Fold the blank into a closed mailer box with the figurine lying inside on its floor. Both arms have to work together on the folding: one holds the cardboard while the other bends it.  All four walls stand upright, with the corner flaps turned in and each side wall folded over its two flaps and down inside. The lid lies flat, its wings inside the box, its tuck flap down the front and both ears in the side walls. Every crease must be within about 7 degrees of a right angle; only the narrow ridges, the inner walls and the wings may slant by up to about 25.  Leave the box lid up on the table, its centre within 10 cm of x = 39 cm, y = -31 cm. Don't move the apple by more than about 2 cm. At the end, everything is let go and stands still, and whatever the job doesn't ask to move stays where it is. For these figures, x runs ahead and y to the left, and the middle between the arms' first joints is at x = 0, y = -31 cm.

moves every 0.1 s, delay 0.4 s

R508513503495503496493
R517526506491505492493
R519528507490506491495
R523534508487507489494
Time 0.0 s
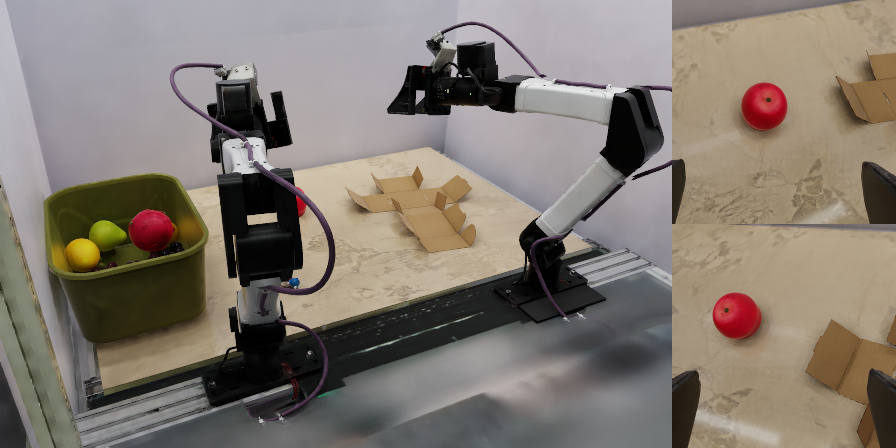C530 R534603565431519570572521566086 L459604526507512599598478496086

R523538507486507487494
R521534506487506489500
R523534507487507488493
R524532507487508488494
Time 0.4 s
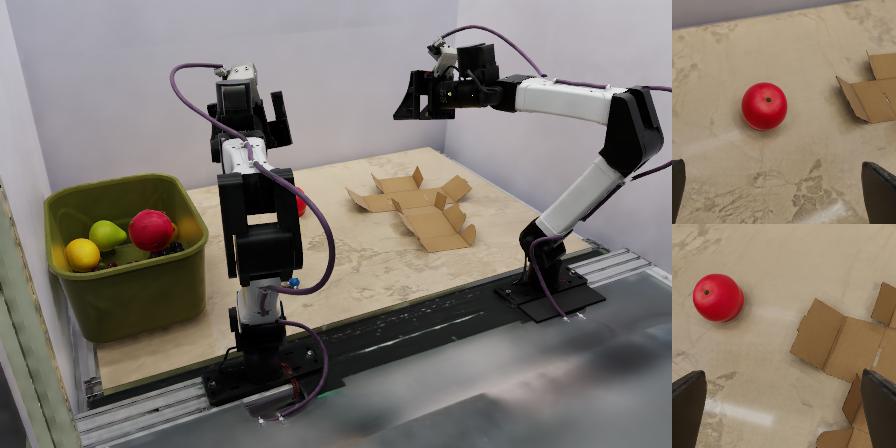C530 R538608567435528571576521561079 L459604526507512599598478496086

R521527507489507490495
R523528508488508489493
R525527509488508489494
R522521509490508490500
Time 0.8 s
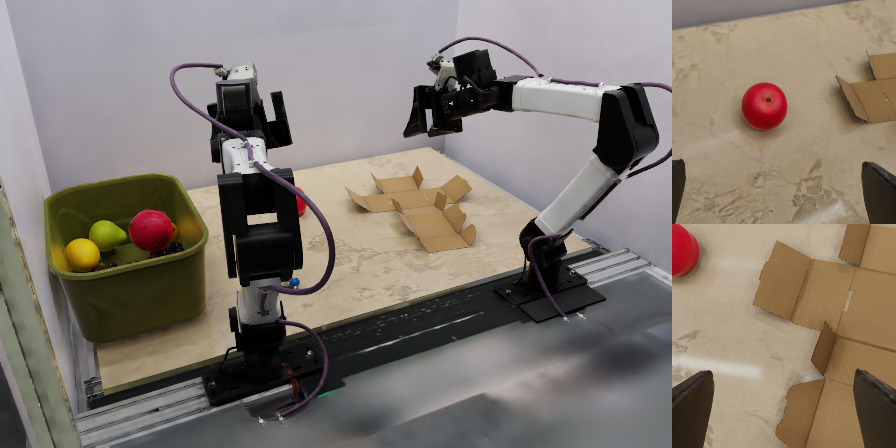C530 R545620568444545570582519553070 L459604526507512599598478496086

R524522510490508489493
R524523510490508488494
R522518510492507490495
R524521511491508488493
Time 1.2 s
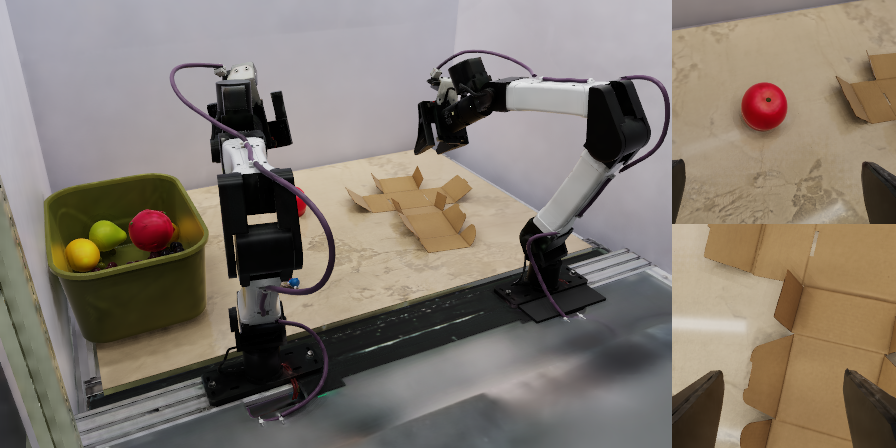C530 R551632570455561565588517545062 L459604526507512599598478496086

R523520510491507489494
R523518511492507489500
R518511509495505491500
R515508507496504492494
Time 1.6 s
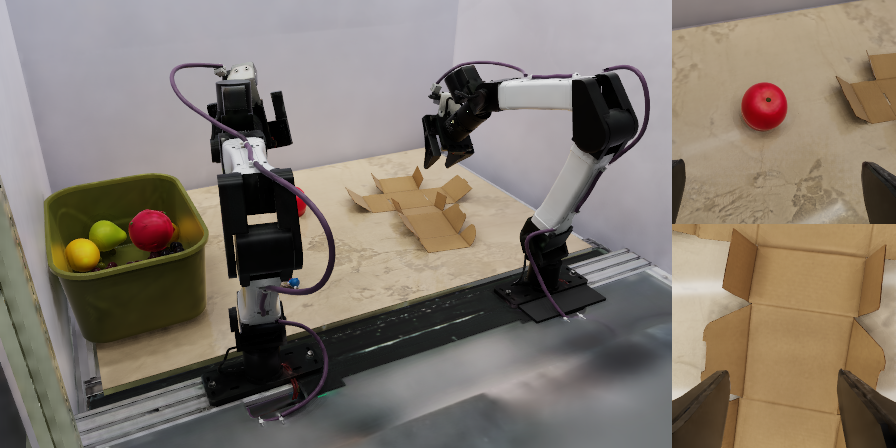C530 R558641571466573559592513537055 L459604526507512599598478496086

R513504508497504493494
R513504509497504494495
R513504509498504494500
R512503507498503494500
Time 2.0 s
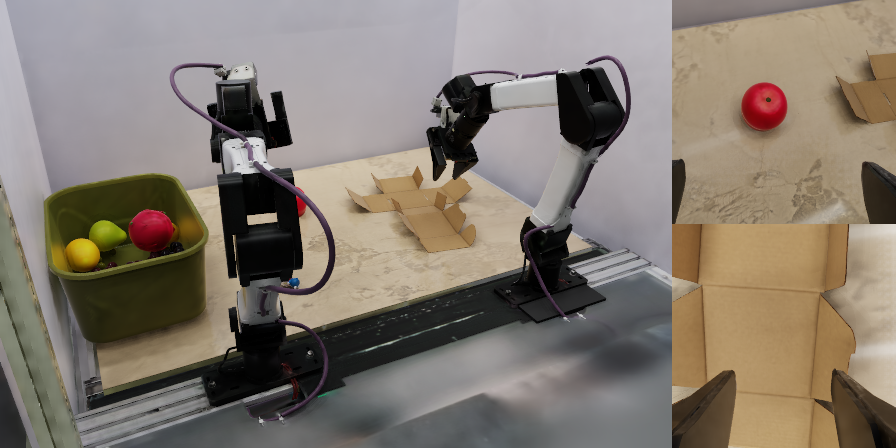C530 R563650572477582552595507530049 L459604526507512599598478496086

R510501507499503495500
R510501508499503495500
R510501508499503495500
R509500508499502495500
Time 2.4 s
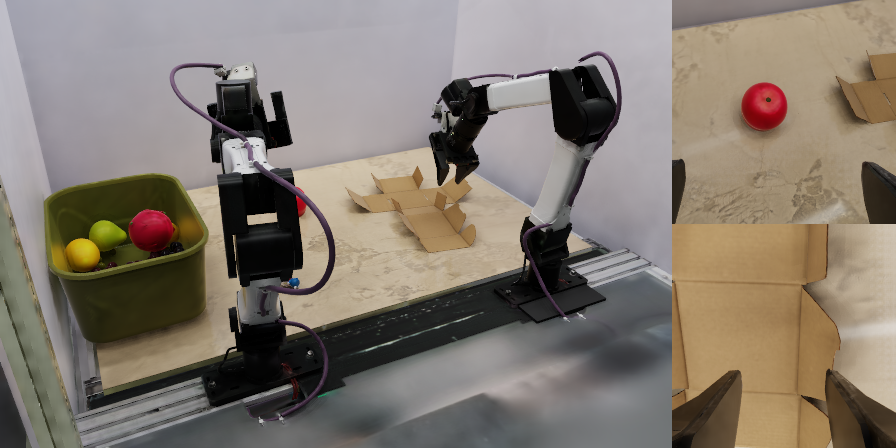C530 R566653573482585549596505527044 L459604526507512599598478496086

R507497507500502496500
R506495507501501497500
R505493506501501497500
R505493506
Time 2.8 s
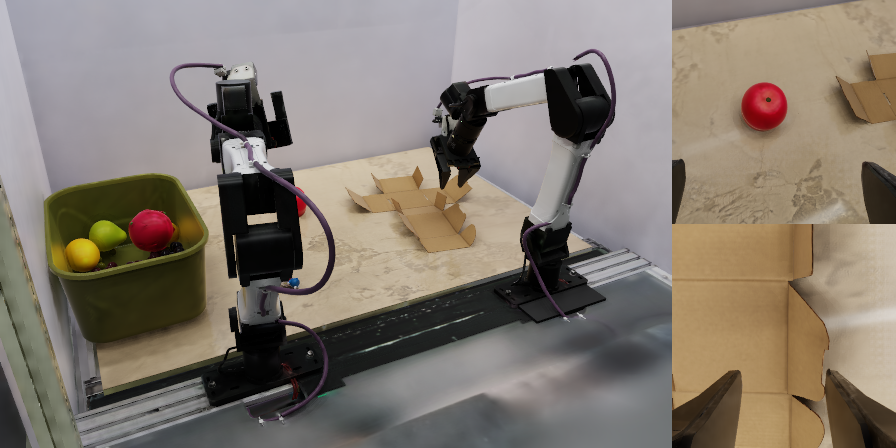C530 R568655574485587547597503525044 L459604526507512599598478496086

R504493506
R504494506
R504495505
R503497503
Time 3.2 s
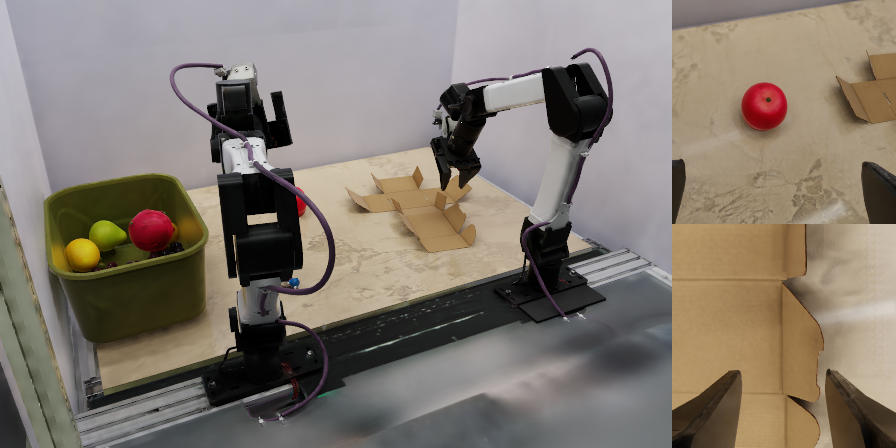C530 R568656574486588546597502525044 L459604526507512599598478496086

R502499501
hold
hold
hold
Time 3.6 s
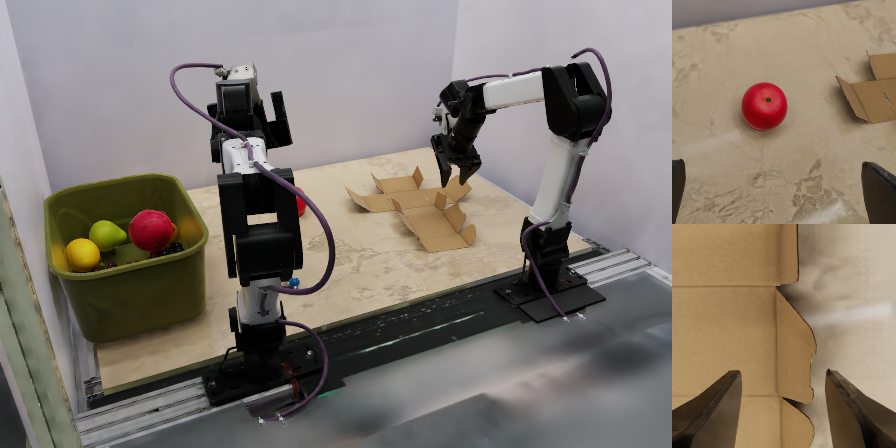C530 R569654575488587547597500525044 L459604526507512599598478496086

hold
hold
R504512494
R508525487
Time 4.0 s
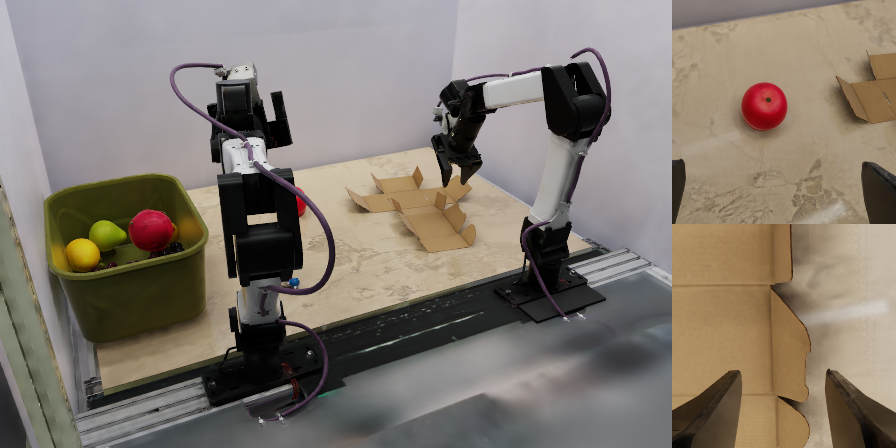C530 R569654575489588547597499524044 L459604526507512599598478496086

R510530484
R508533486
R503526495504499503500
R499518502506499504500
R498517504506499504500
R496515506505499504500
R495516505504499503500
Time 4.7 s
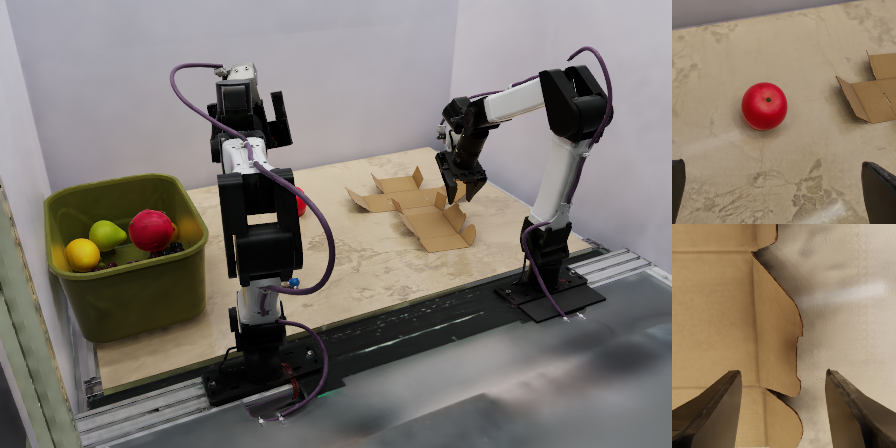C530 R573664570492590542597498524044 L459604526507512599598478496086

R496517503503499503500
R497515500
R495510498501499502490
R493505497501499502489
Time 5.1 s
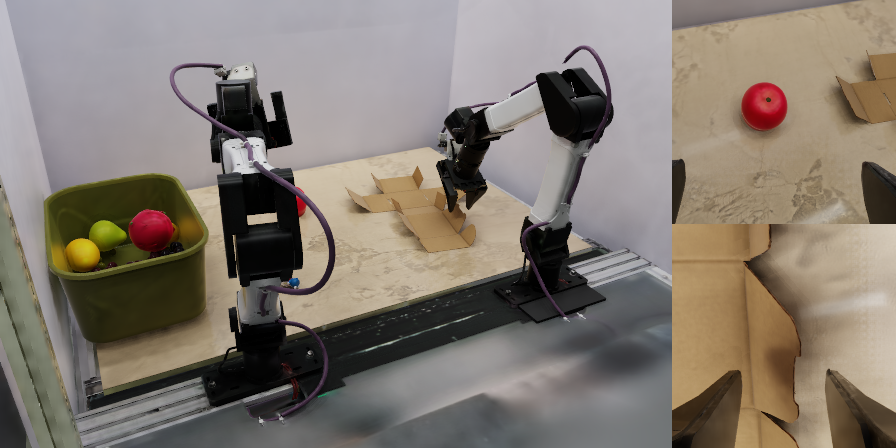C530 R573669571490588546597498524044 L459604526507512599598478496086

R490502496500499502492
R491502496
R490501495500499501486
R490500495500500501486
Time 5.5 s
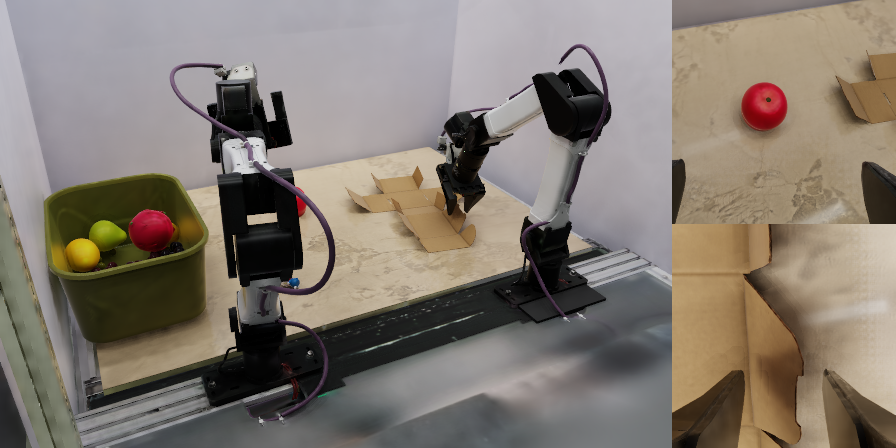C530 R573672571490588547597498524038 L459604526507512599598478496086

R491500496500501501483
R493500497500501502492
R496500498500502502495
R496500498
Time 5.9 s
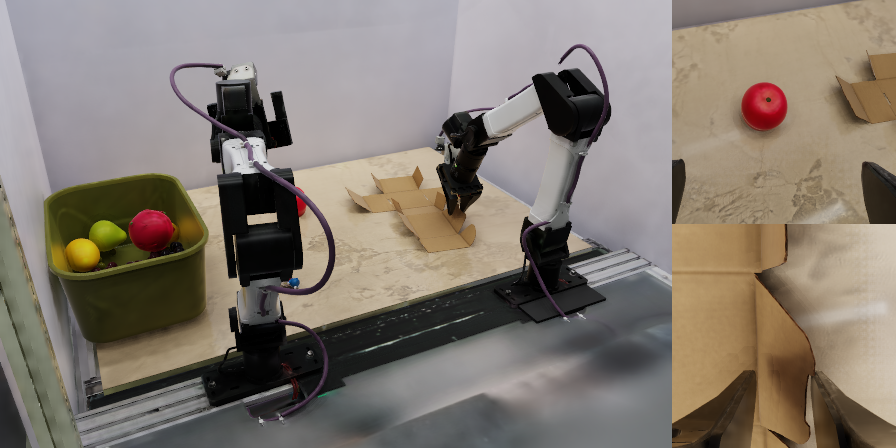C530 R572672571489588547597498526025 L459604526507512599598478496086

R497500498
R497500498
R497500499500501501495
R497500499500500501495
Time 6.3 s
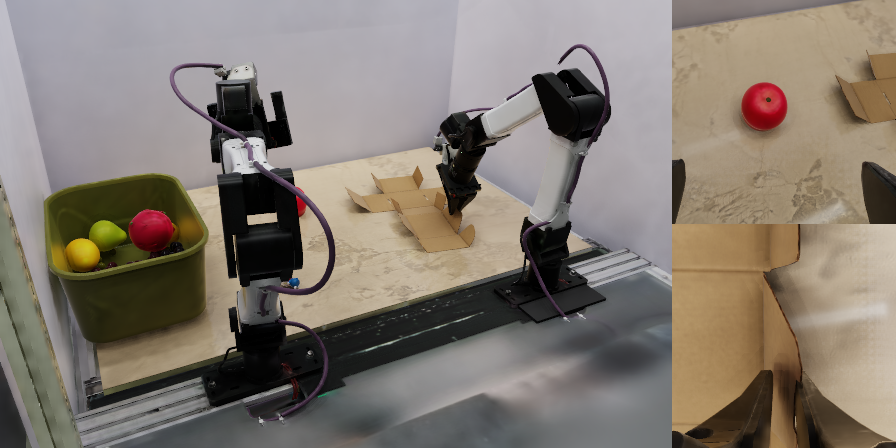C530 R570672570489588547597498526013 L459604526507512599598478496086

R498500499
hold
hold
hold
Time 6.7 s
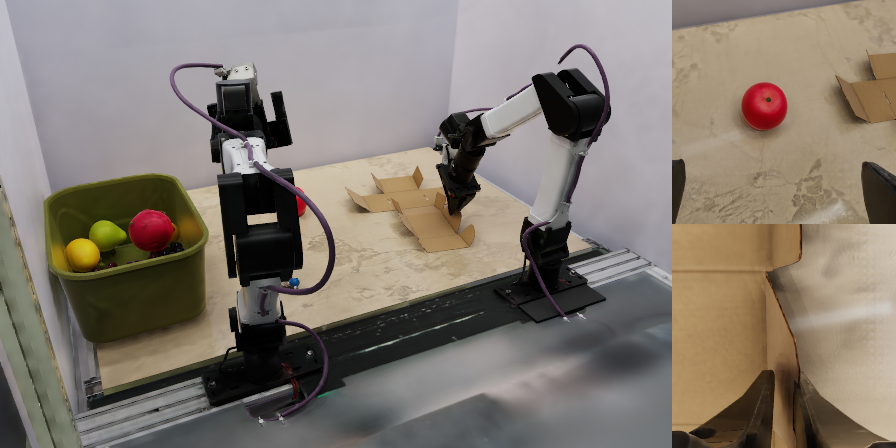C530 R570672570489588547597499525010 L459604526507512599598478496086

R500500500500500500492
R500500500500500500492
hold
hold
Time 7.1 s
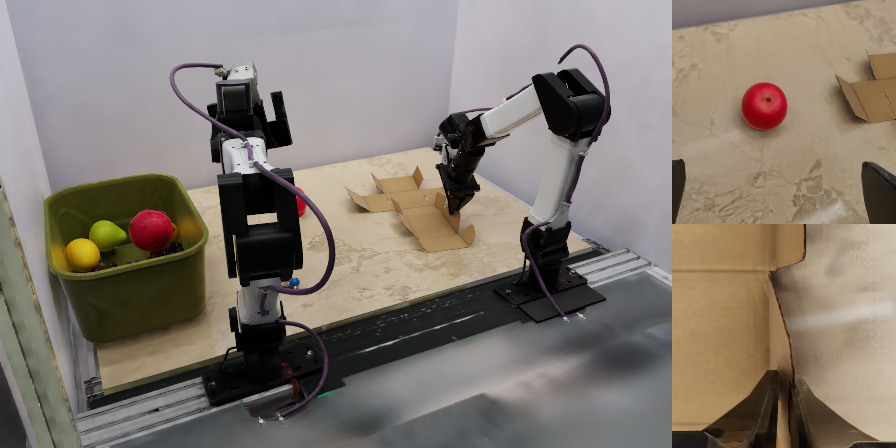C530 R570672570489588547597500524008 L459604526507512599598478496086

hold
hold
hold
hold
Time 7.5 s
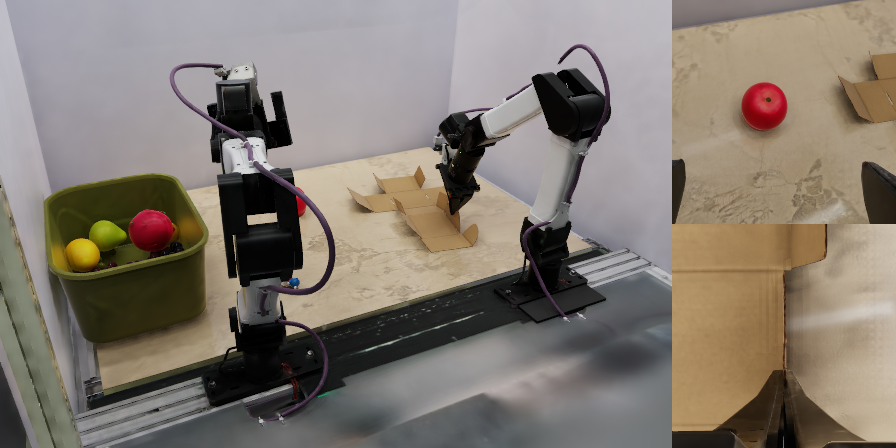C530 R570672570489588547597500524001 L459604526507512599598478496086

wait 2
R497500490500498500499 L504507503495499498493
R494500480500496500499 L507515505491497496493
R491500471500494500499 L510522508487496495488
R492500466500493500499 L510523510485494494493
R495500466500494499499 L508519510485492493488
R497501466499495499499 L506512510486491493493
R497503465499496498499 L506509510487491493488
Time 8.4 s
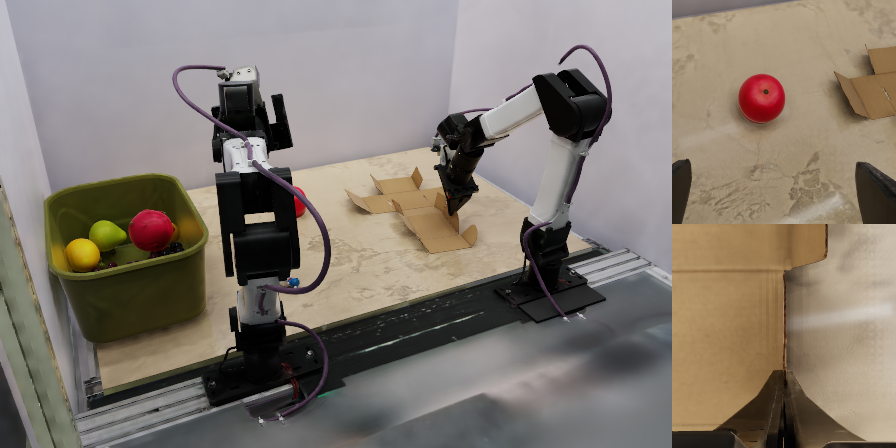C530 R568672568487587547596500527001 L461608526507516598597477497079

R497503465498496498499 L506511510487491493493
R495504465498496498499 L507514510486492493488
R495504467498496498499 L507515509486492493493
R493505468498497497499 L508514510486492493488
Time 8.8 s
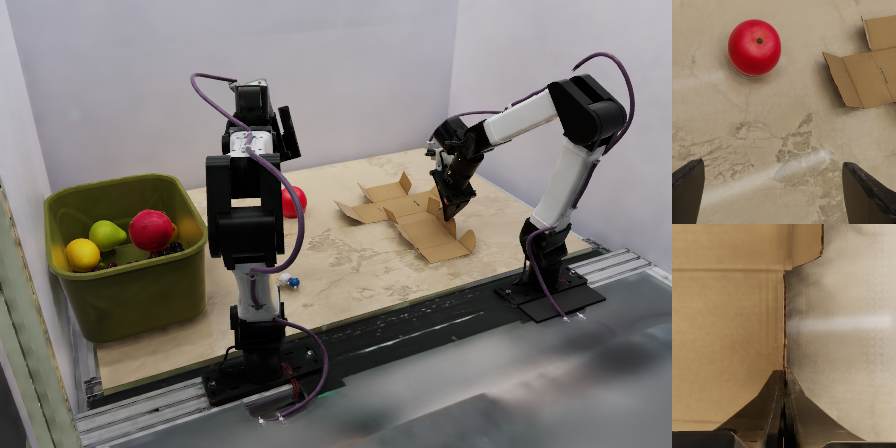C530 R564670558482586547593501536001 L466617529505533594596472505066

R492505469499497497499 L509513510486492493493
R491505471499497497499 L510512510486492494488
R490505472499498497499 L509513510486492494493
R489505475499499497499 L509514509486491494488
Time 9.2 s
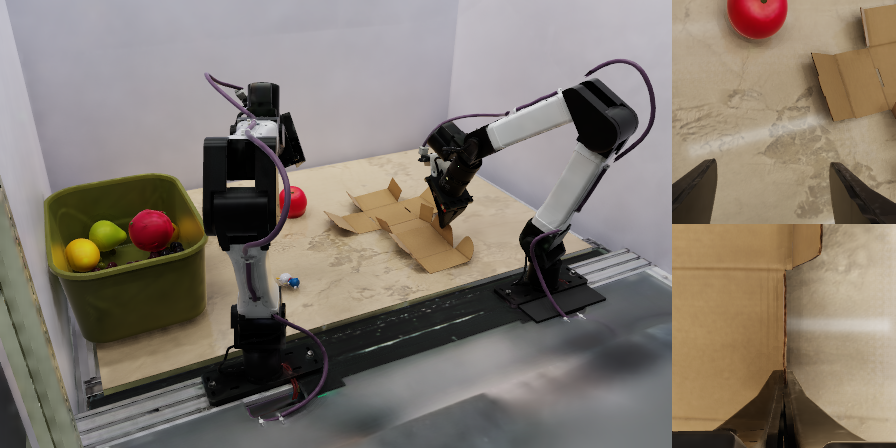C530 R558670548477586545590501544001 L469626531502550587593468516051

R487505477499499497500 L509515509486491493493
R485504480499499497499 L510515509486492493488
R482504481498499498499 L510515509486492493493
R479505480497498498499 L511515509486492494488
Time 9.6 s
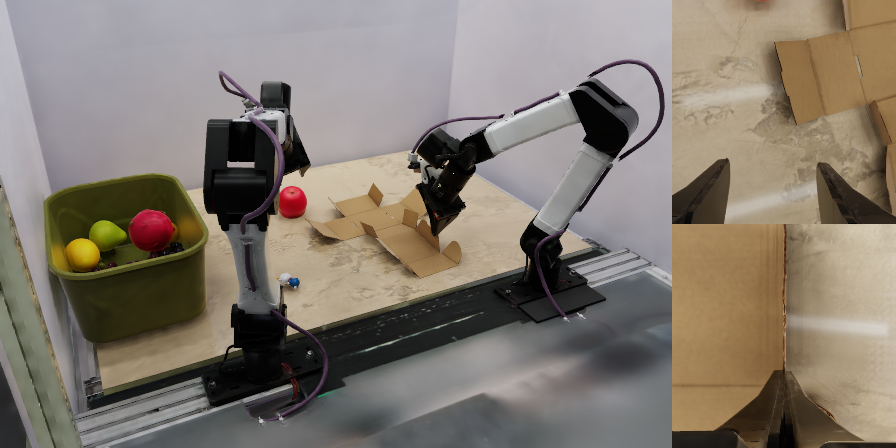C530 R553670540475586543587501550001 L472631534501561579591466525039

R478504480498498498499 L512515509485492494493
R477504480498498498499 L512516509485492494488
R476504480498498498499 L512516508485492494493
R478504482498498498499 L511516506485493494490
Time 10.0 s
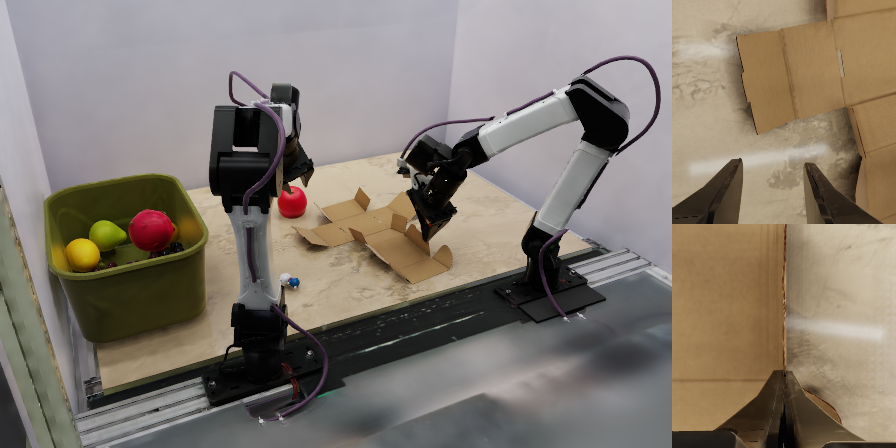C530 R546670534473586544585499553001 L475639536500573569587466536026

R481504485 L511513505487494494494
R485504487498499499499 L510509504489495495500
R492504491 L508504502492496496500
R494503492 L508502501494497496493
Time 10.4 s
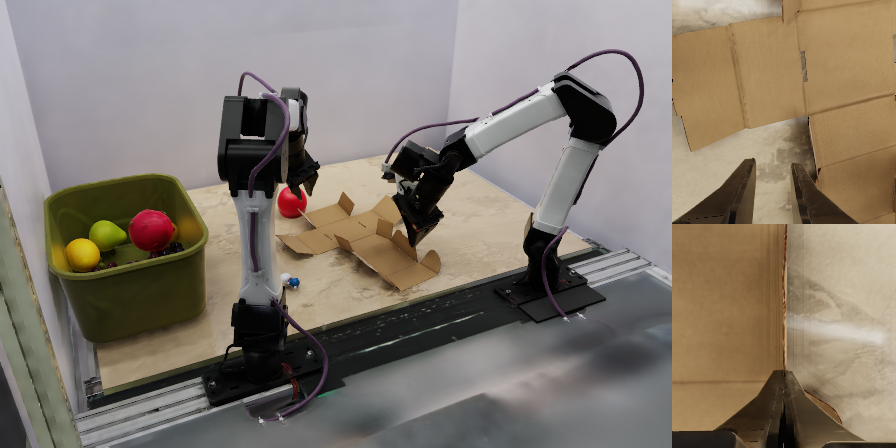C530 R538670529472586542582499557001 L479645539501582557583468546013

R493503492498500498499 L508501502495498496493
R491503491 L508501503494498496500
R491504491498499498499 L508502504494498497500
R493503492 L508502504494498497500
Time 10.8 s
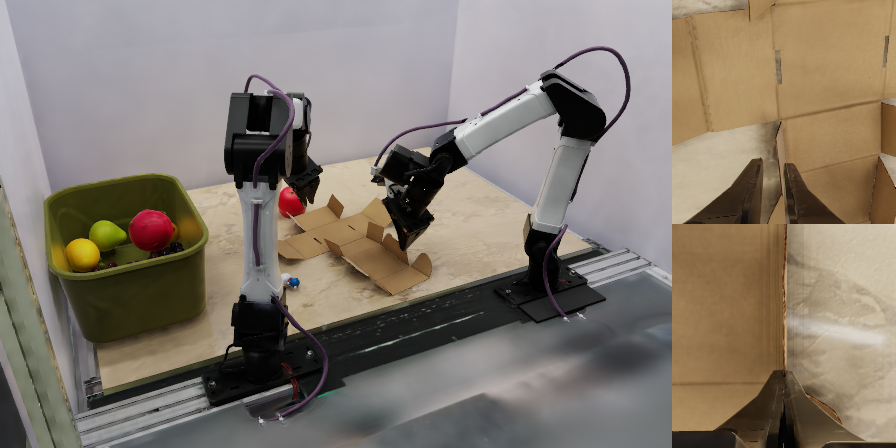C530 R533670526471586542581499559001 L480650540500588548579471553004

R494503493498499498499 L508503502494498497500
R495503494 L508501502495499497500
R497503495 L507499501497499498500
R499503496 L506497500
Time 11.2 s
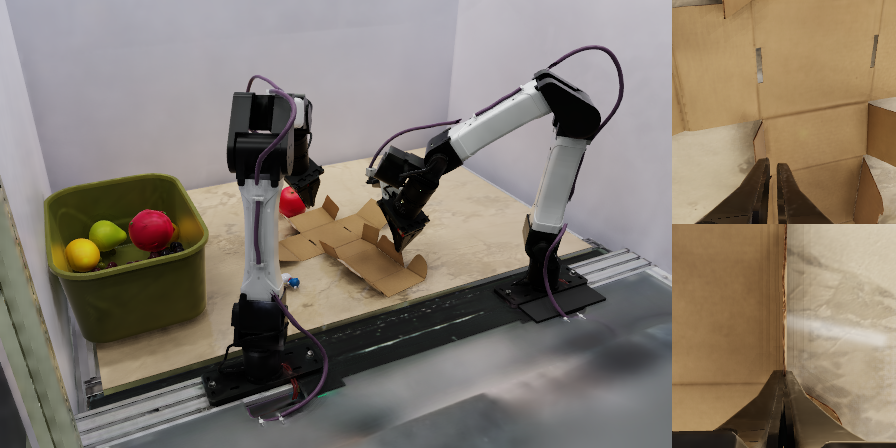C530 R530670524471586541580499560001 L481652541501590544577472556000

R500503496 L505495501
R500503496 L504495501
R500503496 L504495501
R500503497 L503496501
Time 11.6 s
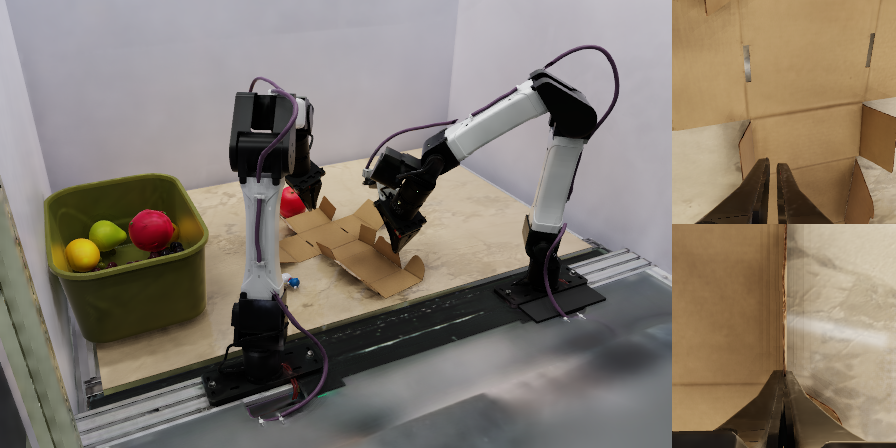C530 R529670523471586541580499560001 L482654541502591540576473558000

R501503497 L503498500
R502503498
R502503498
R502503498
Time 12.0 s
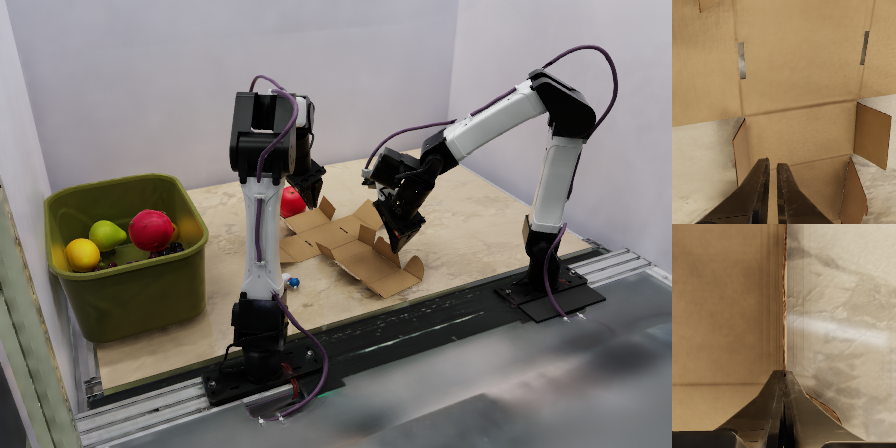C530 R528670523471587541580499560001 L483653541502591540576472559000

R502503498
R502503498
R502503498
R502503499
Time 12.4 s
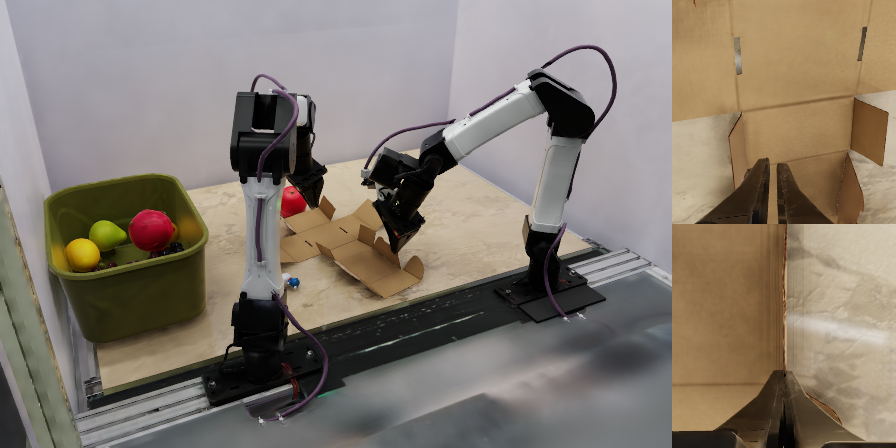C530 R528670523471587541580499560001 L483653541503592539576473559000

R503499496
R505495493
R507495489
R509495487
R511495488
R511496493
R512495495
R512495497
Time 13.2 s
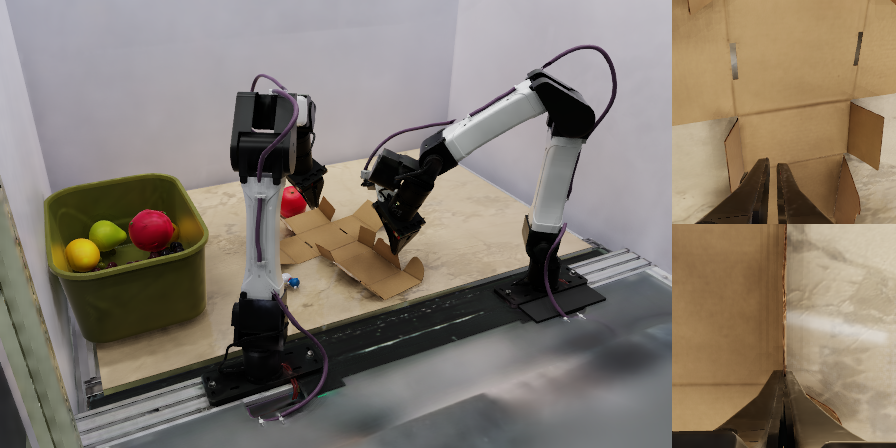C530 R528670521471587540580499560001 L483653541503592539576473559000

R513495495
R513495495
R511495499503501501500
R509495503503501501500
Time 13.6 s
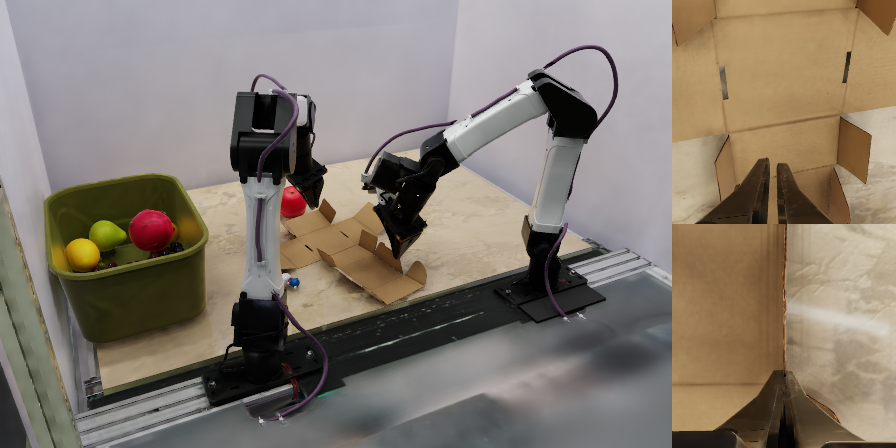C530 R529670517472588538579500561001 L483653541503592539576473559000

R508495505503501501500
R507494506504501501500
R507494506504501501500
R507495506504501501500
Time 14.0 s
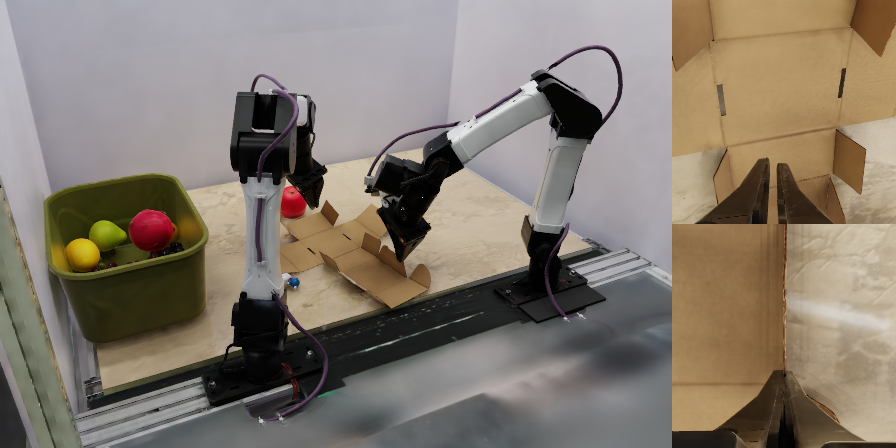C530 R530671515472589537579500561001 L483653541503592539576473559000

R505495506503501501500
R502495506503501501500
R499496506503501501500
R499498505503501500500
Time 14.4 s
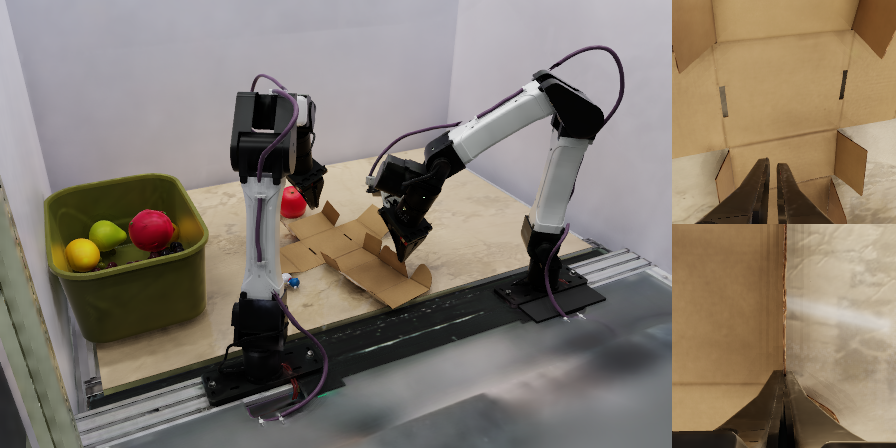C530 R532670514472589537579500561001 L483653541503592539576473559000

R499498504
R499499503
R498499502
R498499501
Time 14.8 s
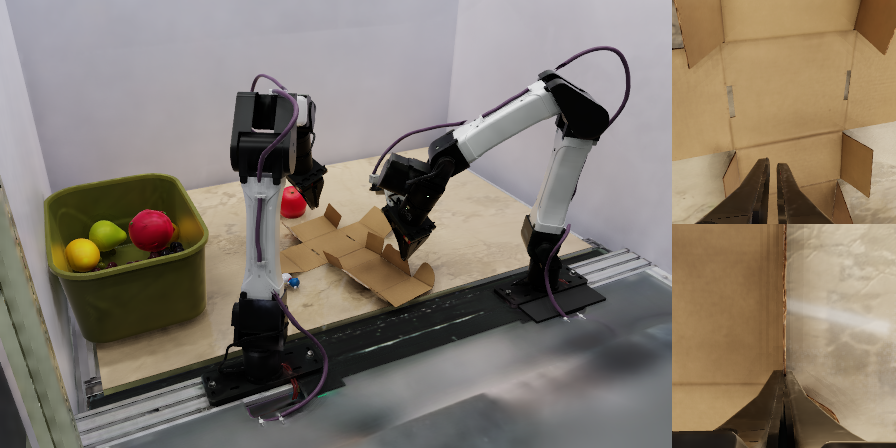C530 R532670515471588538579500561001 L483653541503592539576473559000

R498499500
R498499499
R498499500
R498499500
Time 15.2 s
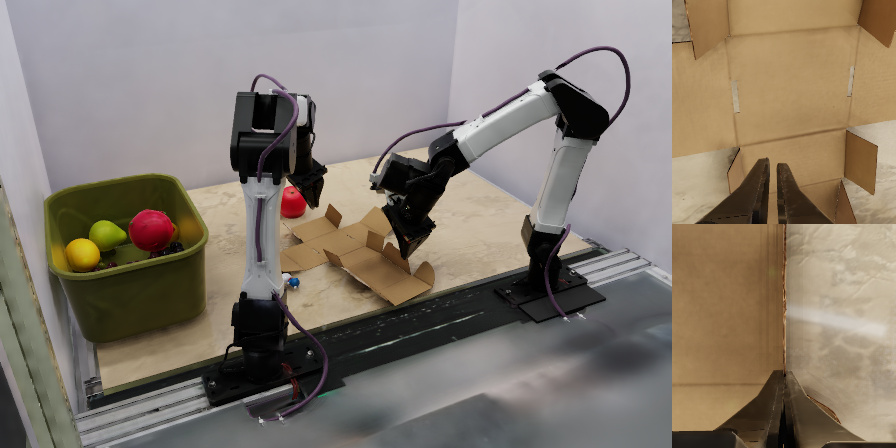C530 R533669516472587540580498560001 L483652541503592539576472559000

R498499500
R498499499
R498499499
R498499500
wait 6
L502515503
L504529506
L506541507
L507555504497501500500
L507559502496501500500
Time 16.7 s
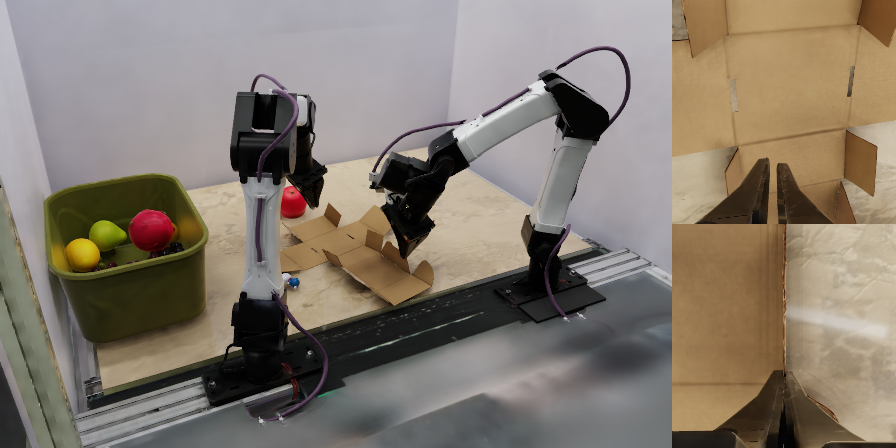C530 R532669516471587540580499560001 L483652541503592540576472559000

L506552502497500500500
L504537501
L503531500
L502528498
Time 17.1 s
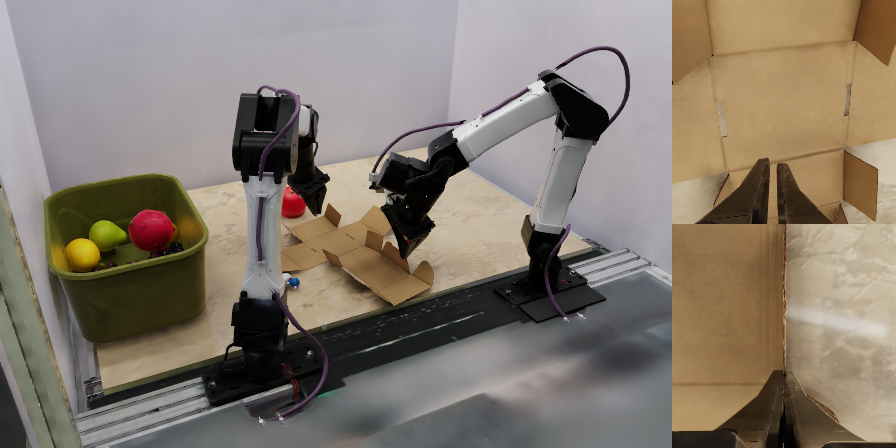C530 R532669516472587540580499560001 L485663544503591541577471558000

L501531496
L500529493496500500500
L500527492496500500500
L500524491496500500500
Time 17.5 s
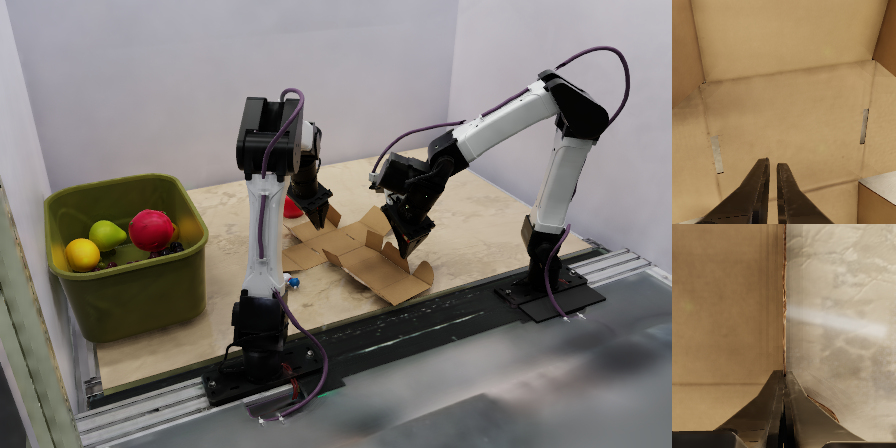C530 R532669516472587540580499560001 L486669546504591542577470557000

L499524491496499500500
L499526490496499500500
L499528489495499500500
L499527489495499500500
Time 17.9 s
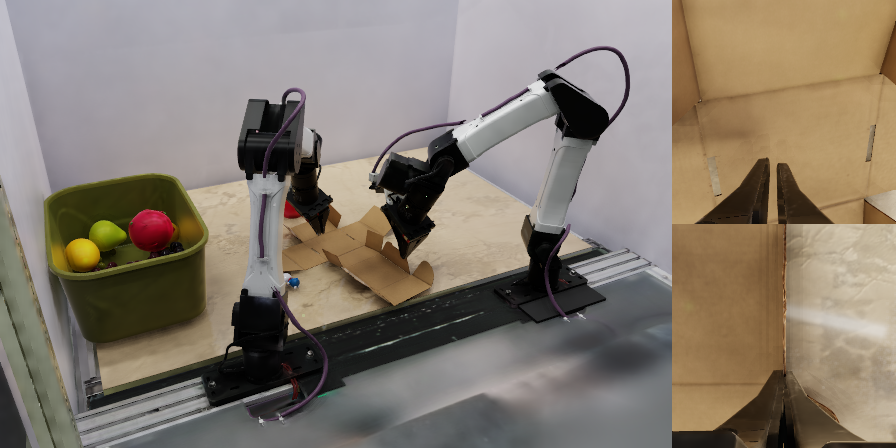C530 R532669516472587540580499560001 L487673547504590543577470557000

L499523489495499500500
L499520489496499500500
L499517489496500501500
L498517489495499501500
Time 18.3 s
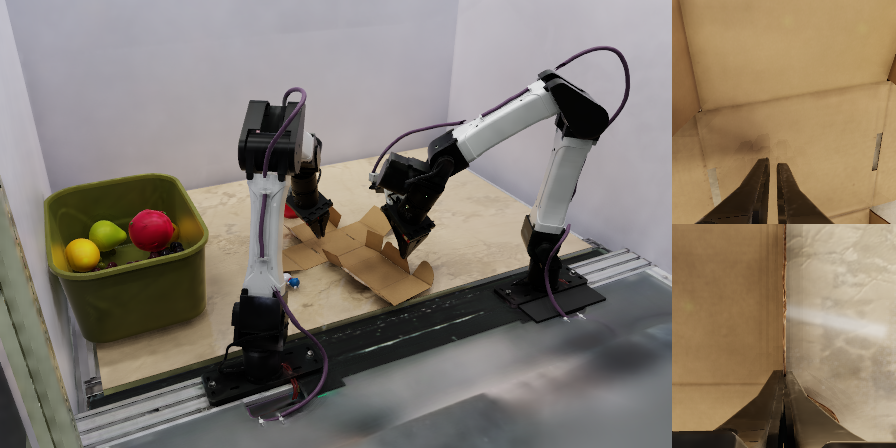C530 R532669516472587540580499560001 L487675547504590543577469557000

L499516489495500501500
L499515489495500500500
L499515489495500500500
L499511492496500500500
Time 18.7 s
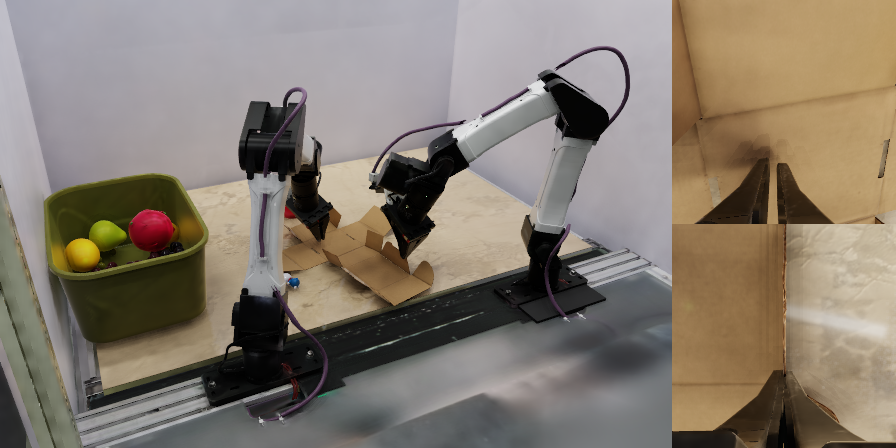C530 R532669516472587540580499560001 L487677547504590543577469557000

L499508494
L499507494
R499493501 L499507494
R498486503 L499507494
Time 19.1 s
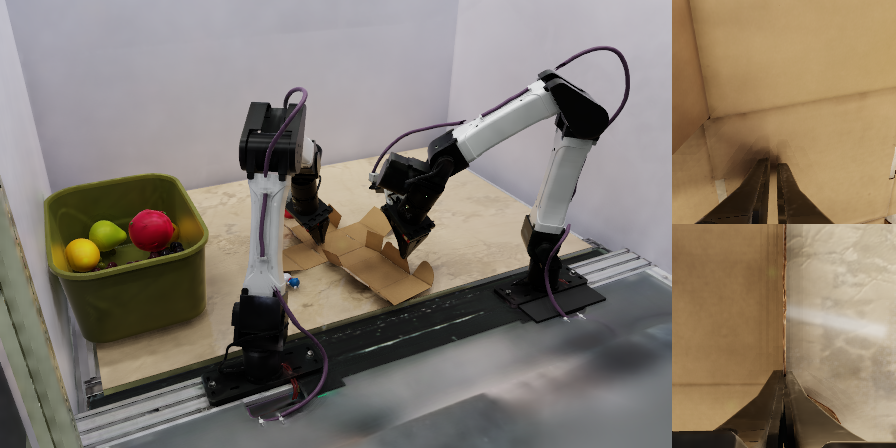C530 R532669516472587540580499560001 L487679546504591541577470557000

R496480505 L499507494
R494477507 L499507494
R492477509 L499507494
R490478511 L499507494
R489481513 L499507494
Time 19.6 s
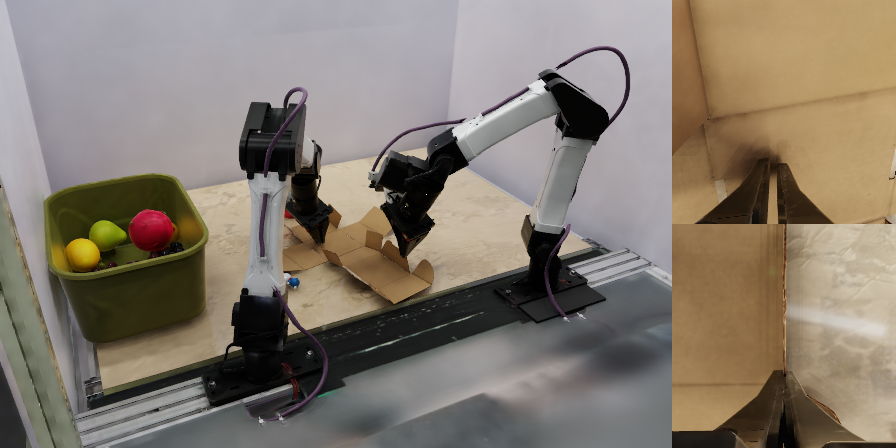C530 R532668516472587540580498560001 L487679546504591542577470557000

R489484513 L499507494
R489488513 L499507494
R489490512 L499507494
R490492511 L499507494
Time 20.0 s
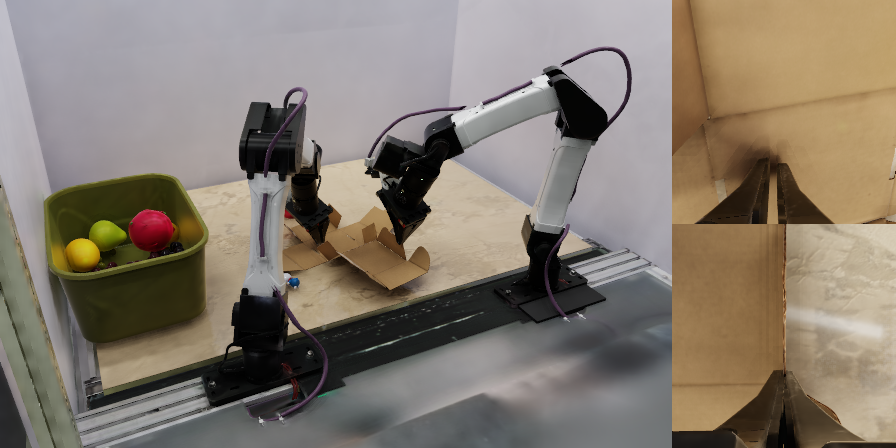C530 R530661519472587540580498560001 L487679546504591542577470557000

R493494507 L499507494
R494496506 L499507494
R494496506 L499507494
R492496507 L499507494
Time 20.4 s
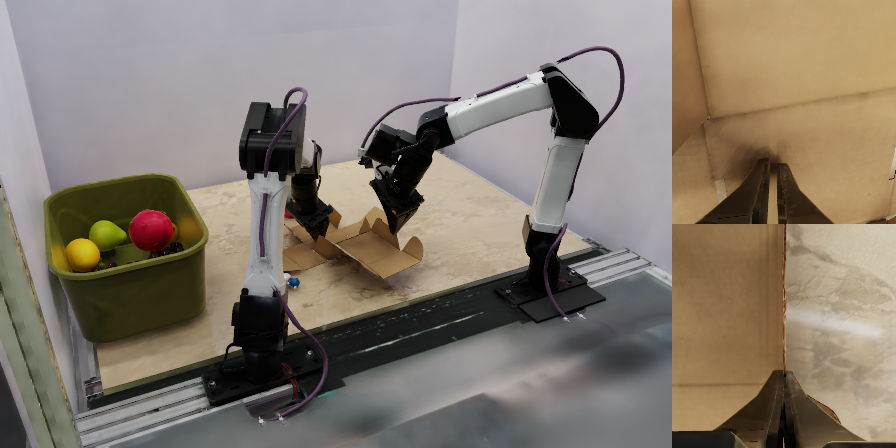C530 R526658523472587540580498560001 L487679546504591542577470557000

R491496508 L499507494
R492496508 L499507494
R494497505 L499507494
R495497503 L499507494
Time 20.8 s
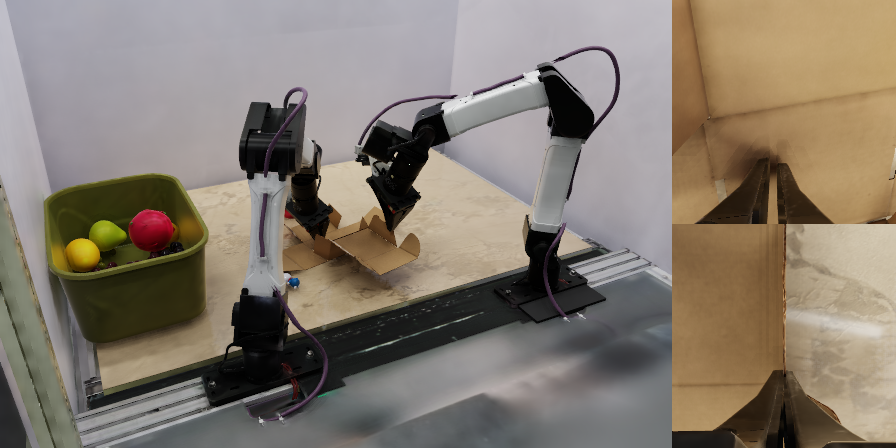C530 R525657525473588540580498560001 L487679546504591542577470557000

R496497502 L499507494
R497497502 L499507494
R497497501 L499507494
R497497501 L499507494
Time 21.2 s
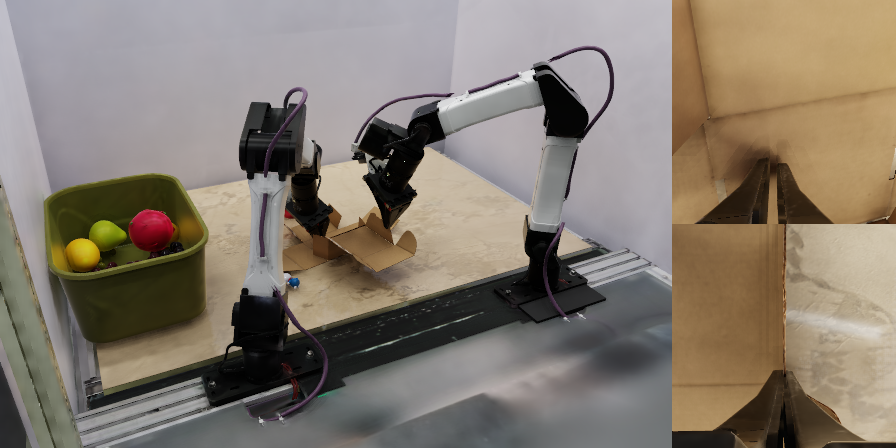C530 R524657527473588540580498560001 L487679546504591542577470557000

R497497501 L499507494
R497498501 L499507494
R497498500 L499507494
R497498500 L499507494
R497498500 L499507494
R497498500 L499507494
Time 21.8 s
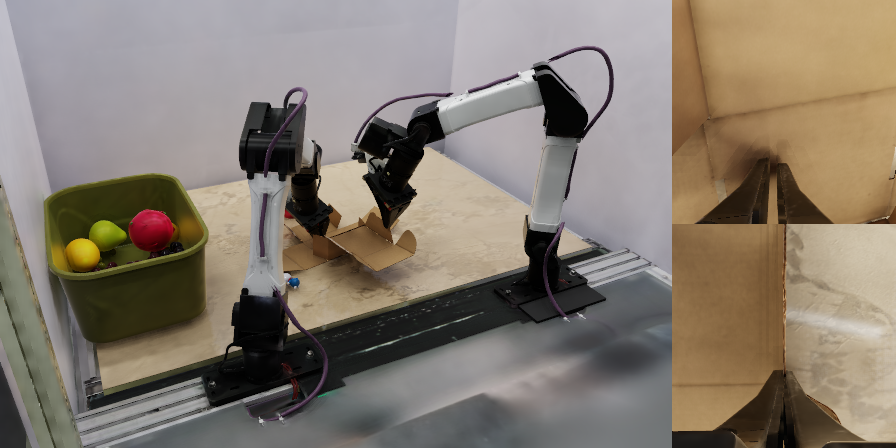C530 R524657527473588539580498560001 L487679546504591542576470557000

R497498500 L499507494
R497498500 L499507494
R497498500 L499507494
R497498500 L499507494
R497498500 L499507494
R498498500 L499507494
R498499500 L499507494
R498499500 L499507494
R498499500 L499507494
R498499501 L499507494
R498499501 L499507494
R498499501 L499507494
R498499500 L499507494
R499499500500499501514 L499506494
R499500500500499501509 L499506494
R501500500500500501516 L499505494
R509504498500500497506 L499504494
R510506497499500495506 L499504494
R508505496499500495500 L499504494
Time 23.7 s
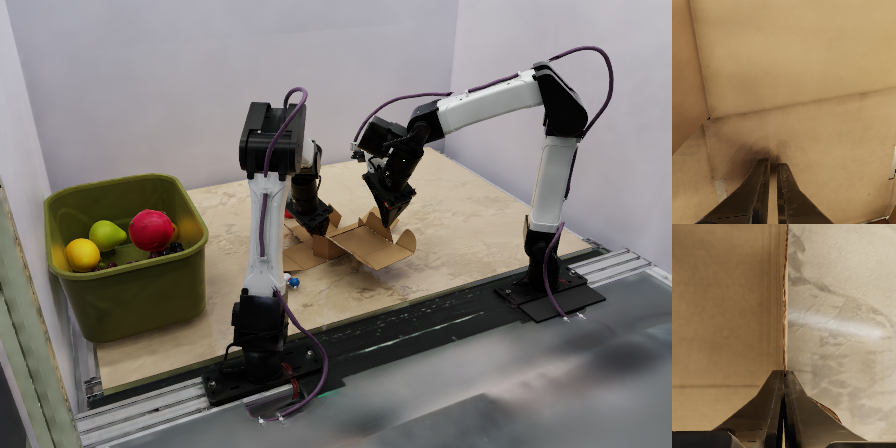C530 R522656528471587539579499561007 L487679546504591542576470557000

R505505496499500494500 L499504494
R502505495499500494500 L499504494
R505497495499501493500 L499504494
R511492495498501491500 L499504494
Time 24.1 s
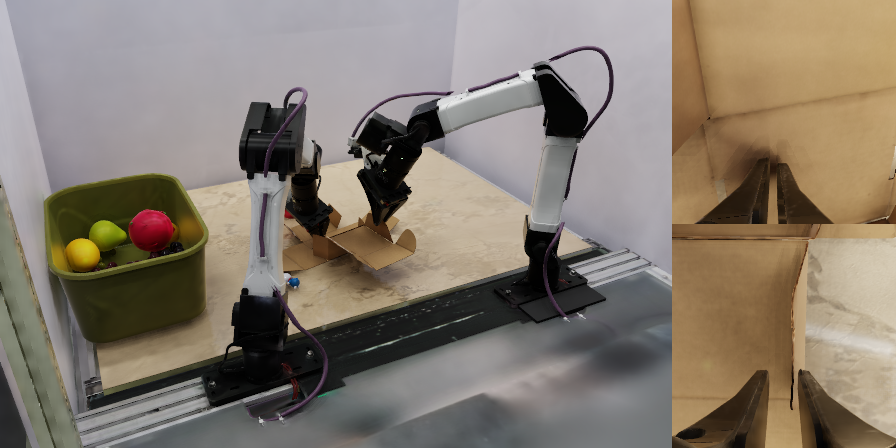C530 R519655528467585540579502561017 L487679546504591542576470557000

R516484496498501490500 L499504494
R519482496498501490500 L499504494
R516495509498501491500 L499504494
R513509522497502493500 L499504494
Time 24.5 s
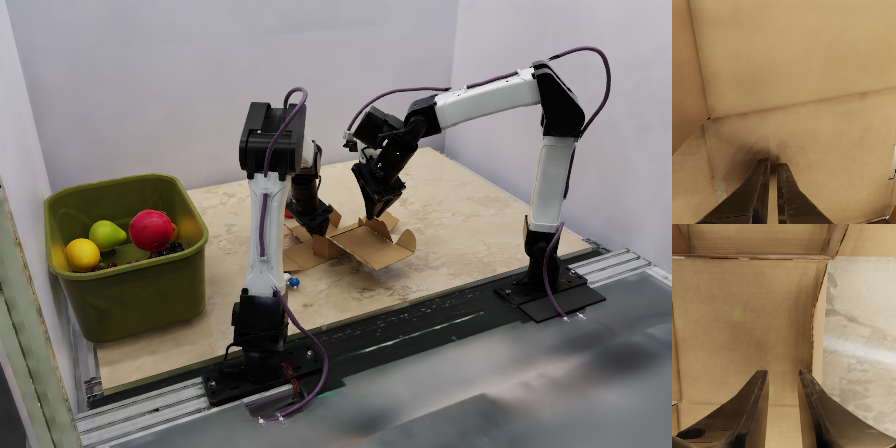C530 R515650528463584541579505562017 L487679546504591542576470557000

R507519533497501495500 L499504494
R506521529497501495500 L499504494
R497519528498499499500 L499504494
R491516527498498501500 L499504494
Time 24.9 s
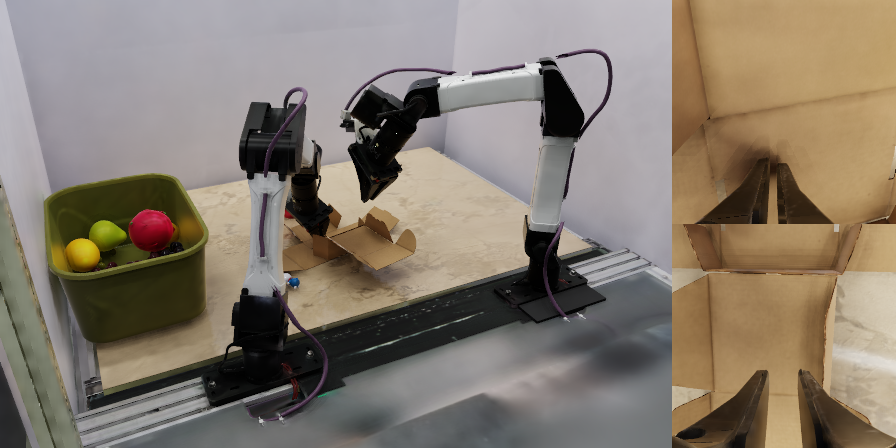C530 R513641530460582541578507562017 L487679546504591542576470557000

R487515533498498504500 L499504494
R491515528498498502500 L499504494
R489516528499498502500 L499504494
R485516527499497502500 L499504494
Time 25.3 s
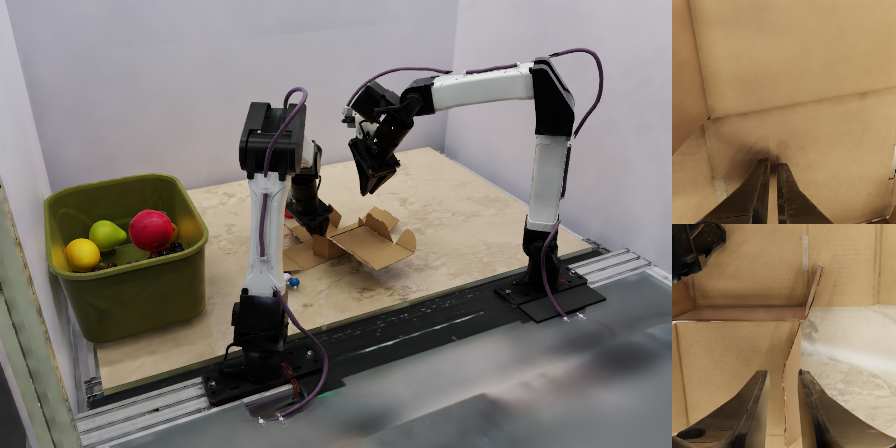C530 R512643541460582542580509559017 L487679546504591542576470557000

R480518532499498503500 L499504494
R486518526 L499504494
R487522525500499500500 L499504494
R484523523501499500500 L499504494
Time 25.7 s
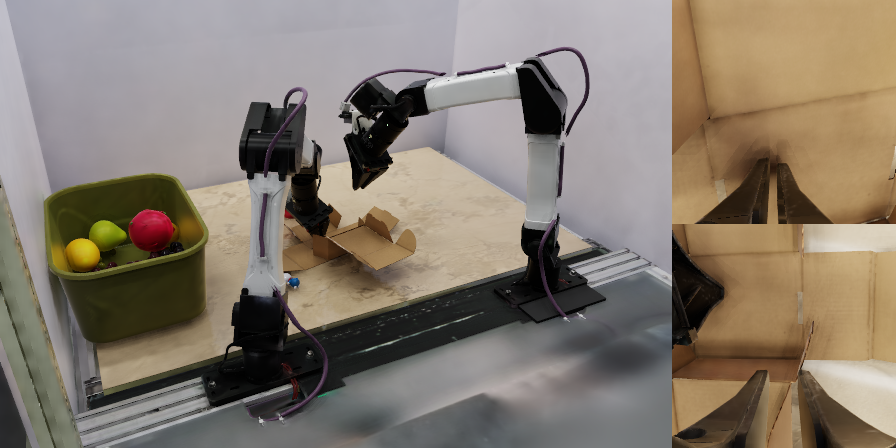C530 R507644552454578542579515559017 L487679546504591542576470557000

R480524527502499501500 L499504494
R485524524 L499504494
R489523522501500499500 L499504494
R492520518 L499504494
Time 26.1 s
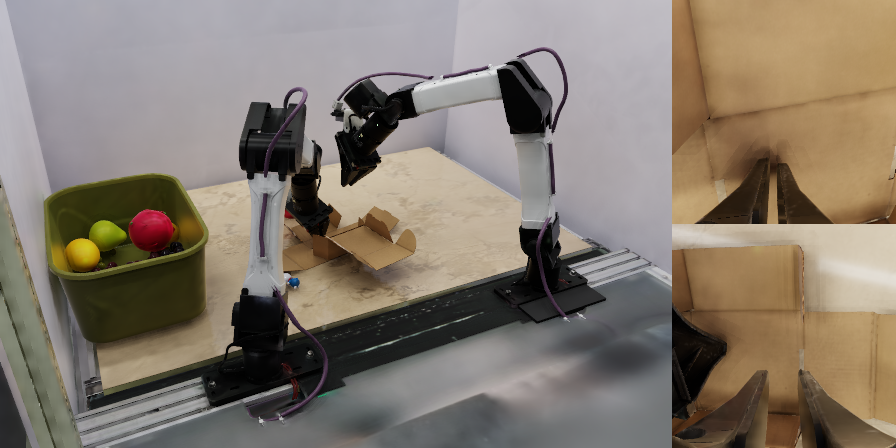C530 R501647561451575544579517559017 L487679546504591542576470557000

R491517516501500499500 L499504494
R493518514 L499504494
R497519510 L499504494
R499519508499500497500 L499504494
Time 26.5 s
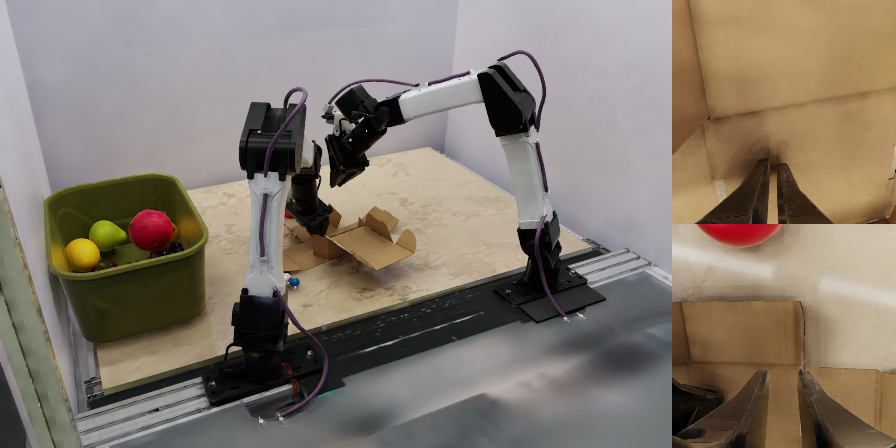C530 R495651569448572546578518560017 L487679546504591542576470557000

R501518507499500497500 L499504494
R502518506498500496500 L499504494
R501519506498500496500 L499504494
R501519506498500496500 L499504494
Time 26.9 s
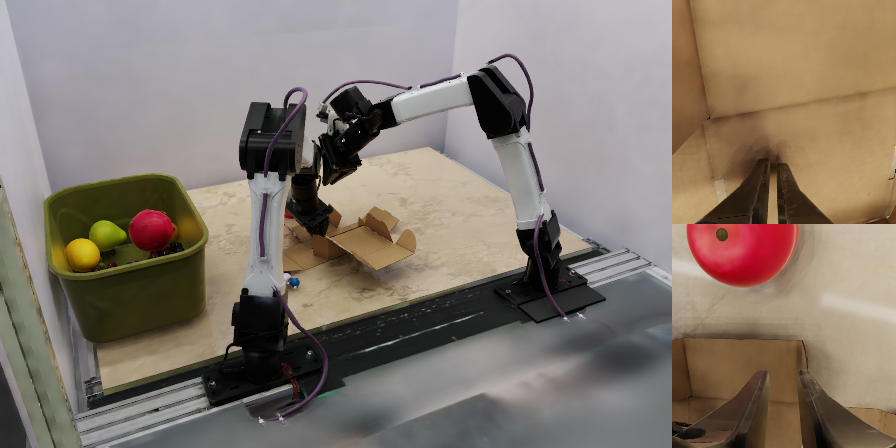C530 R491652574447570548578518560017 L487679546504591542576470557000

R503520503498500496500 L499504494
R505518501497500496500 L499504494
R506517500497500496500 L499504494
R507516499497500495500 L499504494
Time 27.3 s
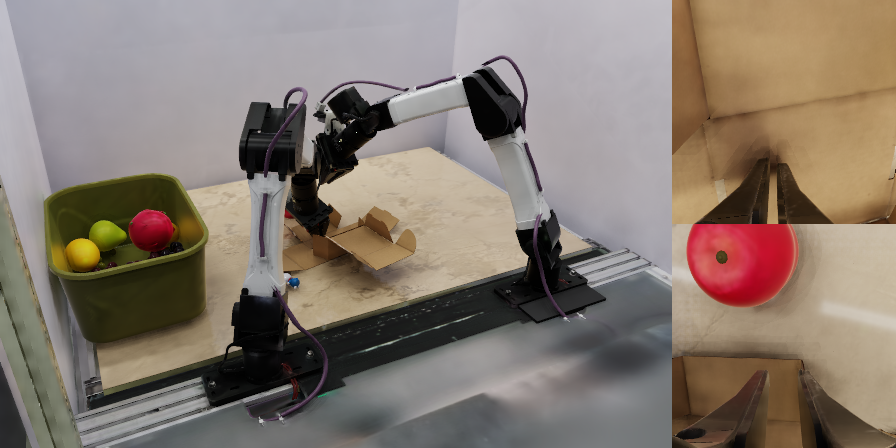C530 R489653576446568549578518560017 L487679546504591542576470557000

R507516499497500495500 L499504494
R507517499497500495500 L499504494
R508516498497500495500 L499504494
R508514498497500496500 L499504494
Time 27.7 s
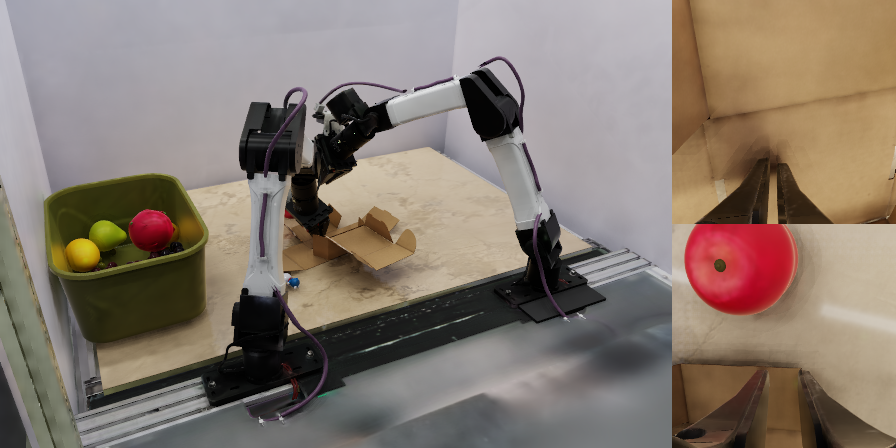C530 R488653577446568550578518560017 L487679546504591542576470557000

R507509496498500497500 L499504494
R505507496498500497500 L499504494
R504506496498500498500 L499504494
R504506496 L499504494
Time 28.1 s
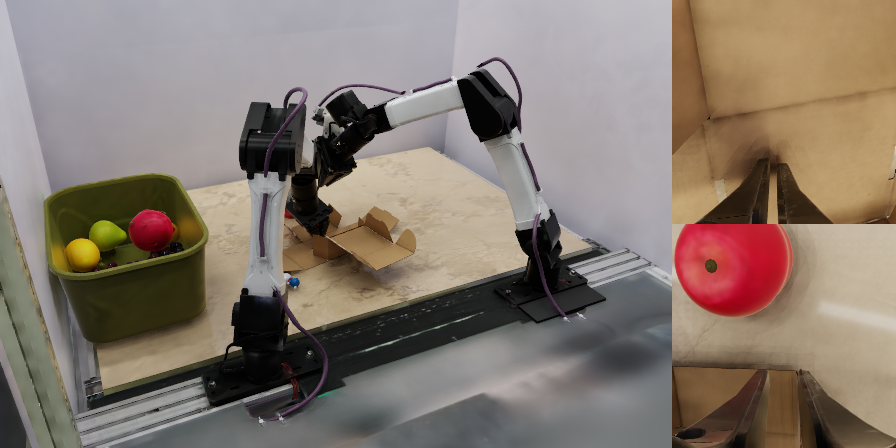C530 R489656578447569549578517560017 L487679546504591542576470557000

R502504497 L499504494
R502503498 L499504494
R501502498 L499504494
L499504494
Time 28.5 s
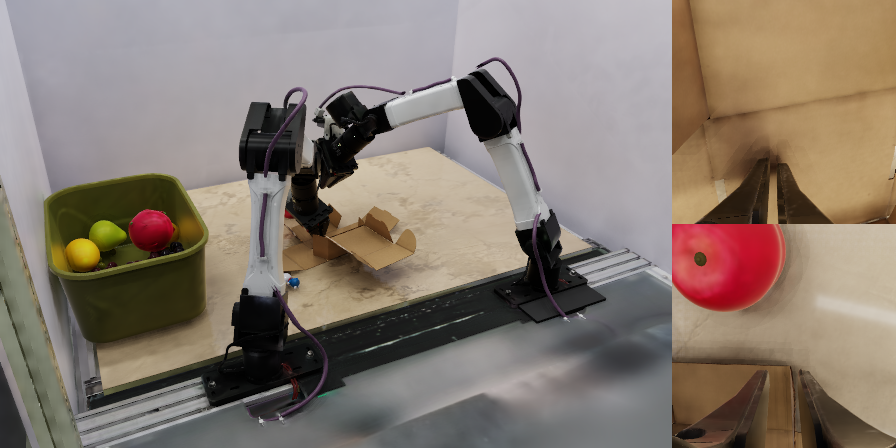C530 R490657577448570548578517560017 L487679546504591542576470557000

L499504494
L499504494
L499504494
L499504494
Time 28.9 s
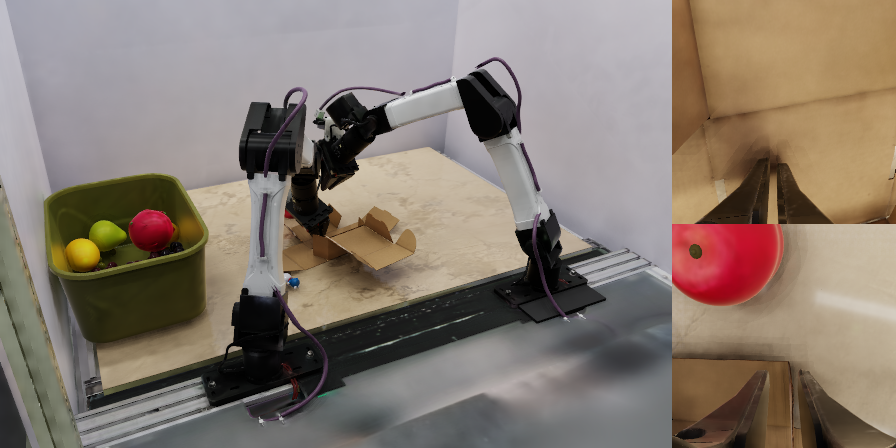C530 R490657577449571548579517560017 L487679546504591542576470557000

R496504504500500500492 L499504494
R492509508500500500492 L499504494
R488514512500500500484 L499504494
R484515516501500501490 L499504494
R488515511502500502500 L499504494
R494514505503500504500 L499504494
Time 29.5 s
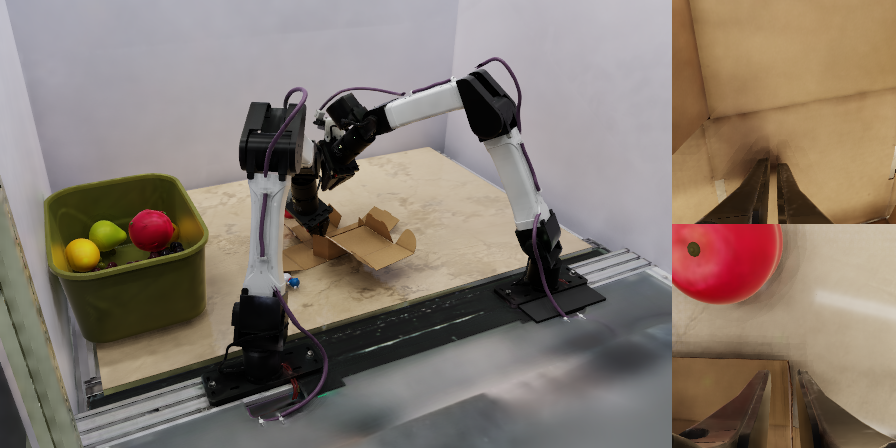C530 R490658577449572548579516560013 L487679546504591542576470557000

R499504499504500505500 L499504494
R504500493504500505500 L499504494
R504484491504500505500 L499504494
R509478486502500503500 L499504494
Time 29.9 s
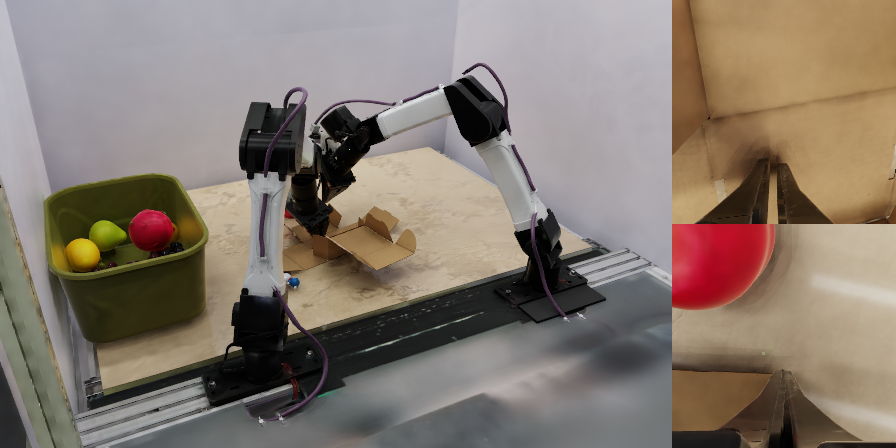C530 R489667578451575545579515559000 L487679546504591542576470557000

R511477483 L499504494
R511477482 L499504494
R511478481 L499504494
R512478481 L499504494
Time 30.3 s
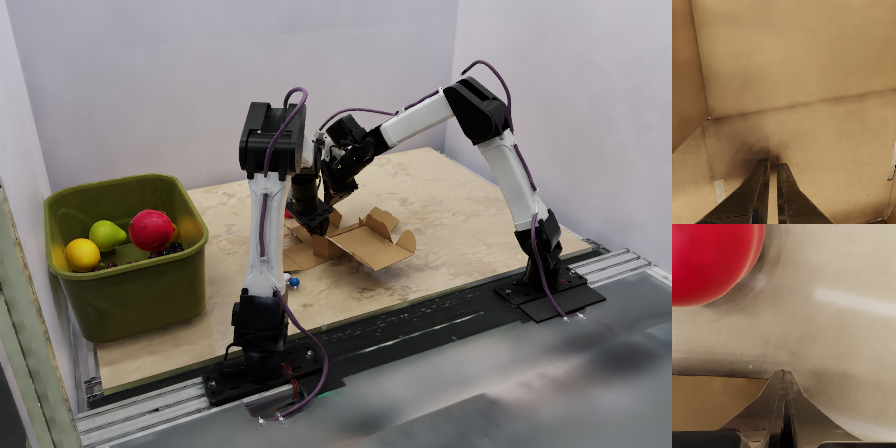C530 R491670577449572547579517559000 L487679546504591542576470557000

R512479481 L499504494
R513479483502502502500 L499504494
R513482483503502502500 L499504495
R513485484503503502500 L499504494
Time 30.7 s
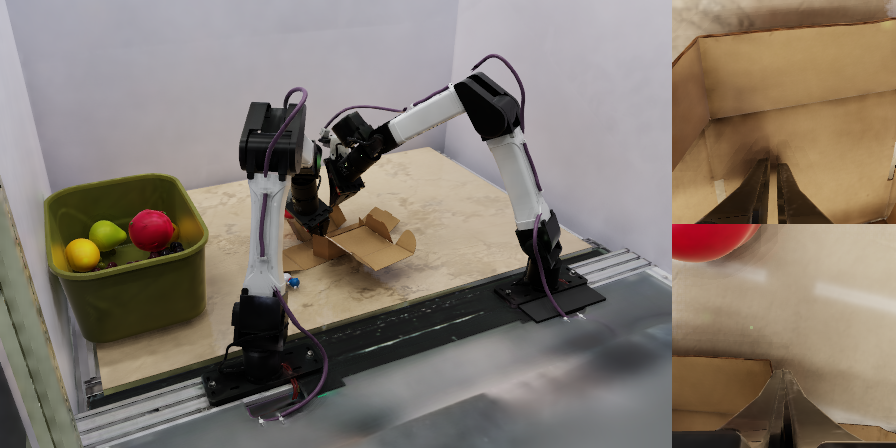C530 R494667572449573546578516560000 L487679546504591542576470557000

R512488485503503502500 L499504495
R510489487503503503500 L499504495
R507483491504503503500 L499504495
R505478494503502503500 L499504495
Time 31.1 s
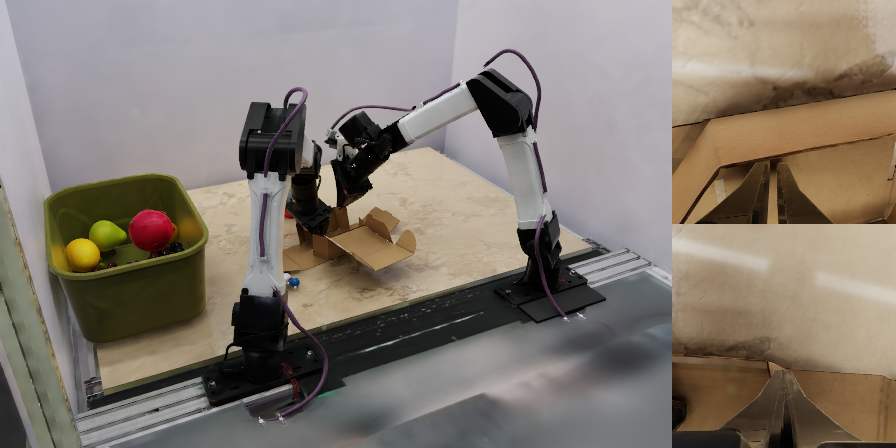C530 R500666564450574545578516561000 L487679546504591542576470557000

R501464500504502504500 L499504495
R503455503504503504500 L499504495
R515464511498501504517 L499504495
R524473519491500504517 L499504495
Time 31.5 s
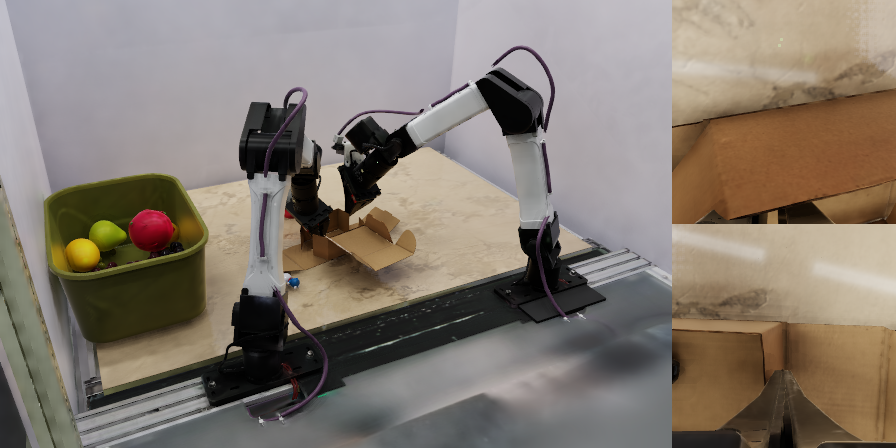C530 R503667560451575544578516561000 L487679546504591542576470557000

R528482522488499504515 L499504495
R532489523485497503518 L499504495
R528489516485493504517 L499504495
R522488512485491505512 L499504495
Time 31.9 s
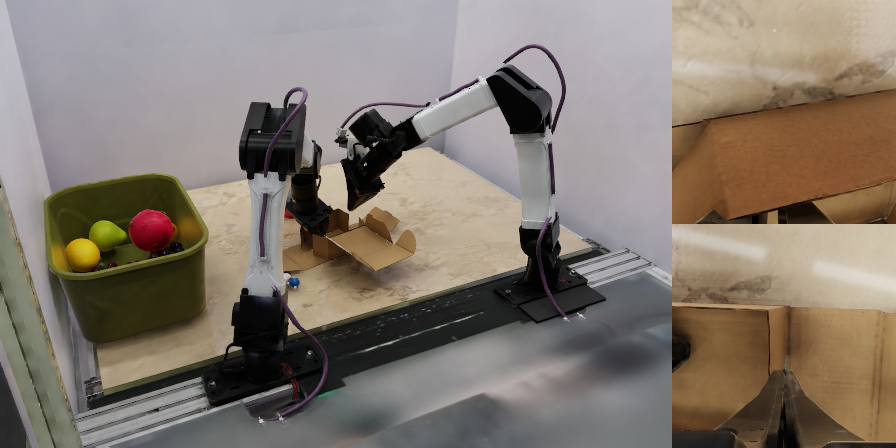C530 R506662559450575543578517560008 L487679546504591542576470557000

R512487506490491504500 L499504495
R509491505491492503517 L499504495
R507496502491492502517 L499504495
R508499503491492502512 L499504495
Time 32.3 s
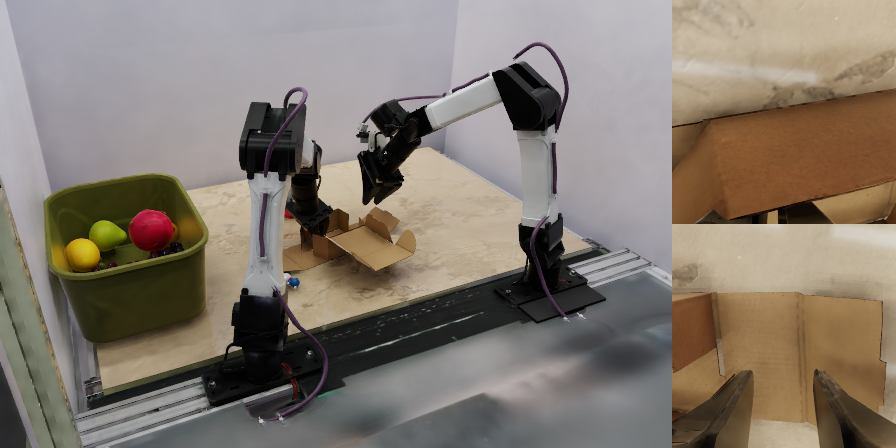C530 R519662568450581531579528554033 L487679546504591542576470557000

R510499506492494502500 L499504495
R508497506494495502500 L499504495
R504495504495495502500 L499504495
R502494504496495502500 L499504495
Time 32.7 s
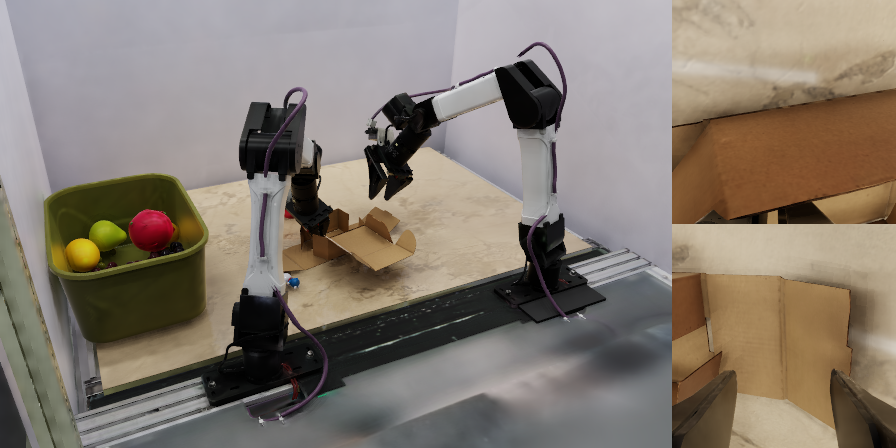C530 R523661570448582522577534555049 L487679546504591542576470557000

R503494505496495502500 L499504495
R504495506496496502500 L499504495
R503495505496497502500 L499504495
R500495503498497502500 L499504495
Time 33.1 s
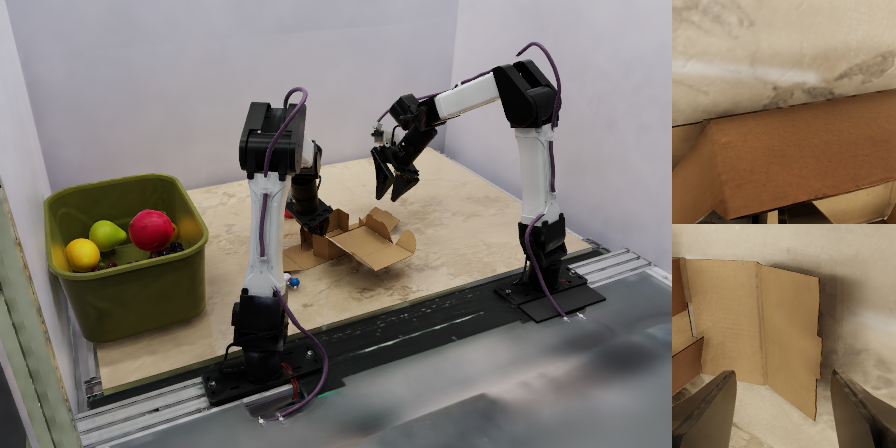C530 R527663571447584515576538553050 L487679546504591542576470557000

R497494501499497502500 L499504495
R496493501500497502500 L499504495
R496493502500497502500 L499504495
R496493502500498502500 L499504495
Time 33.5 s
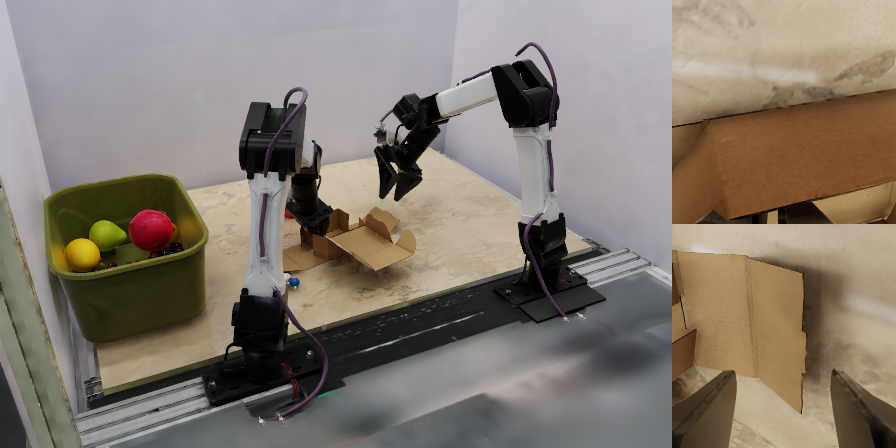C530 R529663572447584511575540553050 L487679546504591542576470557000

R496494503 L499504494
R498497501 L499504495
L499504495
L499504495
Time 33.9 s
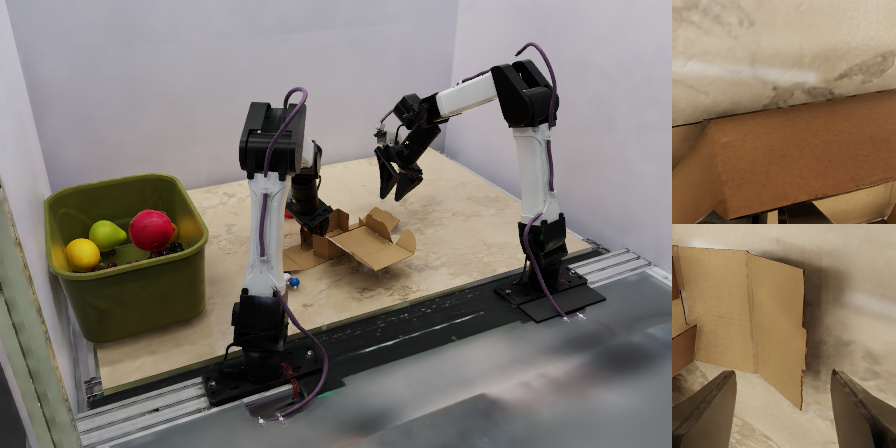C530 R529662572446584510574541553050 L487679546504591542576470557000

L499504495
L499504495
L499504495
L499504495
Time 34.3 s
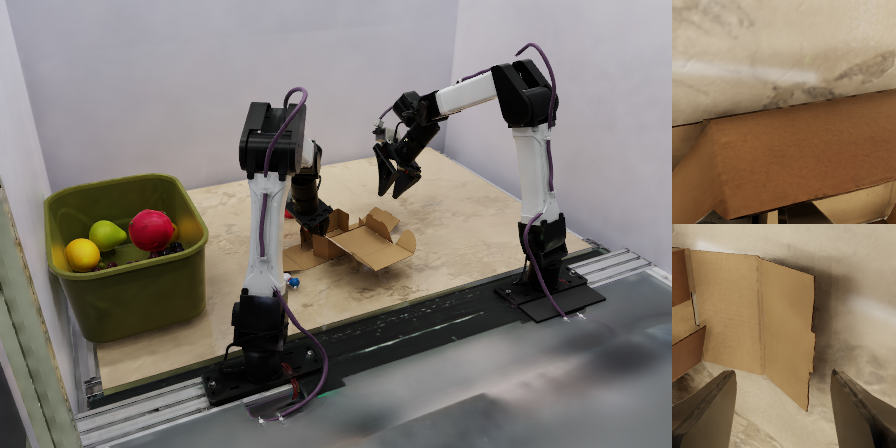C530 R528661572445583509573542554050 L487679546504591542576470557000

R498514497500500500508 L499504495
R497528494500501500508 L499504495
R495539492500501500506 L499504495
R493546491 L499504495
R490533494501501500496 L499504495
R487518496503501501500 L499504495
R486505497504502502479 L499504495
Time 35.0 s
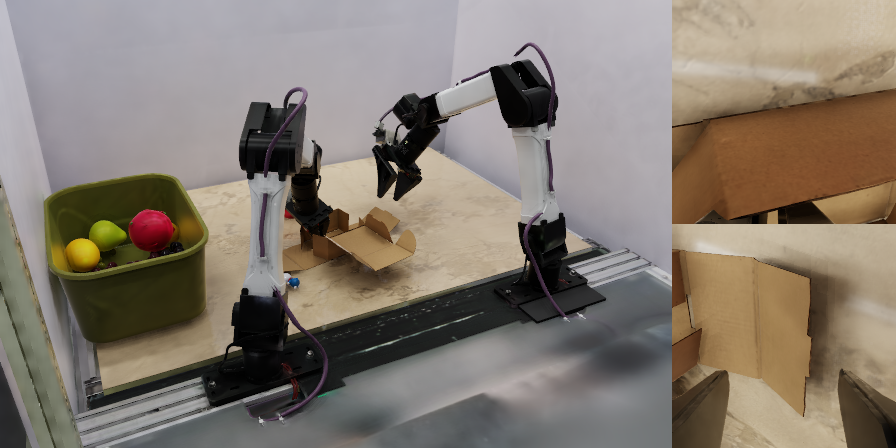C530 R529664572445583509573542554057 L487679546504591542576470557000

R486501495503502501482 L499504495
R488498493502503500471 L499504495
R490495492502503499483 L499504495
R493494495502503499482 L499504495
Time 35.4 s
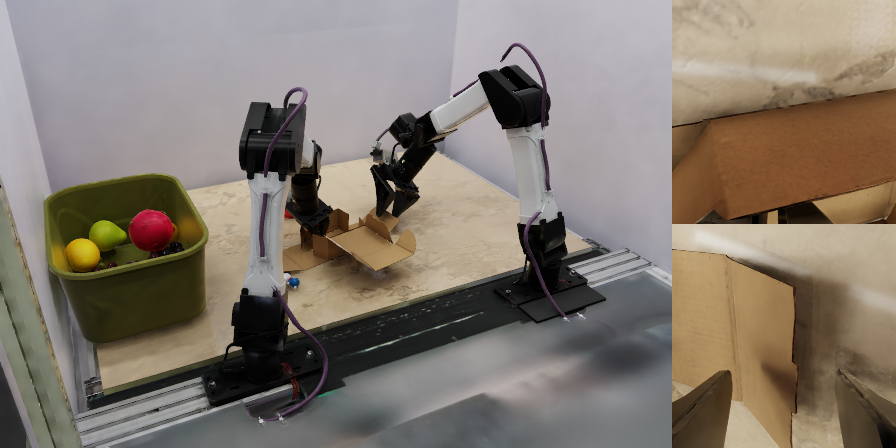C530 R527674569446584507572543554051 L487679546504591542576470557000

R496493498502503499493 L499504495
R498492501503503500490 L499504495
R498491501503503500494 L499504495
R498490501503503500488 L499504495
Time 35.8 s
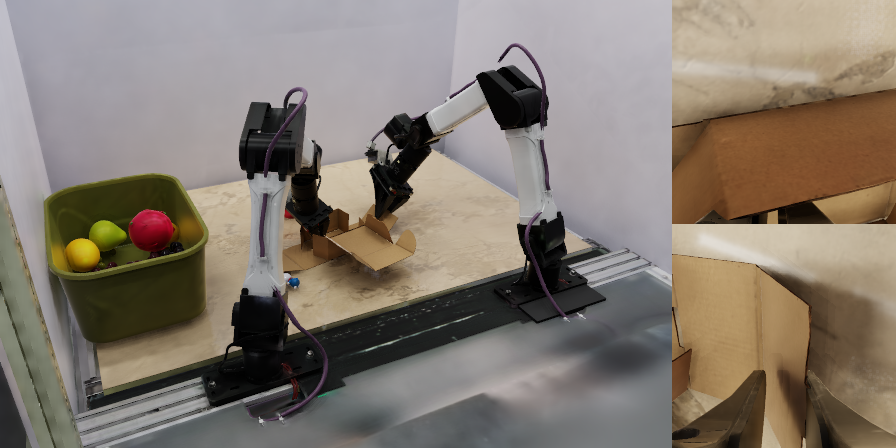C530 R523674567445583507572543554018 L487679546504591542576470557000

R498489501503503500492 L499504495
R497480500504502498500 L499504495
R498471501506502496500 L498504495
R495463498507502496500 L498504495
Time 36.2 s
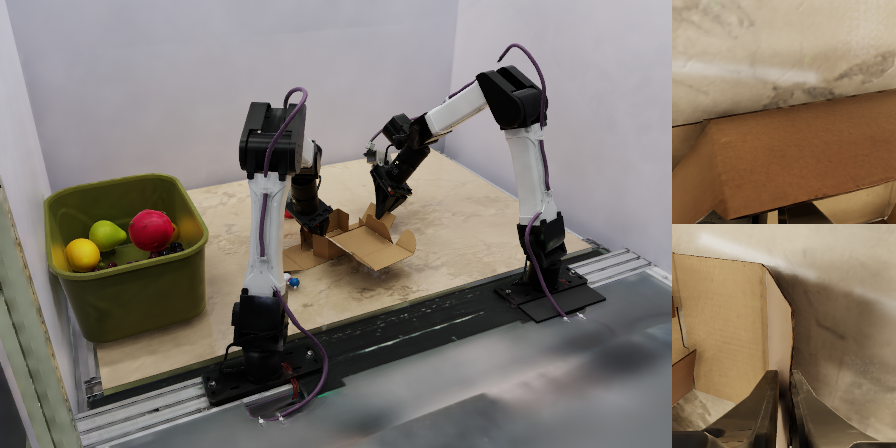C530 R523673567445583507572544554006 L487679546505591542576470557000

R492459495508502496500 L498504495
R488459491507503496500 L498504495
R485461489507503496500 L498504495
R483466487506503497500 L498504495
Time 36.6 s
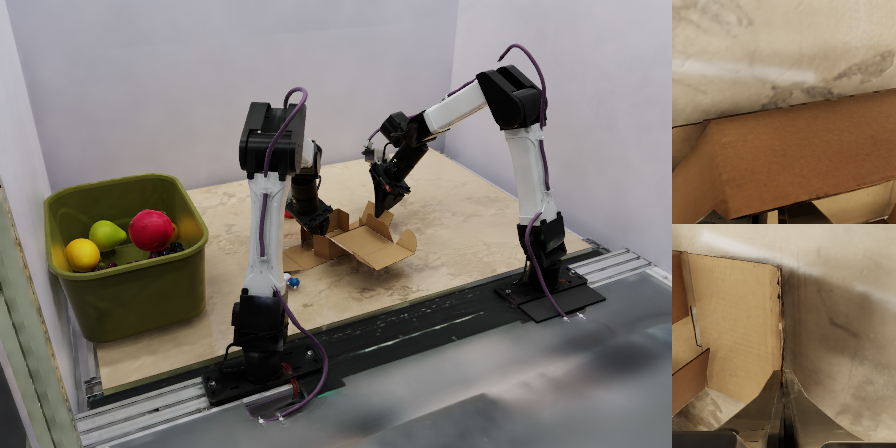C530 R522671566446584506573543554001 L487679546505591542576470557000

R483472488506503498500 L498503495
R486476490505504498500 L498503496
R492481494505504499500 L499503496
R493484496505504499500 L499503496
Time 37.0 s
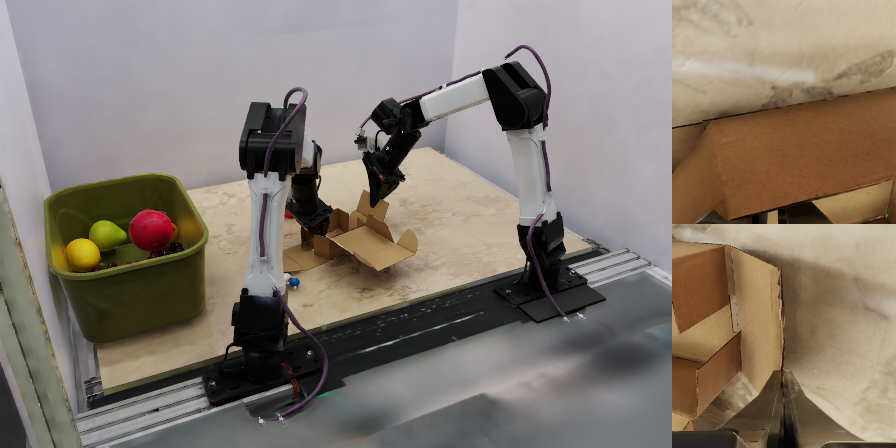C530 R518663564450586509574537556001 L487679546505591542576470558000

R495486497505504499500 L498503496
R493486496505503499500 L498503496
R492486495504503499500 L498503496
R492487496504503499500 L498503496
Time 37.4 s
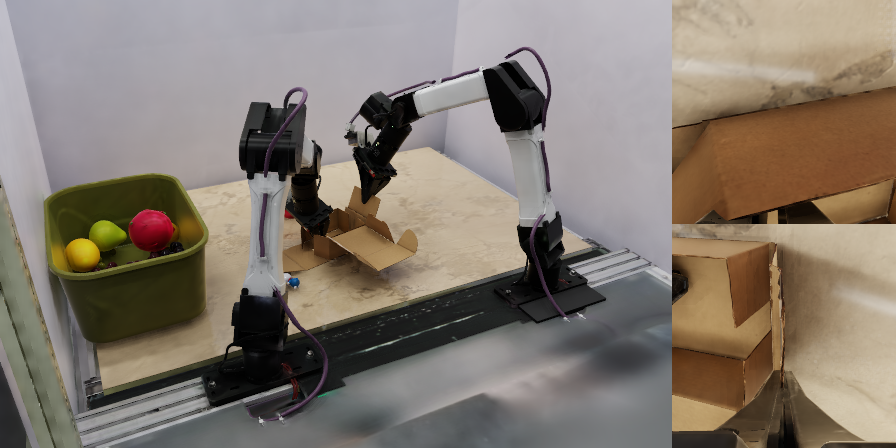C530 R513659560451587511574535557001 L487679546505591542576470558000

R492488496504503499500 L498503496
R493490497504503499500 L498503496
R495492499504503500500 L498503496
R496493501504502500500 L498503496
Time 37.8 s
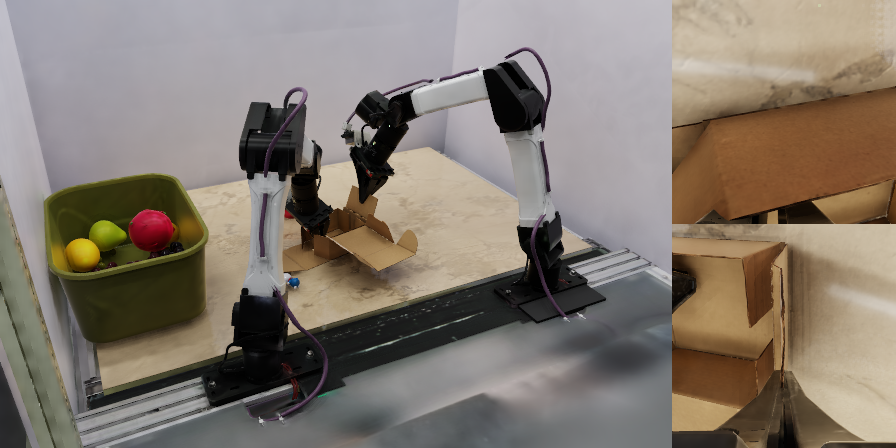C530 R511658559453587512575533557001 L487679546505591541576470557000

R497493502503502500500 L498503497
R497493502503502501500 L498503497
R497493501503502501500 L498503497
R497493501503502501500 L498503497
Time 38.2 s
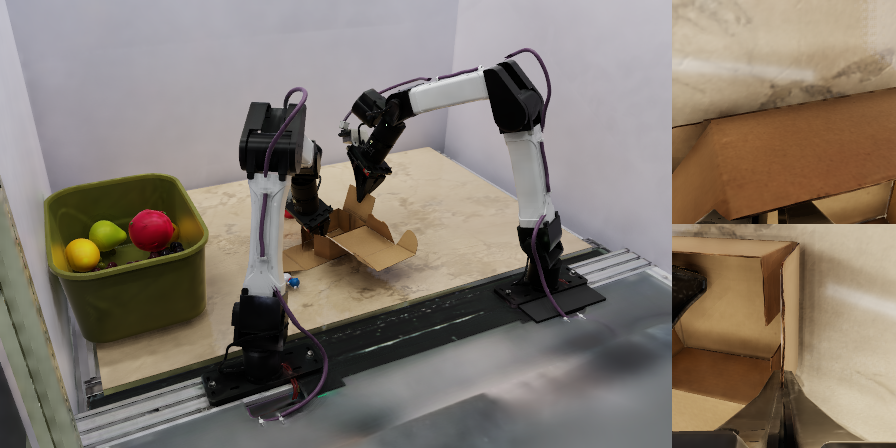C530 R510657557454588513576531557001 L487679546505591541576469557000

R497493501502502501500 L498503497
R498494502502502501500 L498503497
R498494503 L497503497
R499494503 L497503497
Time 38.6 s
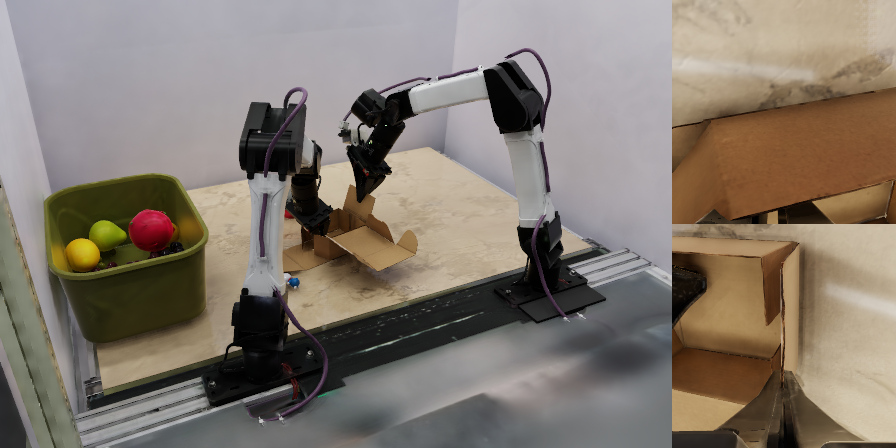C530 R510657557455588514576531557001 L487679546505591541576469557000

R498494503 L497503497
R499494503 L497503497
R499494503 L497503497
R498495503 L497503497
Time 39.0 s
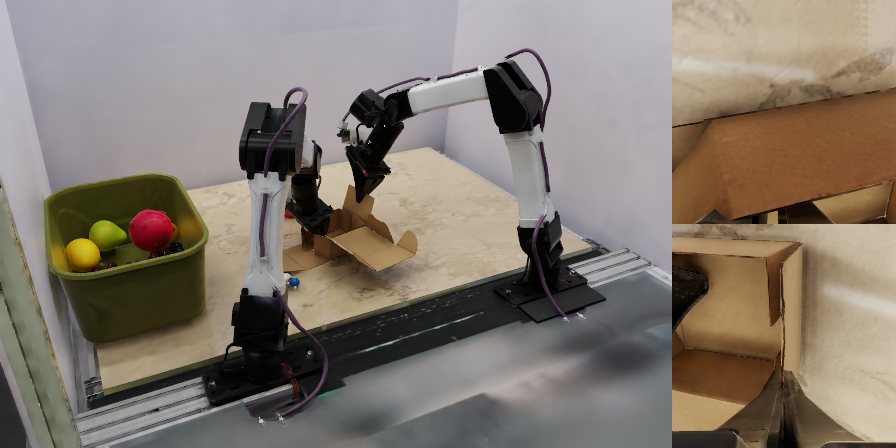C530 R510657557455588514577530557001 L487679545506591541576469557000

R498495503 L497503497
R498495503 L497503497
R498495503 L497503497
R498495502 L497503497
R498495502 L497503497
R498495502 L497503497
R498496502 L497503497
R498496501 L497503497
R498496502 L497503497
R498497502 L497503497
R498498502 L497504497
R498499502 L497504497
R498499502 L497504497
R498498502501499501514 L497500497
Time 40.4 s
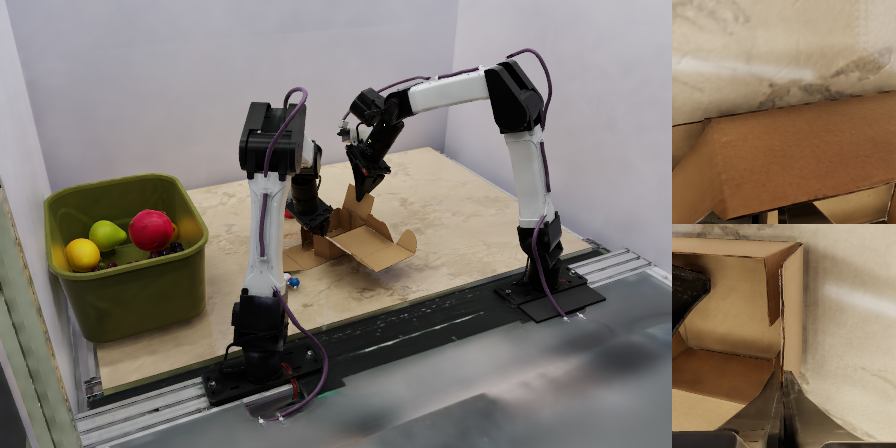C530 R510656556455588515577530556001 L487679545506591541576469557000

R498498502501499501508 L498496497
R498498502501499501512 L498491497
R505508496498498498500 L499487499
R514509494495498493500 L497473496
R519501495494498492500 L496459496
R521489497494498492500 L496445497
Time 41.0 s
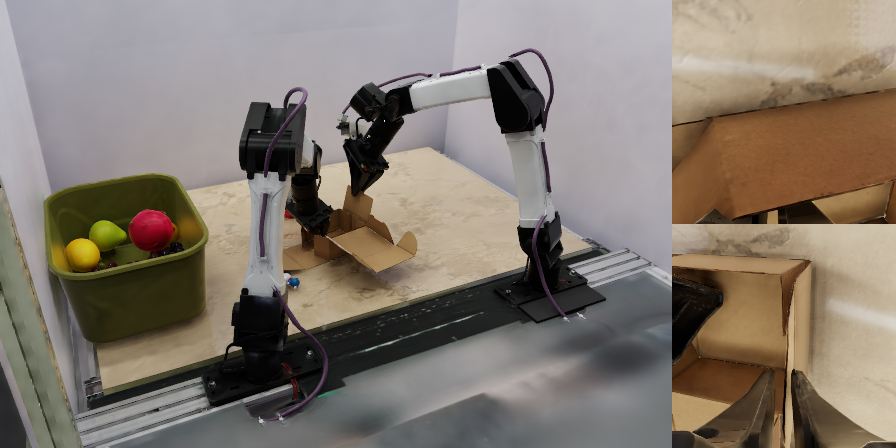C530 R507651559451585519576531557010 L487679545506591541576469558000

R521478499495498493500 L495431502506500501500
R528489503495497493506 L488429505516499498500
R536505505494497493506 L481432506524498496500
R534517500493496492505 L484446507523499496500
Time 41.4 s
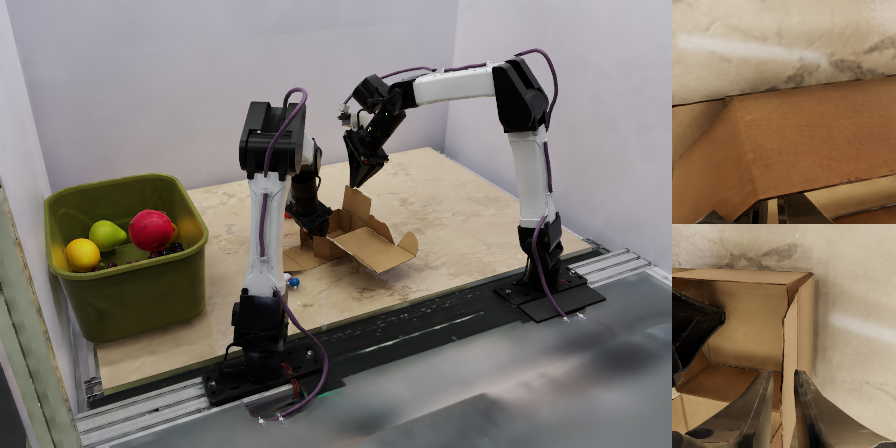C530 R507647560449584521576532556013 L487679540504595532576476560000

R528527497493496493512 L480457507523498495500
R521533490492494493512 L483463514524499495500
R517536487492493494508 L484466512524500495500
R510532488494494496512 L485461516525500496500
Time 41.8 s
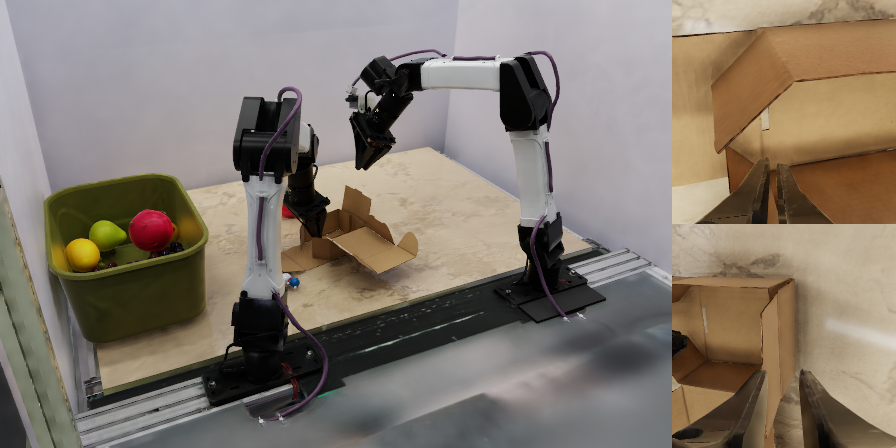C530 R512639567450583524578531555019 L484669533505595532575476561000

R505528489495495498511 L488457522525501497500
R502526488496495498508 L490459523524501497500
R500523488496495499500 L491462522522501498500
R500521487496496498500 L491464521521501498500
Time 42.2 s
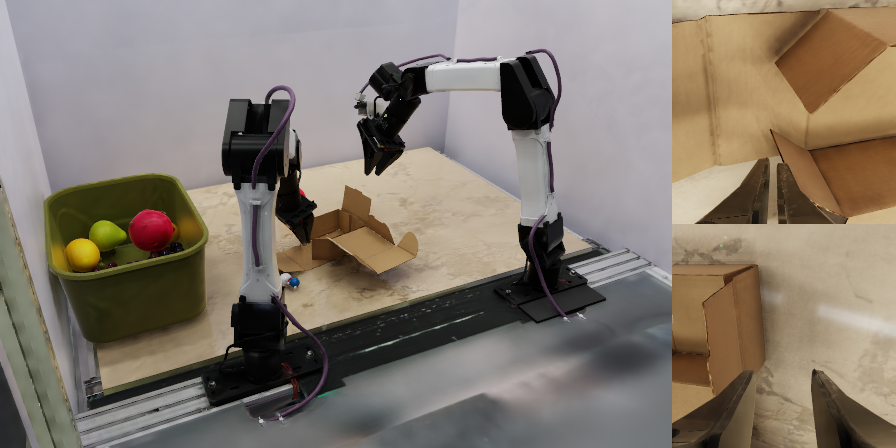C530 R518645568453586522579529554032 L478668528507593537572470563000

R500521487496496498500 L491464520521501499500
R500522486495496498500 L491463520521501499500
R501522486495496497500 L492463521521501499500
R501520485495496497500 L494463523520501500500
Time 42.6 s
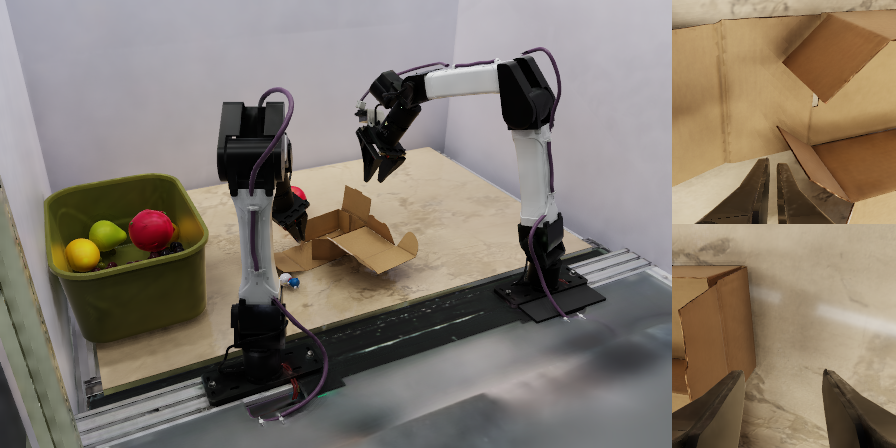C530 R518649568453586522579529555041 L476666527509590543570463562000

R502519485494496497500 L495465524519501501500
R503519485494496497500 L496466524518501501500
R504518485494496496500 L496466523517501501500
R504518485494496496500 L496466523517501501500
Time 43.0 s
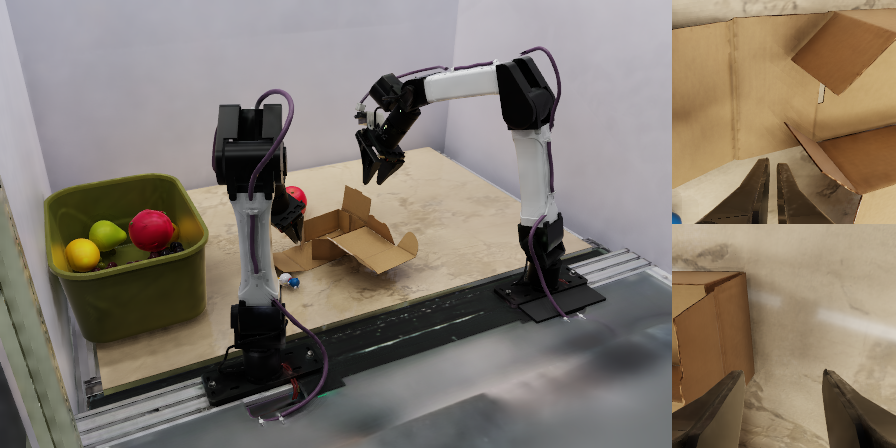C530 R518650568452585522578529555041 L474665525511588546568460561000

R504518485494496496500 L496468522516501501500
R504517486494497497500 L497476519512501501500
R503513489495497497500 L498486514508501501500
R502509494497498498500 L499493509504501500500
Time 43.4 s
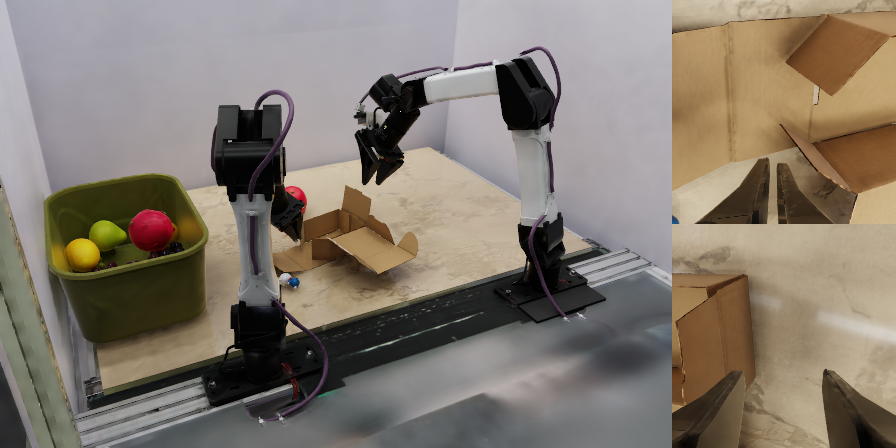C530 R517650568452585522578529555041 L474664526511586549568457559000

R501505497 L499495507
R502505498 L500496505
R502505498 L500498503
R502505499 L500499502
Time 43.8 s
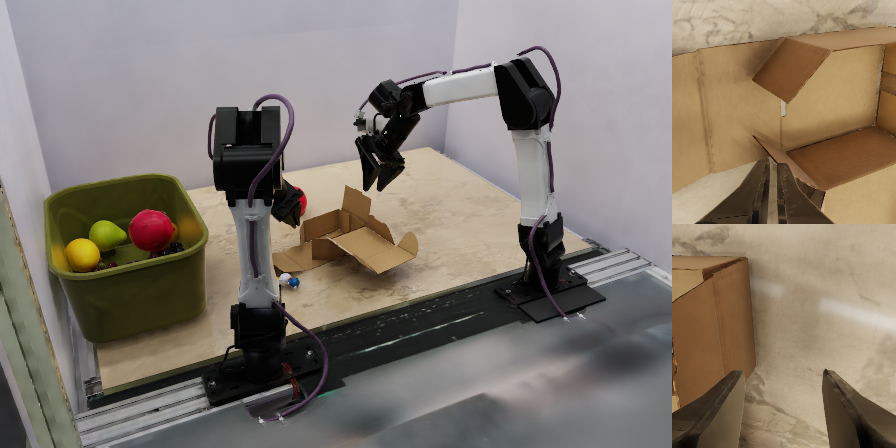C530 R518653565453586518577531556041 L473658530511581558569452554000

R501504499
R501502500 L501502499
L500503499
L500504499
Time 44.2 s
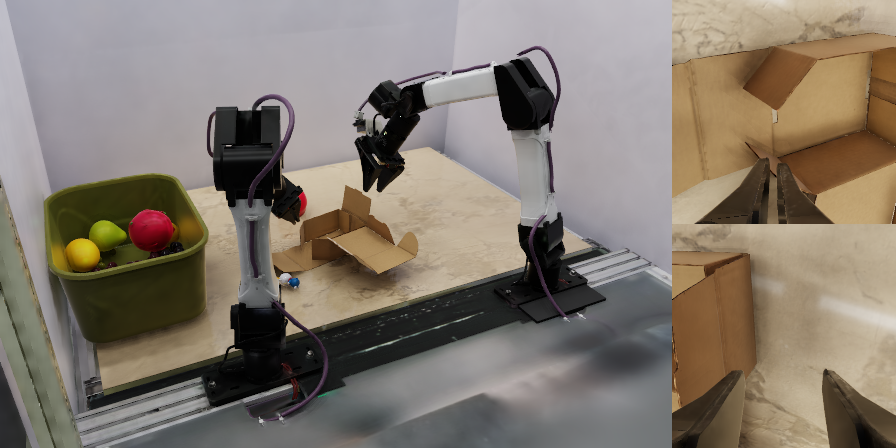C530 R518654565453586517577531557041 L473656531512579560569450552000

L500503499
L500503499
L500502499
hold
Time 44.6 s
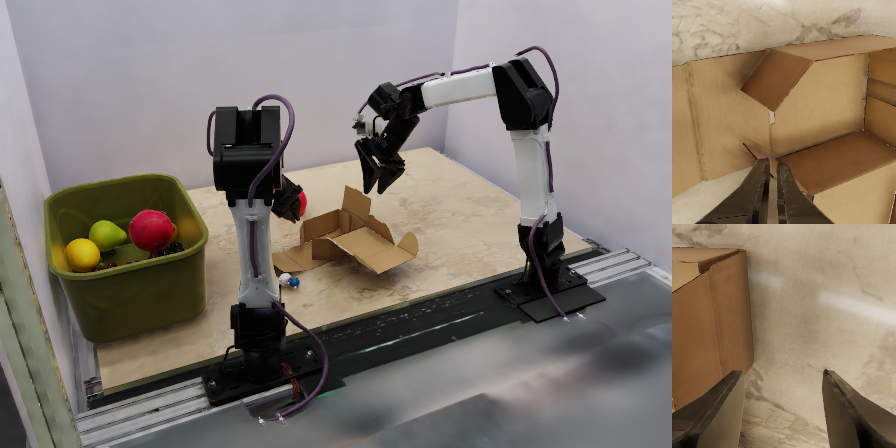C530 R518655564454587516577530556041 L473656532512579560569450552000

hold
hold
hold
hold
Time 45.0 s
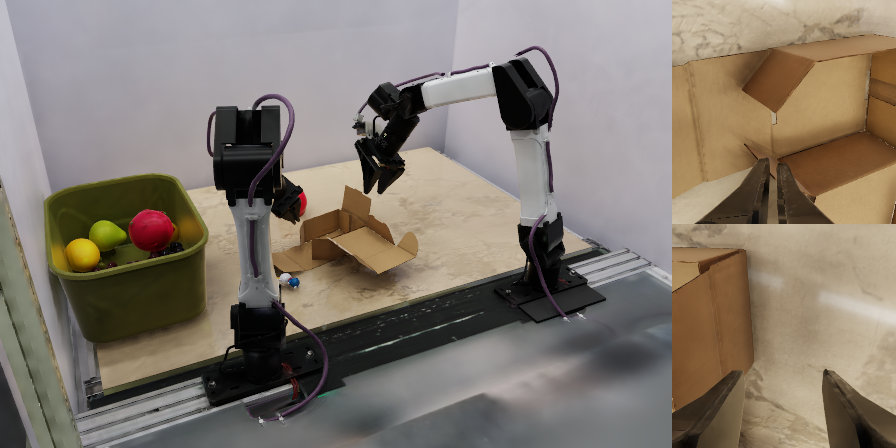C530 R518655564454587516577530556041 L473657532512579560569450552000

R495499496502500498500
R489499491503500496500
R485498488505500494500
R482497488506500493500
R482497492507502493500
R484497495508504493500
R486502496508505493500
R487506496508505492500
R488509498508505493500
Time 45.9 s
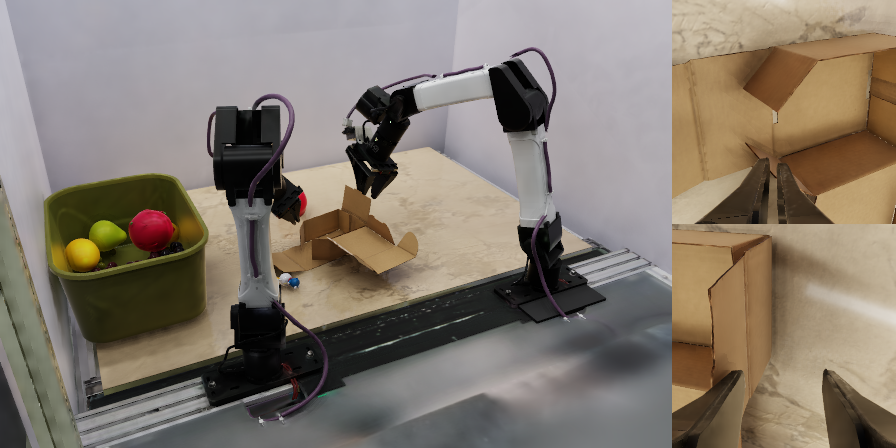C530 R513655558457589516575525561041 L473657532512580559569451552000

R488511500508505493500
R492512503508505494500
R493511507508505496500
R495511509507505497500
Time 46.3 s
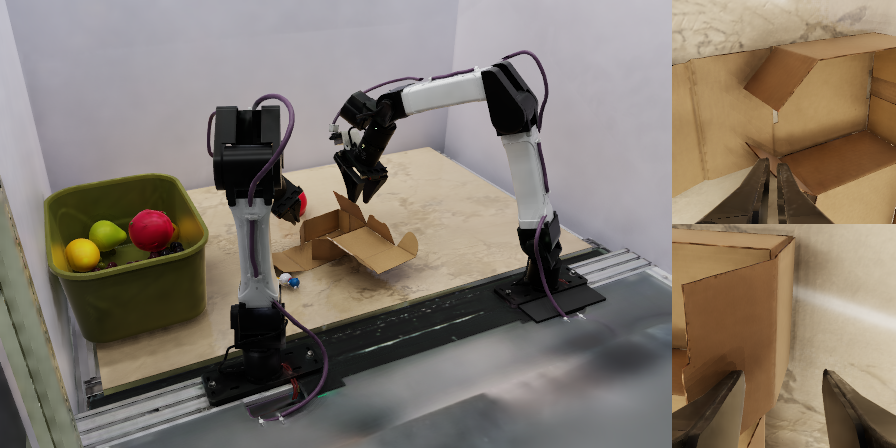C530 R509658554464591521576516563041 L473657531512580559569451553000

R495512510507505498500
R496514510506504499500
R496515509505504500500
R498514508504504500500
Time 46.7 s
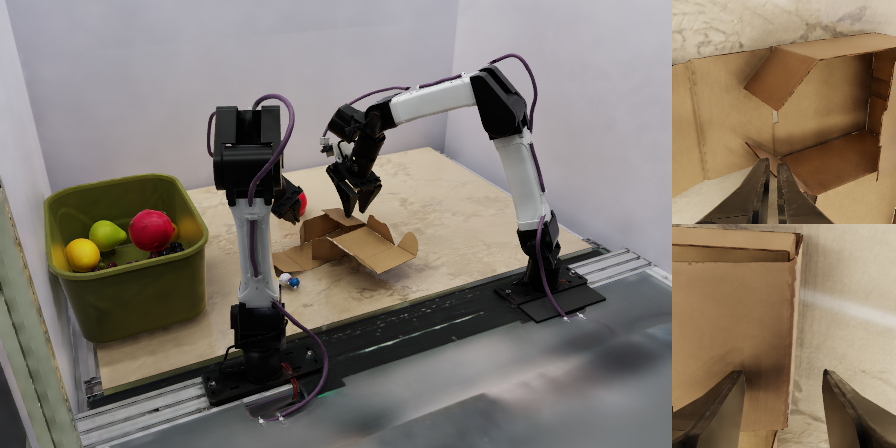C530 R507663551471593524577507564041 L473657531512580559569451553000

R498512508504504501500
R498511508504504501500
R498511507504503501500
R498511508503503501500
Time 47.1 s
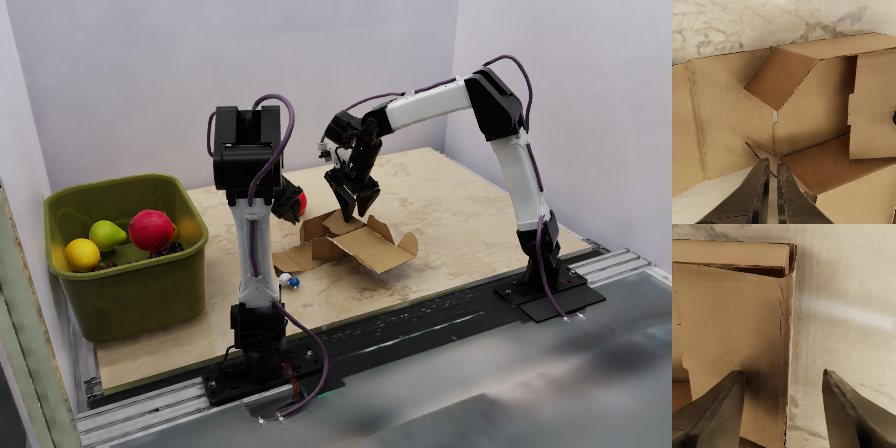C530 R507667552473593527577504563041 L473657531512580559569451553000

R498509508503503501490
R499508508503503501490
R499506507503503501481
R500505507503503501487
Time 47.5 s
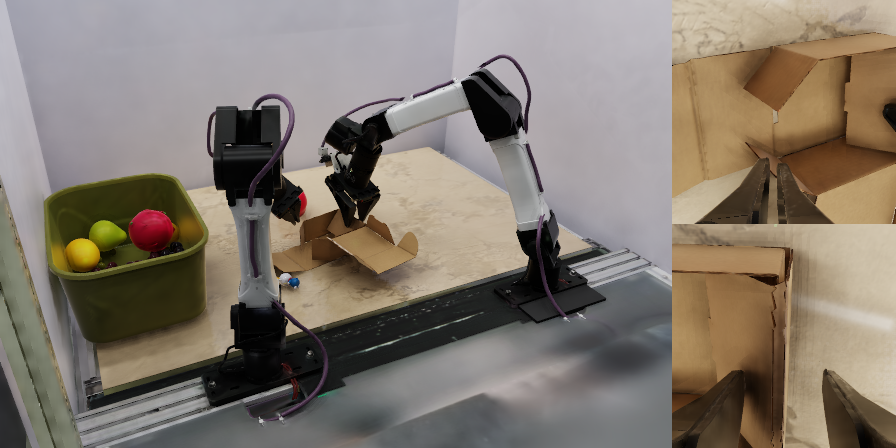C530 R507669552473592527578504563041 L473657531512580559569451553000

R499504508503503501485
R499503508503503500493
R499502508503503500490
R500502507503503500494
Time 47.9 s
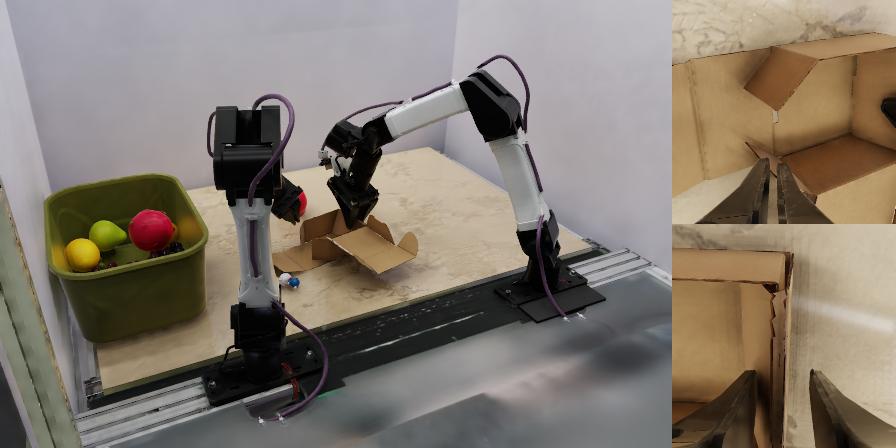C530 R507671552473592528578504563025 L473657531512580559569451553000

R499502508503503500493
R499502507503503501500
R500502505502503500500
R499502504
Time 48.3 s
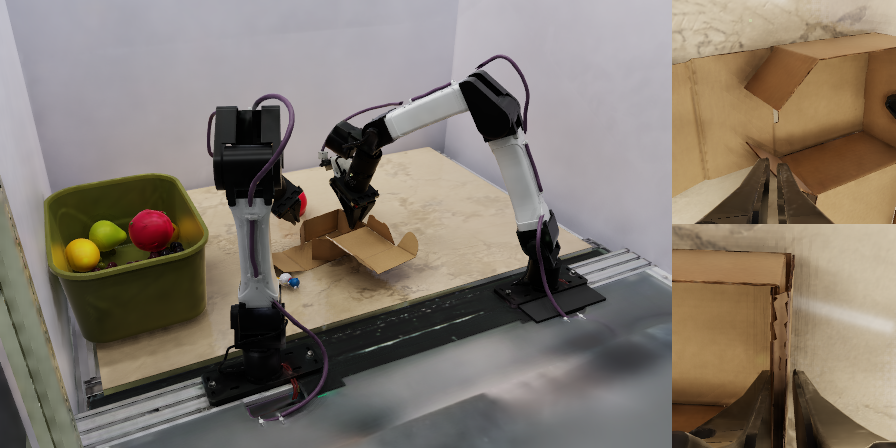C530 R507672553473592528578504563007 L473657531512580559569451553000

R499502502
R500502502
R499502501
R500502501
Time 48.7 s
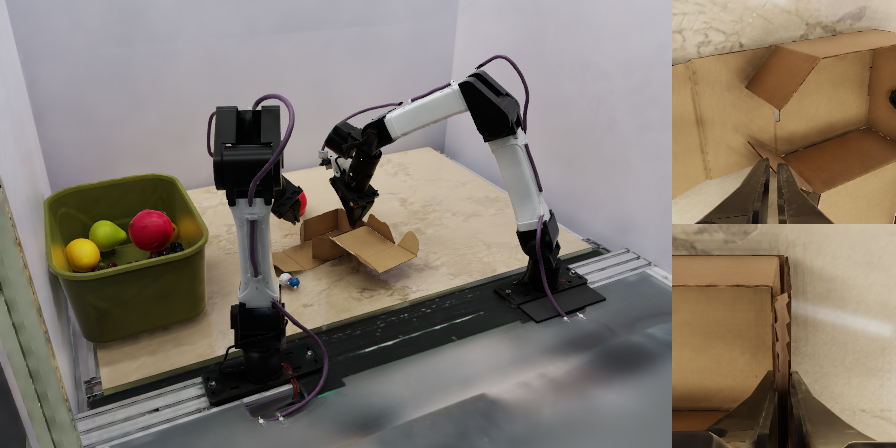C530 R506672554473592530579503562006 L473657531512580559569451553000

hold
hold
hold
hold
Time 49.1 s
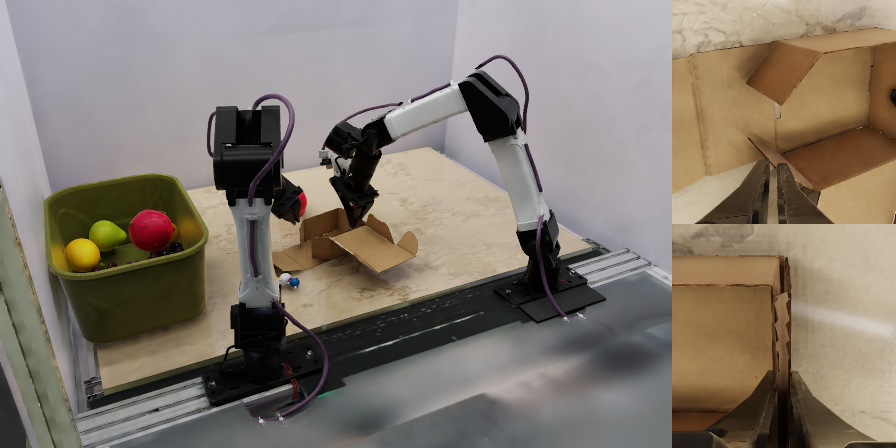C530 R506672554473591531579503561006 L473657531512580559569451553000

L497507512
L493514525
L493514525
L492518528
L492518529504500501500
L494526526505501501500
L496535519505501501500
L499526509504501501500
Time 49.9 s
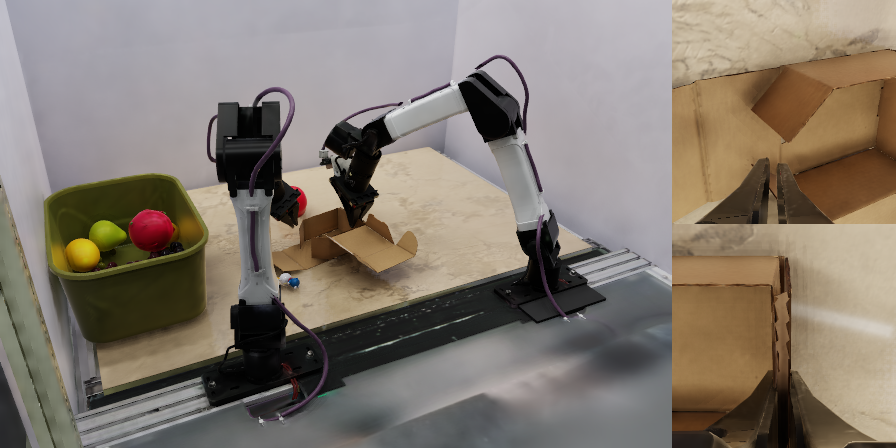C530 R506672554473591531579503561006 L471663536511582556568453556000

L506516502504501501500
L513508498
L519505497
L522505495
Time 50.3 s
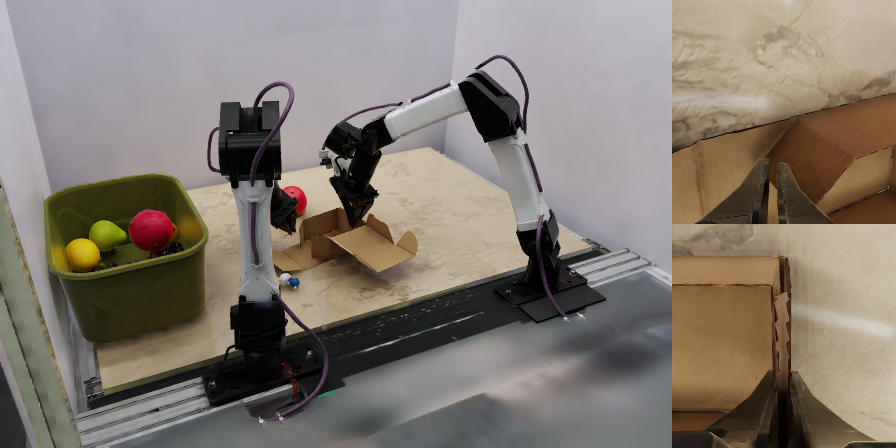C530 R506672554473591531579503561006 L470670543511581557568452555000

L524505496
L522504497
L514504497
L507504497
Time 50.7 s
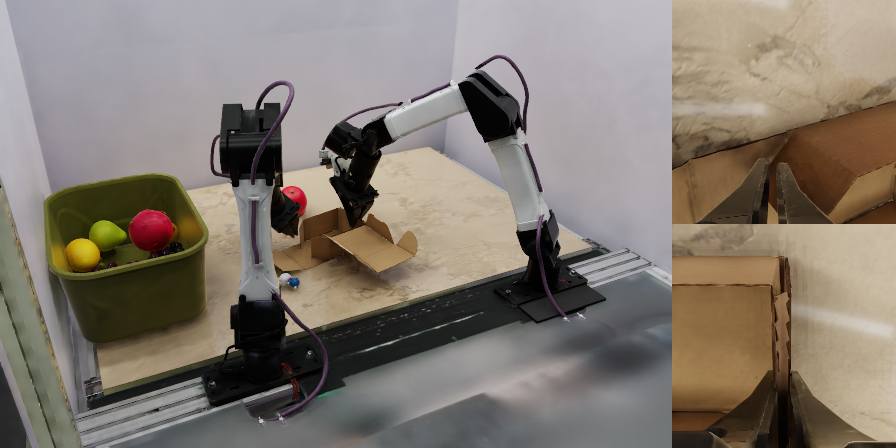C530 R506672554473591531579503561006 L472672544512580559569451553000

L494504487
L485504476
L480504466
L475498462
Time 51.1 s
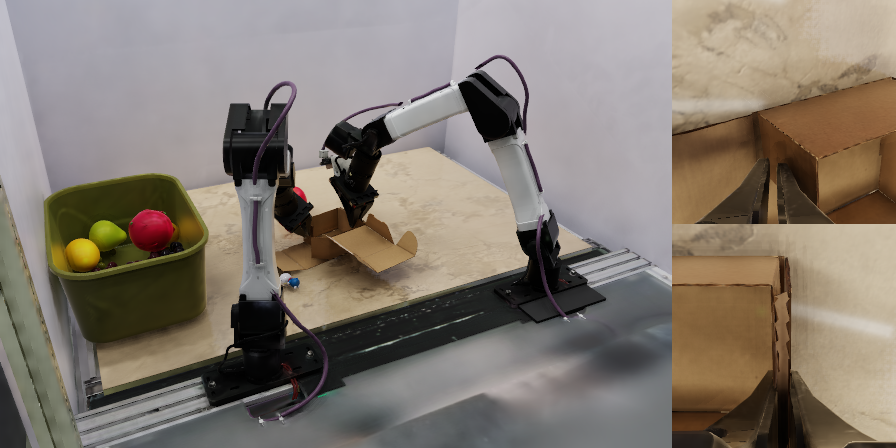C530 R506672554473591531579503561006 L479672544513580559570451551000

L489493468503500501500
L506493470504502501500
L522496473503503500500
L528499474502503500500
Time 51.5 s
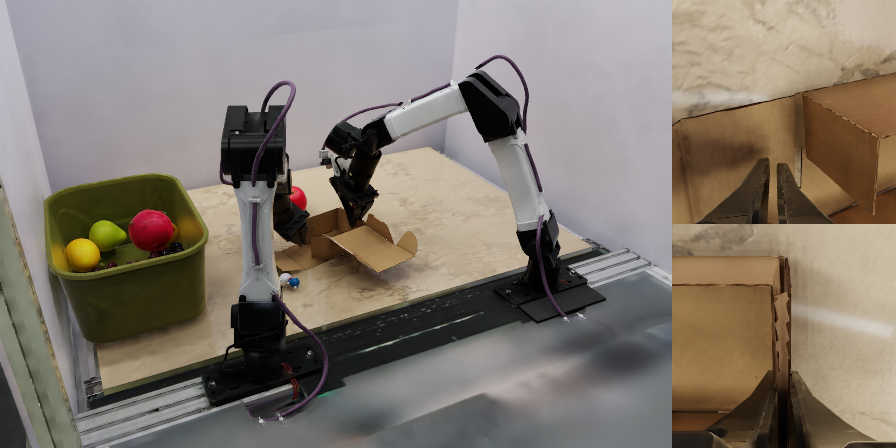C530 R506672554473591531579503561006 L474675536510582557568453556000

L532499481
L532499487
L522500498502497501500
L512500506502496501500
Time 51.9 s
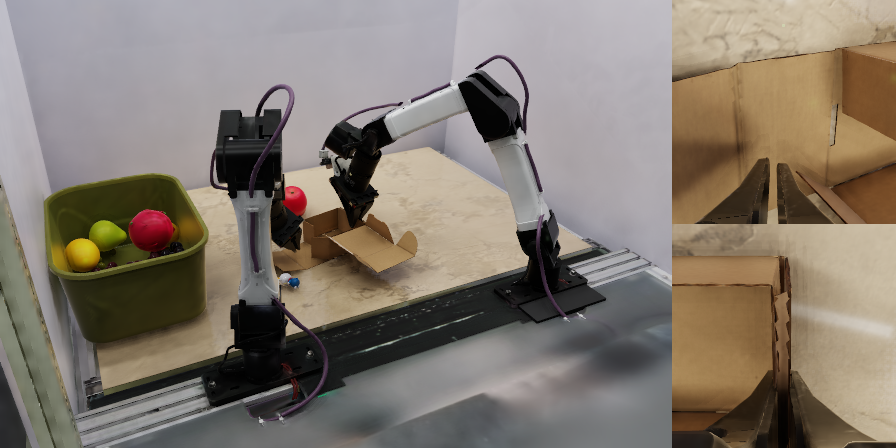C530 R506672554473591531579503561006 L474673529511581558569452554000

L503500513502495501500
L501501519502496501500
L504499523502497501500
L506497523503497500500
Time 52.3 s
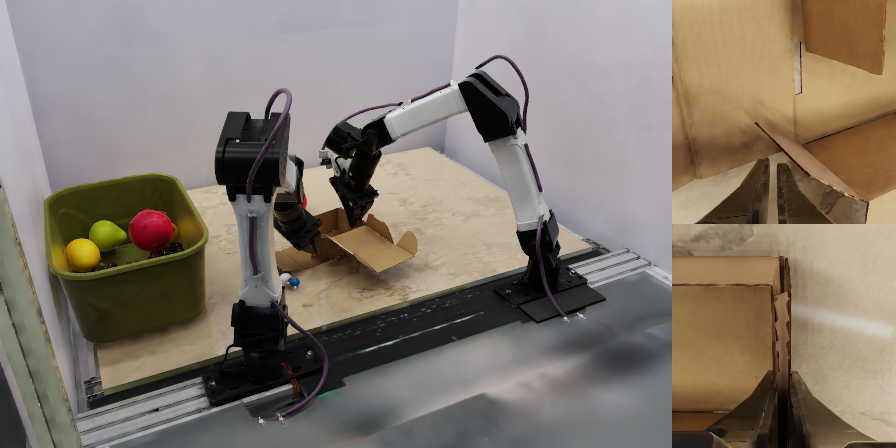C530 R506672554473591531579502561006 L485673526514580558571451551000

L506496517503497500500
L506497510502498500500
L492484500502498501514
L479470494502498501505
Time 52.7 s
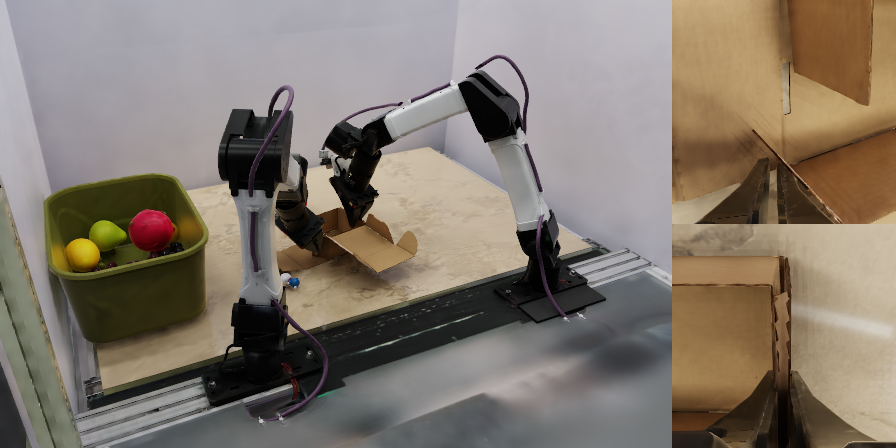C530 R506672554473591531579502561006 L485674530513581557570452553000

L468467486501498502514
L460464482501499503507
L469474483500501503510
L474486480497503504518
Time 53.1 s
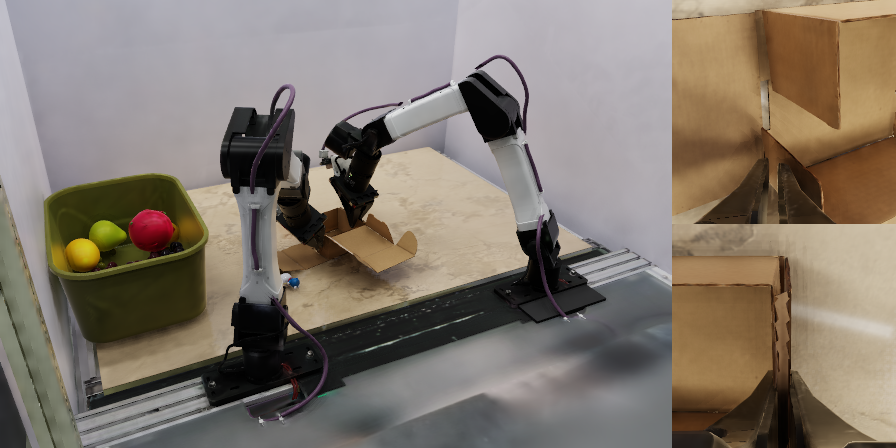C530 R506672554473591531579502561006 L485673532512581557569452554009

L478493479496505503517
L478494479497504503513
L484492485499504503500
L488491488500504503518
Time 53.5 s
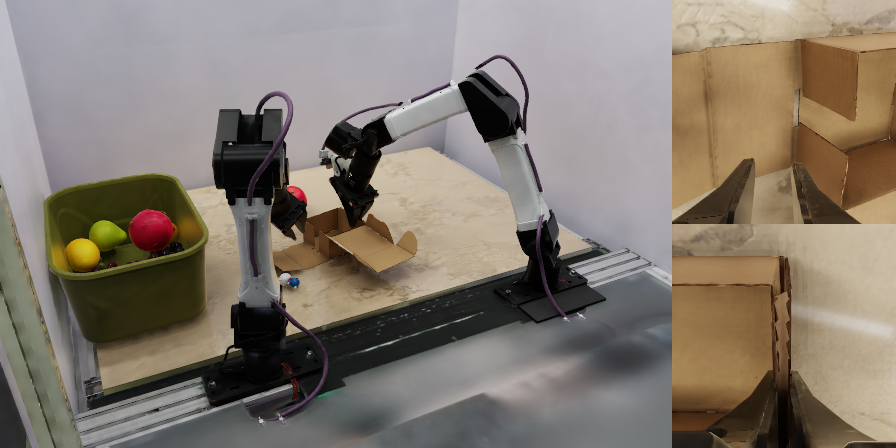C530 R506672554473591531579502561006 L474664530508580560568452556017

L491493489499504502518
L490493489499503502513
L490491491
L492490492501502502500
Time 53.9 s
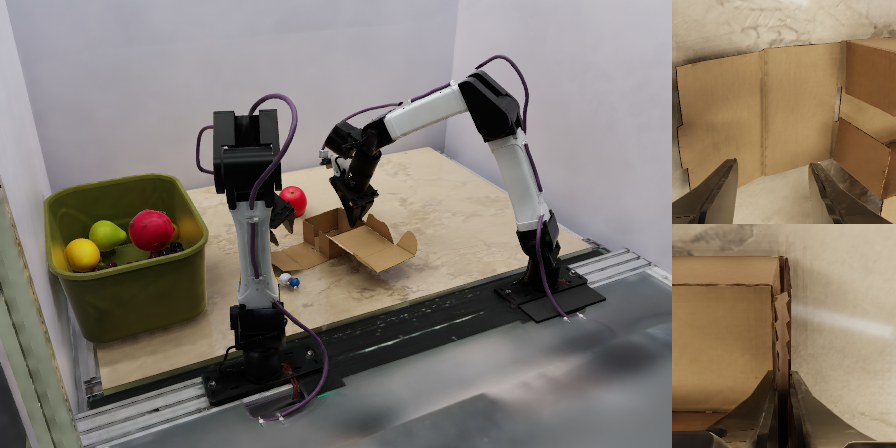C530 R506672554473591531579502561006 L467664525506582556569456557035

L493490493502502502500
L493490494502502502500
L492491494502502501500
L495492494
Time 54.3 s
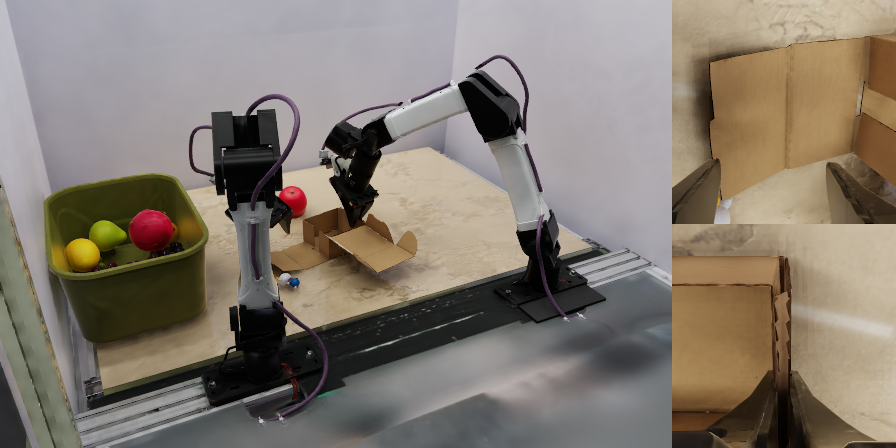C530 R506672554473591531579502561006 L463664523506584554570458557050

L497492496
L501492497
L502492498
L501492498
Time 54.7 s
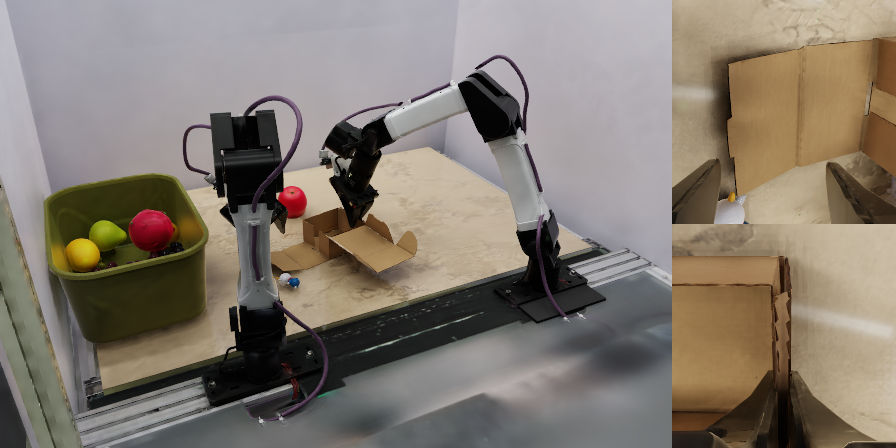C530 R506672554473591531579502561006 L460663522505584554571459557050

L501492498
L501493499
L500496499
hold
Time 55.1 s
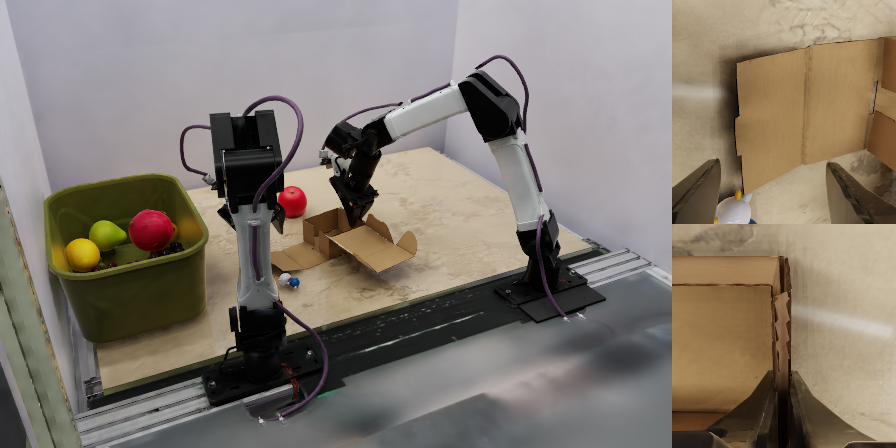C530 R506672554473591531579502561006 L460663521506584554571459557050

hold
hold
hold
hold
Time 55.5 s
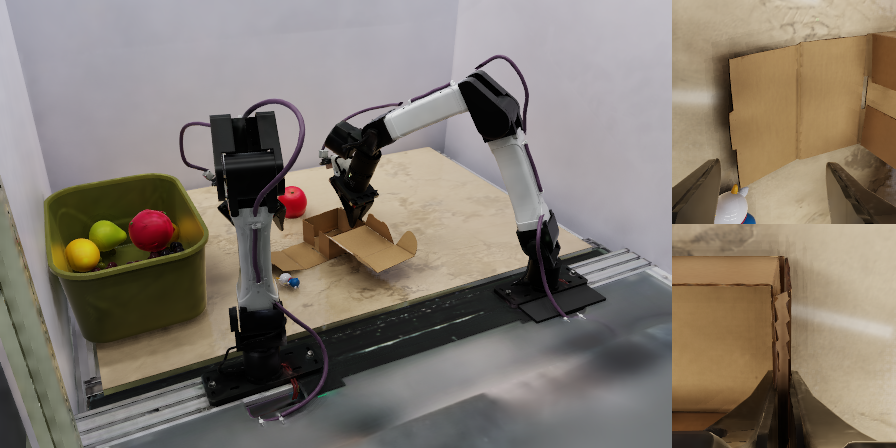C530 R506672554473591531579502561006 L460661521506583556572458555050

L502516501499500500508
L503531503499500500508
L503533503499500500506
L506545502
L508548503
L508537506500500501495
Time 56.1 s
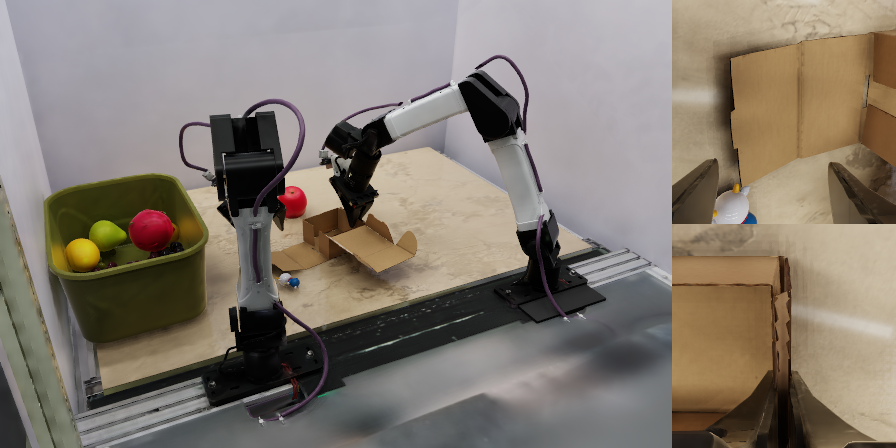C530 R506672554473591531579502561006 L460661521506583556572458555055

L509527506500499501495
L513513509501499501479
L516508512501498501483
L516503510500498500472
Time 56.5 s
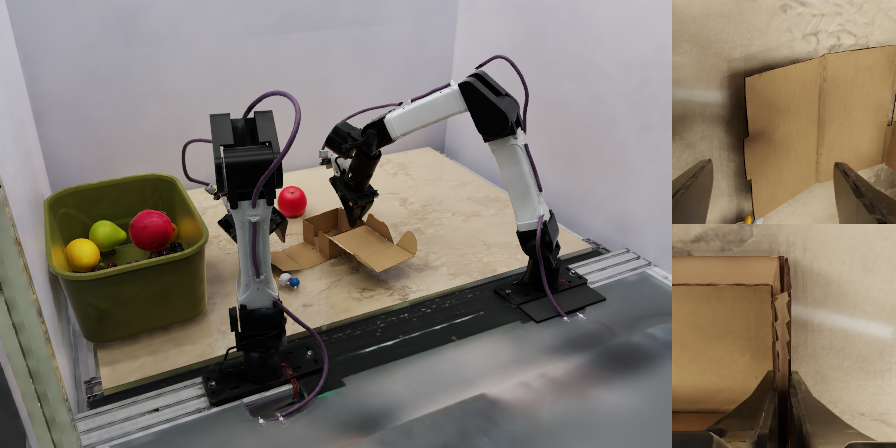C530 R506672554473591531579502561006 L461673522507584554572458555057

L513497510499497500483
L507493510500496500481
L503494508500496501492
L502500502498496501490
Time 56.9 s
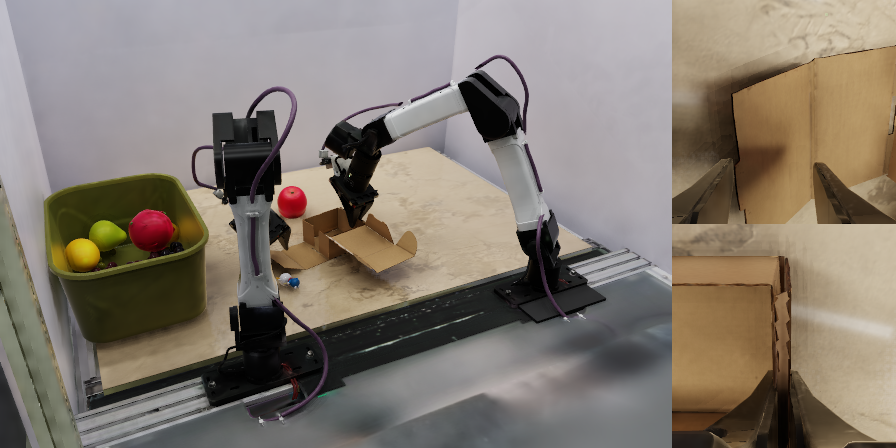C530 R506672554473591531580502561006 L465674524508583555574458553032

L502503499497497500494
L502501500498497500488
L502500501499498500493
L504491502498498502500
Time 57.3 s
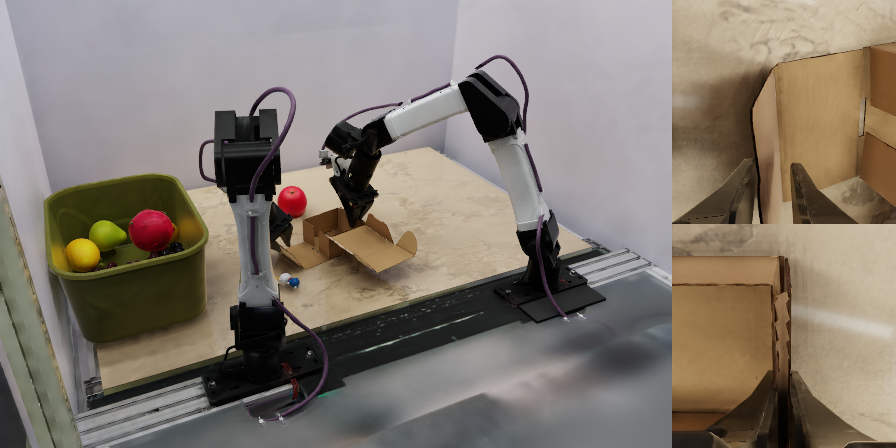C530 R506672554473591531580502561006 L467671527508582557573457553013

R501501499 L505482502497498503500
L509475505496499504500
R501501499 L511471507497498505500
R501501498 L516472509497498504499
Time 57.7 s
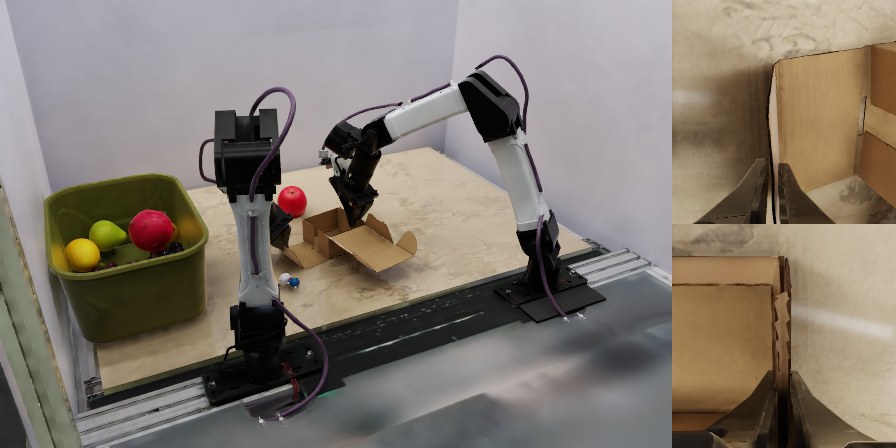C530 R506672554473591531580502561006 L467671527507583556572457554001

R501501497 L518475510497498504499
R501501497499498500505 L519482511497498504499
R501501498 L517491509496498505499
R502502498 L514500507494497505499
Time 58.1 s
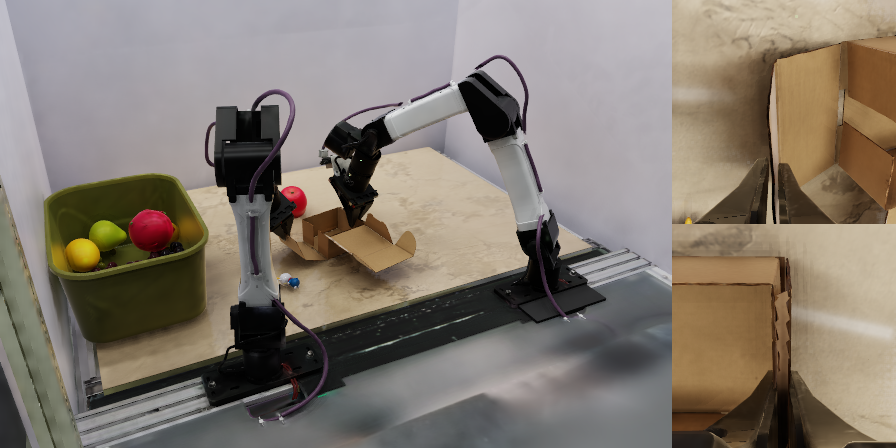C530 R506672555473591532580502560006 L468664529504585553574462555001

R502502497 L509505503494498504499
R502502496 L508506502495498504499
R502501496 L507507502496498503499
R502502496 L509507503496498503499
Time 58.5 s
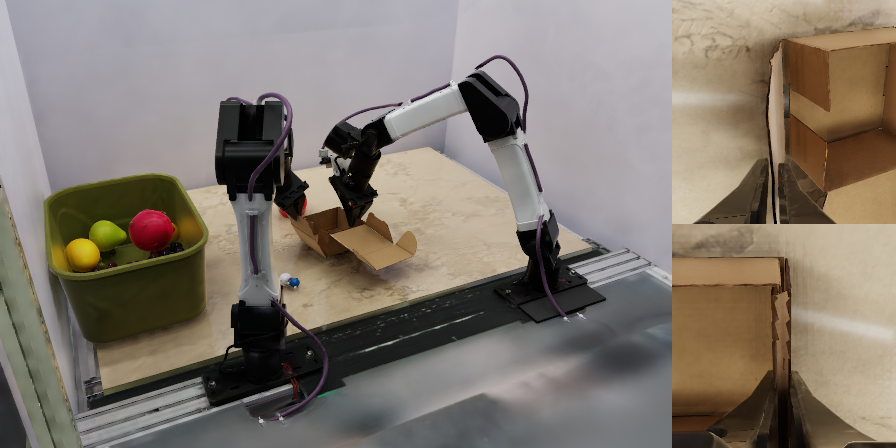C530 R506672555473591532580502560006 L475655534502584553575463555001

R502501497 L510506504496498503499
R502501497 L510506505496498503499
R502502497 L510506504496498503499
R502502497 L508507503497498502499
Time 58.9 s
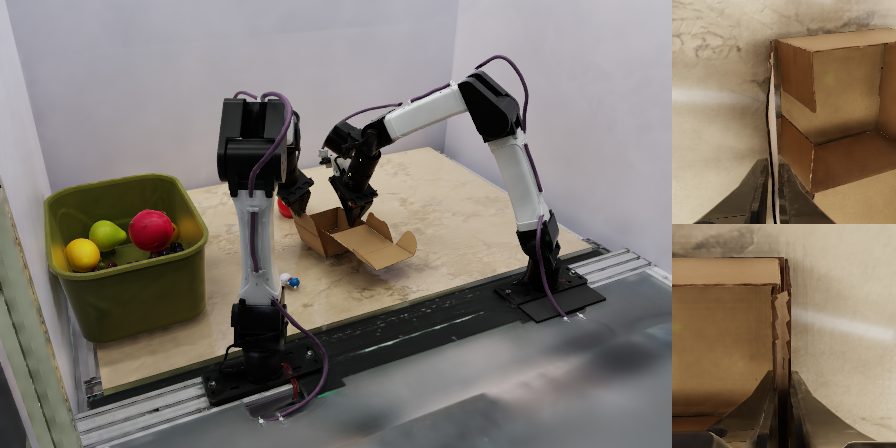C530 R506672555473591532580502560006 L476654535501585552576466556001

R502501497 L506507501497498502499
R502501496 L504508500497498502499
R502501496 L504508499497498502499
R502501496 L504508499497499502499
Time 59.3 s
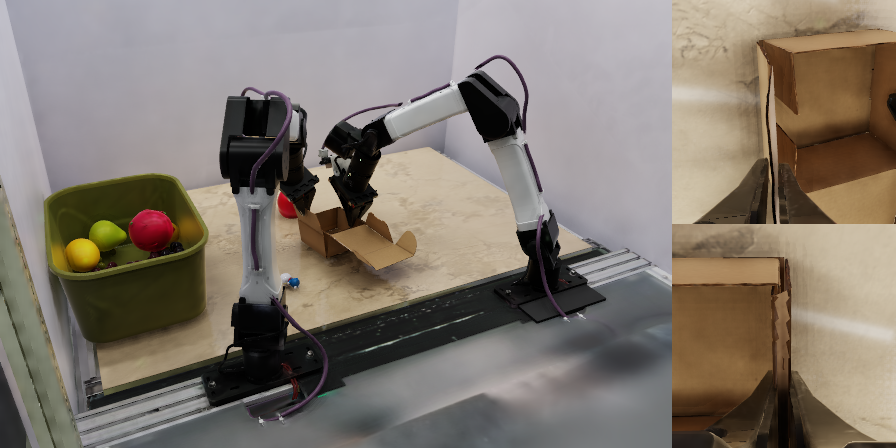C530 R506672555473591532580502560006 L479654536499586551576467556001

R502502497 L504508499498499501499
R502501497 L503507499
R502501497 L502505499
R502501497 L502503499
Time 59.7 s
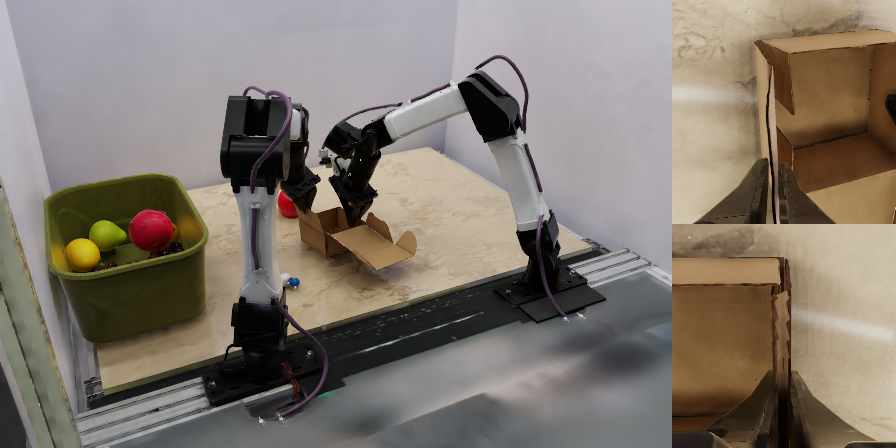C530 R506672555473591532580502560006 L479654537499586550576468556001

R502501497 L501503499
R502501497 L501503499
R502502497 L501503499
R503501497 L501503499
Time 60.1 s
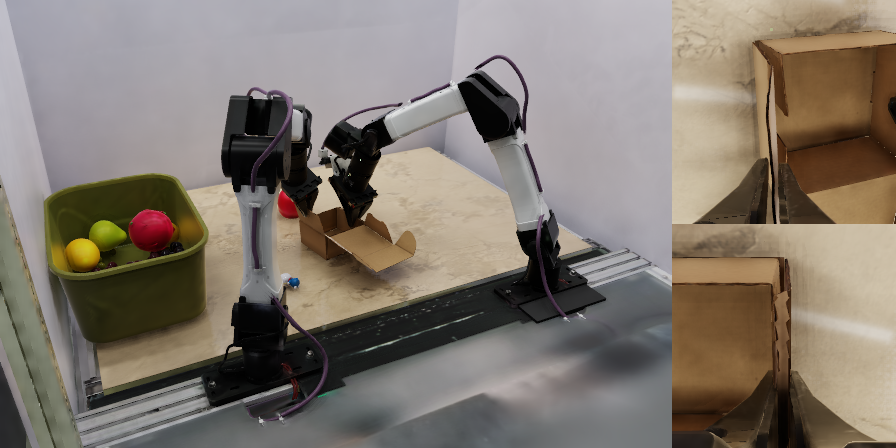C530 R506672555473591532579502561006 L480655537497587550576469557001

R503501497 L500503499
R503501497 L500503498
R502501497 L500503498
R502501497 L500502498
R503501497 L500502498
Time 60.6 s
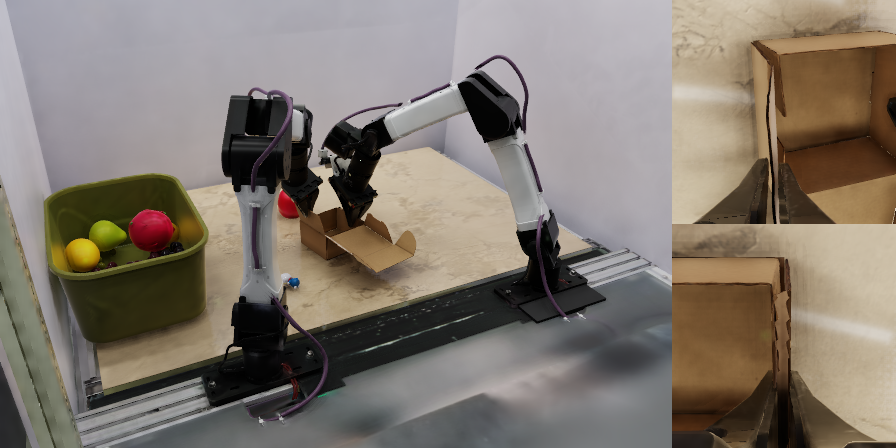C530 R506672555473591532579502561006 L480655537497587550576469557001

R503501497 L500502498
R503501497
R502501497
R502501497
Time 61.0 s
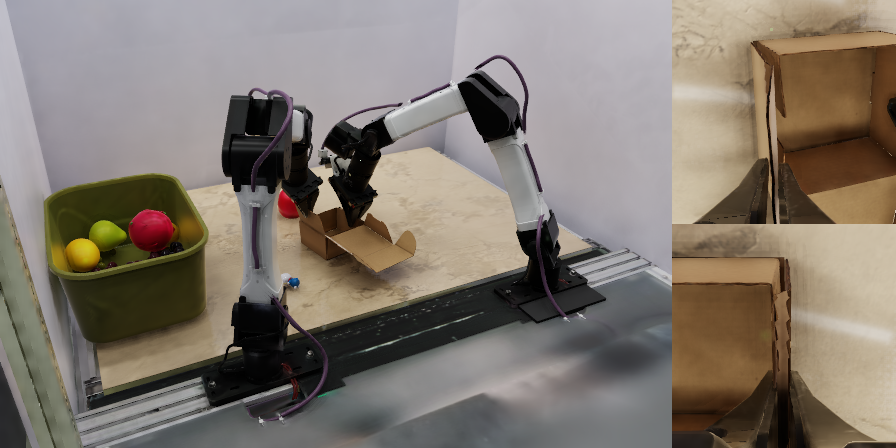C530 R506672555473591532579502561006 L480655537497587550576469558001

R503501497
R503501497
R503502497
R502501497
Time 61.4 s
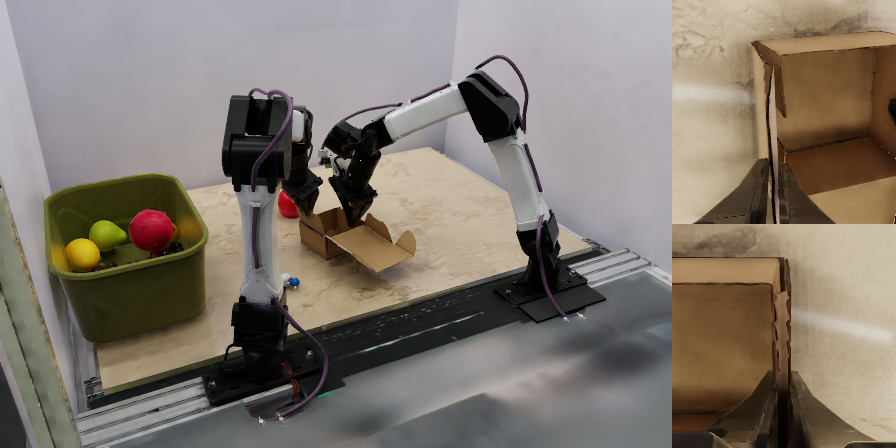C530 R506672555473591532579502561006 L480655537497587549576470558001

R503501497 L499500499499500500514
R503501497 L499500499499499500508
R502501497 L499500499499500500512
R503501497 L499499501
R503502497 L496485500
R502501497 L493473498
R502501497 L490461496
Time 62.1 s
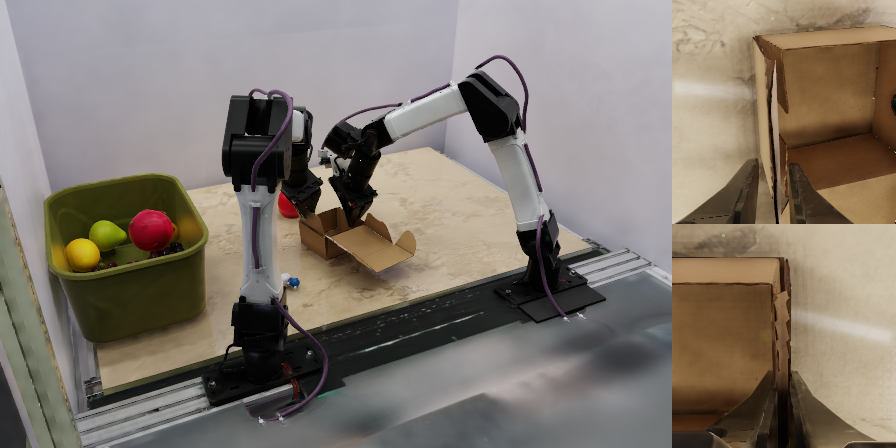C530 R506672555473591532579502561006 L480656536498588548576470558010

R502501497 L489447499504500500500
R502501497 L479455494506500501506
R503502497 L472467486506500501506
R502501497 L476478486505500501505
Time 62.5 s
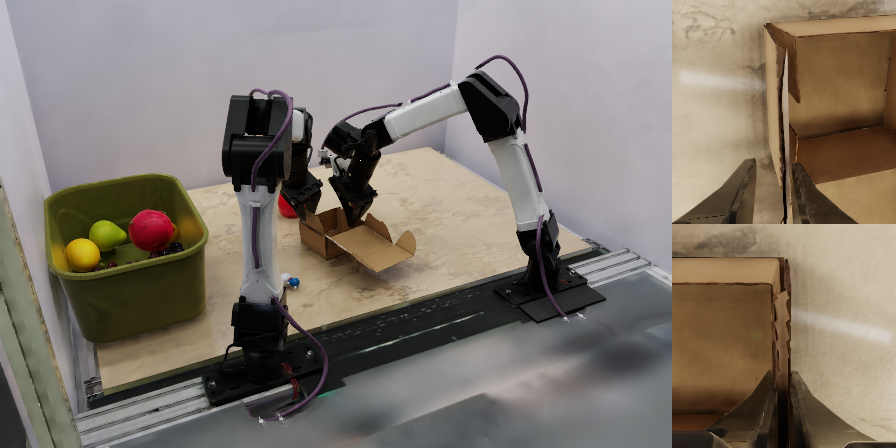C530 R506672555473591532579502561006 L480656534498589545576472559014

R503501497 L481495487504501501512
R502501497 L487506491503502501511
R502501497 L489510493503502500508
R502501497 L492505502505501500512
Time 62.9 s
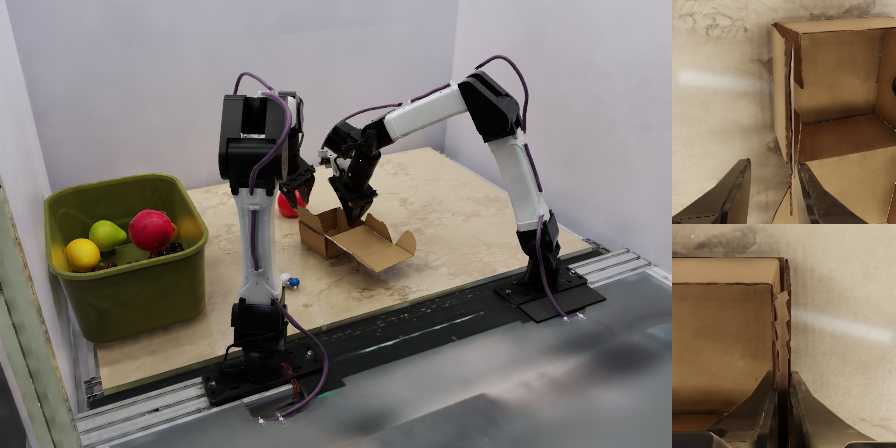C530 R506672555473591532579502561006 L475647532497589546575471559019

R503501497 L496497511509501500511
R503501497 L500494514510501501508
R502501497 L500494514509501501500
R503501497 L501494513508501501500
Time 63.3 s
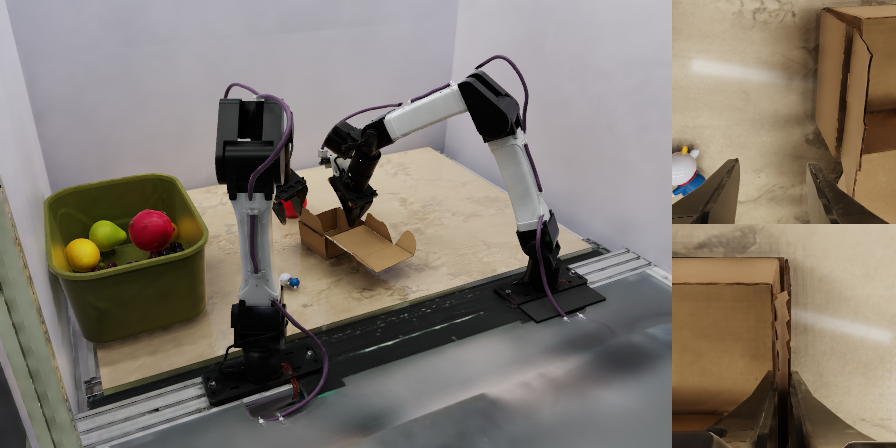C530 R506672555473591532579502561006 L471653526497591542575475561032

R502501497 L501495513508501501500
R502502497 L501498511507501500500
R502501497 L501498510506501500500
R502501497 L501495510506501500500
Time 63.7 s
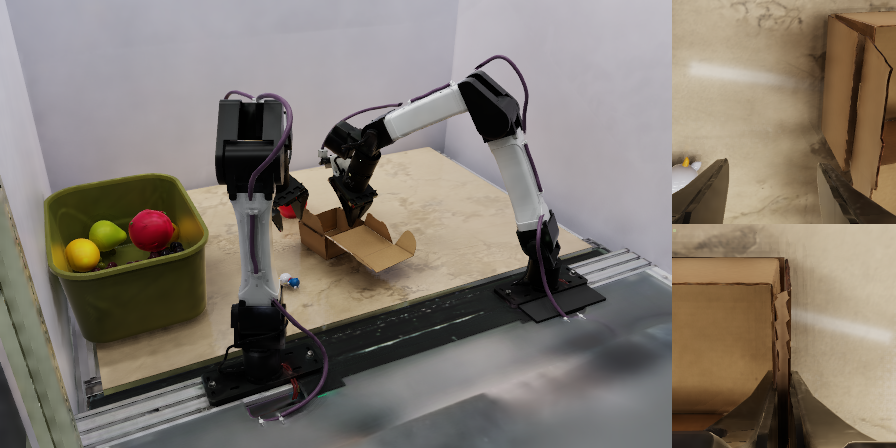C530 R506672555473591532579502561006 L471655527497590543575473560041

R502501497 L501493511506500501500
R503501497 L501493510505500501500
R503502497 L501494508505500501500
R502501497 L501494508505500500500
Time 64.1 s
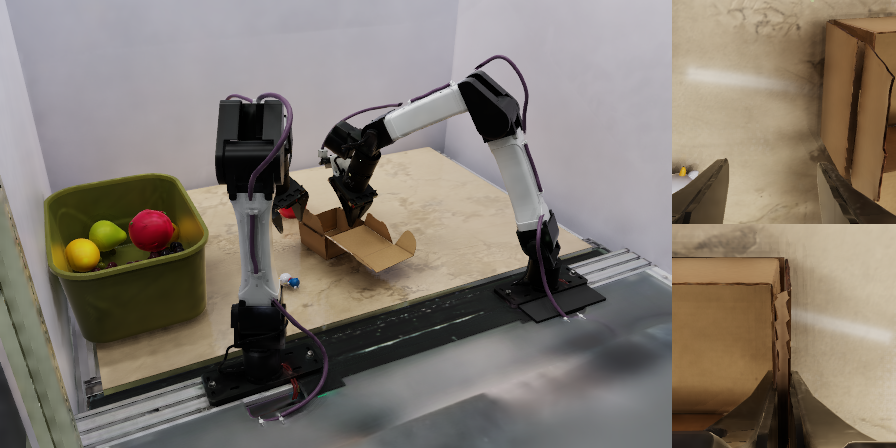C530 R506672555473591532579502561006 L471657527497590544575472560041

R502501497 L500494507504500500500
R503501497 L500495505503500500500
R502501497 L499496503
R502501497 L499496502
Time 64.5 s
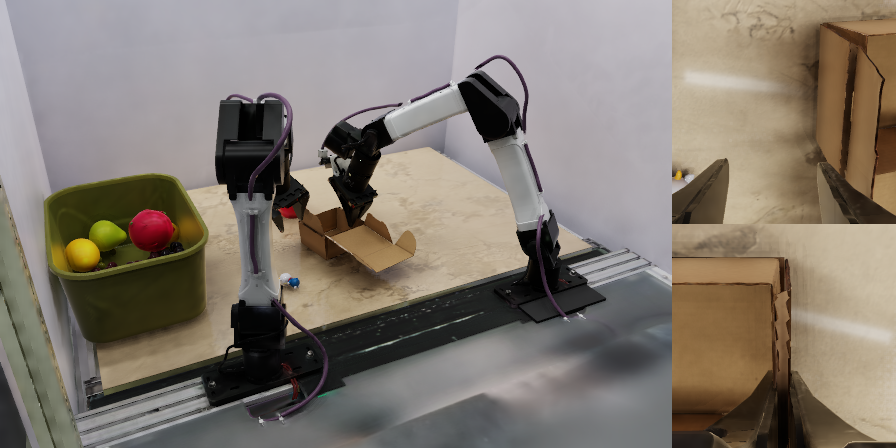C530 R506672555473591532579502561006 L471656528498589546576471559041

R502501497 L499497501
R503501497 L500497500
R503501497 L500497500
R503501497 L500497500
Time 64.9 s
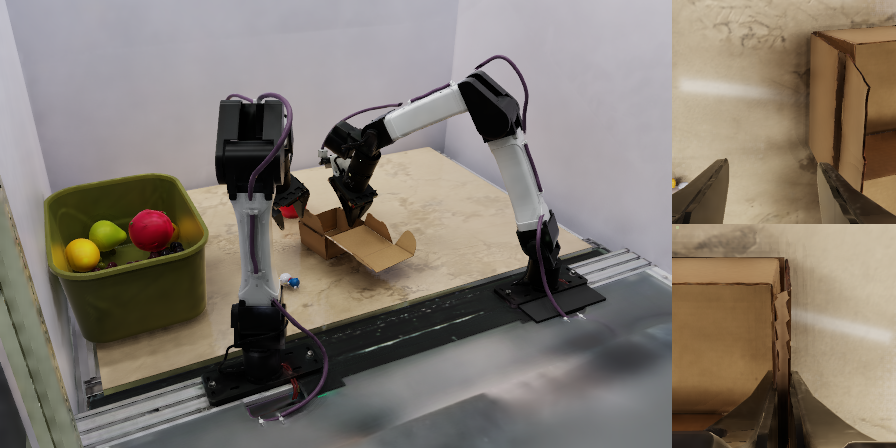C530 R506672555473591532579502561006 L471656530498588548576470558041

R502501497 L500497500
R503501497 L500497500
R503501497 L500497500
R503501497 L500497500
R502502497 L500498500
R503501497
R502501497
R503501497
R502501498498500499514
R501501498
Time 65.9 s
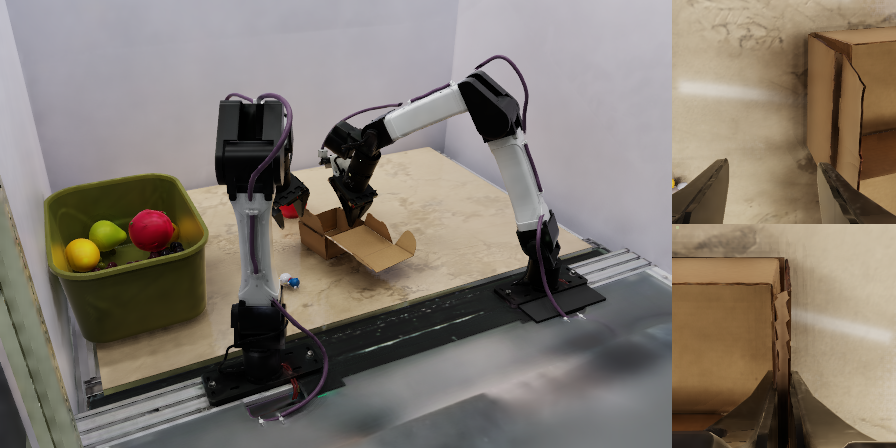C530 R506672555473591532579502561006 L471655530498587549576470558041

R500500500498500499512
R498494501
R498474502
R498457502
R497454503
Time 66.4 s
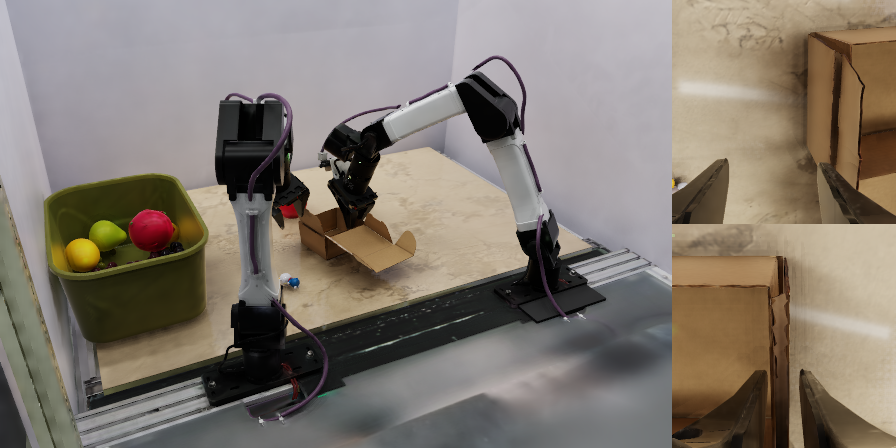C530 R506674554474591531579501561019 L471655530498587549576470558041

R497445504500501504500
R501439502500500503500
R502444501500500503500
R506447499500500507500 L503500503499500502500
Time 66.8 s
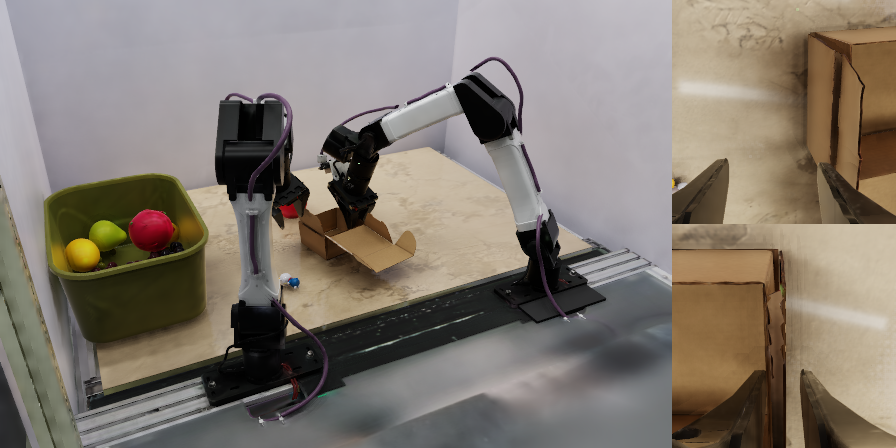C530 R506673554476592530579500561020 L471655530498587549576470558041

R513453497499500509500 L505499505498500503500
R519454495498500512500 L508499508497500504500
R520453495498500514500 L508501510497500504500
R517456493499499514505 L506507508495498505500
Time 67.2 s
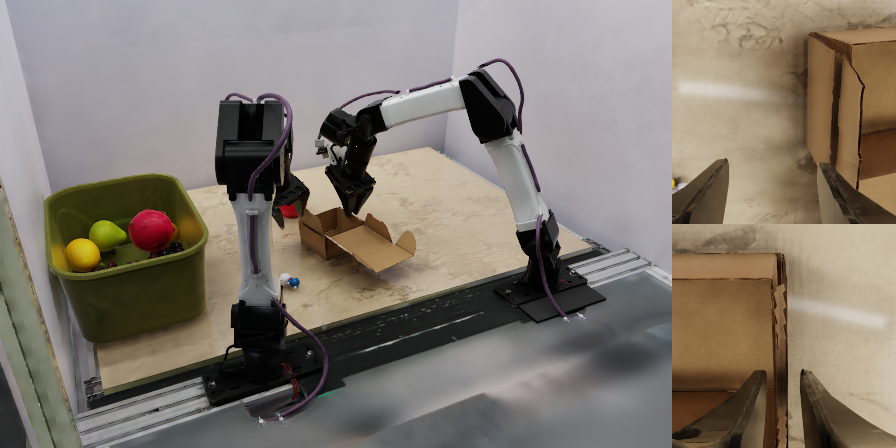C530 R505664556476592530580501560020 L471655530498587549576470558041

R512458492500499514505 L506511506493498505500
R509463489501498513505 L506511506493497505500
R509466486502498511500 L506510508494497505500
R510468485503499510500 L505510507494497505500
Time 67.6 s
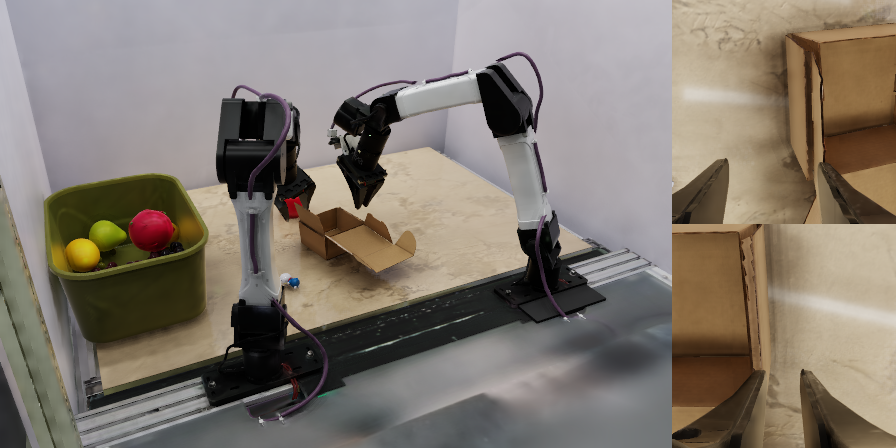C530 R513658555472592528581507558021 L475652532496587550578472555041

R509468484504499509500 L505511506493497506500
R508469483504499509505 L505512506493497506500
R508470483505499508505 L505514506493497506500
R508471482505500508505 L504516504494497506500
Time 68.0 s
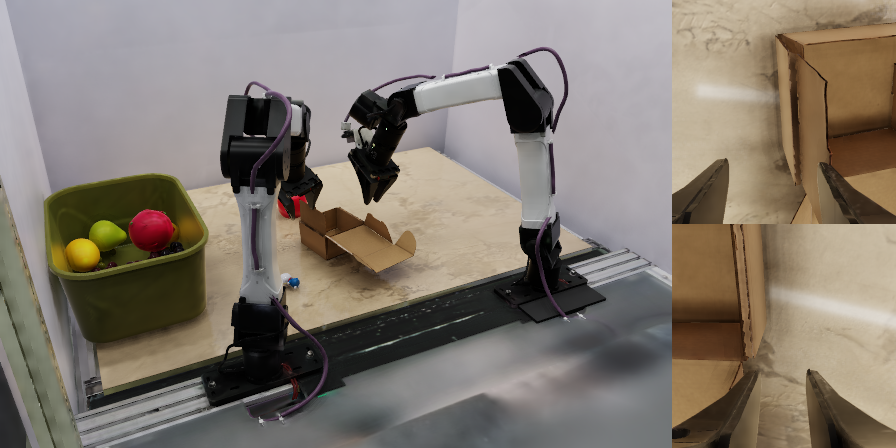C530 R518654551468591527580511559025 L478653535493588546579477556041

R509472483505501507500 L503518504494497506500
R510472484506502507500 L502518504494497506500
R511473485506502507500 L502518505494497506500
R513474484506502506505 L502519505495497506500
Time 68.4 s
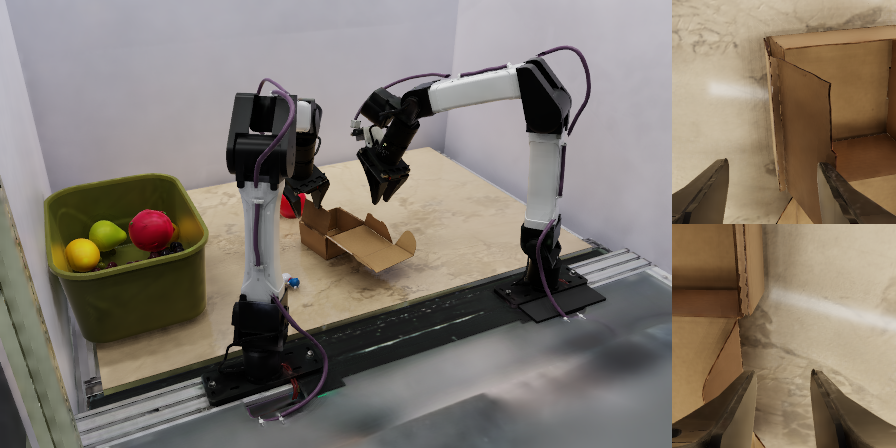C530 R522652546466590528579512560030 L480653537490589544580481557041

R513474484506502506505 L502519504495497506500
R509477490505502506500 L501522502495497506500
R506480495503502505500 L500524502494497506500
R504483499502503504500 L498526501494497506500
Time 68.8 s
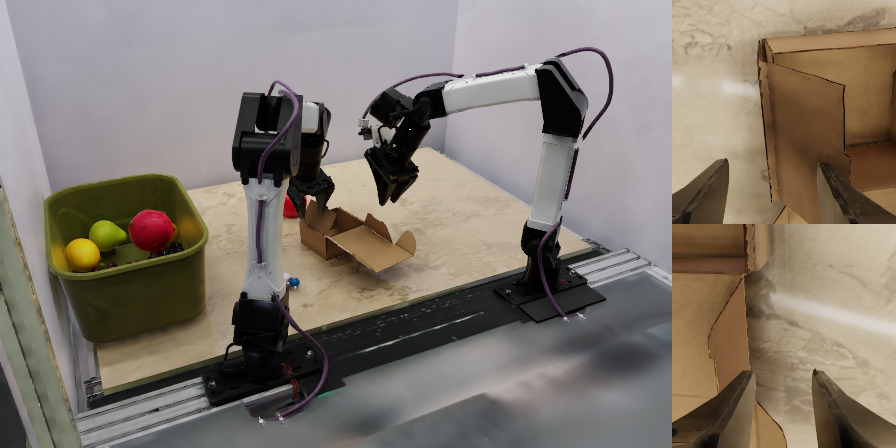C530 R525649541464588530579512561032 L482656538486590541581486557041

R502485500502502503500 L497527501495497506500
R502485500502502503500 L496527500496497505500
R502486500502502503500 L496526501497498504500
R502486500502502503500 L496524501498498503500
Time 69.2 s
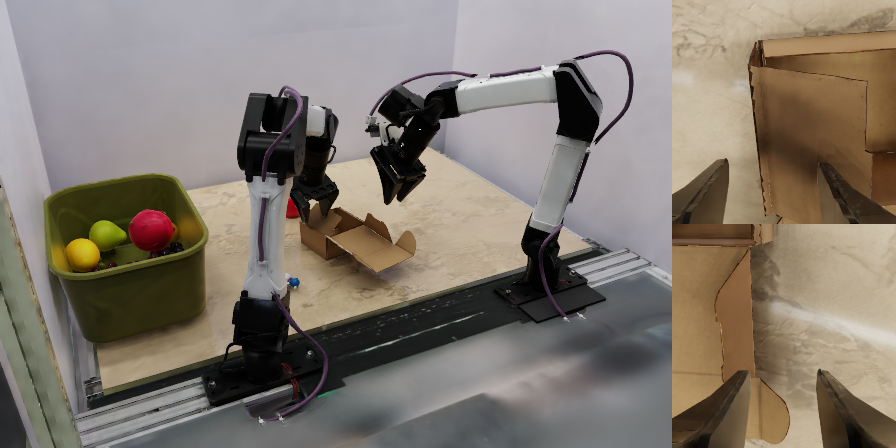C530 R527647537462587532578512561036 L484660539483591538581491558041

R501487500502501503500 L496526499498498503500
R500491500 L495528496497498503500
R499495500 L494530495496498503500
R498498500 L494529495496498503500
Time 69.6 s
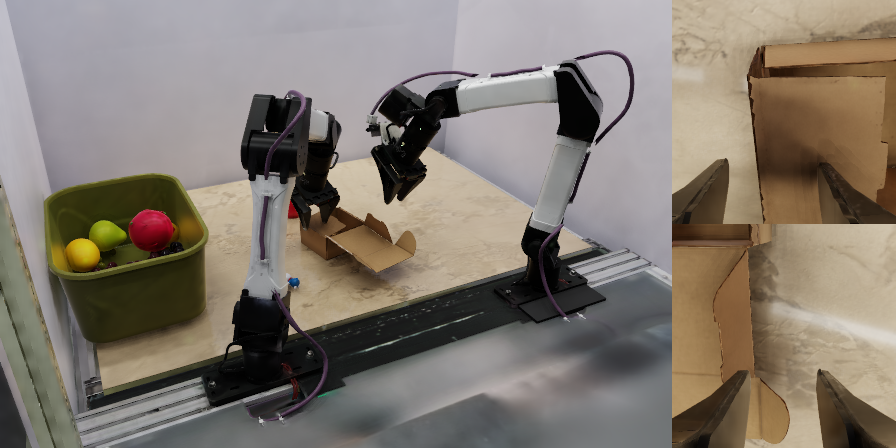C530 R528646538462586533579512560036 L484663540481591536581494558041

R497498500 L495527496496498503490
R497498500 L494525495496498503490
R497498501 L494523494496498503481
L494523494496498503488
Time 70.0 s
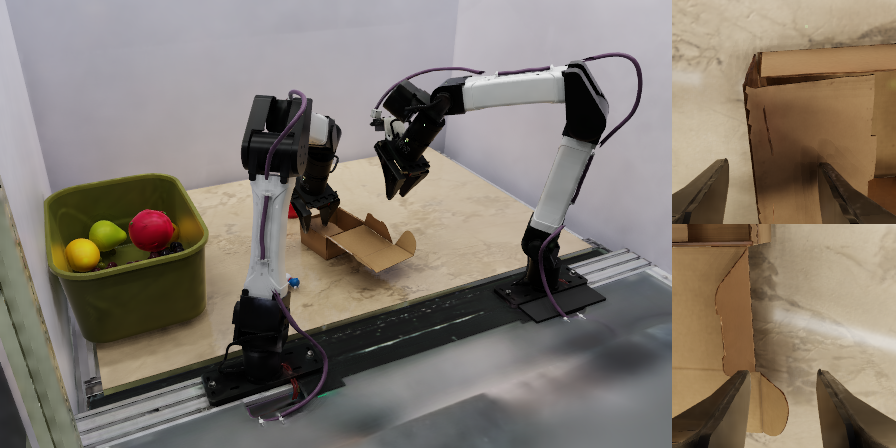C530 R529644538460585534579513560036 L484666540481591537581493558041

L494522493496498503485
L494521494496498503492
R500502501 L494521494496498503489
R500502500 L494520494496498503494
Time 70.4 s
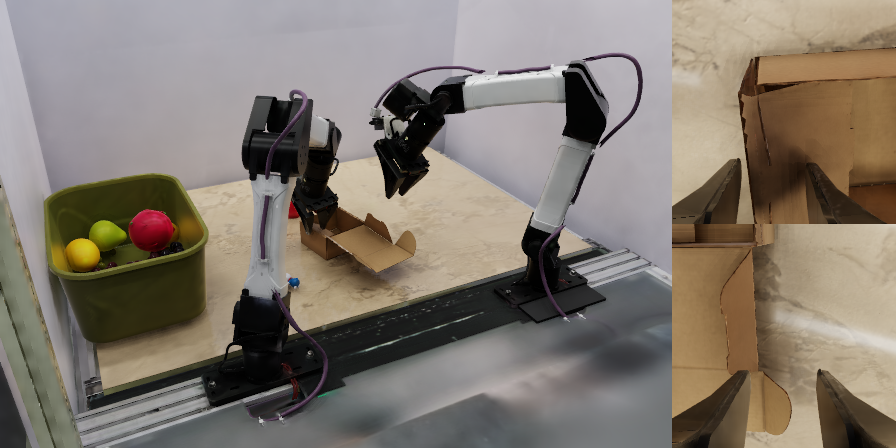C530 R528643537460585535579513560036 L484667540481591537581493558025

L494521494496498503488
L494520494496498503492
L495519494496498502493
L497519495497498502494
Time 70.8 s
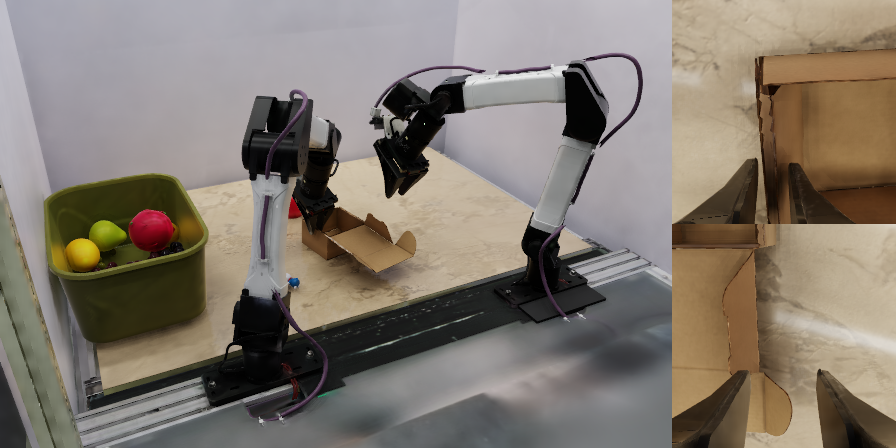C530 R528643537460585535579513560036 L484668540481591537581494558008

L497519495497499502494
L497519495497499502494
L497519495497498501494
L497519496497499501494
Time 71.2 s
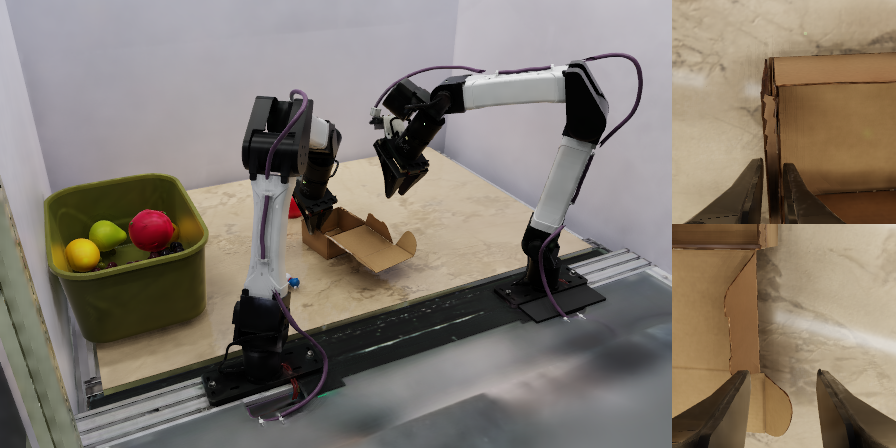C530 R528643537460585535579513560036 L483668540479591537581495559006

L497519495497499501494
L497519496497499501494
R503505492501500499500 L497516496497499501514
R506510484503500499500 L498513497496499501500
R510515476504501499505 L498511497496499501509
R513516473505501499505 L498503498497499501500
R513511476507503501507 L499494499499498501505
R511508479508504503500 L499490500499498501507
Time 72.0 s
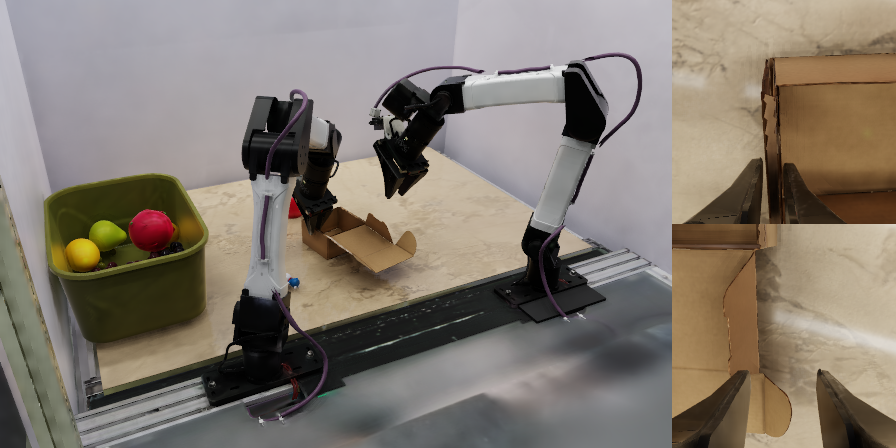C530 R528644537460585535579512560036 L483669540479591537581495559013

R508505488506504503500 L498480501499498501506
R505501497504504503500 L498472502
R502497504503504503500 L498469502
R501498505503504503500 L497476499
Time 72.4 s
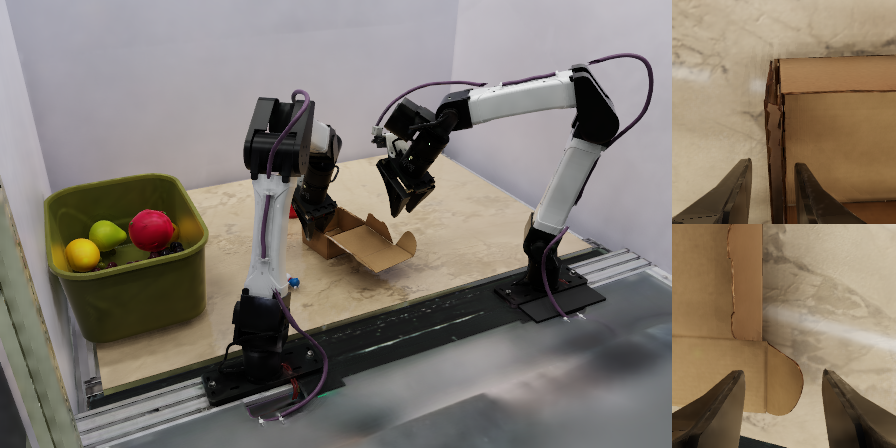C530 R531650527463585536578507563042 L483671539478591534581497559020

R502498503502503502500 L497478497
R503498503502502502500 L497478497
R503499502 L497476499
R502499501 L498475501
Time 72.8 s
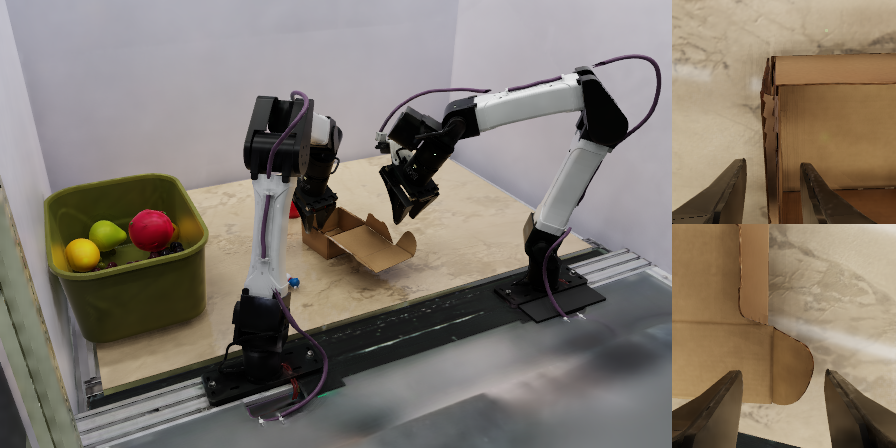C530 R532651524463584539578505562044 L483666540478591534580497559023

L498476500
L498475500
L497475500
L497477500
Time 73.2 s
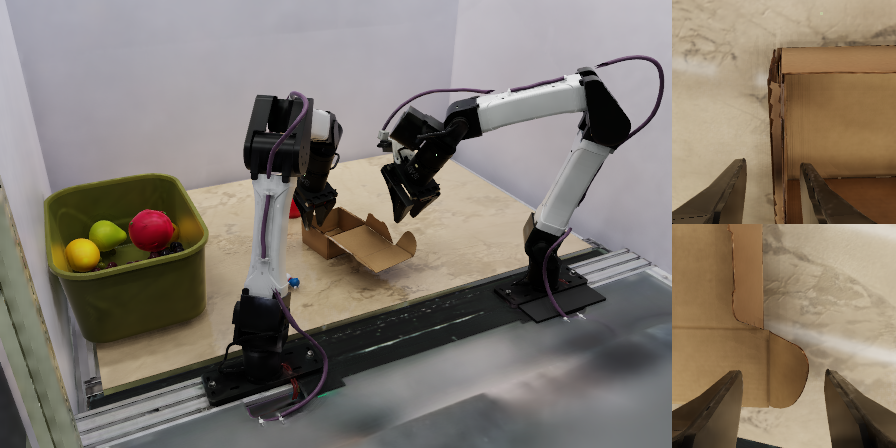C530 R533650525462583542579506561044 L483664539478592532580499559023

L498479500
L498481500
L498482501503499500500
L498481502504499500500
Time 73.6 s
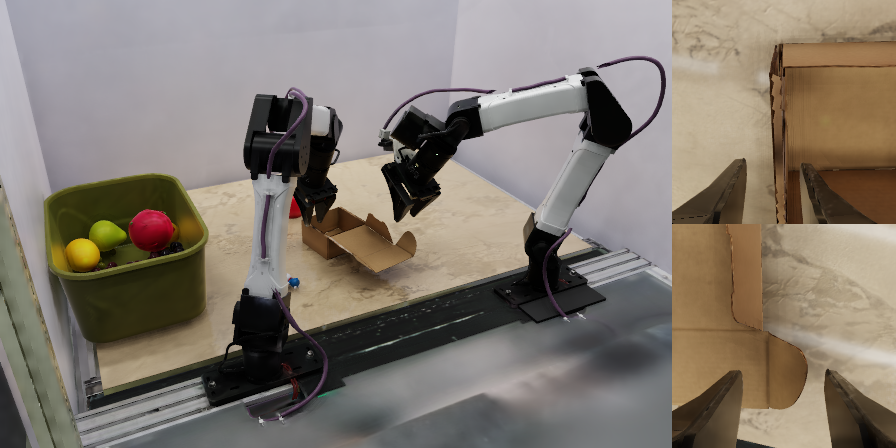C530 R533650525462582542579506560044 L483661539477592531580499559024

L498481502504499499500
L499482502504499499500
L499485502503499500500
L500492501
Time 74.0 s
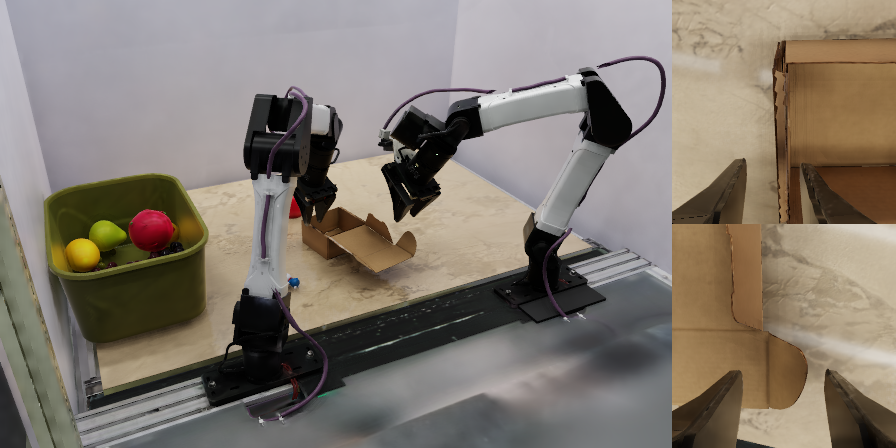C530 R533650525462582542579506560044 L483661539477592531580500559024

hold
L499505498
L500505498
L500505499
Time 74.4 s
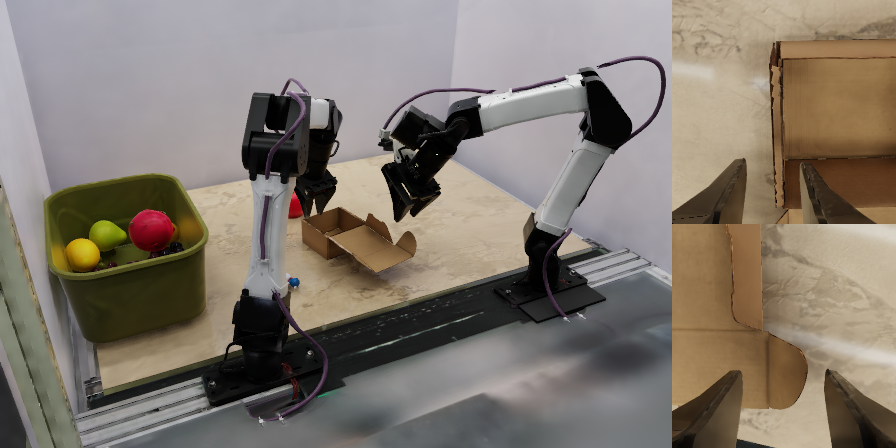C530 R533650525462582542579506560044 L483656540478591534580497560024

L500505499
L500505499
L500505499
L500505499
L499504499
L500504499
L500504499
L500504499
L499504499
L500504499
L500504499
L500504499
L500504499
L500503499
L500502500
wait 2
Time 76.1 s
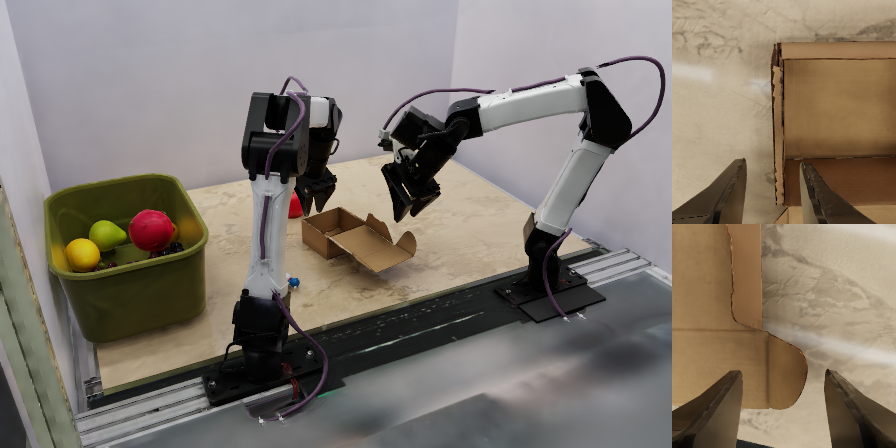C530 R533650525462582542579506560044 L482656539477591534580498560024

hold
hold
R503514497 L498495492504501494500
R506528493499501500500 L496491483508501489500
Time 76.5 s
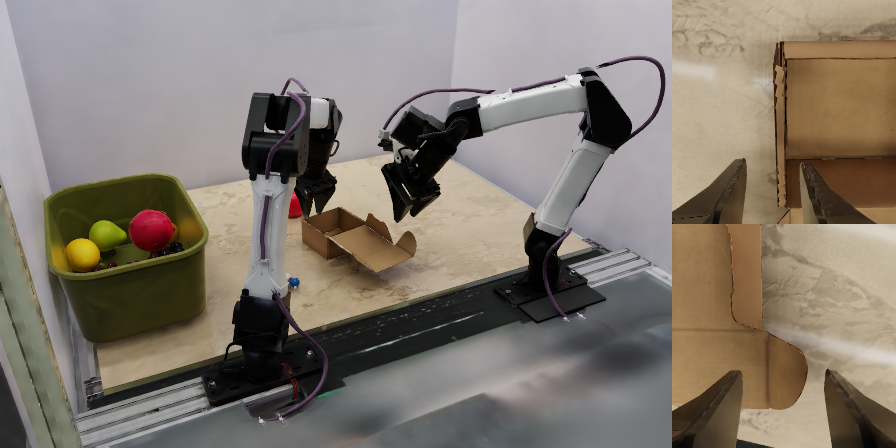C530 R533650525462582542579506560044 L482656539477591533580498560024

R506537494 L495485475512501484494
R500533495 L496469479519501480494
R488513497501502506486 L503465482523502479491
R481500496502501506486 L511472477523503479500
R481492496502501506490 L514481481518504482500
R485490498502502505487 L519489480517504482500
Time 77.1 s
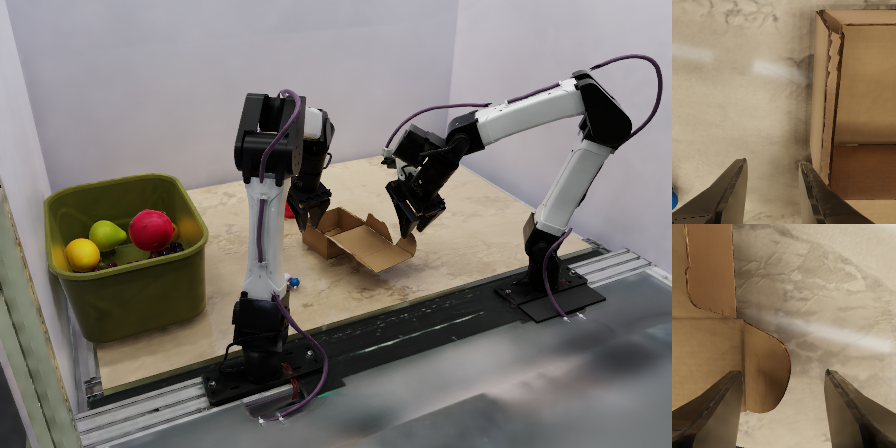C530 R537660523467585541580502560044 L480660530482593532578494562021

R486486501502503505488 L522492481517503482500
R487486503502503505491 L520493485515502485500
R487486503502502505493 L519492491513502487494
R490487503502502504494 L520492500513502490494
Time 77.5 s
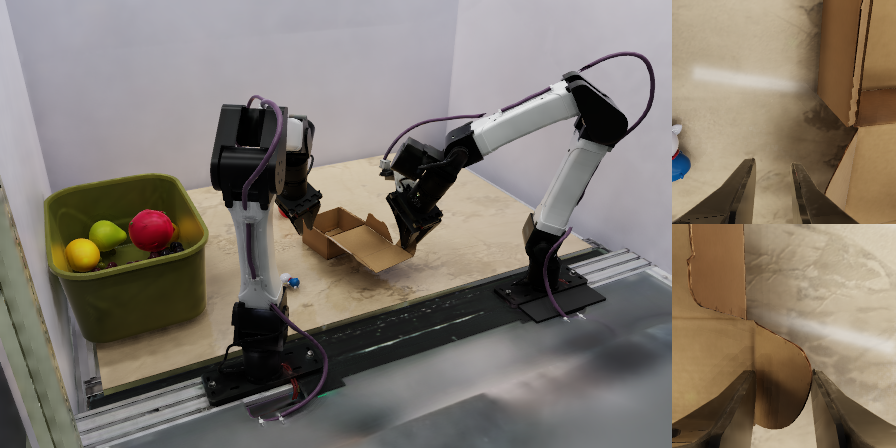C530 R535665521466585540579503561028 L479656519496589546576473560014

R490488503502502504491 L520501500510502491495
R490488503502502504495 L521505498508502492500
R491488503502502504489 L519506504508502493494
R492490503502501503494 L517507510509502494500
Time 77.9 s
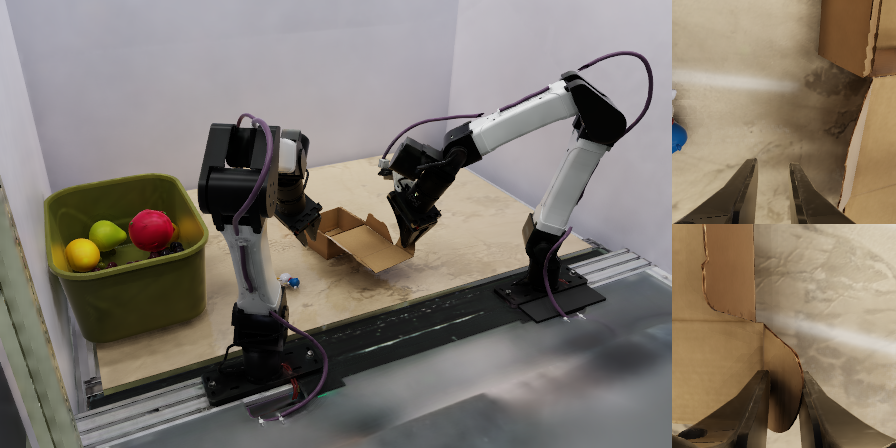C530 R534664521465585540579504561014 L482658512504585553572461557009

R496493502 L519499516509502495500
R499497501 L521492520508502495500
L523486523507501496500
L522483524506500496500
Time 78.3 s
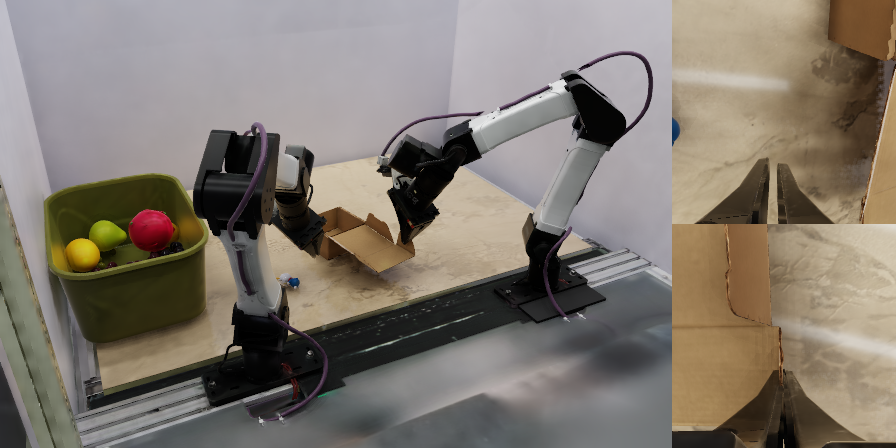C530 R532662521463583541580506560000 L485665508507584554571458557000

L523476527507500497500
L523472529508500497500
L517474524508500497500
L515477520507500497500
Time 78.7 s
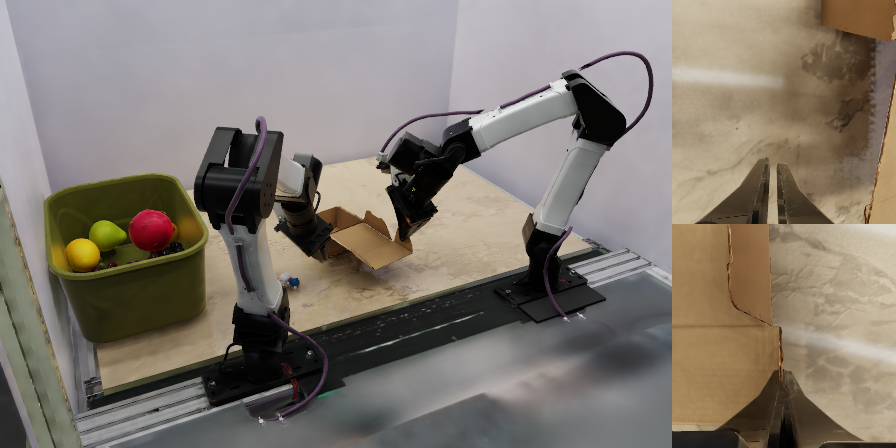C530 R532661521463583542580506560000 L489668509509584554571457556000

L513478517506500497500
L515477517505500497500
L513478516505500497500
L512480513504500498500
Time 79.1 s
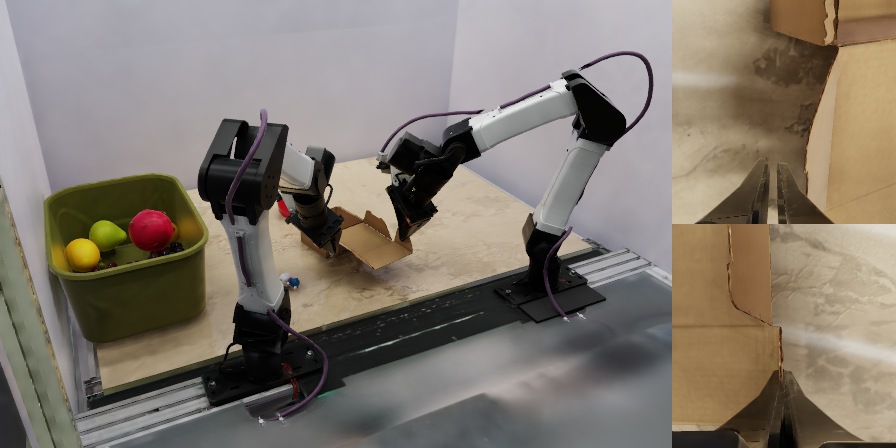C530 R532661521463583542580506560000 L494665514509583556571455555000

L511482511504500498500
L512481512504501498500
L512480513504501498500
L511480513504501498500
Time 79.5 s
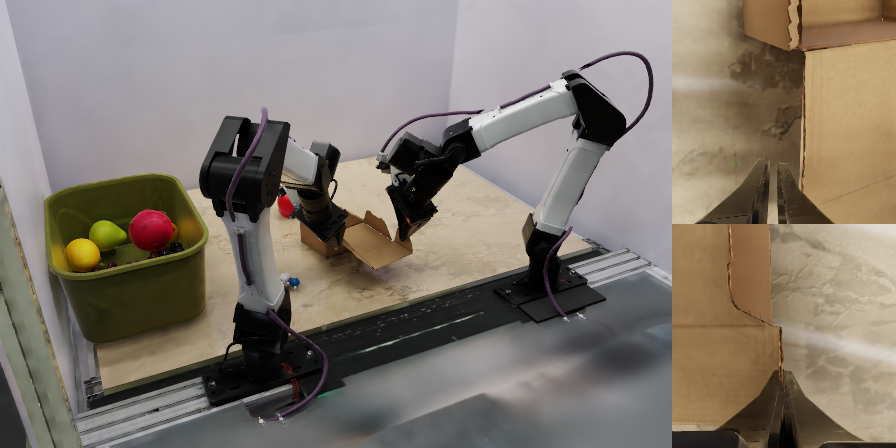C530 R532661521463583542580506560000 L496663516509582557570454554000

L510482511504501498500
L508484508503501498500
L507485508503501498500
L506485508504501498500
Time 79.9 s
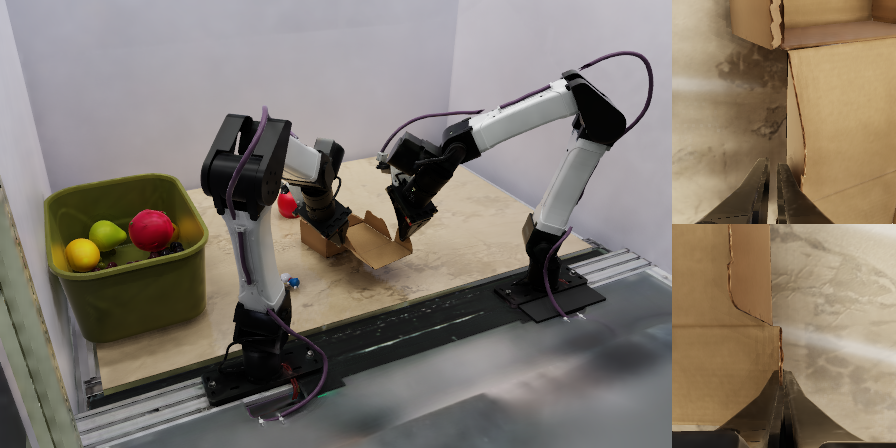C530 R532661521463583542580505560000 L498662517509582557570454554000

L507485509504501498500
L507484509504501497500
L506486508504501498500
L504490505503501498500
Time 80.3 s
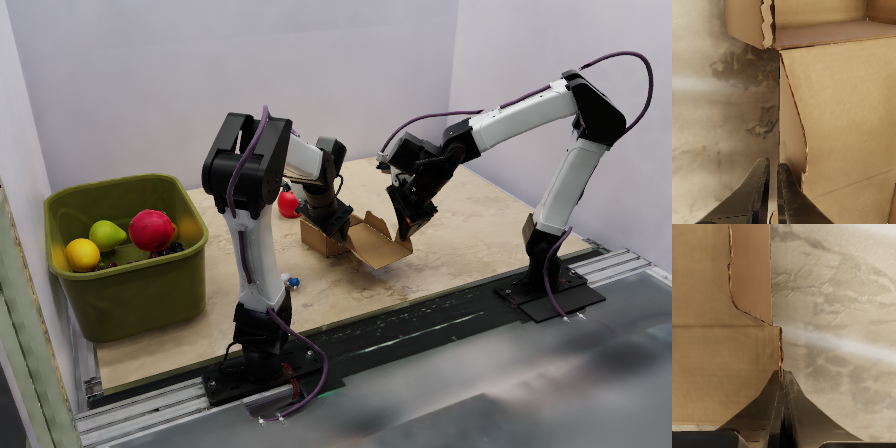C530 R532661521463583542580505560000 L499661517509582557570455555000

L503496501
L502498500
L502498500
L502498500
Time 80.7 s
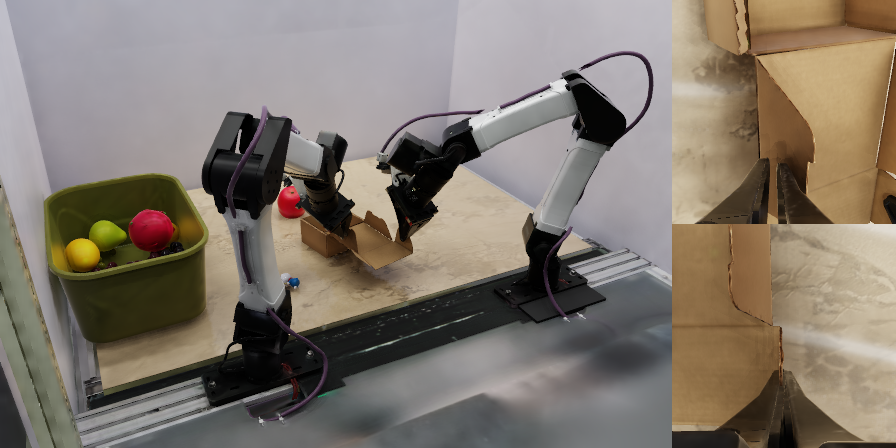C530 R532661521463583542580505560000 L500658520510580559570452553000

L502498500
L502498500
L501498500
L501498501
L501498501
L500498501
hold
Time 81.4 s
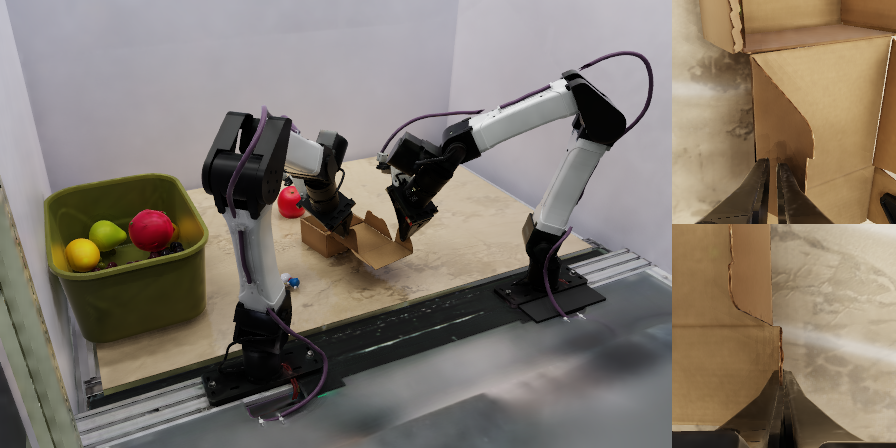C530 R532661521463583542580505560000 L500658519511580559570452553000

hold
hold
hold
hold
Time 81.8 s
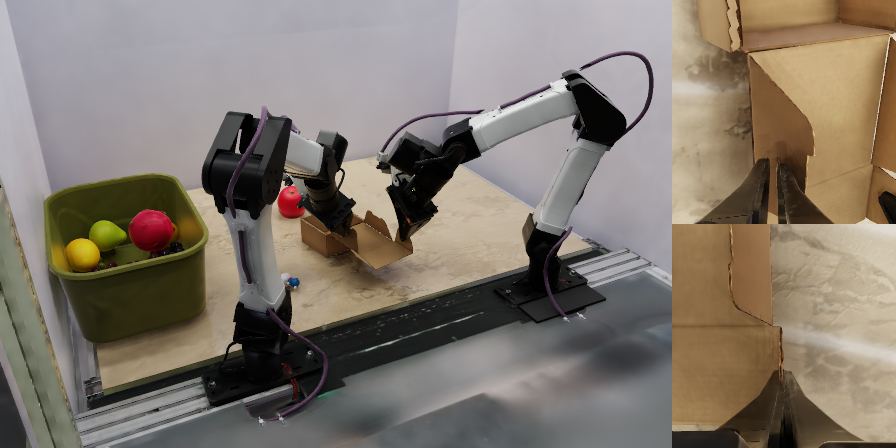C530 R532661521463583542580505560000 L500658520511580559570451553000

hold
R500500500500500500514 L494499496499499500514
R500500500500500500510 L488497493499500500507
R500500500500499500516 L483496489499500500509
R500500500500499500507 L479498485
R499486503500499500506 L483499478496499506516
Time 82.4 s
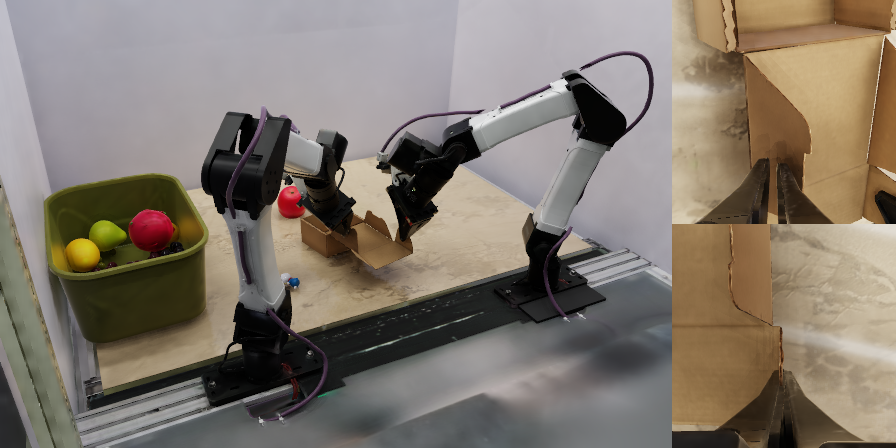C530 R532661521463583542580505560001 L500657520511580559570451552000

R498472505 L491500471494499510514
R496459507 L496497467494498513523
R495452508 L498493467494496515514
R506470513495499505500 L499494475493494519512
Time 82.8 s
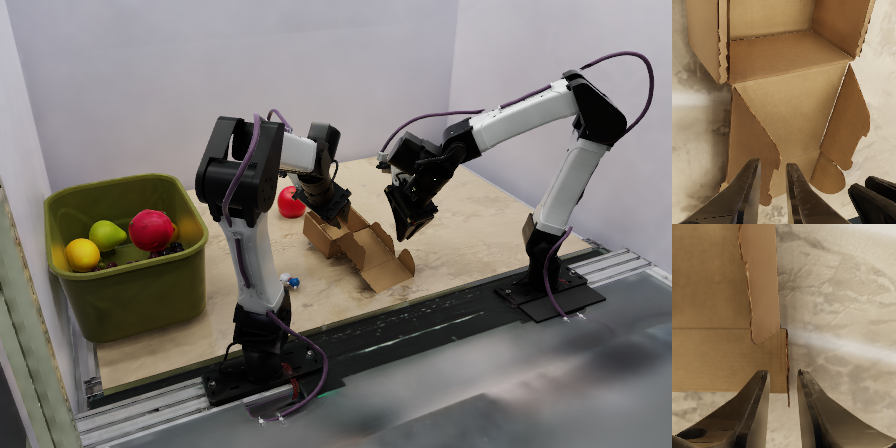C530 R532661521463583542580505560017 L498651520513576564568446550011

R517490516489498508500 L500498484491493523500
R523504518486498510500 L500505489489492525505
R518508513486496512500 L496514490488492525500
R505507506488493512500 L490516488488492524500
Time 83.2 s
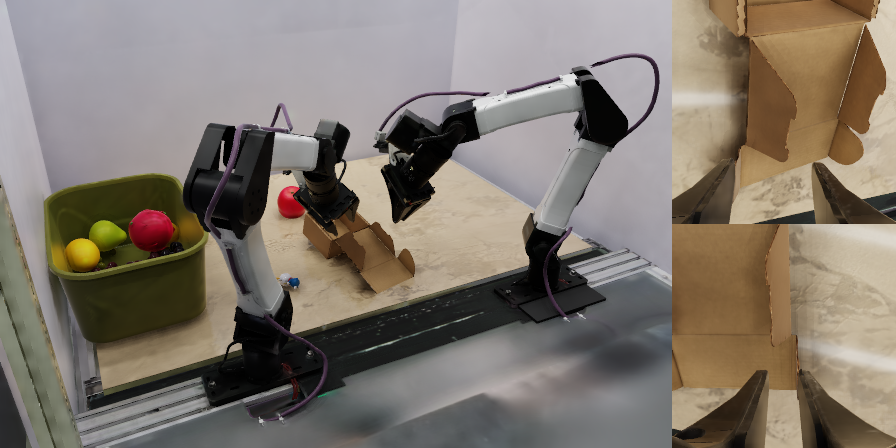C530 R529647524459580544580508560018 L500647511507578562574454549036

R496506500491492510500 L485512490492493519500
R494504500493492510500 L486508492493494516500
R494503500494493510500 L487507493494494515500
R497502503494495510500 L491507494494495515500
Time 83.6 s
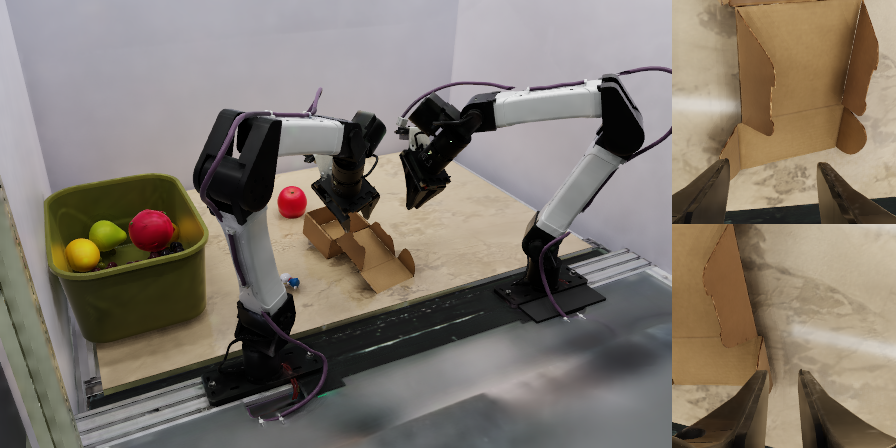C530 R539648532454581537581522554018 L506647509493582557579470553041

R497501504495496509500 L493507494494496515500
R496501503495495509500 L491507493494496515500
R497502503495495509500 L490506493494496515500
R497502502495495508500 L489506494495497514500
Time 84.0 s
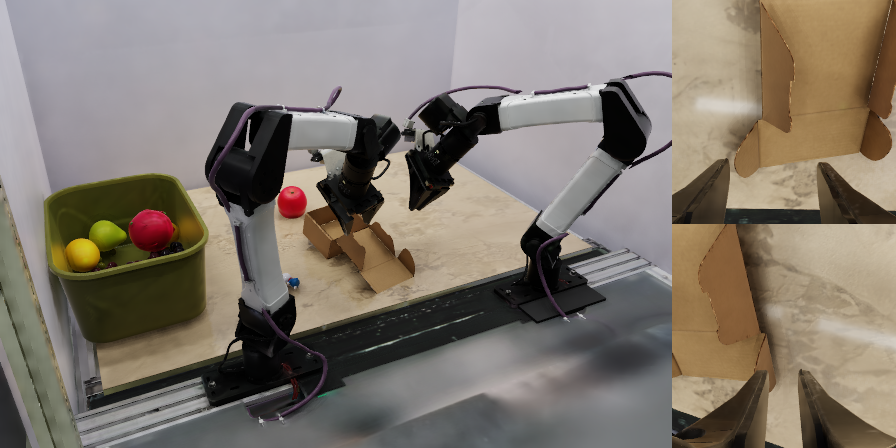C530 R539649533448580531579530554018 L506647508485583554580478556041

R495501499497495506500 L487506495496497512500
R493500497498495505500 L486506495497497511500
R493501497499496504500 L486505496497497509500
R494501497499496504500 L487505497498498509500
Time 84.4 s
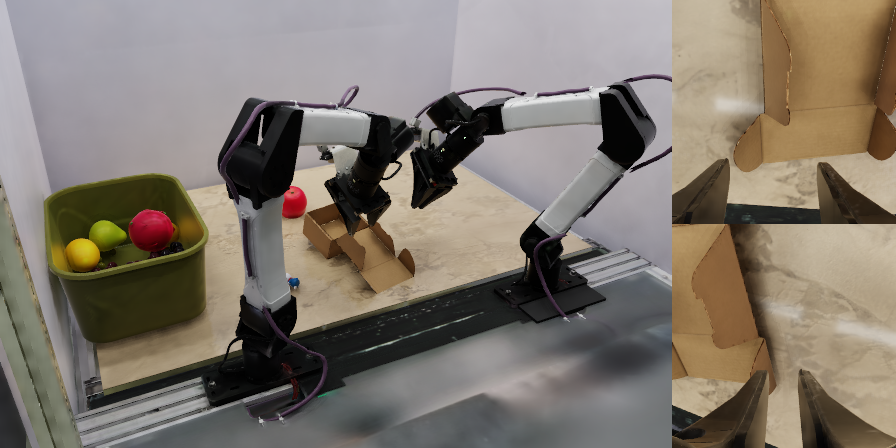C530 R541649535444578528577536552018 L508647508479584551581485557041

R494501498499497503500 L488505497498498509500
R495501498499497503500 L489504498498498508500
R496500500 L492503498498499505500
R498501500 L495500499
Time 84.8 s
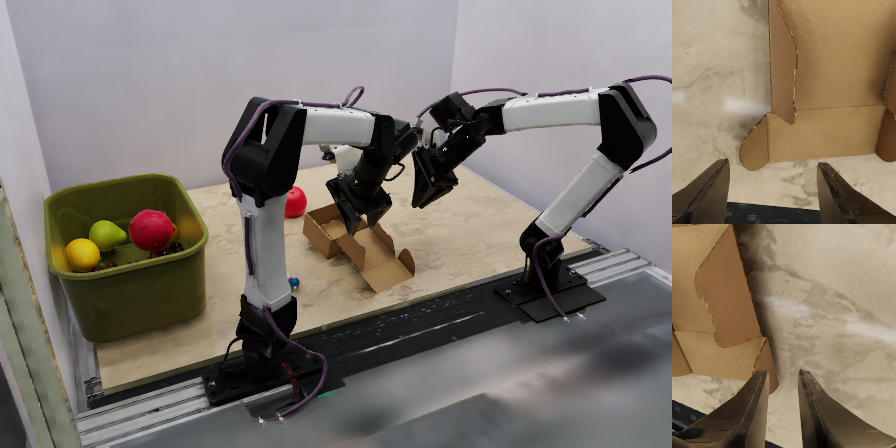C530 R541649535442577526575539553018 L508648507477583550580488558041

L498499499
hold
R501502501
R501502501
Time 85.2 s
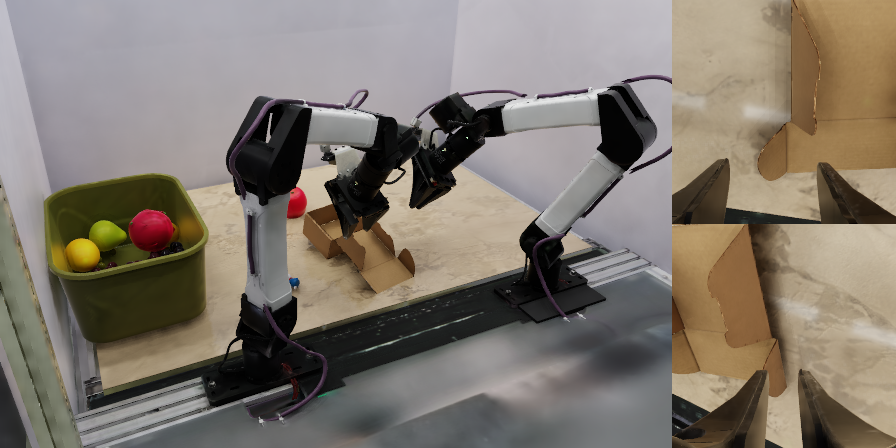C530 R539649535439575524573542555018 L505649506470583548580494559041

R501502500
R501502500
R501502500
hold
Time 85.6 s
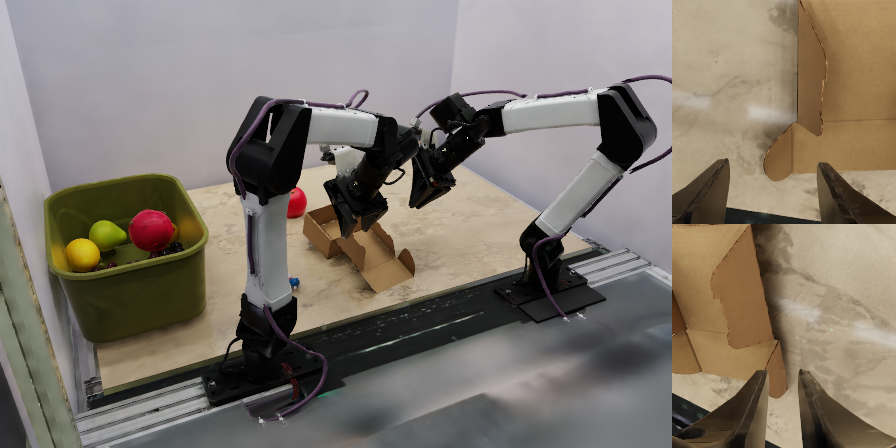C530 R539649535438575524572542555018 L505649506469583547580496559041

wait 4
L507511494503500501500
L512524488505500503500
L514530485506500505500
L511541482505499507500
L507543487506497507500
L503539491506496506500
L497538496505497505500
L494533502504497504500
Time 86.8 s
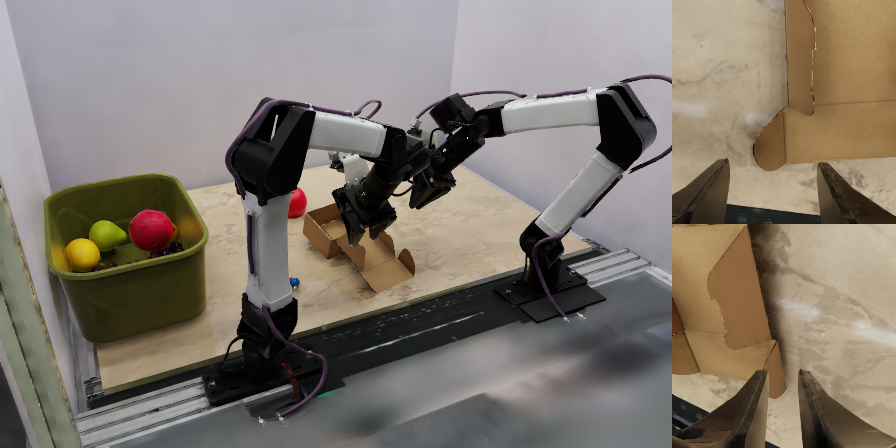C530 R539649535438575524572542555018 L510654502470580552582494557041

L492527503503497504500
L491527504502498504500
L490525503501498503500
L488525502500499504500
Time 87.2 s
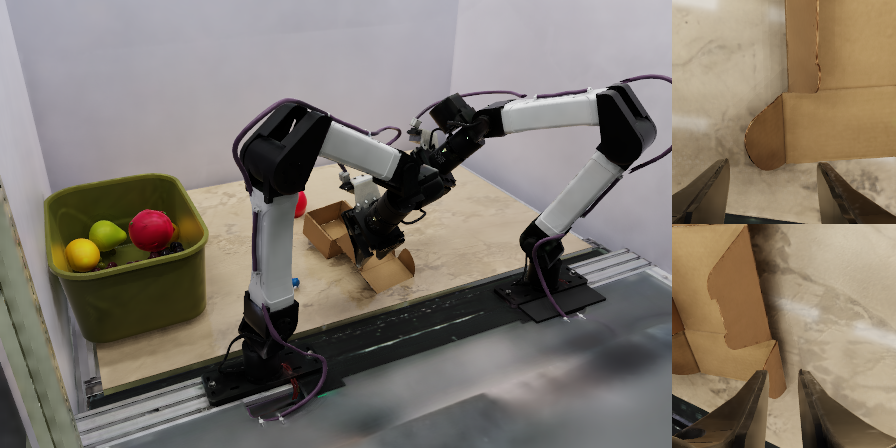C530 R539649535438575524572542555018 L512662500467577554582495557041

L487524502499499504500
L487521500499499505500
L489516500499499505489
L493512499498500506489
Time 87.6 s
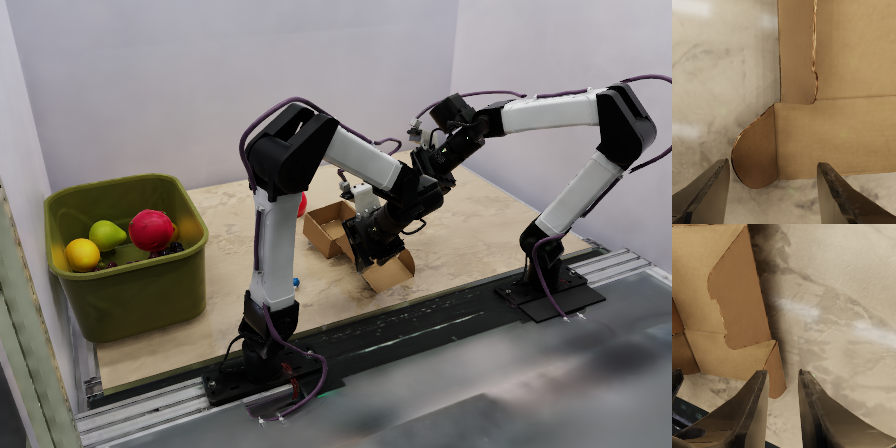C530 R539649535438575524572542555018 L513667501467576556581492558041

L494510500498500506492
L494508500498500505500
L496504501499500505488
L498501501500500504488
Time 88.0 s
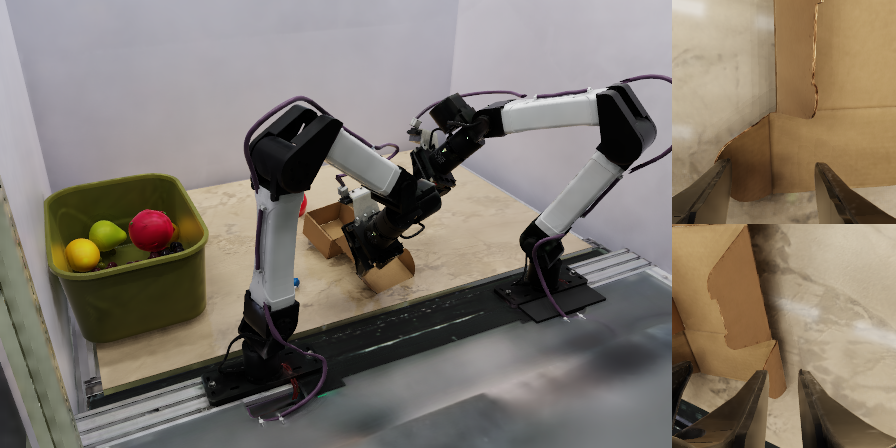C530 R539649535438575524572542555018 L513670502468576557581491558034

L497502501499500504485
L494504499499500505493
L492505498498500505495
L492506497498500505500
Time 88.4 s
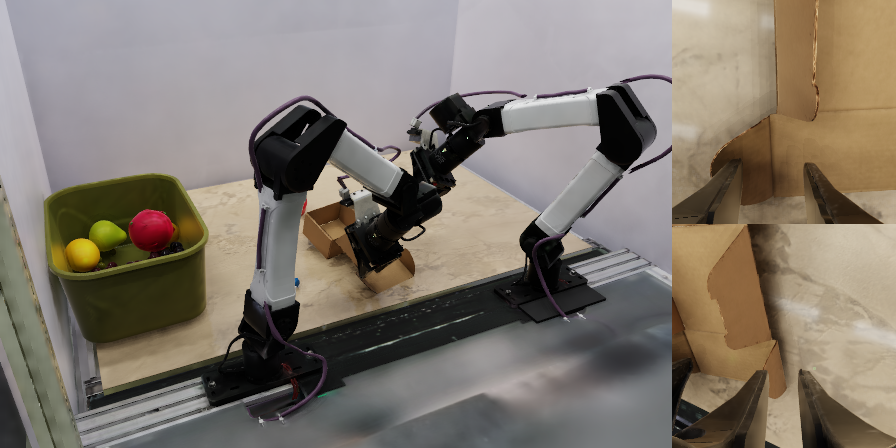C530 R539649535438575524572542555018 L513671503467576556581492558023

L492506497498500505500
L493506497498500505500
L493505498499500505500
L495503499499500504500
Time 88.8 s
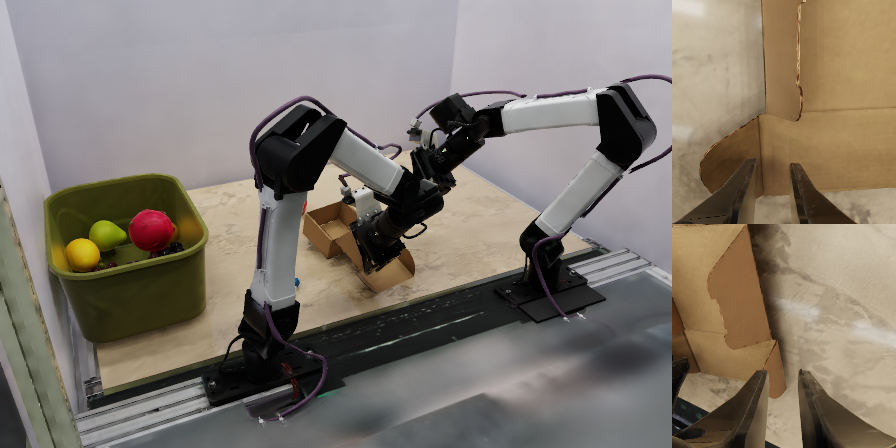C530 R539649535439575524572542555018 L514670503467576556581491558013

L496501499
hold
hold
L500500500500500500488
L501500500500500500488
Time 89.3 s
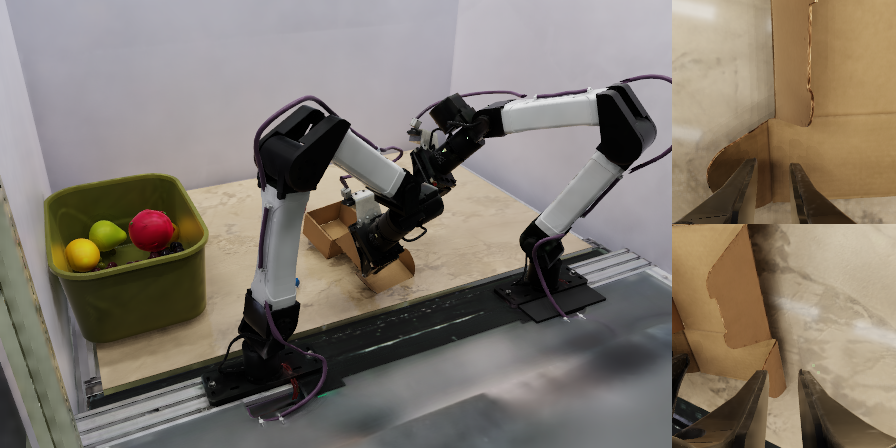C530 R539649535439575524573542555018 L513671503465575556581495559012

L501500500500500500494
hold
hold
hold
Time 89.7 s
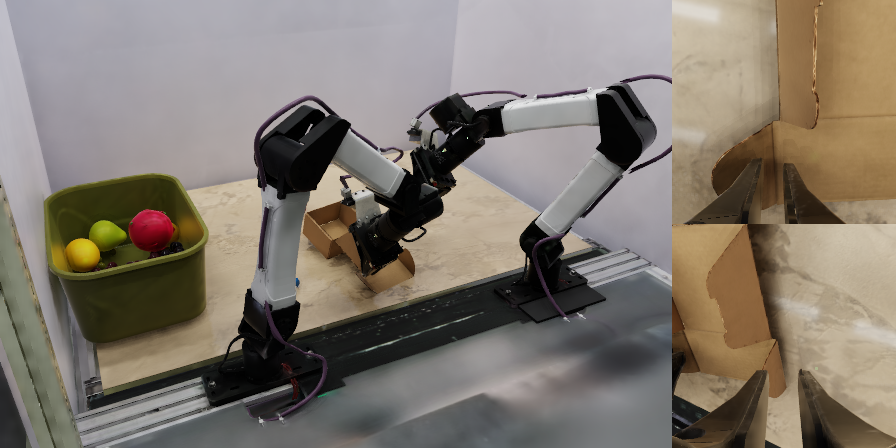C530 R539649535439575524573542555018 L512671503464575556581495559003

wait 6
L501494498500500499514
L502488496500500499506
L503483493500500500506
L504479492
L502482491501500499520
L497485491501499498520
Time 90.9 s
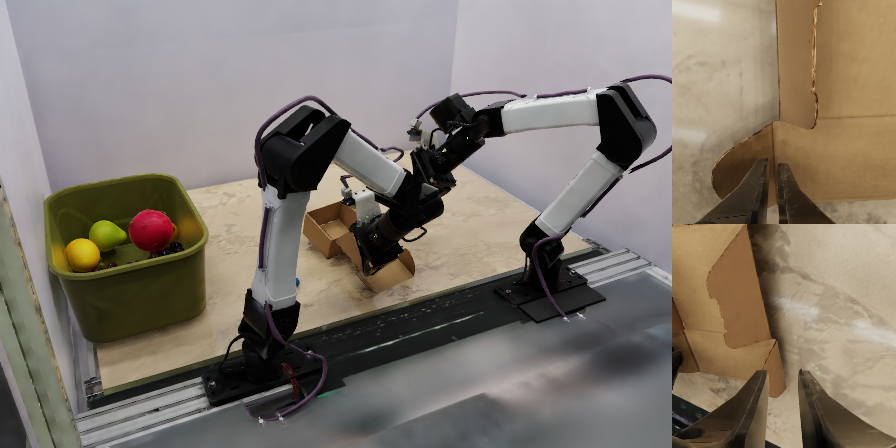C530 R539649535439575524573542555018 L512671503463575555581496559009

L493488491502499498533
L493488491502499498520
L492498494502499498514
L491508496
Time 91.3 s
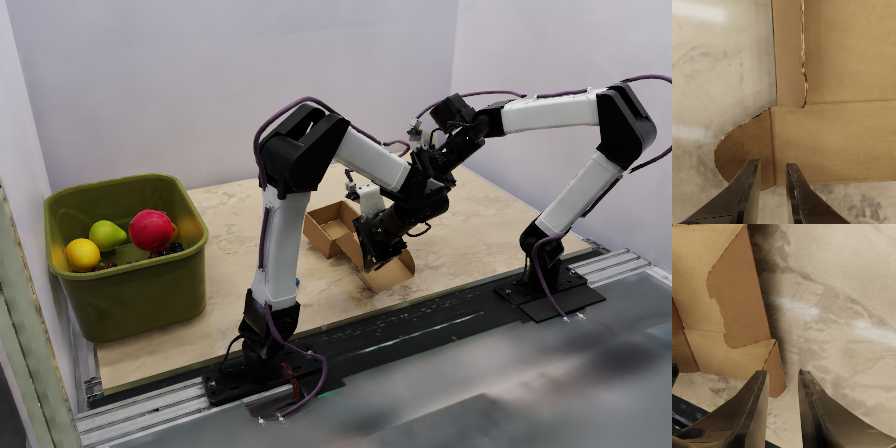C530 R539649535439575524573542555018 L513668501463575555581498558016

L490514497
L493512498
L496510501
L495510502
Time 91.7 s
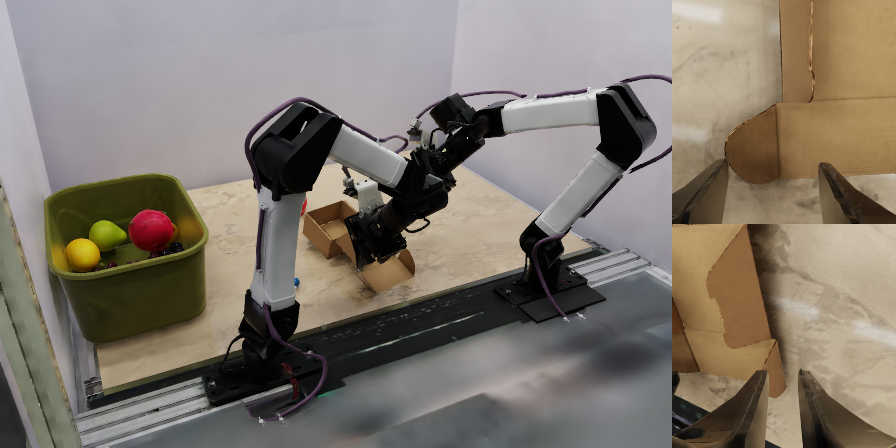C530 R539649535439575524573542555018 L512665501463575556581496558042

L494512501
L492514501
L492515501
L492515501
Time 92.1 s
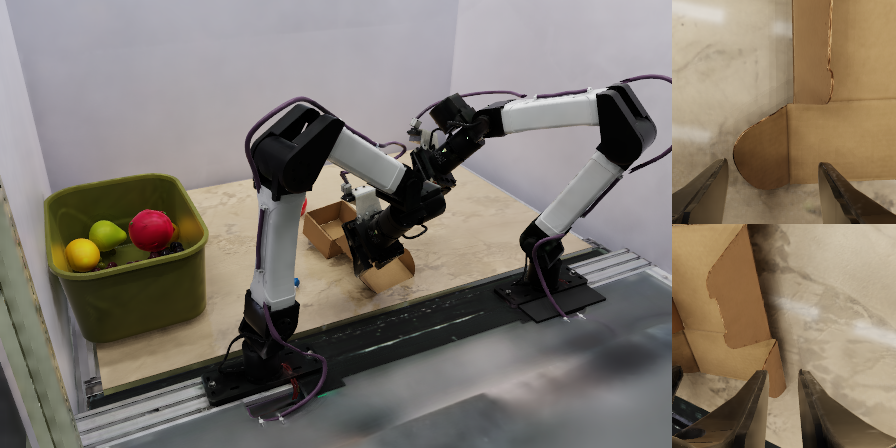C530 R539649535439575524573542555018 L512668500464575556581496558042

L493513500
L494511499
L494509498
L493508497
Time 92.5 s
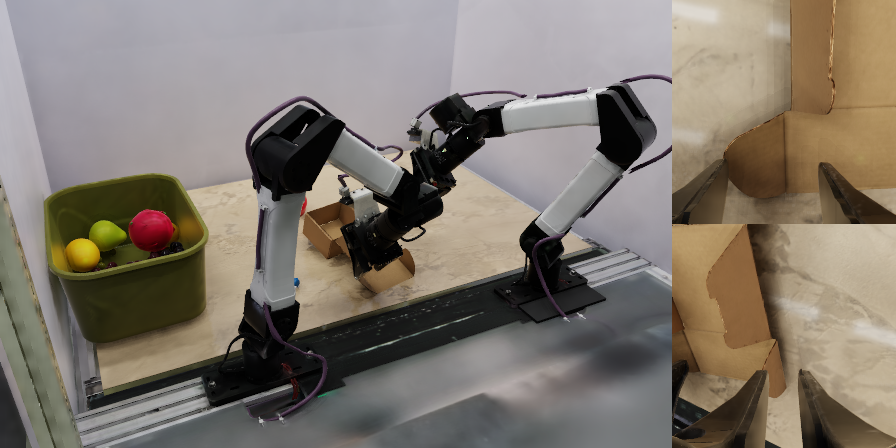C530 R539649535439575524573542555018 L511670501464574556581494559042

L493508497
L494507497
L497504499
hold
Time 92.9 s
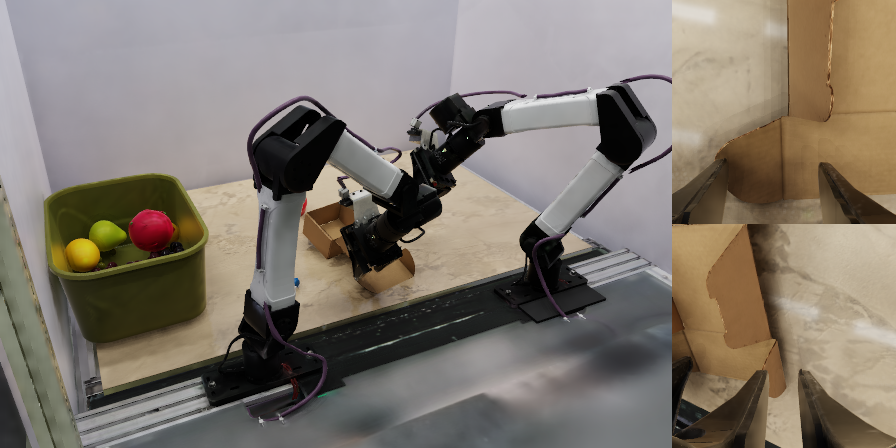C530 R539649535439575524573542555018 L511671502465574557581494559042

hold
hold
hold
hold
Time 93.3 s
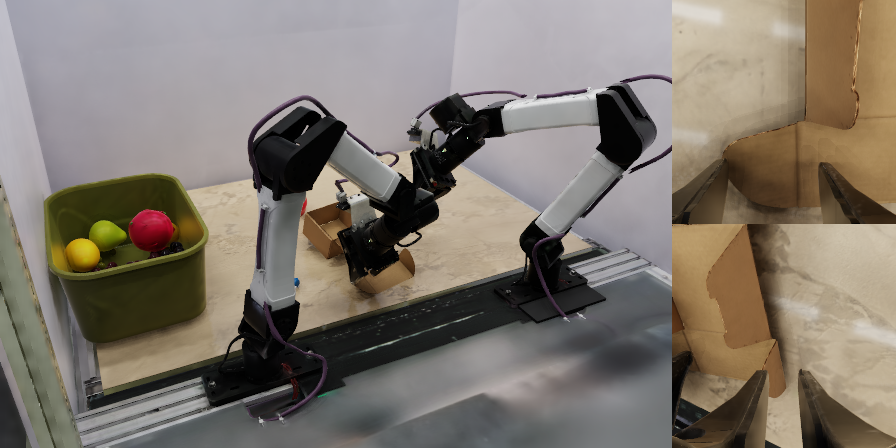C530 R539649535439575524573542555018 L510673501464574556581496559042

L497498496502502496500
L494497494505503492500
L493494492508504488500
L499487497511504485500
L507485501510504485500
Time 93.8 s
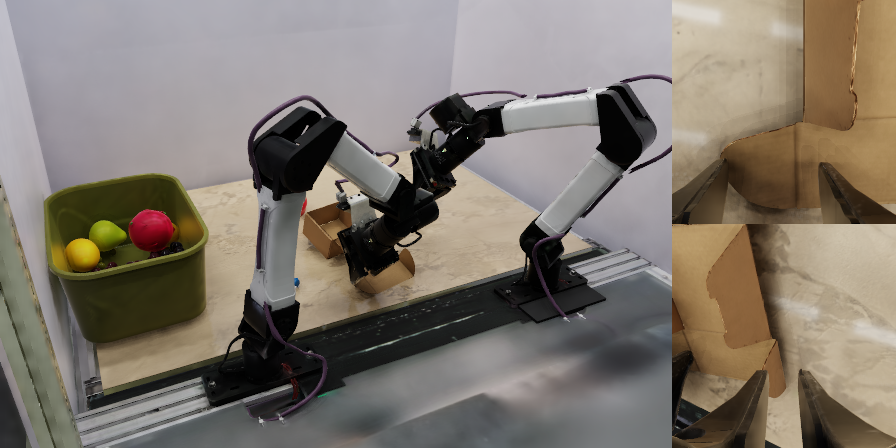C530 R539649535439575524573542555018 L510673501464574556581495558042

L510492505510505485500
L510498506510506484500
L509502506511507482496
L512499508512507480500
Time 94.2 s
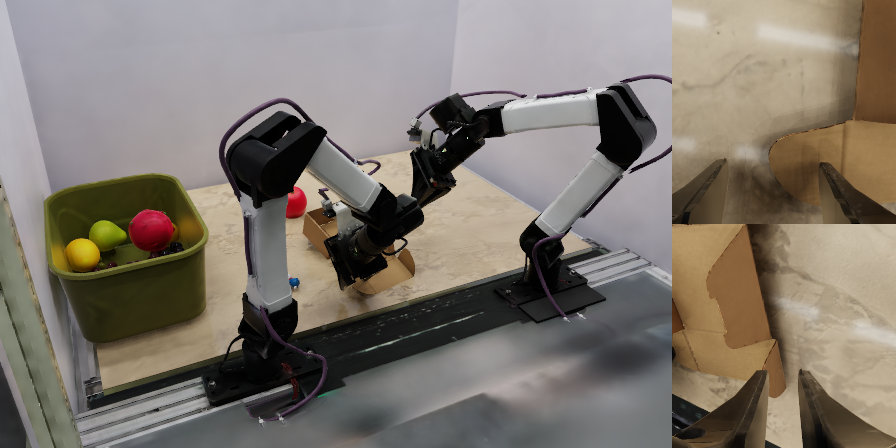C530 R539649535439575524573542555018 L504673497470573561582488556042

L518493510511506483500
L521490511508505486500
L521488510506504490500
L516490507503504492500
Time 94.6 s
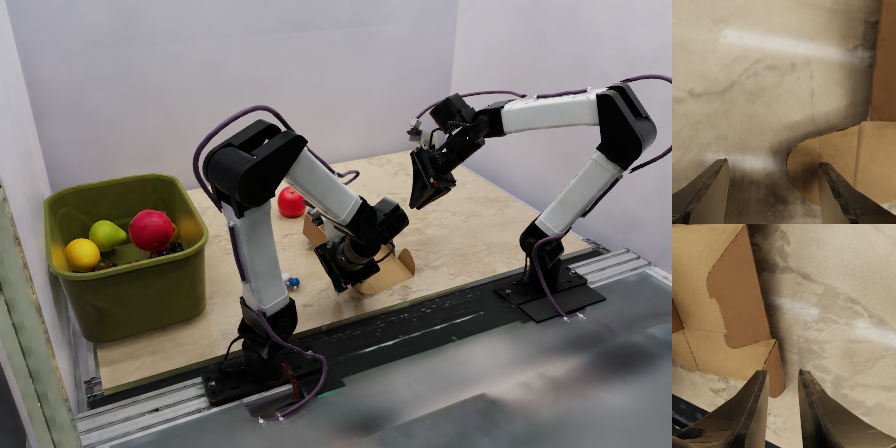C530 R539649535439575524573542555018 L502676496479571567582476551040

L513493504502503494500
L511494502501503494500
L509494502501502495500
L507495501501501496500
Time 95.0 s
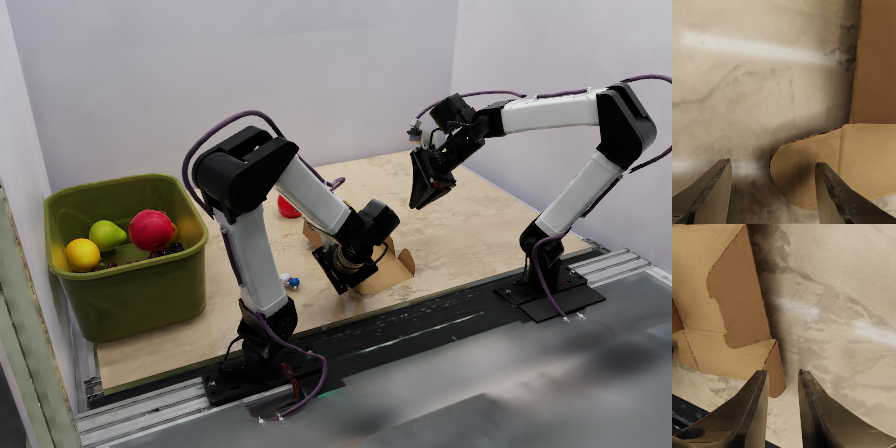C530 R539649535439575524573542555018 L503675498486568572581466547039

L504497501
hold
hold
hold
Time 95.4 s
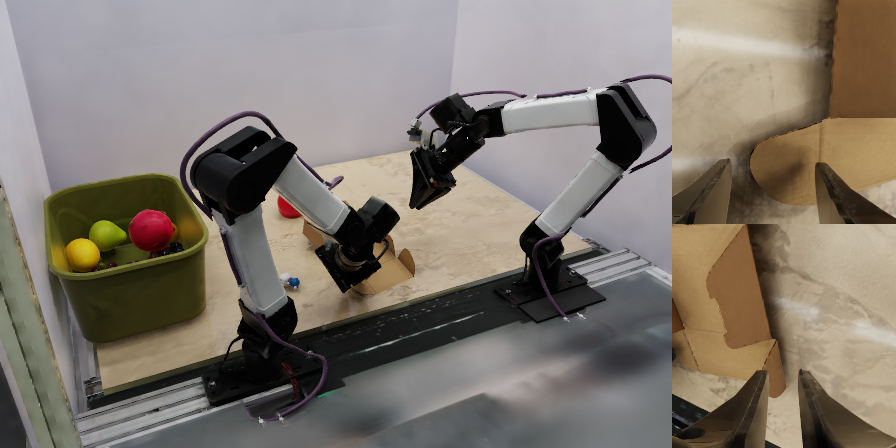C530 R539649535439575524573542555018 L506674499491567573581462545039

hold
L504498503
L509497506
L512494507500500501500
L514490508499499501500
L513489507497498504500
L512490505494496508500
L509496504491495513492
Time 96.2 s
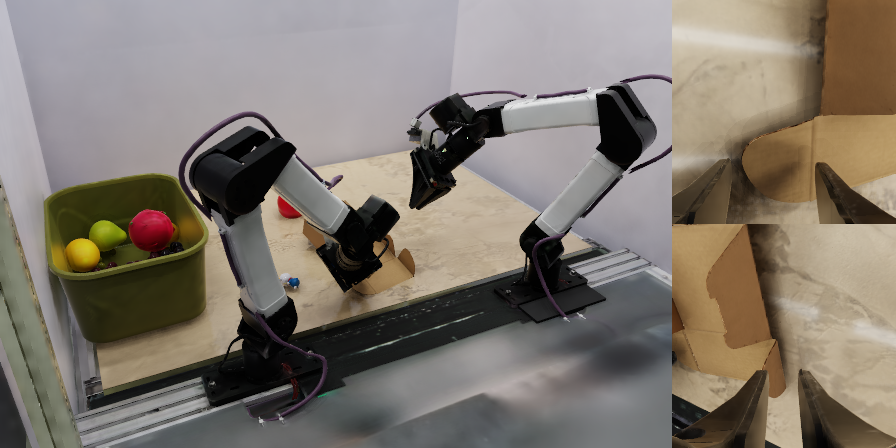C530 R539649535439575524573542555018 L507674499492568573581461545039

L504500503489493516492
L496503500492494514494
L492504498491493516494
L490504497491493518495
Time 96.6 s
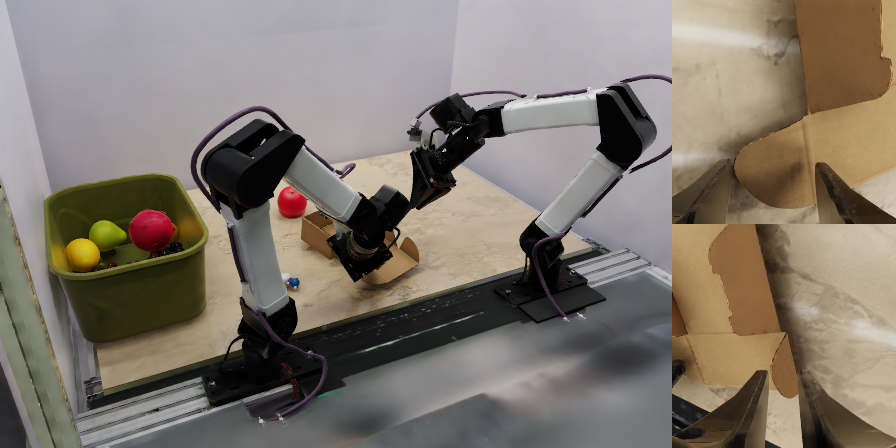C530 R539649535439575524573542555018 L512670502491569571581463546038

L493502499490493519490
L492502499491493518494
L486501495493494515489
L484500493496496512493
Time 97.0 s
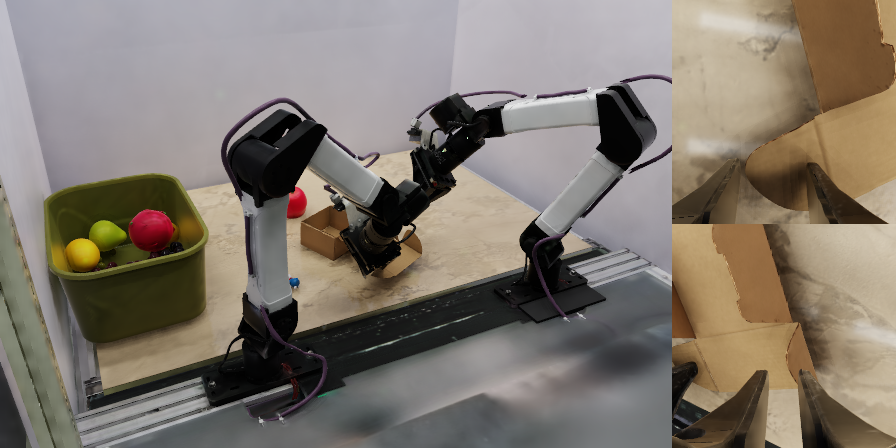C530 R539649535439575524573542555018 L515671504481574564582476552028

L484499493499497509490
L487498495500498507494
L488497496501498506488
L488497496501499506492
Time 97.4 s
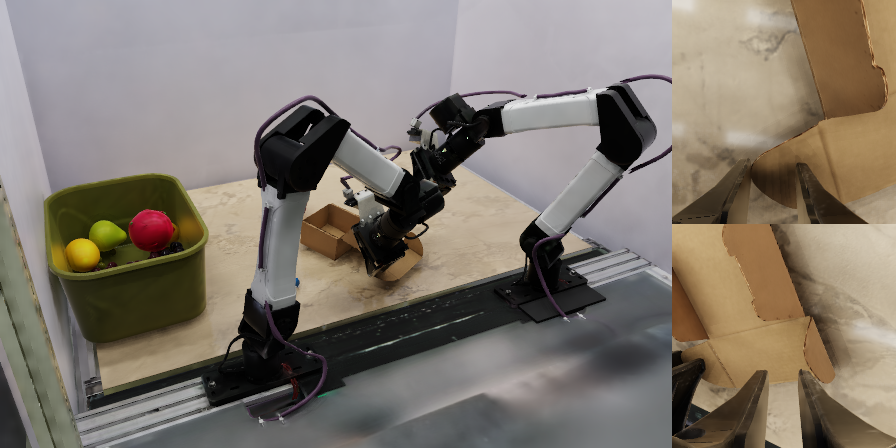C530 R539649535439575524573542555018 L516672504470577556581490557017

L488497496501499506500
L488497496501499506500
L488498496501499506500
L488497496501499506500
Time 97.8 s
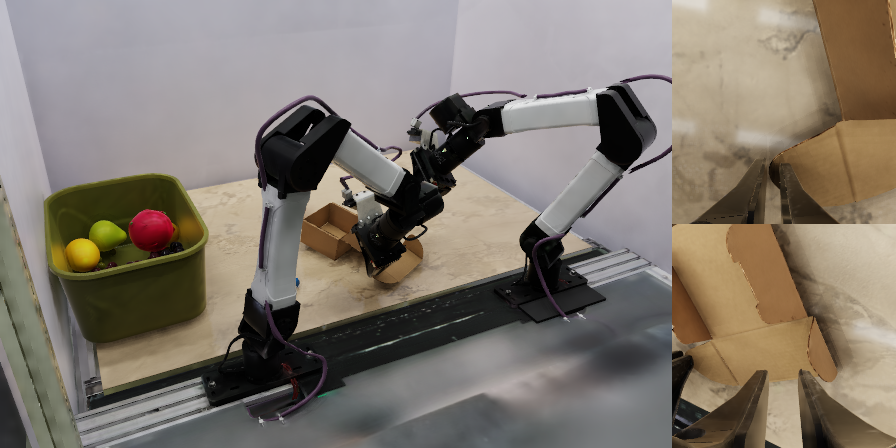C530 R539649535439575524573542555018 L515672503468577555581493558000

L488497496501499506500
L490498496501499505500
L493498497501499503500
L496498498
L499498500
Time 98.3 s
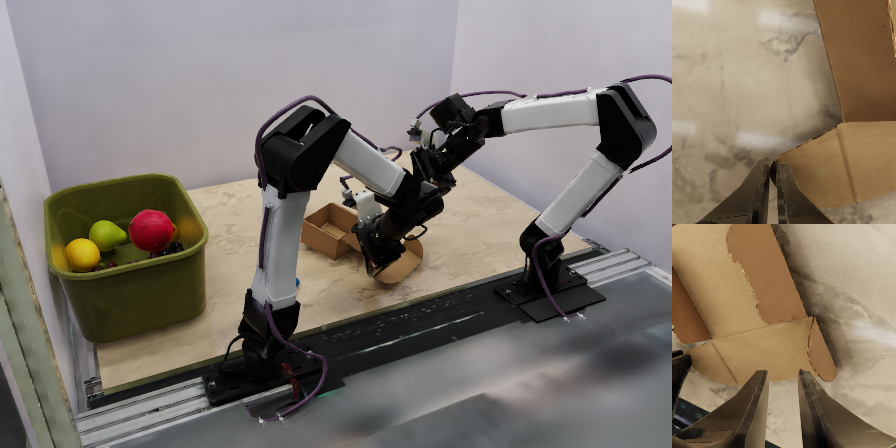C530 R539649535439575524573542555018 L514672504467577555581493558000

L500499500
hold
hold
hold
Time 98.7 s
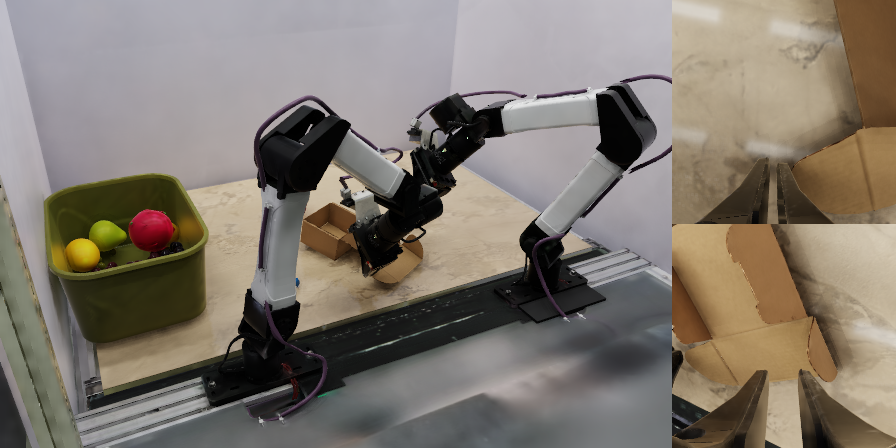C530 R539649535439575524573542555018 L512671503464575556581495559000

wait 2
R492498506502496497500 L490494493499500493514
R484496513504493495500 L479487487499501486507
R483495514505492495500 L480486487499501486506
R478488518507490496500 L486483492500502481500
R476485518509488496500 L493487495499505478500
R471483522510486495505 L493494493497508476507
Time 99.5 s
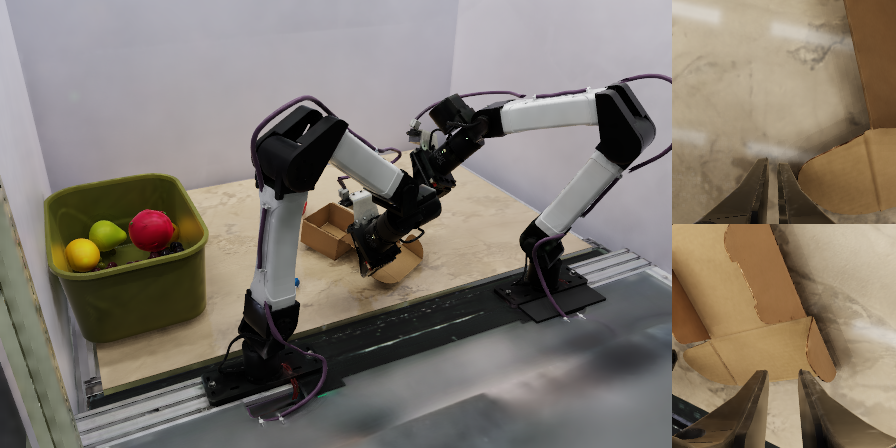C530 R539650535440577523573541555018 L509671501464575556581495559005

R470485522510484494505 L497490495497510474507
R472488522510484492506 L507488500499512473509
R473488521510484492500 L513489501499514473500
R469492520510486491505 L514491501500515473506
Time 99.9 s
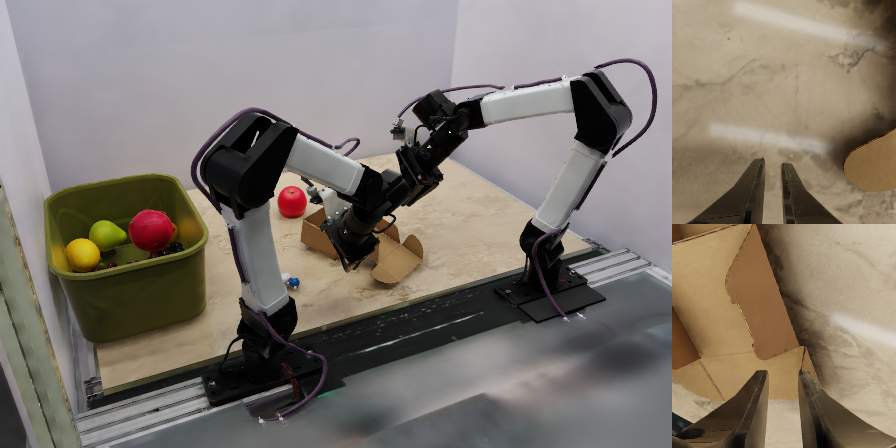C530 R533650541443579521570534562018 L501665497477579557577479560005

R466497519510488490500 L515489502501516473500
R466503515509492490505 L517487503502517473505
R469507511508495491500 L518485504503517475500
R475506509507498493500 L519486504503516478500
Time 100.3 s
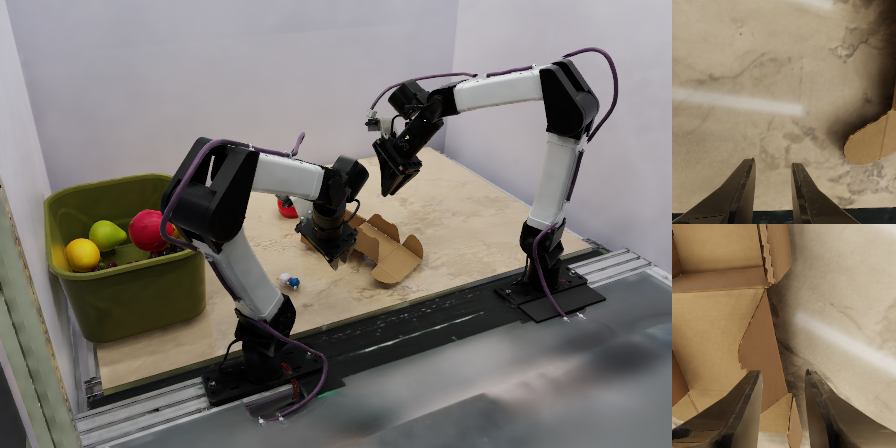C530 R524647549446582519563524574025 L497661495497582557572462558015

R484500506506500496500 L519488504503514484500
R486497507506500497500 L517488504504513486500
R486496506505501498500 L515488505505511487500
R483496506505500498500 L511488506505509488500
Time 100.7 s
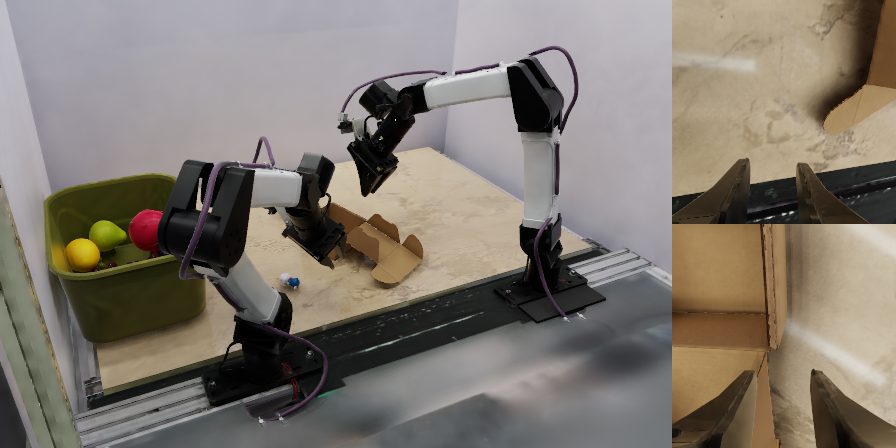C530 R513651554452585520558514580030 L496659495518581556565447555020

R484498504504500498500 L510488506505509489500
R487498503504500498500 L511488506505509489500
R489497503503501499500 L510489507505509490500
R488496503503501499500 L510489506505508490500
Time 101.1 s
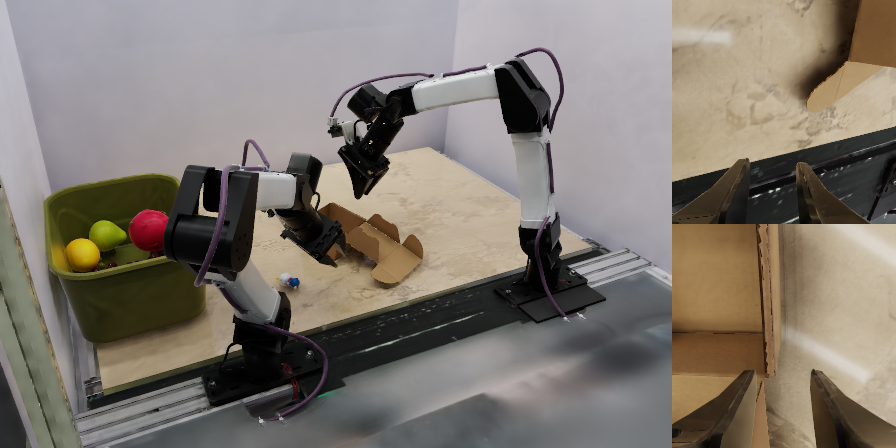C530 R509653556456586524559508581030 L497658494530578554561440552020

R488496503503501499500 L509489506506508491500
R489495502503500499500 L509490506506507492500
R492495500 L509490506506507493500
R495493500 L509490507506507494500
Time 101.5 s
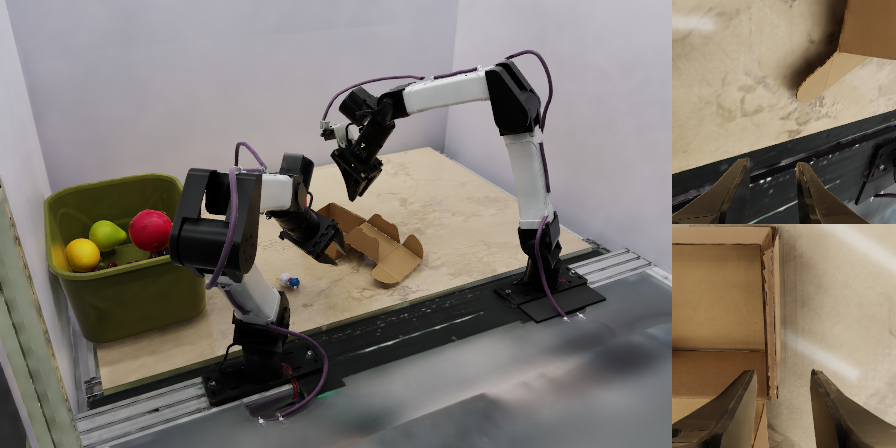C530 R507654557458587525559505581030 L498657494536576553559437551020

R495492500 L508490508505506495500
R495492500 L507491508505506496500
R495492500 L506493507504505496500
R496494499 L505494505503504497500
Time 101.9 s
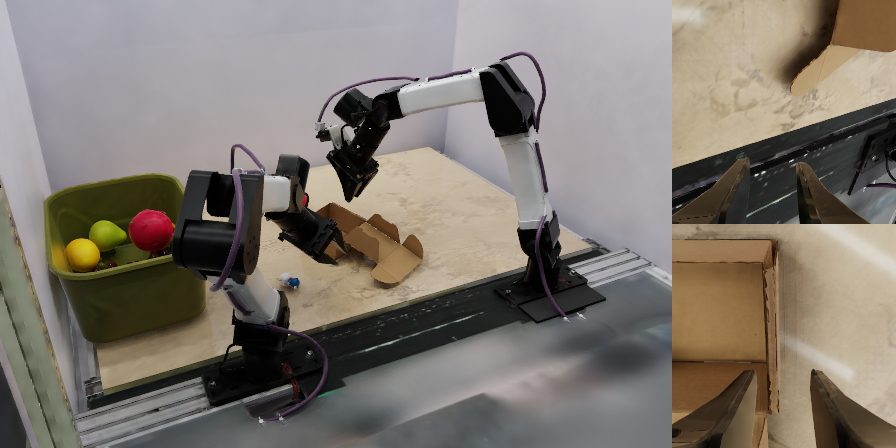C530 R505655557459587526559503581030 L498657494539575553557435550020

R498497499 L504495504502502498500
L503496502
L501498502
hold
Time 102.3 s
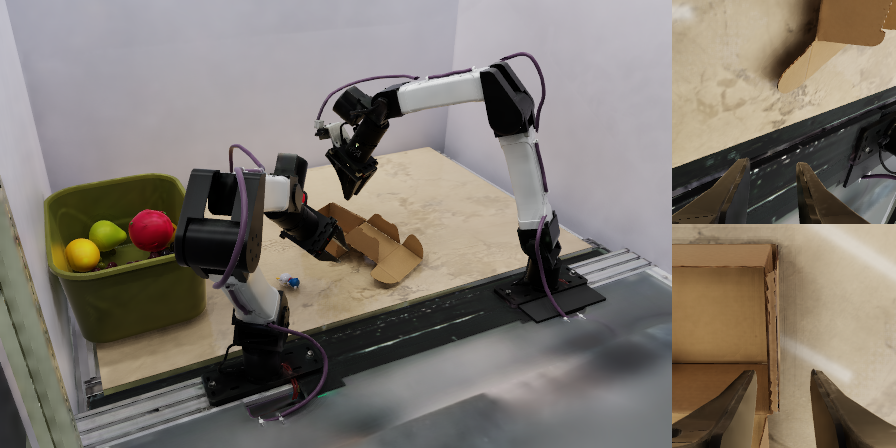C530 R504654558458587527558502581030 L499656495543572554557432546020

hold
L500498501
L500498501
L500498501
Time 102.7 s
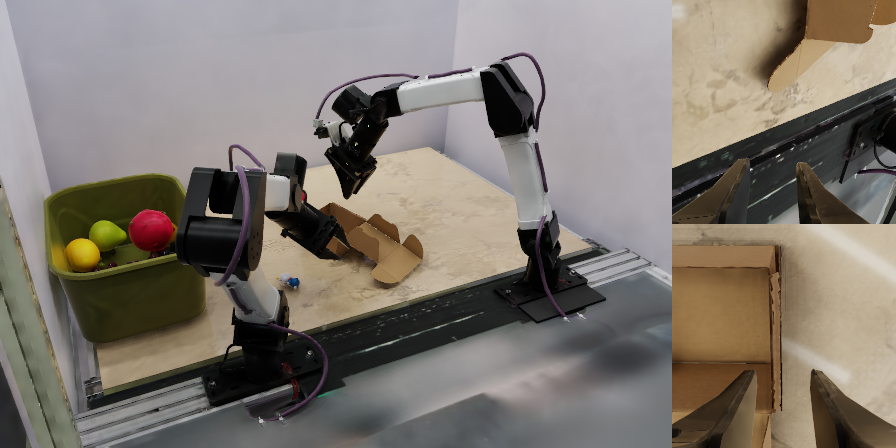C530 R504653557459587528558502581030 L500655496545571554557430544020

L500498501
L500498501
L500498501
L499498501
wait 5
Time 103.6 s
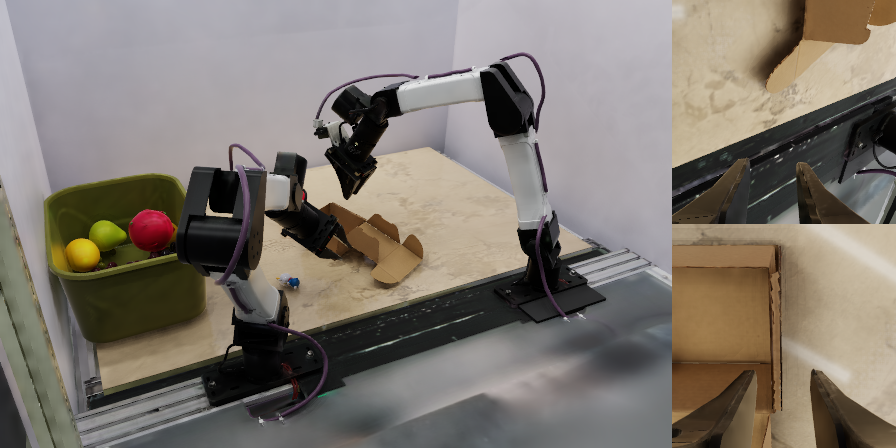C530 R504653557459587528558502581030 L500655496545571554556430544020

R497510501
R495519502
R495519502
R495523502
R496524501
R496525501
R497521500
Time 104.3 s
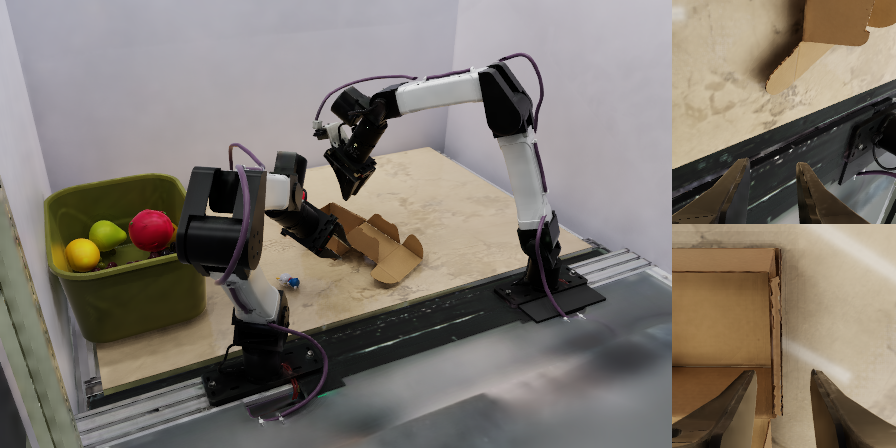C530 R503655558459587528559502581030 L500654496545571554557430544020

R498519500500500500496
R498516500
R498516500
R498517499
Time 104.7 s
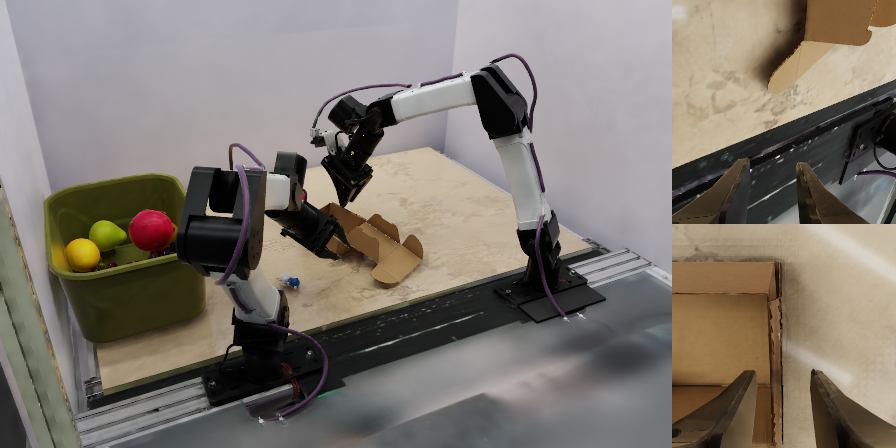C530 R502660559459587527559502581030 L500655496545571554557431544020

R499518499
R499518499
R500516498
R501513498
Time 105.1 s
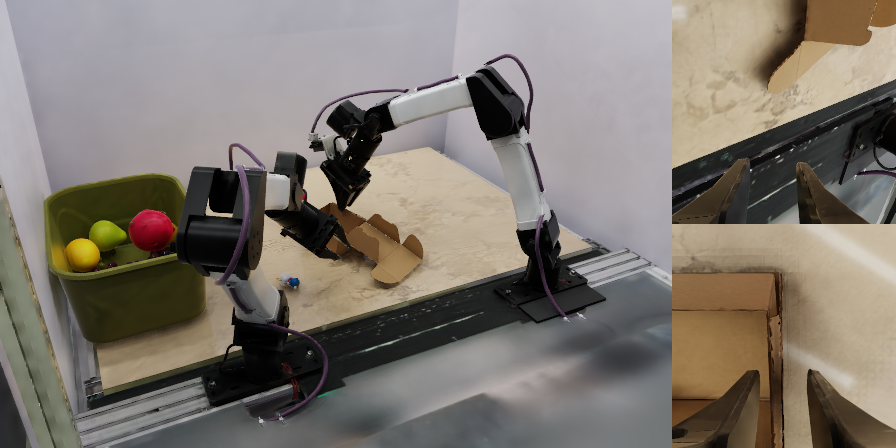C530 R501662559458587528559502581026 L500655496545571554557431544020

R502510497
R502509497
R502509497
R502507497
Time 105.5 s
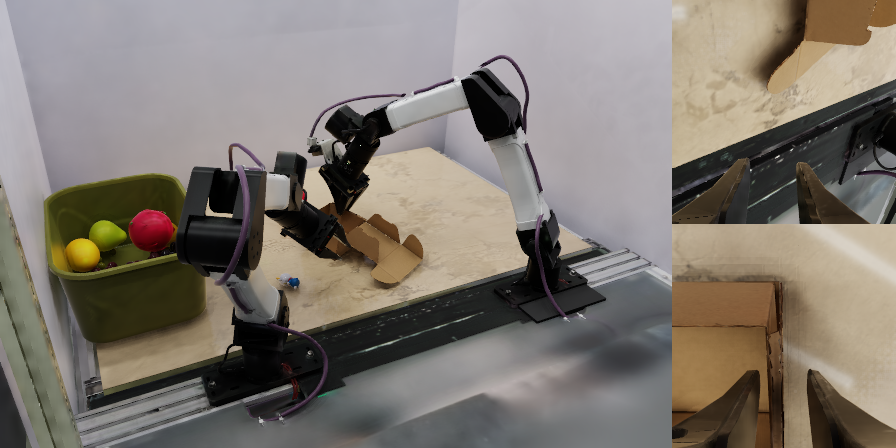C530 R500665560459587528559502581026 L500655496545571554557430544020

R500503498
hold
hold
hold
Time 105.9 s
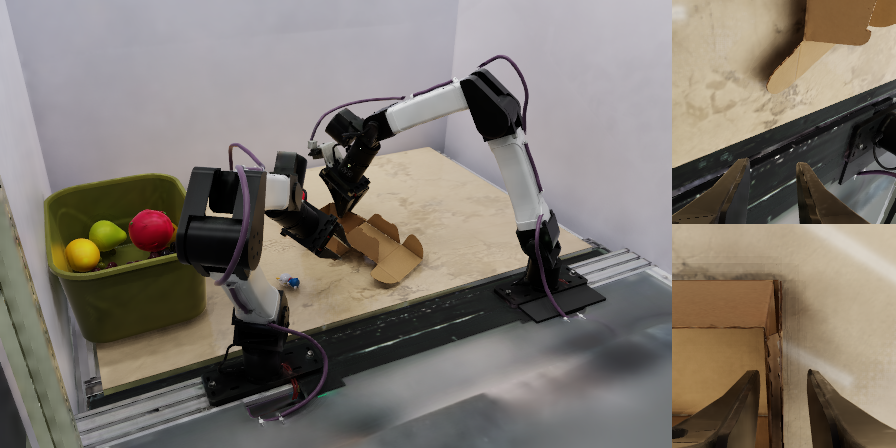C530 R500667559459587527559502581026 L500655496545571554557430544020

hold
R501500500500500500491
R501500500500500500491
R501500500500500500494
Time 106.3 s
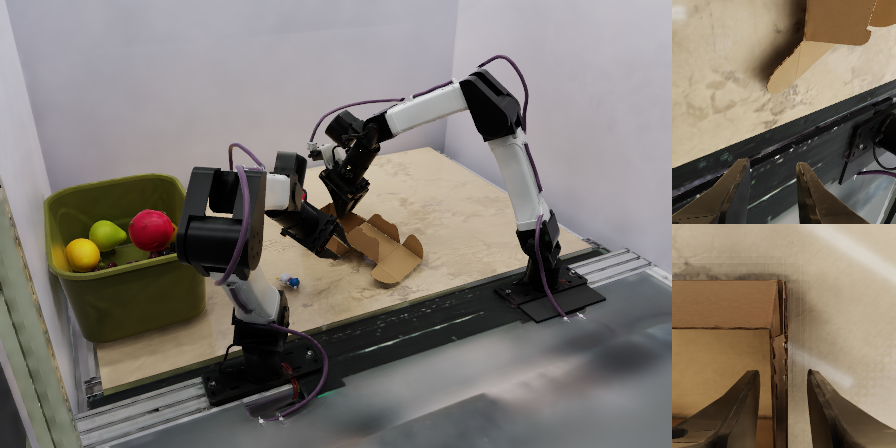C530 R500668559459587528559502581026 L500655496545571554557430544020

hold
hold
hold
R500498501500500500492
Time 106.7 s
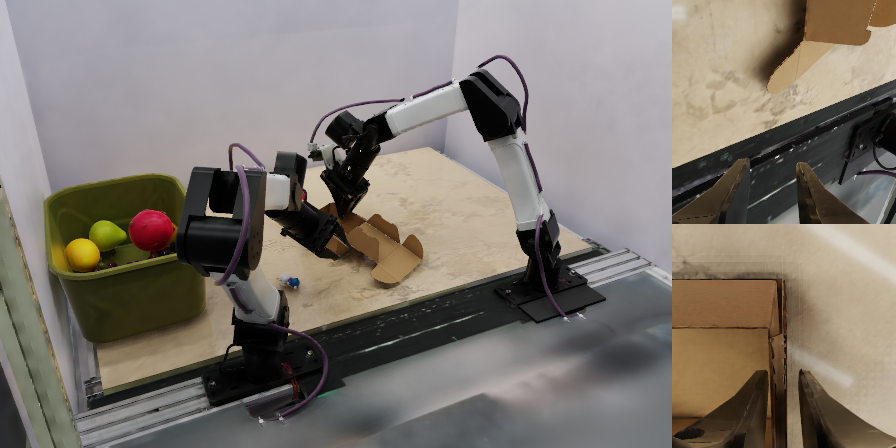C530 R500668559459587528559502581018 L500655496545571554557430544020

R500498501500500500492
R500498501500500500494
hold
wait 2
R500498500500500500495
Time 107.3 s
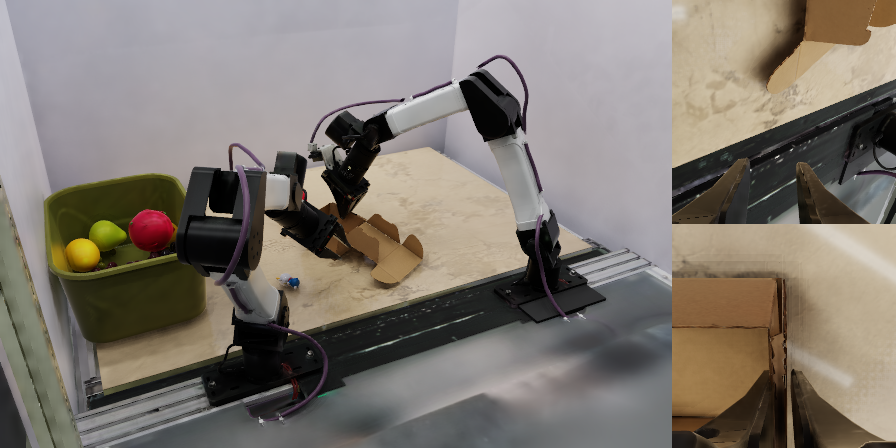C530 R500668559459587528559502581010 L500655496545571554557430544020

R500498500500500500495
hold
hold
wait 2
R498501501498500497505
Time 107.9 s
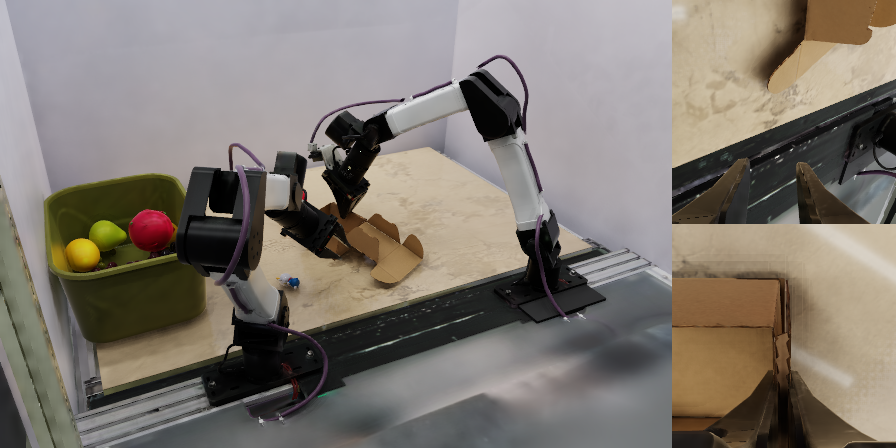C530 R500668559459587528559502581006 L500655496545571554557430544020

R497503502495500494500
R495506503493500491500
R497512501491500488500
R505516496490503487500
R511516493490506487500
R516512491491511491500
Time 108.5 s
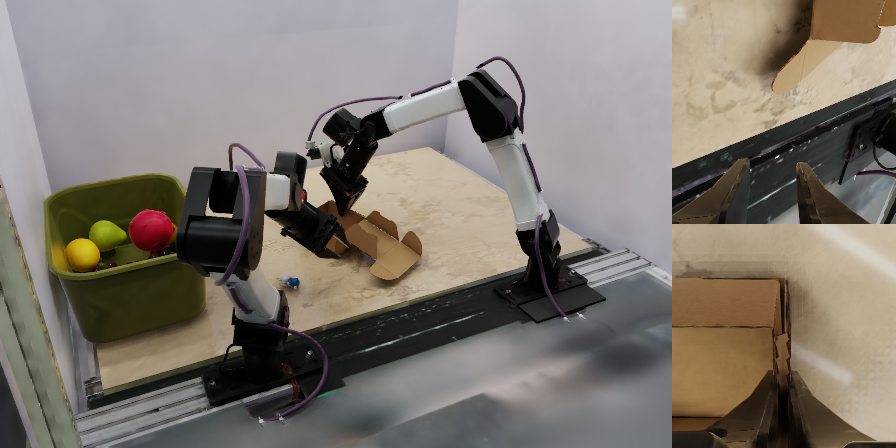C530 R499666560460588527559502581006 L500655496545571554557430544020

R516508492494514494500
R516505494496516496500
R515505495498517497500
R517505494498517498500
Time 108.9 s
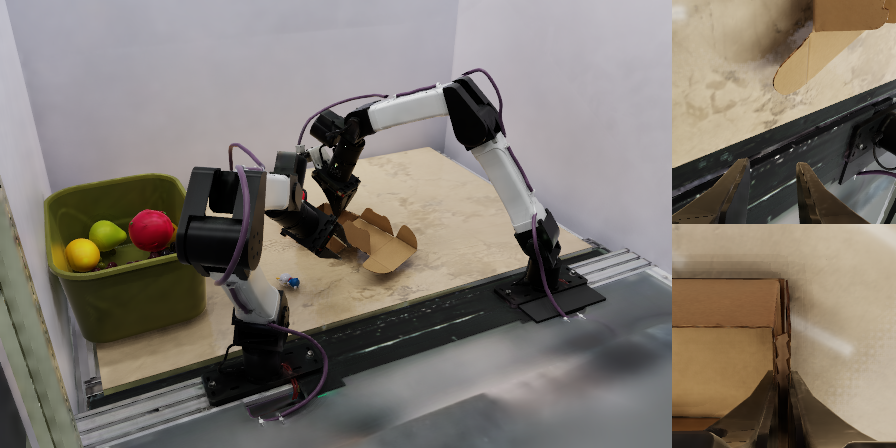C530 R498669560470593521561502579006 L500655496545571554557430544020

R517503493499517498500
R515500494499513499500
R511500495499508498500
R509500497499505498500
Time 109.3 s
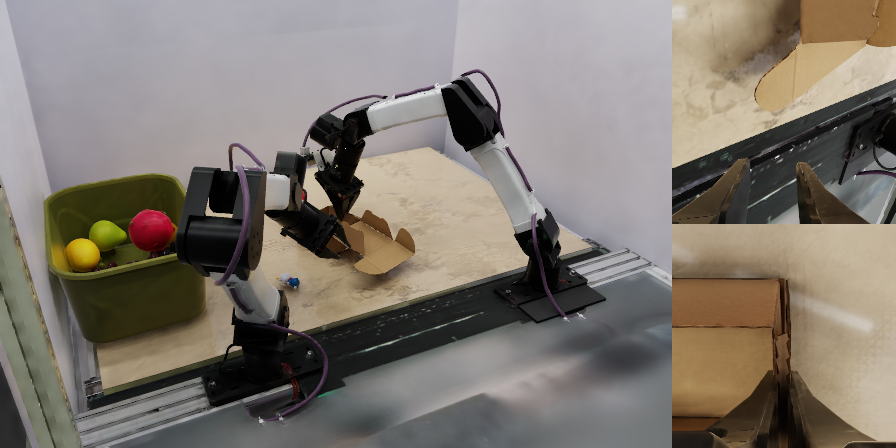C530 R500670559474594522571502571006 L500655496545571554557430544020

R508500497499503498500
R508500497
R508500497
R508500496
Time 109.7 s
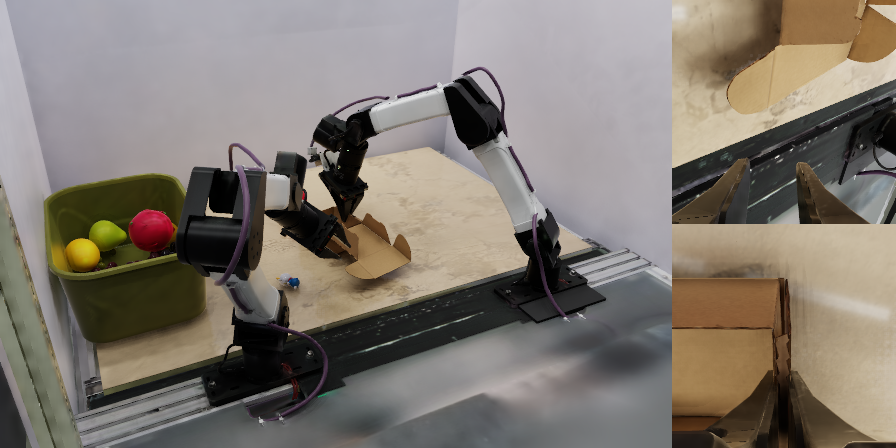C530 R502671559477594525578503562006 L500655496545571554557430544020

R508500496
R507500497
R505500498
R502500499
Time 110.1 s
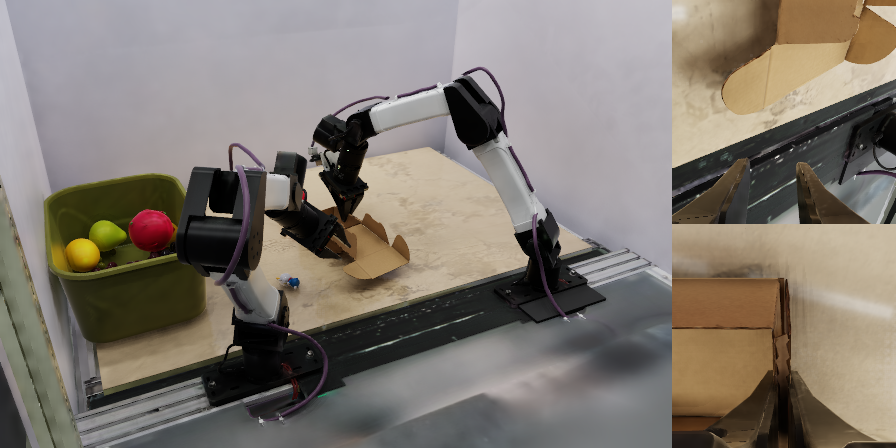C530 R502671559477594525579503561006 L500655496545571554557430544020

hold
hold
hold
L499510500507501499505
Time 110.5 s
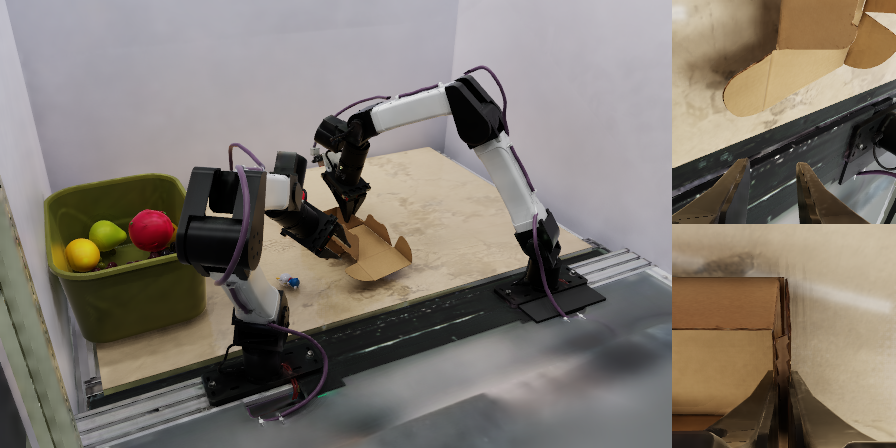C530 R503671558479595525580502560006 L500655496545571554557430544020

L498520501514503498505
L498528501518503497505
L498529501518504497500
L499519506518505497500
L501506508517505498500
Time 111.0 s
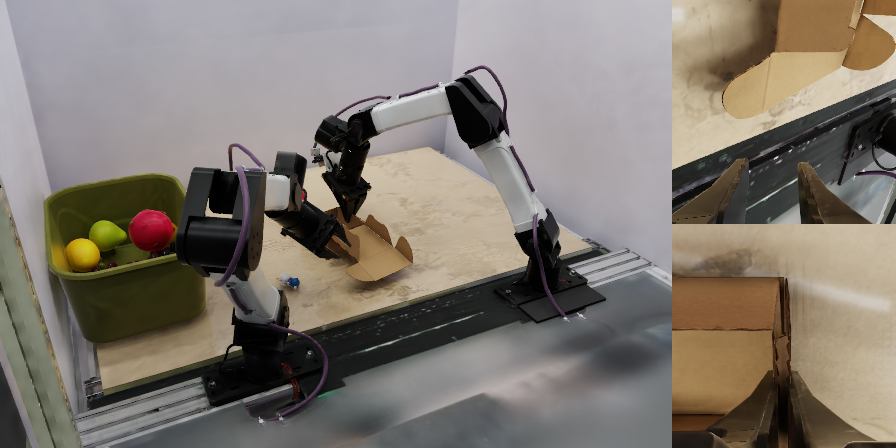C530 R504671558480595524580502560006 L500656496546568557556428541024

L501504508515504499500
L501506505513504499500
L500512501511504500500
L499514499509504500500
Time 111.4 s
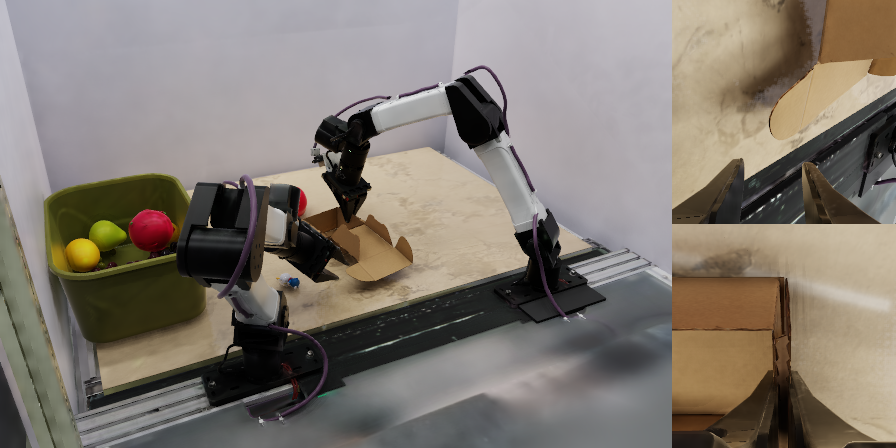C530 R504671558480595524580502560006 L499664495548561563554423534026

L499512500510504500500
L499511500510504500500
L500509499509503500500
L500505499507503500500
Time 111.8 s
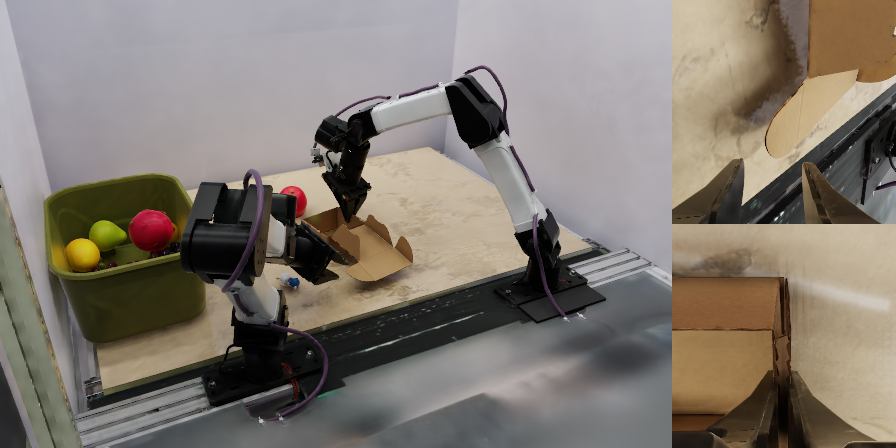C530 R504671558480595524580502560006 L499666497550553568553419525026

L501501499506503500500
L500502498505502501500
L500505496503502501500
L499507494
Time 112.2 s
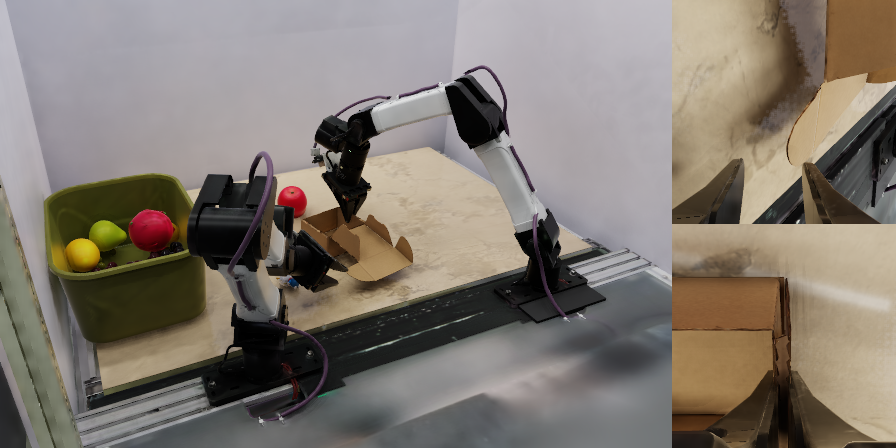C530 R504671558480595524580502560006 L498669497551549570552417520026

L500507495
L500504497
hold
hold
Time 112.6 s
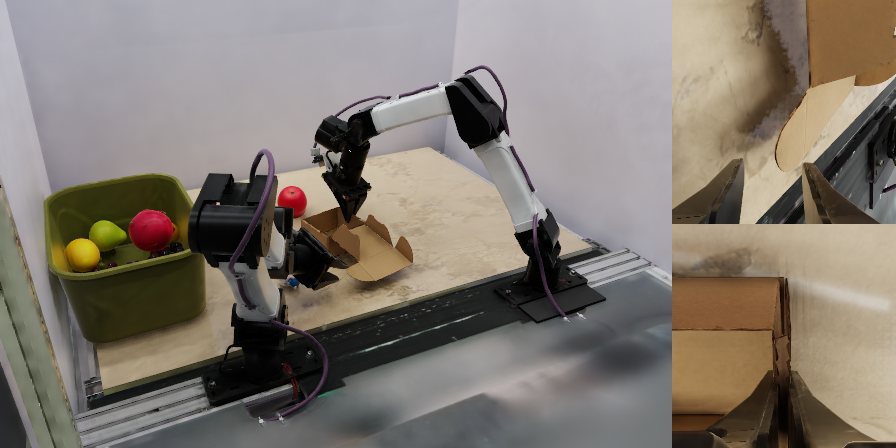C530 R504671558480595524580502560006 L499668498552545572552416515026

hold
hold
L504501503
L509500507
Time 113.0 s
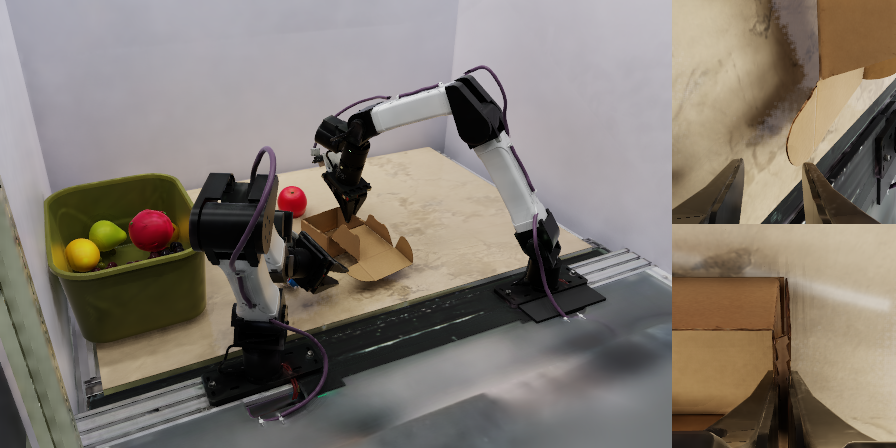C530 R504671558480595524580502560006 L499669497553545572553416514026

L513500511
L515496515500499499500
L510490518502497499500
L508484522503495498500
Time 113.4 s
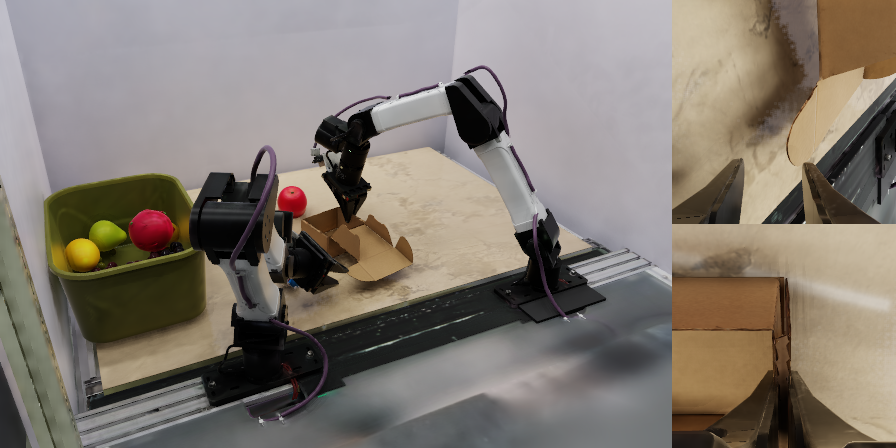C530 R504671558480595524580502560006 L499670497553546572553417514026

L508482524504495498500
L509484523504496498500
L507487520503496498500
L505486517503496498500
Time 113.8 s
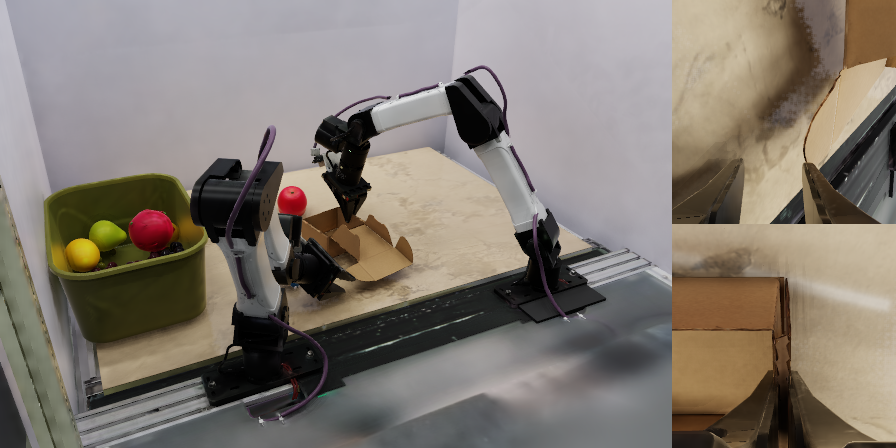C530 R504671558480595524580502560006 L502673496554550568555418516026

L504484516503496498500
L505483515503497498495
L505482515503497498495
L505482513503497498491
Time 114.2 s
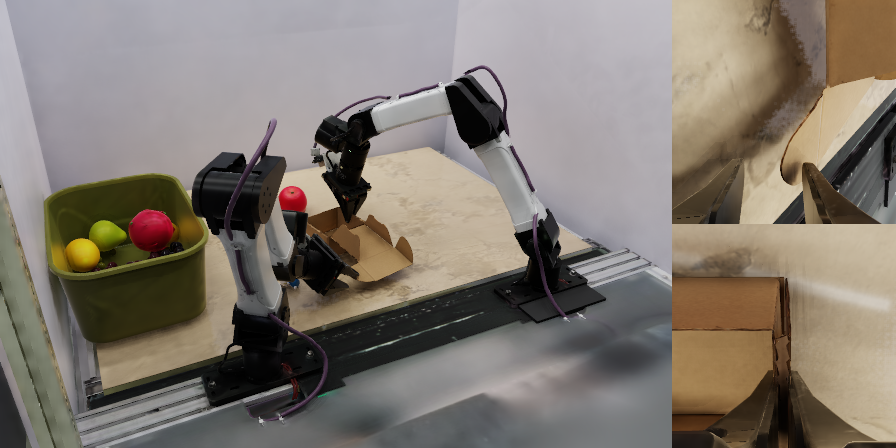C530 R504671558480595524580502560006 L504673498554549568555418516026

L505482512502497498494
L505484511502497499489
L505485511501497499492
L504488510500497499493
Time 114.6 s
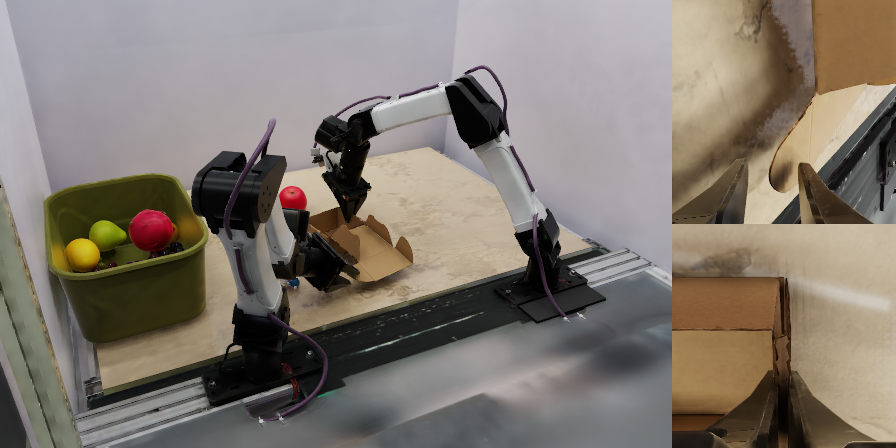C530 R504671558480595524580502560006 L505671500554548569554417515021

L502489510500497499500
L502489509500497498500
L502489509501497498500
L502489509501497498500
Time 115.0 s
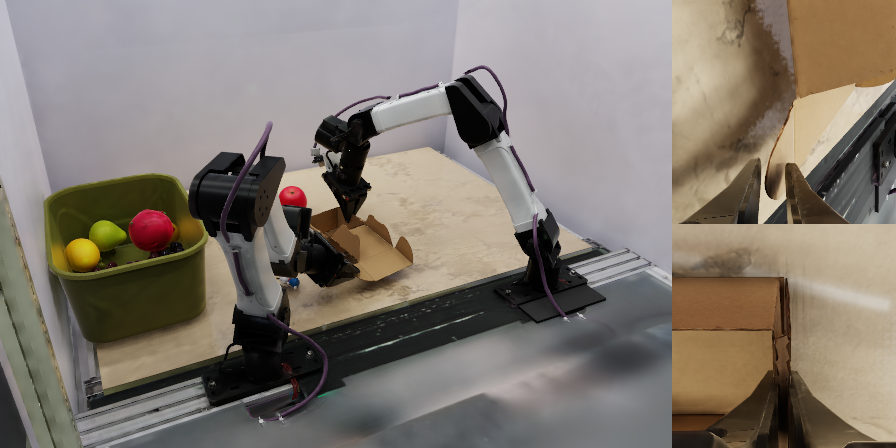C530 R504671558480595524580502560006 L506670500554547570554417514007

L502490509501497499500
L501493506501498499495
L500497502500499500495
hold
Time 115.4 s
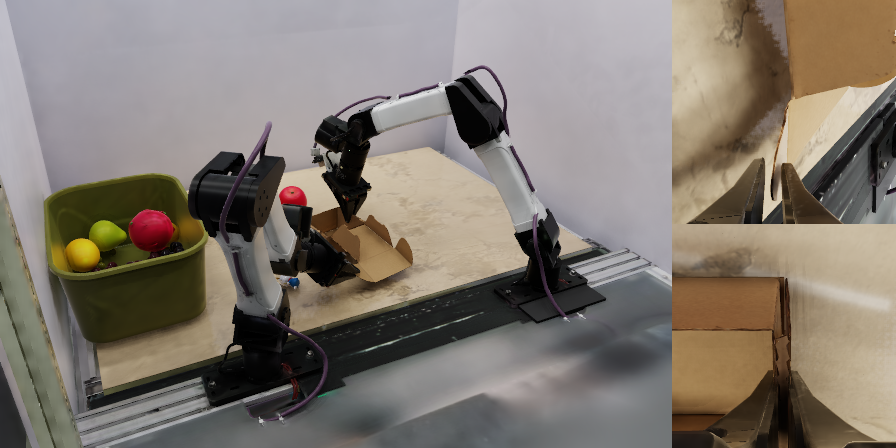C530 R504671558480595524580502560006 L506669501554547570554417515005

hold
hold
hold
hold
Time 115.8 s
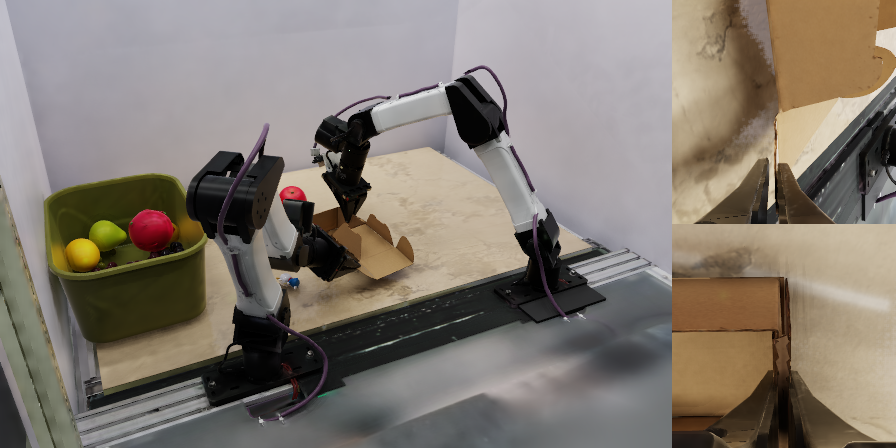C530 R504671558480595524579502561006 L507667503553546571553416516000

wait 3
L501497501494499503500
L501493501488497506500
L502491501483496509500
L500493499480495511500
R498500498 L498498497477495512500
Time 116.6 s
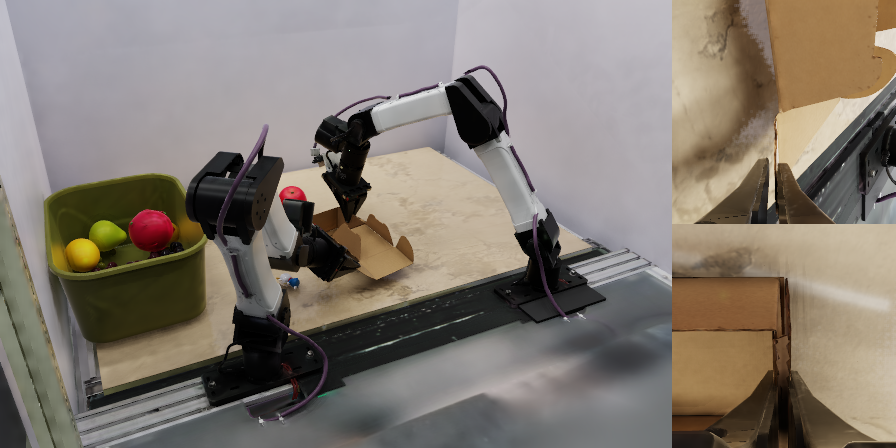C530 R504671558480595524579502561006 L507667502553547571553417516000

R497500496 L497501495475496512500
R497500496 L496502495475496512500
R497500496 L496504495475497513500
R497500496 L496503495475498513500
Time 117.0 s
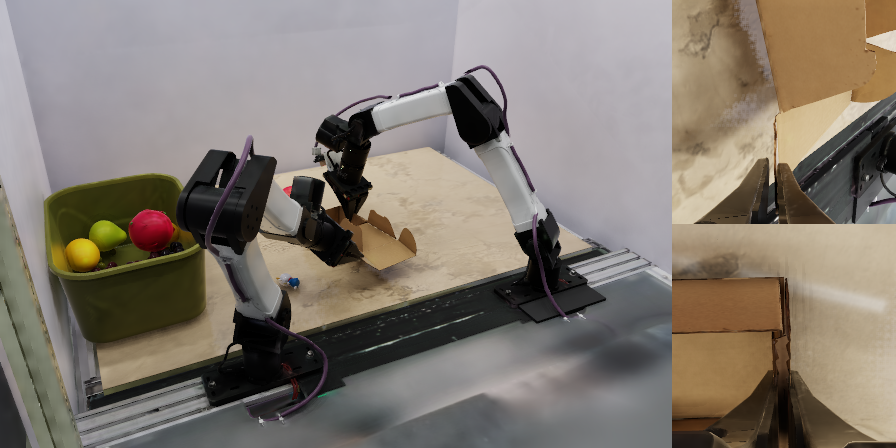C530 R505671559481595526580500560006 L508661504547559566558423527000

R498500496 L497502495475498513500
R498500497 L497502495476499513500
R498500497 L497501495477499513500
R499500498 L497500496477500513500
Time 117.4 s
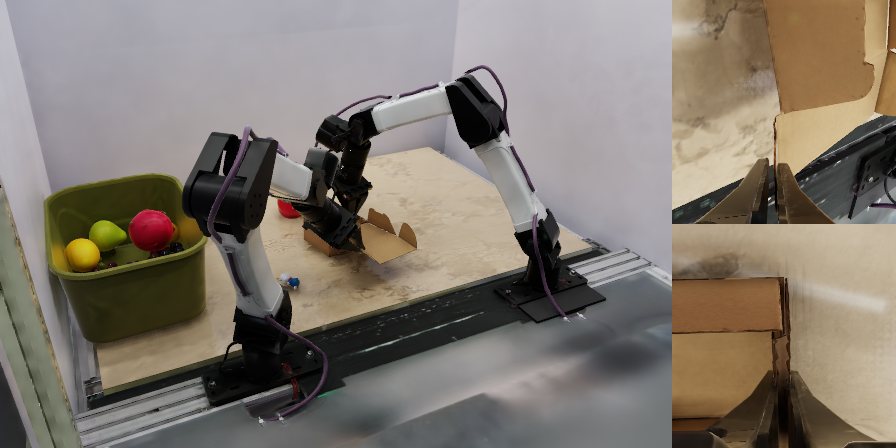C530 R505671559481595526580500560006 L509658505538576552565438544000

L497499497477501513500
L497499497477502513500
L497499497477503513500
L496499497478503513500
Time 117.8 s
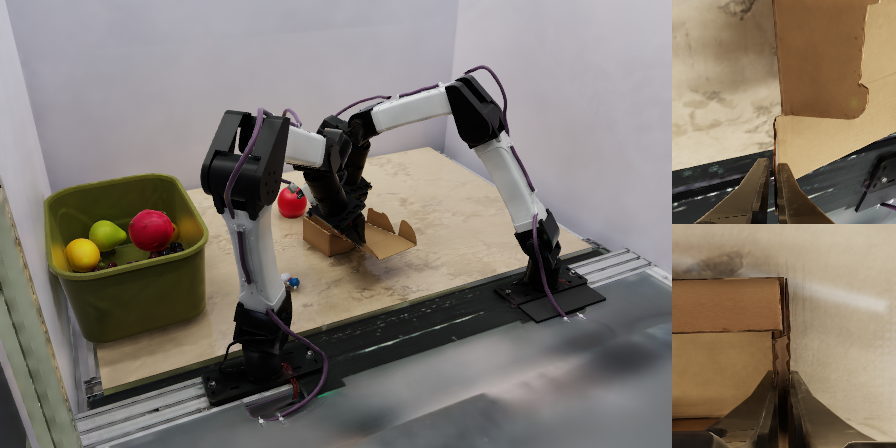C530 R504671559480595525580500560006 L509656506528590534571457556000

L496501496484503509500
L495504494490503506500
L495505493495502504500
L496505495496502503500
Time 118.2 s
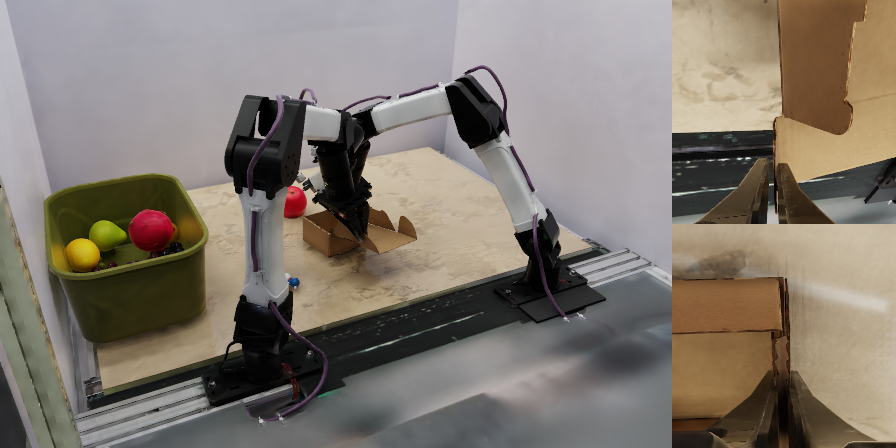C530 R504671559480595525580501560006 L509654507518598513575478563000

R502500502 L496505496497502502500
R503500503 L497505497498502502500
R503500503 L497505497498502502500
R503500503 L498505497498502502500
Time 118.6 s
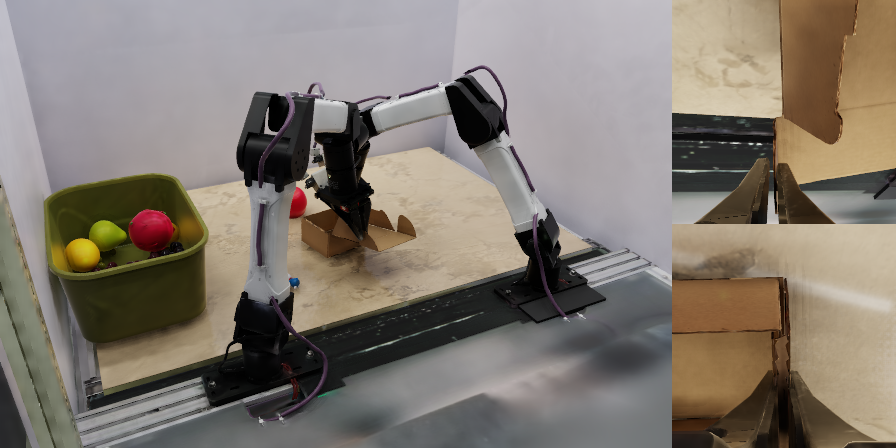C530 R503671558479595524579502561006 L509653507513599504576488564000

R503500503 L498504498
R502500503 L499502498
R502500503
R502500502
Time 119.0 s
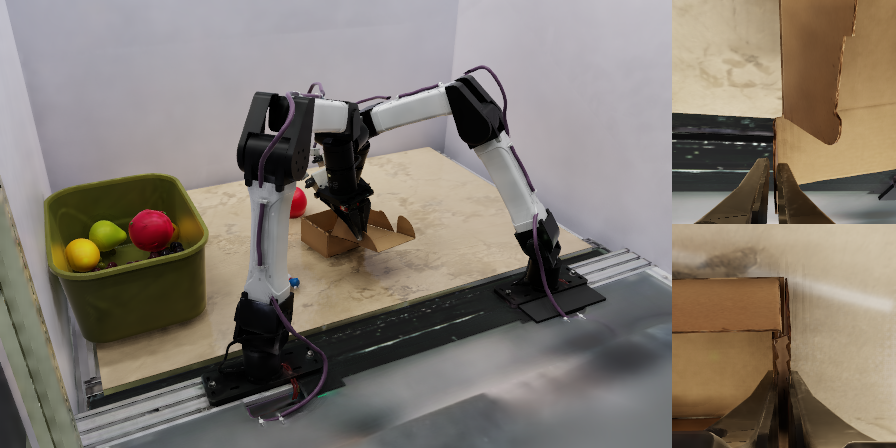C530 R503671558479595524579503561006 L509653506512599503577489563000

R502500502
R502500502
R502500502
R502500502
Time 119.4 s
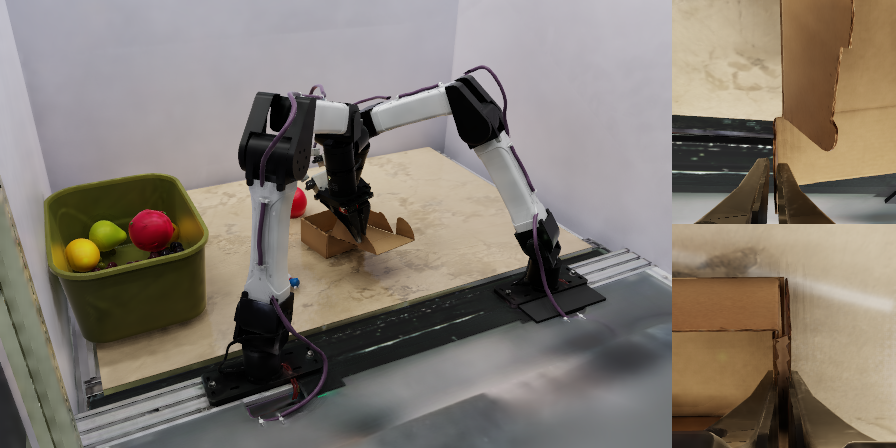C530 R503671558479595524580503561006 L508655506511599502578490562000

R502500502
R502500502
R501500502
hold
L501501498501500503500
L502503498502500506500
L502505497503500509500
L503506497503499511500
L501504498502498508500
L500503499501498505500
L499503500
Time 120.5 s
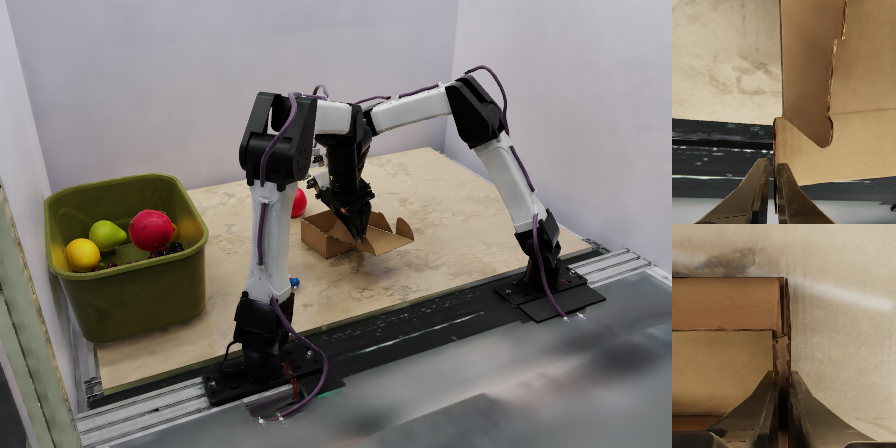C530 R503671558479595524580502560006 L508655506507600503579493561000

L499503500
L499503500
L499503499
L499503499
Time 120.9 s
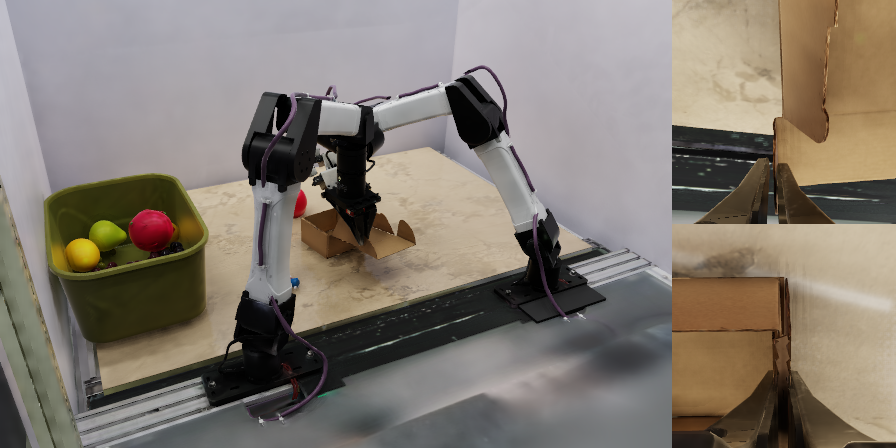C530 R504671558479595524580502560006 L509655505500600506580496560000

L499503500
L499503500
L499502500
hold
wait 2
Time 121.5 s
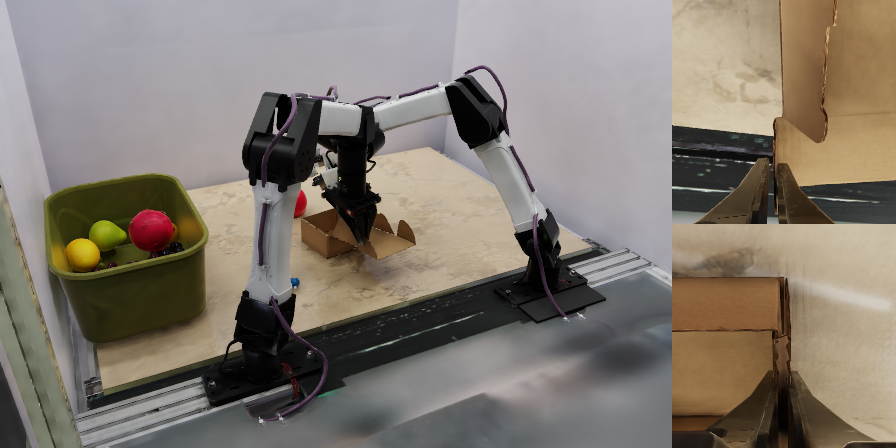C530 R504671558479595524580502561006 L509656505500600506579497561000

L499500500500499500514
L499500500500499500508
L499500500500500500506
hold
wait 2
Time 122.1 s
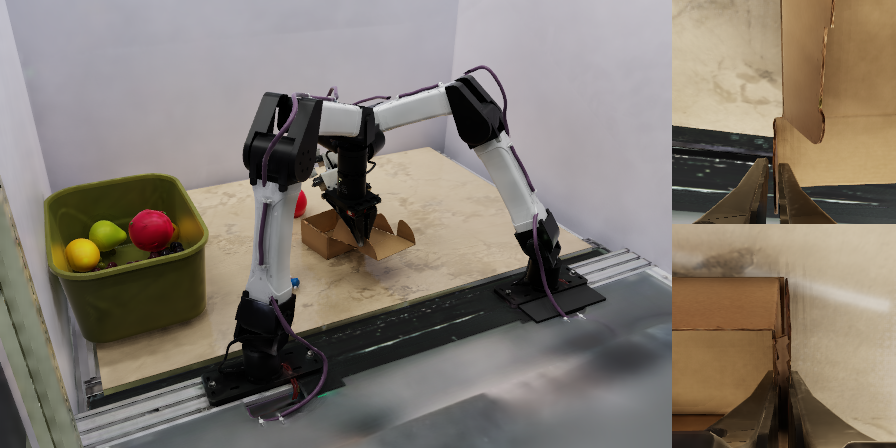C530 R504671558479595524579502561006 L509656505499600506578497562011

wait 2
L500500499500501500514
L500500499500501500514
L500500499500501500511
hold
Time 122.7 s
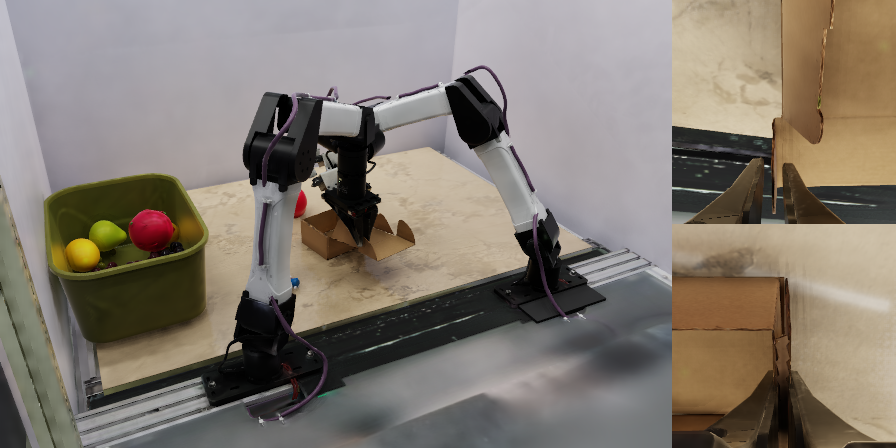C530 R504671558479595524579502561006 L509656505499600506578497562006

hold
hold
L501489497504500503500
L502478495509500507500
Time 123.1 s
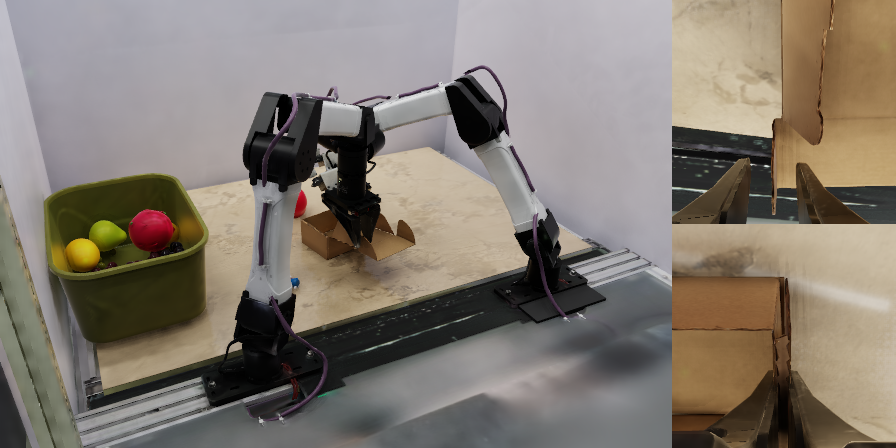C530 R504671558479595524579502561006 L509656505499600506578497562020

L503467493514499510500
L504456494518498511500
L501461499516496508500
L497472504511495505500
L494486504506494503500
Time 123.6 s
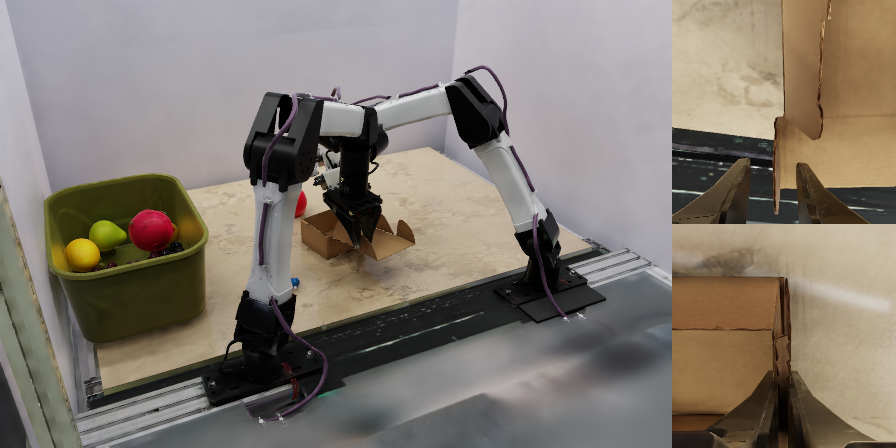C530 R504671558479595524579502561006 L510655504495600508580499560020

L494492504504495502500
L497493504504496501500
L498492505504496500500
L499493504503497499500
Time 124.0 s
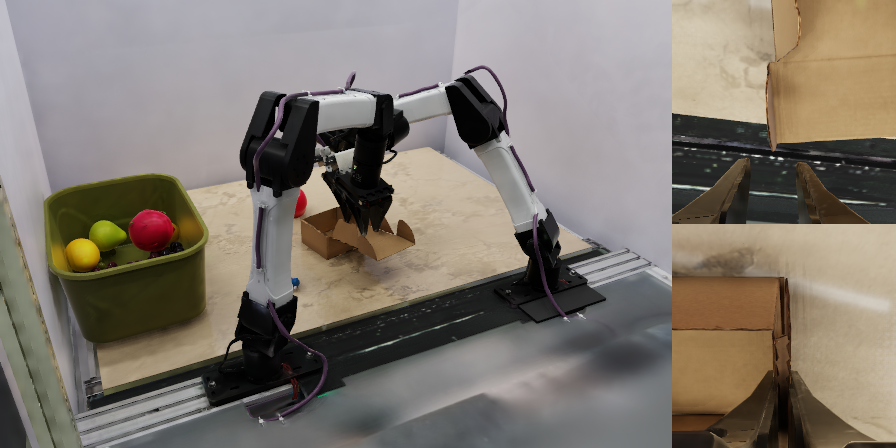C530 R504671558479595524579502561006 L512647502488597520582499558020

L500493503503498499500
L500495502
L500496501
L501497501
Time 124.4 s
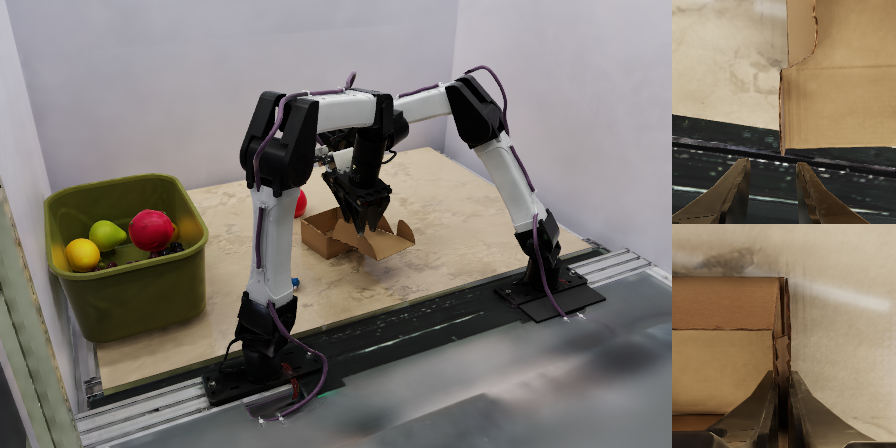C530 R504671558479595524579502561006 L511646502486597521580499560020

hold
hold
hold
hold
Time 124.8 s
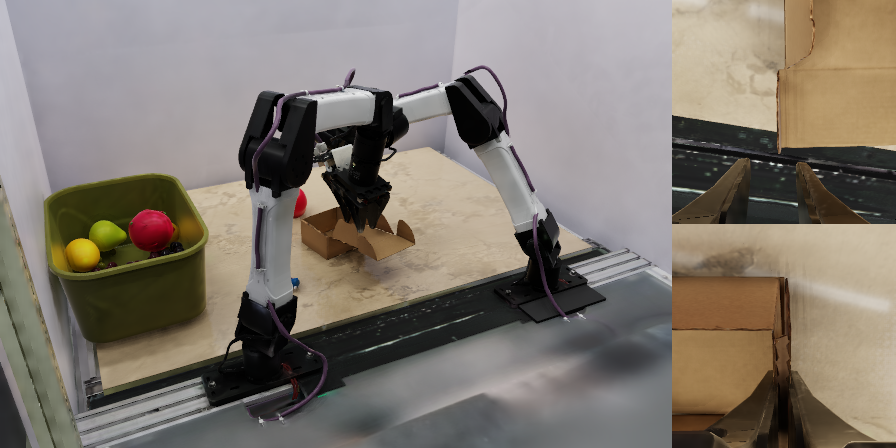C530 R504671558479595524579502561006 L510645503486597522579498561020

R500500500500500501514 L485504500500496501511
R500500500500500501505 L470507500501491503511
L461509500501488504507
R500500499500500500506 L454513499501486505509
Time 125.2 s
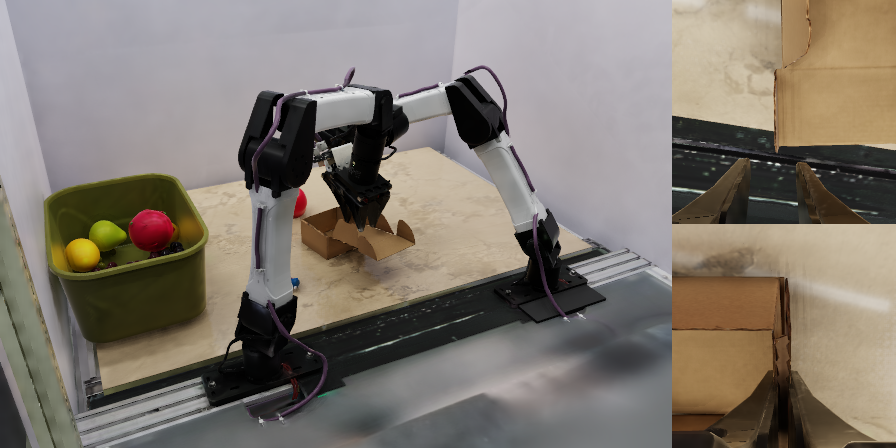C530 R504671558479595524579502561006 L511645503486596522579497561020

R500500500500500500510 L455516500501486505509
R500500500500500500508 L459517500501487505507
R501489500 L457517502501486505509
R501479499 L459516503502487505509
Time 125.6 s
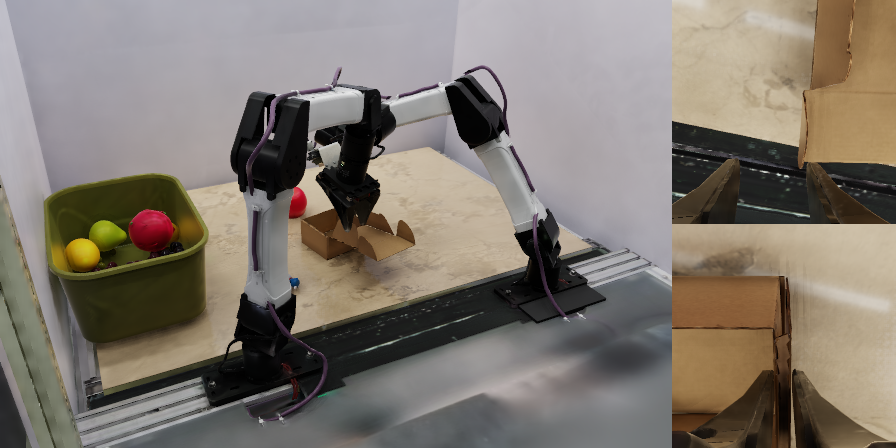C530 R504671558479595524579502561013 L503644503483596523574497567031

R502471499 L460516502502487505506
R503473499 L471514501501491504500
R505475497 L477513501501493504509
R508477495 L480512501501494503509
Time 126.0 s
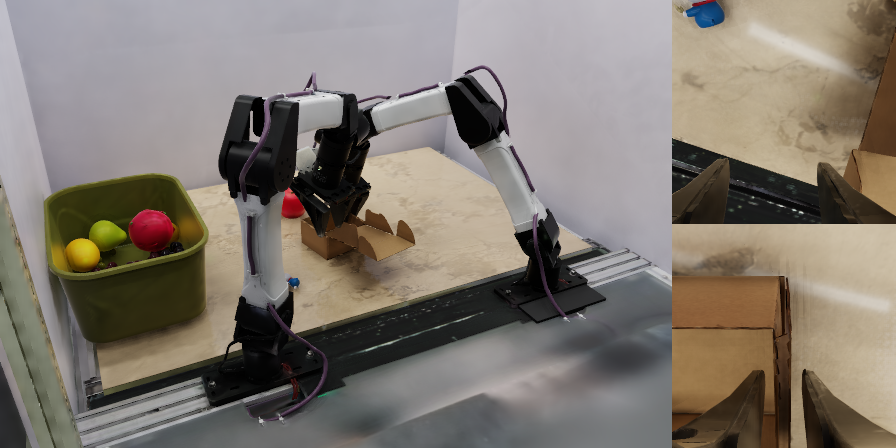C530 R504670558479595524579502561021 L490647503476595521564500577044

R507475496 L479513500500494503506
R506475497 L479512499500494503500
R505476497 L483511499500495503500
R505478497 L486512498500496503500
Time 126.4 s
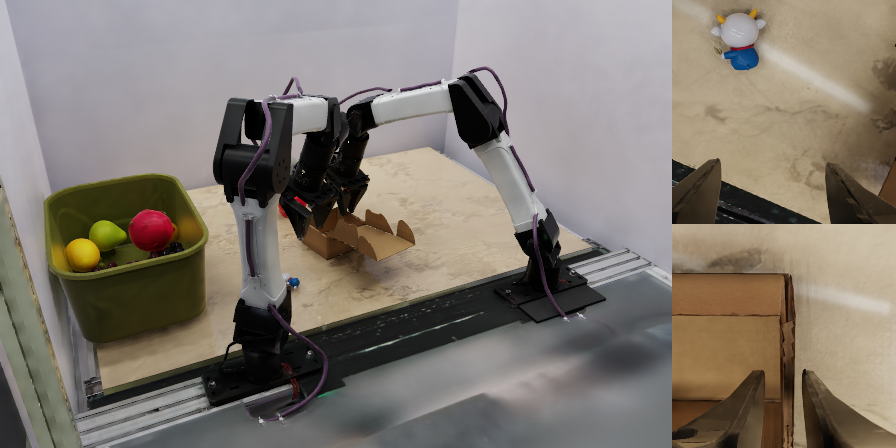C530 R503665558479595525579502561021 L481648504471594520556500583052

R505478497 L487512498499497502500
R505478497 L486512499499497502500
R505478497 L486511499499496502500
R505480497 L489511498499498502500
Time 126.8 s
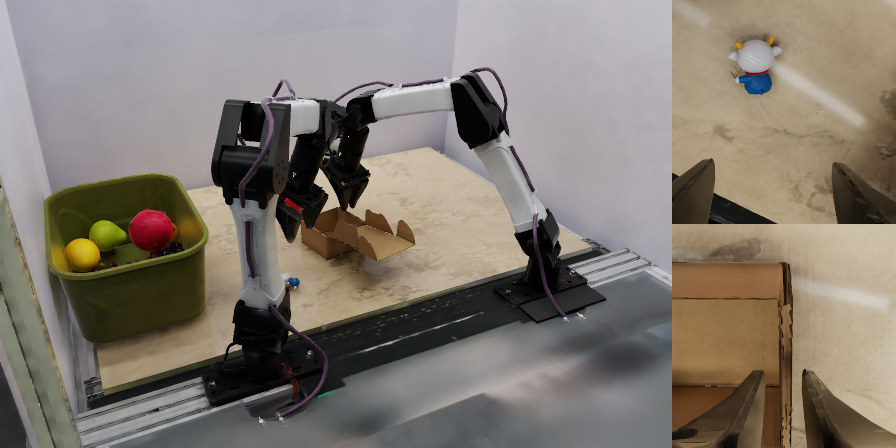C530 R503662558480595524579501561021 L476649504468593519551500586056

R505482498 L492510497
R505484498 L495510497
R504485498 L495509497
R503485498 L496510497
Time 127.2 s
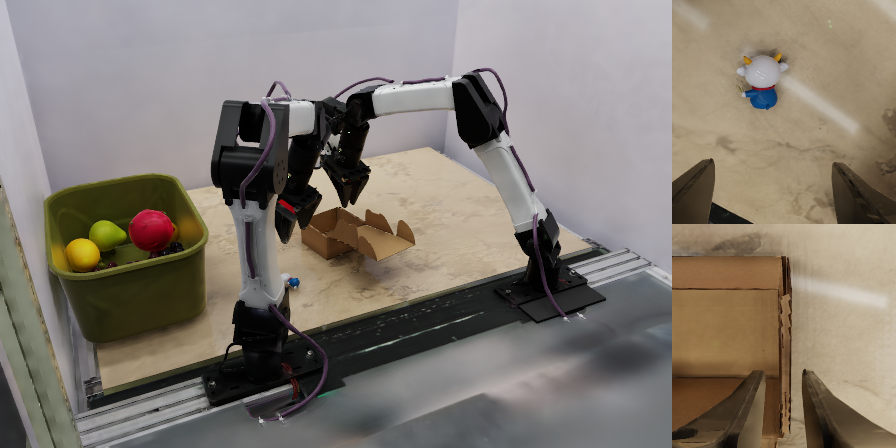C530 R503659558480595524579501561021 L473650505467592518547500588056

R503485498 L496510497
R503486498 L496508498
R502489499 L497505500
R501495500 L499502501
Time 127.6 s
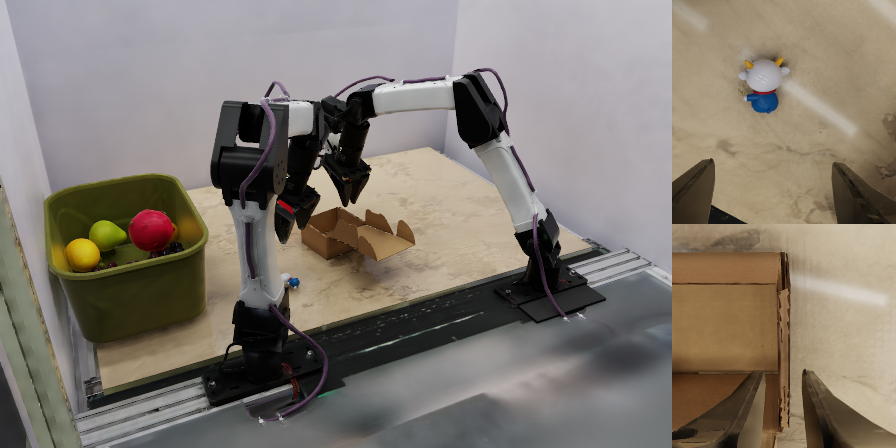C530 R504659558480595524579501561021 L473650505466592519547499588056

hold
R500506499
R500506499
R500506500
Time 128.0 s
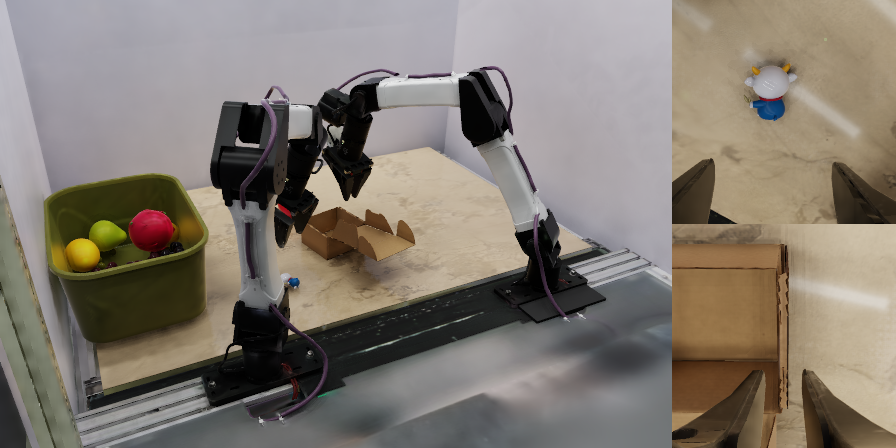C530 R504655558479595525579502561021 L472652504466592518547500588056

R500506500
R500505500
R500505500
R500505500
R500505500
R500505500
R500505500
R500505500
R500505500
R500505500
R500504500
R500503500
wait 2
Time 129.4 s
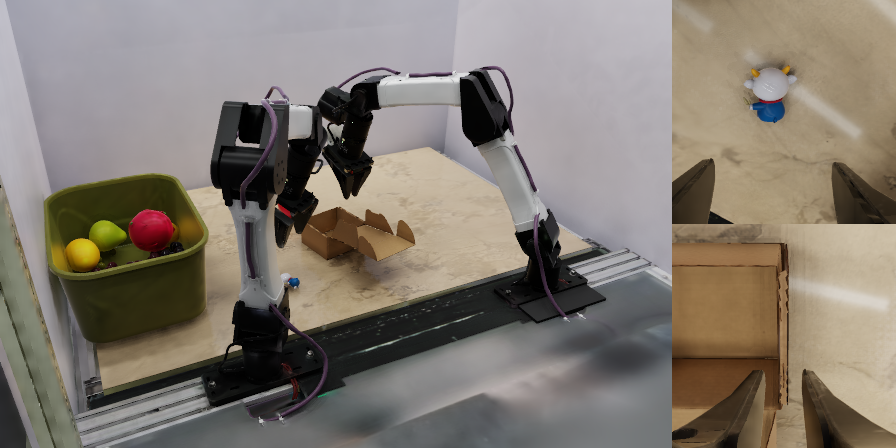C530 R504654558479595525579502561021 L471652504465592518547501588056

hold
hold
R508490493501500502500 L499506499
R516479486 L499511499
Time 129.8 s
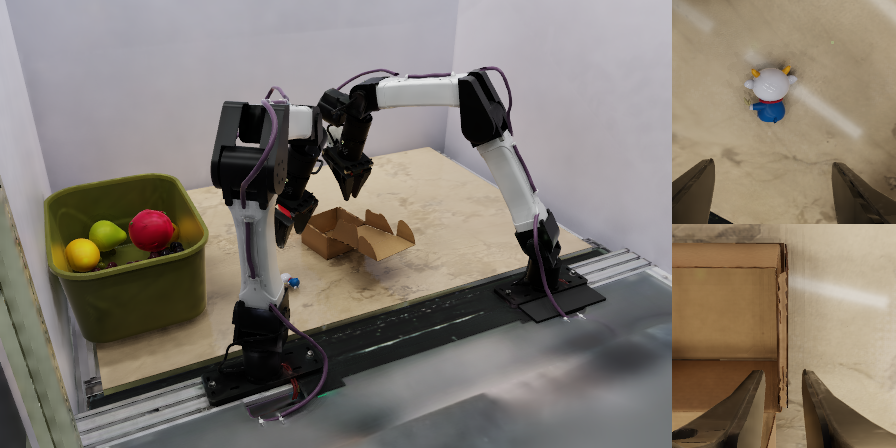C530 R504655558479595524579502561021 L471652504465592518547501588056

R523467479501500504500 L498516499
R516457484503500507500 L499512502
R518454478504500509500 L499512506503501500500
R521462471504500507500 L499513507503502499500
R528472463503500505500 L498516506503502500500
R519477473503500505500 L498512506
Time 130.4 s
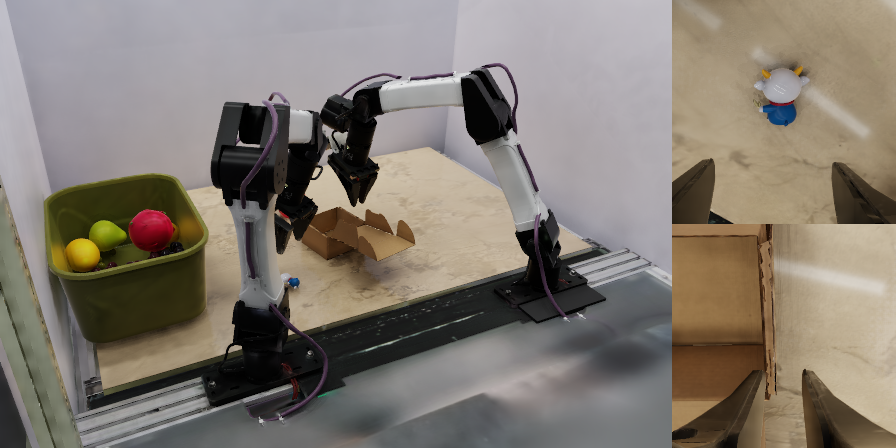C530 R510654554481595523580501560021 L471656502465592515547504588056

R518479475505501506500 L498511508503501499500
R519482476506501506500 L498512508503501499500
R524487471505501505500 L497515507
R518485475505501505500 L498513506
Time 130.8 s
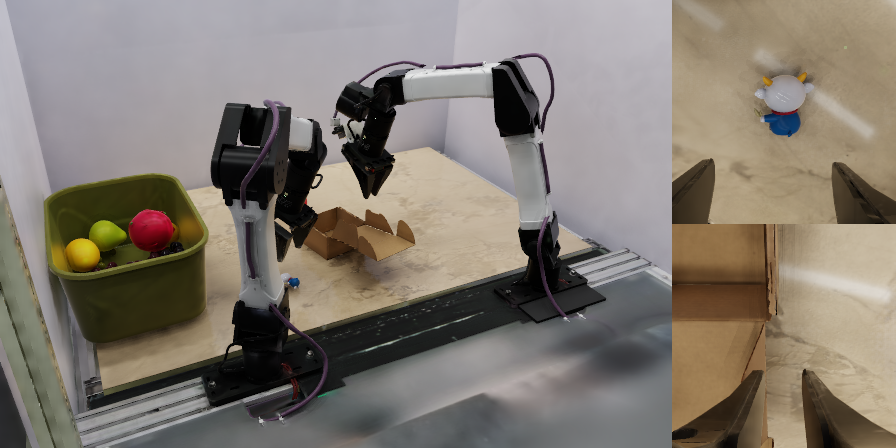C530 R516648545478595524579503561021 L471660502465592516549504587056

R514484481505502506500 L499511507503500499500
R511486486506502506500 L499509507503500499500
R513490486505502504500 L499509506503500499500
R511490487505501504500 L498508506
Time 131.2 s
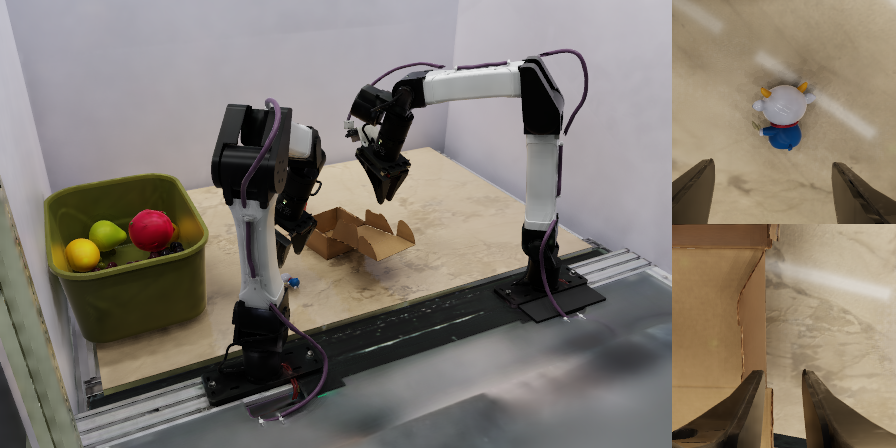C530 R523646536477594525579503562021 L470664502465592516550504587056

R508488490504502504500 L498506506
R508490493504502504500 L498505506
R507490495504502504500 L499505505
R508492495504501503500 L499505504
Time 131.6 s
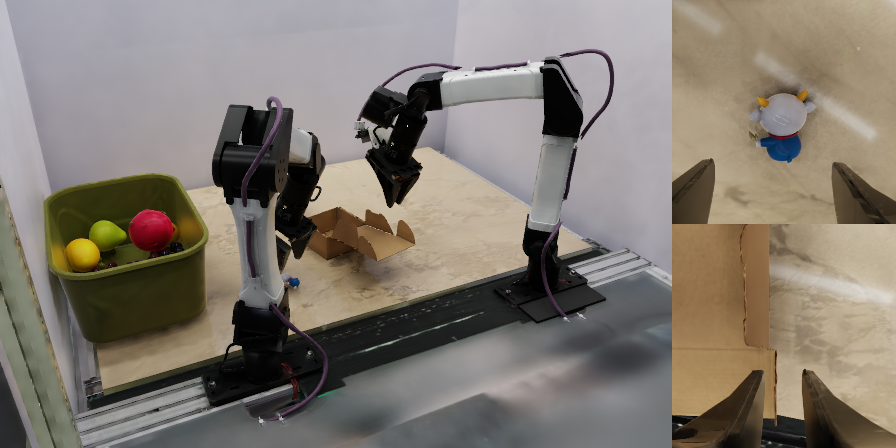C530 R528645529475593527579504561021 L470667502465592517550503587056

R507491495504501503500 L499505504
R507490494504501503500 L499504504
R506491496503501503500 L499504505
R504491499503501503500 L499503504
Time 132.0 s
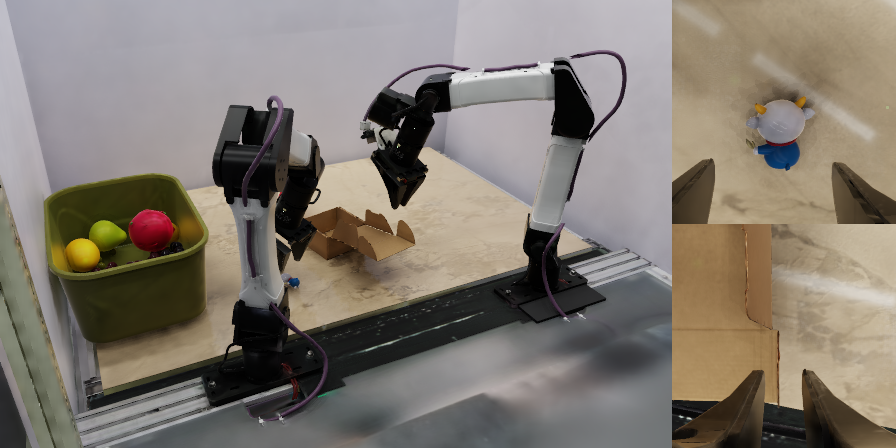C530 R529644527474592528579504561021 L470668503465592517550503587056

R504492501503501502500 L499502504
R503493502503500502500 L498501504
R503493502503500502500 L499501504
R503493501503500502500 L499501503
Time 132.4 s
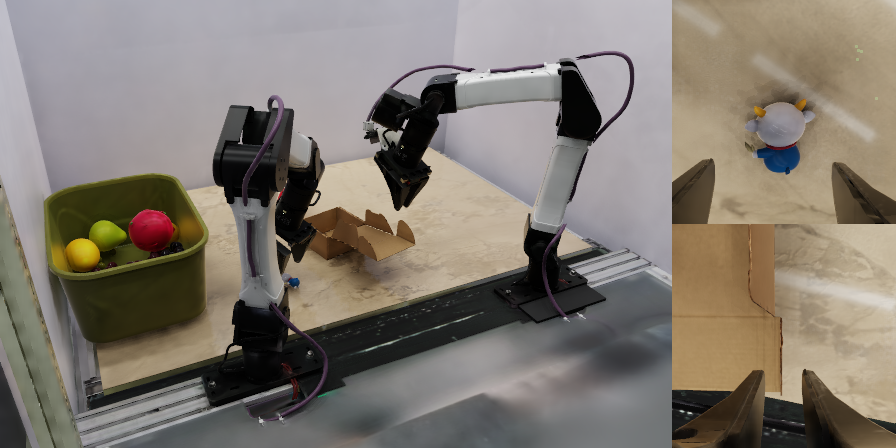C530 R530644524473592529579504561021 L470669503465592517550503587056

R503493501502500502500 L500501502
R501495501
R501498501
hold
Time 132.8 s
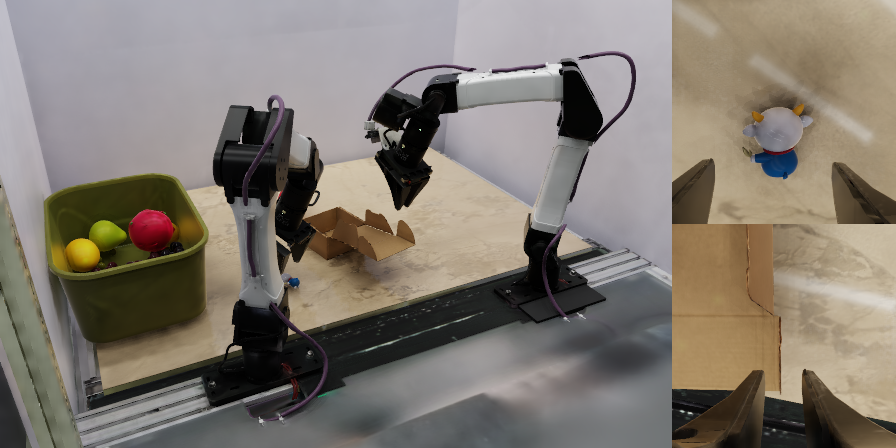C530 R531643524473591530580504560021 L470669503465592518550502587056

hold
hold
hold
hold
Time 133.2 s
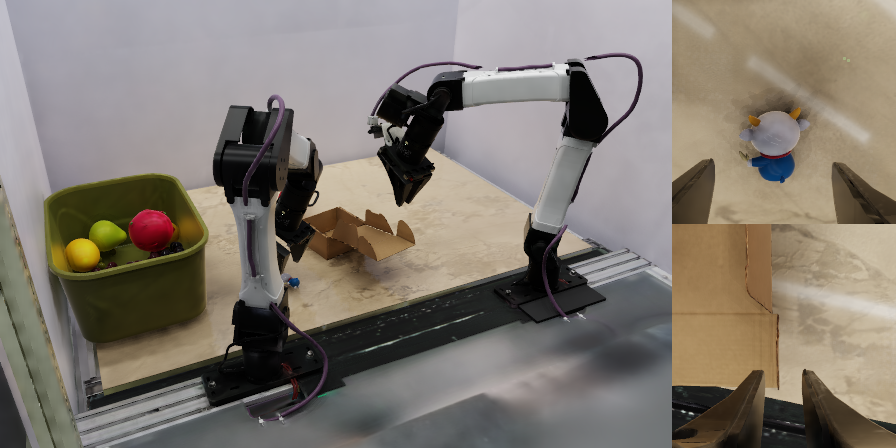C530 R531642525471590531580505560021 L469669504465592519550501587056

hold
L501506499
L501512499500499500500
L501515499
L501512501
L502509503501498499500
L502508504502497499500
L502509503502497499500
L502511502501496499500
L502510502501496499500
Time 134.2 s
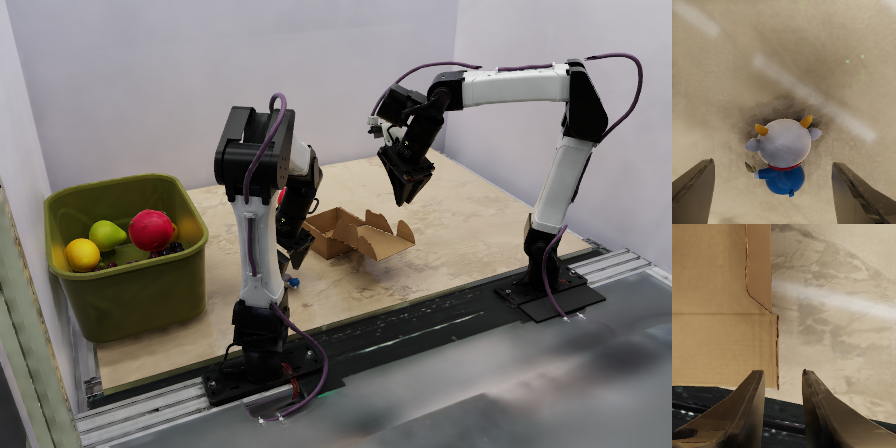C530 R531642525471590531580505560021 L469673503465592517550503587056

L502508503502496499500
L501505502502497499500
L501503502502497500500
L502501503502497500500
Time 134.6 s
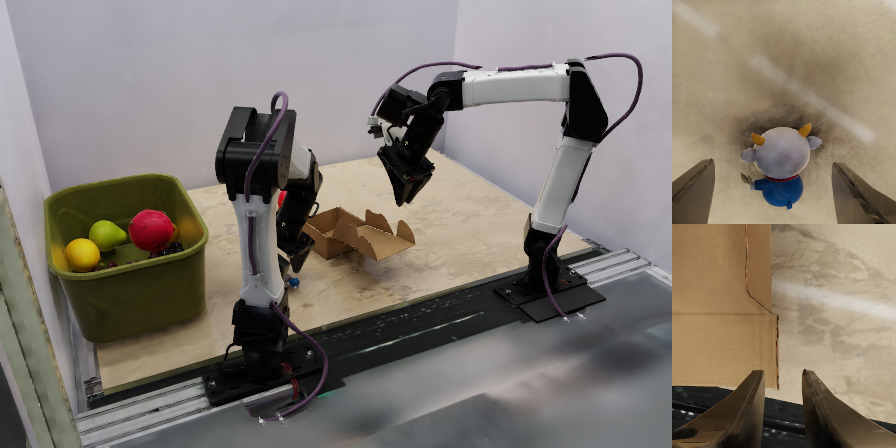C530 R531642525471590531580505560021 L469676503465592517549503587056

L501501502501497500500
L501501502
L501500502
L501500502
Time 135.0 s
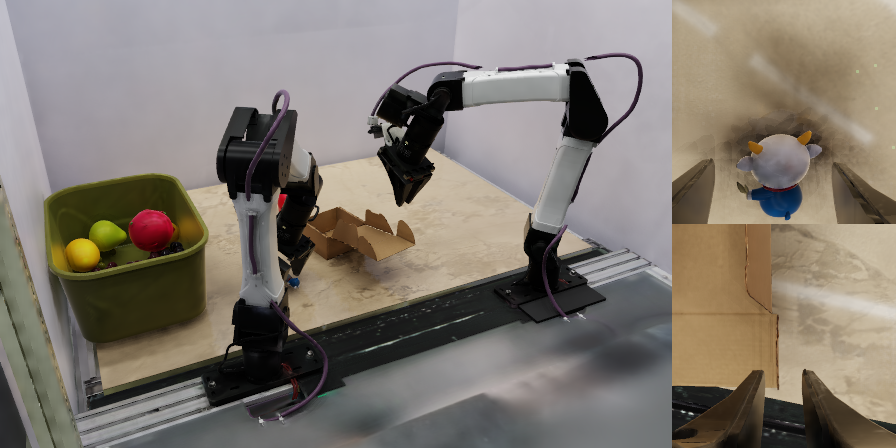C530 R531642525471590531580505560021 L469677503465592517548502588056

L501499502
L501498502
L501498502
L500498502
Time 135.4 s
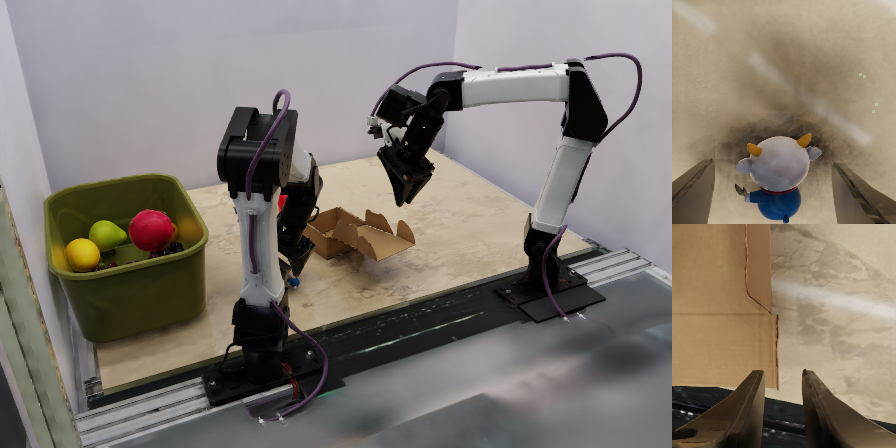C530 R531642525471590531580505560021 L469678503465592516547502588056

L500498502
L499498502
L499498502
L499498502
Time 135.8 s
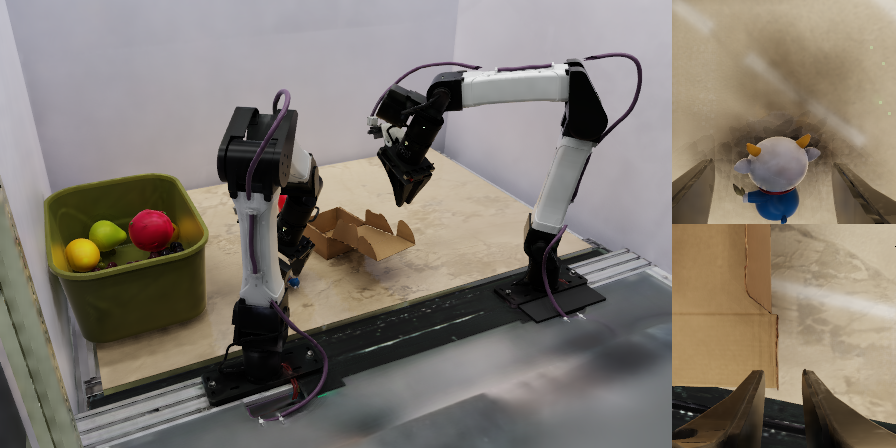C530 R531642525471590531580505560021 L470678503465592516546502589056

L500498502
L500498502
L499498501
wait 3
L500500499500501500488
L500500499500501500488
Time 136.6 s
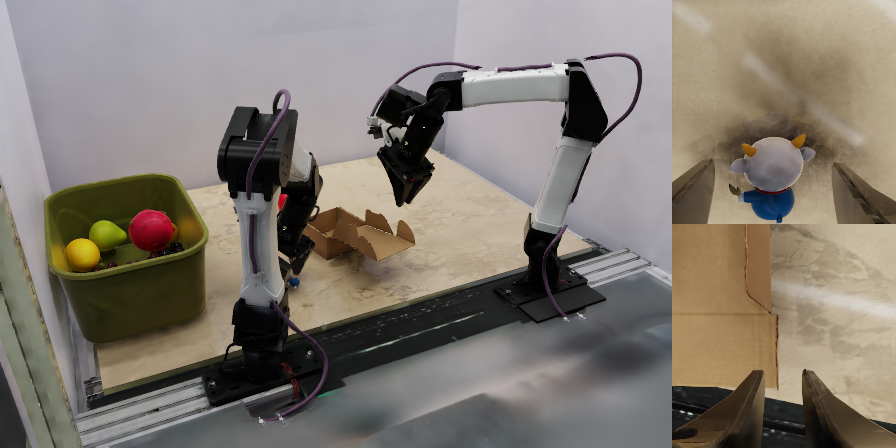C530 R531642525471590531580505560021 L470677504465592517545501589056

L500500499500500500492
hold
hold
hold
L500500499500500500486
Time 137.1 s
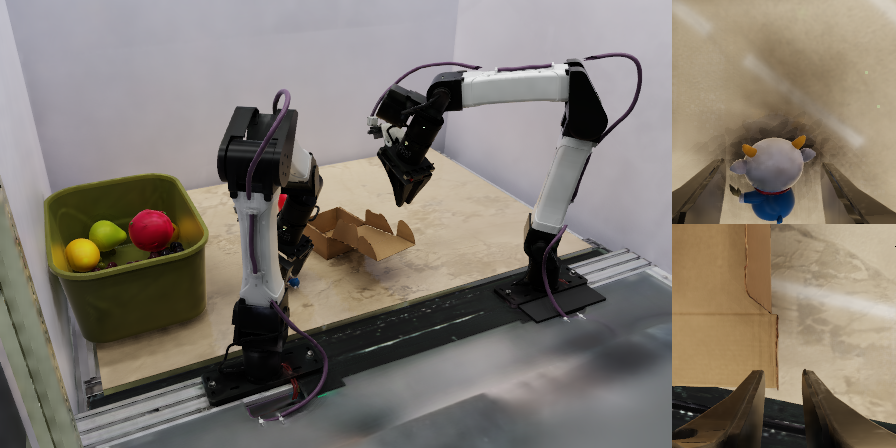C530 R531642525471590531580505560021 L469677504465592517545501589044

L500500499500500500486
L500500499500500500489
hold
hold
hold
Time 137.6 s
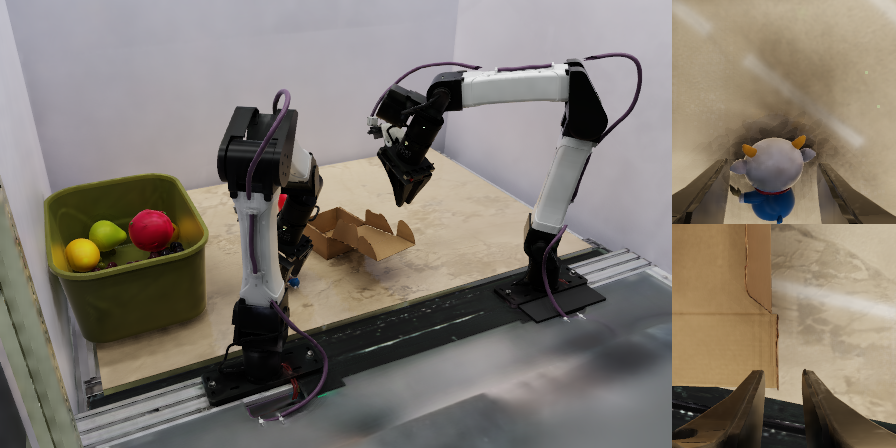C530 R531642525471590531580505560021 L469677504465592517545501589037

L500500499500500500484
L500500499500500500484
L500500499500500500485
hold
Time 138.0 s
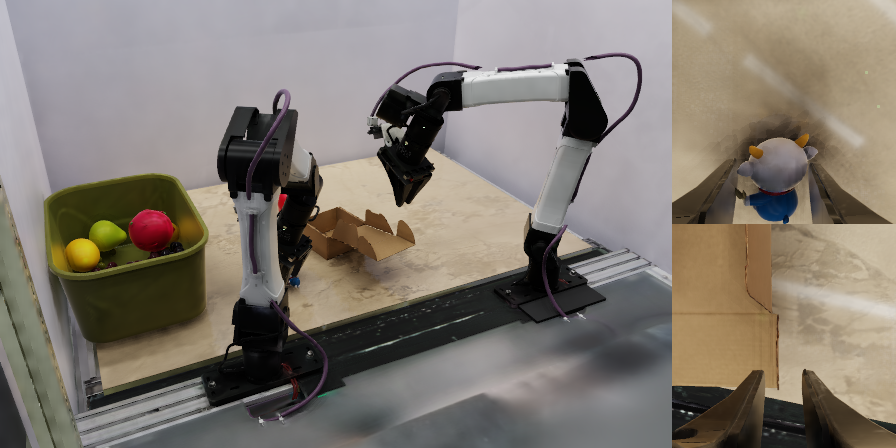C530 R531642525471590531580505560021 L469677504465592517545501589032

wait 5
R504503508497500506500 L500485499
R508505516494501511500 L500471499
R508504518493501514500 L500466501
R502495521493500520493 L501456505
R495491520494498525493 L501454505
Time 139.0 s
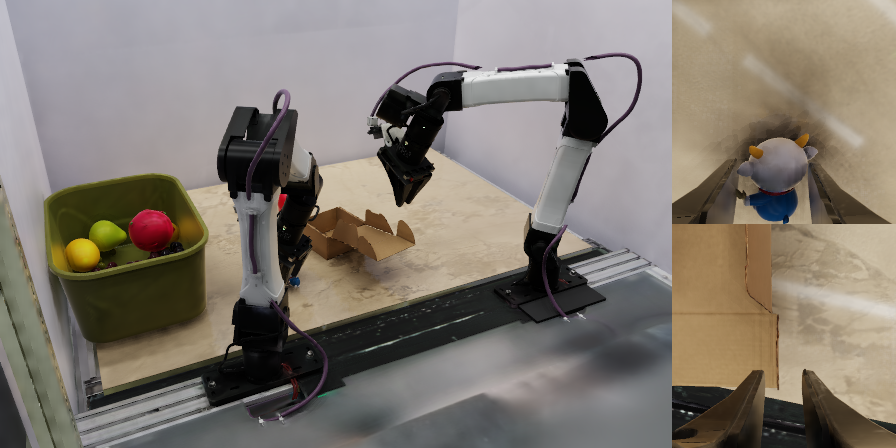C530 R531642524471591530579505561021 L469677504465592517545501589032

R493493518495497523495 L501460502
R493495518494497524500 L503459505499502500490
R489495517494496525500 L506459509498504500490
R488495513495496524500 L507464511498504500490
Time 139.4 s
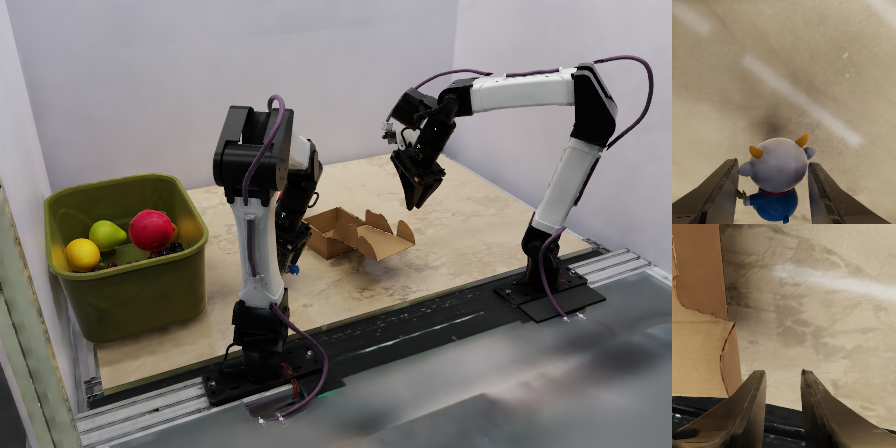C530 R538647530467591524582515555018 L469668504465592518545500589032

R487496513495497524494 L513473520498507500490
R484496511495496526494 L517486526495510500490
R484494510496496524500 L517494526494510500490
R483496510496497525500 L520498532496512499490
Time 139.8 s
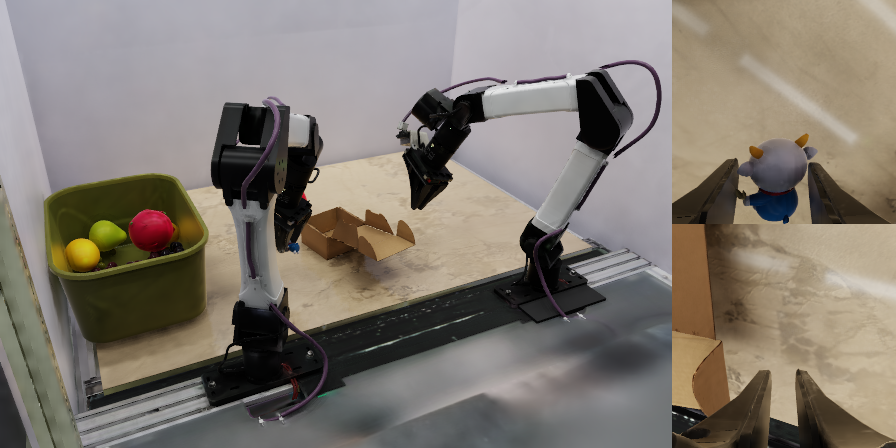C530 R541651536453587517580533550015 L470655506465592520546499589032

R479497509496497526500 L522500535497513498490
R480499507496498524500 L522500533497512498490
R480503507494499524500 L526502538498513497490
R477502507494500525500 L527503538497514497490
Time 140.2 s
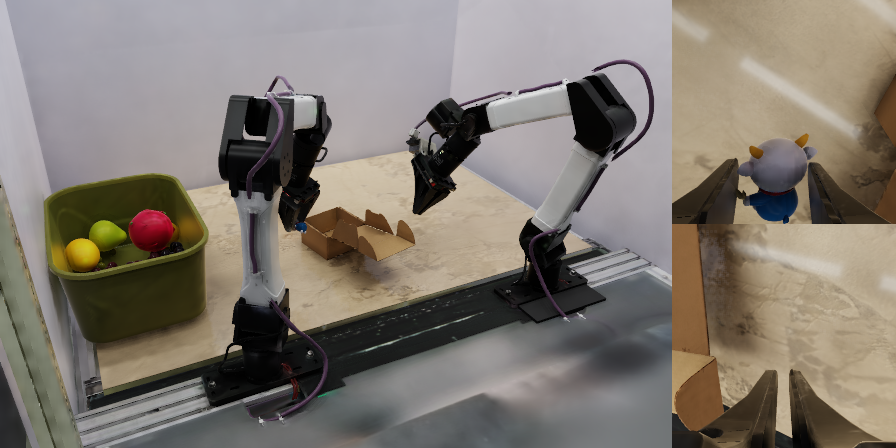C530 R541655538440580511574550545009 L474649514466592521552500585032

R478500507495500523500 L525503535498513497490
R478500507494500524500 L527503536498514496490
R478497508495500524500 L526504533497513496490
R479497508496501524500 L526503534498513496490
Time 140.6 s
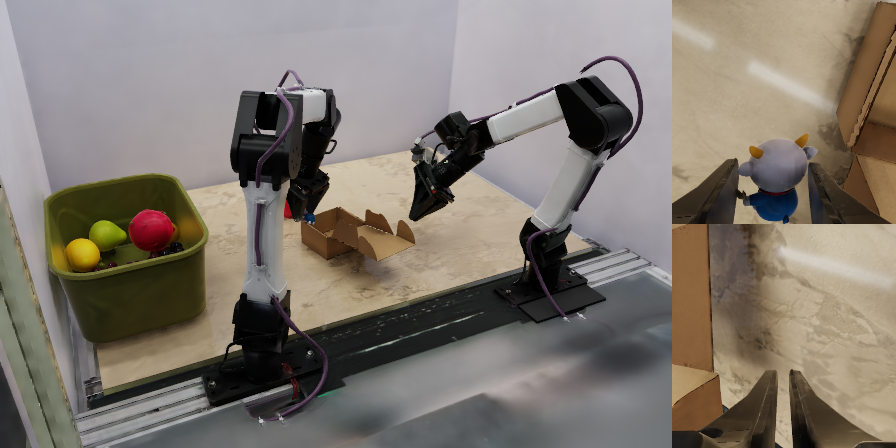C530 R539660539428569505565564540009 L479649523467592523560502580032

R483492507498500519500 L520504525498510496490
R483487507500500518491 L518505518497509497490
R484485509501499517491 L516504516497508497490
R487489507500500516500 L517503519498508497490
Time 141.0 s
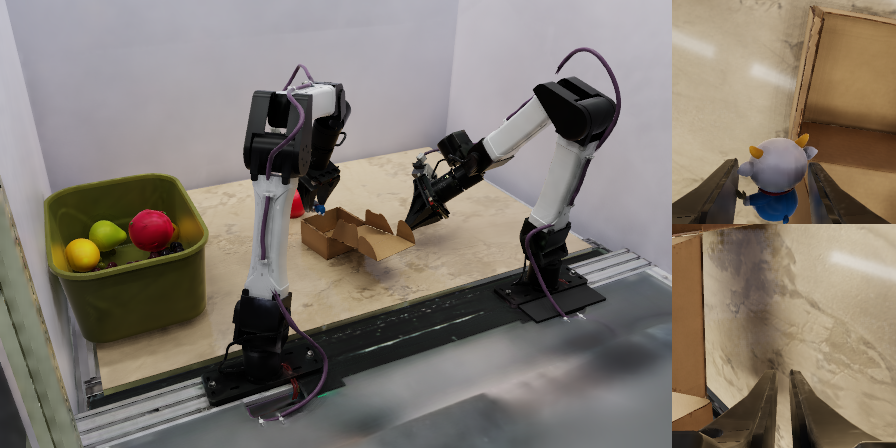C530 R536666539419558501556577531009 L484648534470592526569502573032

R490493505499499514500 L517505517498507497490
R491491504500499513500 L516507513497507497490
R490488505502499512500 L515506511497506496490
R491488505502499511500 L514505511498506496490
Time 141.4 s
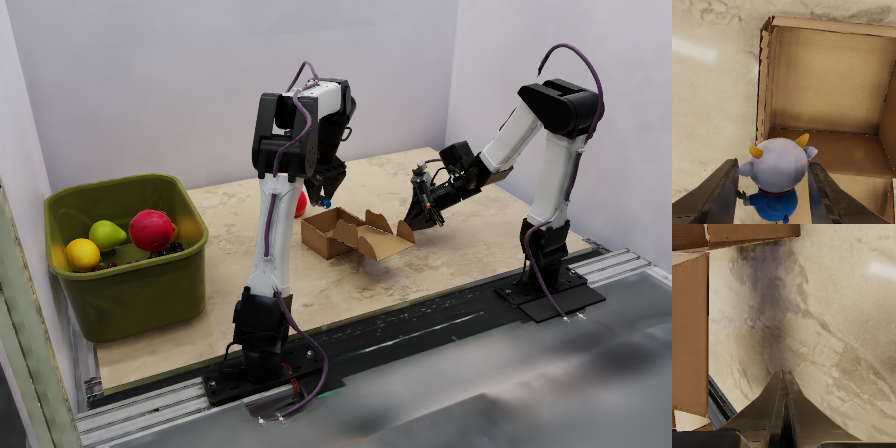C530 R533668540413549501547584526000 L487648540472592527573502568032

R492489504501499511500 L514505512498506496490
R493491504501499510500 L514505512498505497490
R494491503501499509500 L513506510498505497490
R495489503502499507500 L511507506498504497490
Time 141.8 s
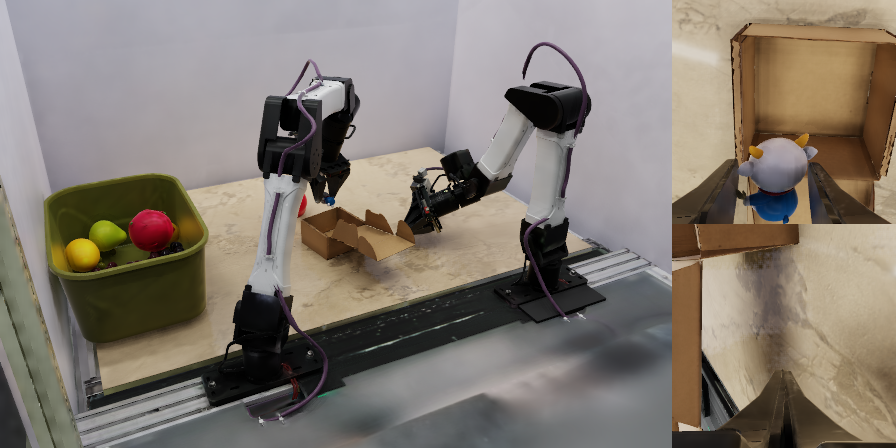C530 R532670540410543500542588523000 L489649543473592528576503565031

R495487503503499507500 L510507503498503497490
R496487503503498506500 L509506504499503496490
R497488502502498505500 L509506504499503496490
R497489502502498505500 L510506504499502496490
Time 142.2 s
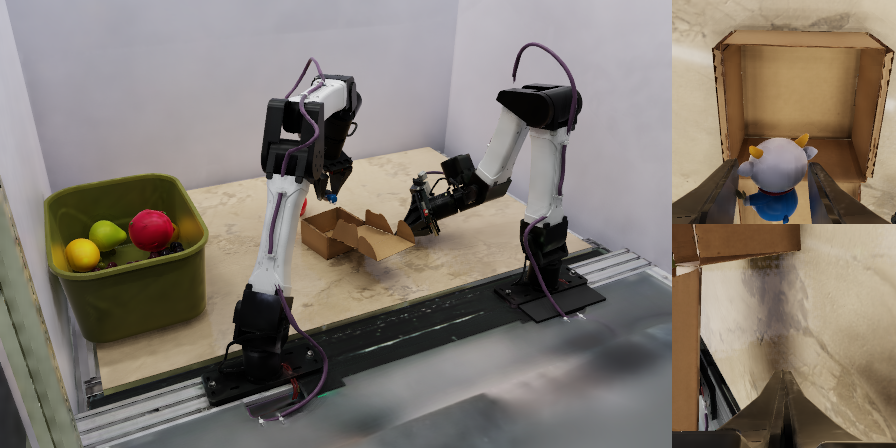C530 R531671540408540500539590521000 L491648546474592528578503563031

R497490502502499504500 L508505505499502497490
R497492503502499503500 L507504505
R498495502 L504501504
R499496502 L502498501
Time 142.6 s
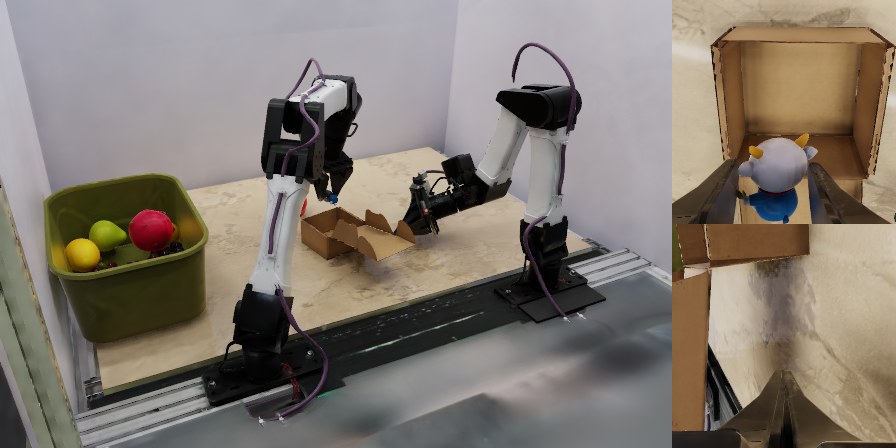C530 R530670540407538500537590522000 L491649545475593527578503562031

R499497502 L501497501
R499497503 L500497501
R499498502 L500498501
R499498502 L499498501
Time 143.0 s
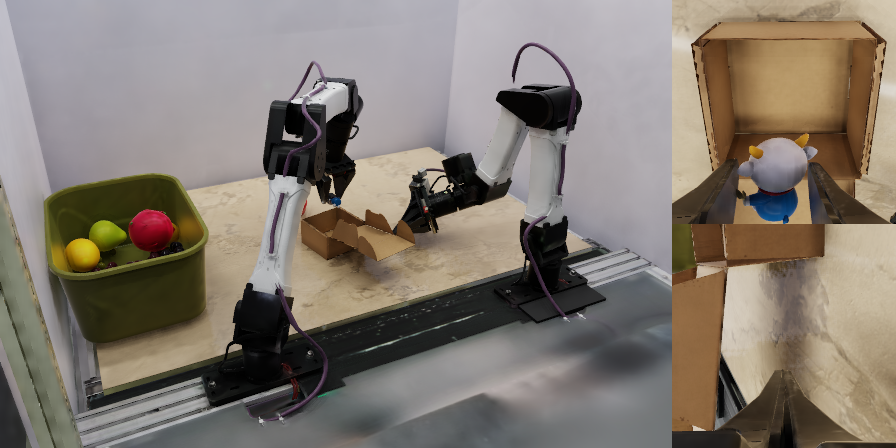C530 R530669540406535499534591523000 L493651546478594526579502561031

R499498502 L499498501
R499498502 L499498501
R499499501
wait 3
L500514502
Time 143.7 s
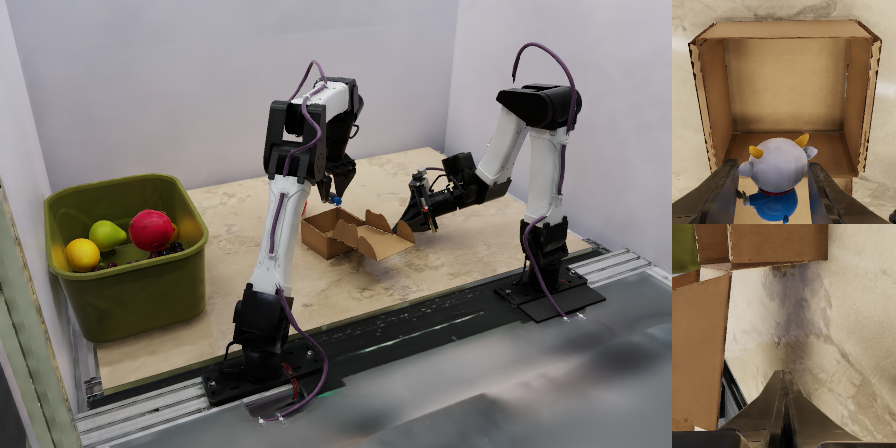C530 R530668541406535500534591523000 L493650546478594527579501561031

L501529505
L501542506
L500548504
L500545506
L500542506
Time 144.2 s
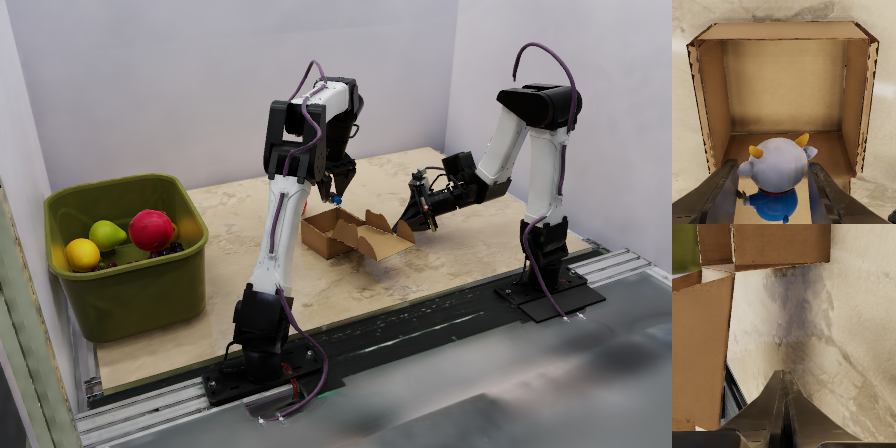C530 R530668541406535500534591524000 L494651547478594527579501561031

L500536505
L499534503
L498532501
L497531498
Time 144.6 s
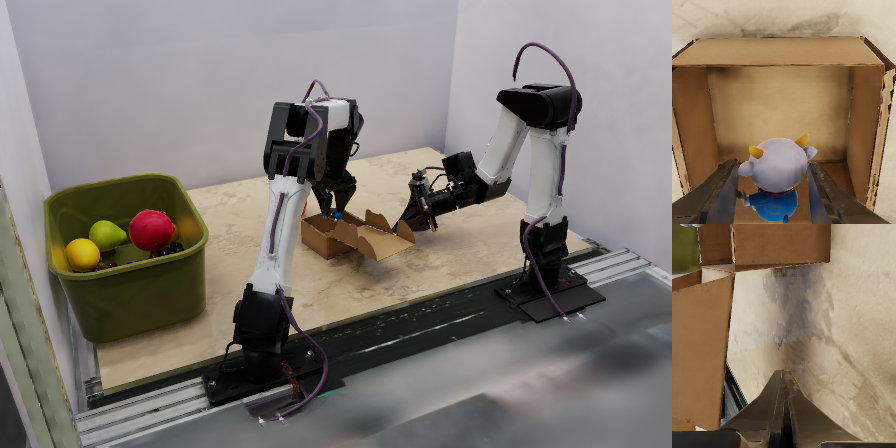C530 R530668541406535500534591524000 L494662548478594527579501561031

L497526497
L496524496497500501490
L496523495497500501490
L496525494497500502490
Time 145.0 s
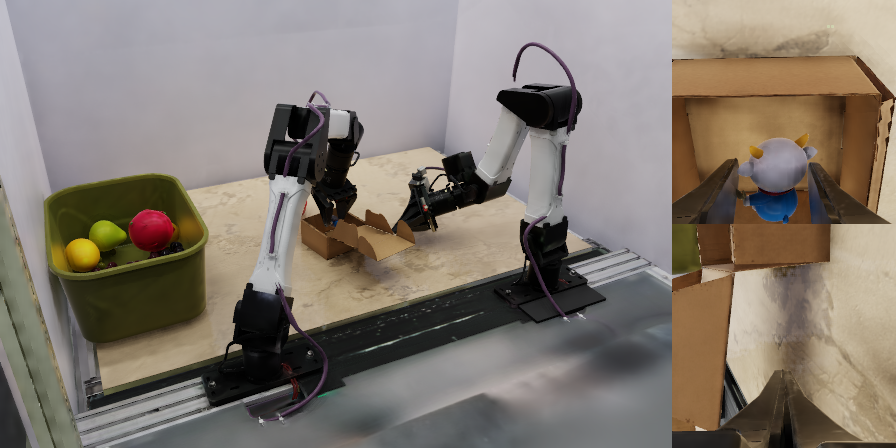C530 R530668541406535500534591523000 L495668550479593530579499561031

L496526493496500502490
L495526494496500502490
L495523493496500502490
L495521492496500502490
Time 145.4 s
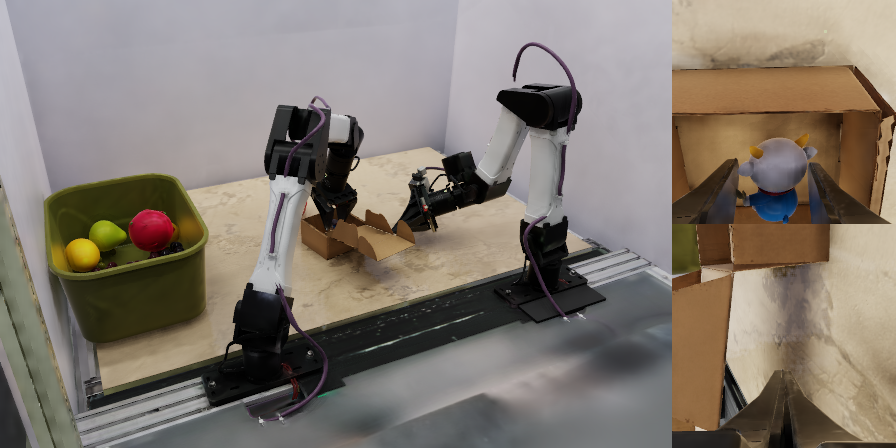C530 R530668541406535500534591523000 L495671550479593530579498561031

L495518492496500502490
L495517492496500502490
L495516492496500502490
L495517492496500502490
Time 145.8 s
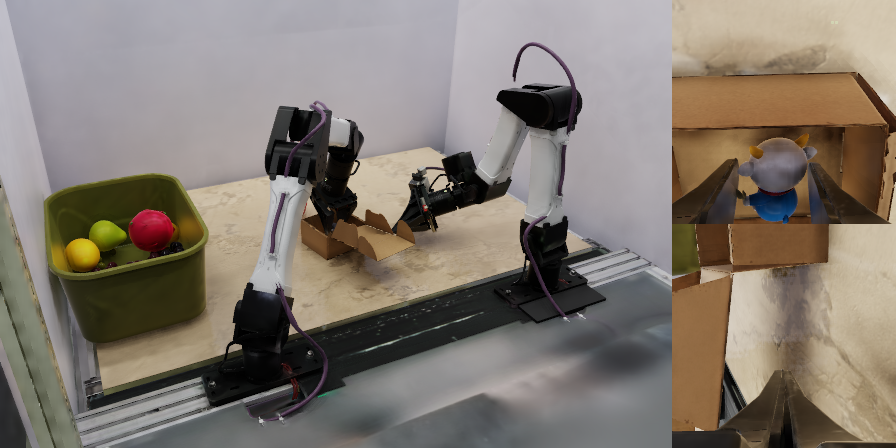C530 R530668541406535500534591523000 L495673551479593530580498561031

L495515492496500502490
L496510495
L498504498
L498502499
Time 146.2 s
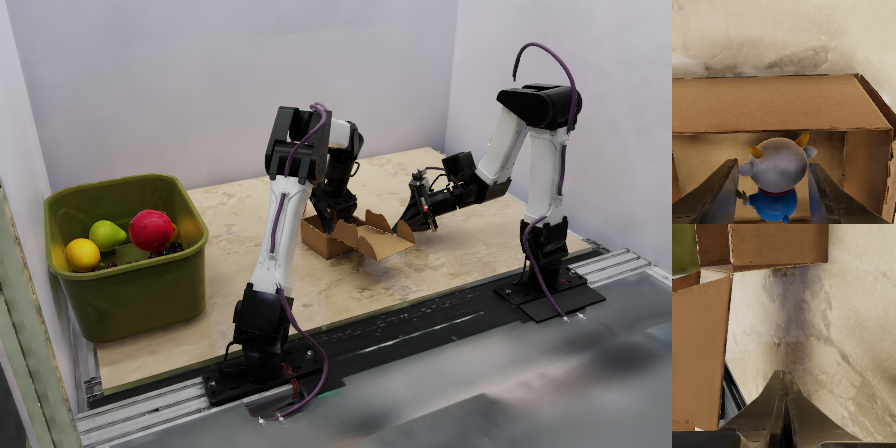C530 R530668541406535500534591523000 L495674550479593530580498560031

L499502499
L499501499500500501508
hold
L499500499500500501514
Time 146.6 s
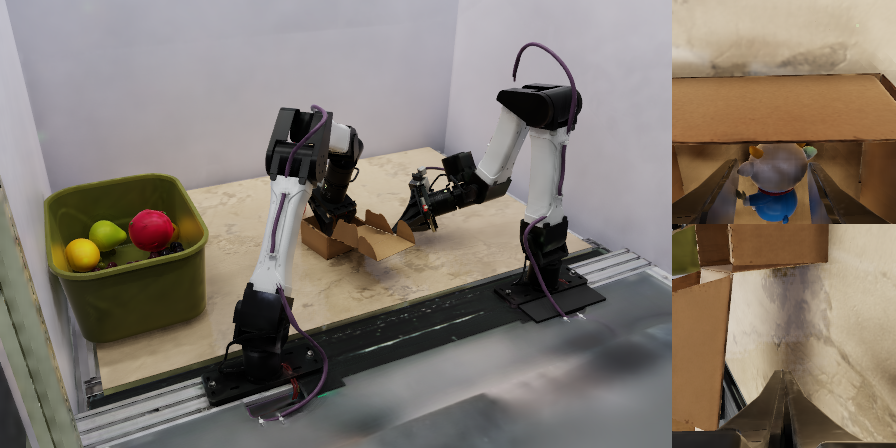C530 R530668541406535500534591523000 L494677549479594528580500560031

L499499499500499500509
L499489499500499500507
L499477499
L500467499
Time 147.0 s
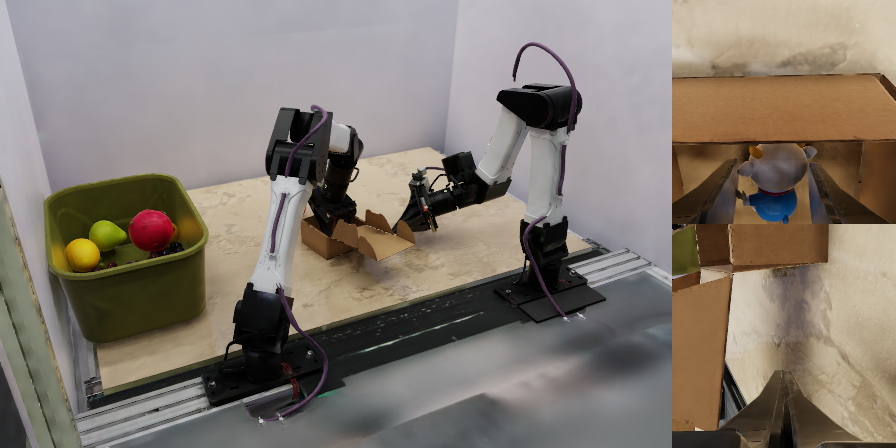C530 R530668541406535500534591523000 L494677549479594528580500560033

L500456500
L501449502
L500448500
L490445494
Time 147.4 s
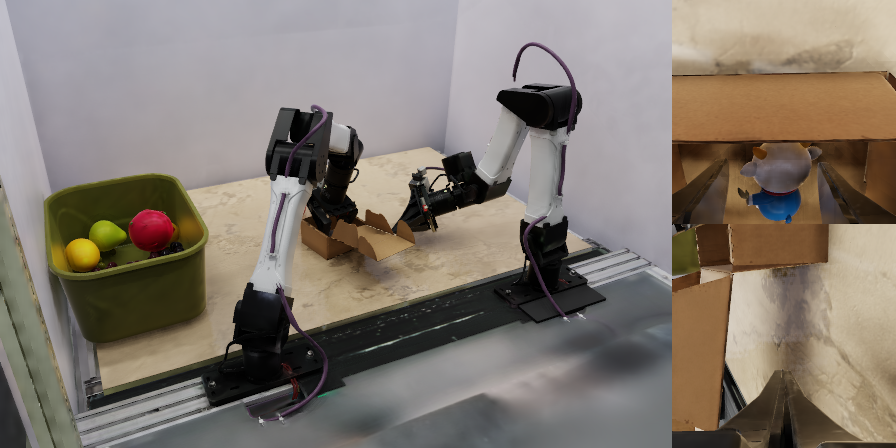C530 R530668541406535500534591523000 L494677548478594526580502560041

L480443490500499498500
L474454487500500498491
L472460489502500496491
L476468492504500495493
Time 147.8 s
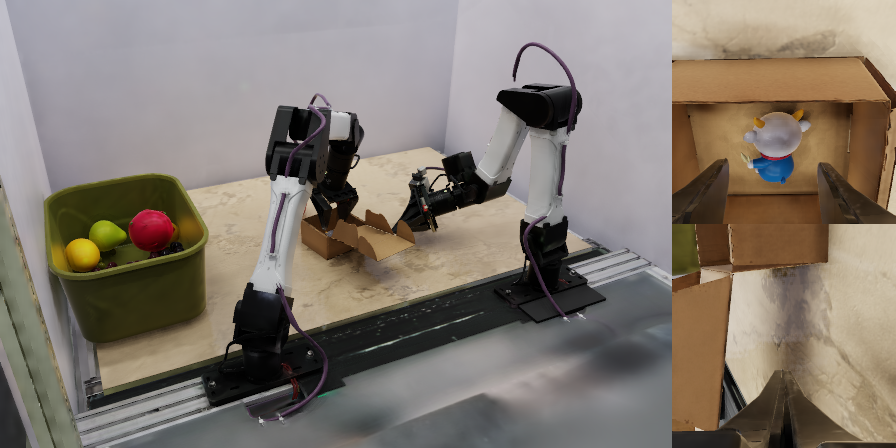C530 R530668541406535500534591523000 L494668549478594527580501560041

L483477491503500495500
L491483494503501495500
L494485497503501495500
L494483498504501495500
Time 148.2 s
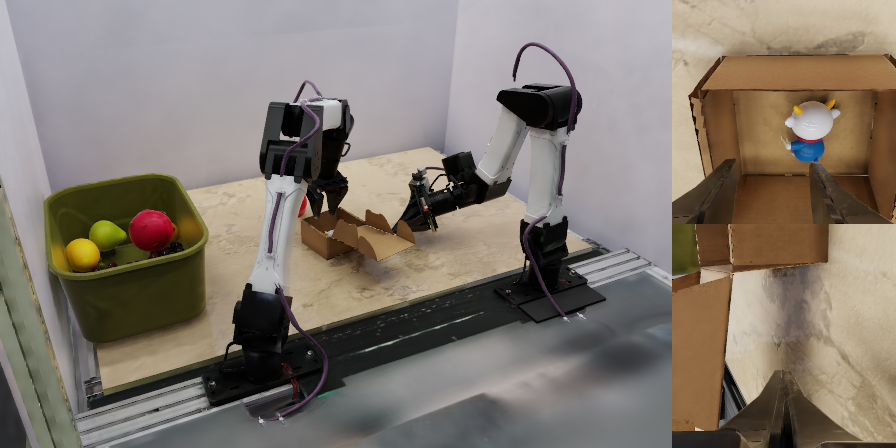C530 R530668541406535500534591523000 L488661547477594525580503561033

L493480499505500495500
L492479500506500495500
L494478501506500496500
L497479501506500496500
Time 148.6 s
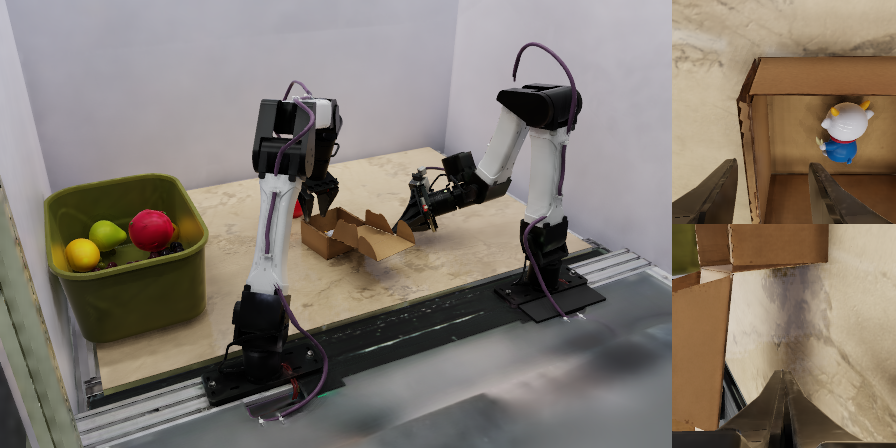C530 R530668541406535500534591523000 L483662544479595522580504560032

L500479502505500496500
L501480501505500496500
L501479501505500496500
L501479501505500496500
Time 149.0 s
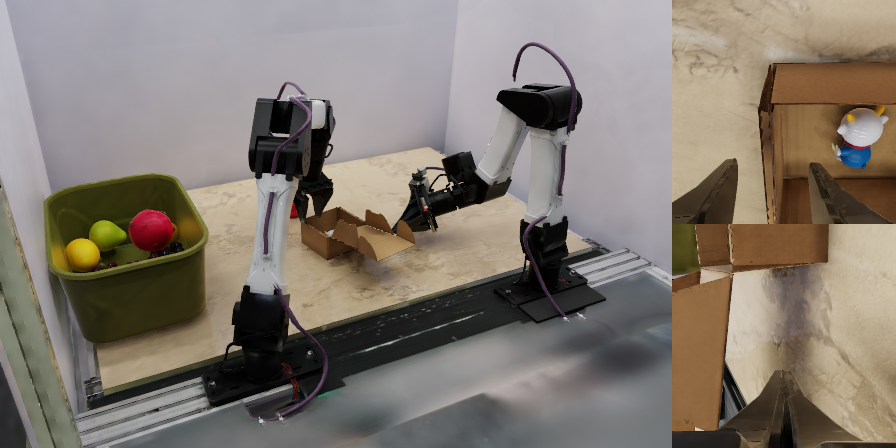C530 R530668541406535500534591523000 L481662544480595522580503560032

L500481501505500497500
L500487501503500498500
L501495500
L501503500
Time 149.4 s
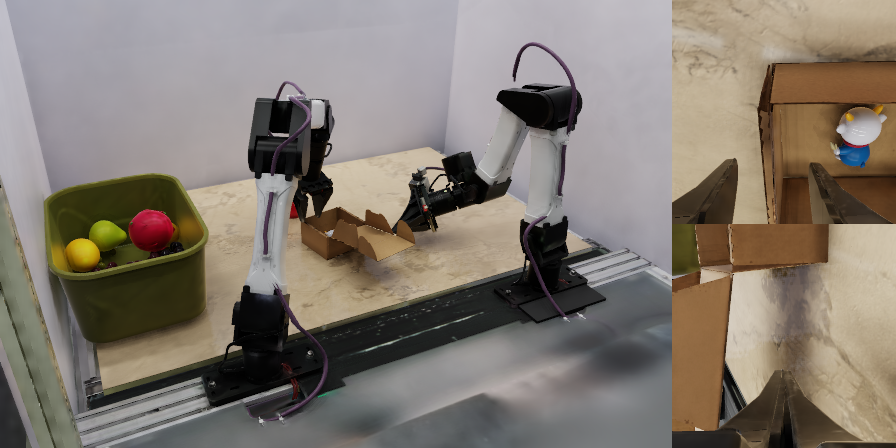C530 R530668541406535500534591523000 L481661544481595523580501560032

L501505500
L500504500
L500504500
L500504500
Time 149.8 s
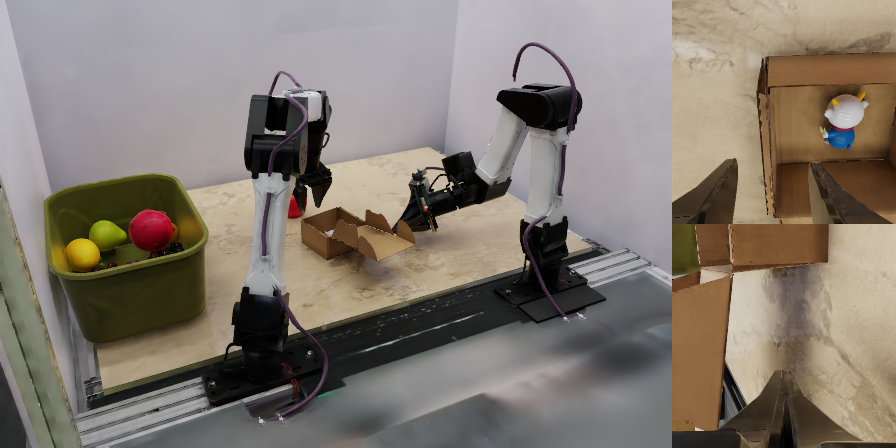C530 R530668541406535500534591523000 L481655544483595528580496560032

L500504500
L500504500
L500504500
L500504500
L500502500
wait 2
L500498501
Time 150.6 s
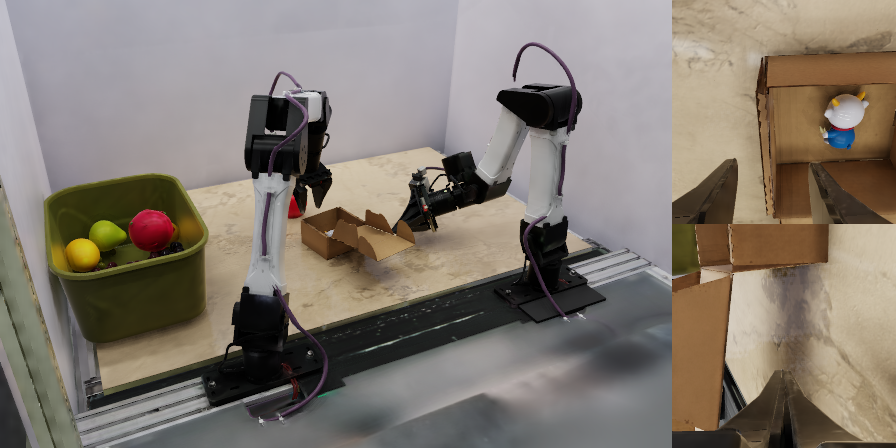C530 R530668541406535500534591523000 L481656544483595527580497560032

L500498501
L500498501
L500498501
L500498501
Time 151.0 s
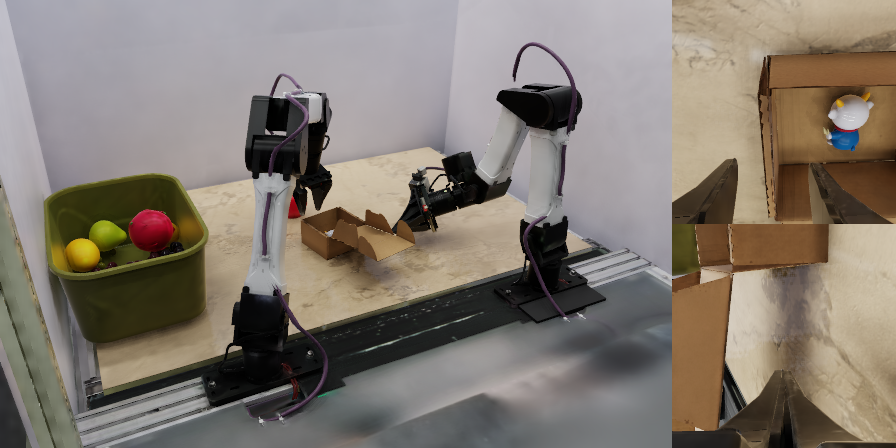C530 R530668541406535500534591523000 L481657544483595526580498560032

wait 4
R493500494 L499509500
R485500488 L498518499
R480500485 L498525499
R478498488 L497529498500499500500
R481498494502503502500 L497525499
R487499501502504502500 L498517502
R489500501502504501500 L497515502
R491502501502503501500 L497514501
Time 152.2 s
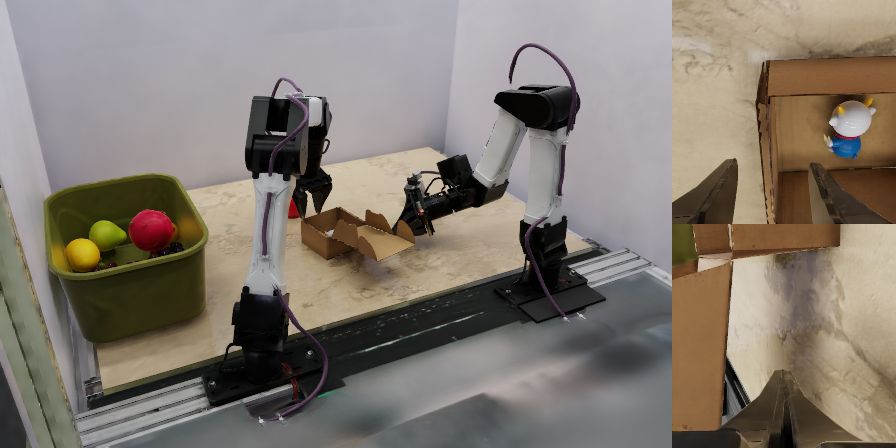C530 R526669536407536497535591522000 L481660544483595526580498560032

R490502498 L496516499
R490502497 L496517497
R490502498 L496516498
R490502498 L496517498
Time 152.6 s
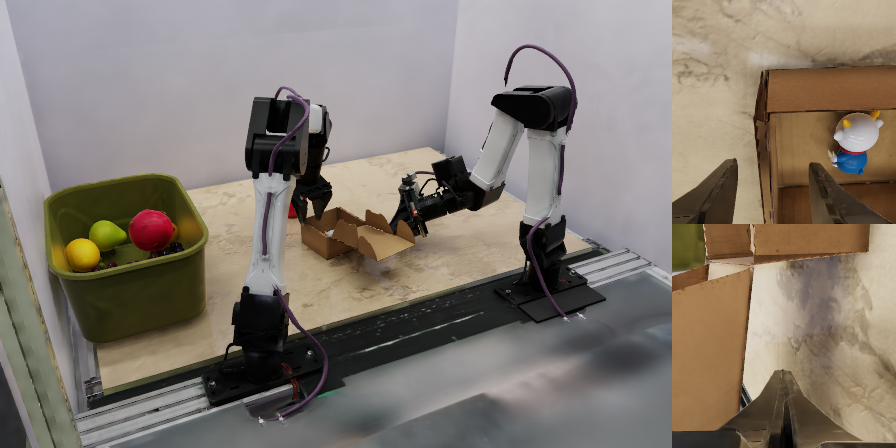C530 R522668534406535499534591523000 L481664544483595527580497560032

R492503500 L496515498
R494503501 L496513498
R496502503 L496511497
R497502503 L496510497
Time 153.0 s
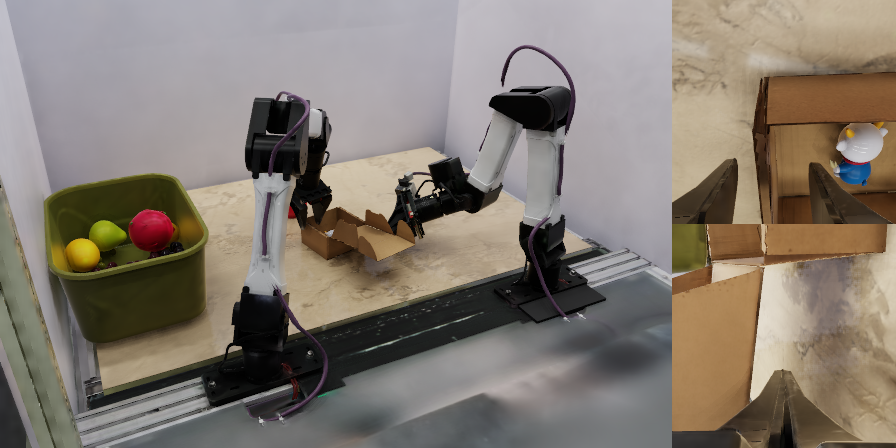C530 R520668533406535499534591523000 L481666544483595527580497560032

R497501502 L496511496
R497501502 L496510496
R498500501 L497509496
R498499501 L498505498
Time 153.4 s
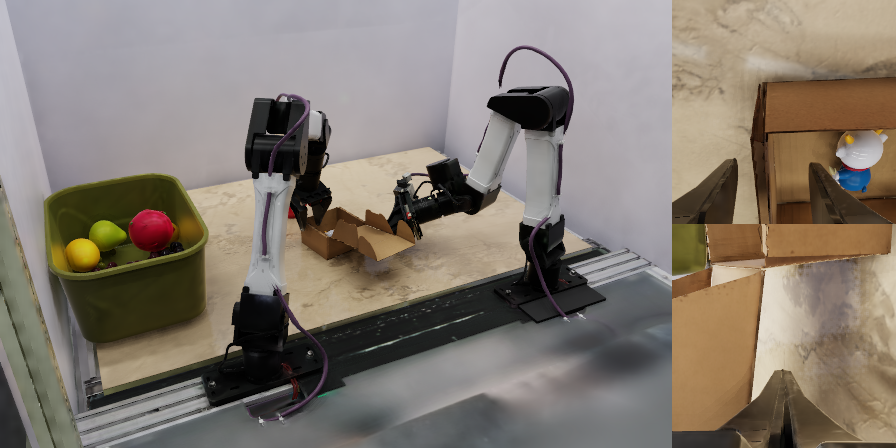C530 R519668532406535500534591523000 L481667545484595528580496560032

L500502500
hold
hold
hold
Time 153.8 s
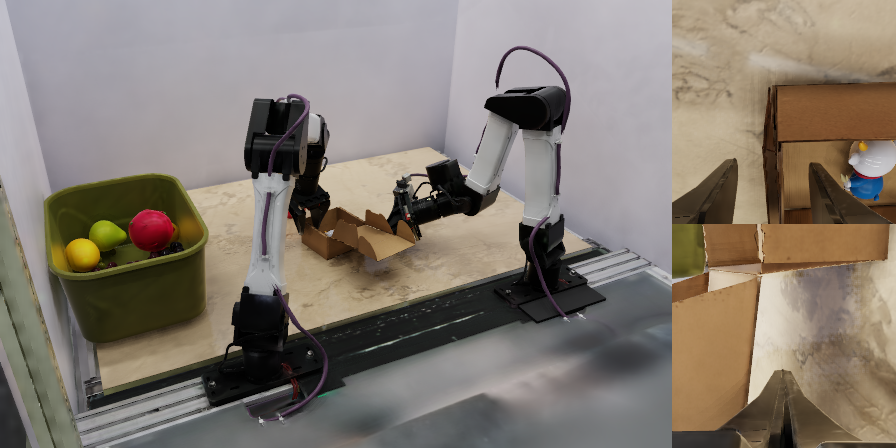C530 R519669533406535501534591523000 L480670543483595527580497560032

hold
L500500500500499500487
R500498500 L500500499500499500487
R499497500 L500500499500499500481
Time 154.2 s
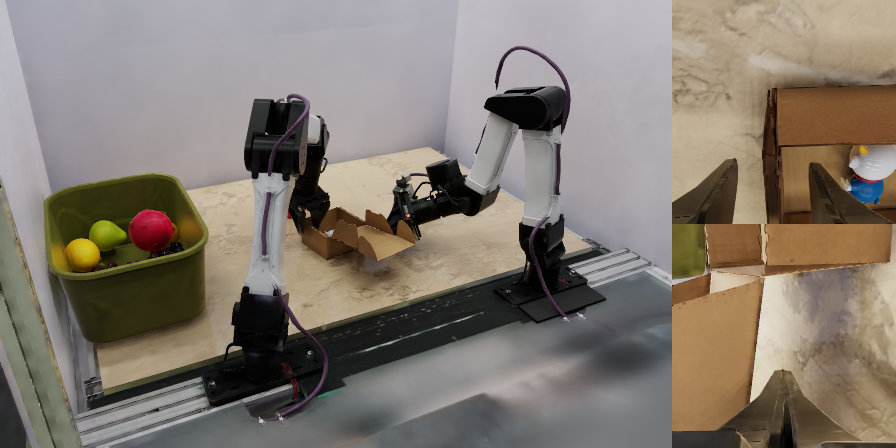C530 R519668533406535501534591524000 L480670544483595527580497560032

R499497500 L500500499500499500490
R499496500 L500499499500499500489
R499495501 L500499500500499500495
R499489501501505501500
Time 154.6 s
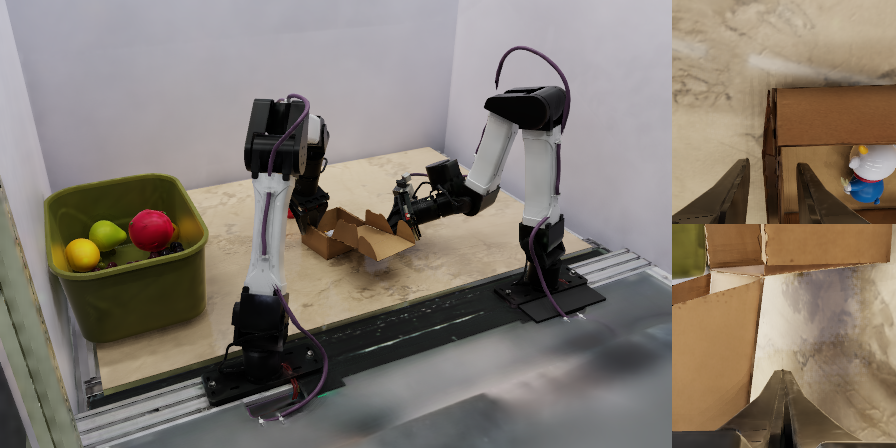C530 R519668533406535501534591524000 L480670544483595527580497560019

R500483501503509502500
R500477501505514504500
R502475501507519505500
R501475505509522505500
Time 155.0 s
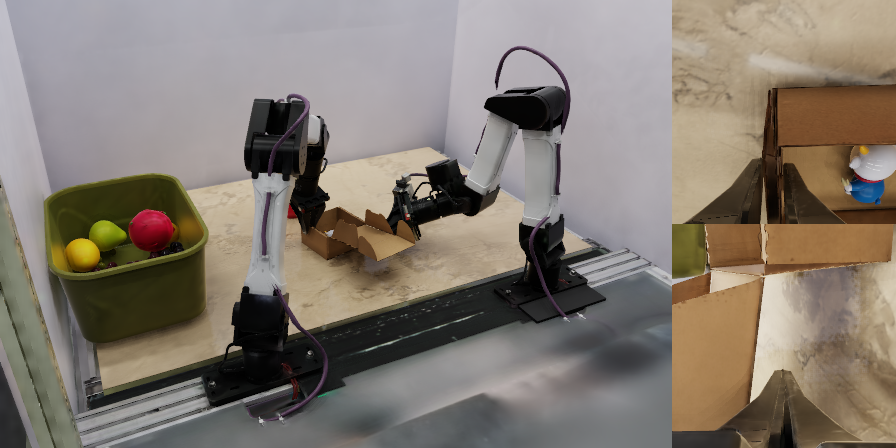C530 R519668532406535501534591524000 L480670544483595527580497561006

R500474509510524506500
R498471514511524506500
R497470516512524506500
R495469516513521506500
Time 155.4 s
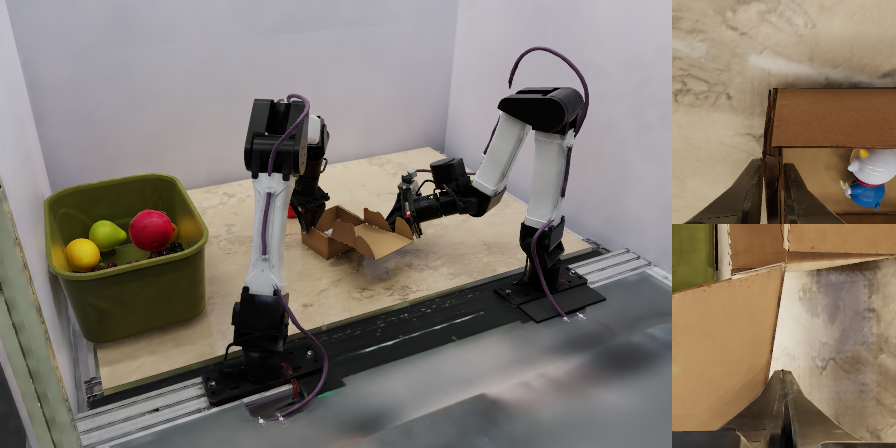C530 R519664531407533512536590524000 L480670544483595527580497561006

R496472515512518504500
R498478514509516503500
R499484512506512502500
R498486511506510501500
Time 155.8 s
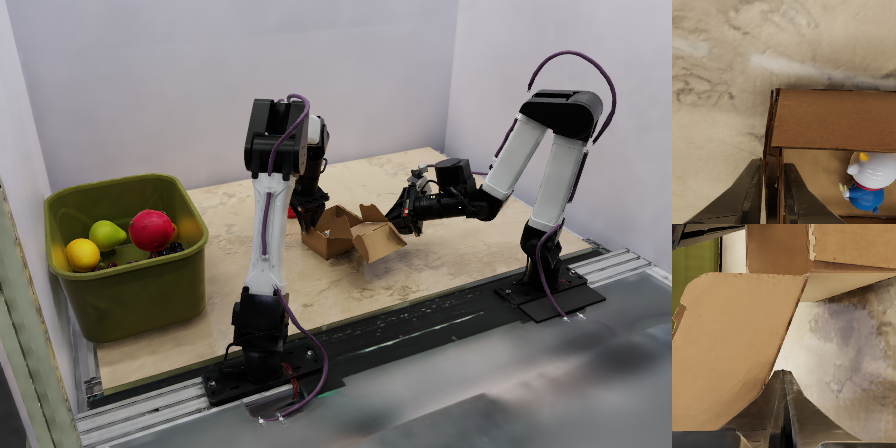C530 R518659531410530533539589525000 L480670543483595527579498561007

R497485511506509500500
R495483509507508499500
R494481508508507499500
R494481508508506500500
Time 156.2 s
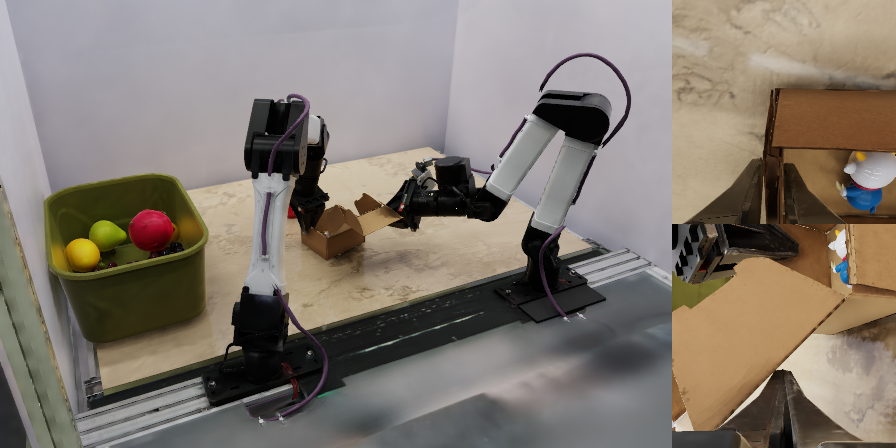C530 R516655533415525546540587528000 L480670543483595526579498561007

R496483508506504501500
R497484507505503502500
R497484506505502502500
R497484505504502503500
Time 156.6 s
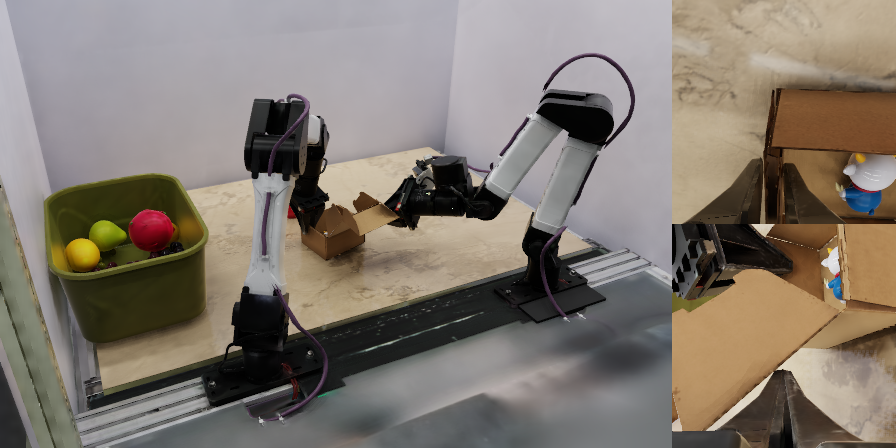C530 R516654534418526551544585528000 L479670543482595526579498561007

R497484505504502503500
R496484504504501503500
R497486503503500503500
R497491501
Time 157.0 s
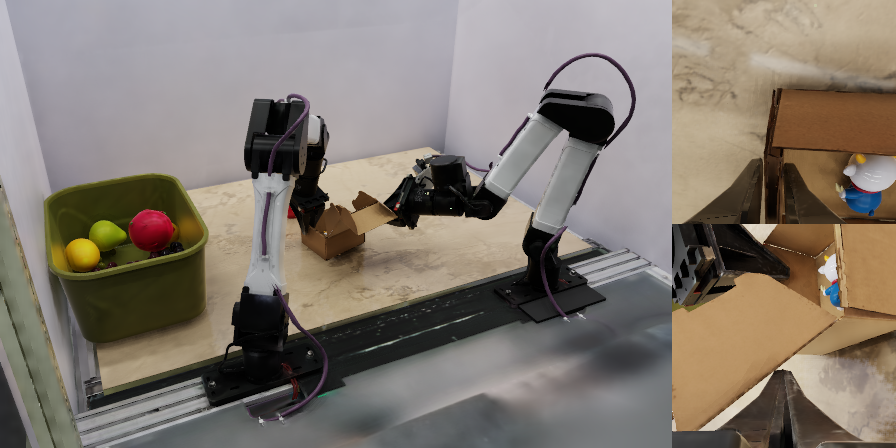C530 R516654534419526553546584528000 L479670543482595526579498561007

hold
R501505499
R501506499
R502506499
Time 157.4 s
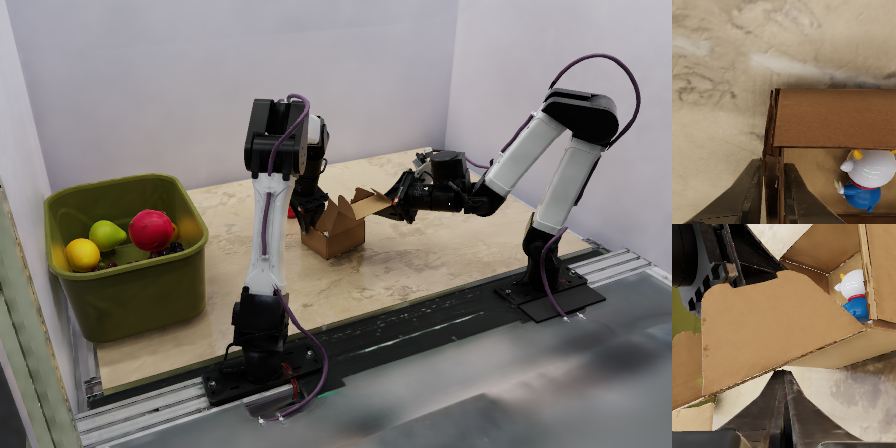C530 R515650536419522555544584531000 L479670543482595526579498561007

R501506499
R502506499
R502506499
R502507499
R502506498
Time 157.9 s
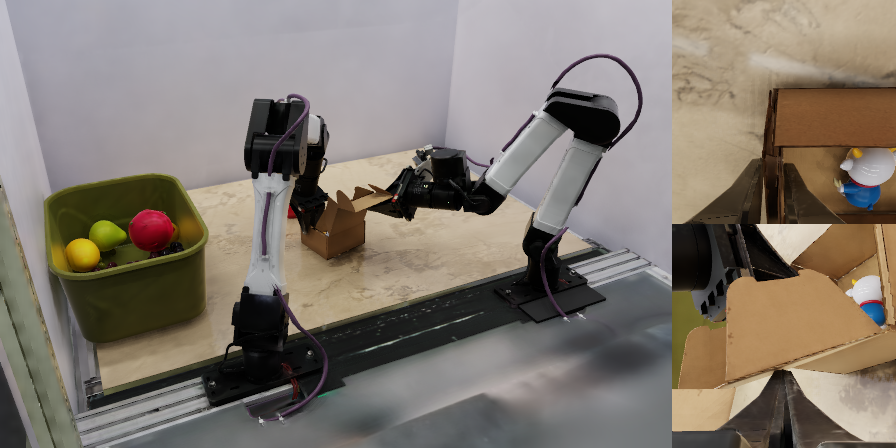C530 R514649536419520555543585532000 L480670543483595526579497561006

R502506498
R502505498
R502504499
R501502499
hold
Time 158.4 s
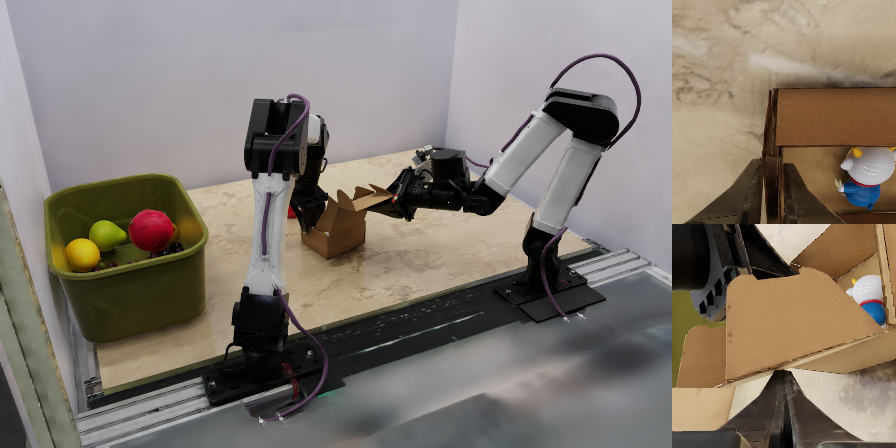C530 R514649536419521555543585532000 L480670543483595526579497561006

hold
hold
L500500500500500500506
L500500499500500500506
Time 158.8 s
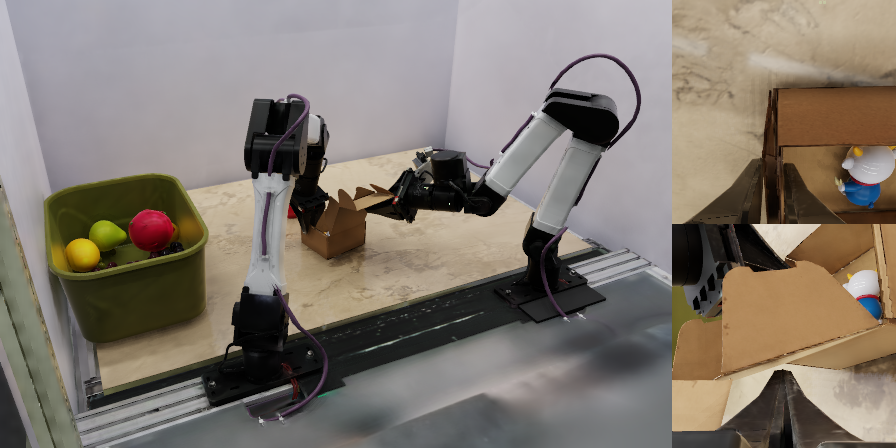C530 R515650535419521555544584531000 L480670543483595526579497561006

L500500499500500500517
L500499499500499500513
L499487499499499499509
L498475500498499496500
L498464500497500495500
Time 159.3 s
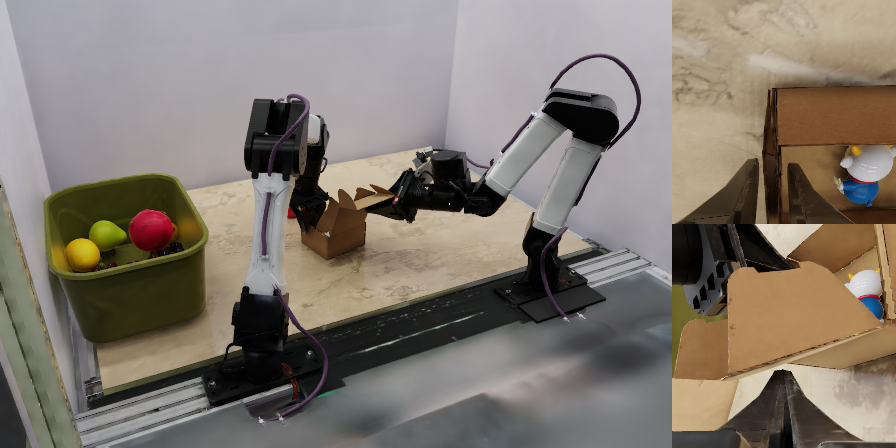C530 R515650535419522555544584531000 L480670544483595527579497561013

L495462496494500494500
L494479489492500496500
L494495484490500498500
L496510481489501499500
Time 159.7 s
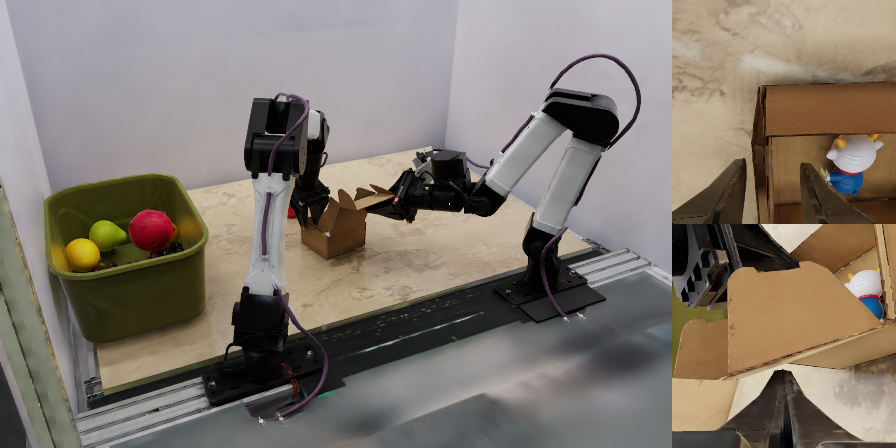C530 R515650535419522555544584531000 L481665546485594529579494561024

L497512483491501500500
L496509488493501500500
L496507491495501501500
L496507491495500501500
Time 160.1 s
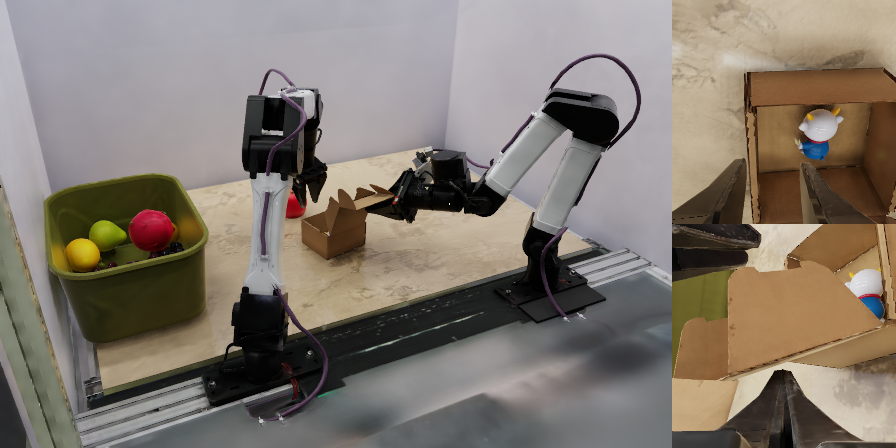C530 R515650535419522555544584531000 L480655548489595530578489562024

L497506494497500501500
L498505496
L498504497
L499504498
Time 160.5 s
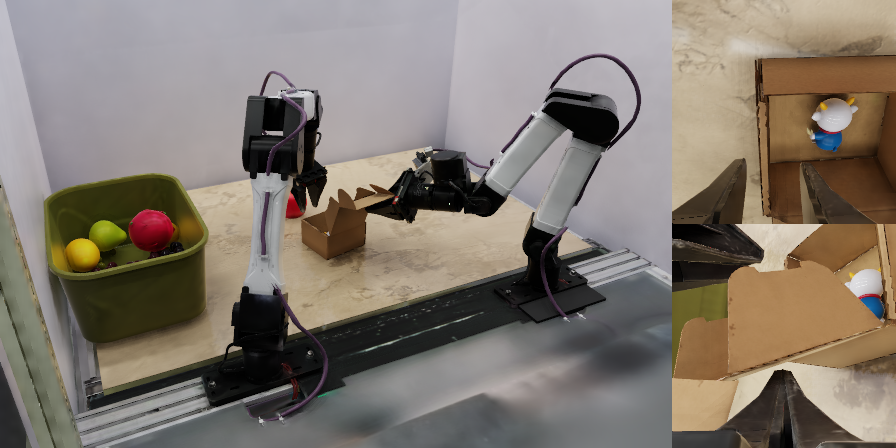C530 R515650535419522555544584531000 L480656546490596526578492562024

L499504498
L499502499
hold
hold
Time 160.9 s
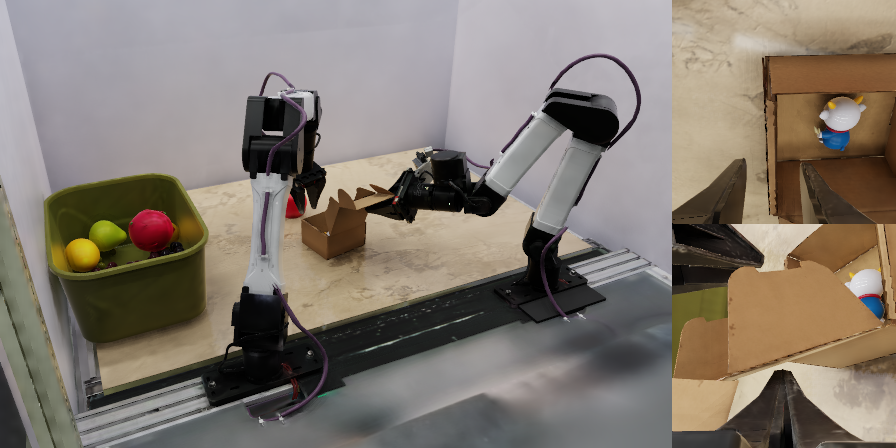C530 R515650535419522555544584531000 L480657545489596524578493562024

L500499502
L500498502
L500498502
L500498502
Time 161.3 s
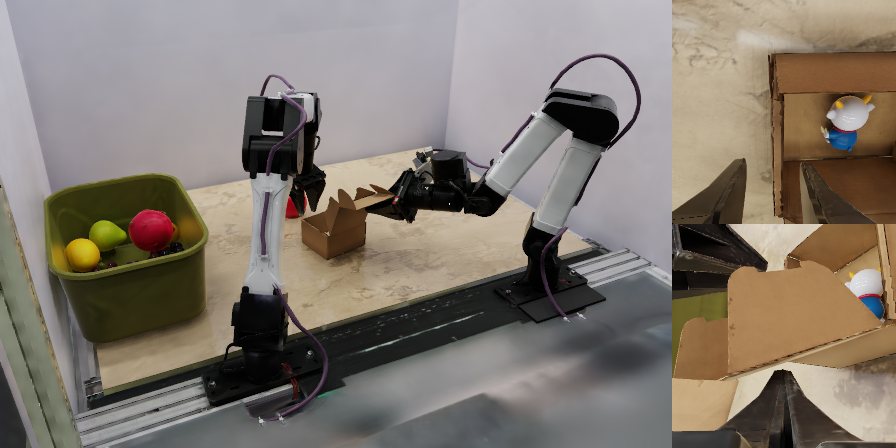C530 R515650535419522555544584531000 L479658544489597523578494562024

L500498502
L500498502
L500498502
L500498502
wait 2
L497499509503501492495
L494499517506502485495
L492499523508503478491
L494500526510505474494
L501504524510507472492
L508507523510509470495
L514512520510510469495
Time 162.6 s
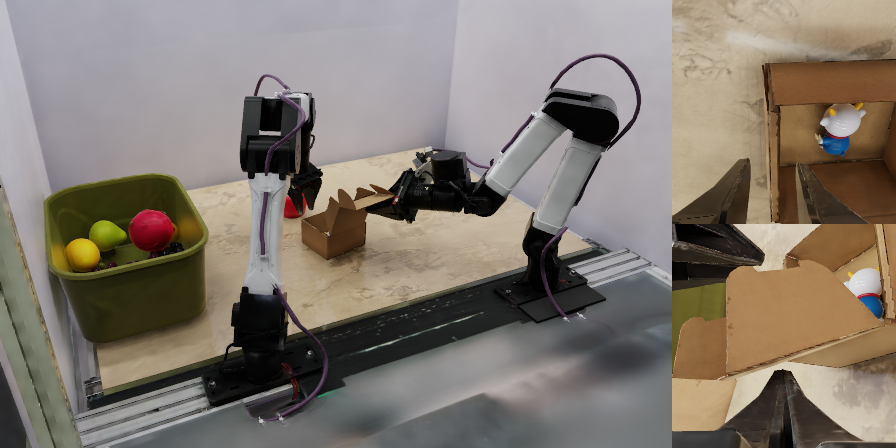C530 R515650535419522555544584531000 L477657547495596526577487562019

L516515518511511469500
L519517515512511469500
L521516515513512469500
L522516514514512469500
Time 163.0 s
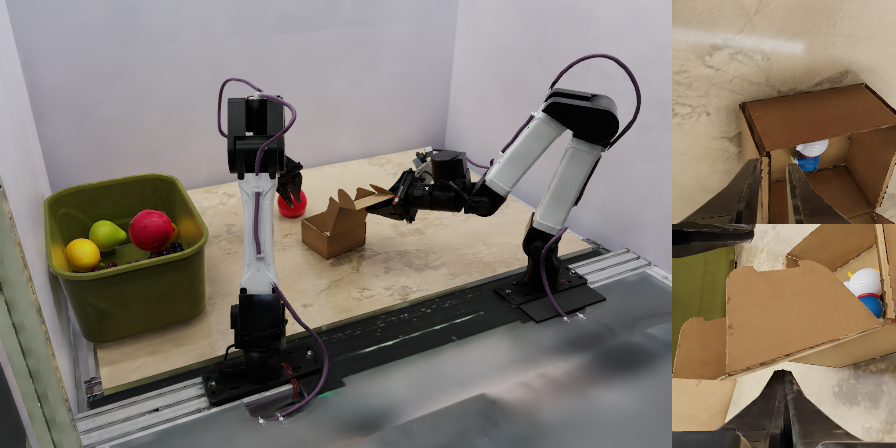C530 R515650535419522555544584531000 L472658554516592535572465560009

L522514513515511470500
L520509509513510476500
L519504507512509480494
L518499507510508483494
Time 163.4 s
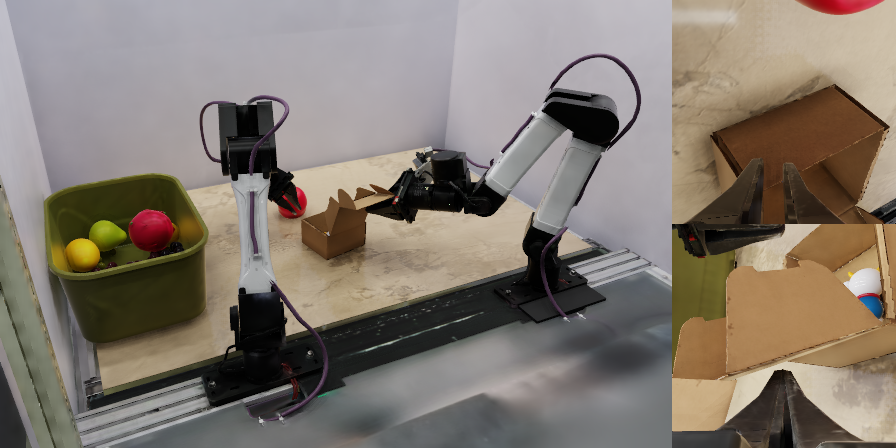C530 R515650535419522555544584531000 L474665557543581541561441552006

L517500504509507485500
L515503501507506486500
L513505499505505486500
L512505499504504487500
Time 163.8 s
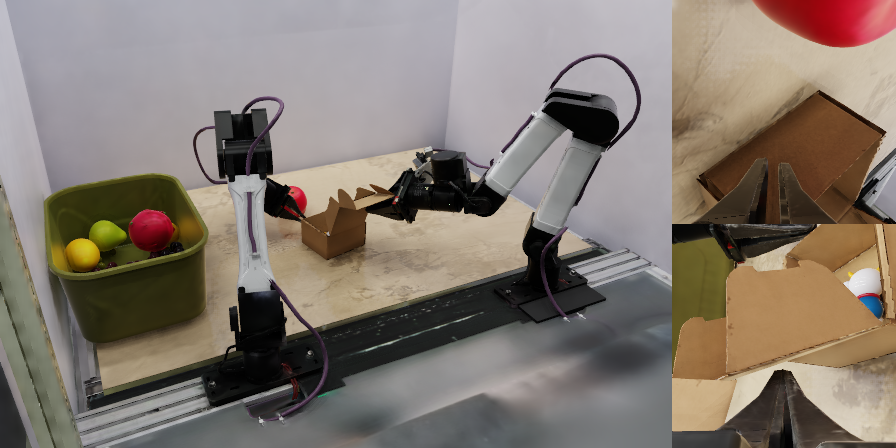C530 R515650535419522555544584531000 L477670559557570544554428545001

L511504499504504487500
L510502498503504488500
L509499498502504490500
L508497498501503492500
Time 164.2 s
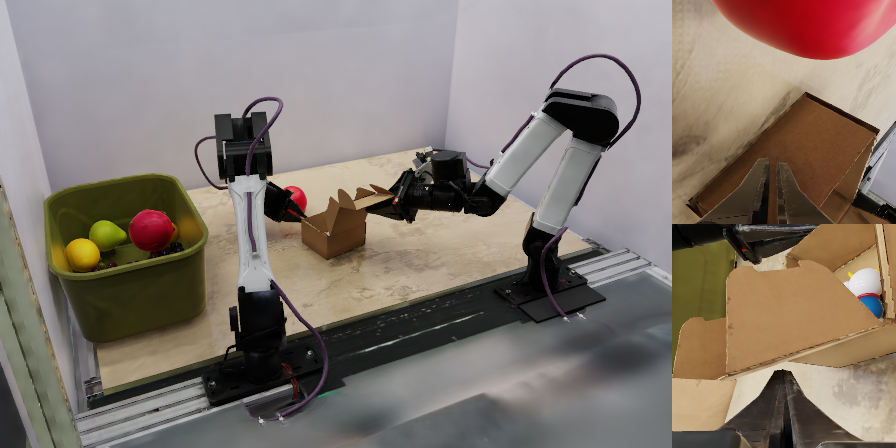C530 R515650535419522555544584531000 L479672560563562546550422538000

L507496497501503493500
L507496497501503493500
L507497497500503493500
L506498496500502494500
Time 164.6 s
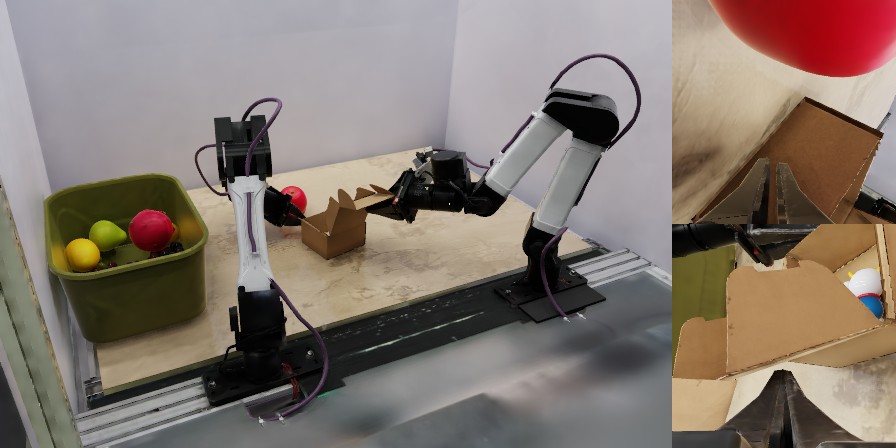C530 R515650535419522555544584531000 L480674560567558546546419536000

L504499497499502495500
L503499497499501497500
L501499500
hold
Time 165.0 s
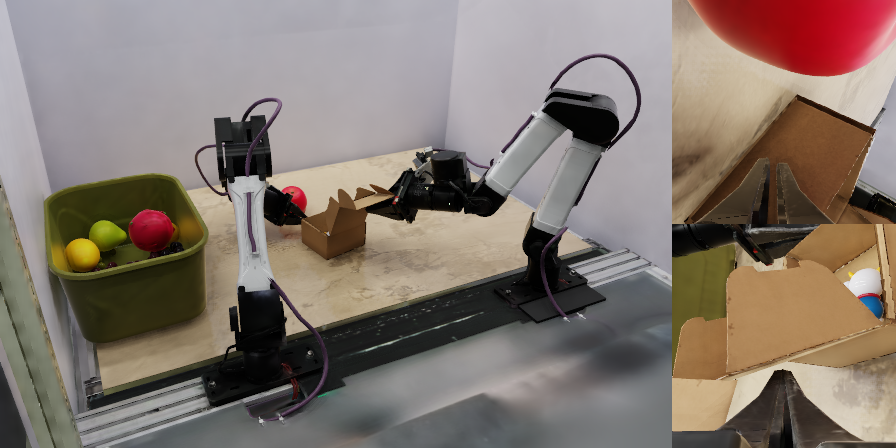C530 R515650535419522555544584531000 L481673560569555546544417534000

hold
hold
hold
R496502499500504503500 L500499499
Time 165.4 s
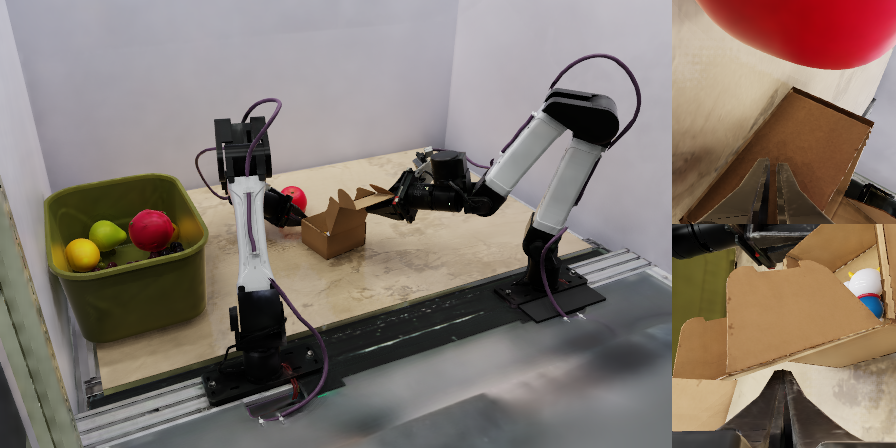C530 R515650535419522555544584531000 L482673559572554545541416535000

R493504498500507505500 L501499498
R490505497501509508500 L502499496
R489505500501512510500 L503499495
R489495507502511509500 L503499495
R488485511503510508500 L503497497
R487478514504507505500 L502495500
R483477513505505503500 L502494500
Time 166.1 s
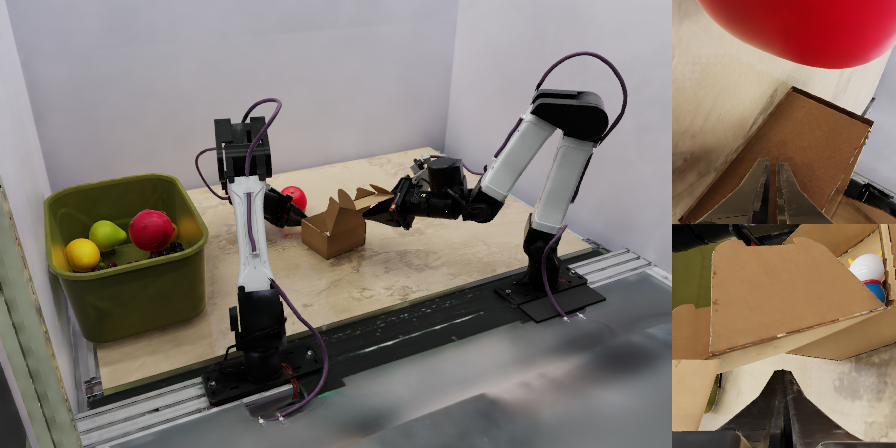C530 R513654532420522556544585530000 L482673559572554544541416535000

R481481511505501499500 L502494500
R484488511506500494500 L502494500
R485493511506498489500 L502494500
R485493511507496487500 L502493500
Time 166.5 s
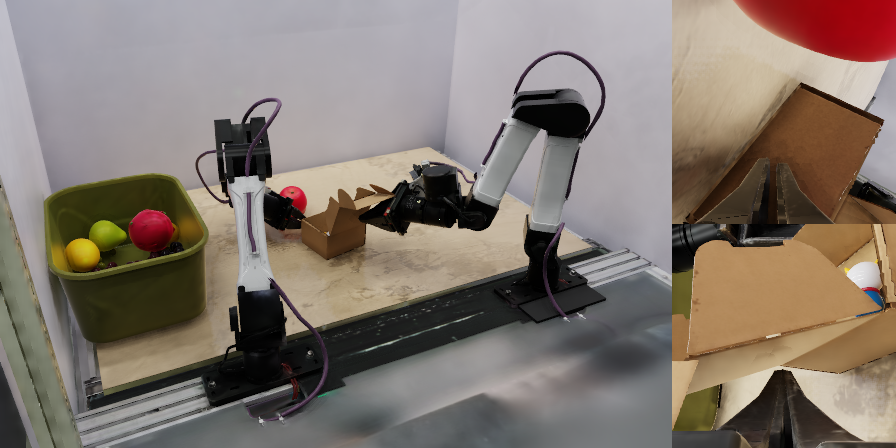C530 R510654534423518561543586528000 L482674558572554544541416536000

R485493512507494485500 L501493501
R486495511508493483500 L500493501
R486498510507492481500 L499494502
R487500510507491480500 L499497501
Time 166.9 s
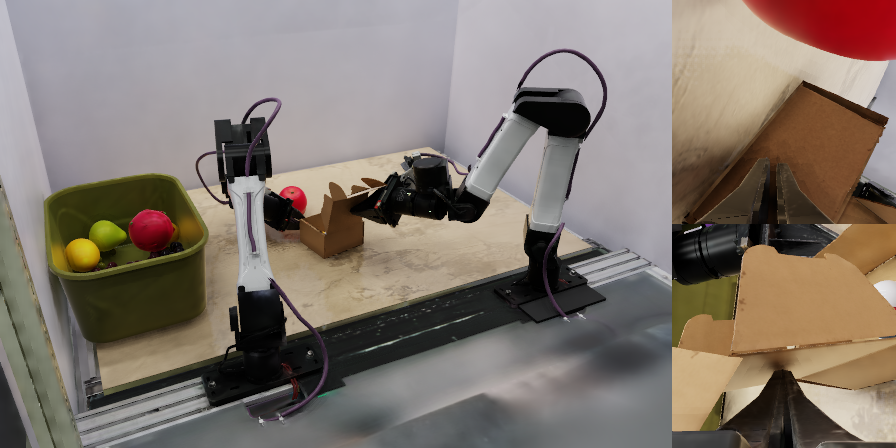C530 R506651536424519561546583531000 L483675558572554544541416536000

R488501510506491479500
R490503511506490478500 L499502500
R493505507505493483500 L500502500
R494508506504493483500 L500502500
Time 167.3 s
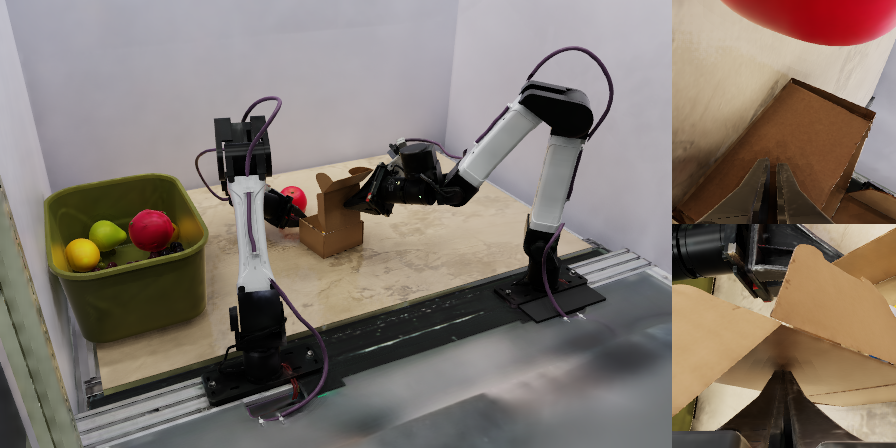C530 R502649539423527558555574538000 L482673558572553545541416535000

R495513506503494483500
R493511508502494484500
R493509509502495485500
R494510509502495485500
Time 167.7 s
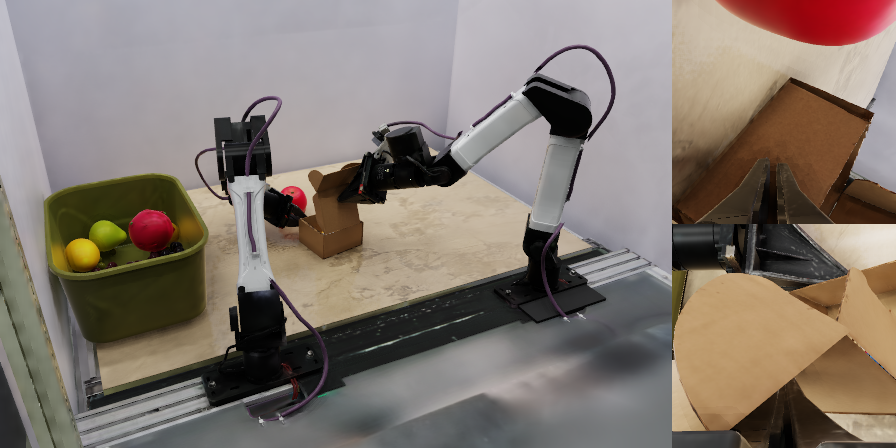C530 R499648542424537554563563546000 L482673558571554545541416535000

R493510509502495485500
R495509507502496488500
R497508506502497491500
R499506504502498494500
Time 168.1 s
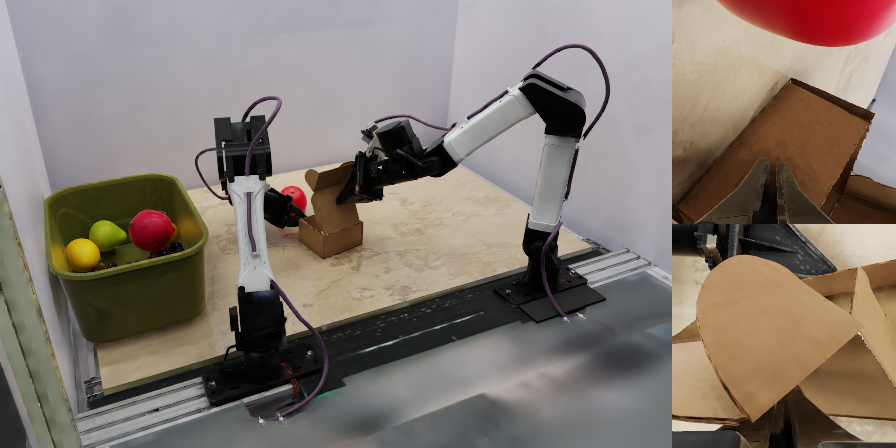C530 R498649543427546551568554549000 L482673558571554545542416535000

R498503504501498496500
R496501505
R495500505
R495499504
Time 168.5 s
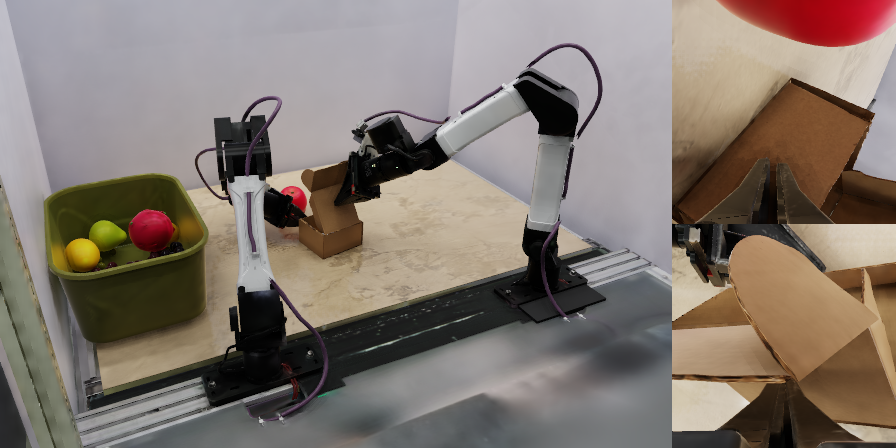C530 R497651544430552549571548551000 L482673558571554545542416535000

R497499502
hold
hold
hold
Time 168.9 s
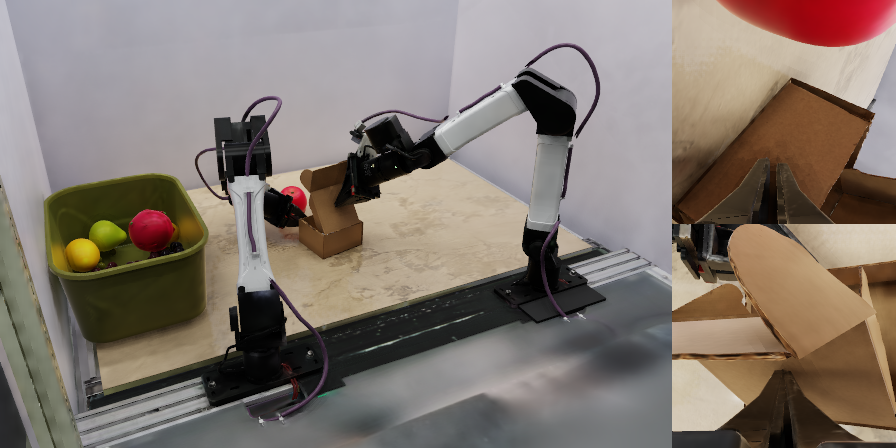C530 R497652544430553548571547552000 L482673558571554545542416535000

hold
hold
L492498502500502500500
L485496503500504500500
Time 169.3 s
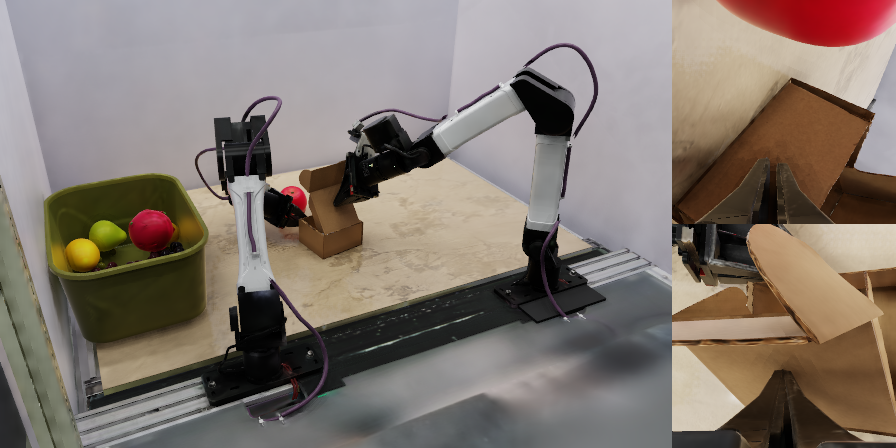C530 R496652545430553548571546553000 L482673558571554545542416535000

L473492496501501504500
L464490488501497507500
L457492476500493509500
L467490478500494509500
L469480479503493513500
L470477480504492517500
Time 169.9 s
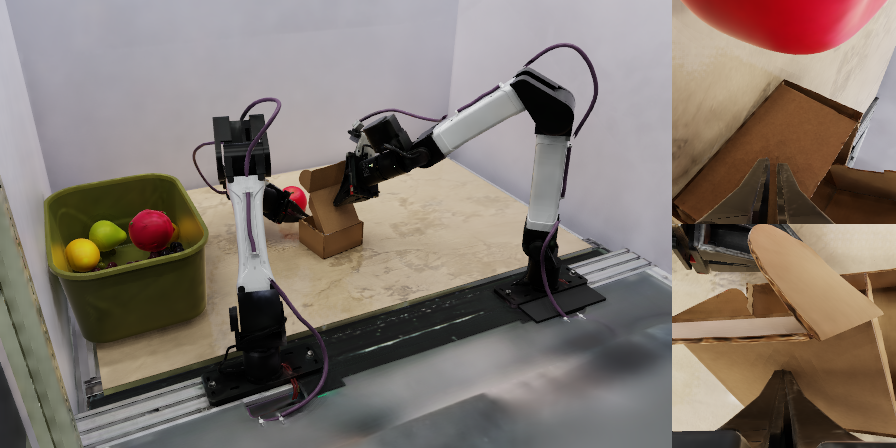C530 R496652545430553548571546553000 L479671559570555545544417534000

L475483480502492515500
L480480482503490518500
L488479485502488521500
L497478483502487523500
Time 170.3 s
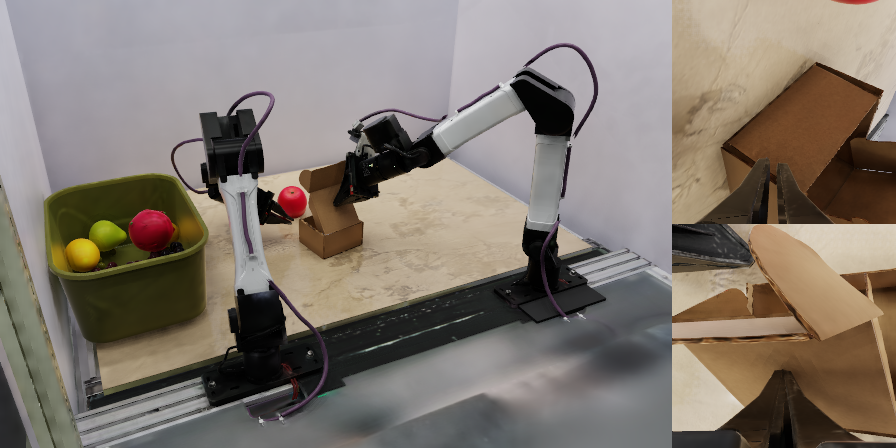C530 R496652545430553548571546553000 L469668552561562550548421539000

L500471488503485525500
R497501503499501498500 L500478495503489519500
R494502506497501496500 L495490499501491512500
R493505509496500494500 L490504501499493506500
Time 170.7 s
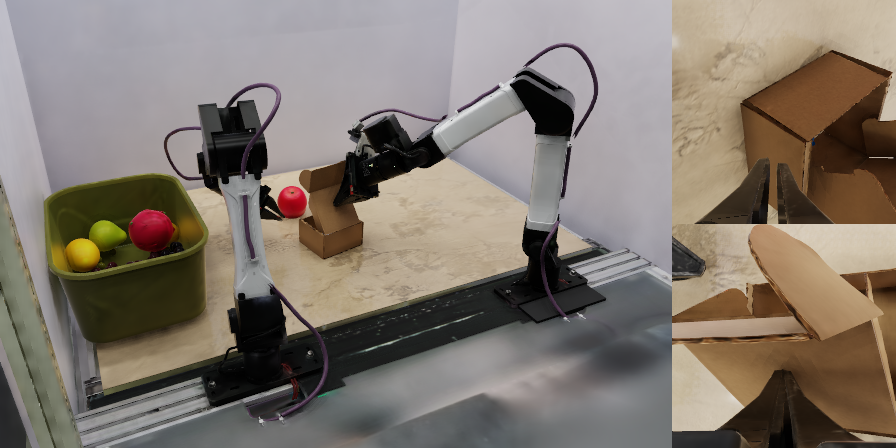C530 R496652545430553548571546553000 L465662546546569556556428542000

R495509509495499492500 L490510500497494503500
R499514507494497490500 L493509499498496502500
R500516505493496490500 L494507500499497501500
R501517504493494490500 L496506500
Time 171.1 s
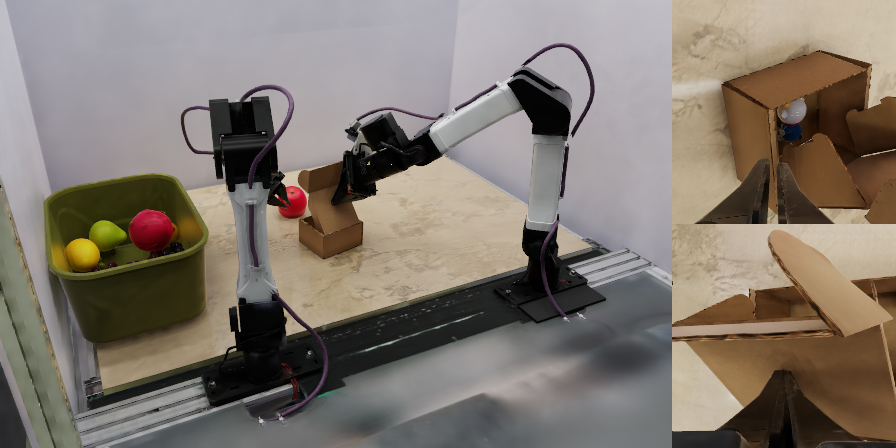C530 R494651546431554548572545552000 L468653544530572562564437543000

R502518503493494490500 L497503501
R502518502493493490500 L497501503
R502518501493493490500 L497500502
R503514499495494492500 L498500502
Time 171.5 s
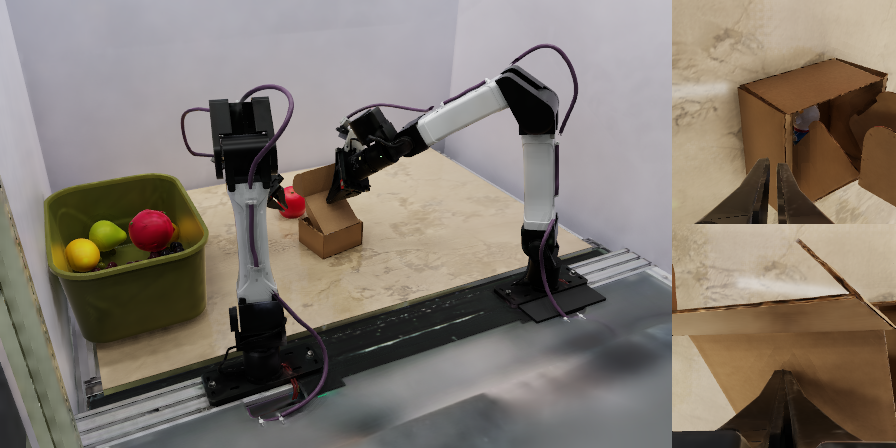C530 R492653550434561544574544550000 L466655544527575561564439546000

R504513498495495493500
R505513497496495493500
R503512498496495494500
R503513499496496494500
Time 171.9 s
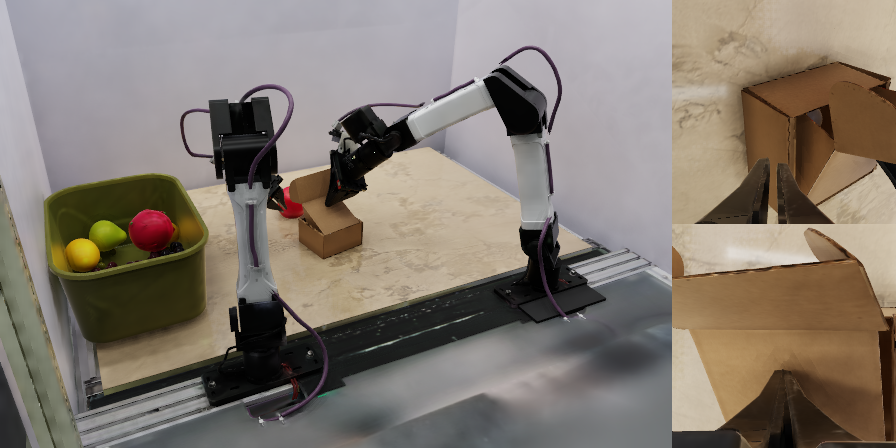C530 R491657553437568538576542550000 L466655544526574562564439547000

R503513499496496494500
R503513499496496494500
R503509498497496495500
R504507497498497496500
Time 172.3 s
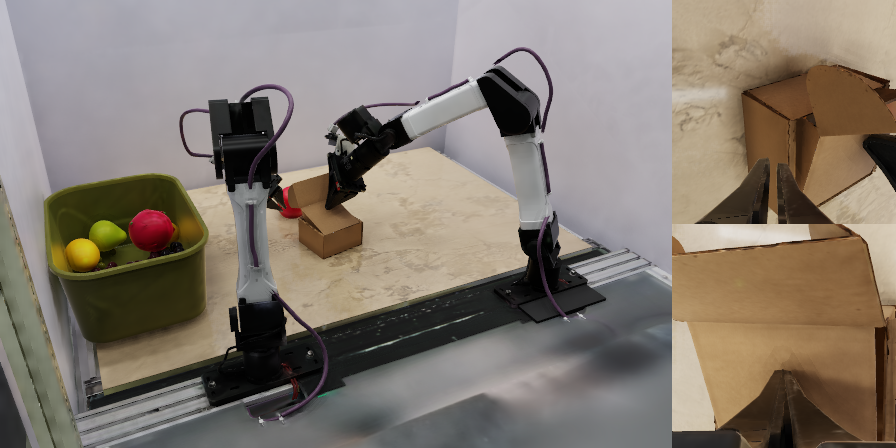C530 R491659554440572533576540551000 L465655544526574562564439547000

R504505497499497497500
R504503497
R503503497
R503502498
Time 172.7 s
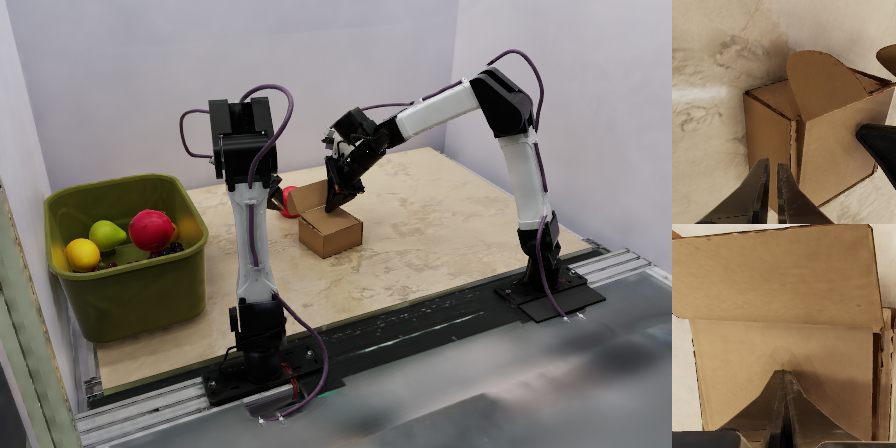C530 R491662554442576530577539551000 L465656544526574562564439547000

R502502498
R502502498
hold
hold
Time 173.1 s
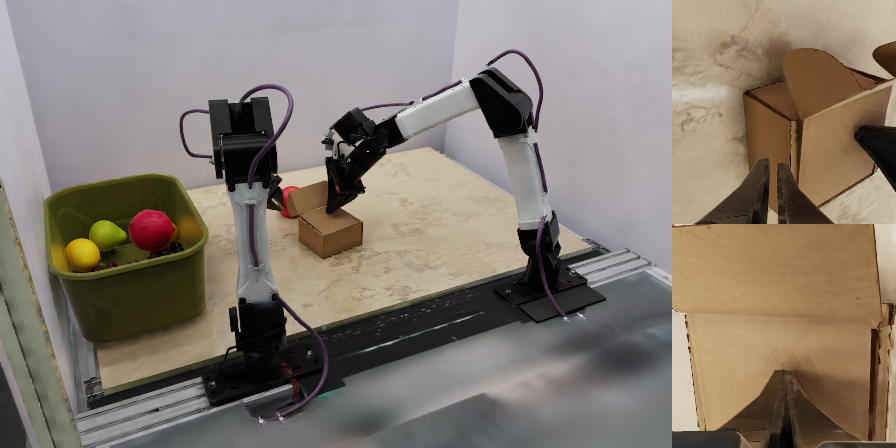C530 R492662554442576529576538552000 L465656544526574562564439547000

hold
R500501500501501502500 L493496511498504495500
R500501500501502503500 L485491523496508490500
R500501500502502503500 L483489526496509489500
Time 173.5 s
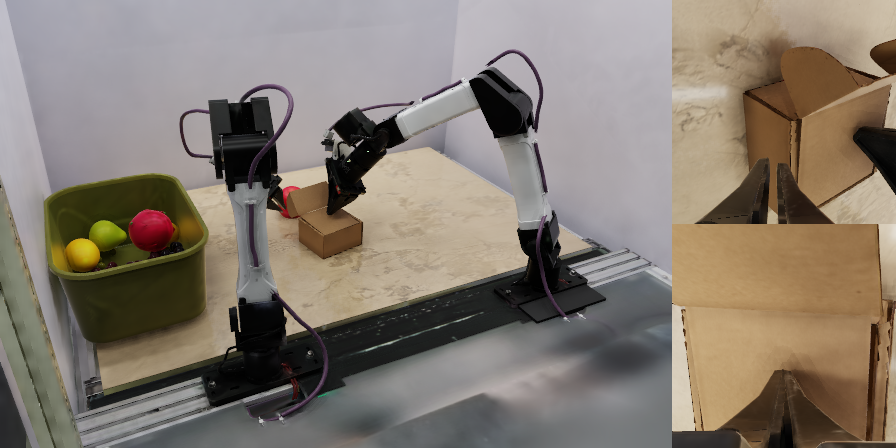C530 R492663554443577528576538553000 L465656544526574562564439547000

R501501500502502505500 L487485530496512488500
R500498500503503506500 L500485527495515486500
R501498499502502505500 L507486521495514488500
R501499498502503505500 L518494515495512490500
R501499498502503505500 L527499506494510492500
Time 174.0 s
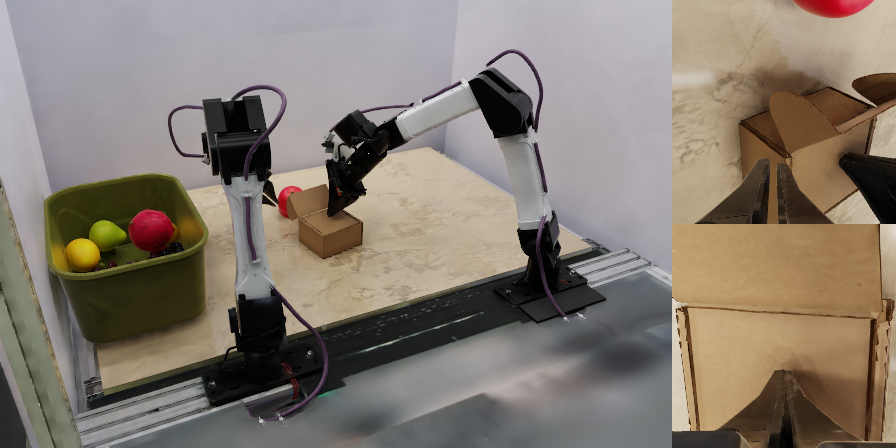C530 R492663554442577528576538553000 L460656552533574558560435548000

R502499498502503505500 L530497510495509493500
R503500499501503503500 L525495509498507495500
R503500499501504503500 L525495507498506495500
R503500498501504502500 L521495505498505496500
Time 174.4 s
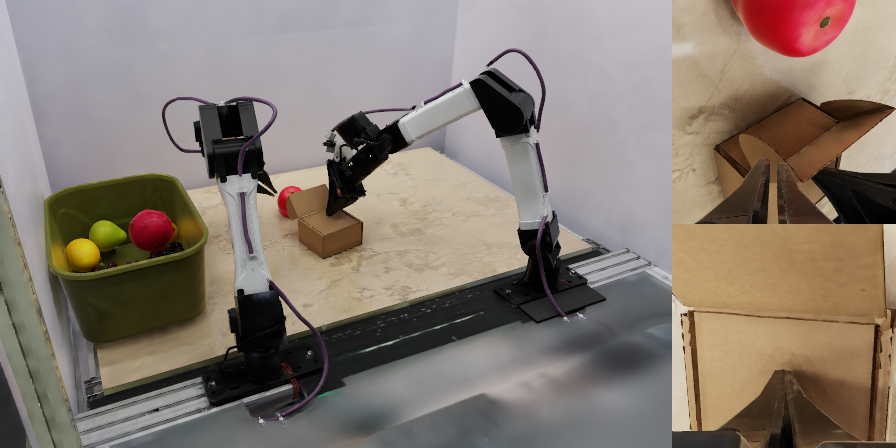C530 R492663554438573530574540554000 L460655562547572551557431545000

R504500498501503502500 L519493509498504496500
R505500499501503501500 L518494509498504496500
R504500499 L518494505498503496500
R504501499 L517494503498503496500
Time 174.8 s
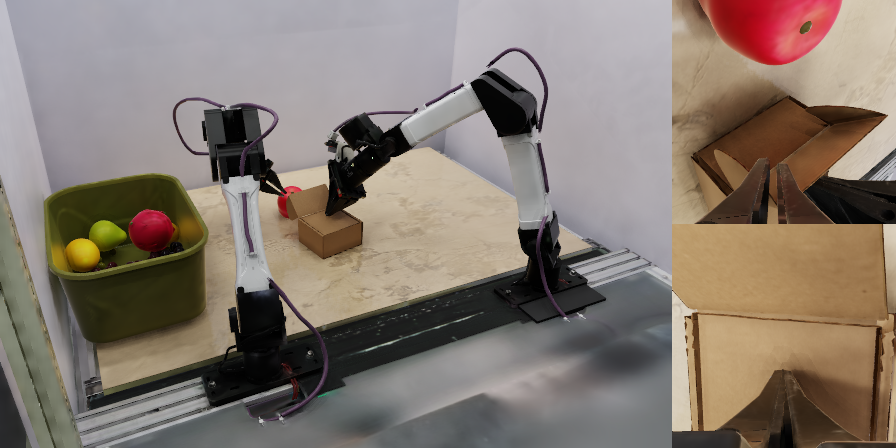C530 R491663554437571531573542554000 L465656565551572547557430544000

R502501500501501500500 L516493503498503497500
R502501499 L515493505499503497500
L515493504499503497500
L513493501498503497500
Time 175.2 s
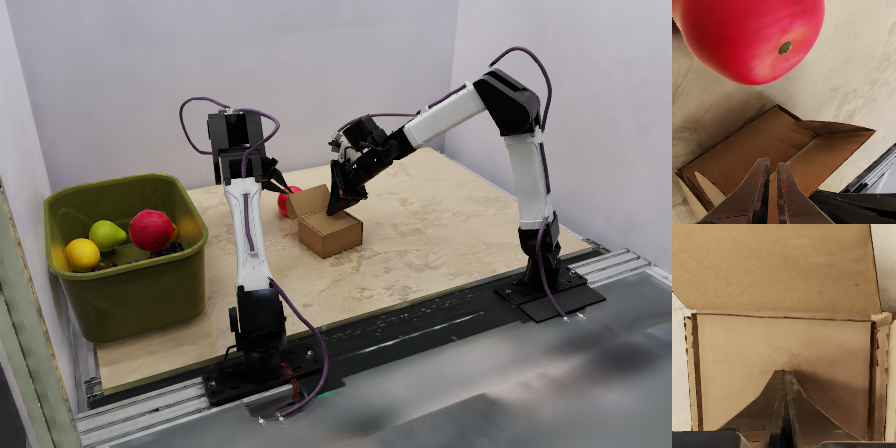C530 R492663554436569533574543552000 L468657568553571545557430543000

L511492500499502497500
L509492499499502498500
L508492497
L508492498
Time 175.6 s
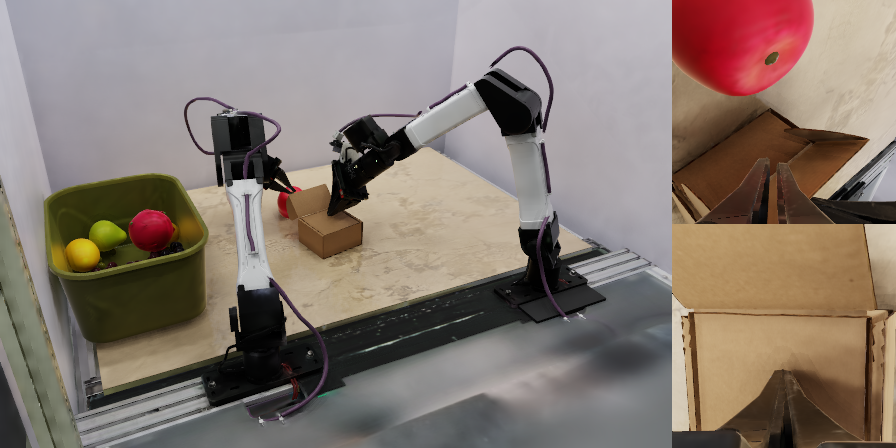C530 R493663554436569535574543552000 L471658570555571544557430543000

L508492498
L508492499
L506495499
L503498499
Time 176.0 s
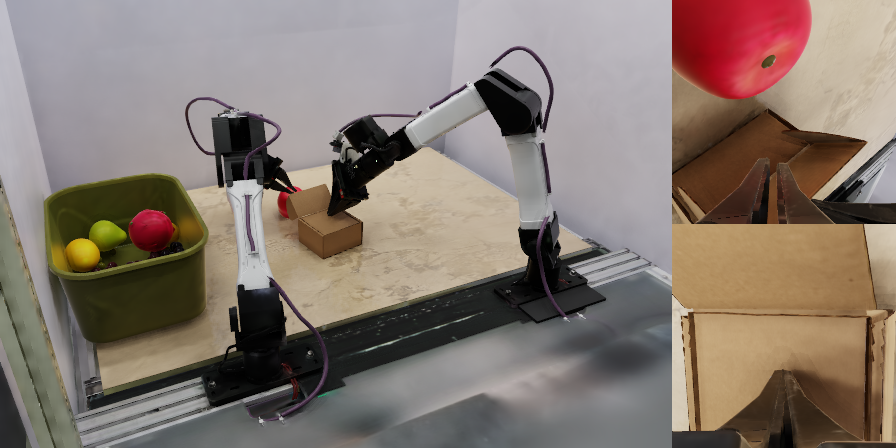C530 R493663554436569535574543552000 L471658570555571544556430543000

hold
hold
L498500501
L498500501
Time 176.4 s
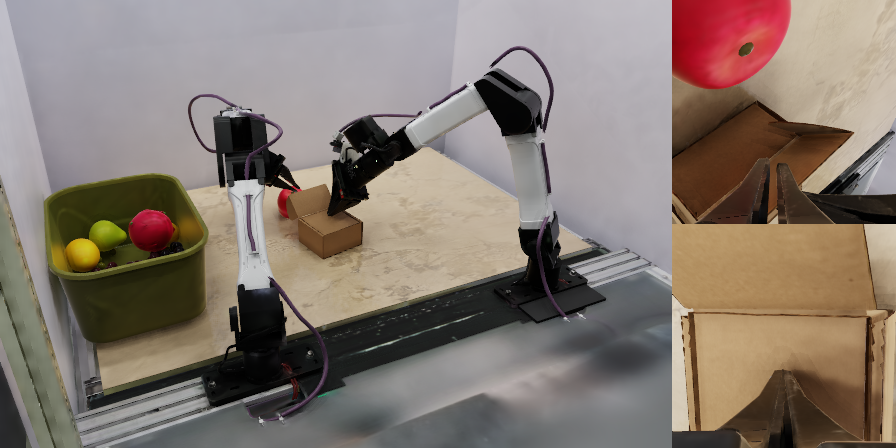C530 R493663554436569535574543552000 L473656570557570542556429542000

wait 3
L503502499
L507504498
L510504497
L513504495500499501500
L514497493500499502500
L513489494502498504500
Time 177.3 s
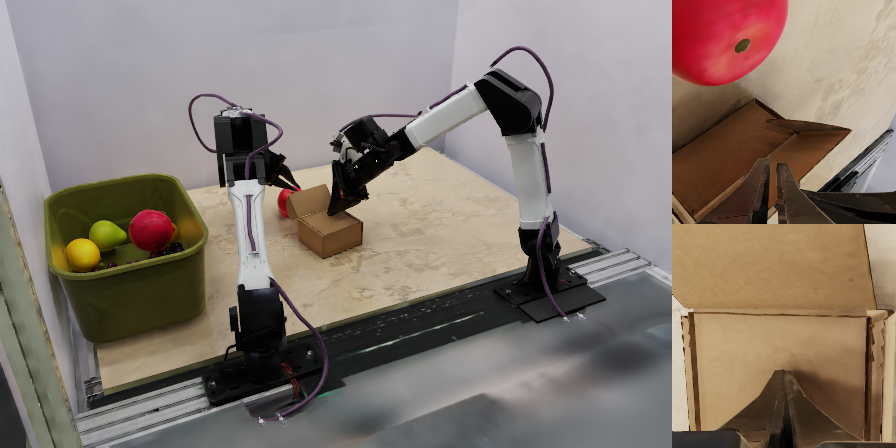C530 R493663554436569535574543552000 L473656570557570542556429543000

L509480494504498506500
L507475494505497507500
L506475494505497508500
L506479493504497508500
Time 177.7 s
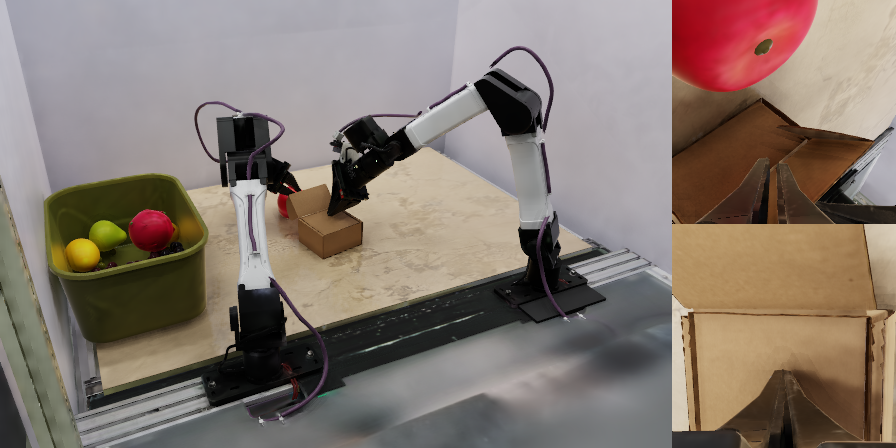C530 R493663554436569535574543552000 L478661568559572538555431547000

L506484493503497508500
L505487492503497508500
L503488493503497507500
L503488493503497507500
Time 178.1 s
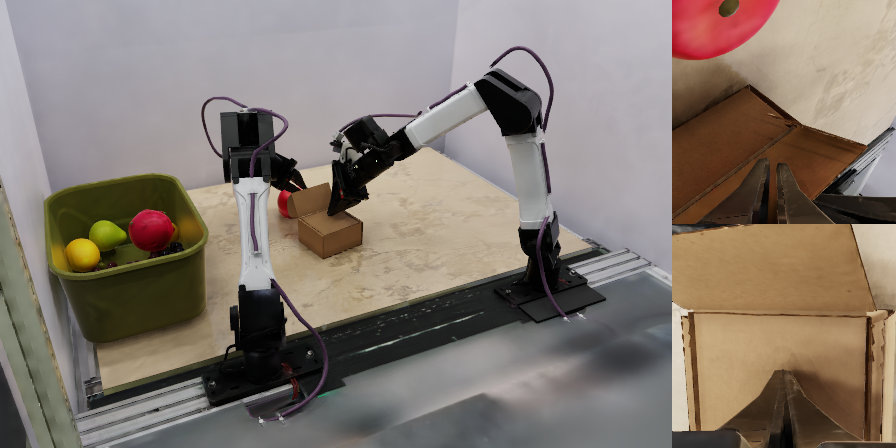C530 R493663554436569535574543552000 L480657566556573539556432546000

L503487494503498507500
L503487494503498507500
L502487495504498506500
L499488495503498505500
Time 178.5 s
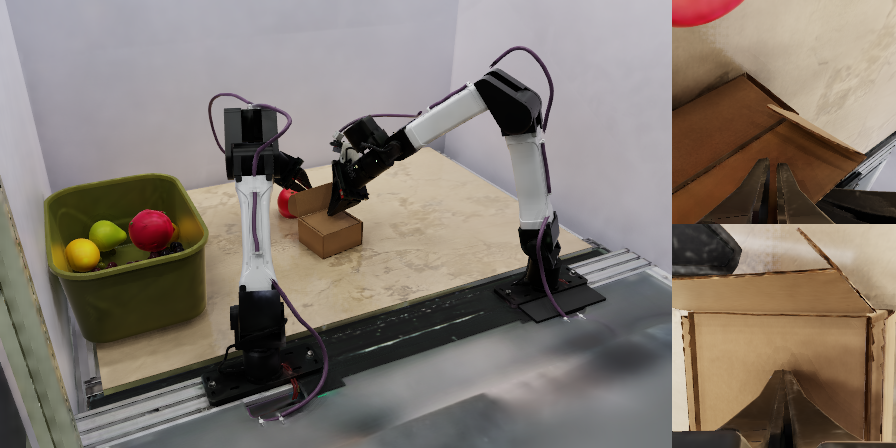C530 R493663554436569535574543552000 L483656564553575539558434548000

L497489497504498505500
L496489499504498504500
L497489498504498504500
L497489498504498504500
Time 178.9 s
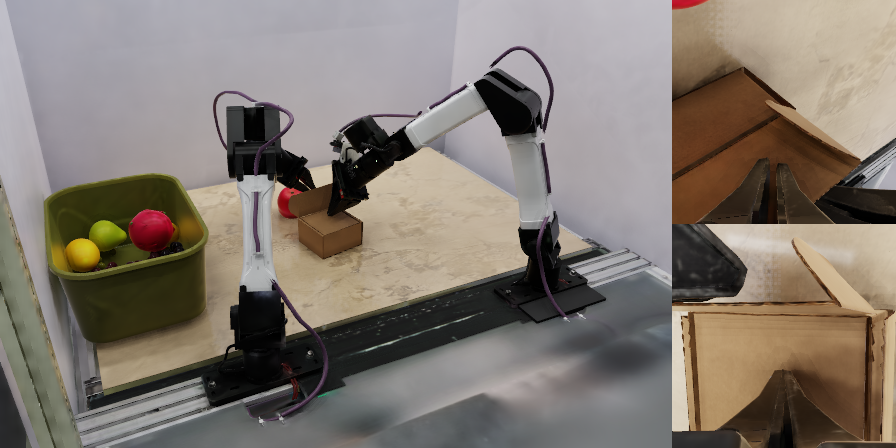C530 R493663554436569535574543552000 L484656563551577539560436548000

L497489499504499504500
L499490501504499503500
L500496502
L500502500
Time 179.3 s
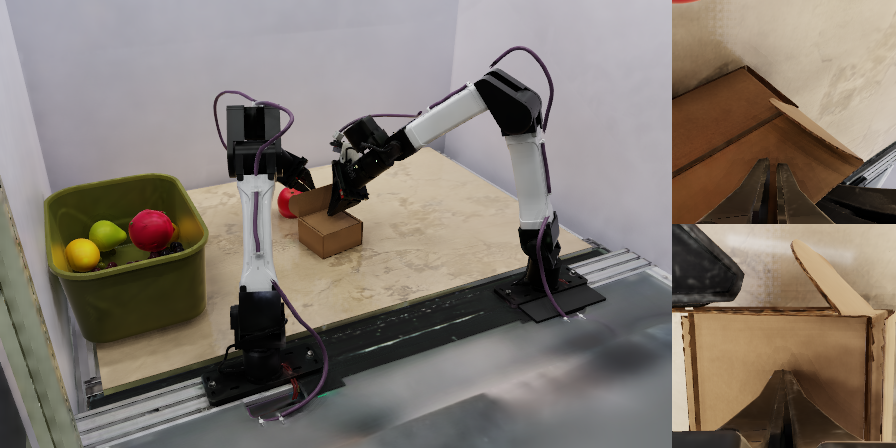C530 R493663554436569535574543552000 L484656562550577539560437549000

L500506499
L500505499
L500504500
L500503500
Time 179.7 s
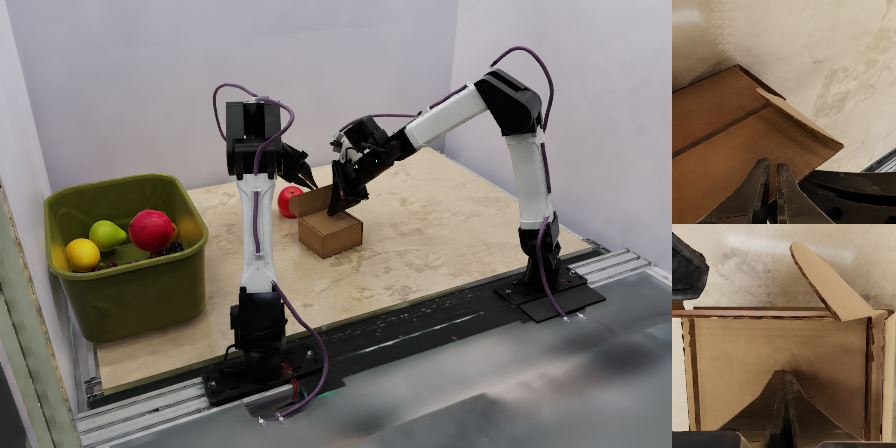C530 R493663554436569535574543552000 L484652563547577544562436546000

L500503500
L500503500
L500503500
L500503500
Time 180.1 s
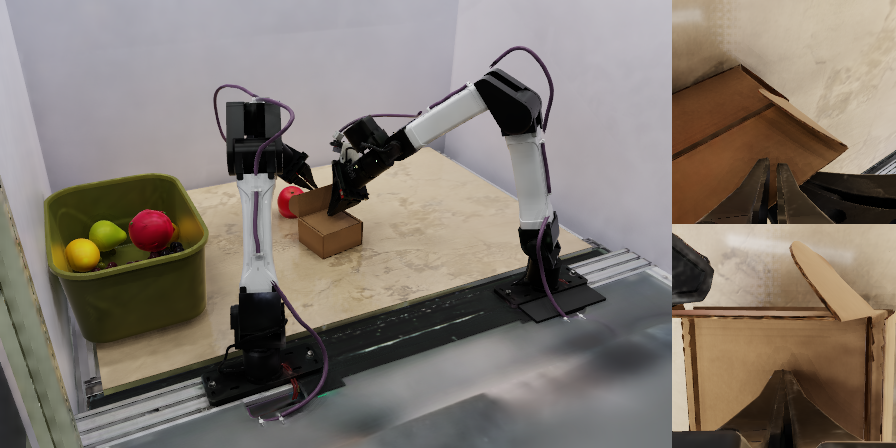C530 R493663554436569535574543552000 L484652562547577543562437546000

L500503500
L500502500
L500502500
L500502500
L500502500
L500502500
L500502500
L501505504498501500500
L503508508497501502500
L504511510497501502500
L506510509498501502500
L506509506
L505508506
L504504509
L504501511503500500500
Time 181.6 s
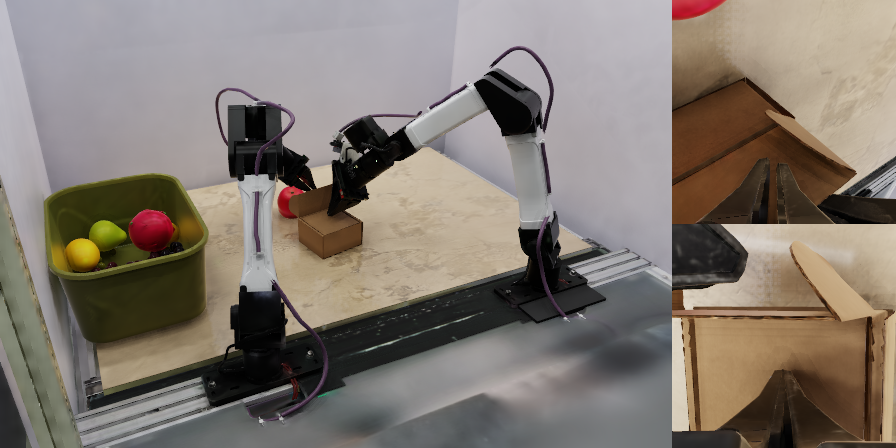C530 R493663554436569535574543552000 L484656565547578541562438548000

L505499514504500500500
L506496515505500499500
L505494514505500499500
L506493514505500499500
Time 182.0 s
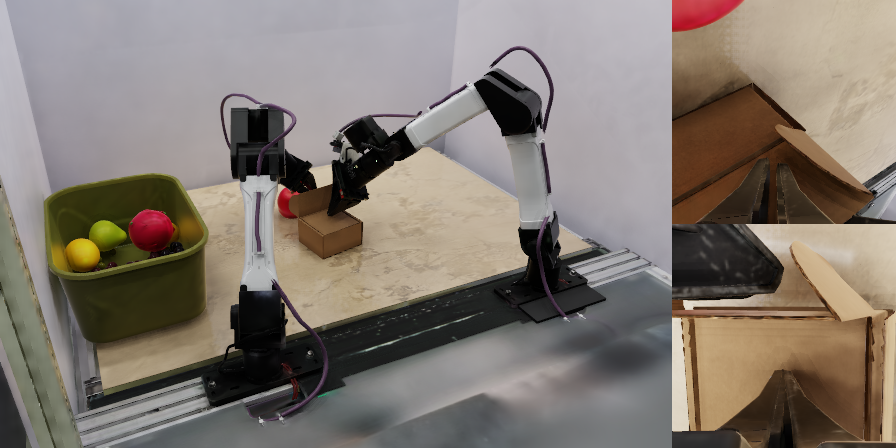C530 R493663554436569535574543552000 L486660565547580538563439549000

L506492515504500499500
L505492514504500500500
L506493514504501500500
L506494512
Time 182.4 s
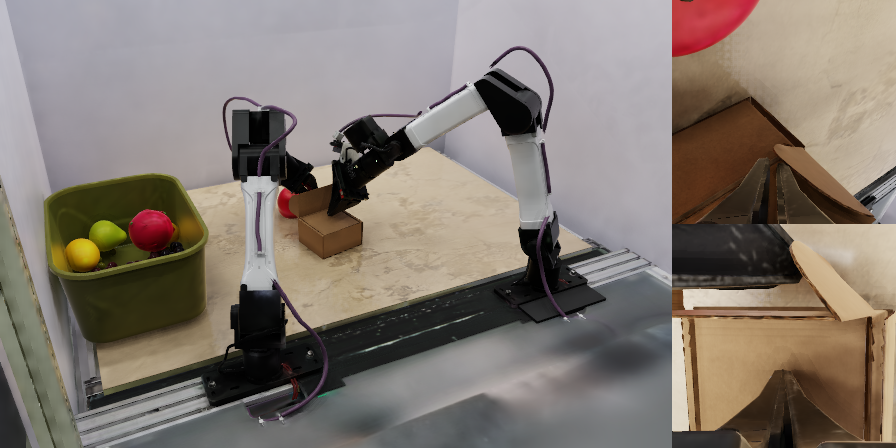C530 R493663554436569535574543552000 L487662566547579539562439549000

L505494511
L503494508
L503494504
L502494503
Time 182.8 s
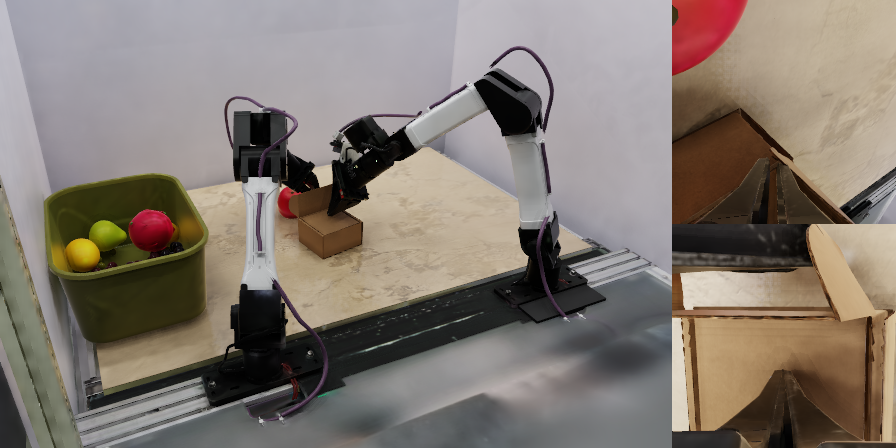C530 R493663554436569535574543552000 L488661569547578541562438548000

L502494503
L502494503
L502495503
L502497501
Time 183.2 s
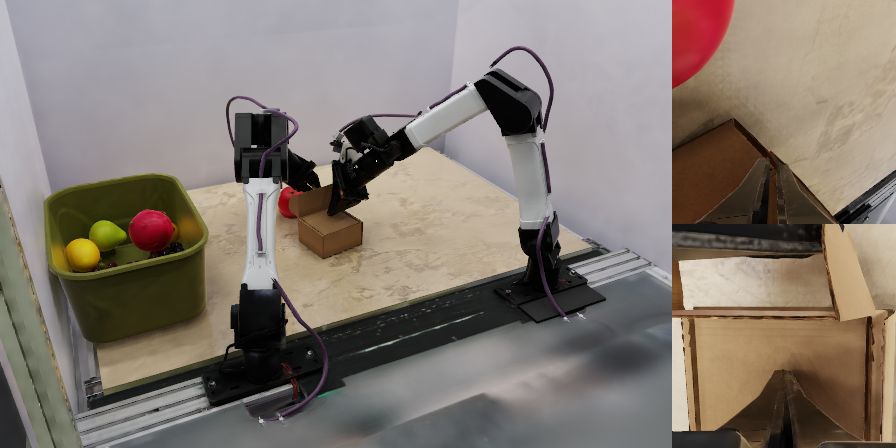C530 R493663554436569535574543552000 L488662571547578541562437547000

hold
L500502498
L500502499
hold
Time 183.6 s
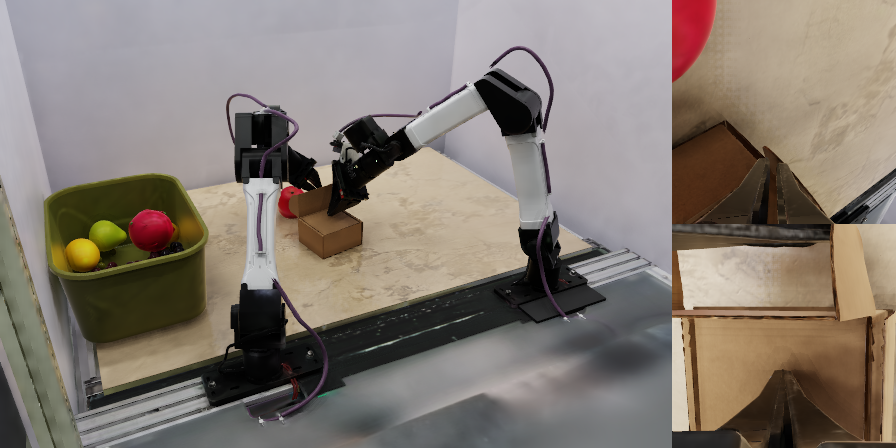C530 R493663554436569535574543552000 L488660572547577543562436546000

hold
hold
hold
hold
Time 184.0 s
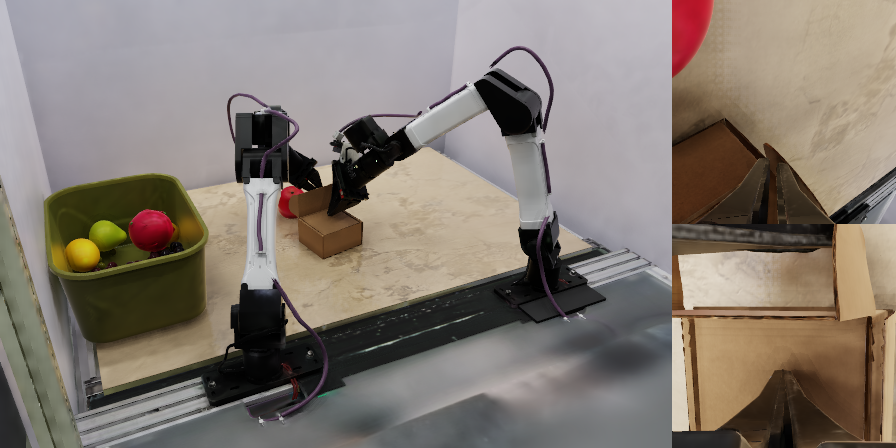C530 R493663554436569535574543552000 L489660572548577542562437546000

L501499502
L501499503
L502499504
L502500502
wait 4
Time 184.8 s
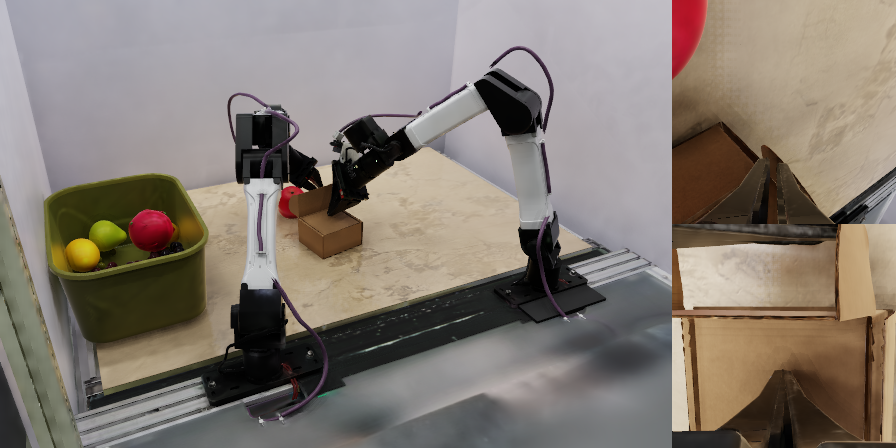C530 R493663554436569535574543552000 L489660573548577542562436546000

L500501500
L501501501
L502501501
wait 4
L498500501
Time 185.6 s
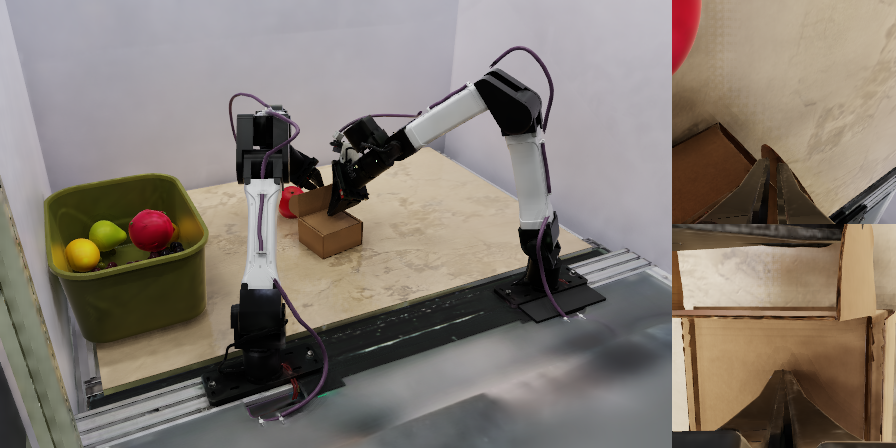C530 R493663554436569535574543552000 L490660573548577542562437546000

hold
hold
hold
hold
L500500500
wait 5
L495495498
L490490495500499501500
L482479490500497507500
L477467486500494513500
L471458482502493520500
L469448481505492525500
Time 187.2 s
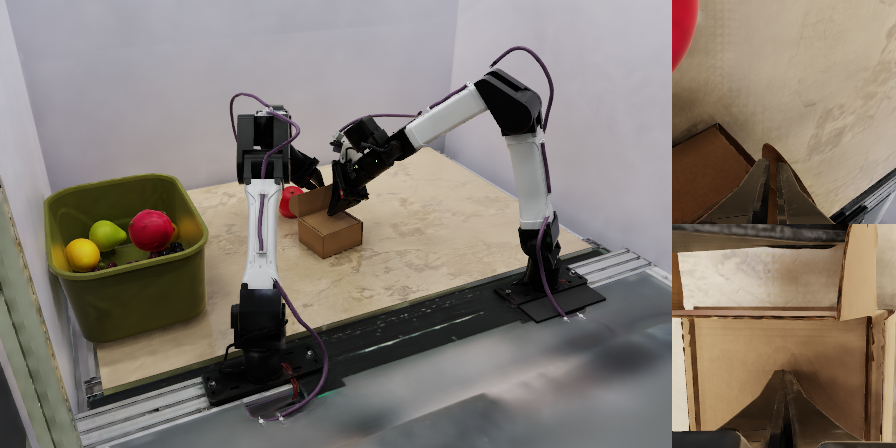C530 R493663554436569535574543552000 L490660573548578542562437546000

L473450483507494523500
L479461486506496519500
L485477486503498515500
L490490485500499513500
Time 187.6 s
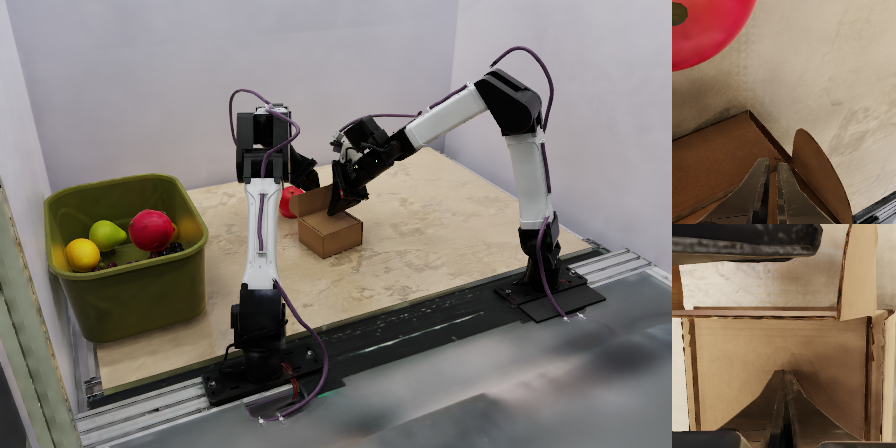C530 R493663554436569535574543552000 L485659569537584539566447553000

L491492485499499512500
L491489484500499511500
L493486486501500509500
L494486487502500507500
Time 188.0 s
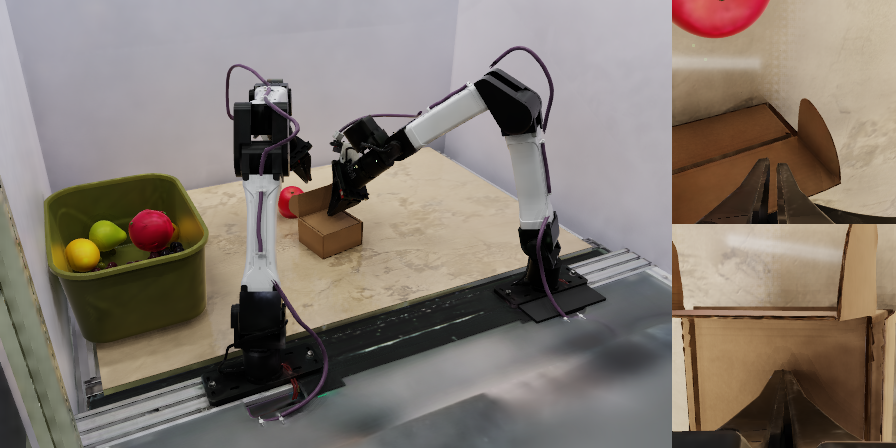C530 R493663554436569535574543552000 L479649567520587546571455554000

L496486490502501505500
L498489491502501503500
L499489492502502503500
L499490492502502502500
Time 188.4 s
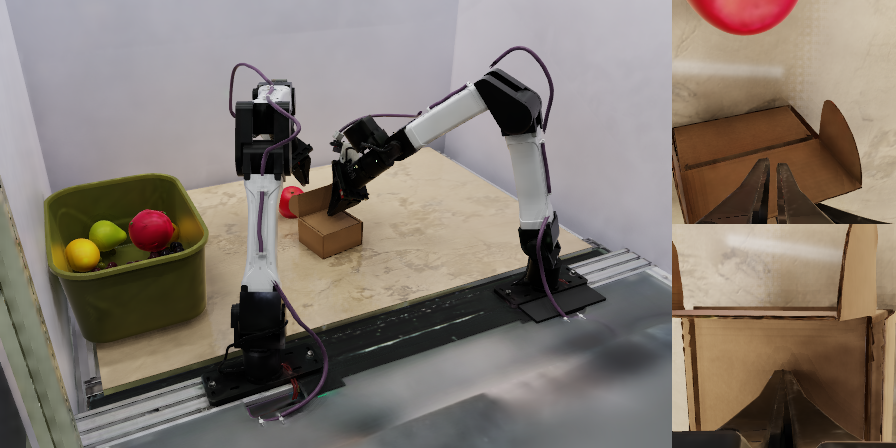C530 R493663554436569535574543552000 L477649565512589544573462557000

L499489494502502502500
L500491497
L500496499
hold
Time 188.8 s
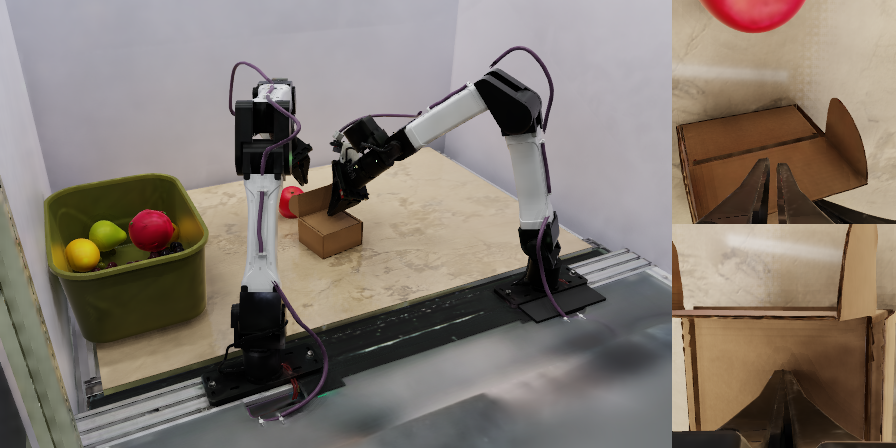C530 R493663554436569535574543552000 L477649564510589544574464557000

L500504500
L500504500
L500503500
L500503500
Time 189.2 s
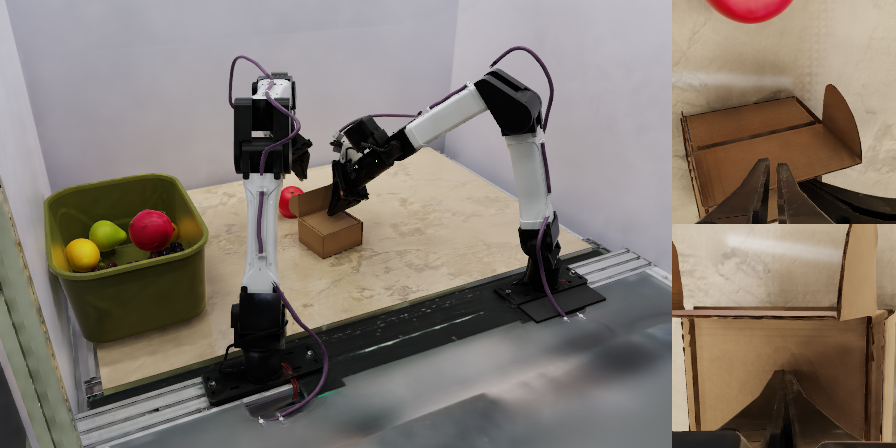C530 R493663554436569535574543552000 L477645563510588546575463555000

L500503501
L500503501
L500503500
L500503500
L500502501
L500502501
L500502501
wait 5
L504501492502499500500
L509500483504498501500
L513498475506497501500
L516482477512497501500
L512477490516496501500
L507485498516496501500
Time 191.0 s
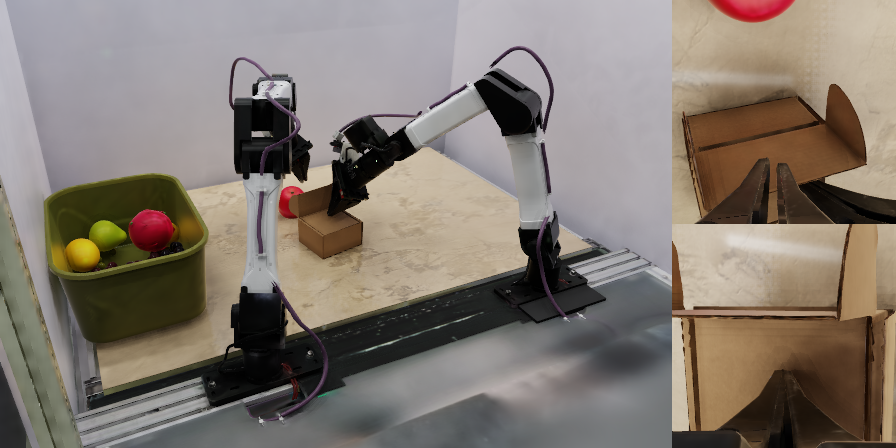C530 R493663554436569535574543552000 L477648561510589544575464555000

L502502506512496500500
L499516508508496500500
L496512512506497500500
L494512516505497500500
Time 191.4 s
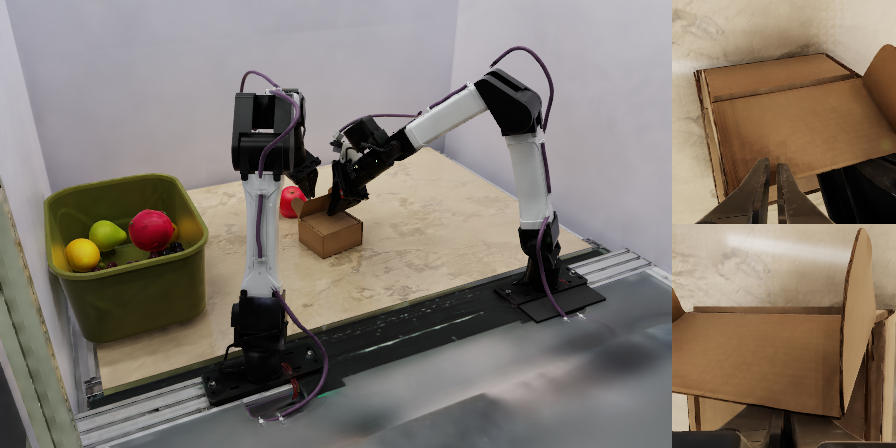C530 R493663554436569535574543552000 L482650551508588547576464554000

L491512519503497500500
L490514521502498500500
L489516520
L487518522
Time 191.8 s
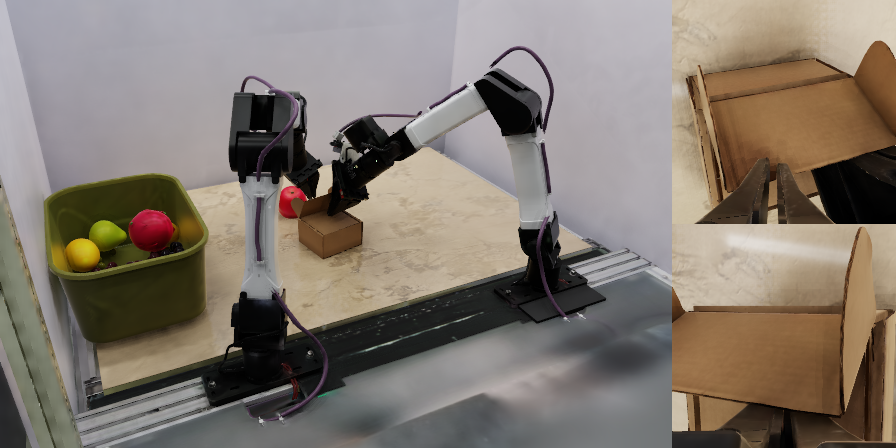C530 R493663554436569535574543552000 L482651551508585552575461553000

L487522518
L490526513497500500500
L494528506495501500500
L496529501494502499500
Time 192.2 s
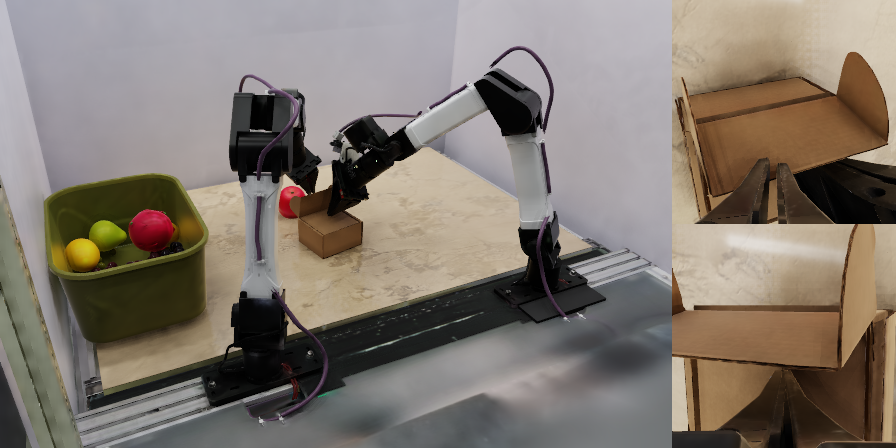C530 R493663554436569535574543552000 L480650557508582556574457552000

L497523501495503498500
L497514505497503497500
L497506505499503497500
L496506507499503497500
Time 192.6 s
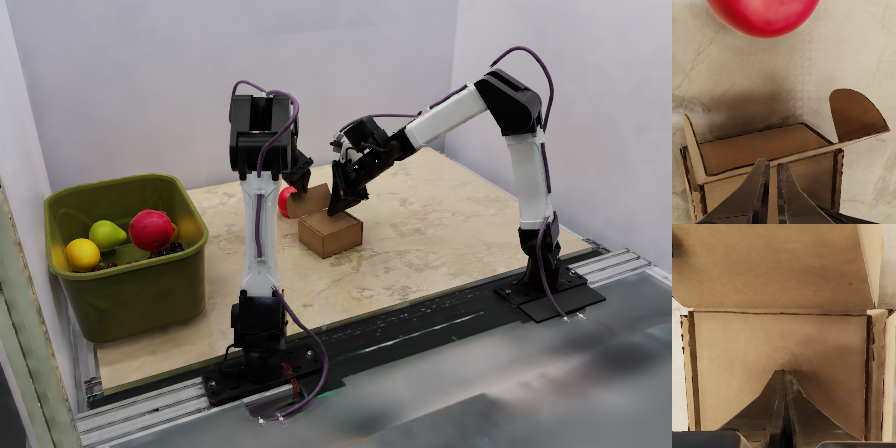C530 R493663554436569535574543552000 L476655561506582556573458554000

L495502507499503496500
L496500508499503495500
L497501507498504495500
L498503505497504495500
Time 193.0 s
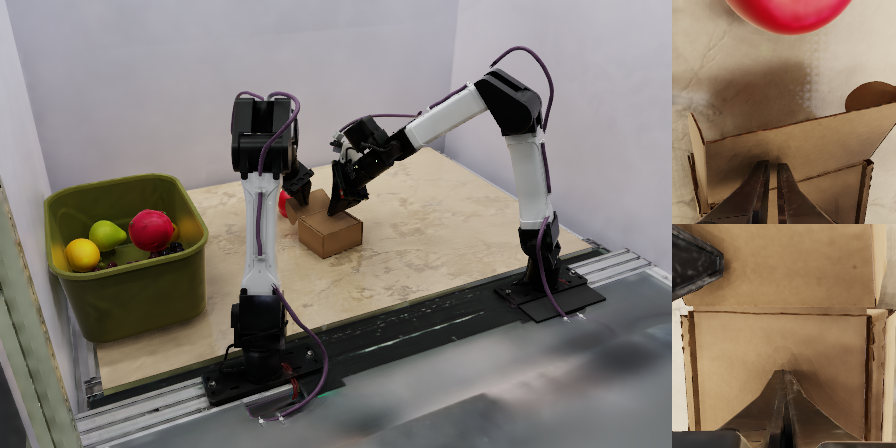C530 R493663554436569535574543552000 L477662561508585551573460555000

L499504504496505495500
L499501502497504495500
L498498502499503496500
L498495501500502497500
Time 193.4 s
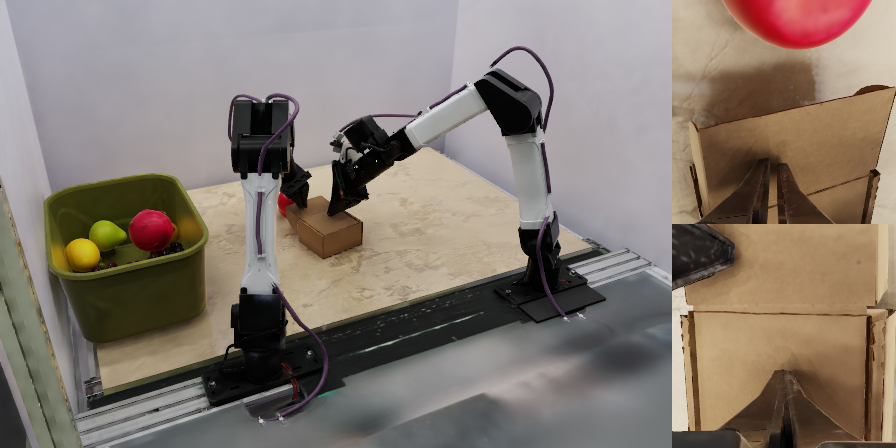C530 R493663554436569535574543552000 L476664562512586549573459555000

L498494502
L498494503
L498494503
L497494504
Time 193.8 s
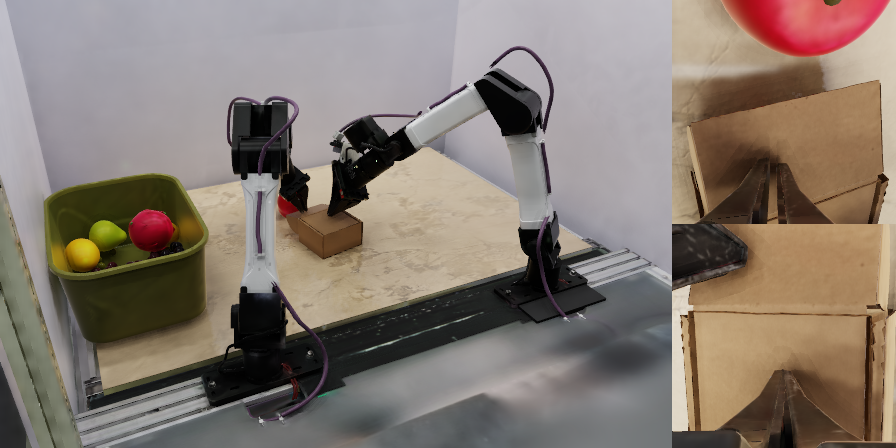C530 R493663554436569535574543552000 L476666562516588545573459555000

L498497503
hold
L501502499
L501502499
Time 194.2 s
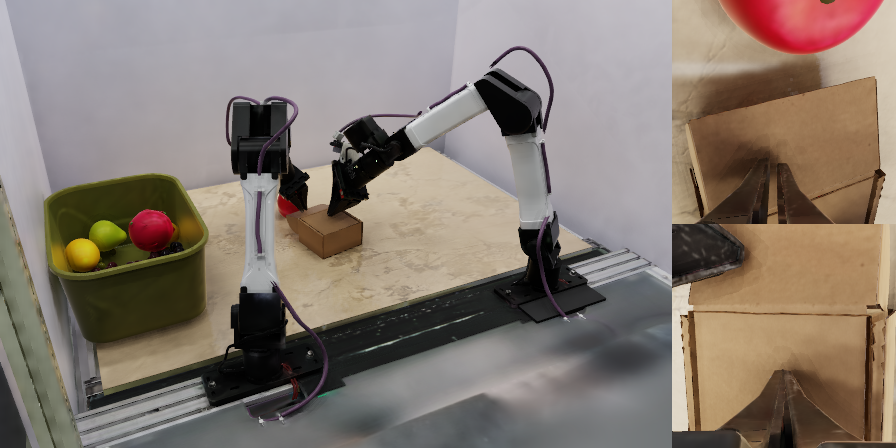C530 R493663554436569535574543552000 L476665562517588545573458554000

hold
hold
L501504500499501499500
L501507500499501496500
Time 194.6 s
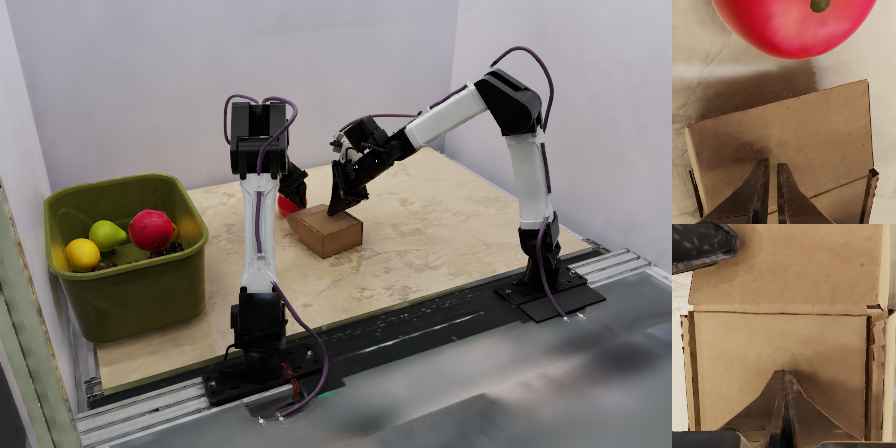C530 R493663554436569535574543552000 L476664563518587546573457553000

L501507500499501496500
L500507500499501496500
L499506501500502495500
L500505501500502496500
L501506501500502495500
L501506501501502495500
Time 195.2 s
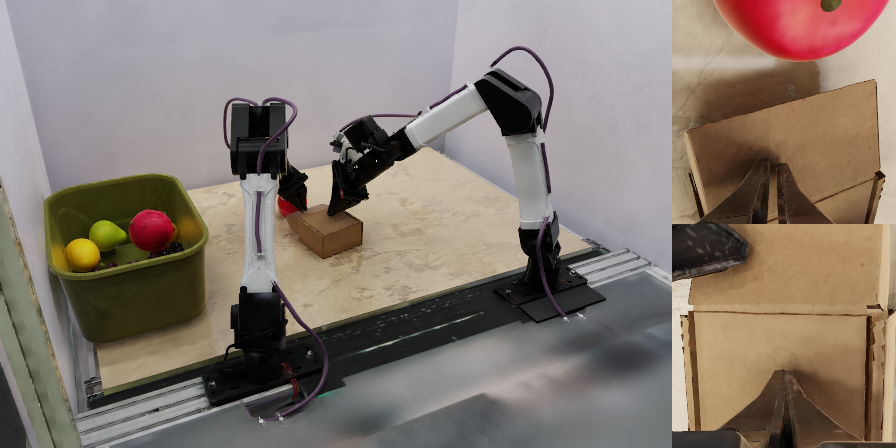C530 R493663554436569535574543552000 L476666563521587544572456553000

L501504501501502496500
L501502502502501497500
L500502502
L501502502
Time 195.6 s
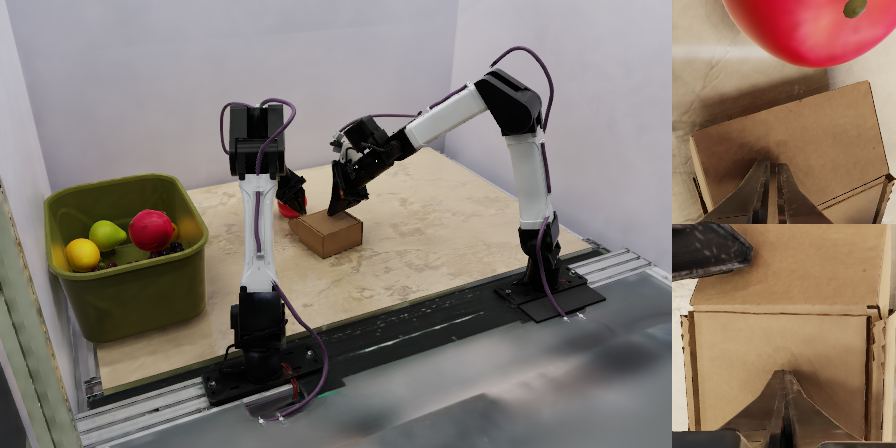C530 R493663554436569535574543552000 L476669562525587542571454553000

L500502501
L500503501
L500503500
L500503498
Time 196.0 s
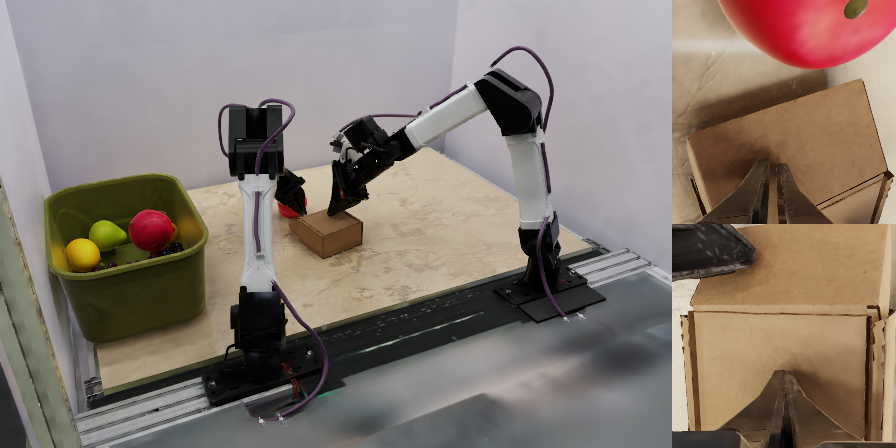C530 R493663554436569535574543552000 L476669562528586542571452552000

L500503498
hold
hold
hold
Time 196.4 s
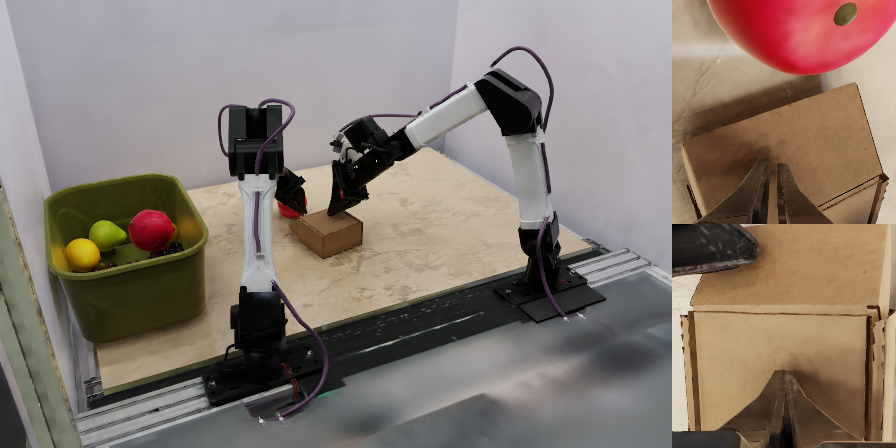C530 R493663554436569535574543552000 L477669563528586543570451551000

hold
L502503498499503493500
L504507497499506486500
L506510496499509480500
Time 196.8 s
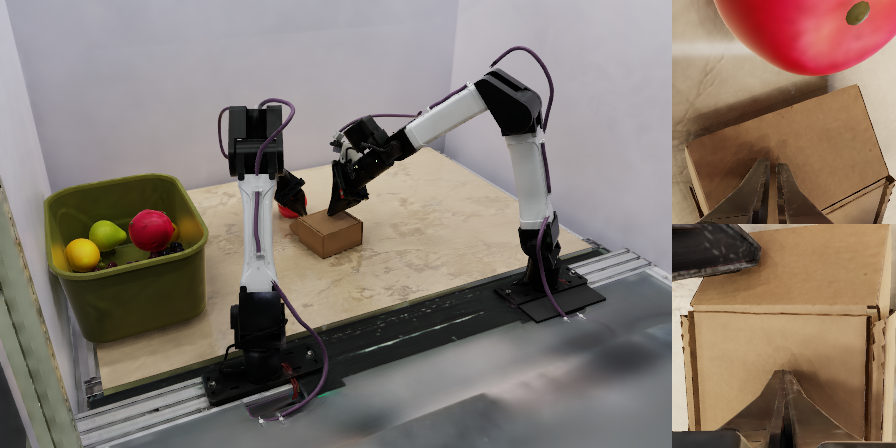C530 R493663554436569535574543552000 L477670563528586543570451552000

L508514494499511477500
L510510495499509482500
L514504495501510484500
L516499496502510485500
L515499497502511485500
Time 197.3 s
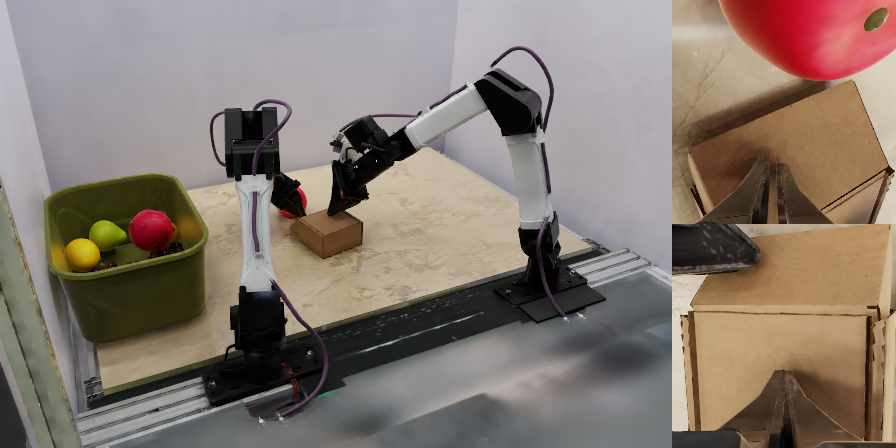C530 R493663554436569535574543552000 L476672562542581540564442550000

L512502496500509488500
L510501496500507492500
L511496496500505494500
L510492498501504496500
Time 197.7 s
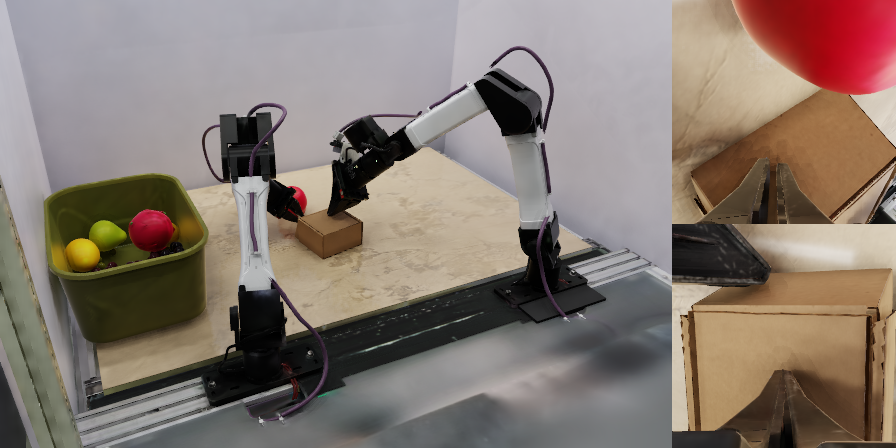C530 R493663554436569535574543552000 L478674560554575537560434546000

L508492498501504497500
L507493498500503497500
L507494499500503498500
L507494499500502498500
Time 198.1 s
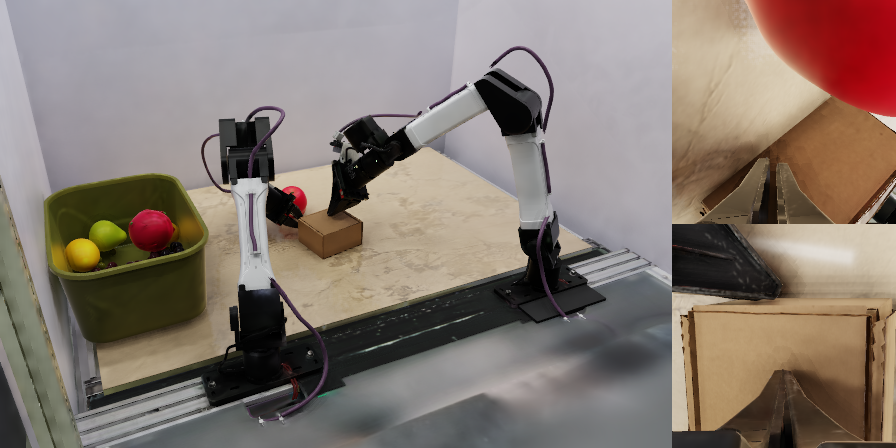C530 R493663554436569535574543552000 L480677559561572533557431544000

L506494499500502498500
L505494499
L504495499
L503496500
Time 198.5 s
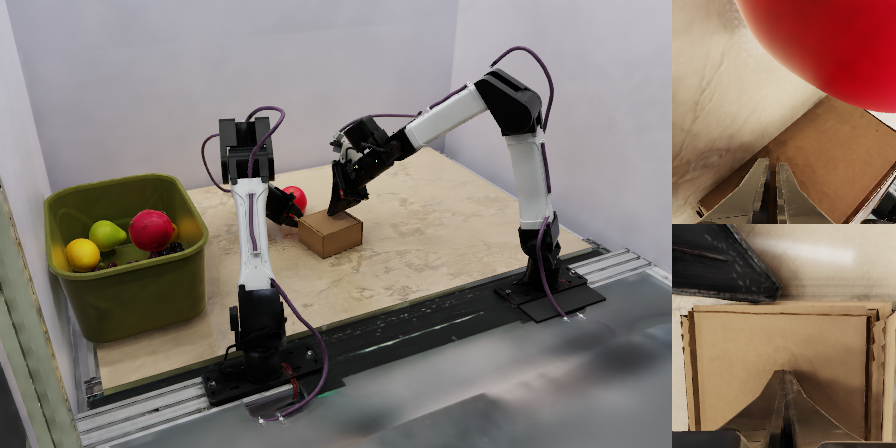C530 R493663554436569535574543552000 L480677559562571533557430543000

L501496501
L501496501
L501497501
hold
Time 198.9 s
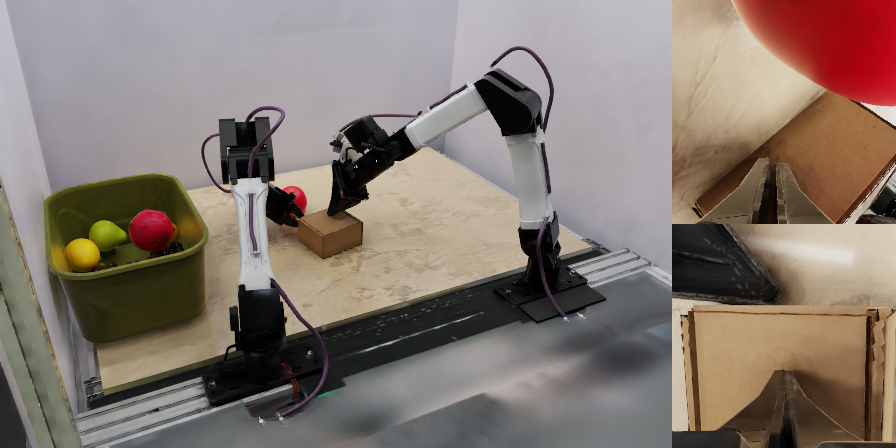C530 R493663554436569535574543552000 L481676558563570533556429543000

hold
hold
R500494500 L496499501
R501489499 L492497501
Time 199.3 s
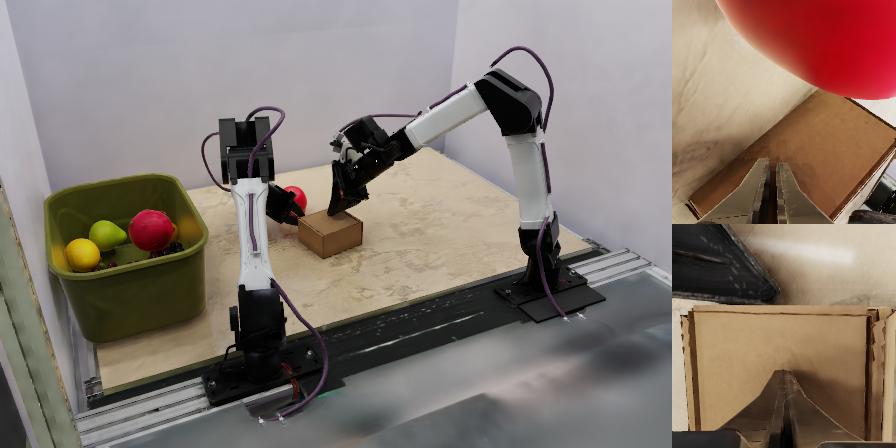C530 R493663554436569535574543552000 L481675558564570532556429543000

R502483498 L489495501
R503478498 L487495501
R511467507498499499514 L476485494502495505514
R517455518496497499513 L465474488504489510508
R520452528494495499527 L460466481506485515519
R522453535494495501516 L459457480509483520510
R515461526495494502511 L467463491510486518509
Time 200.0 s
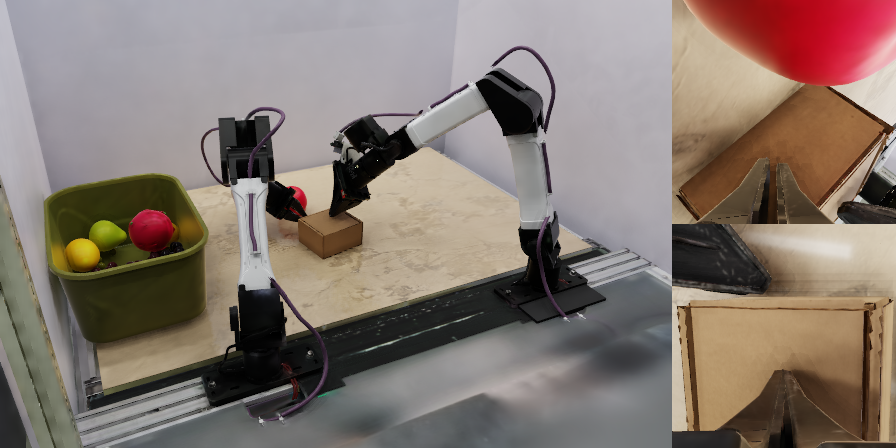C530 R494663553438571533575542551000 L480673559564569532556428541000

R512473518494492502517 L472474492508486518521
R509480514493491501516 L475488490505486517520
R507484516493492502512 L476497485502486516515
R504489515495494502500 L479496490502488513500
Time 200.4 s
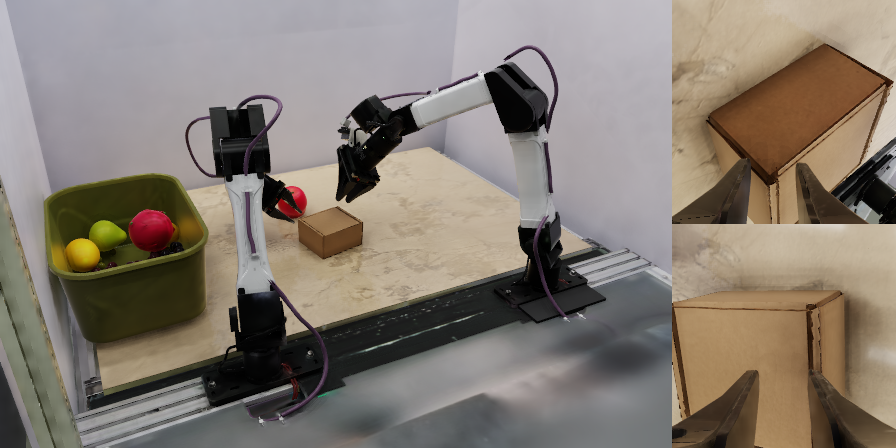C530 R501656561441576527577542548027 L473663552554574540560432543019

R505492513496495502516 L480491496504489513520
R502490511497495502516 L482491497504489512520
R499487513498495503511 L483494494503490511514
R499486516499496504500 L484494494503490510500
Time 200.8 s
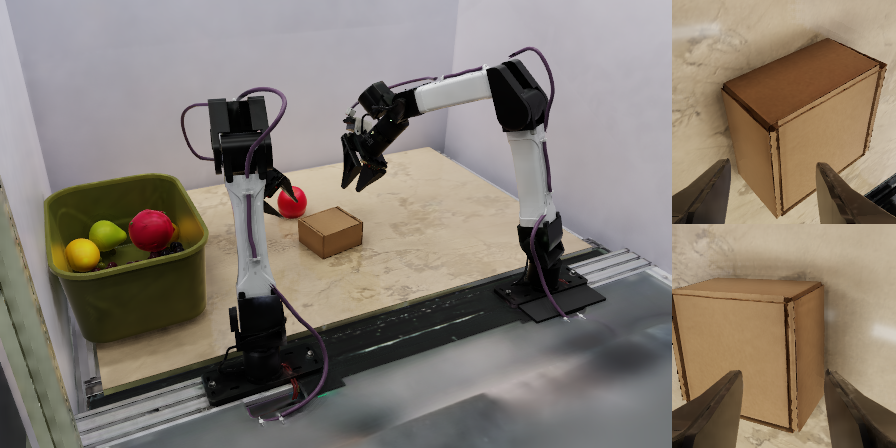C530 R506652565441579517575545548044 L468657548540578548565439545040

R500487516499496504500 L485494495504490509500
R500488514499497503500 L486494495504491509500
R499488514499497503500 L486494496503491509500
R498488513500497504500 L487494498503492508500
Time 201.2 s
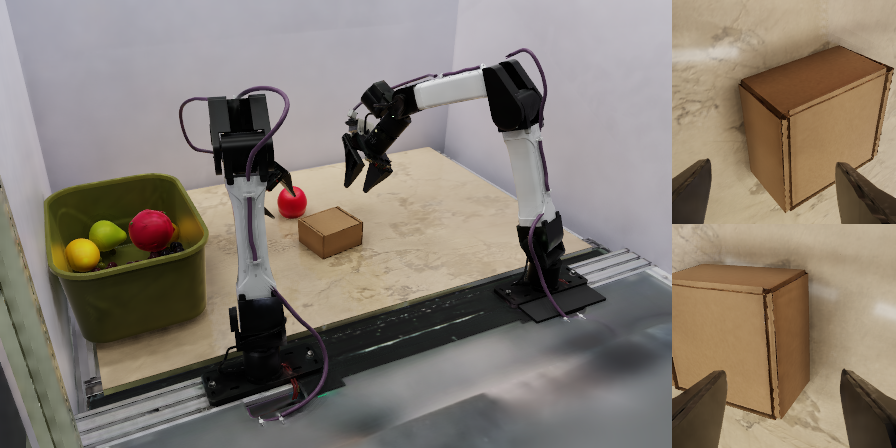C530 R508653566442581511574546548059 L466655546533579551567442546059

R497488511500497504500 L489497499503493507500
R496489509501498504500 L491500499502493505500
R494488509502498505500 L492501500502494504500
R494488509503499505500 L493501501502494504500
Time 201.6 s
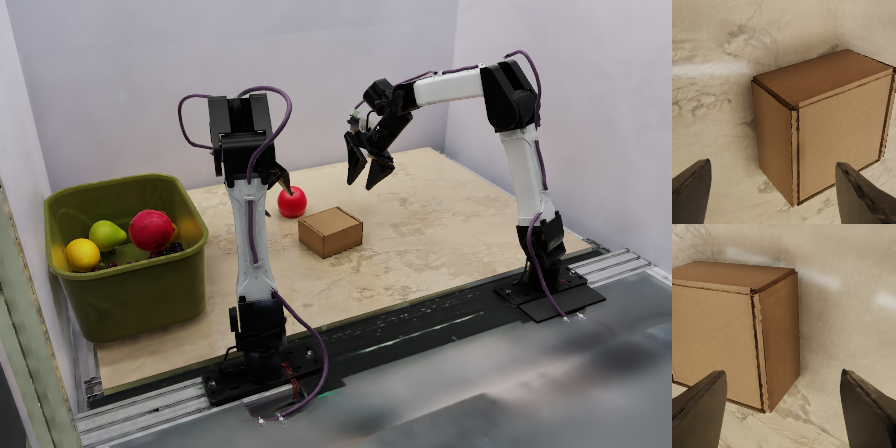C530 R510652568443582508574547548059 L464653544527580554569445548059

R493488509503499505500 L493500501502495504500
R494489509503499505500 L493500501502495504500
R495492508502500504500 L494499501502496503500
R497496505 L496498502502497502500
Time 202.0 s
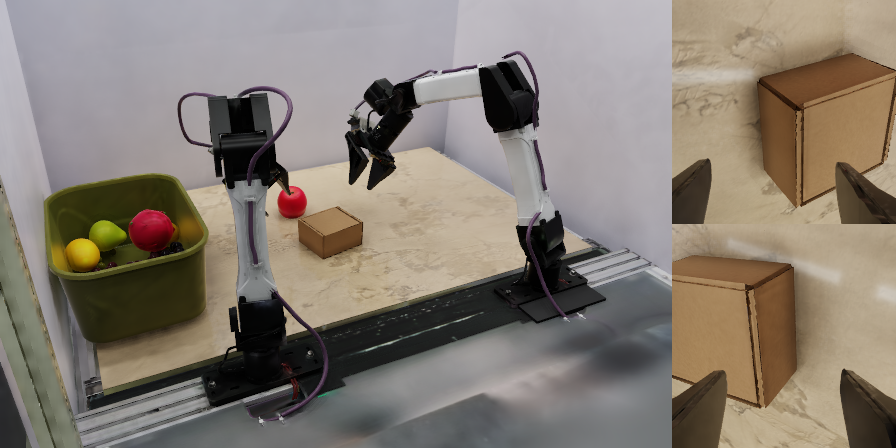C530 R511652569443582505573548549059 L463652544524580554569446549059

R497499503 L498498502
R497500502
R497499502
R498499501
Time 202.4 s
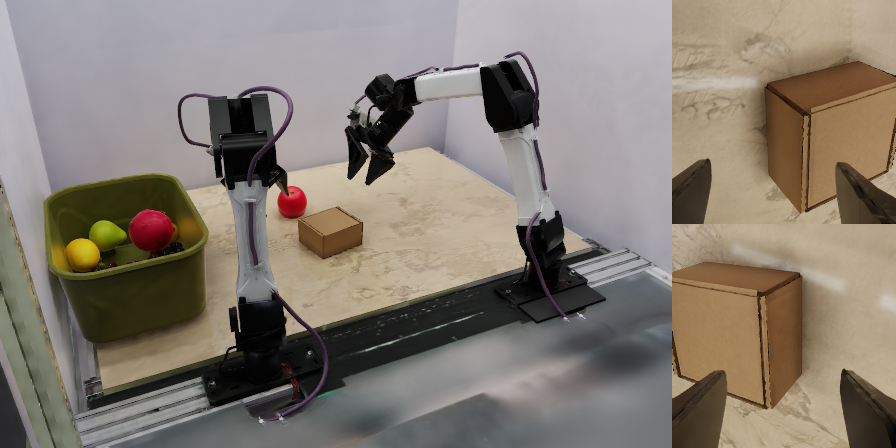C530 R510650570441580506572549549059 L461652544520580556569448550059

hold
hold
hold
hold
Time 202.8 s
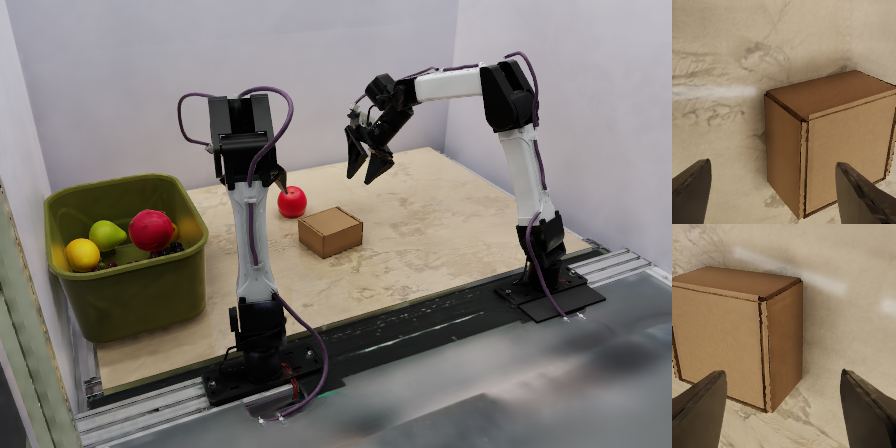C530 R509650571440580507571550550059 L461652544519580557569448551059

hold
hold
hold
hold
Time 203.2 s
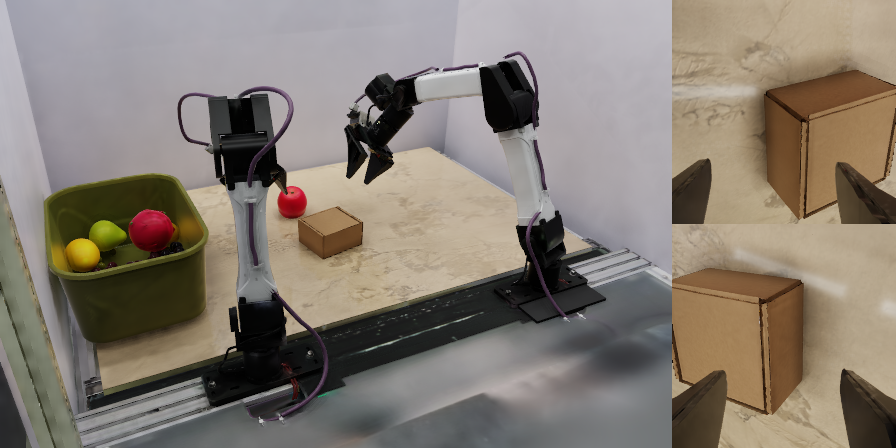C530 R509650571440579507571550550059 L461652544519580557569448551059

hold
hold
hold
hold
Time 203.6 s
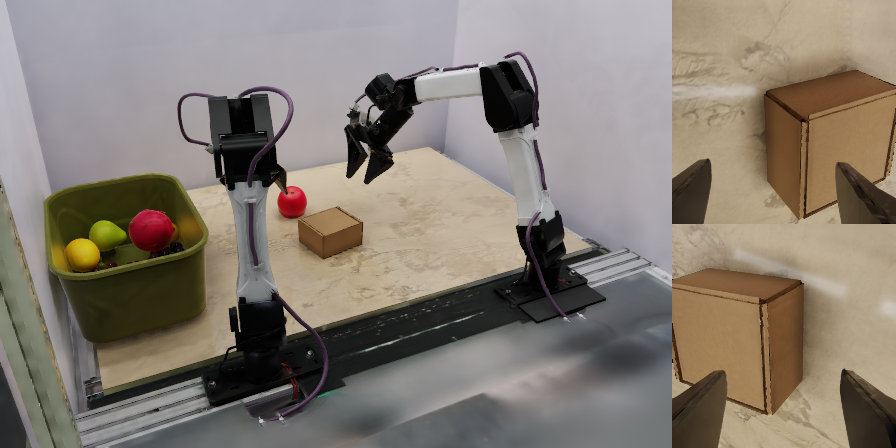C530 R509650571440579507571550550059 L461652544519580557569448551059

hold
hold
hold
hold
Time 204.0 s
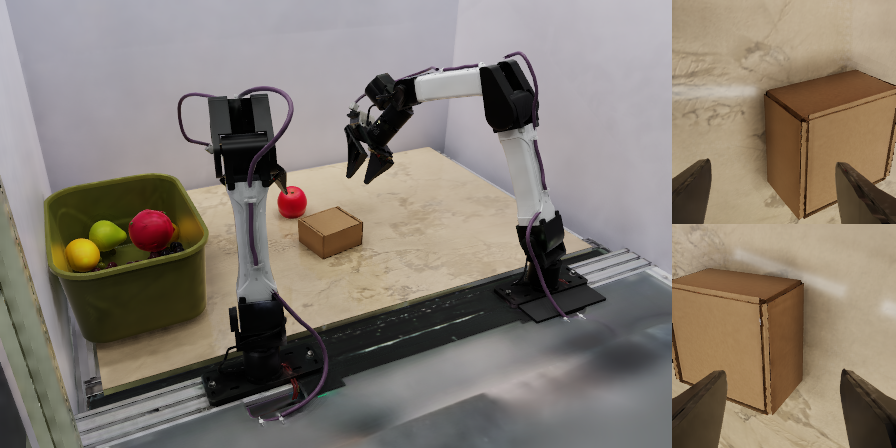C530 R509649571440579507571550550059 L461652544519580557569448551059

done
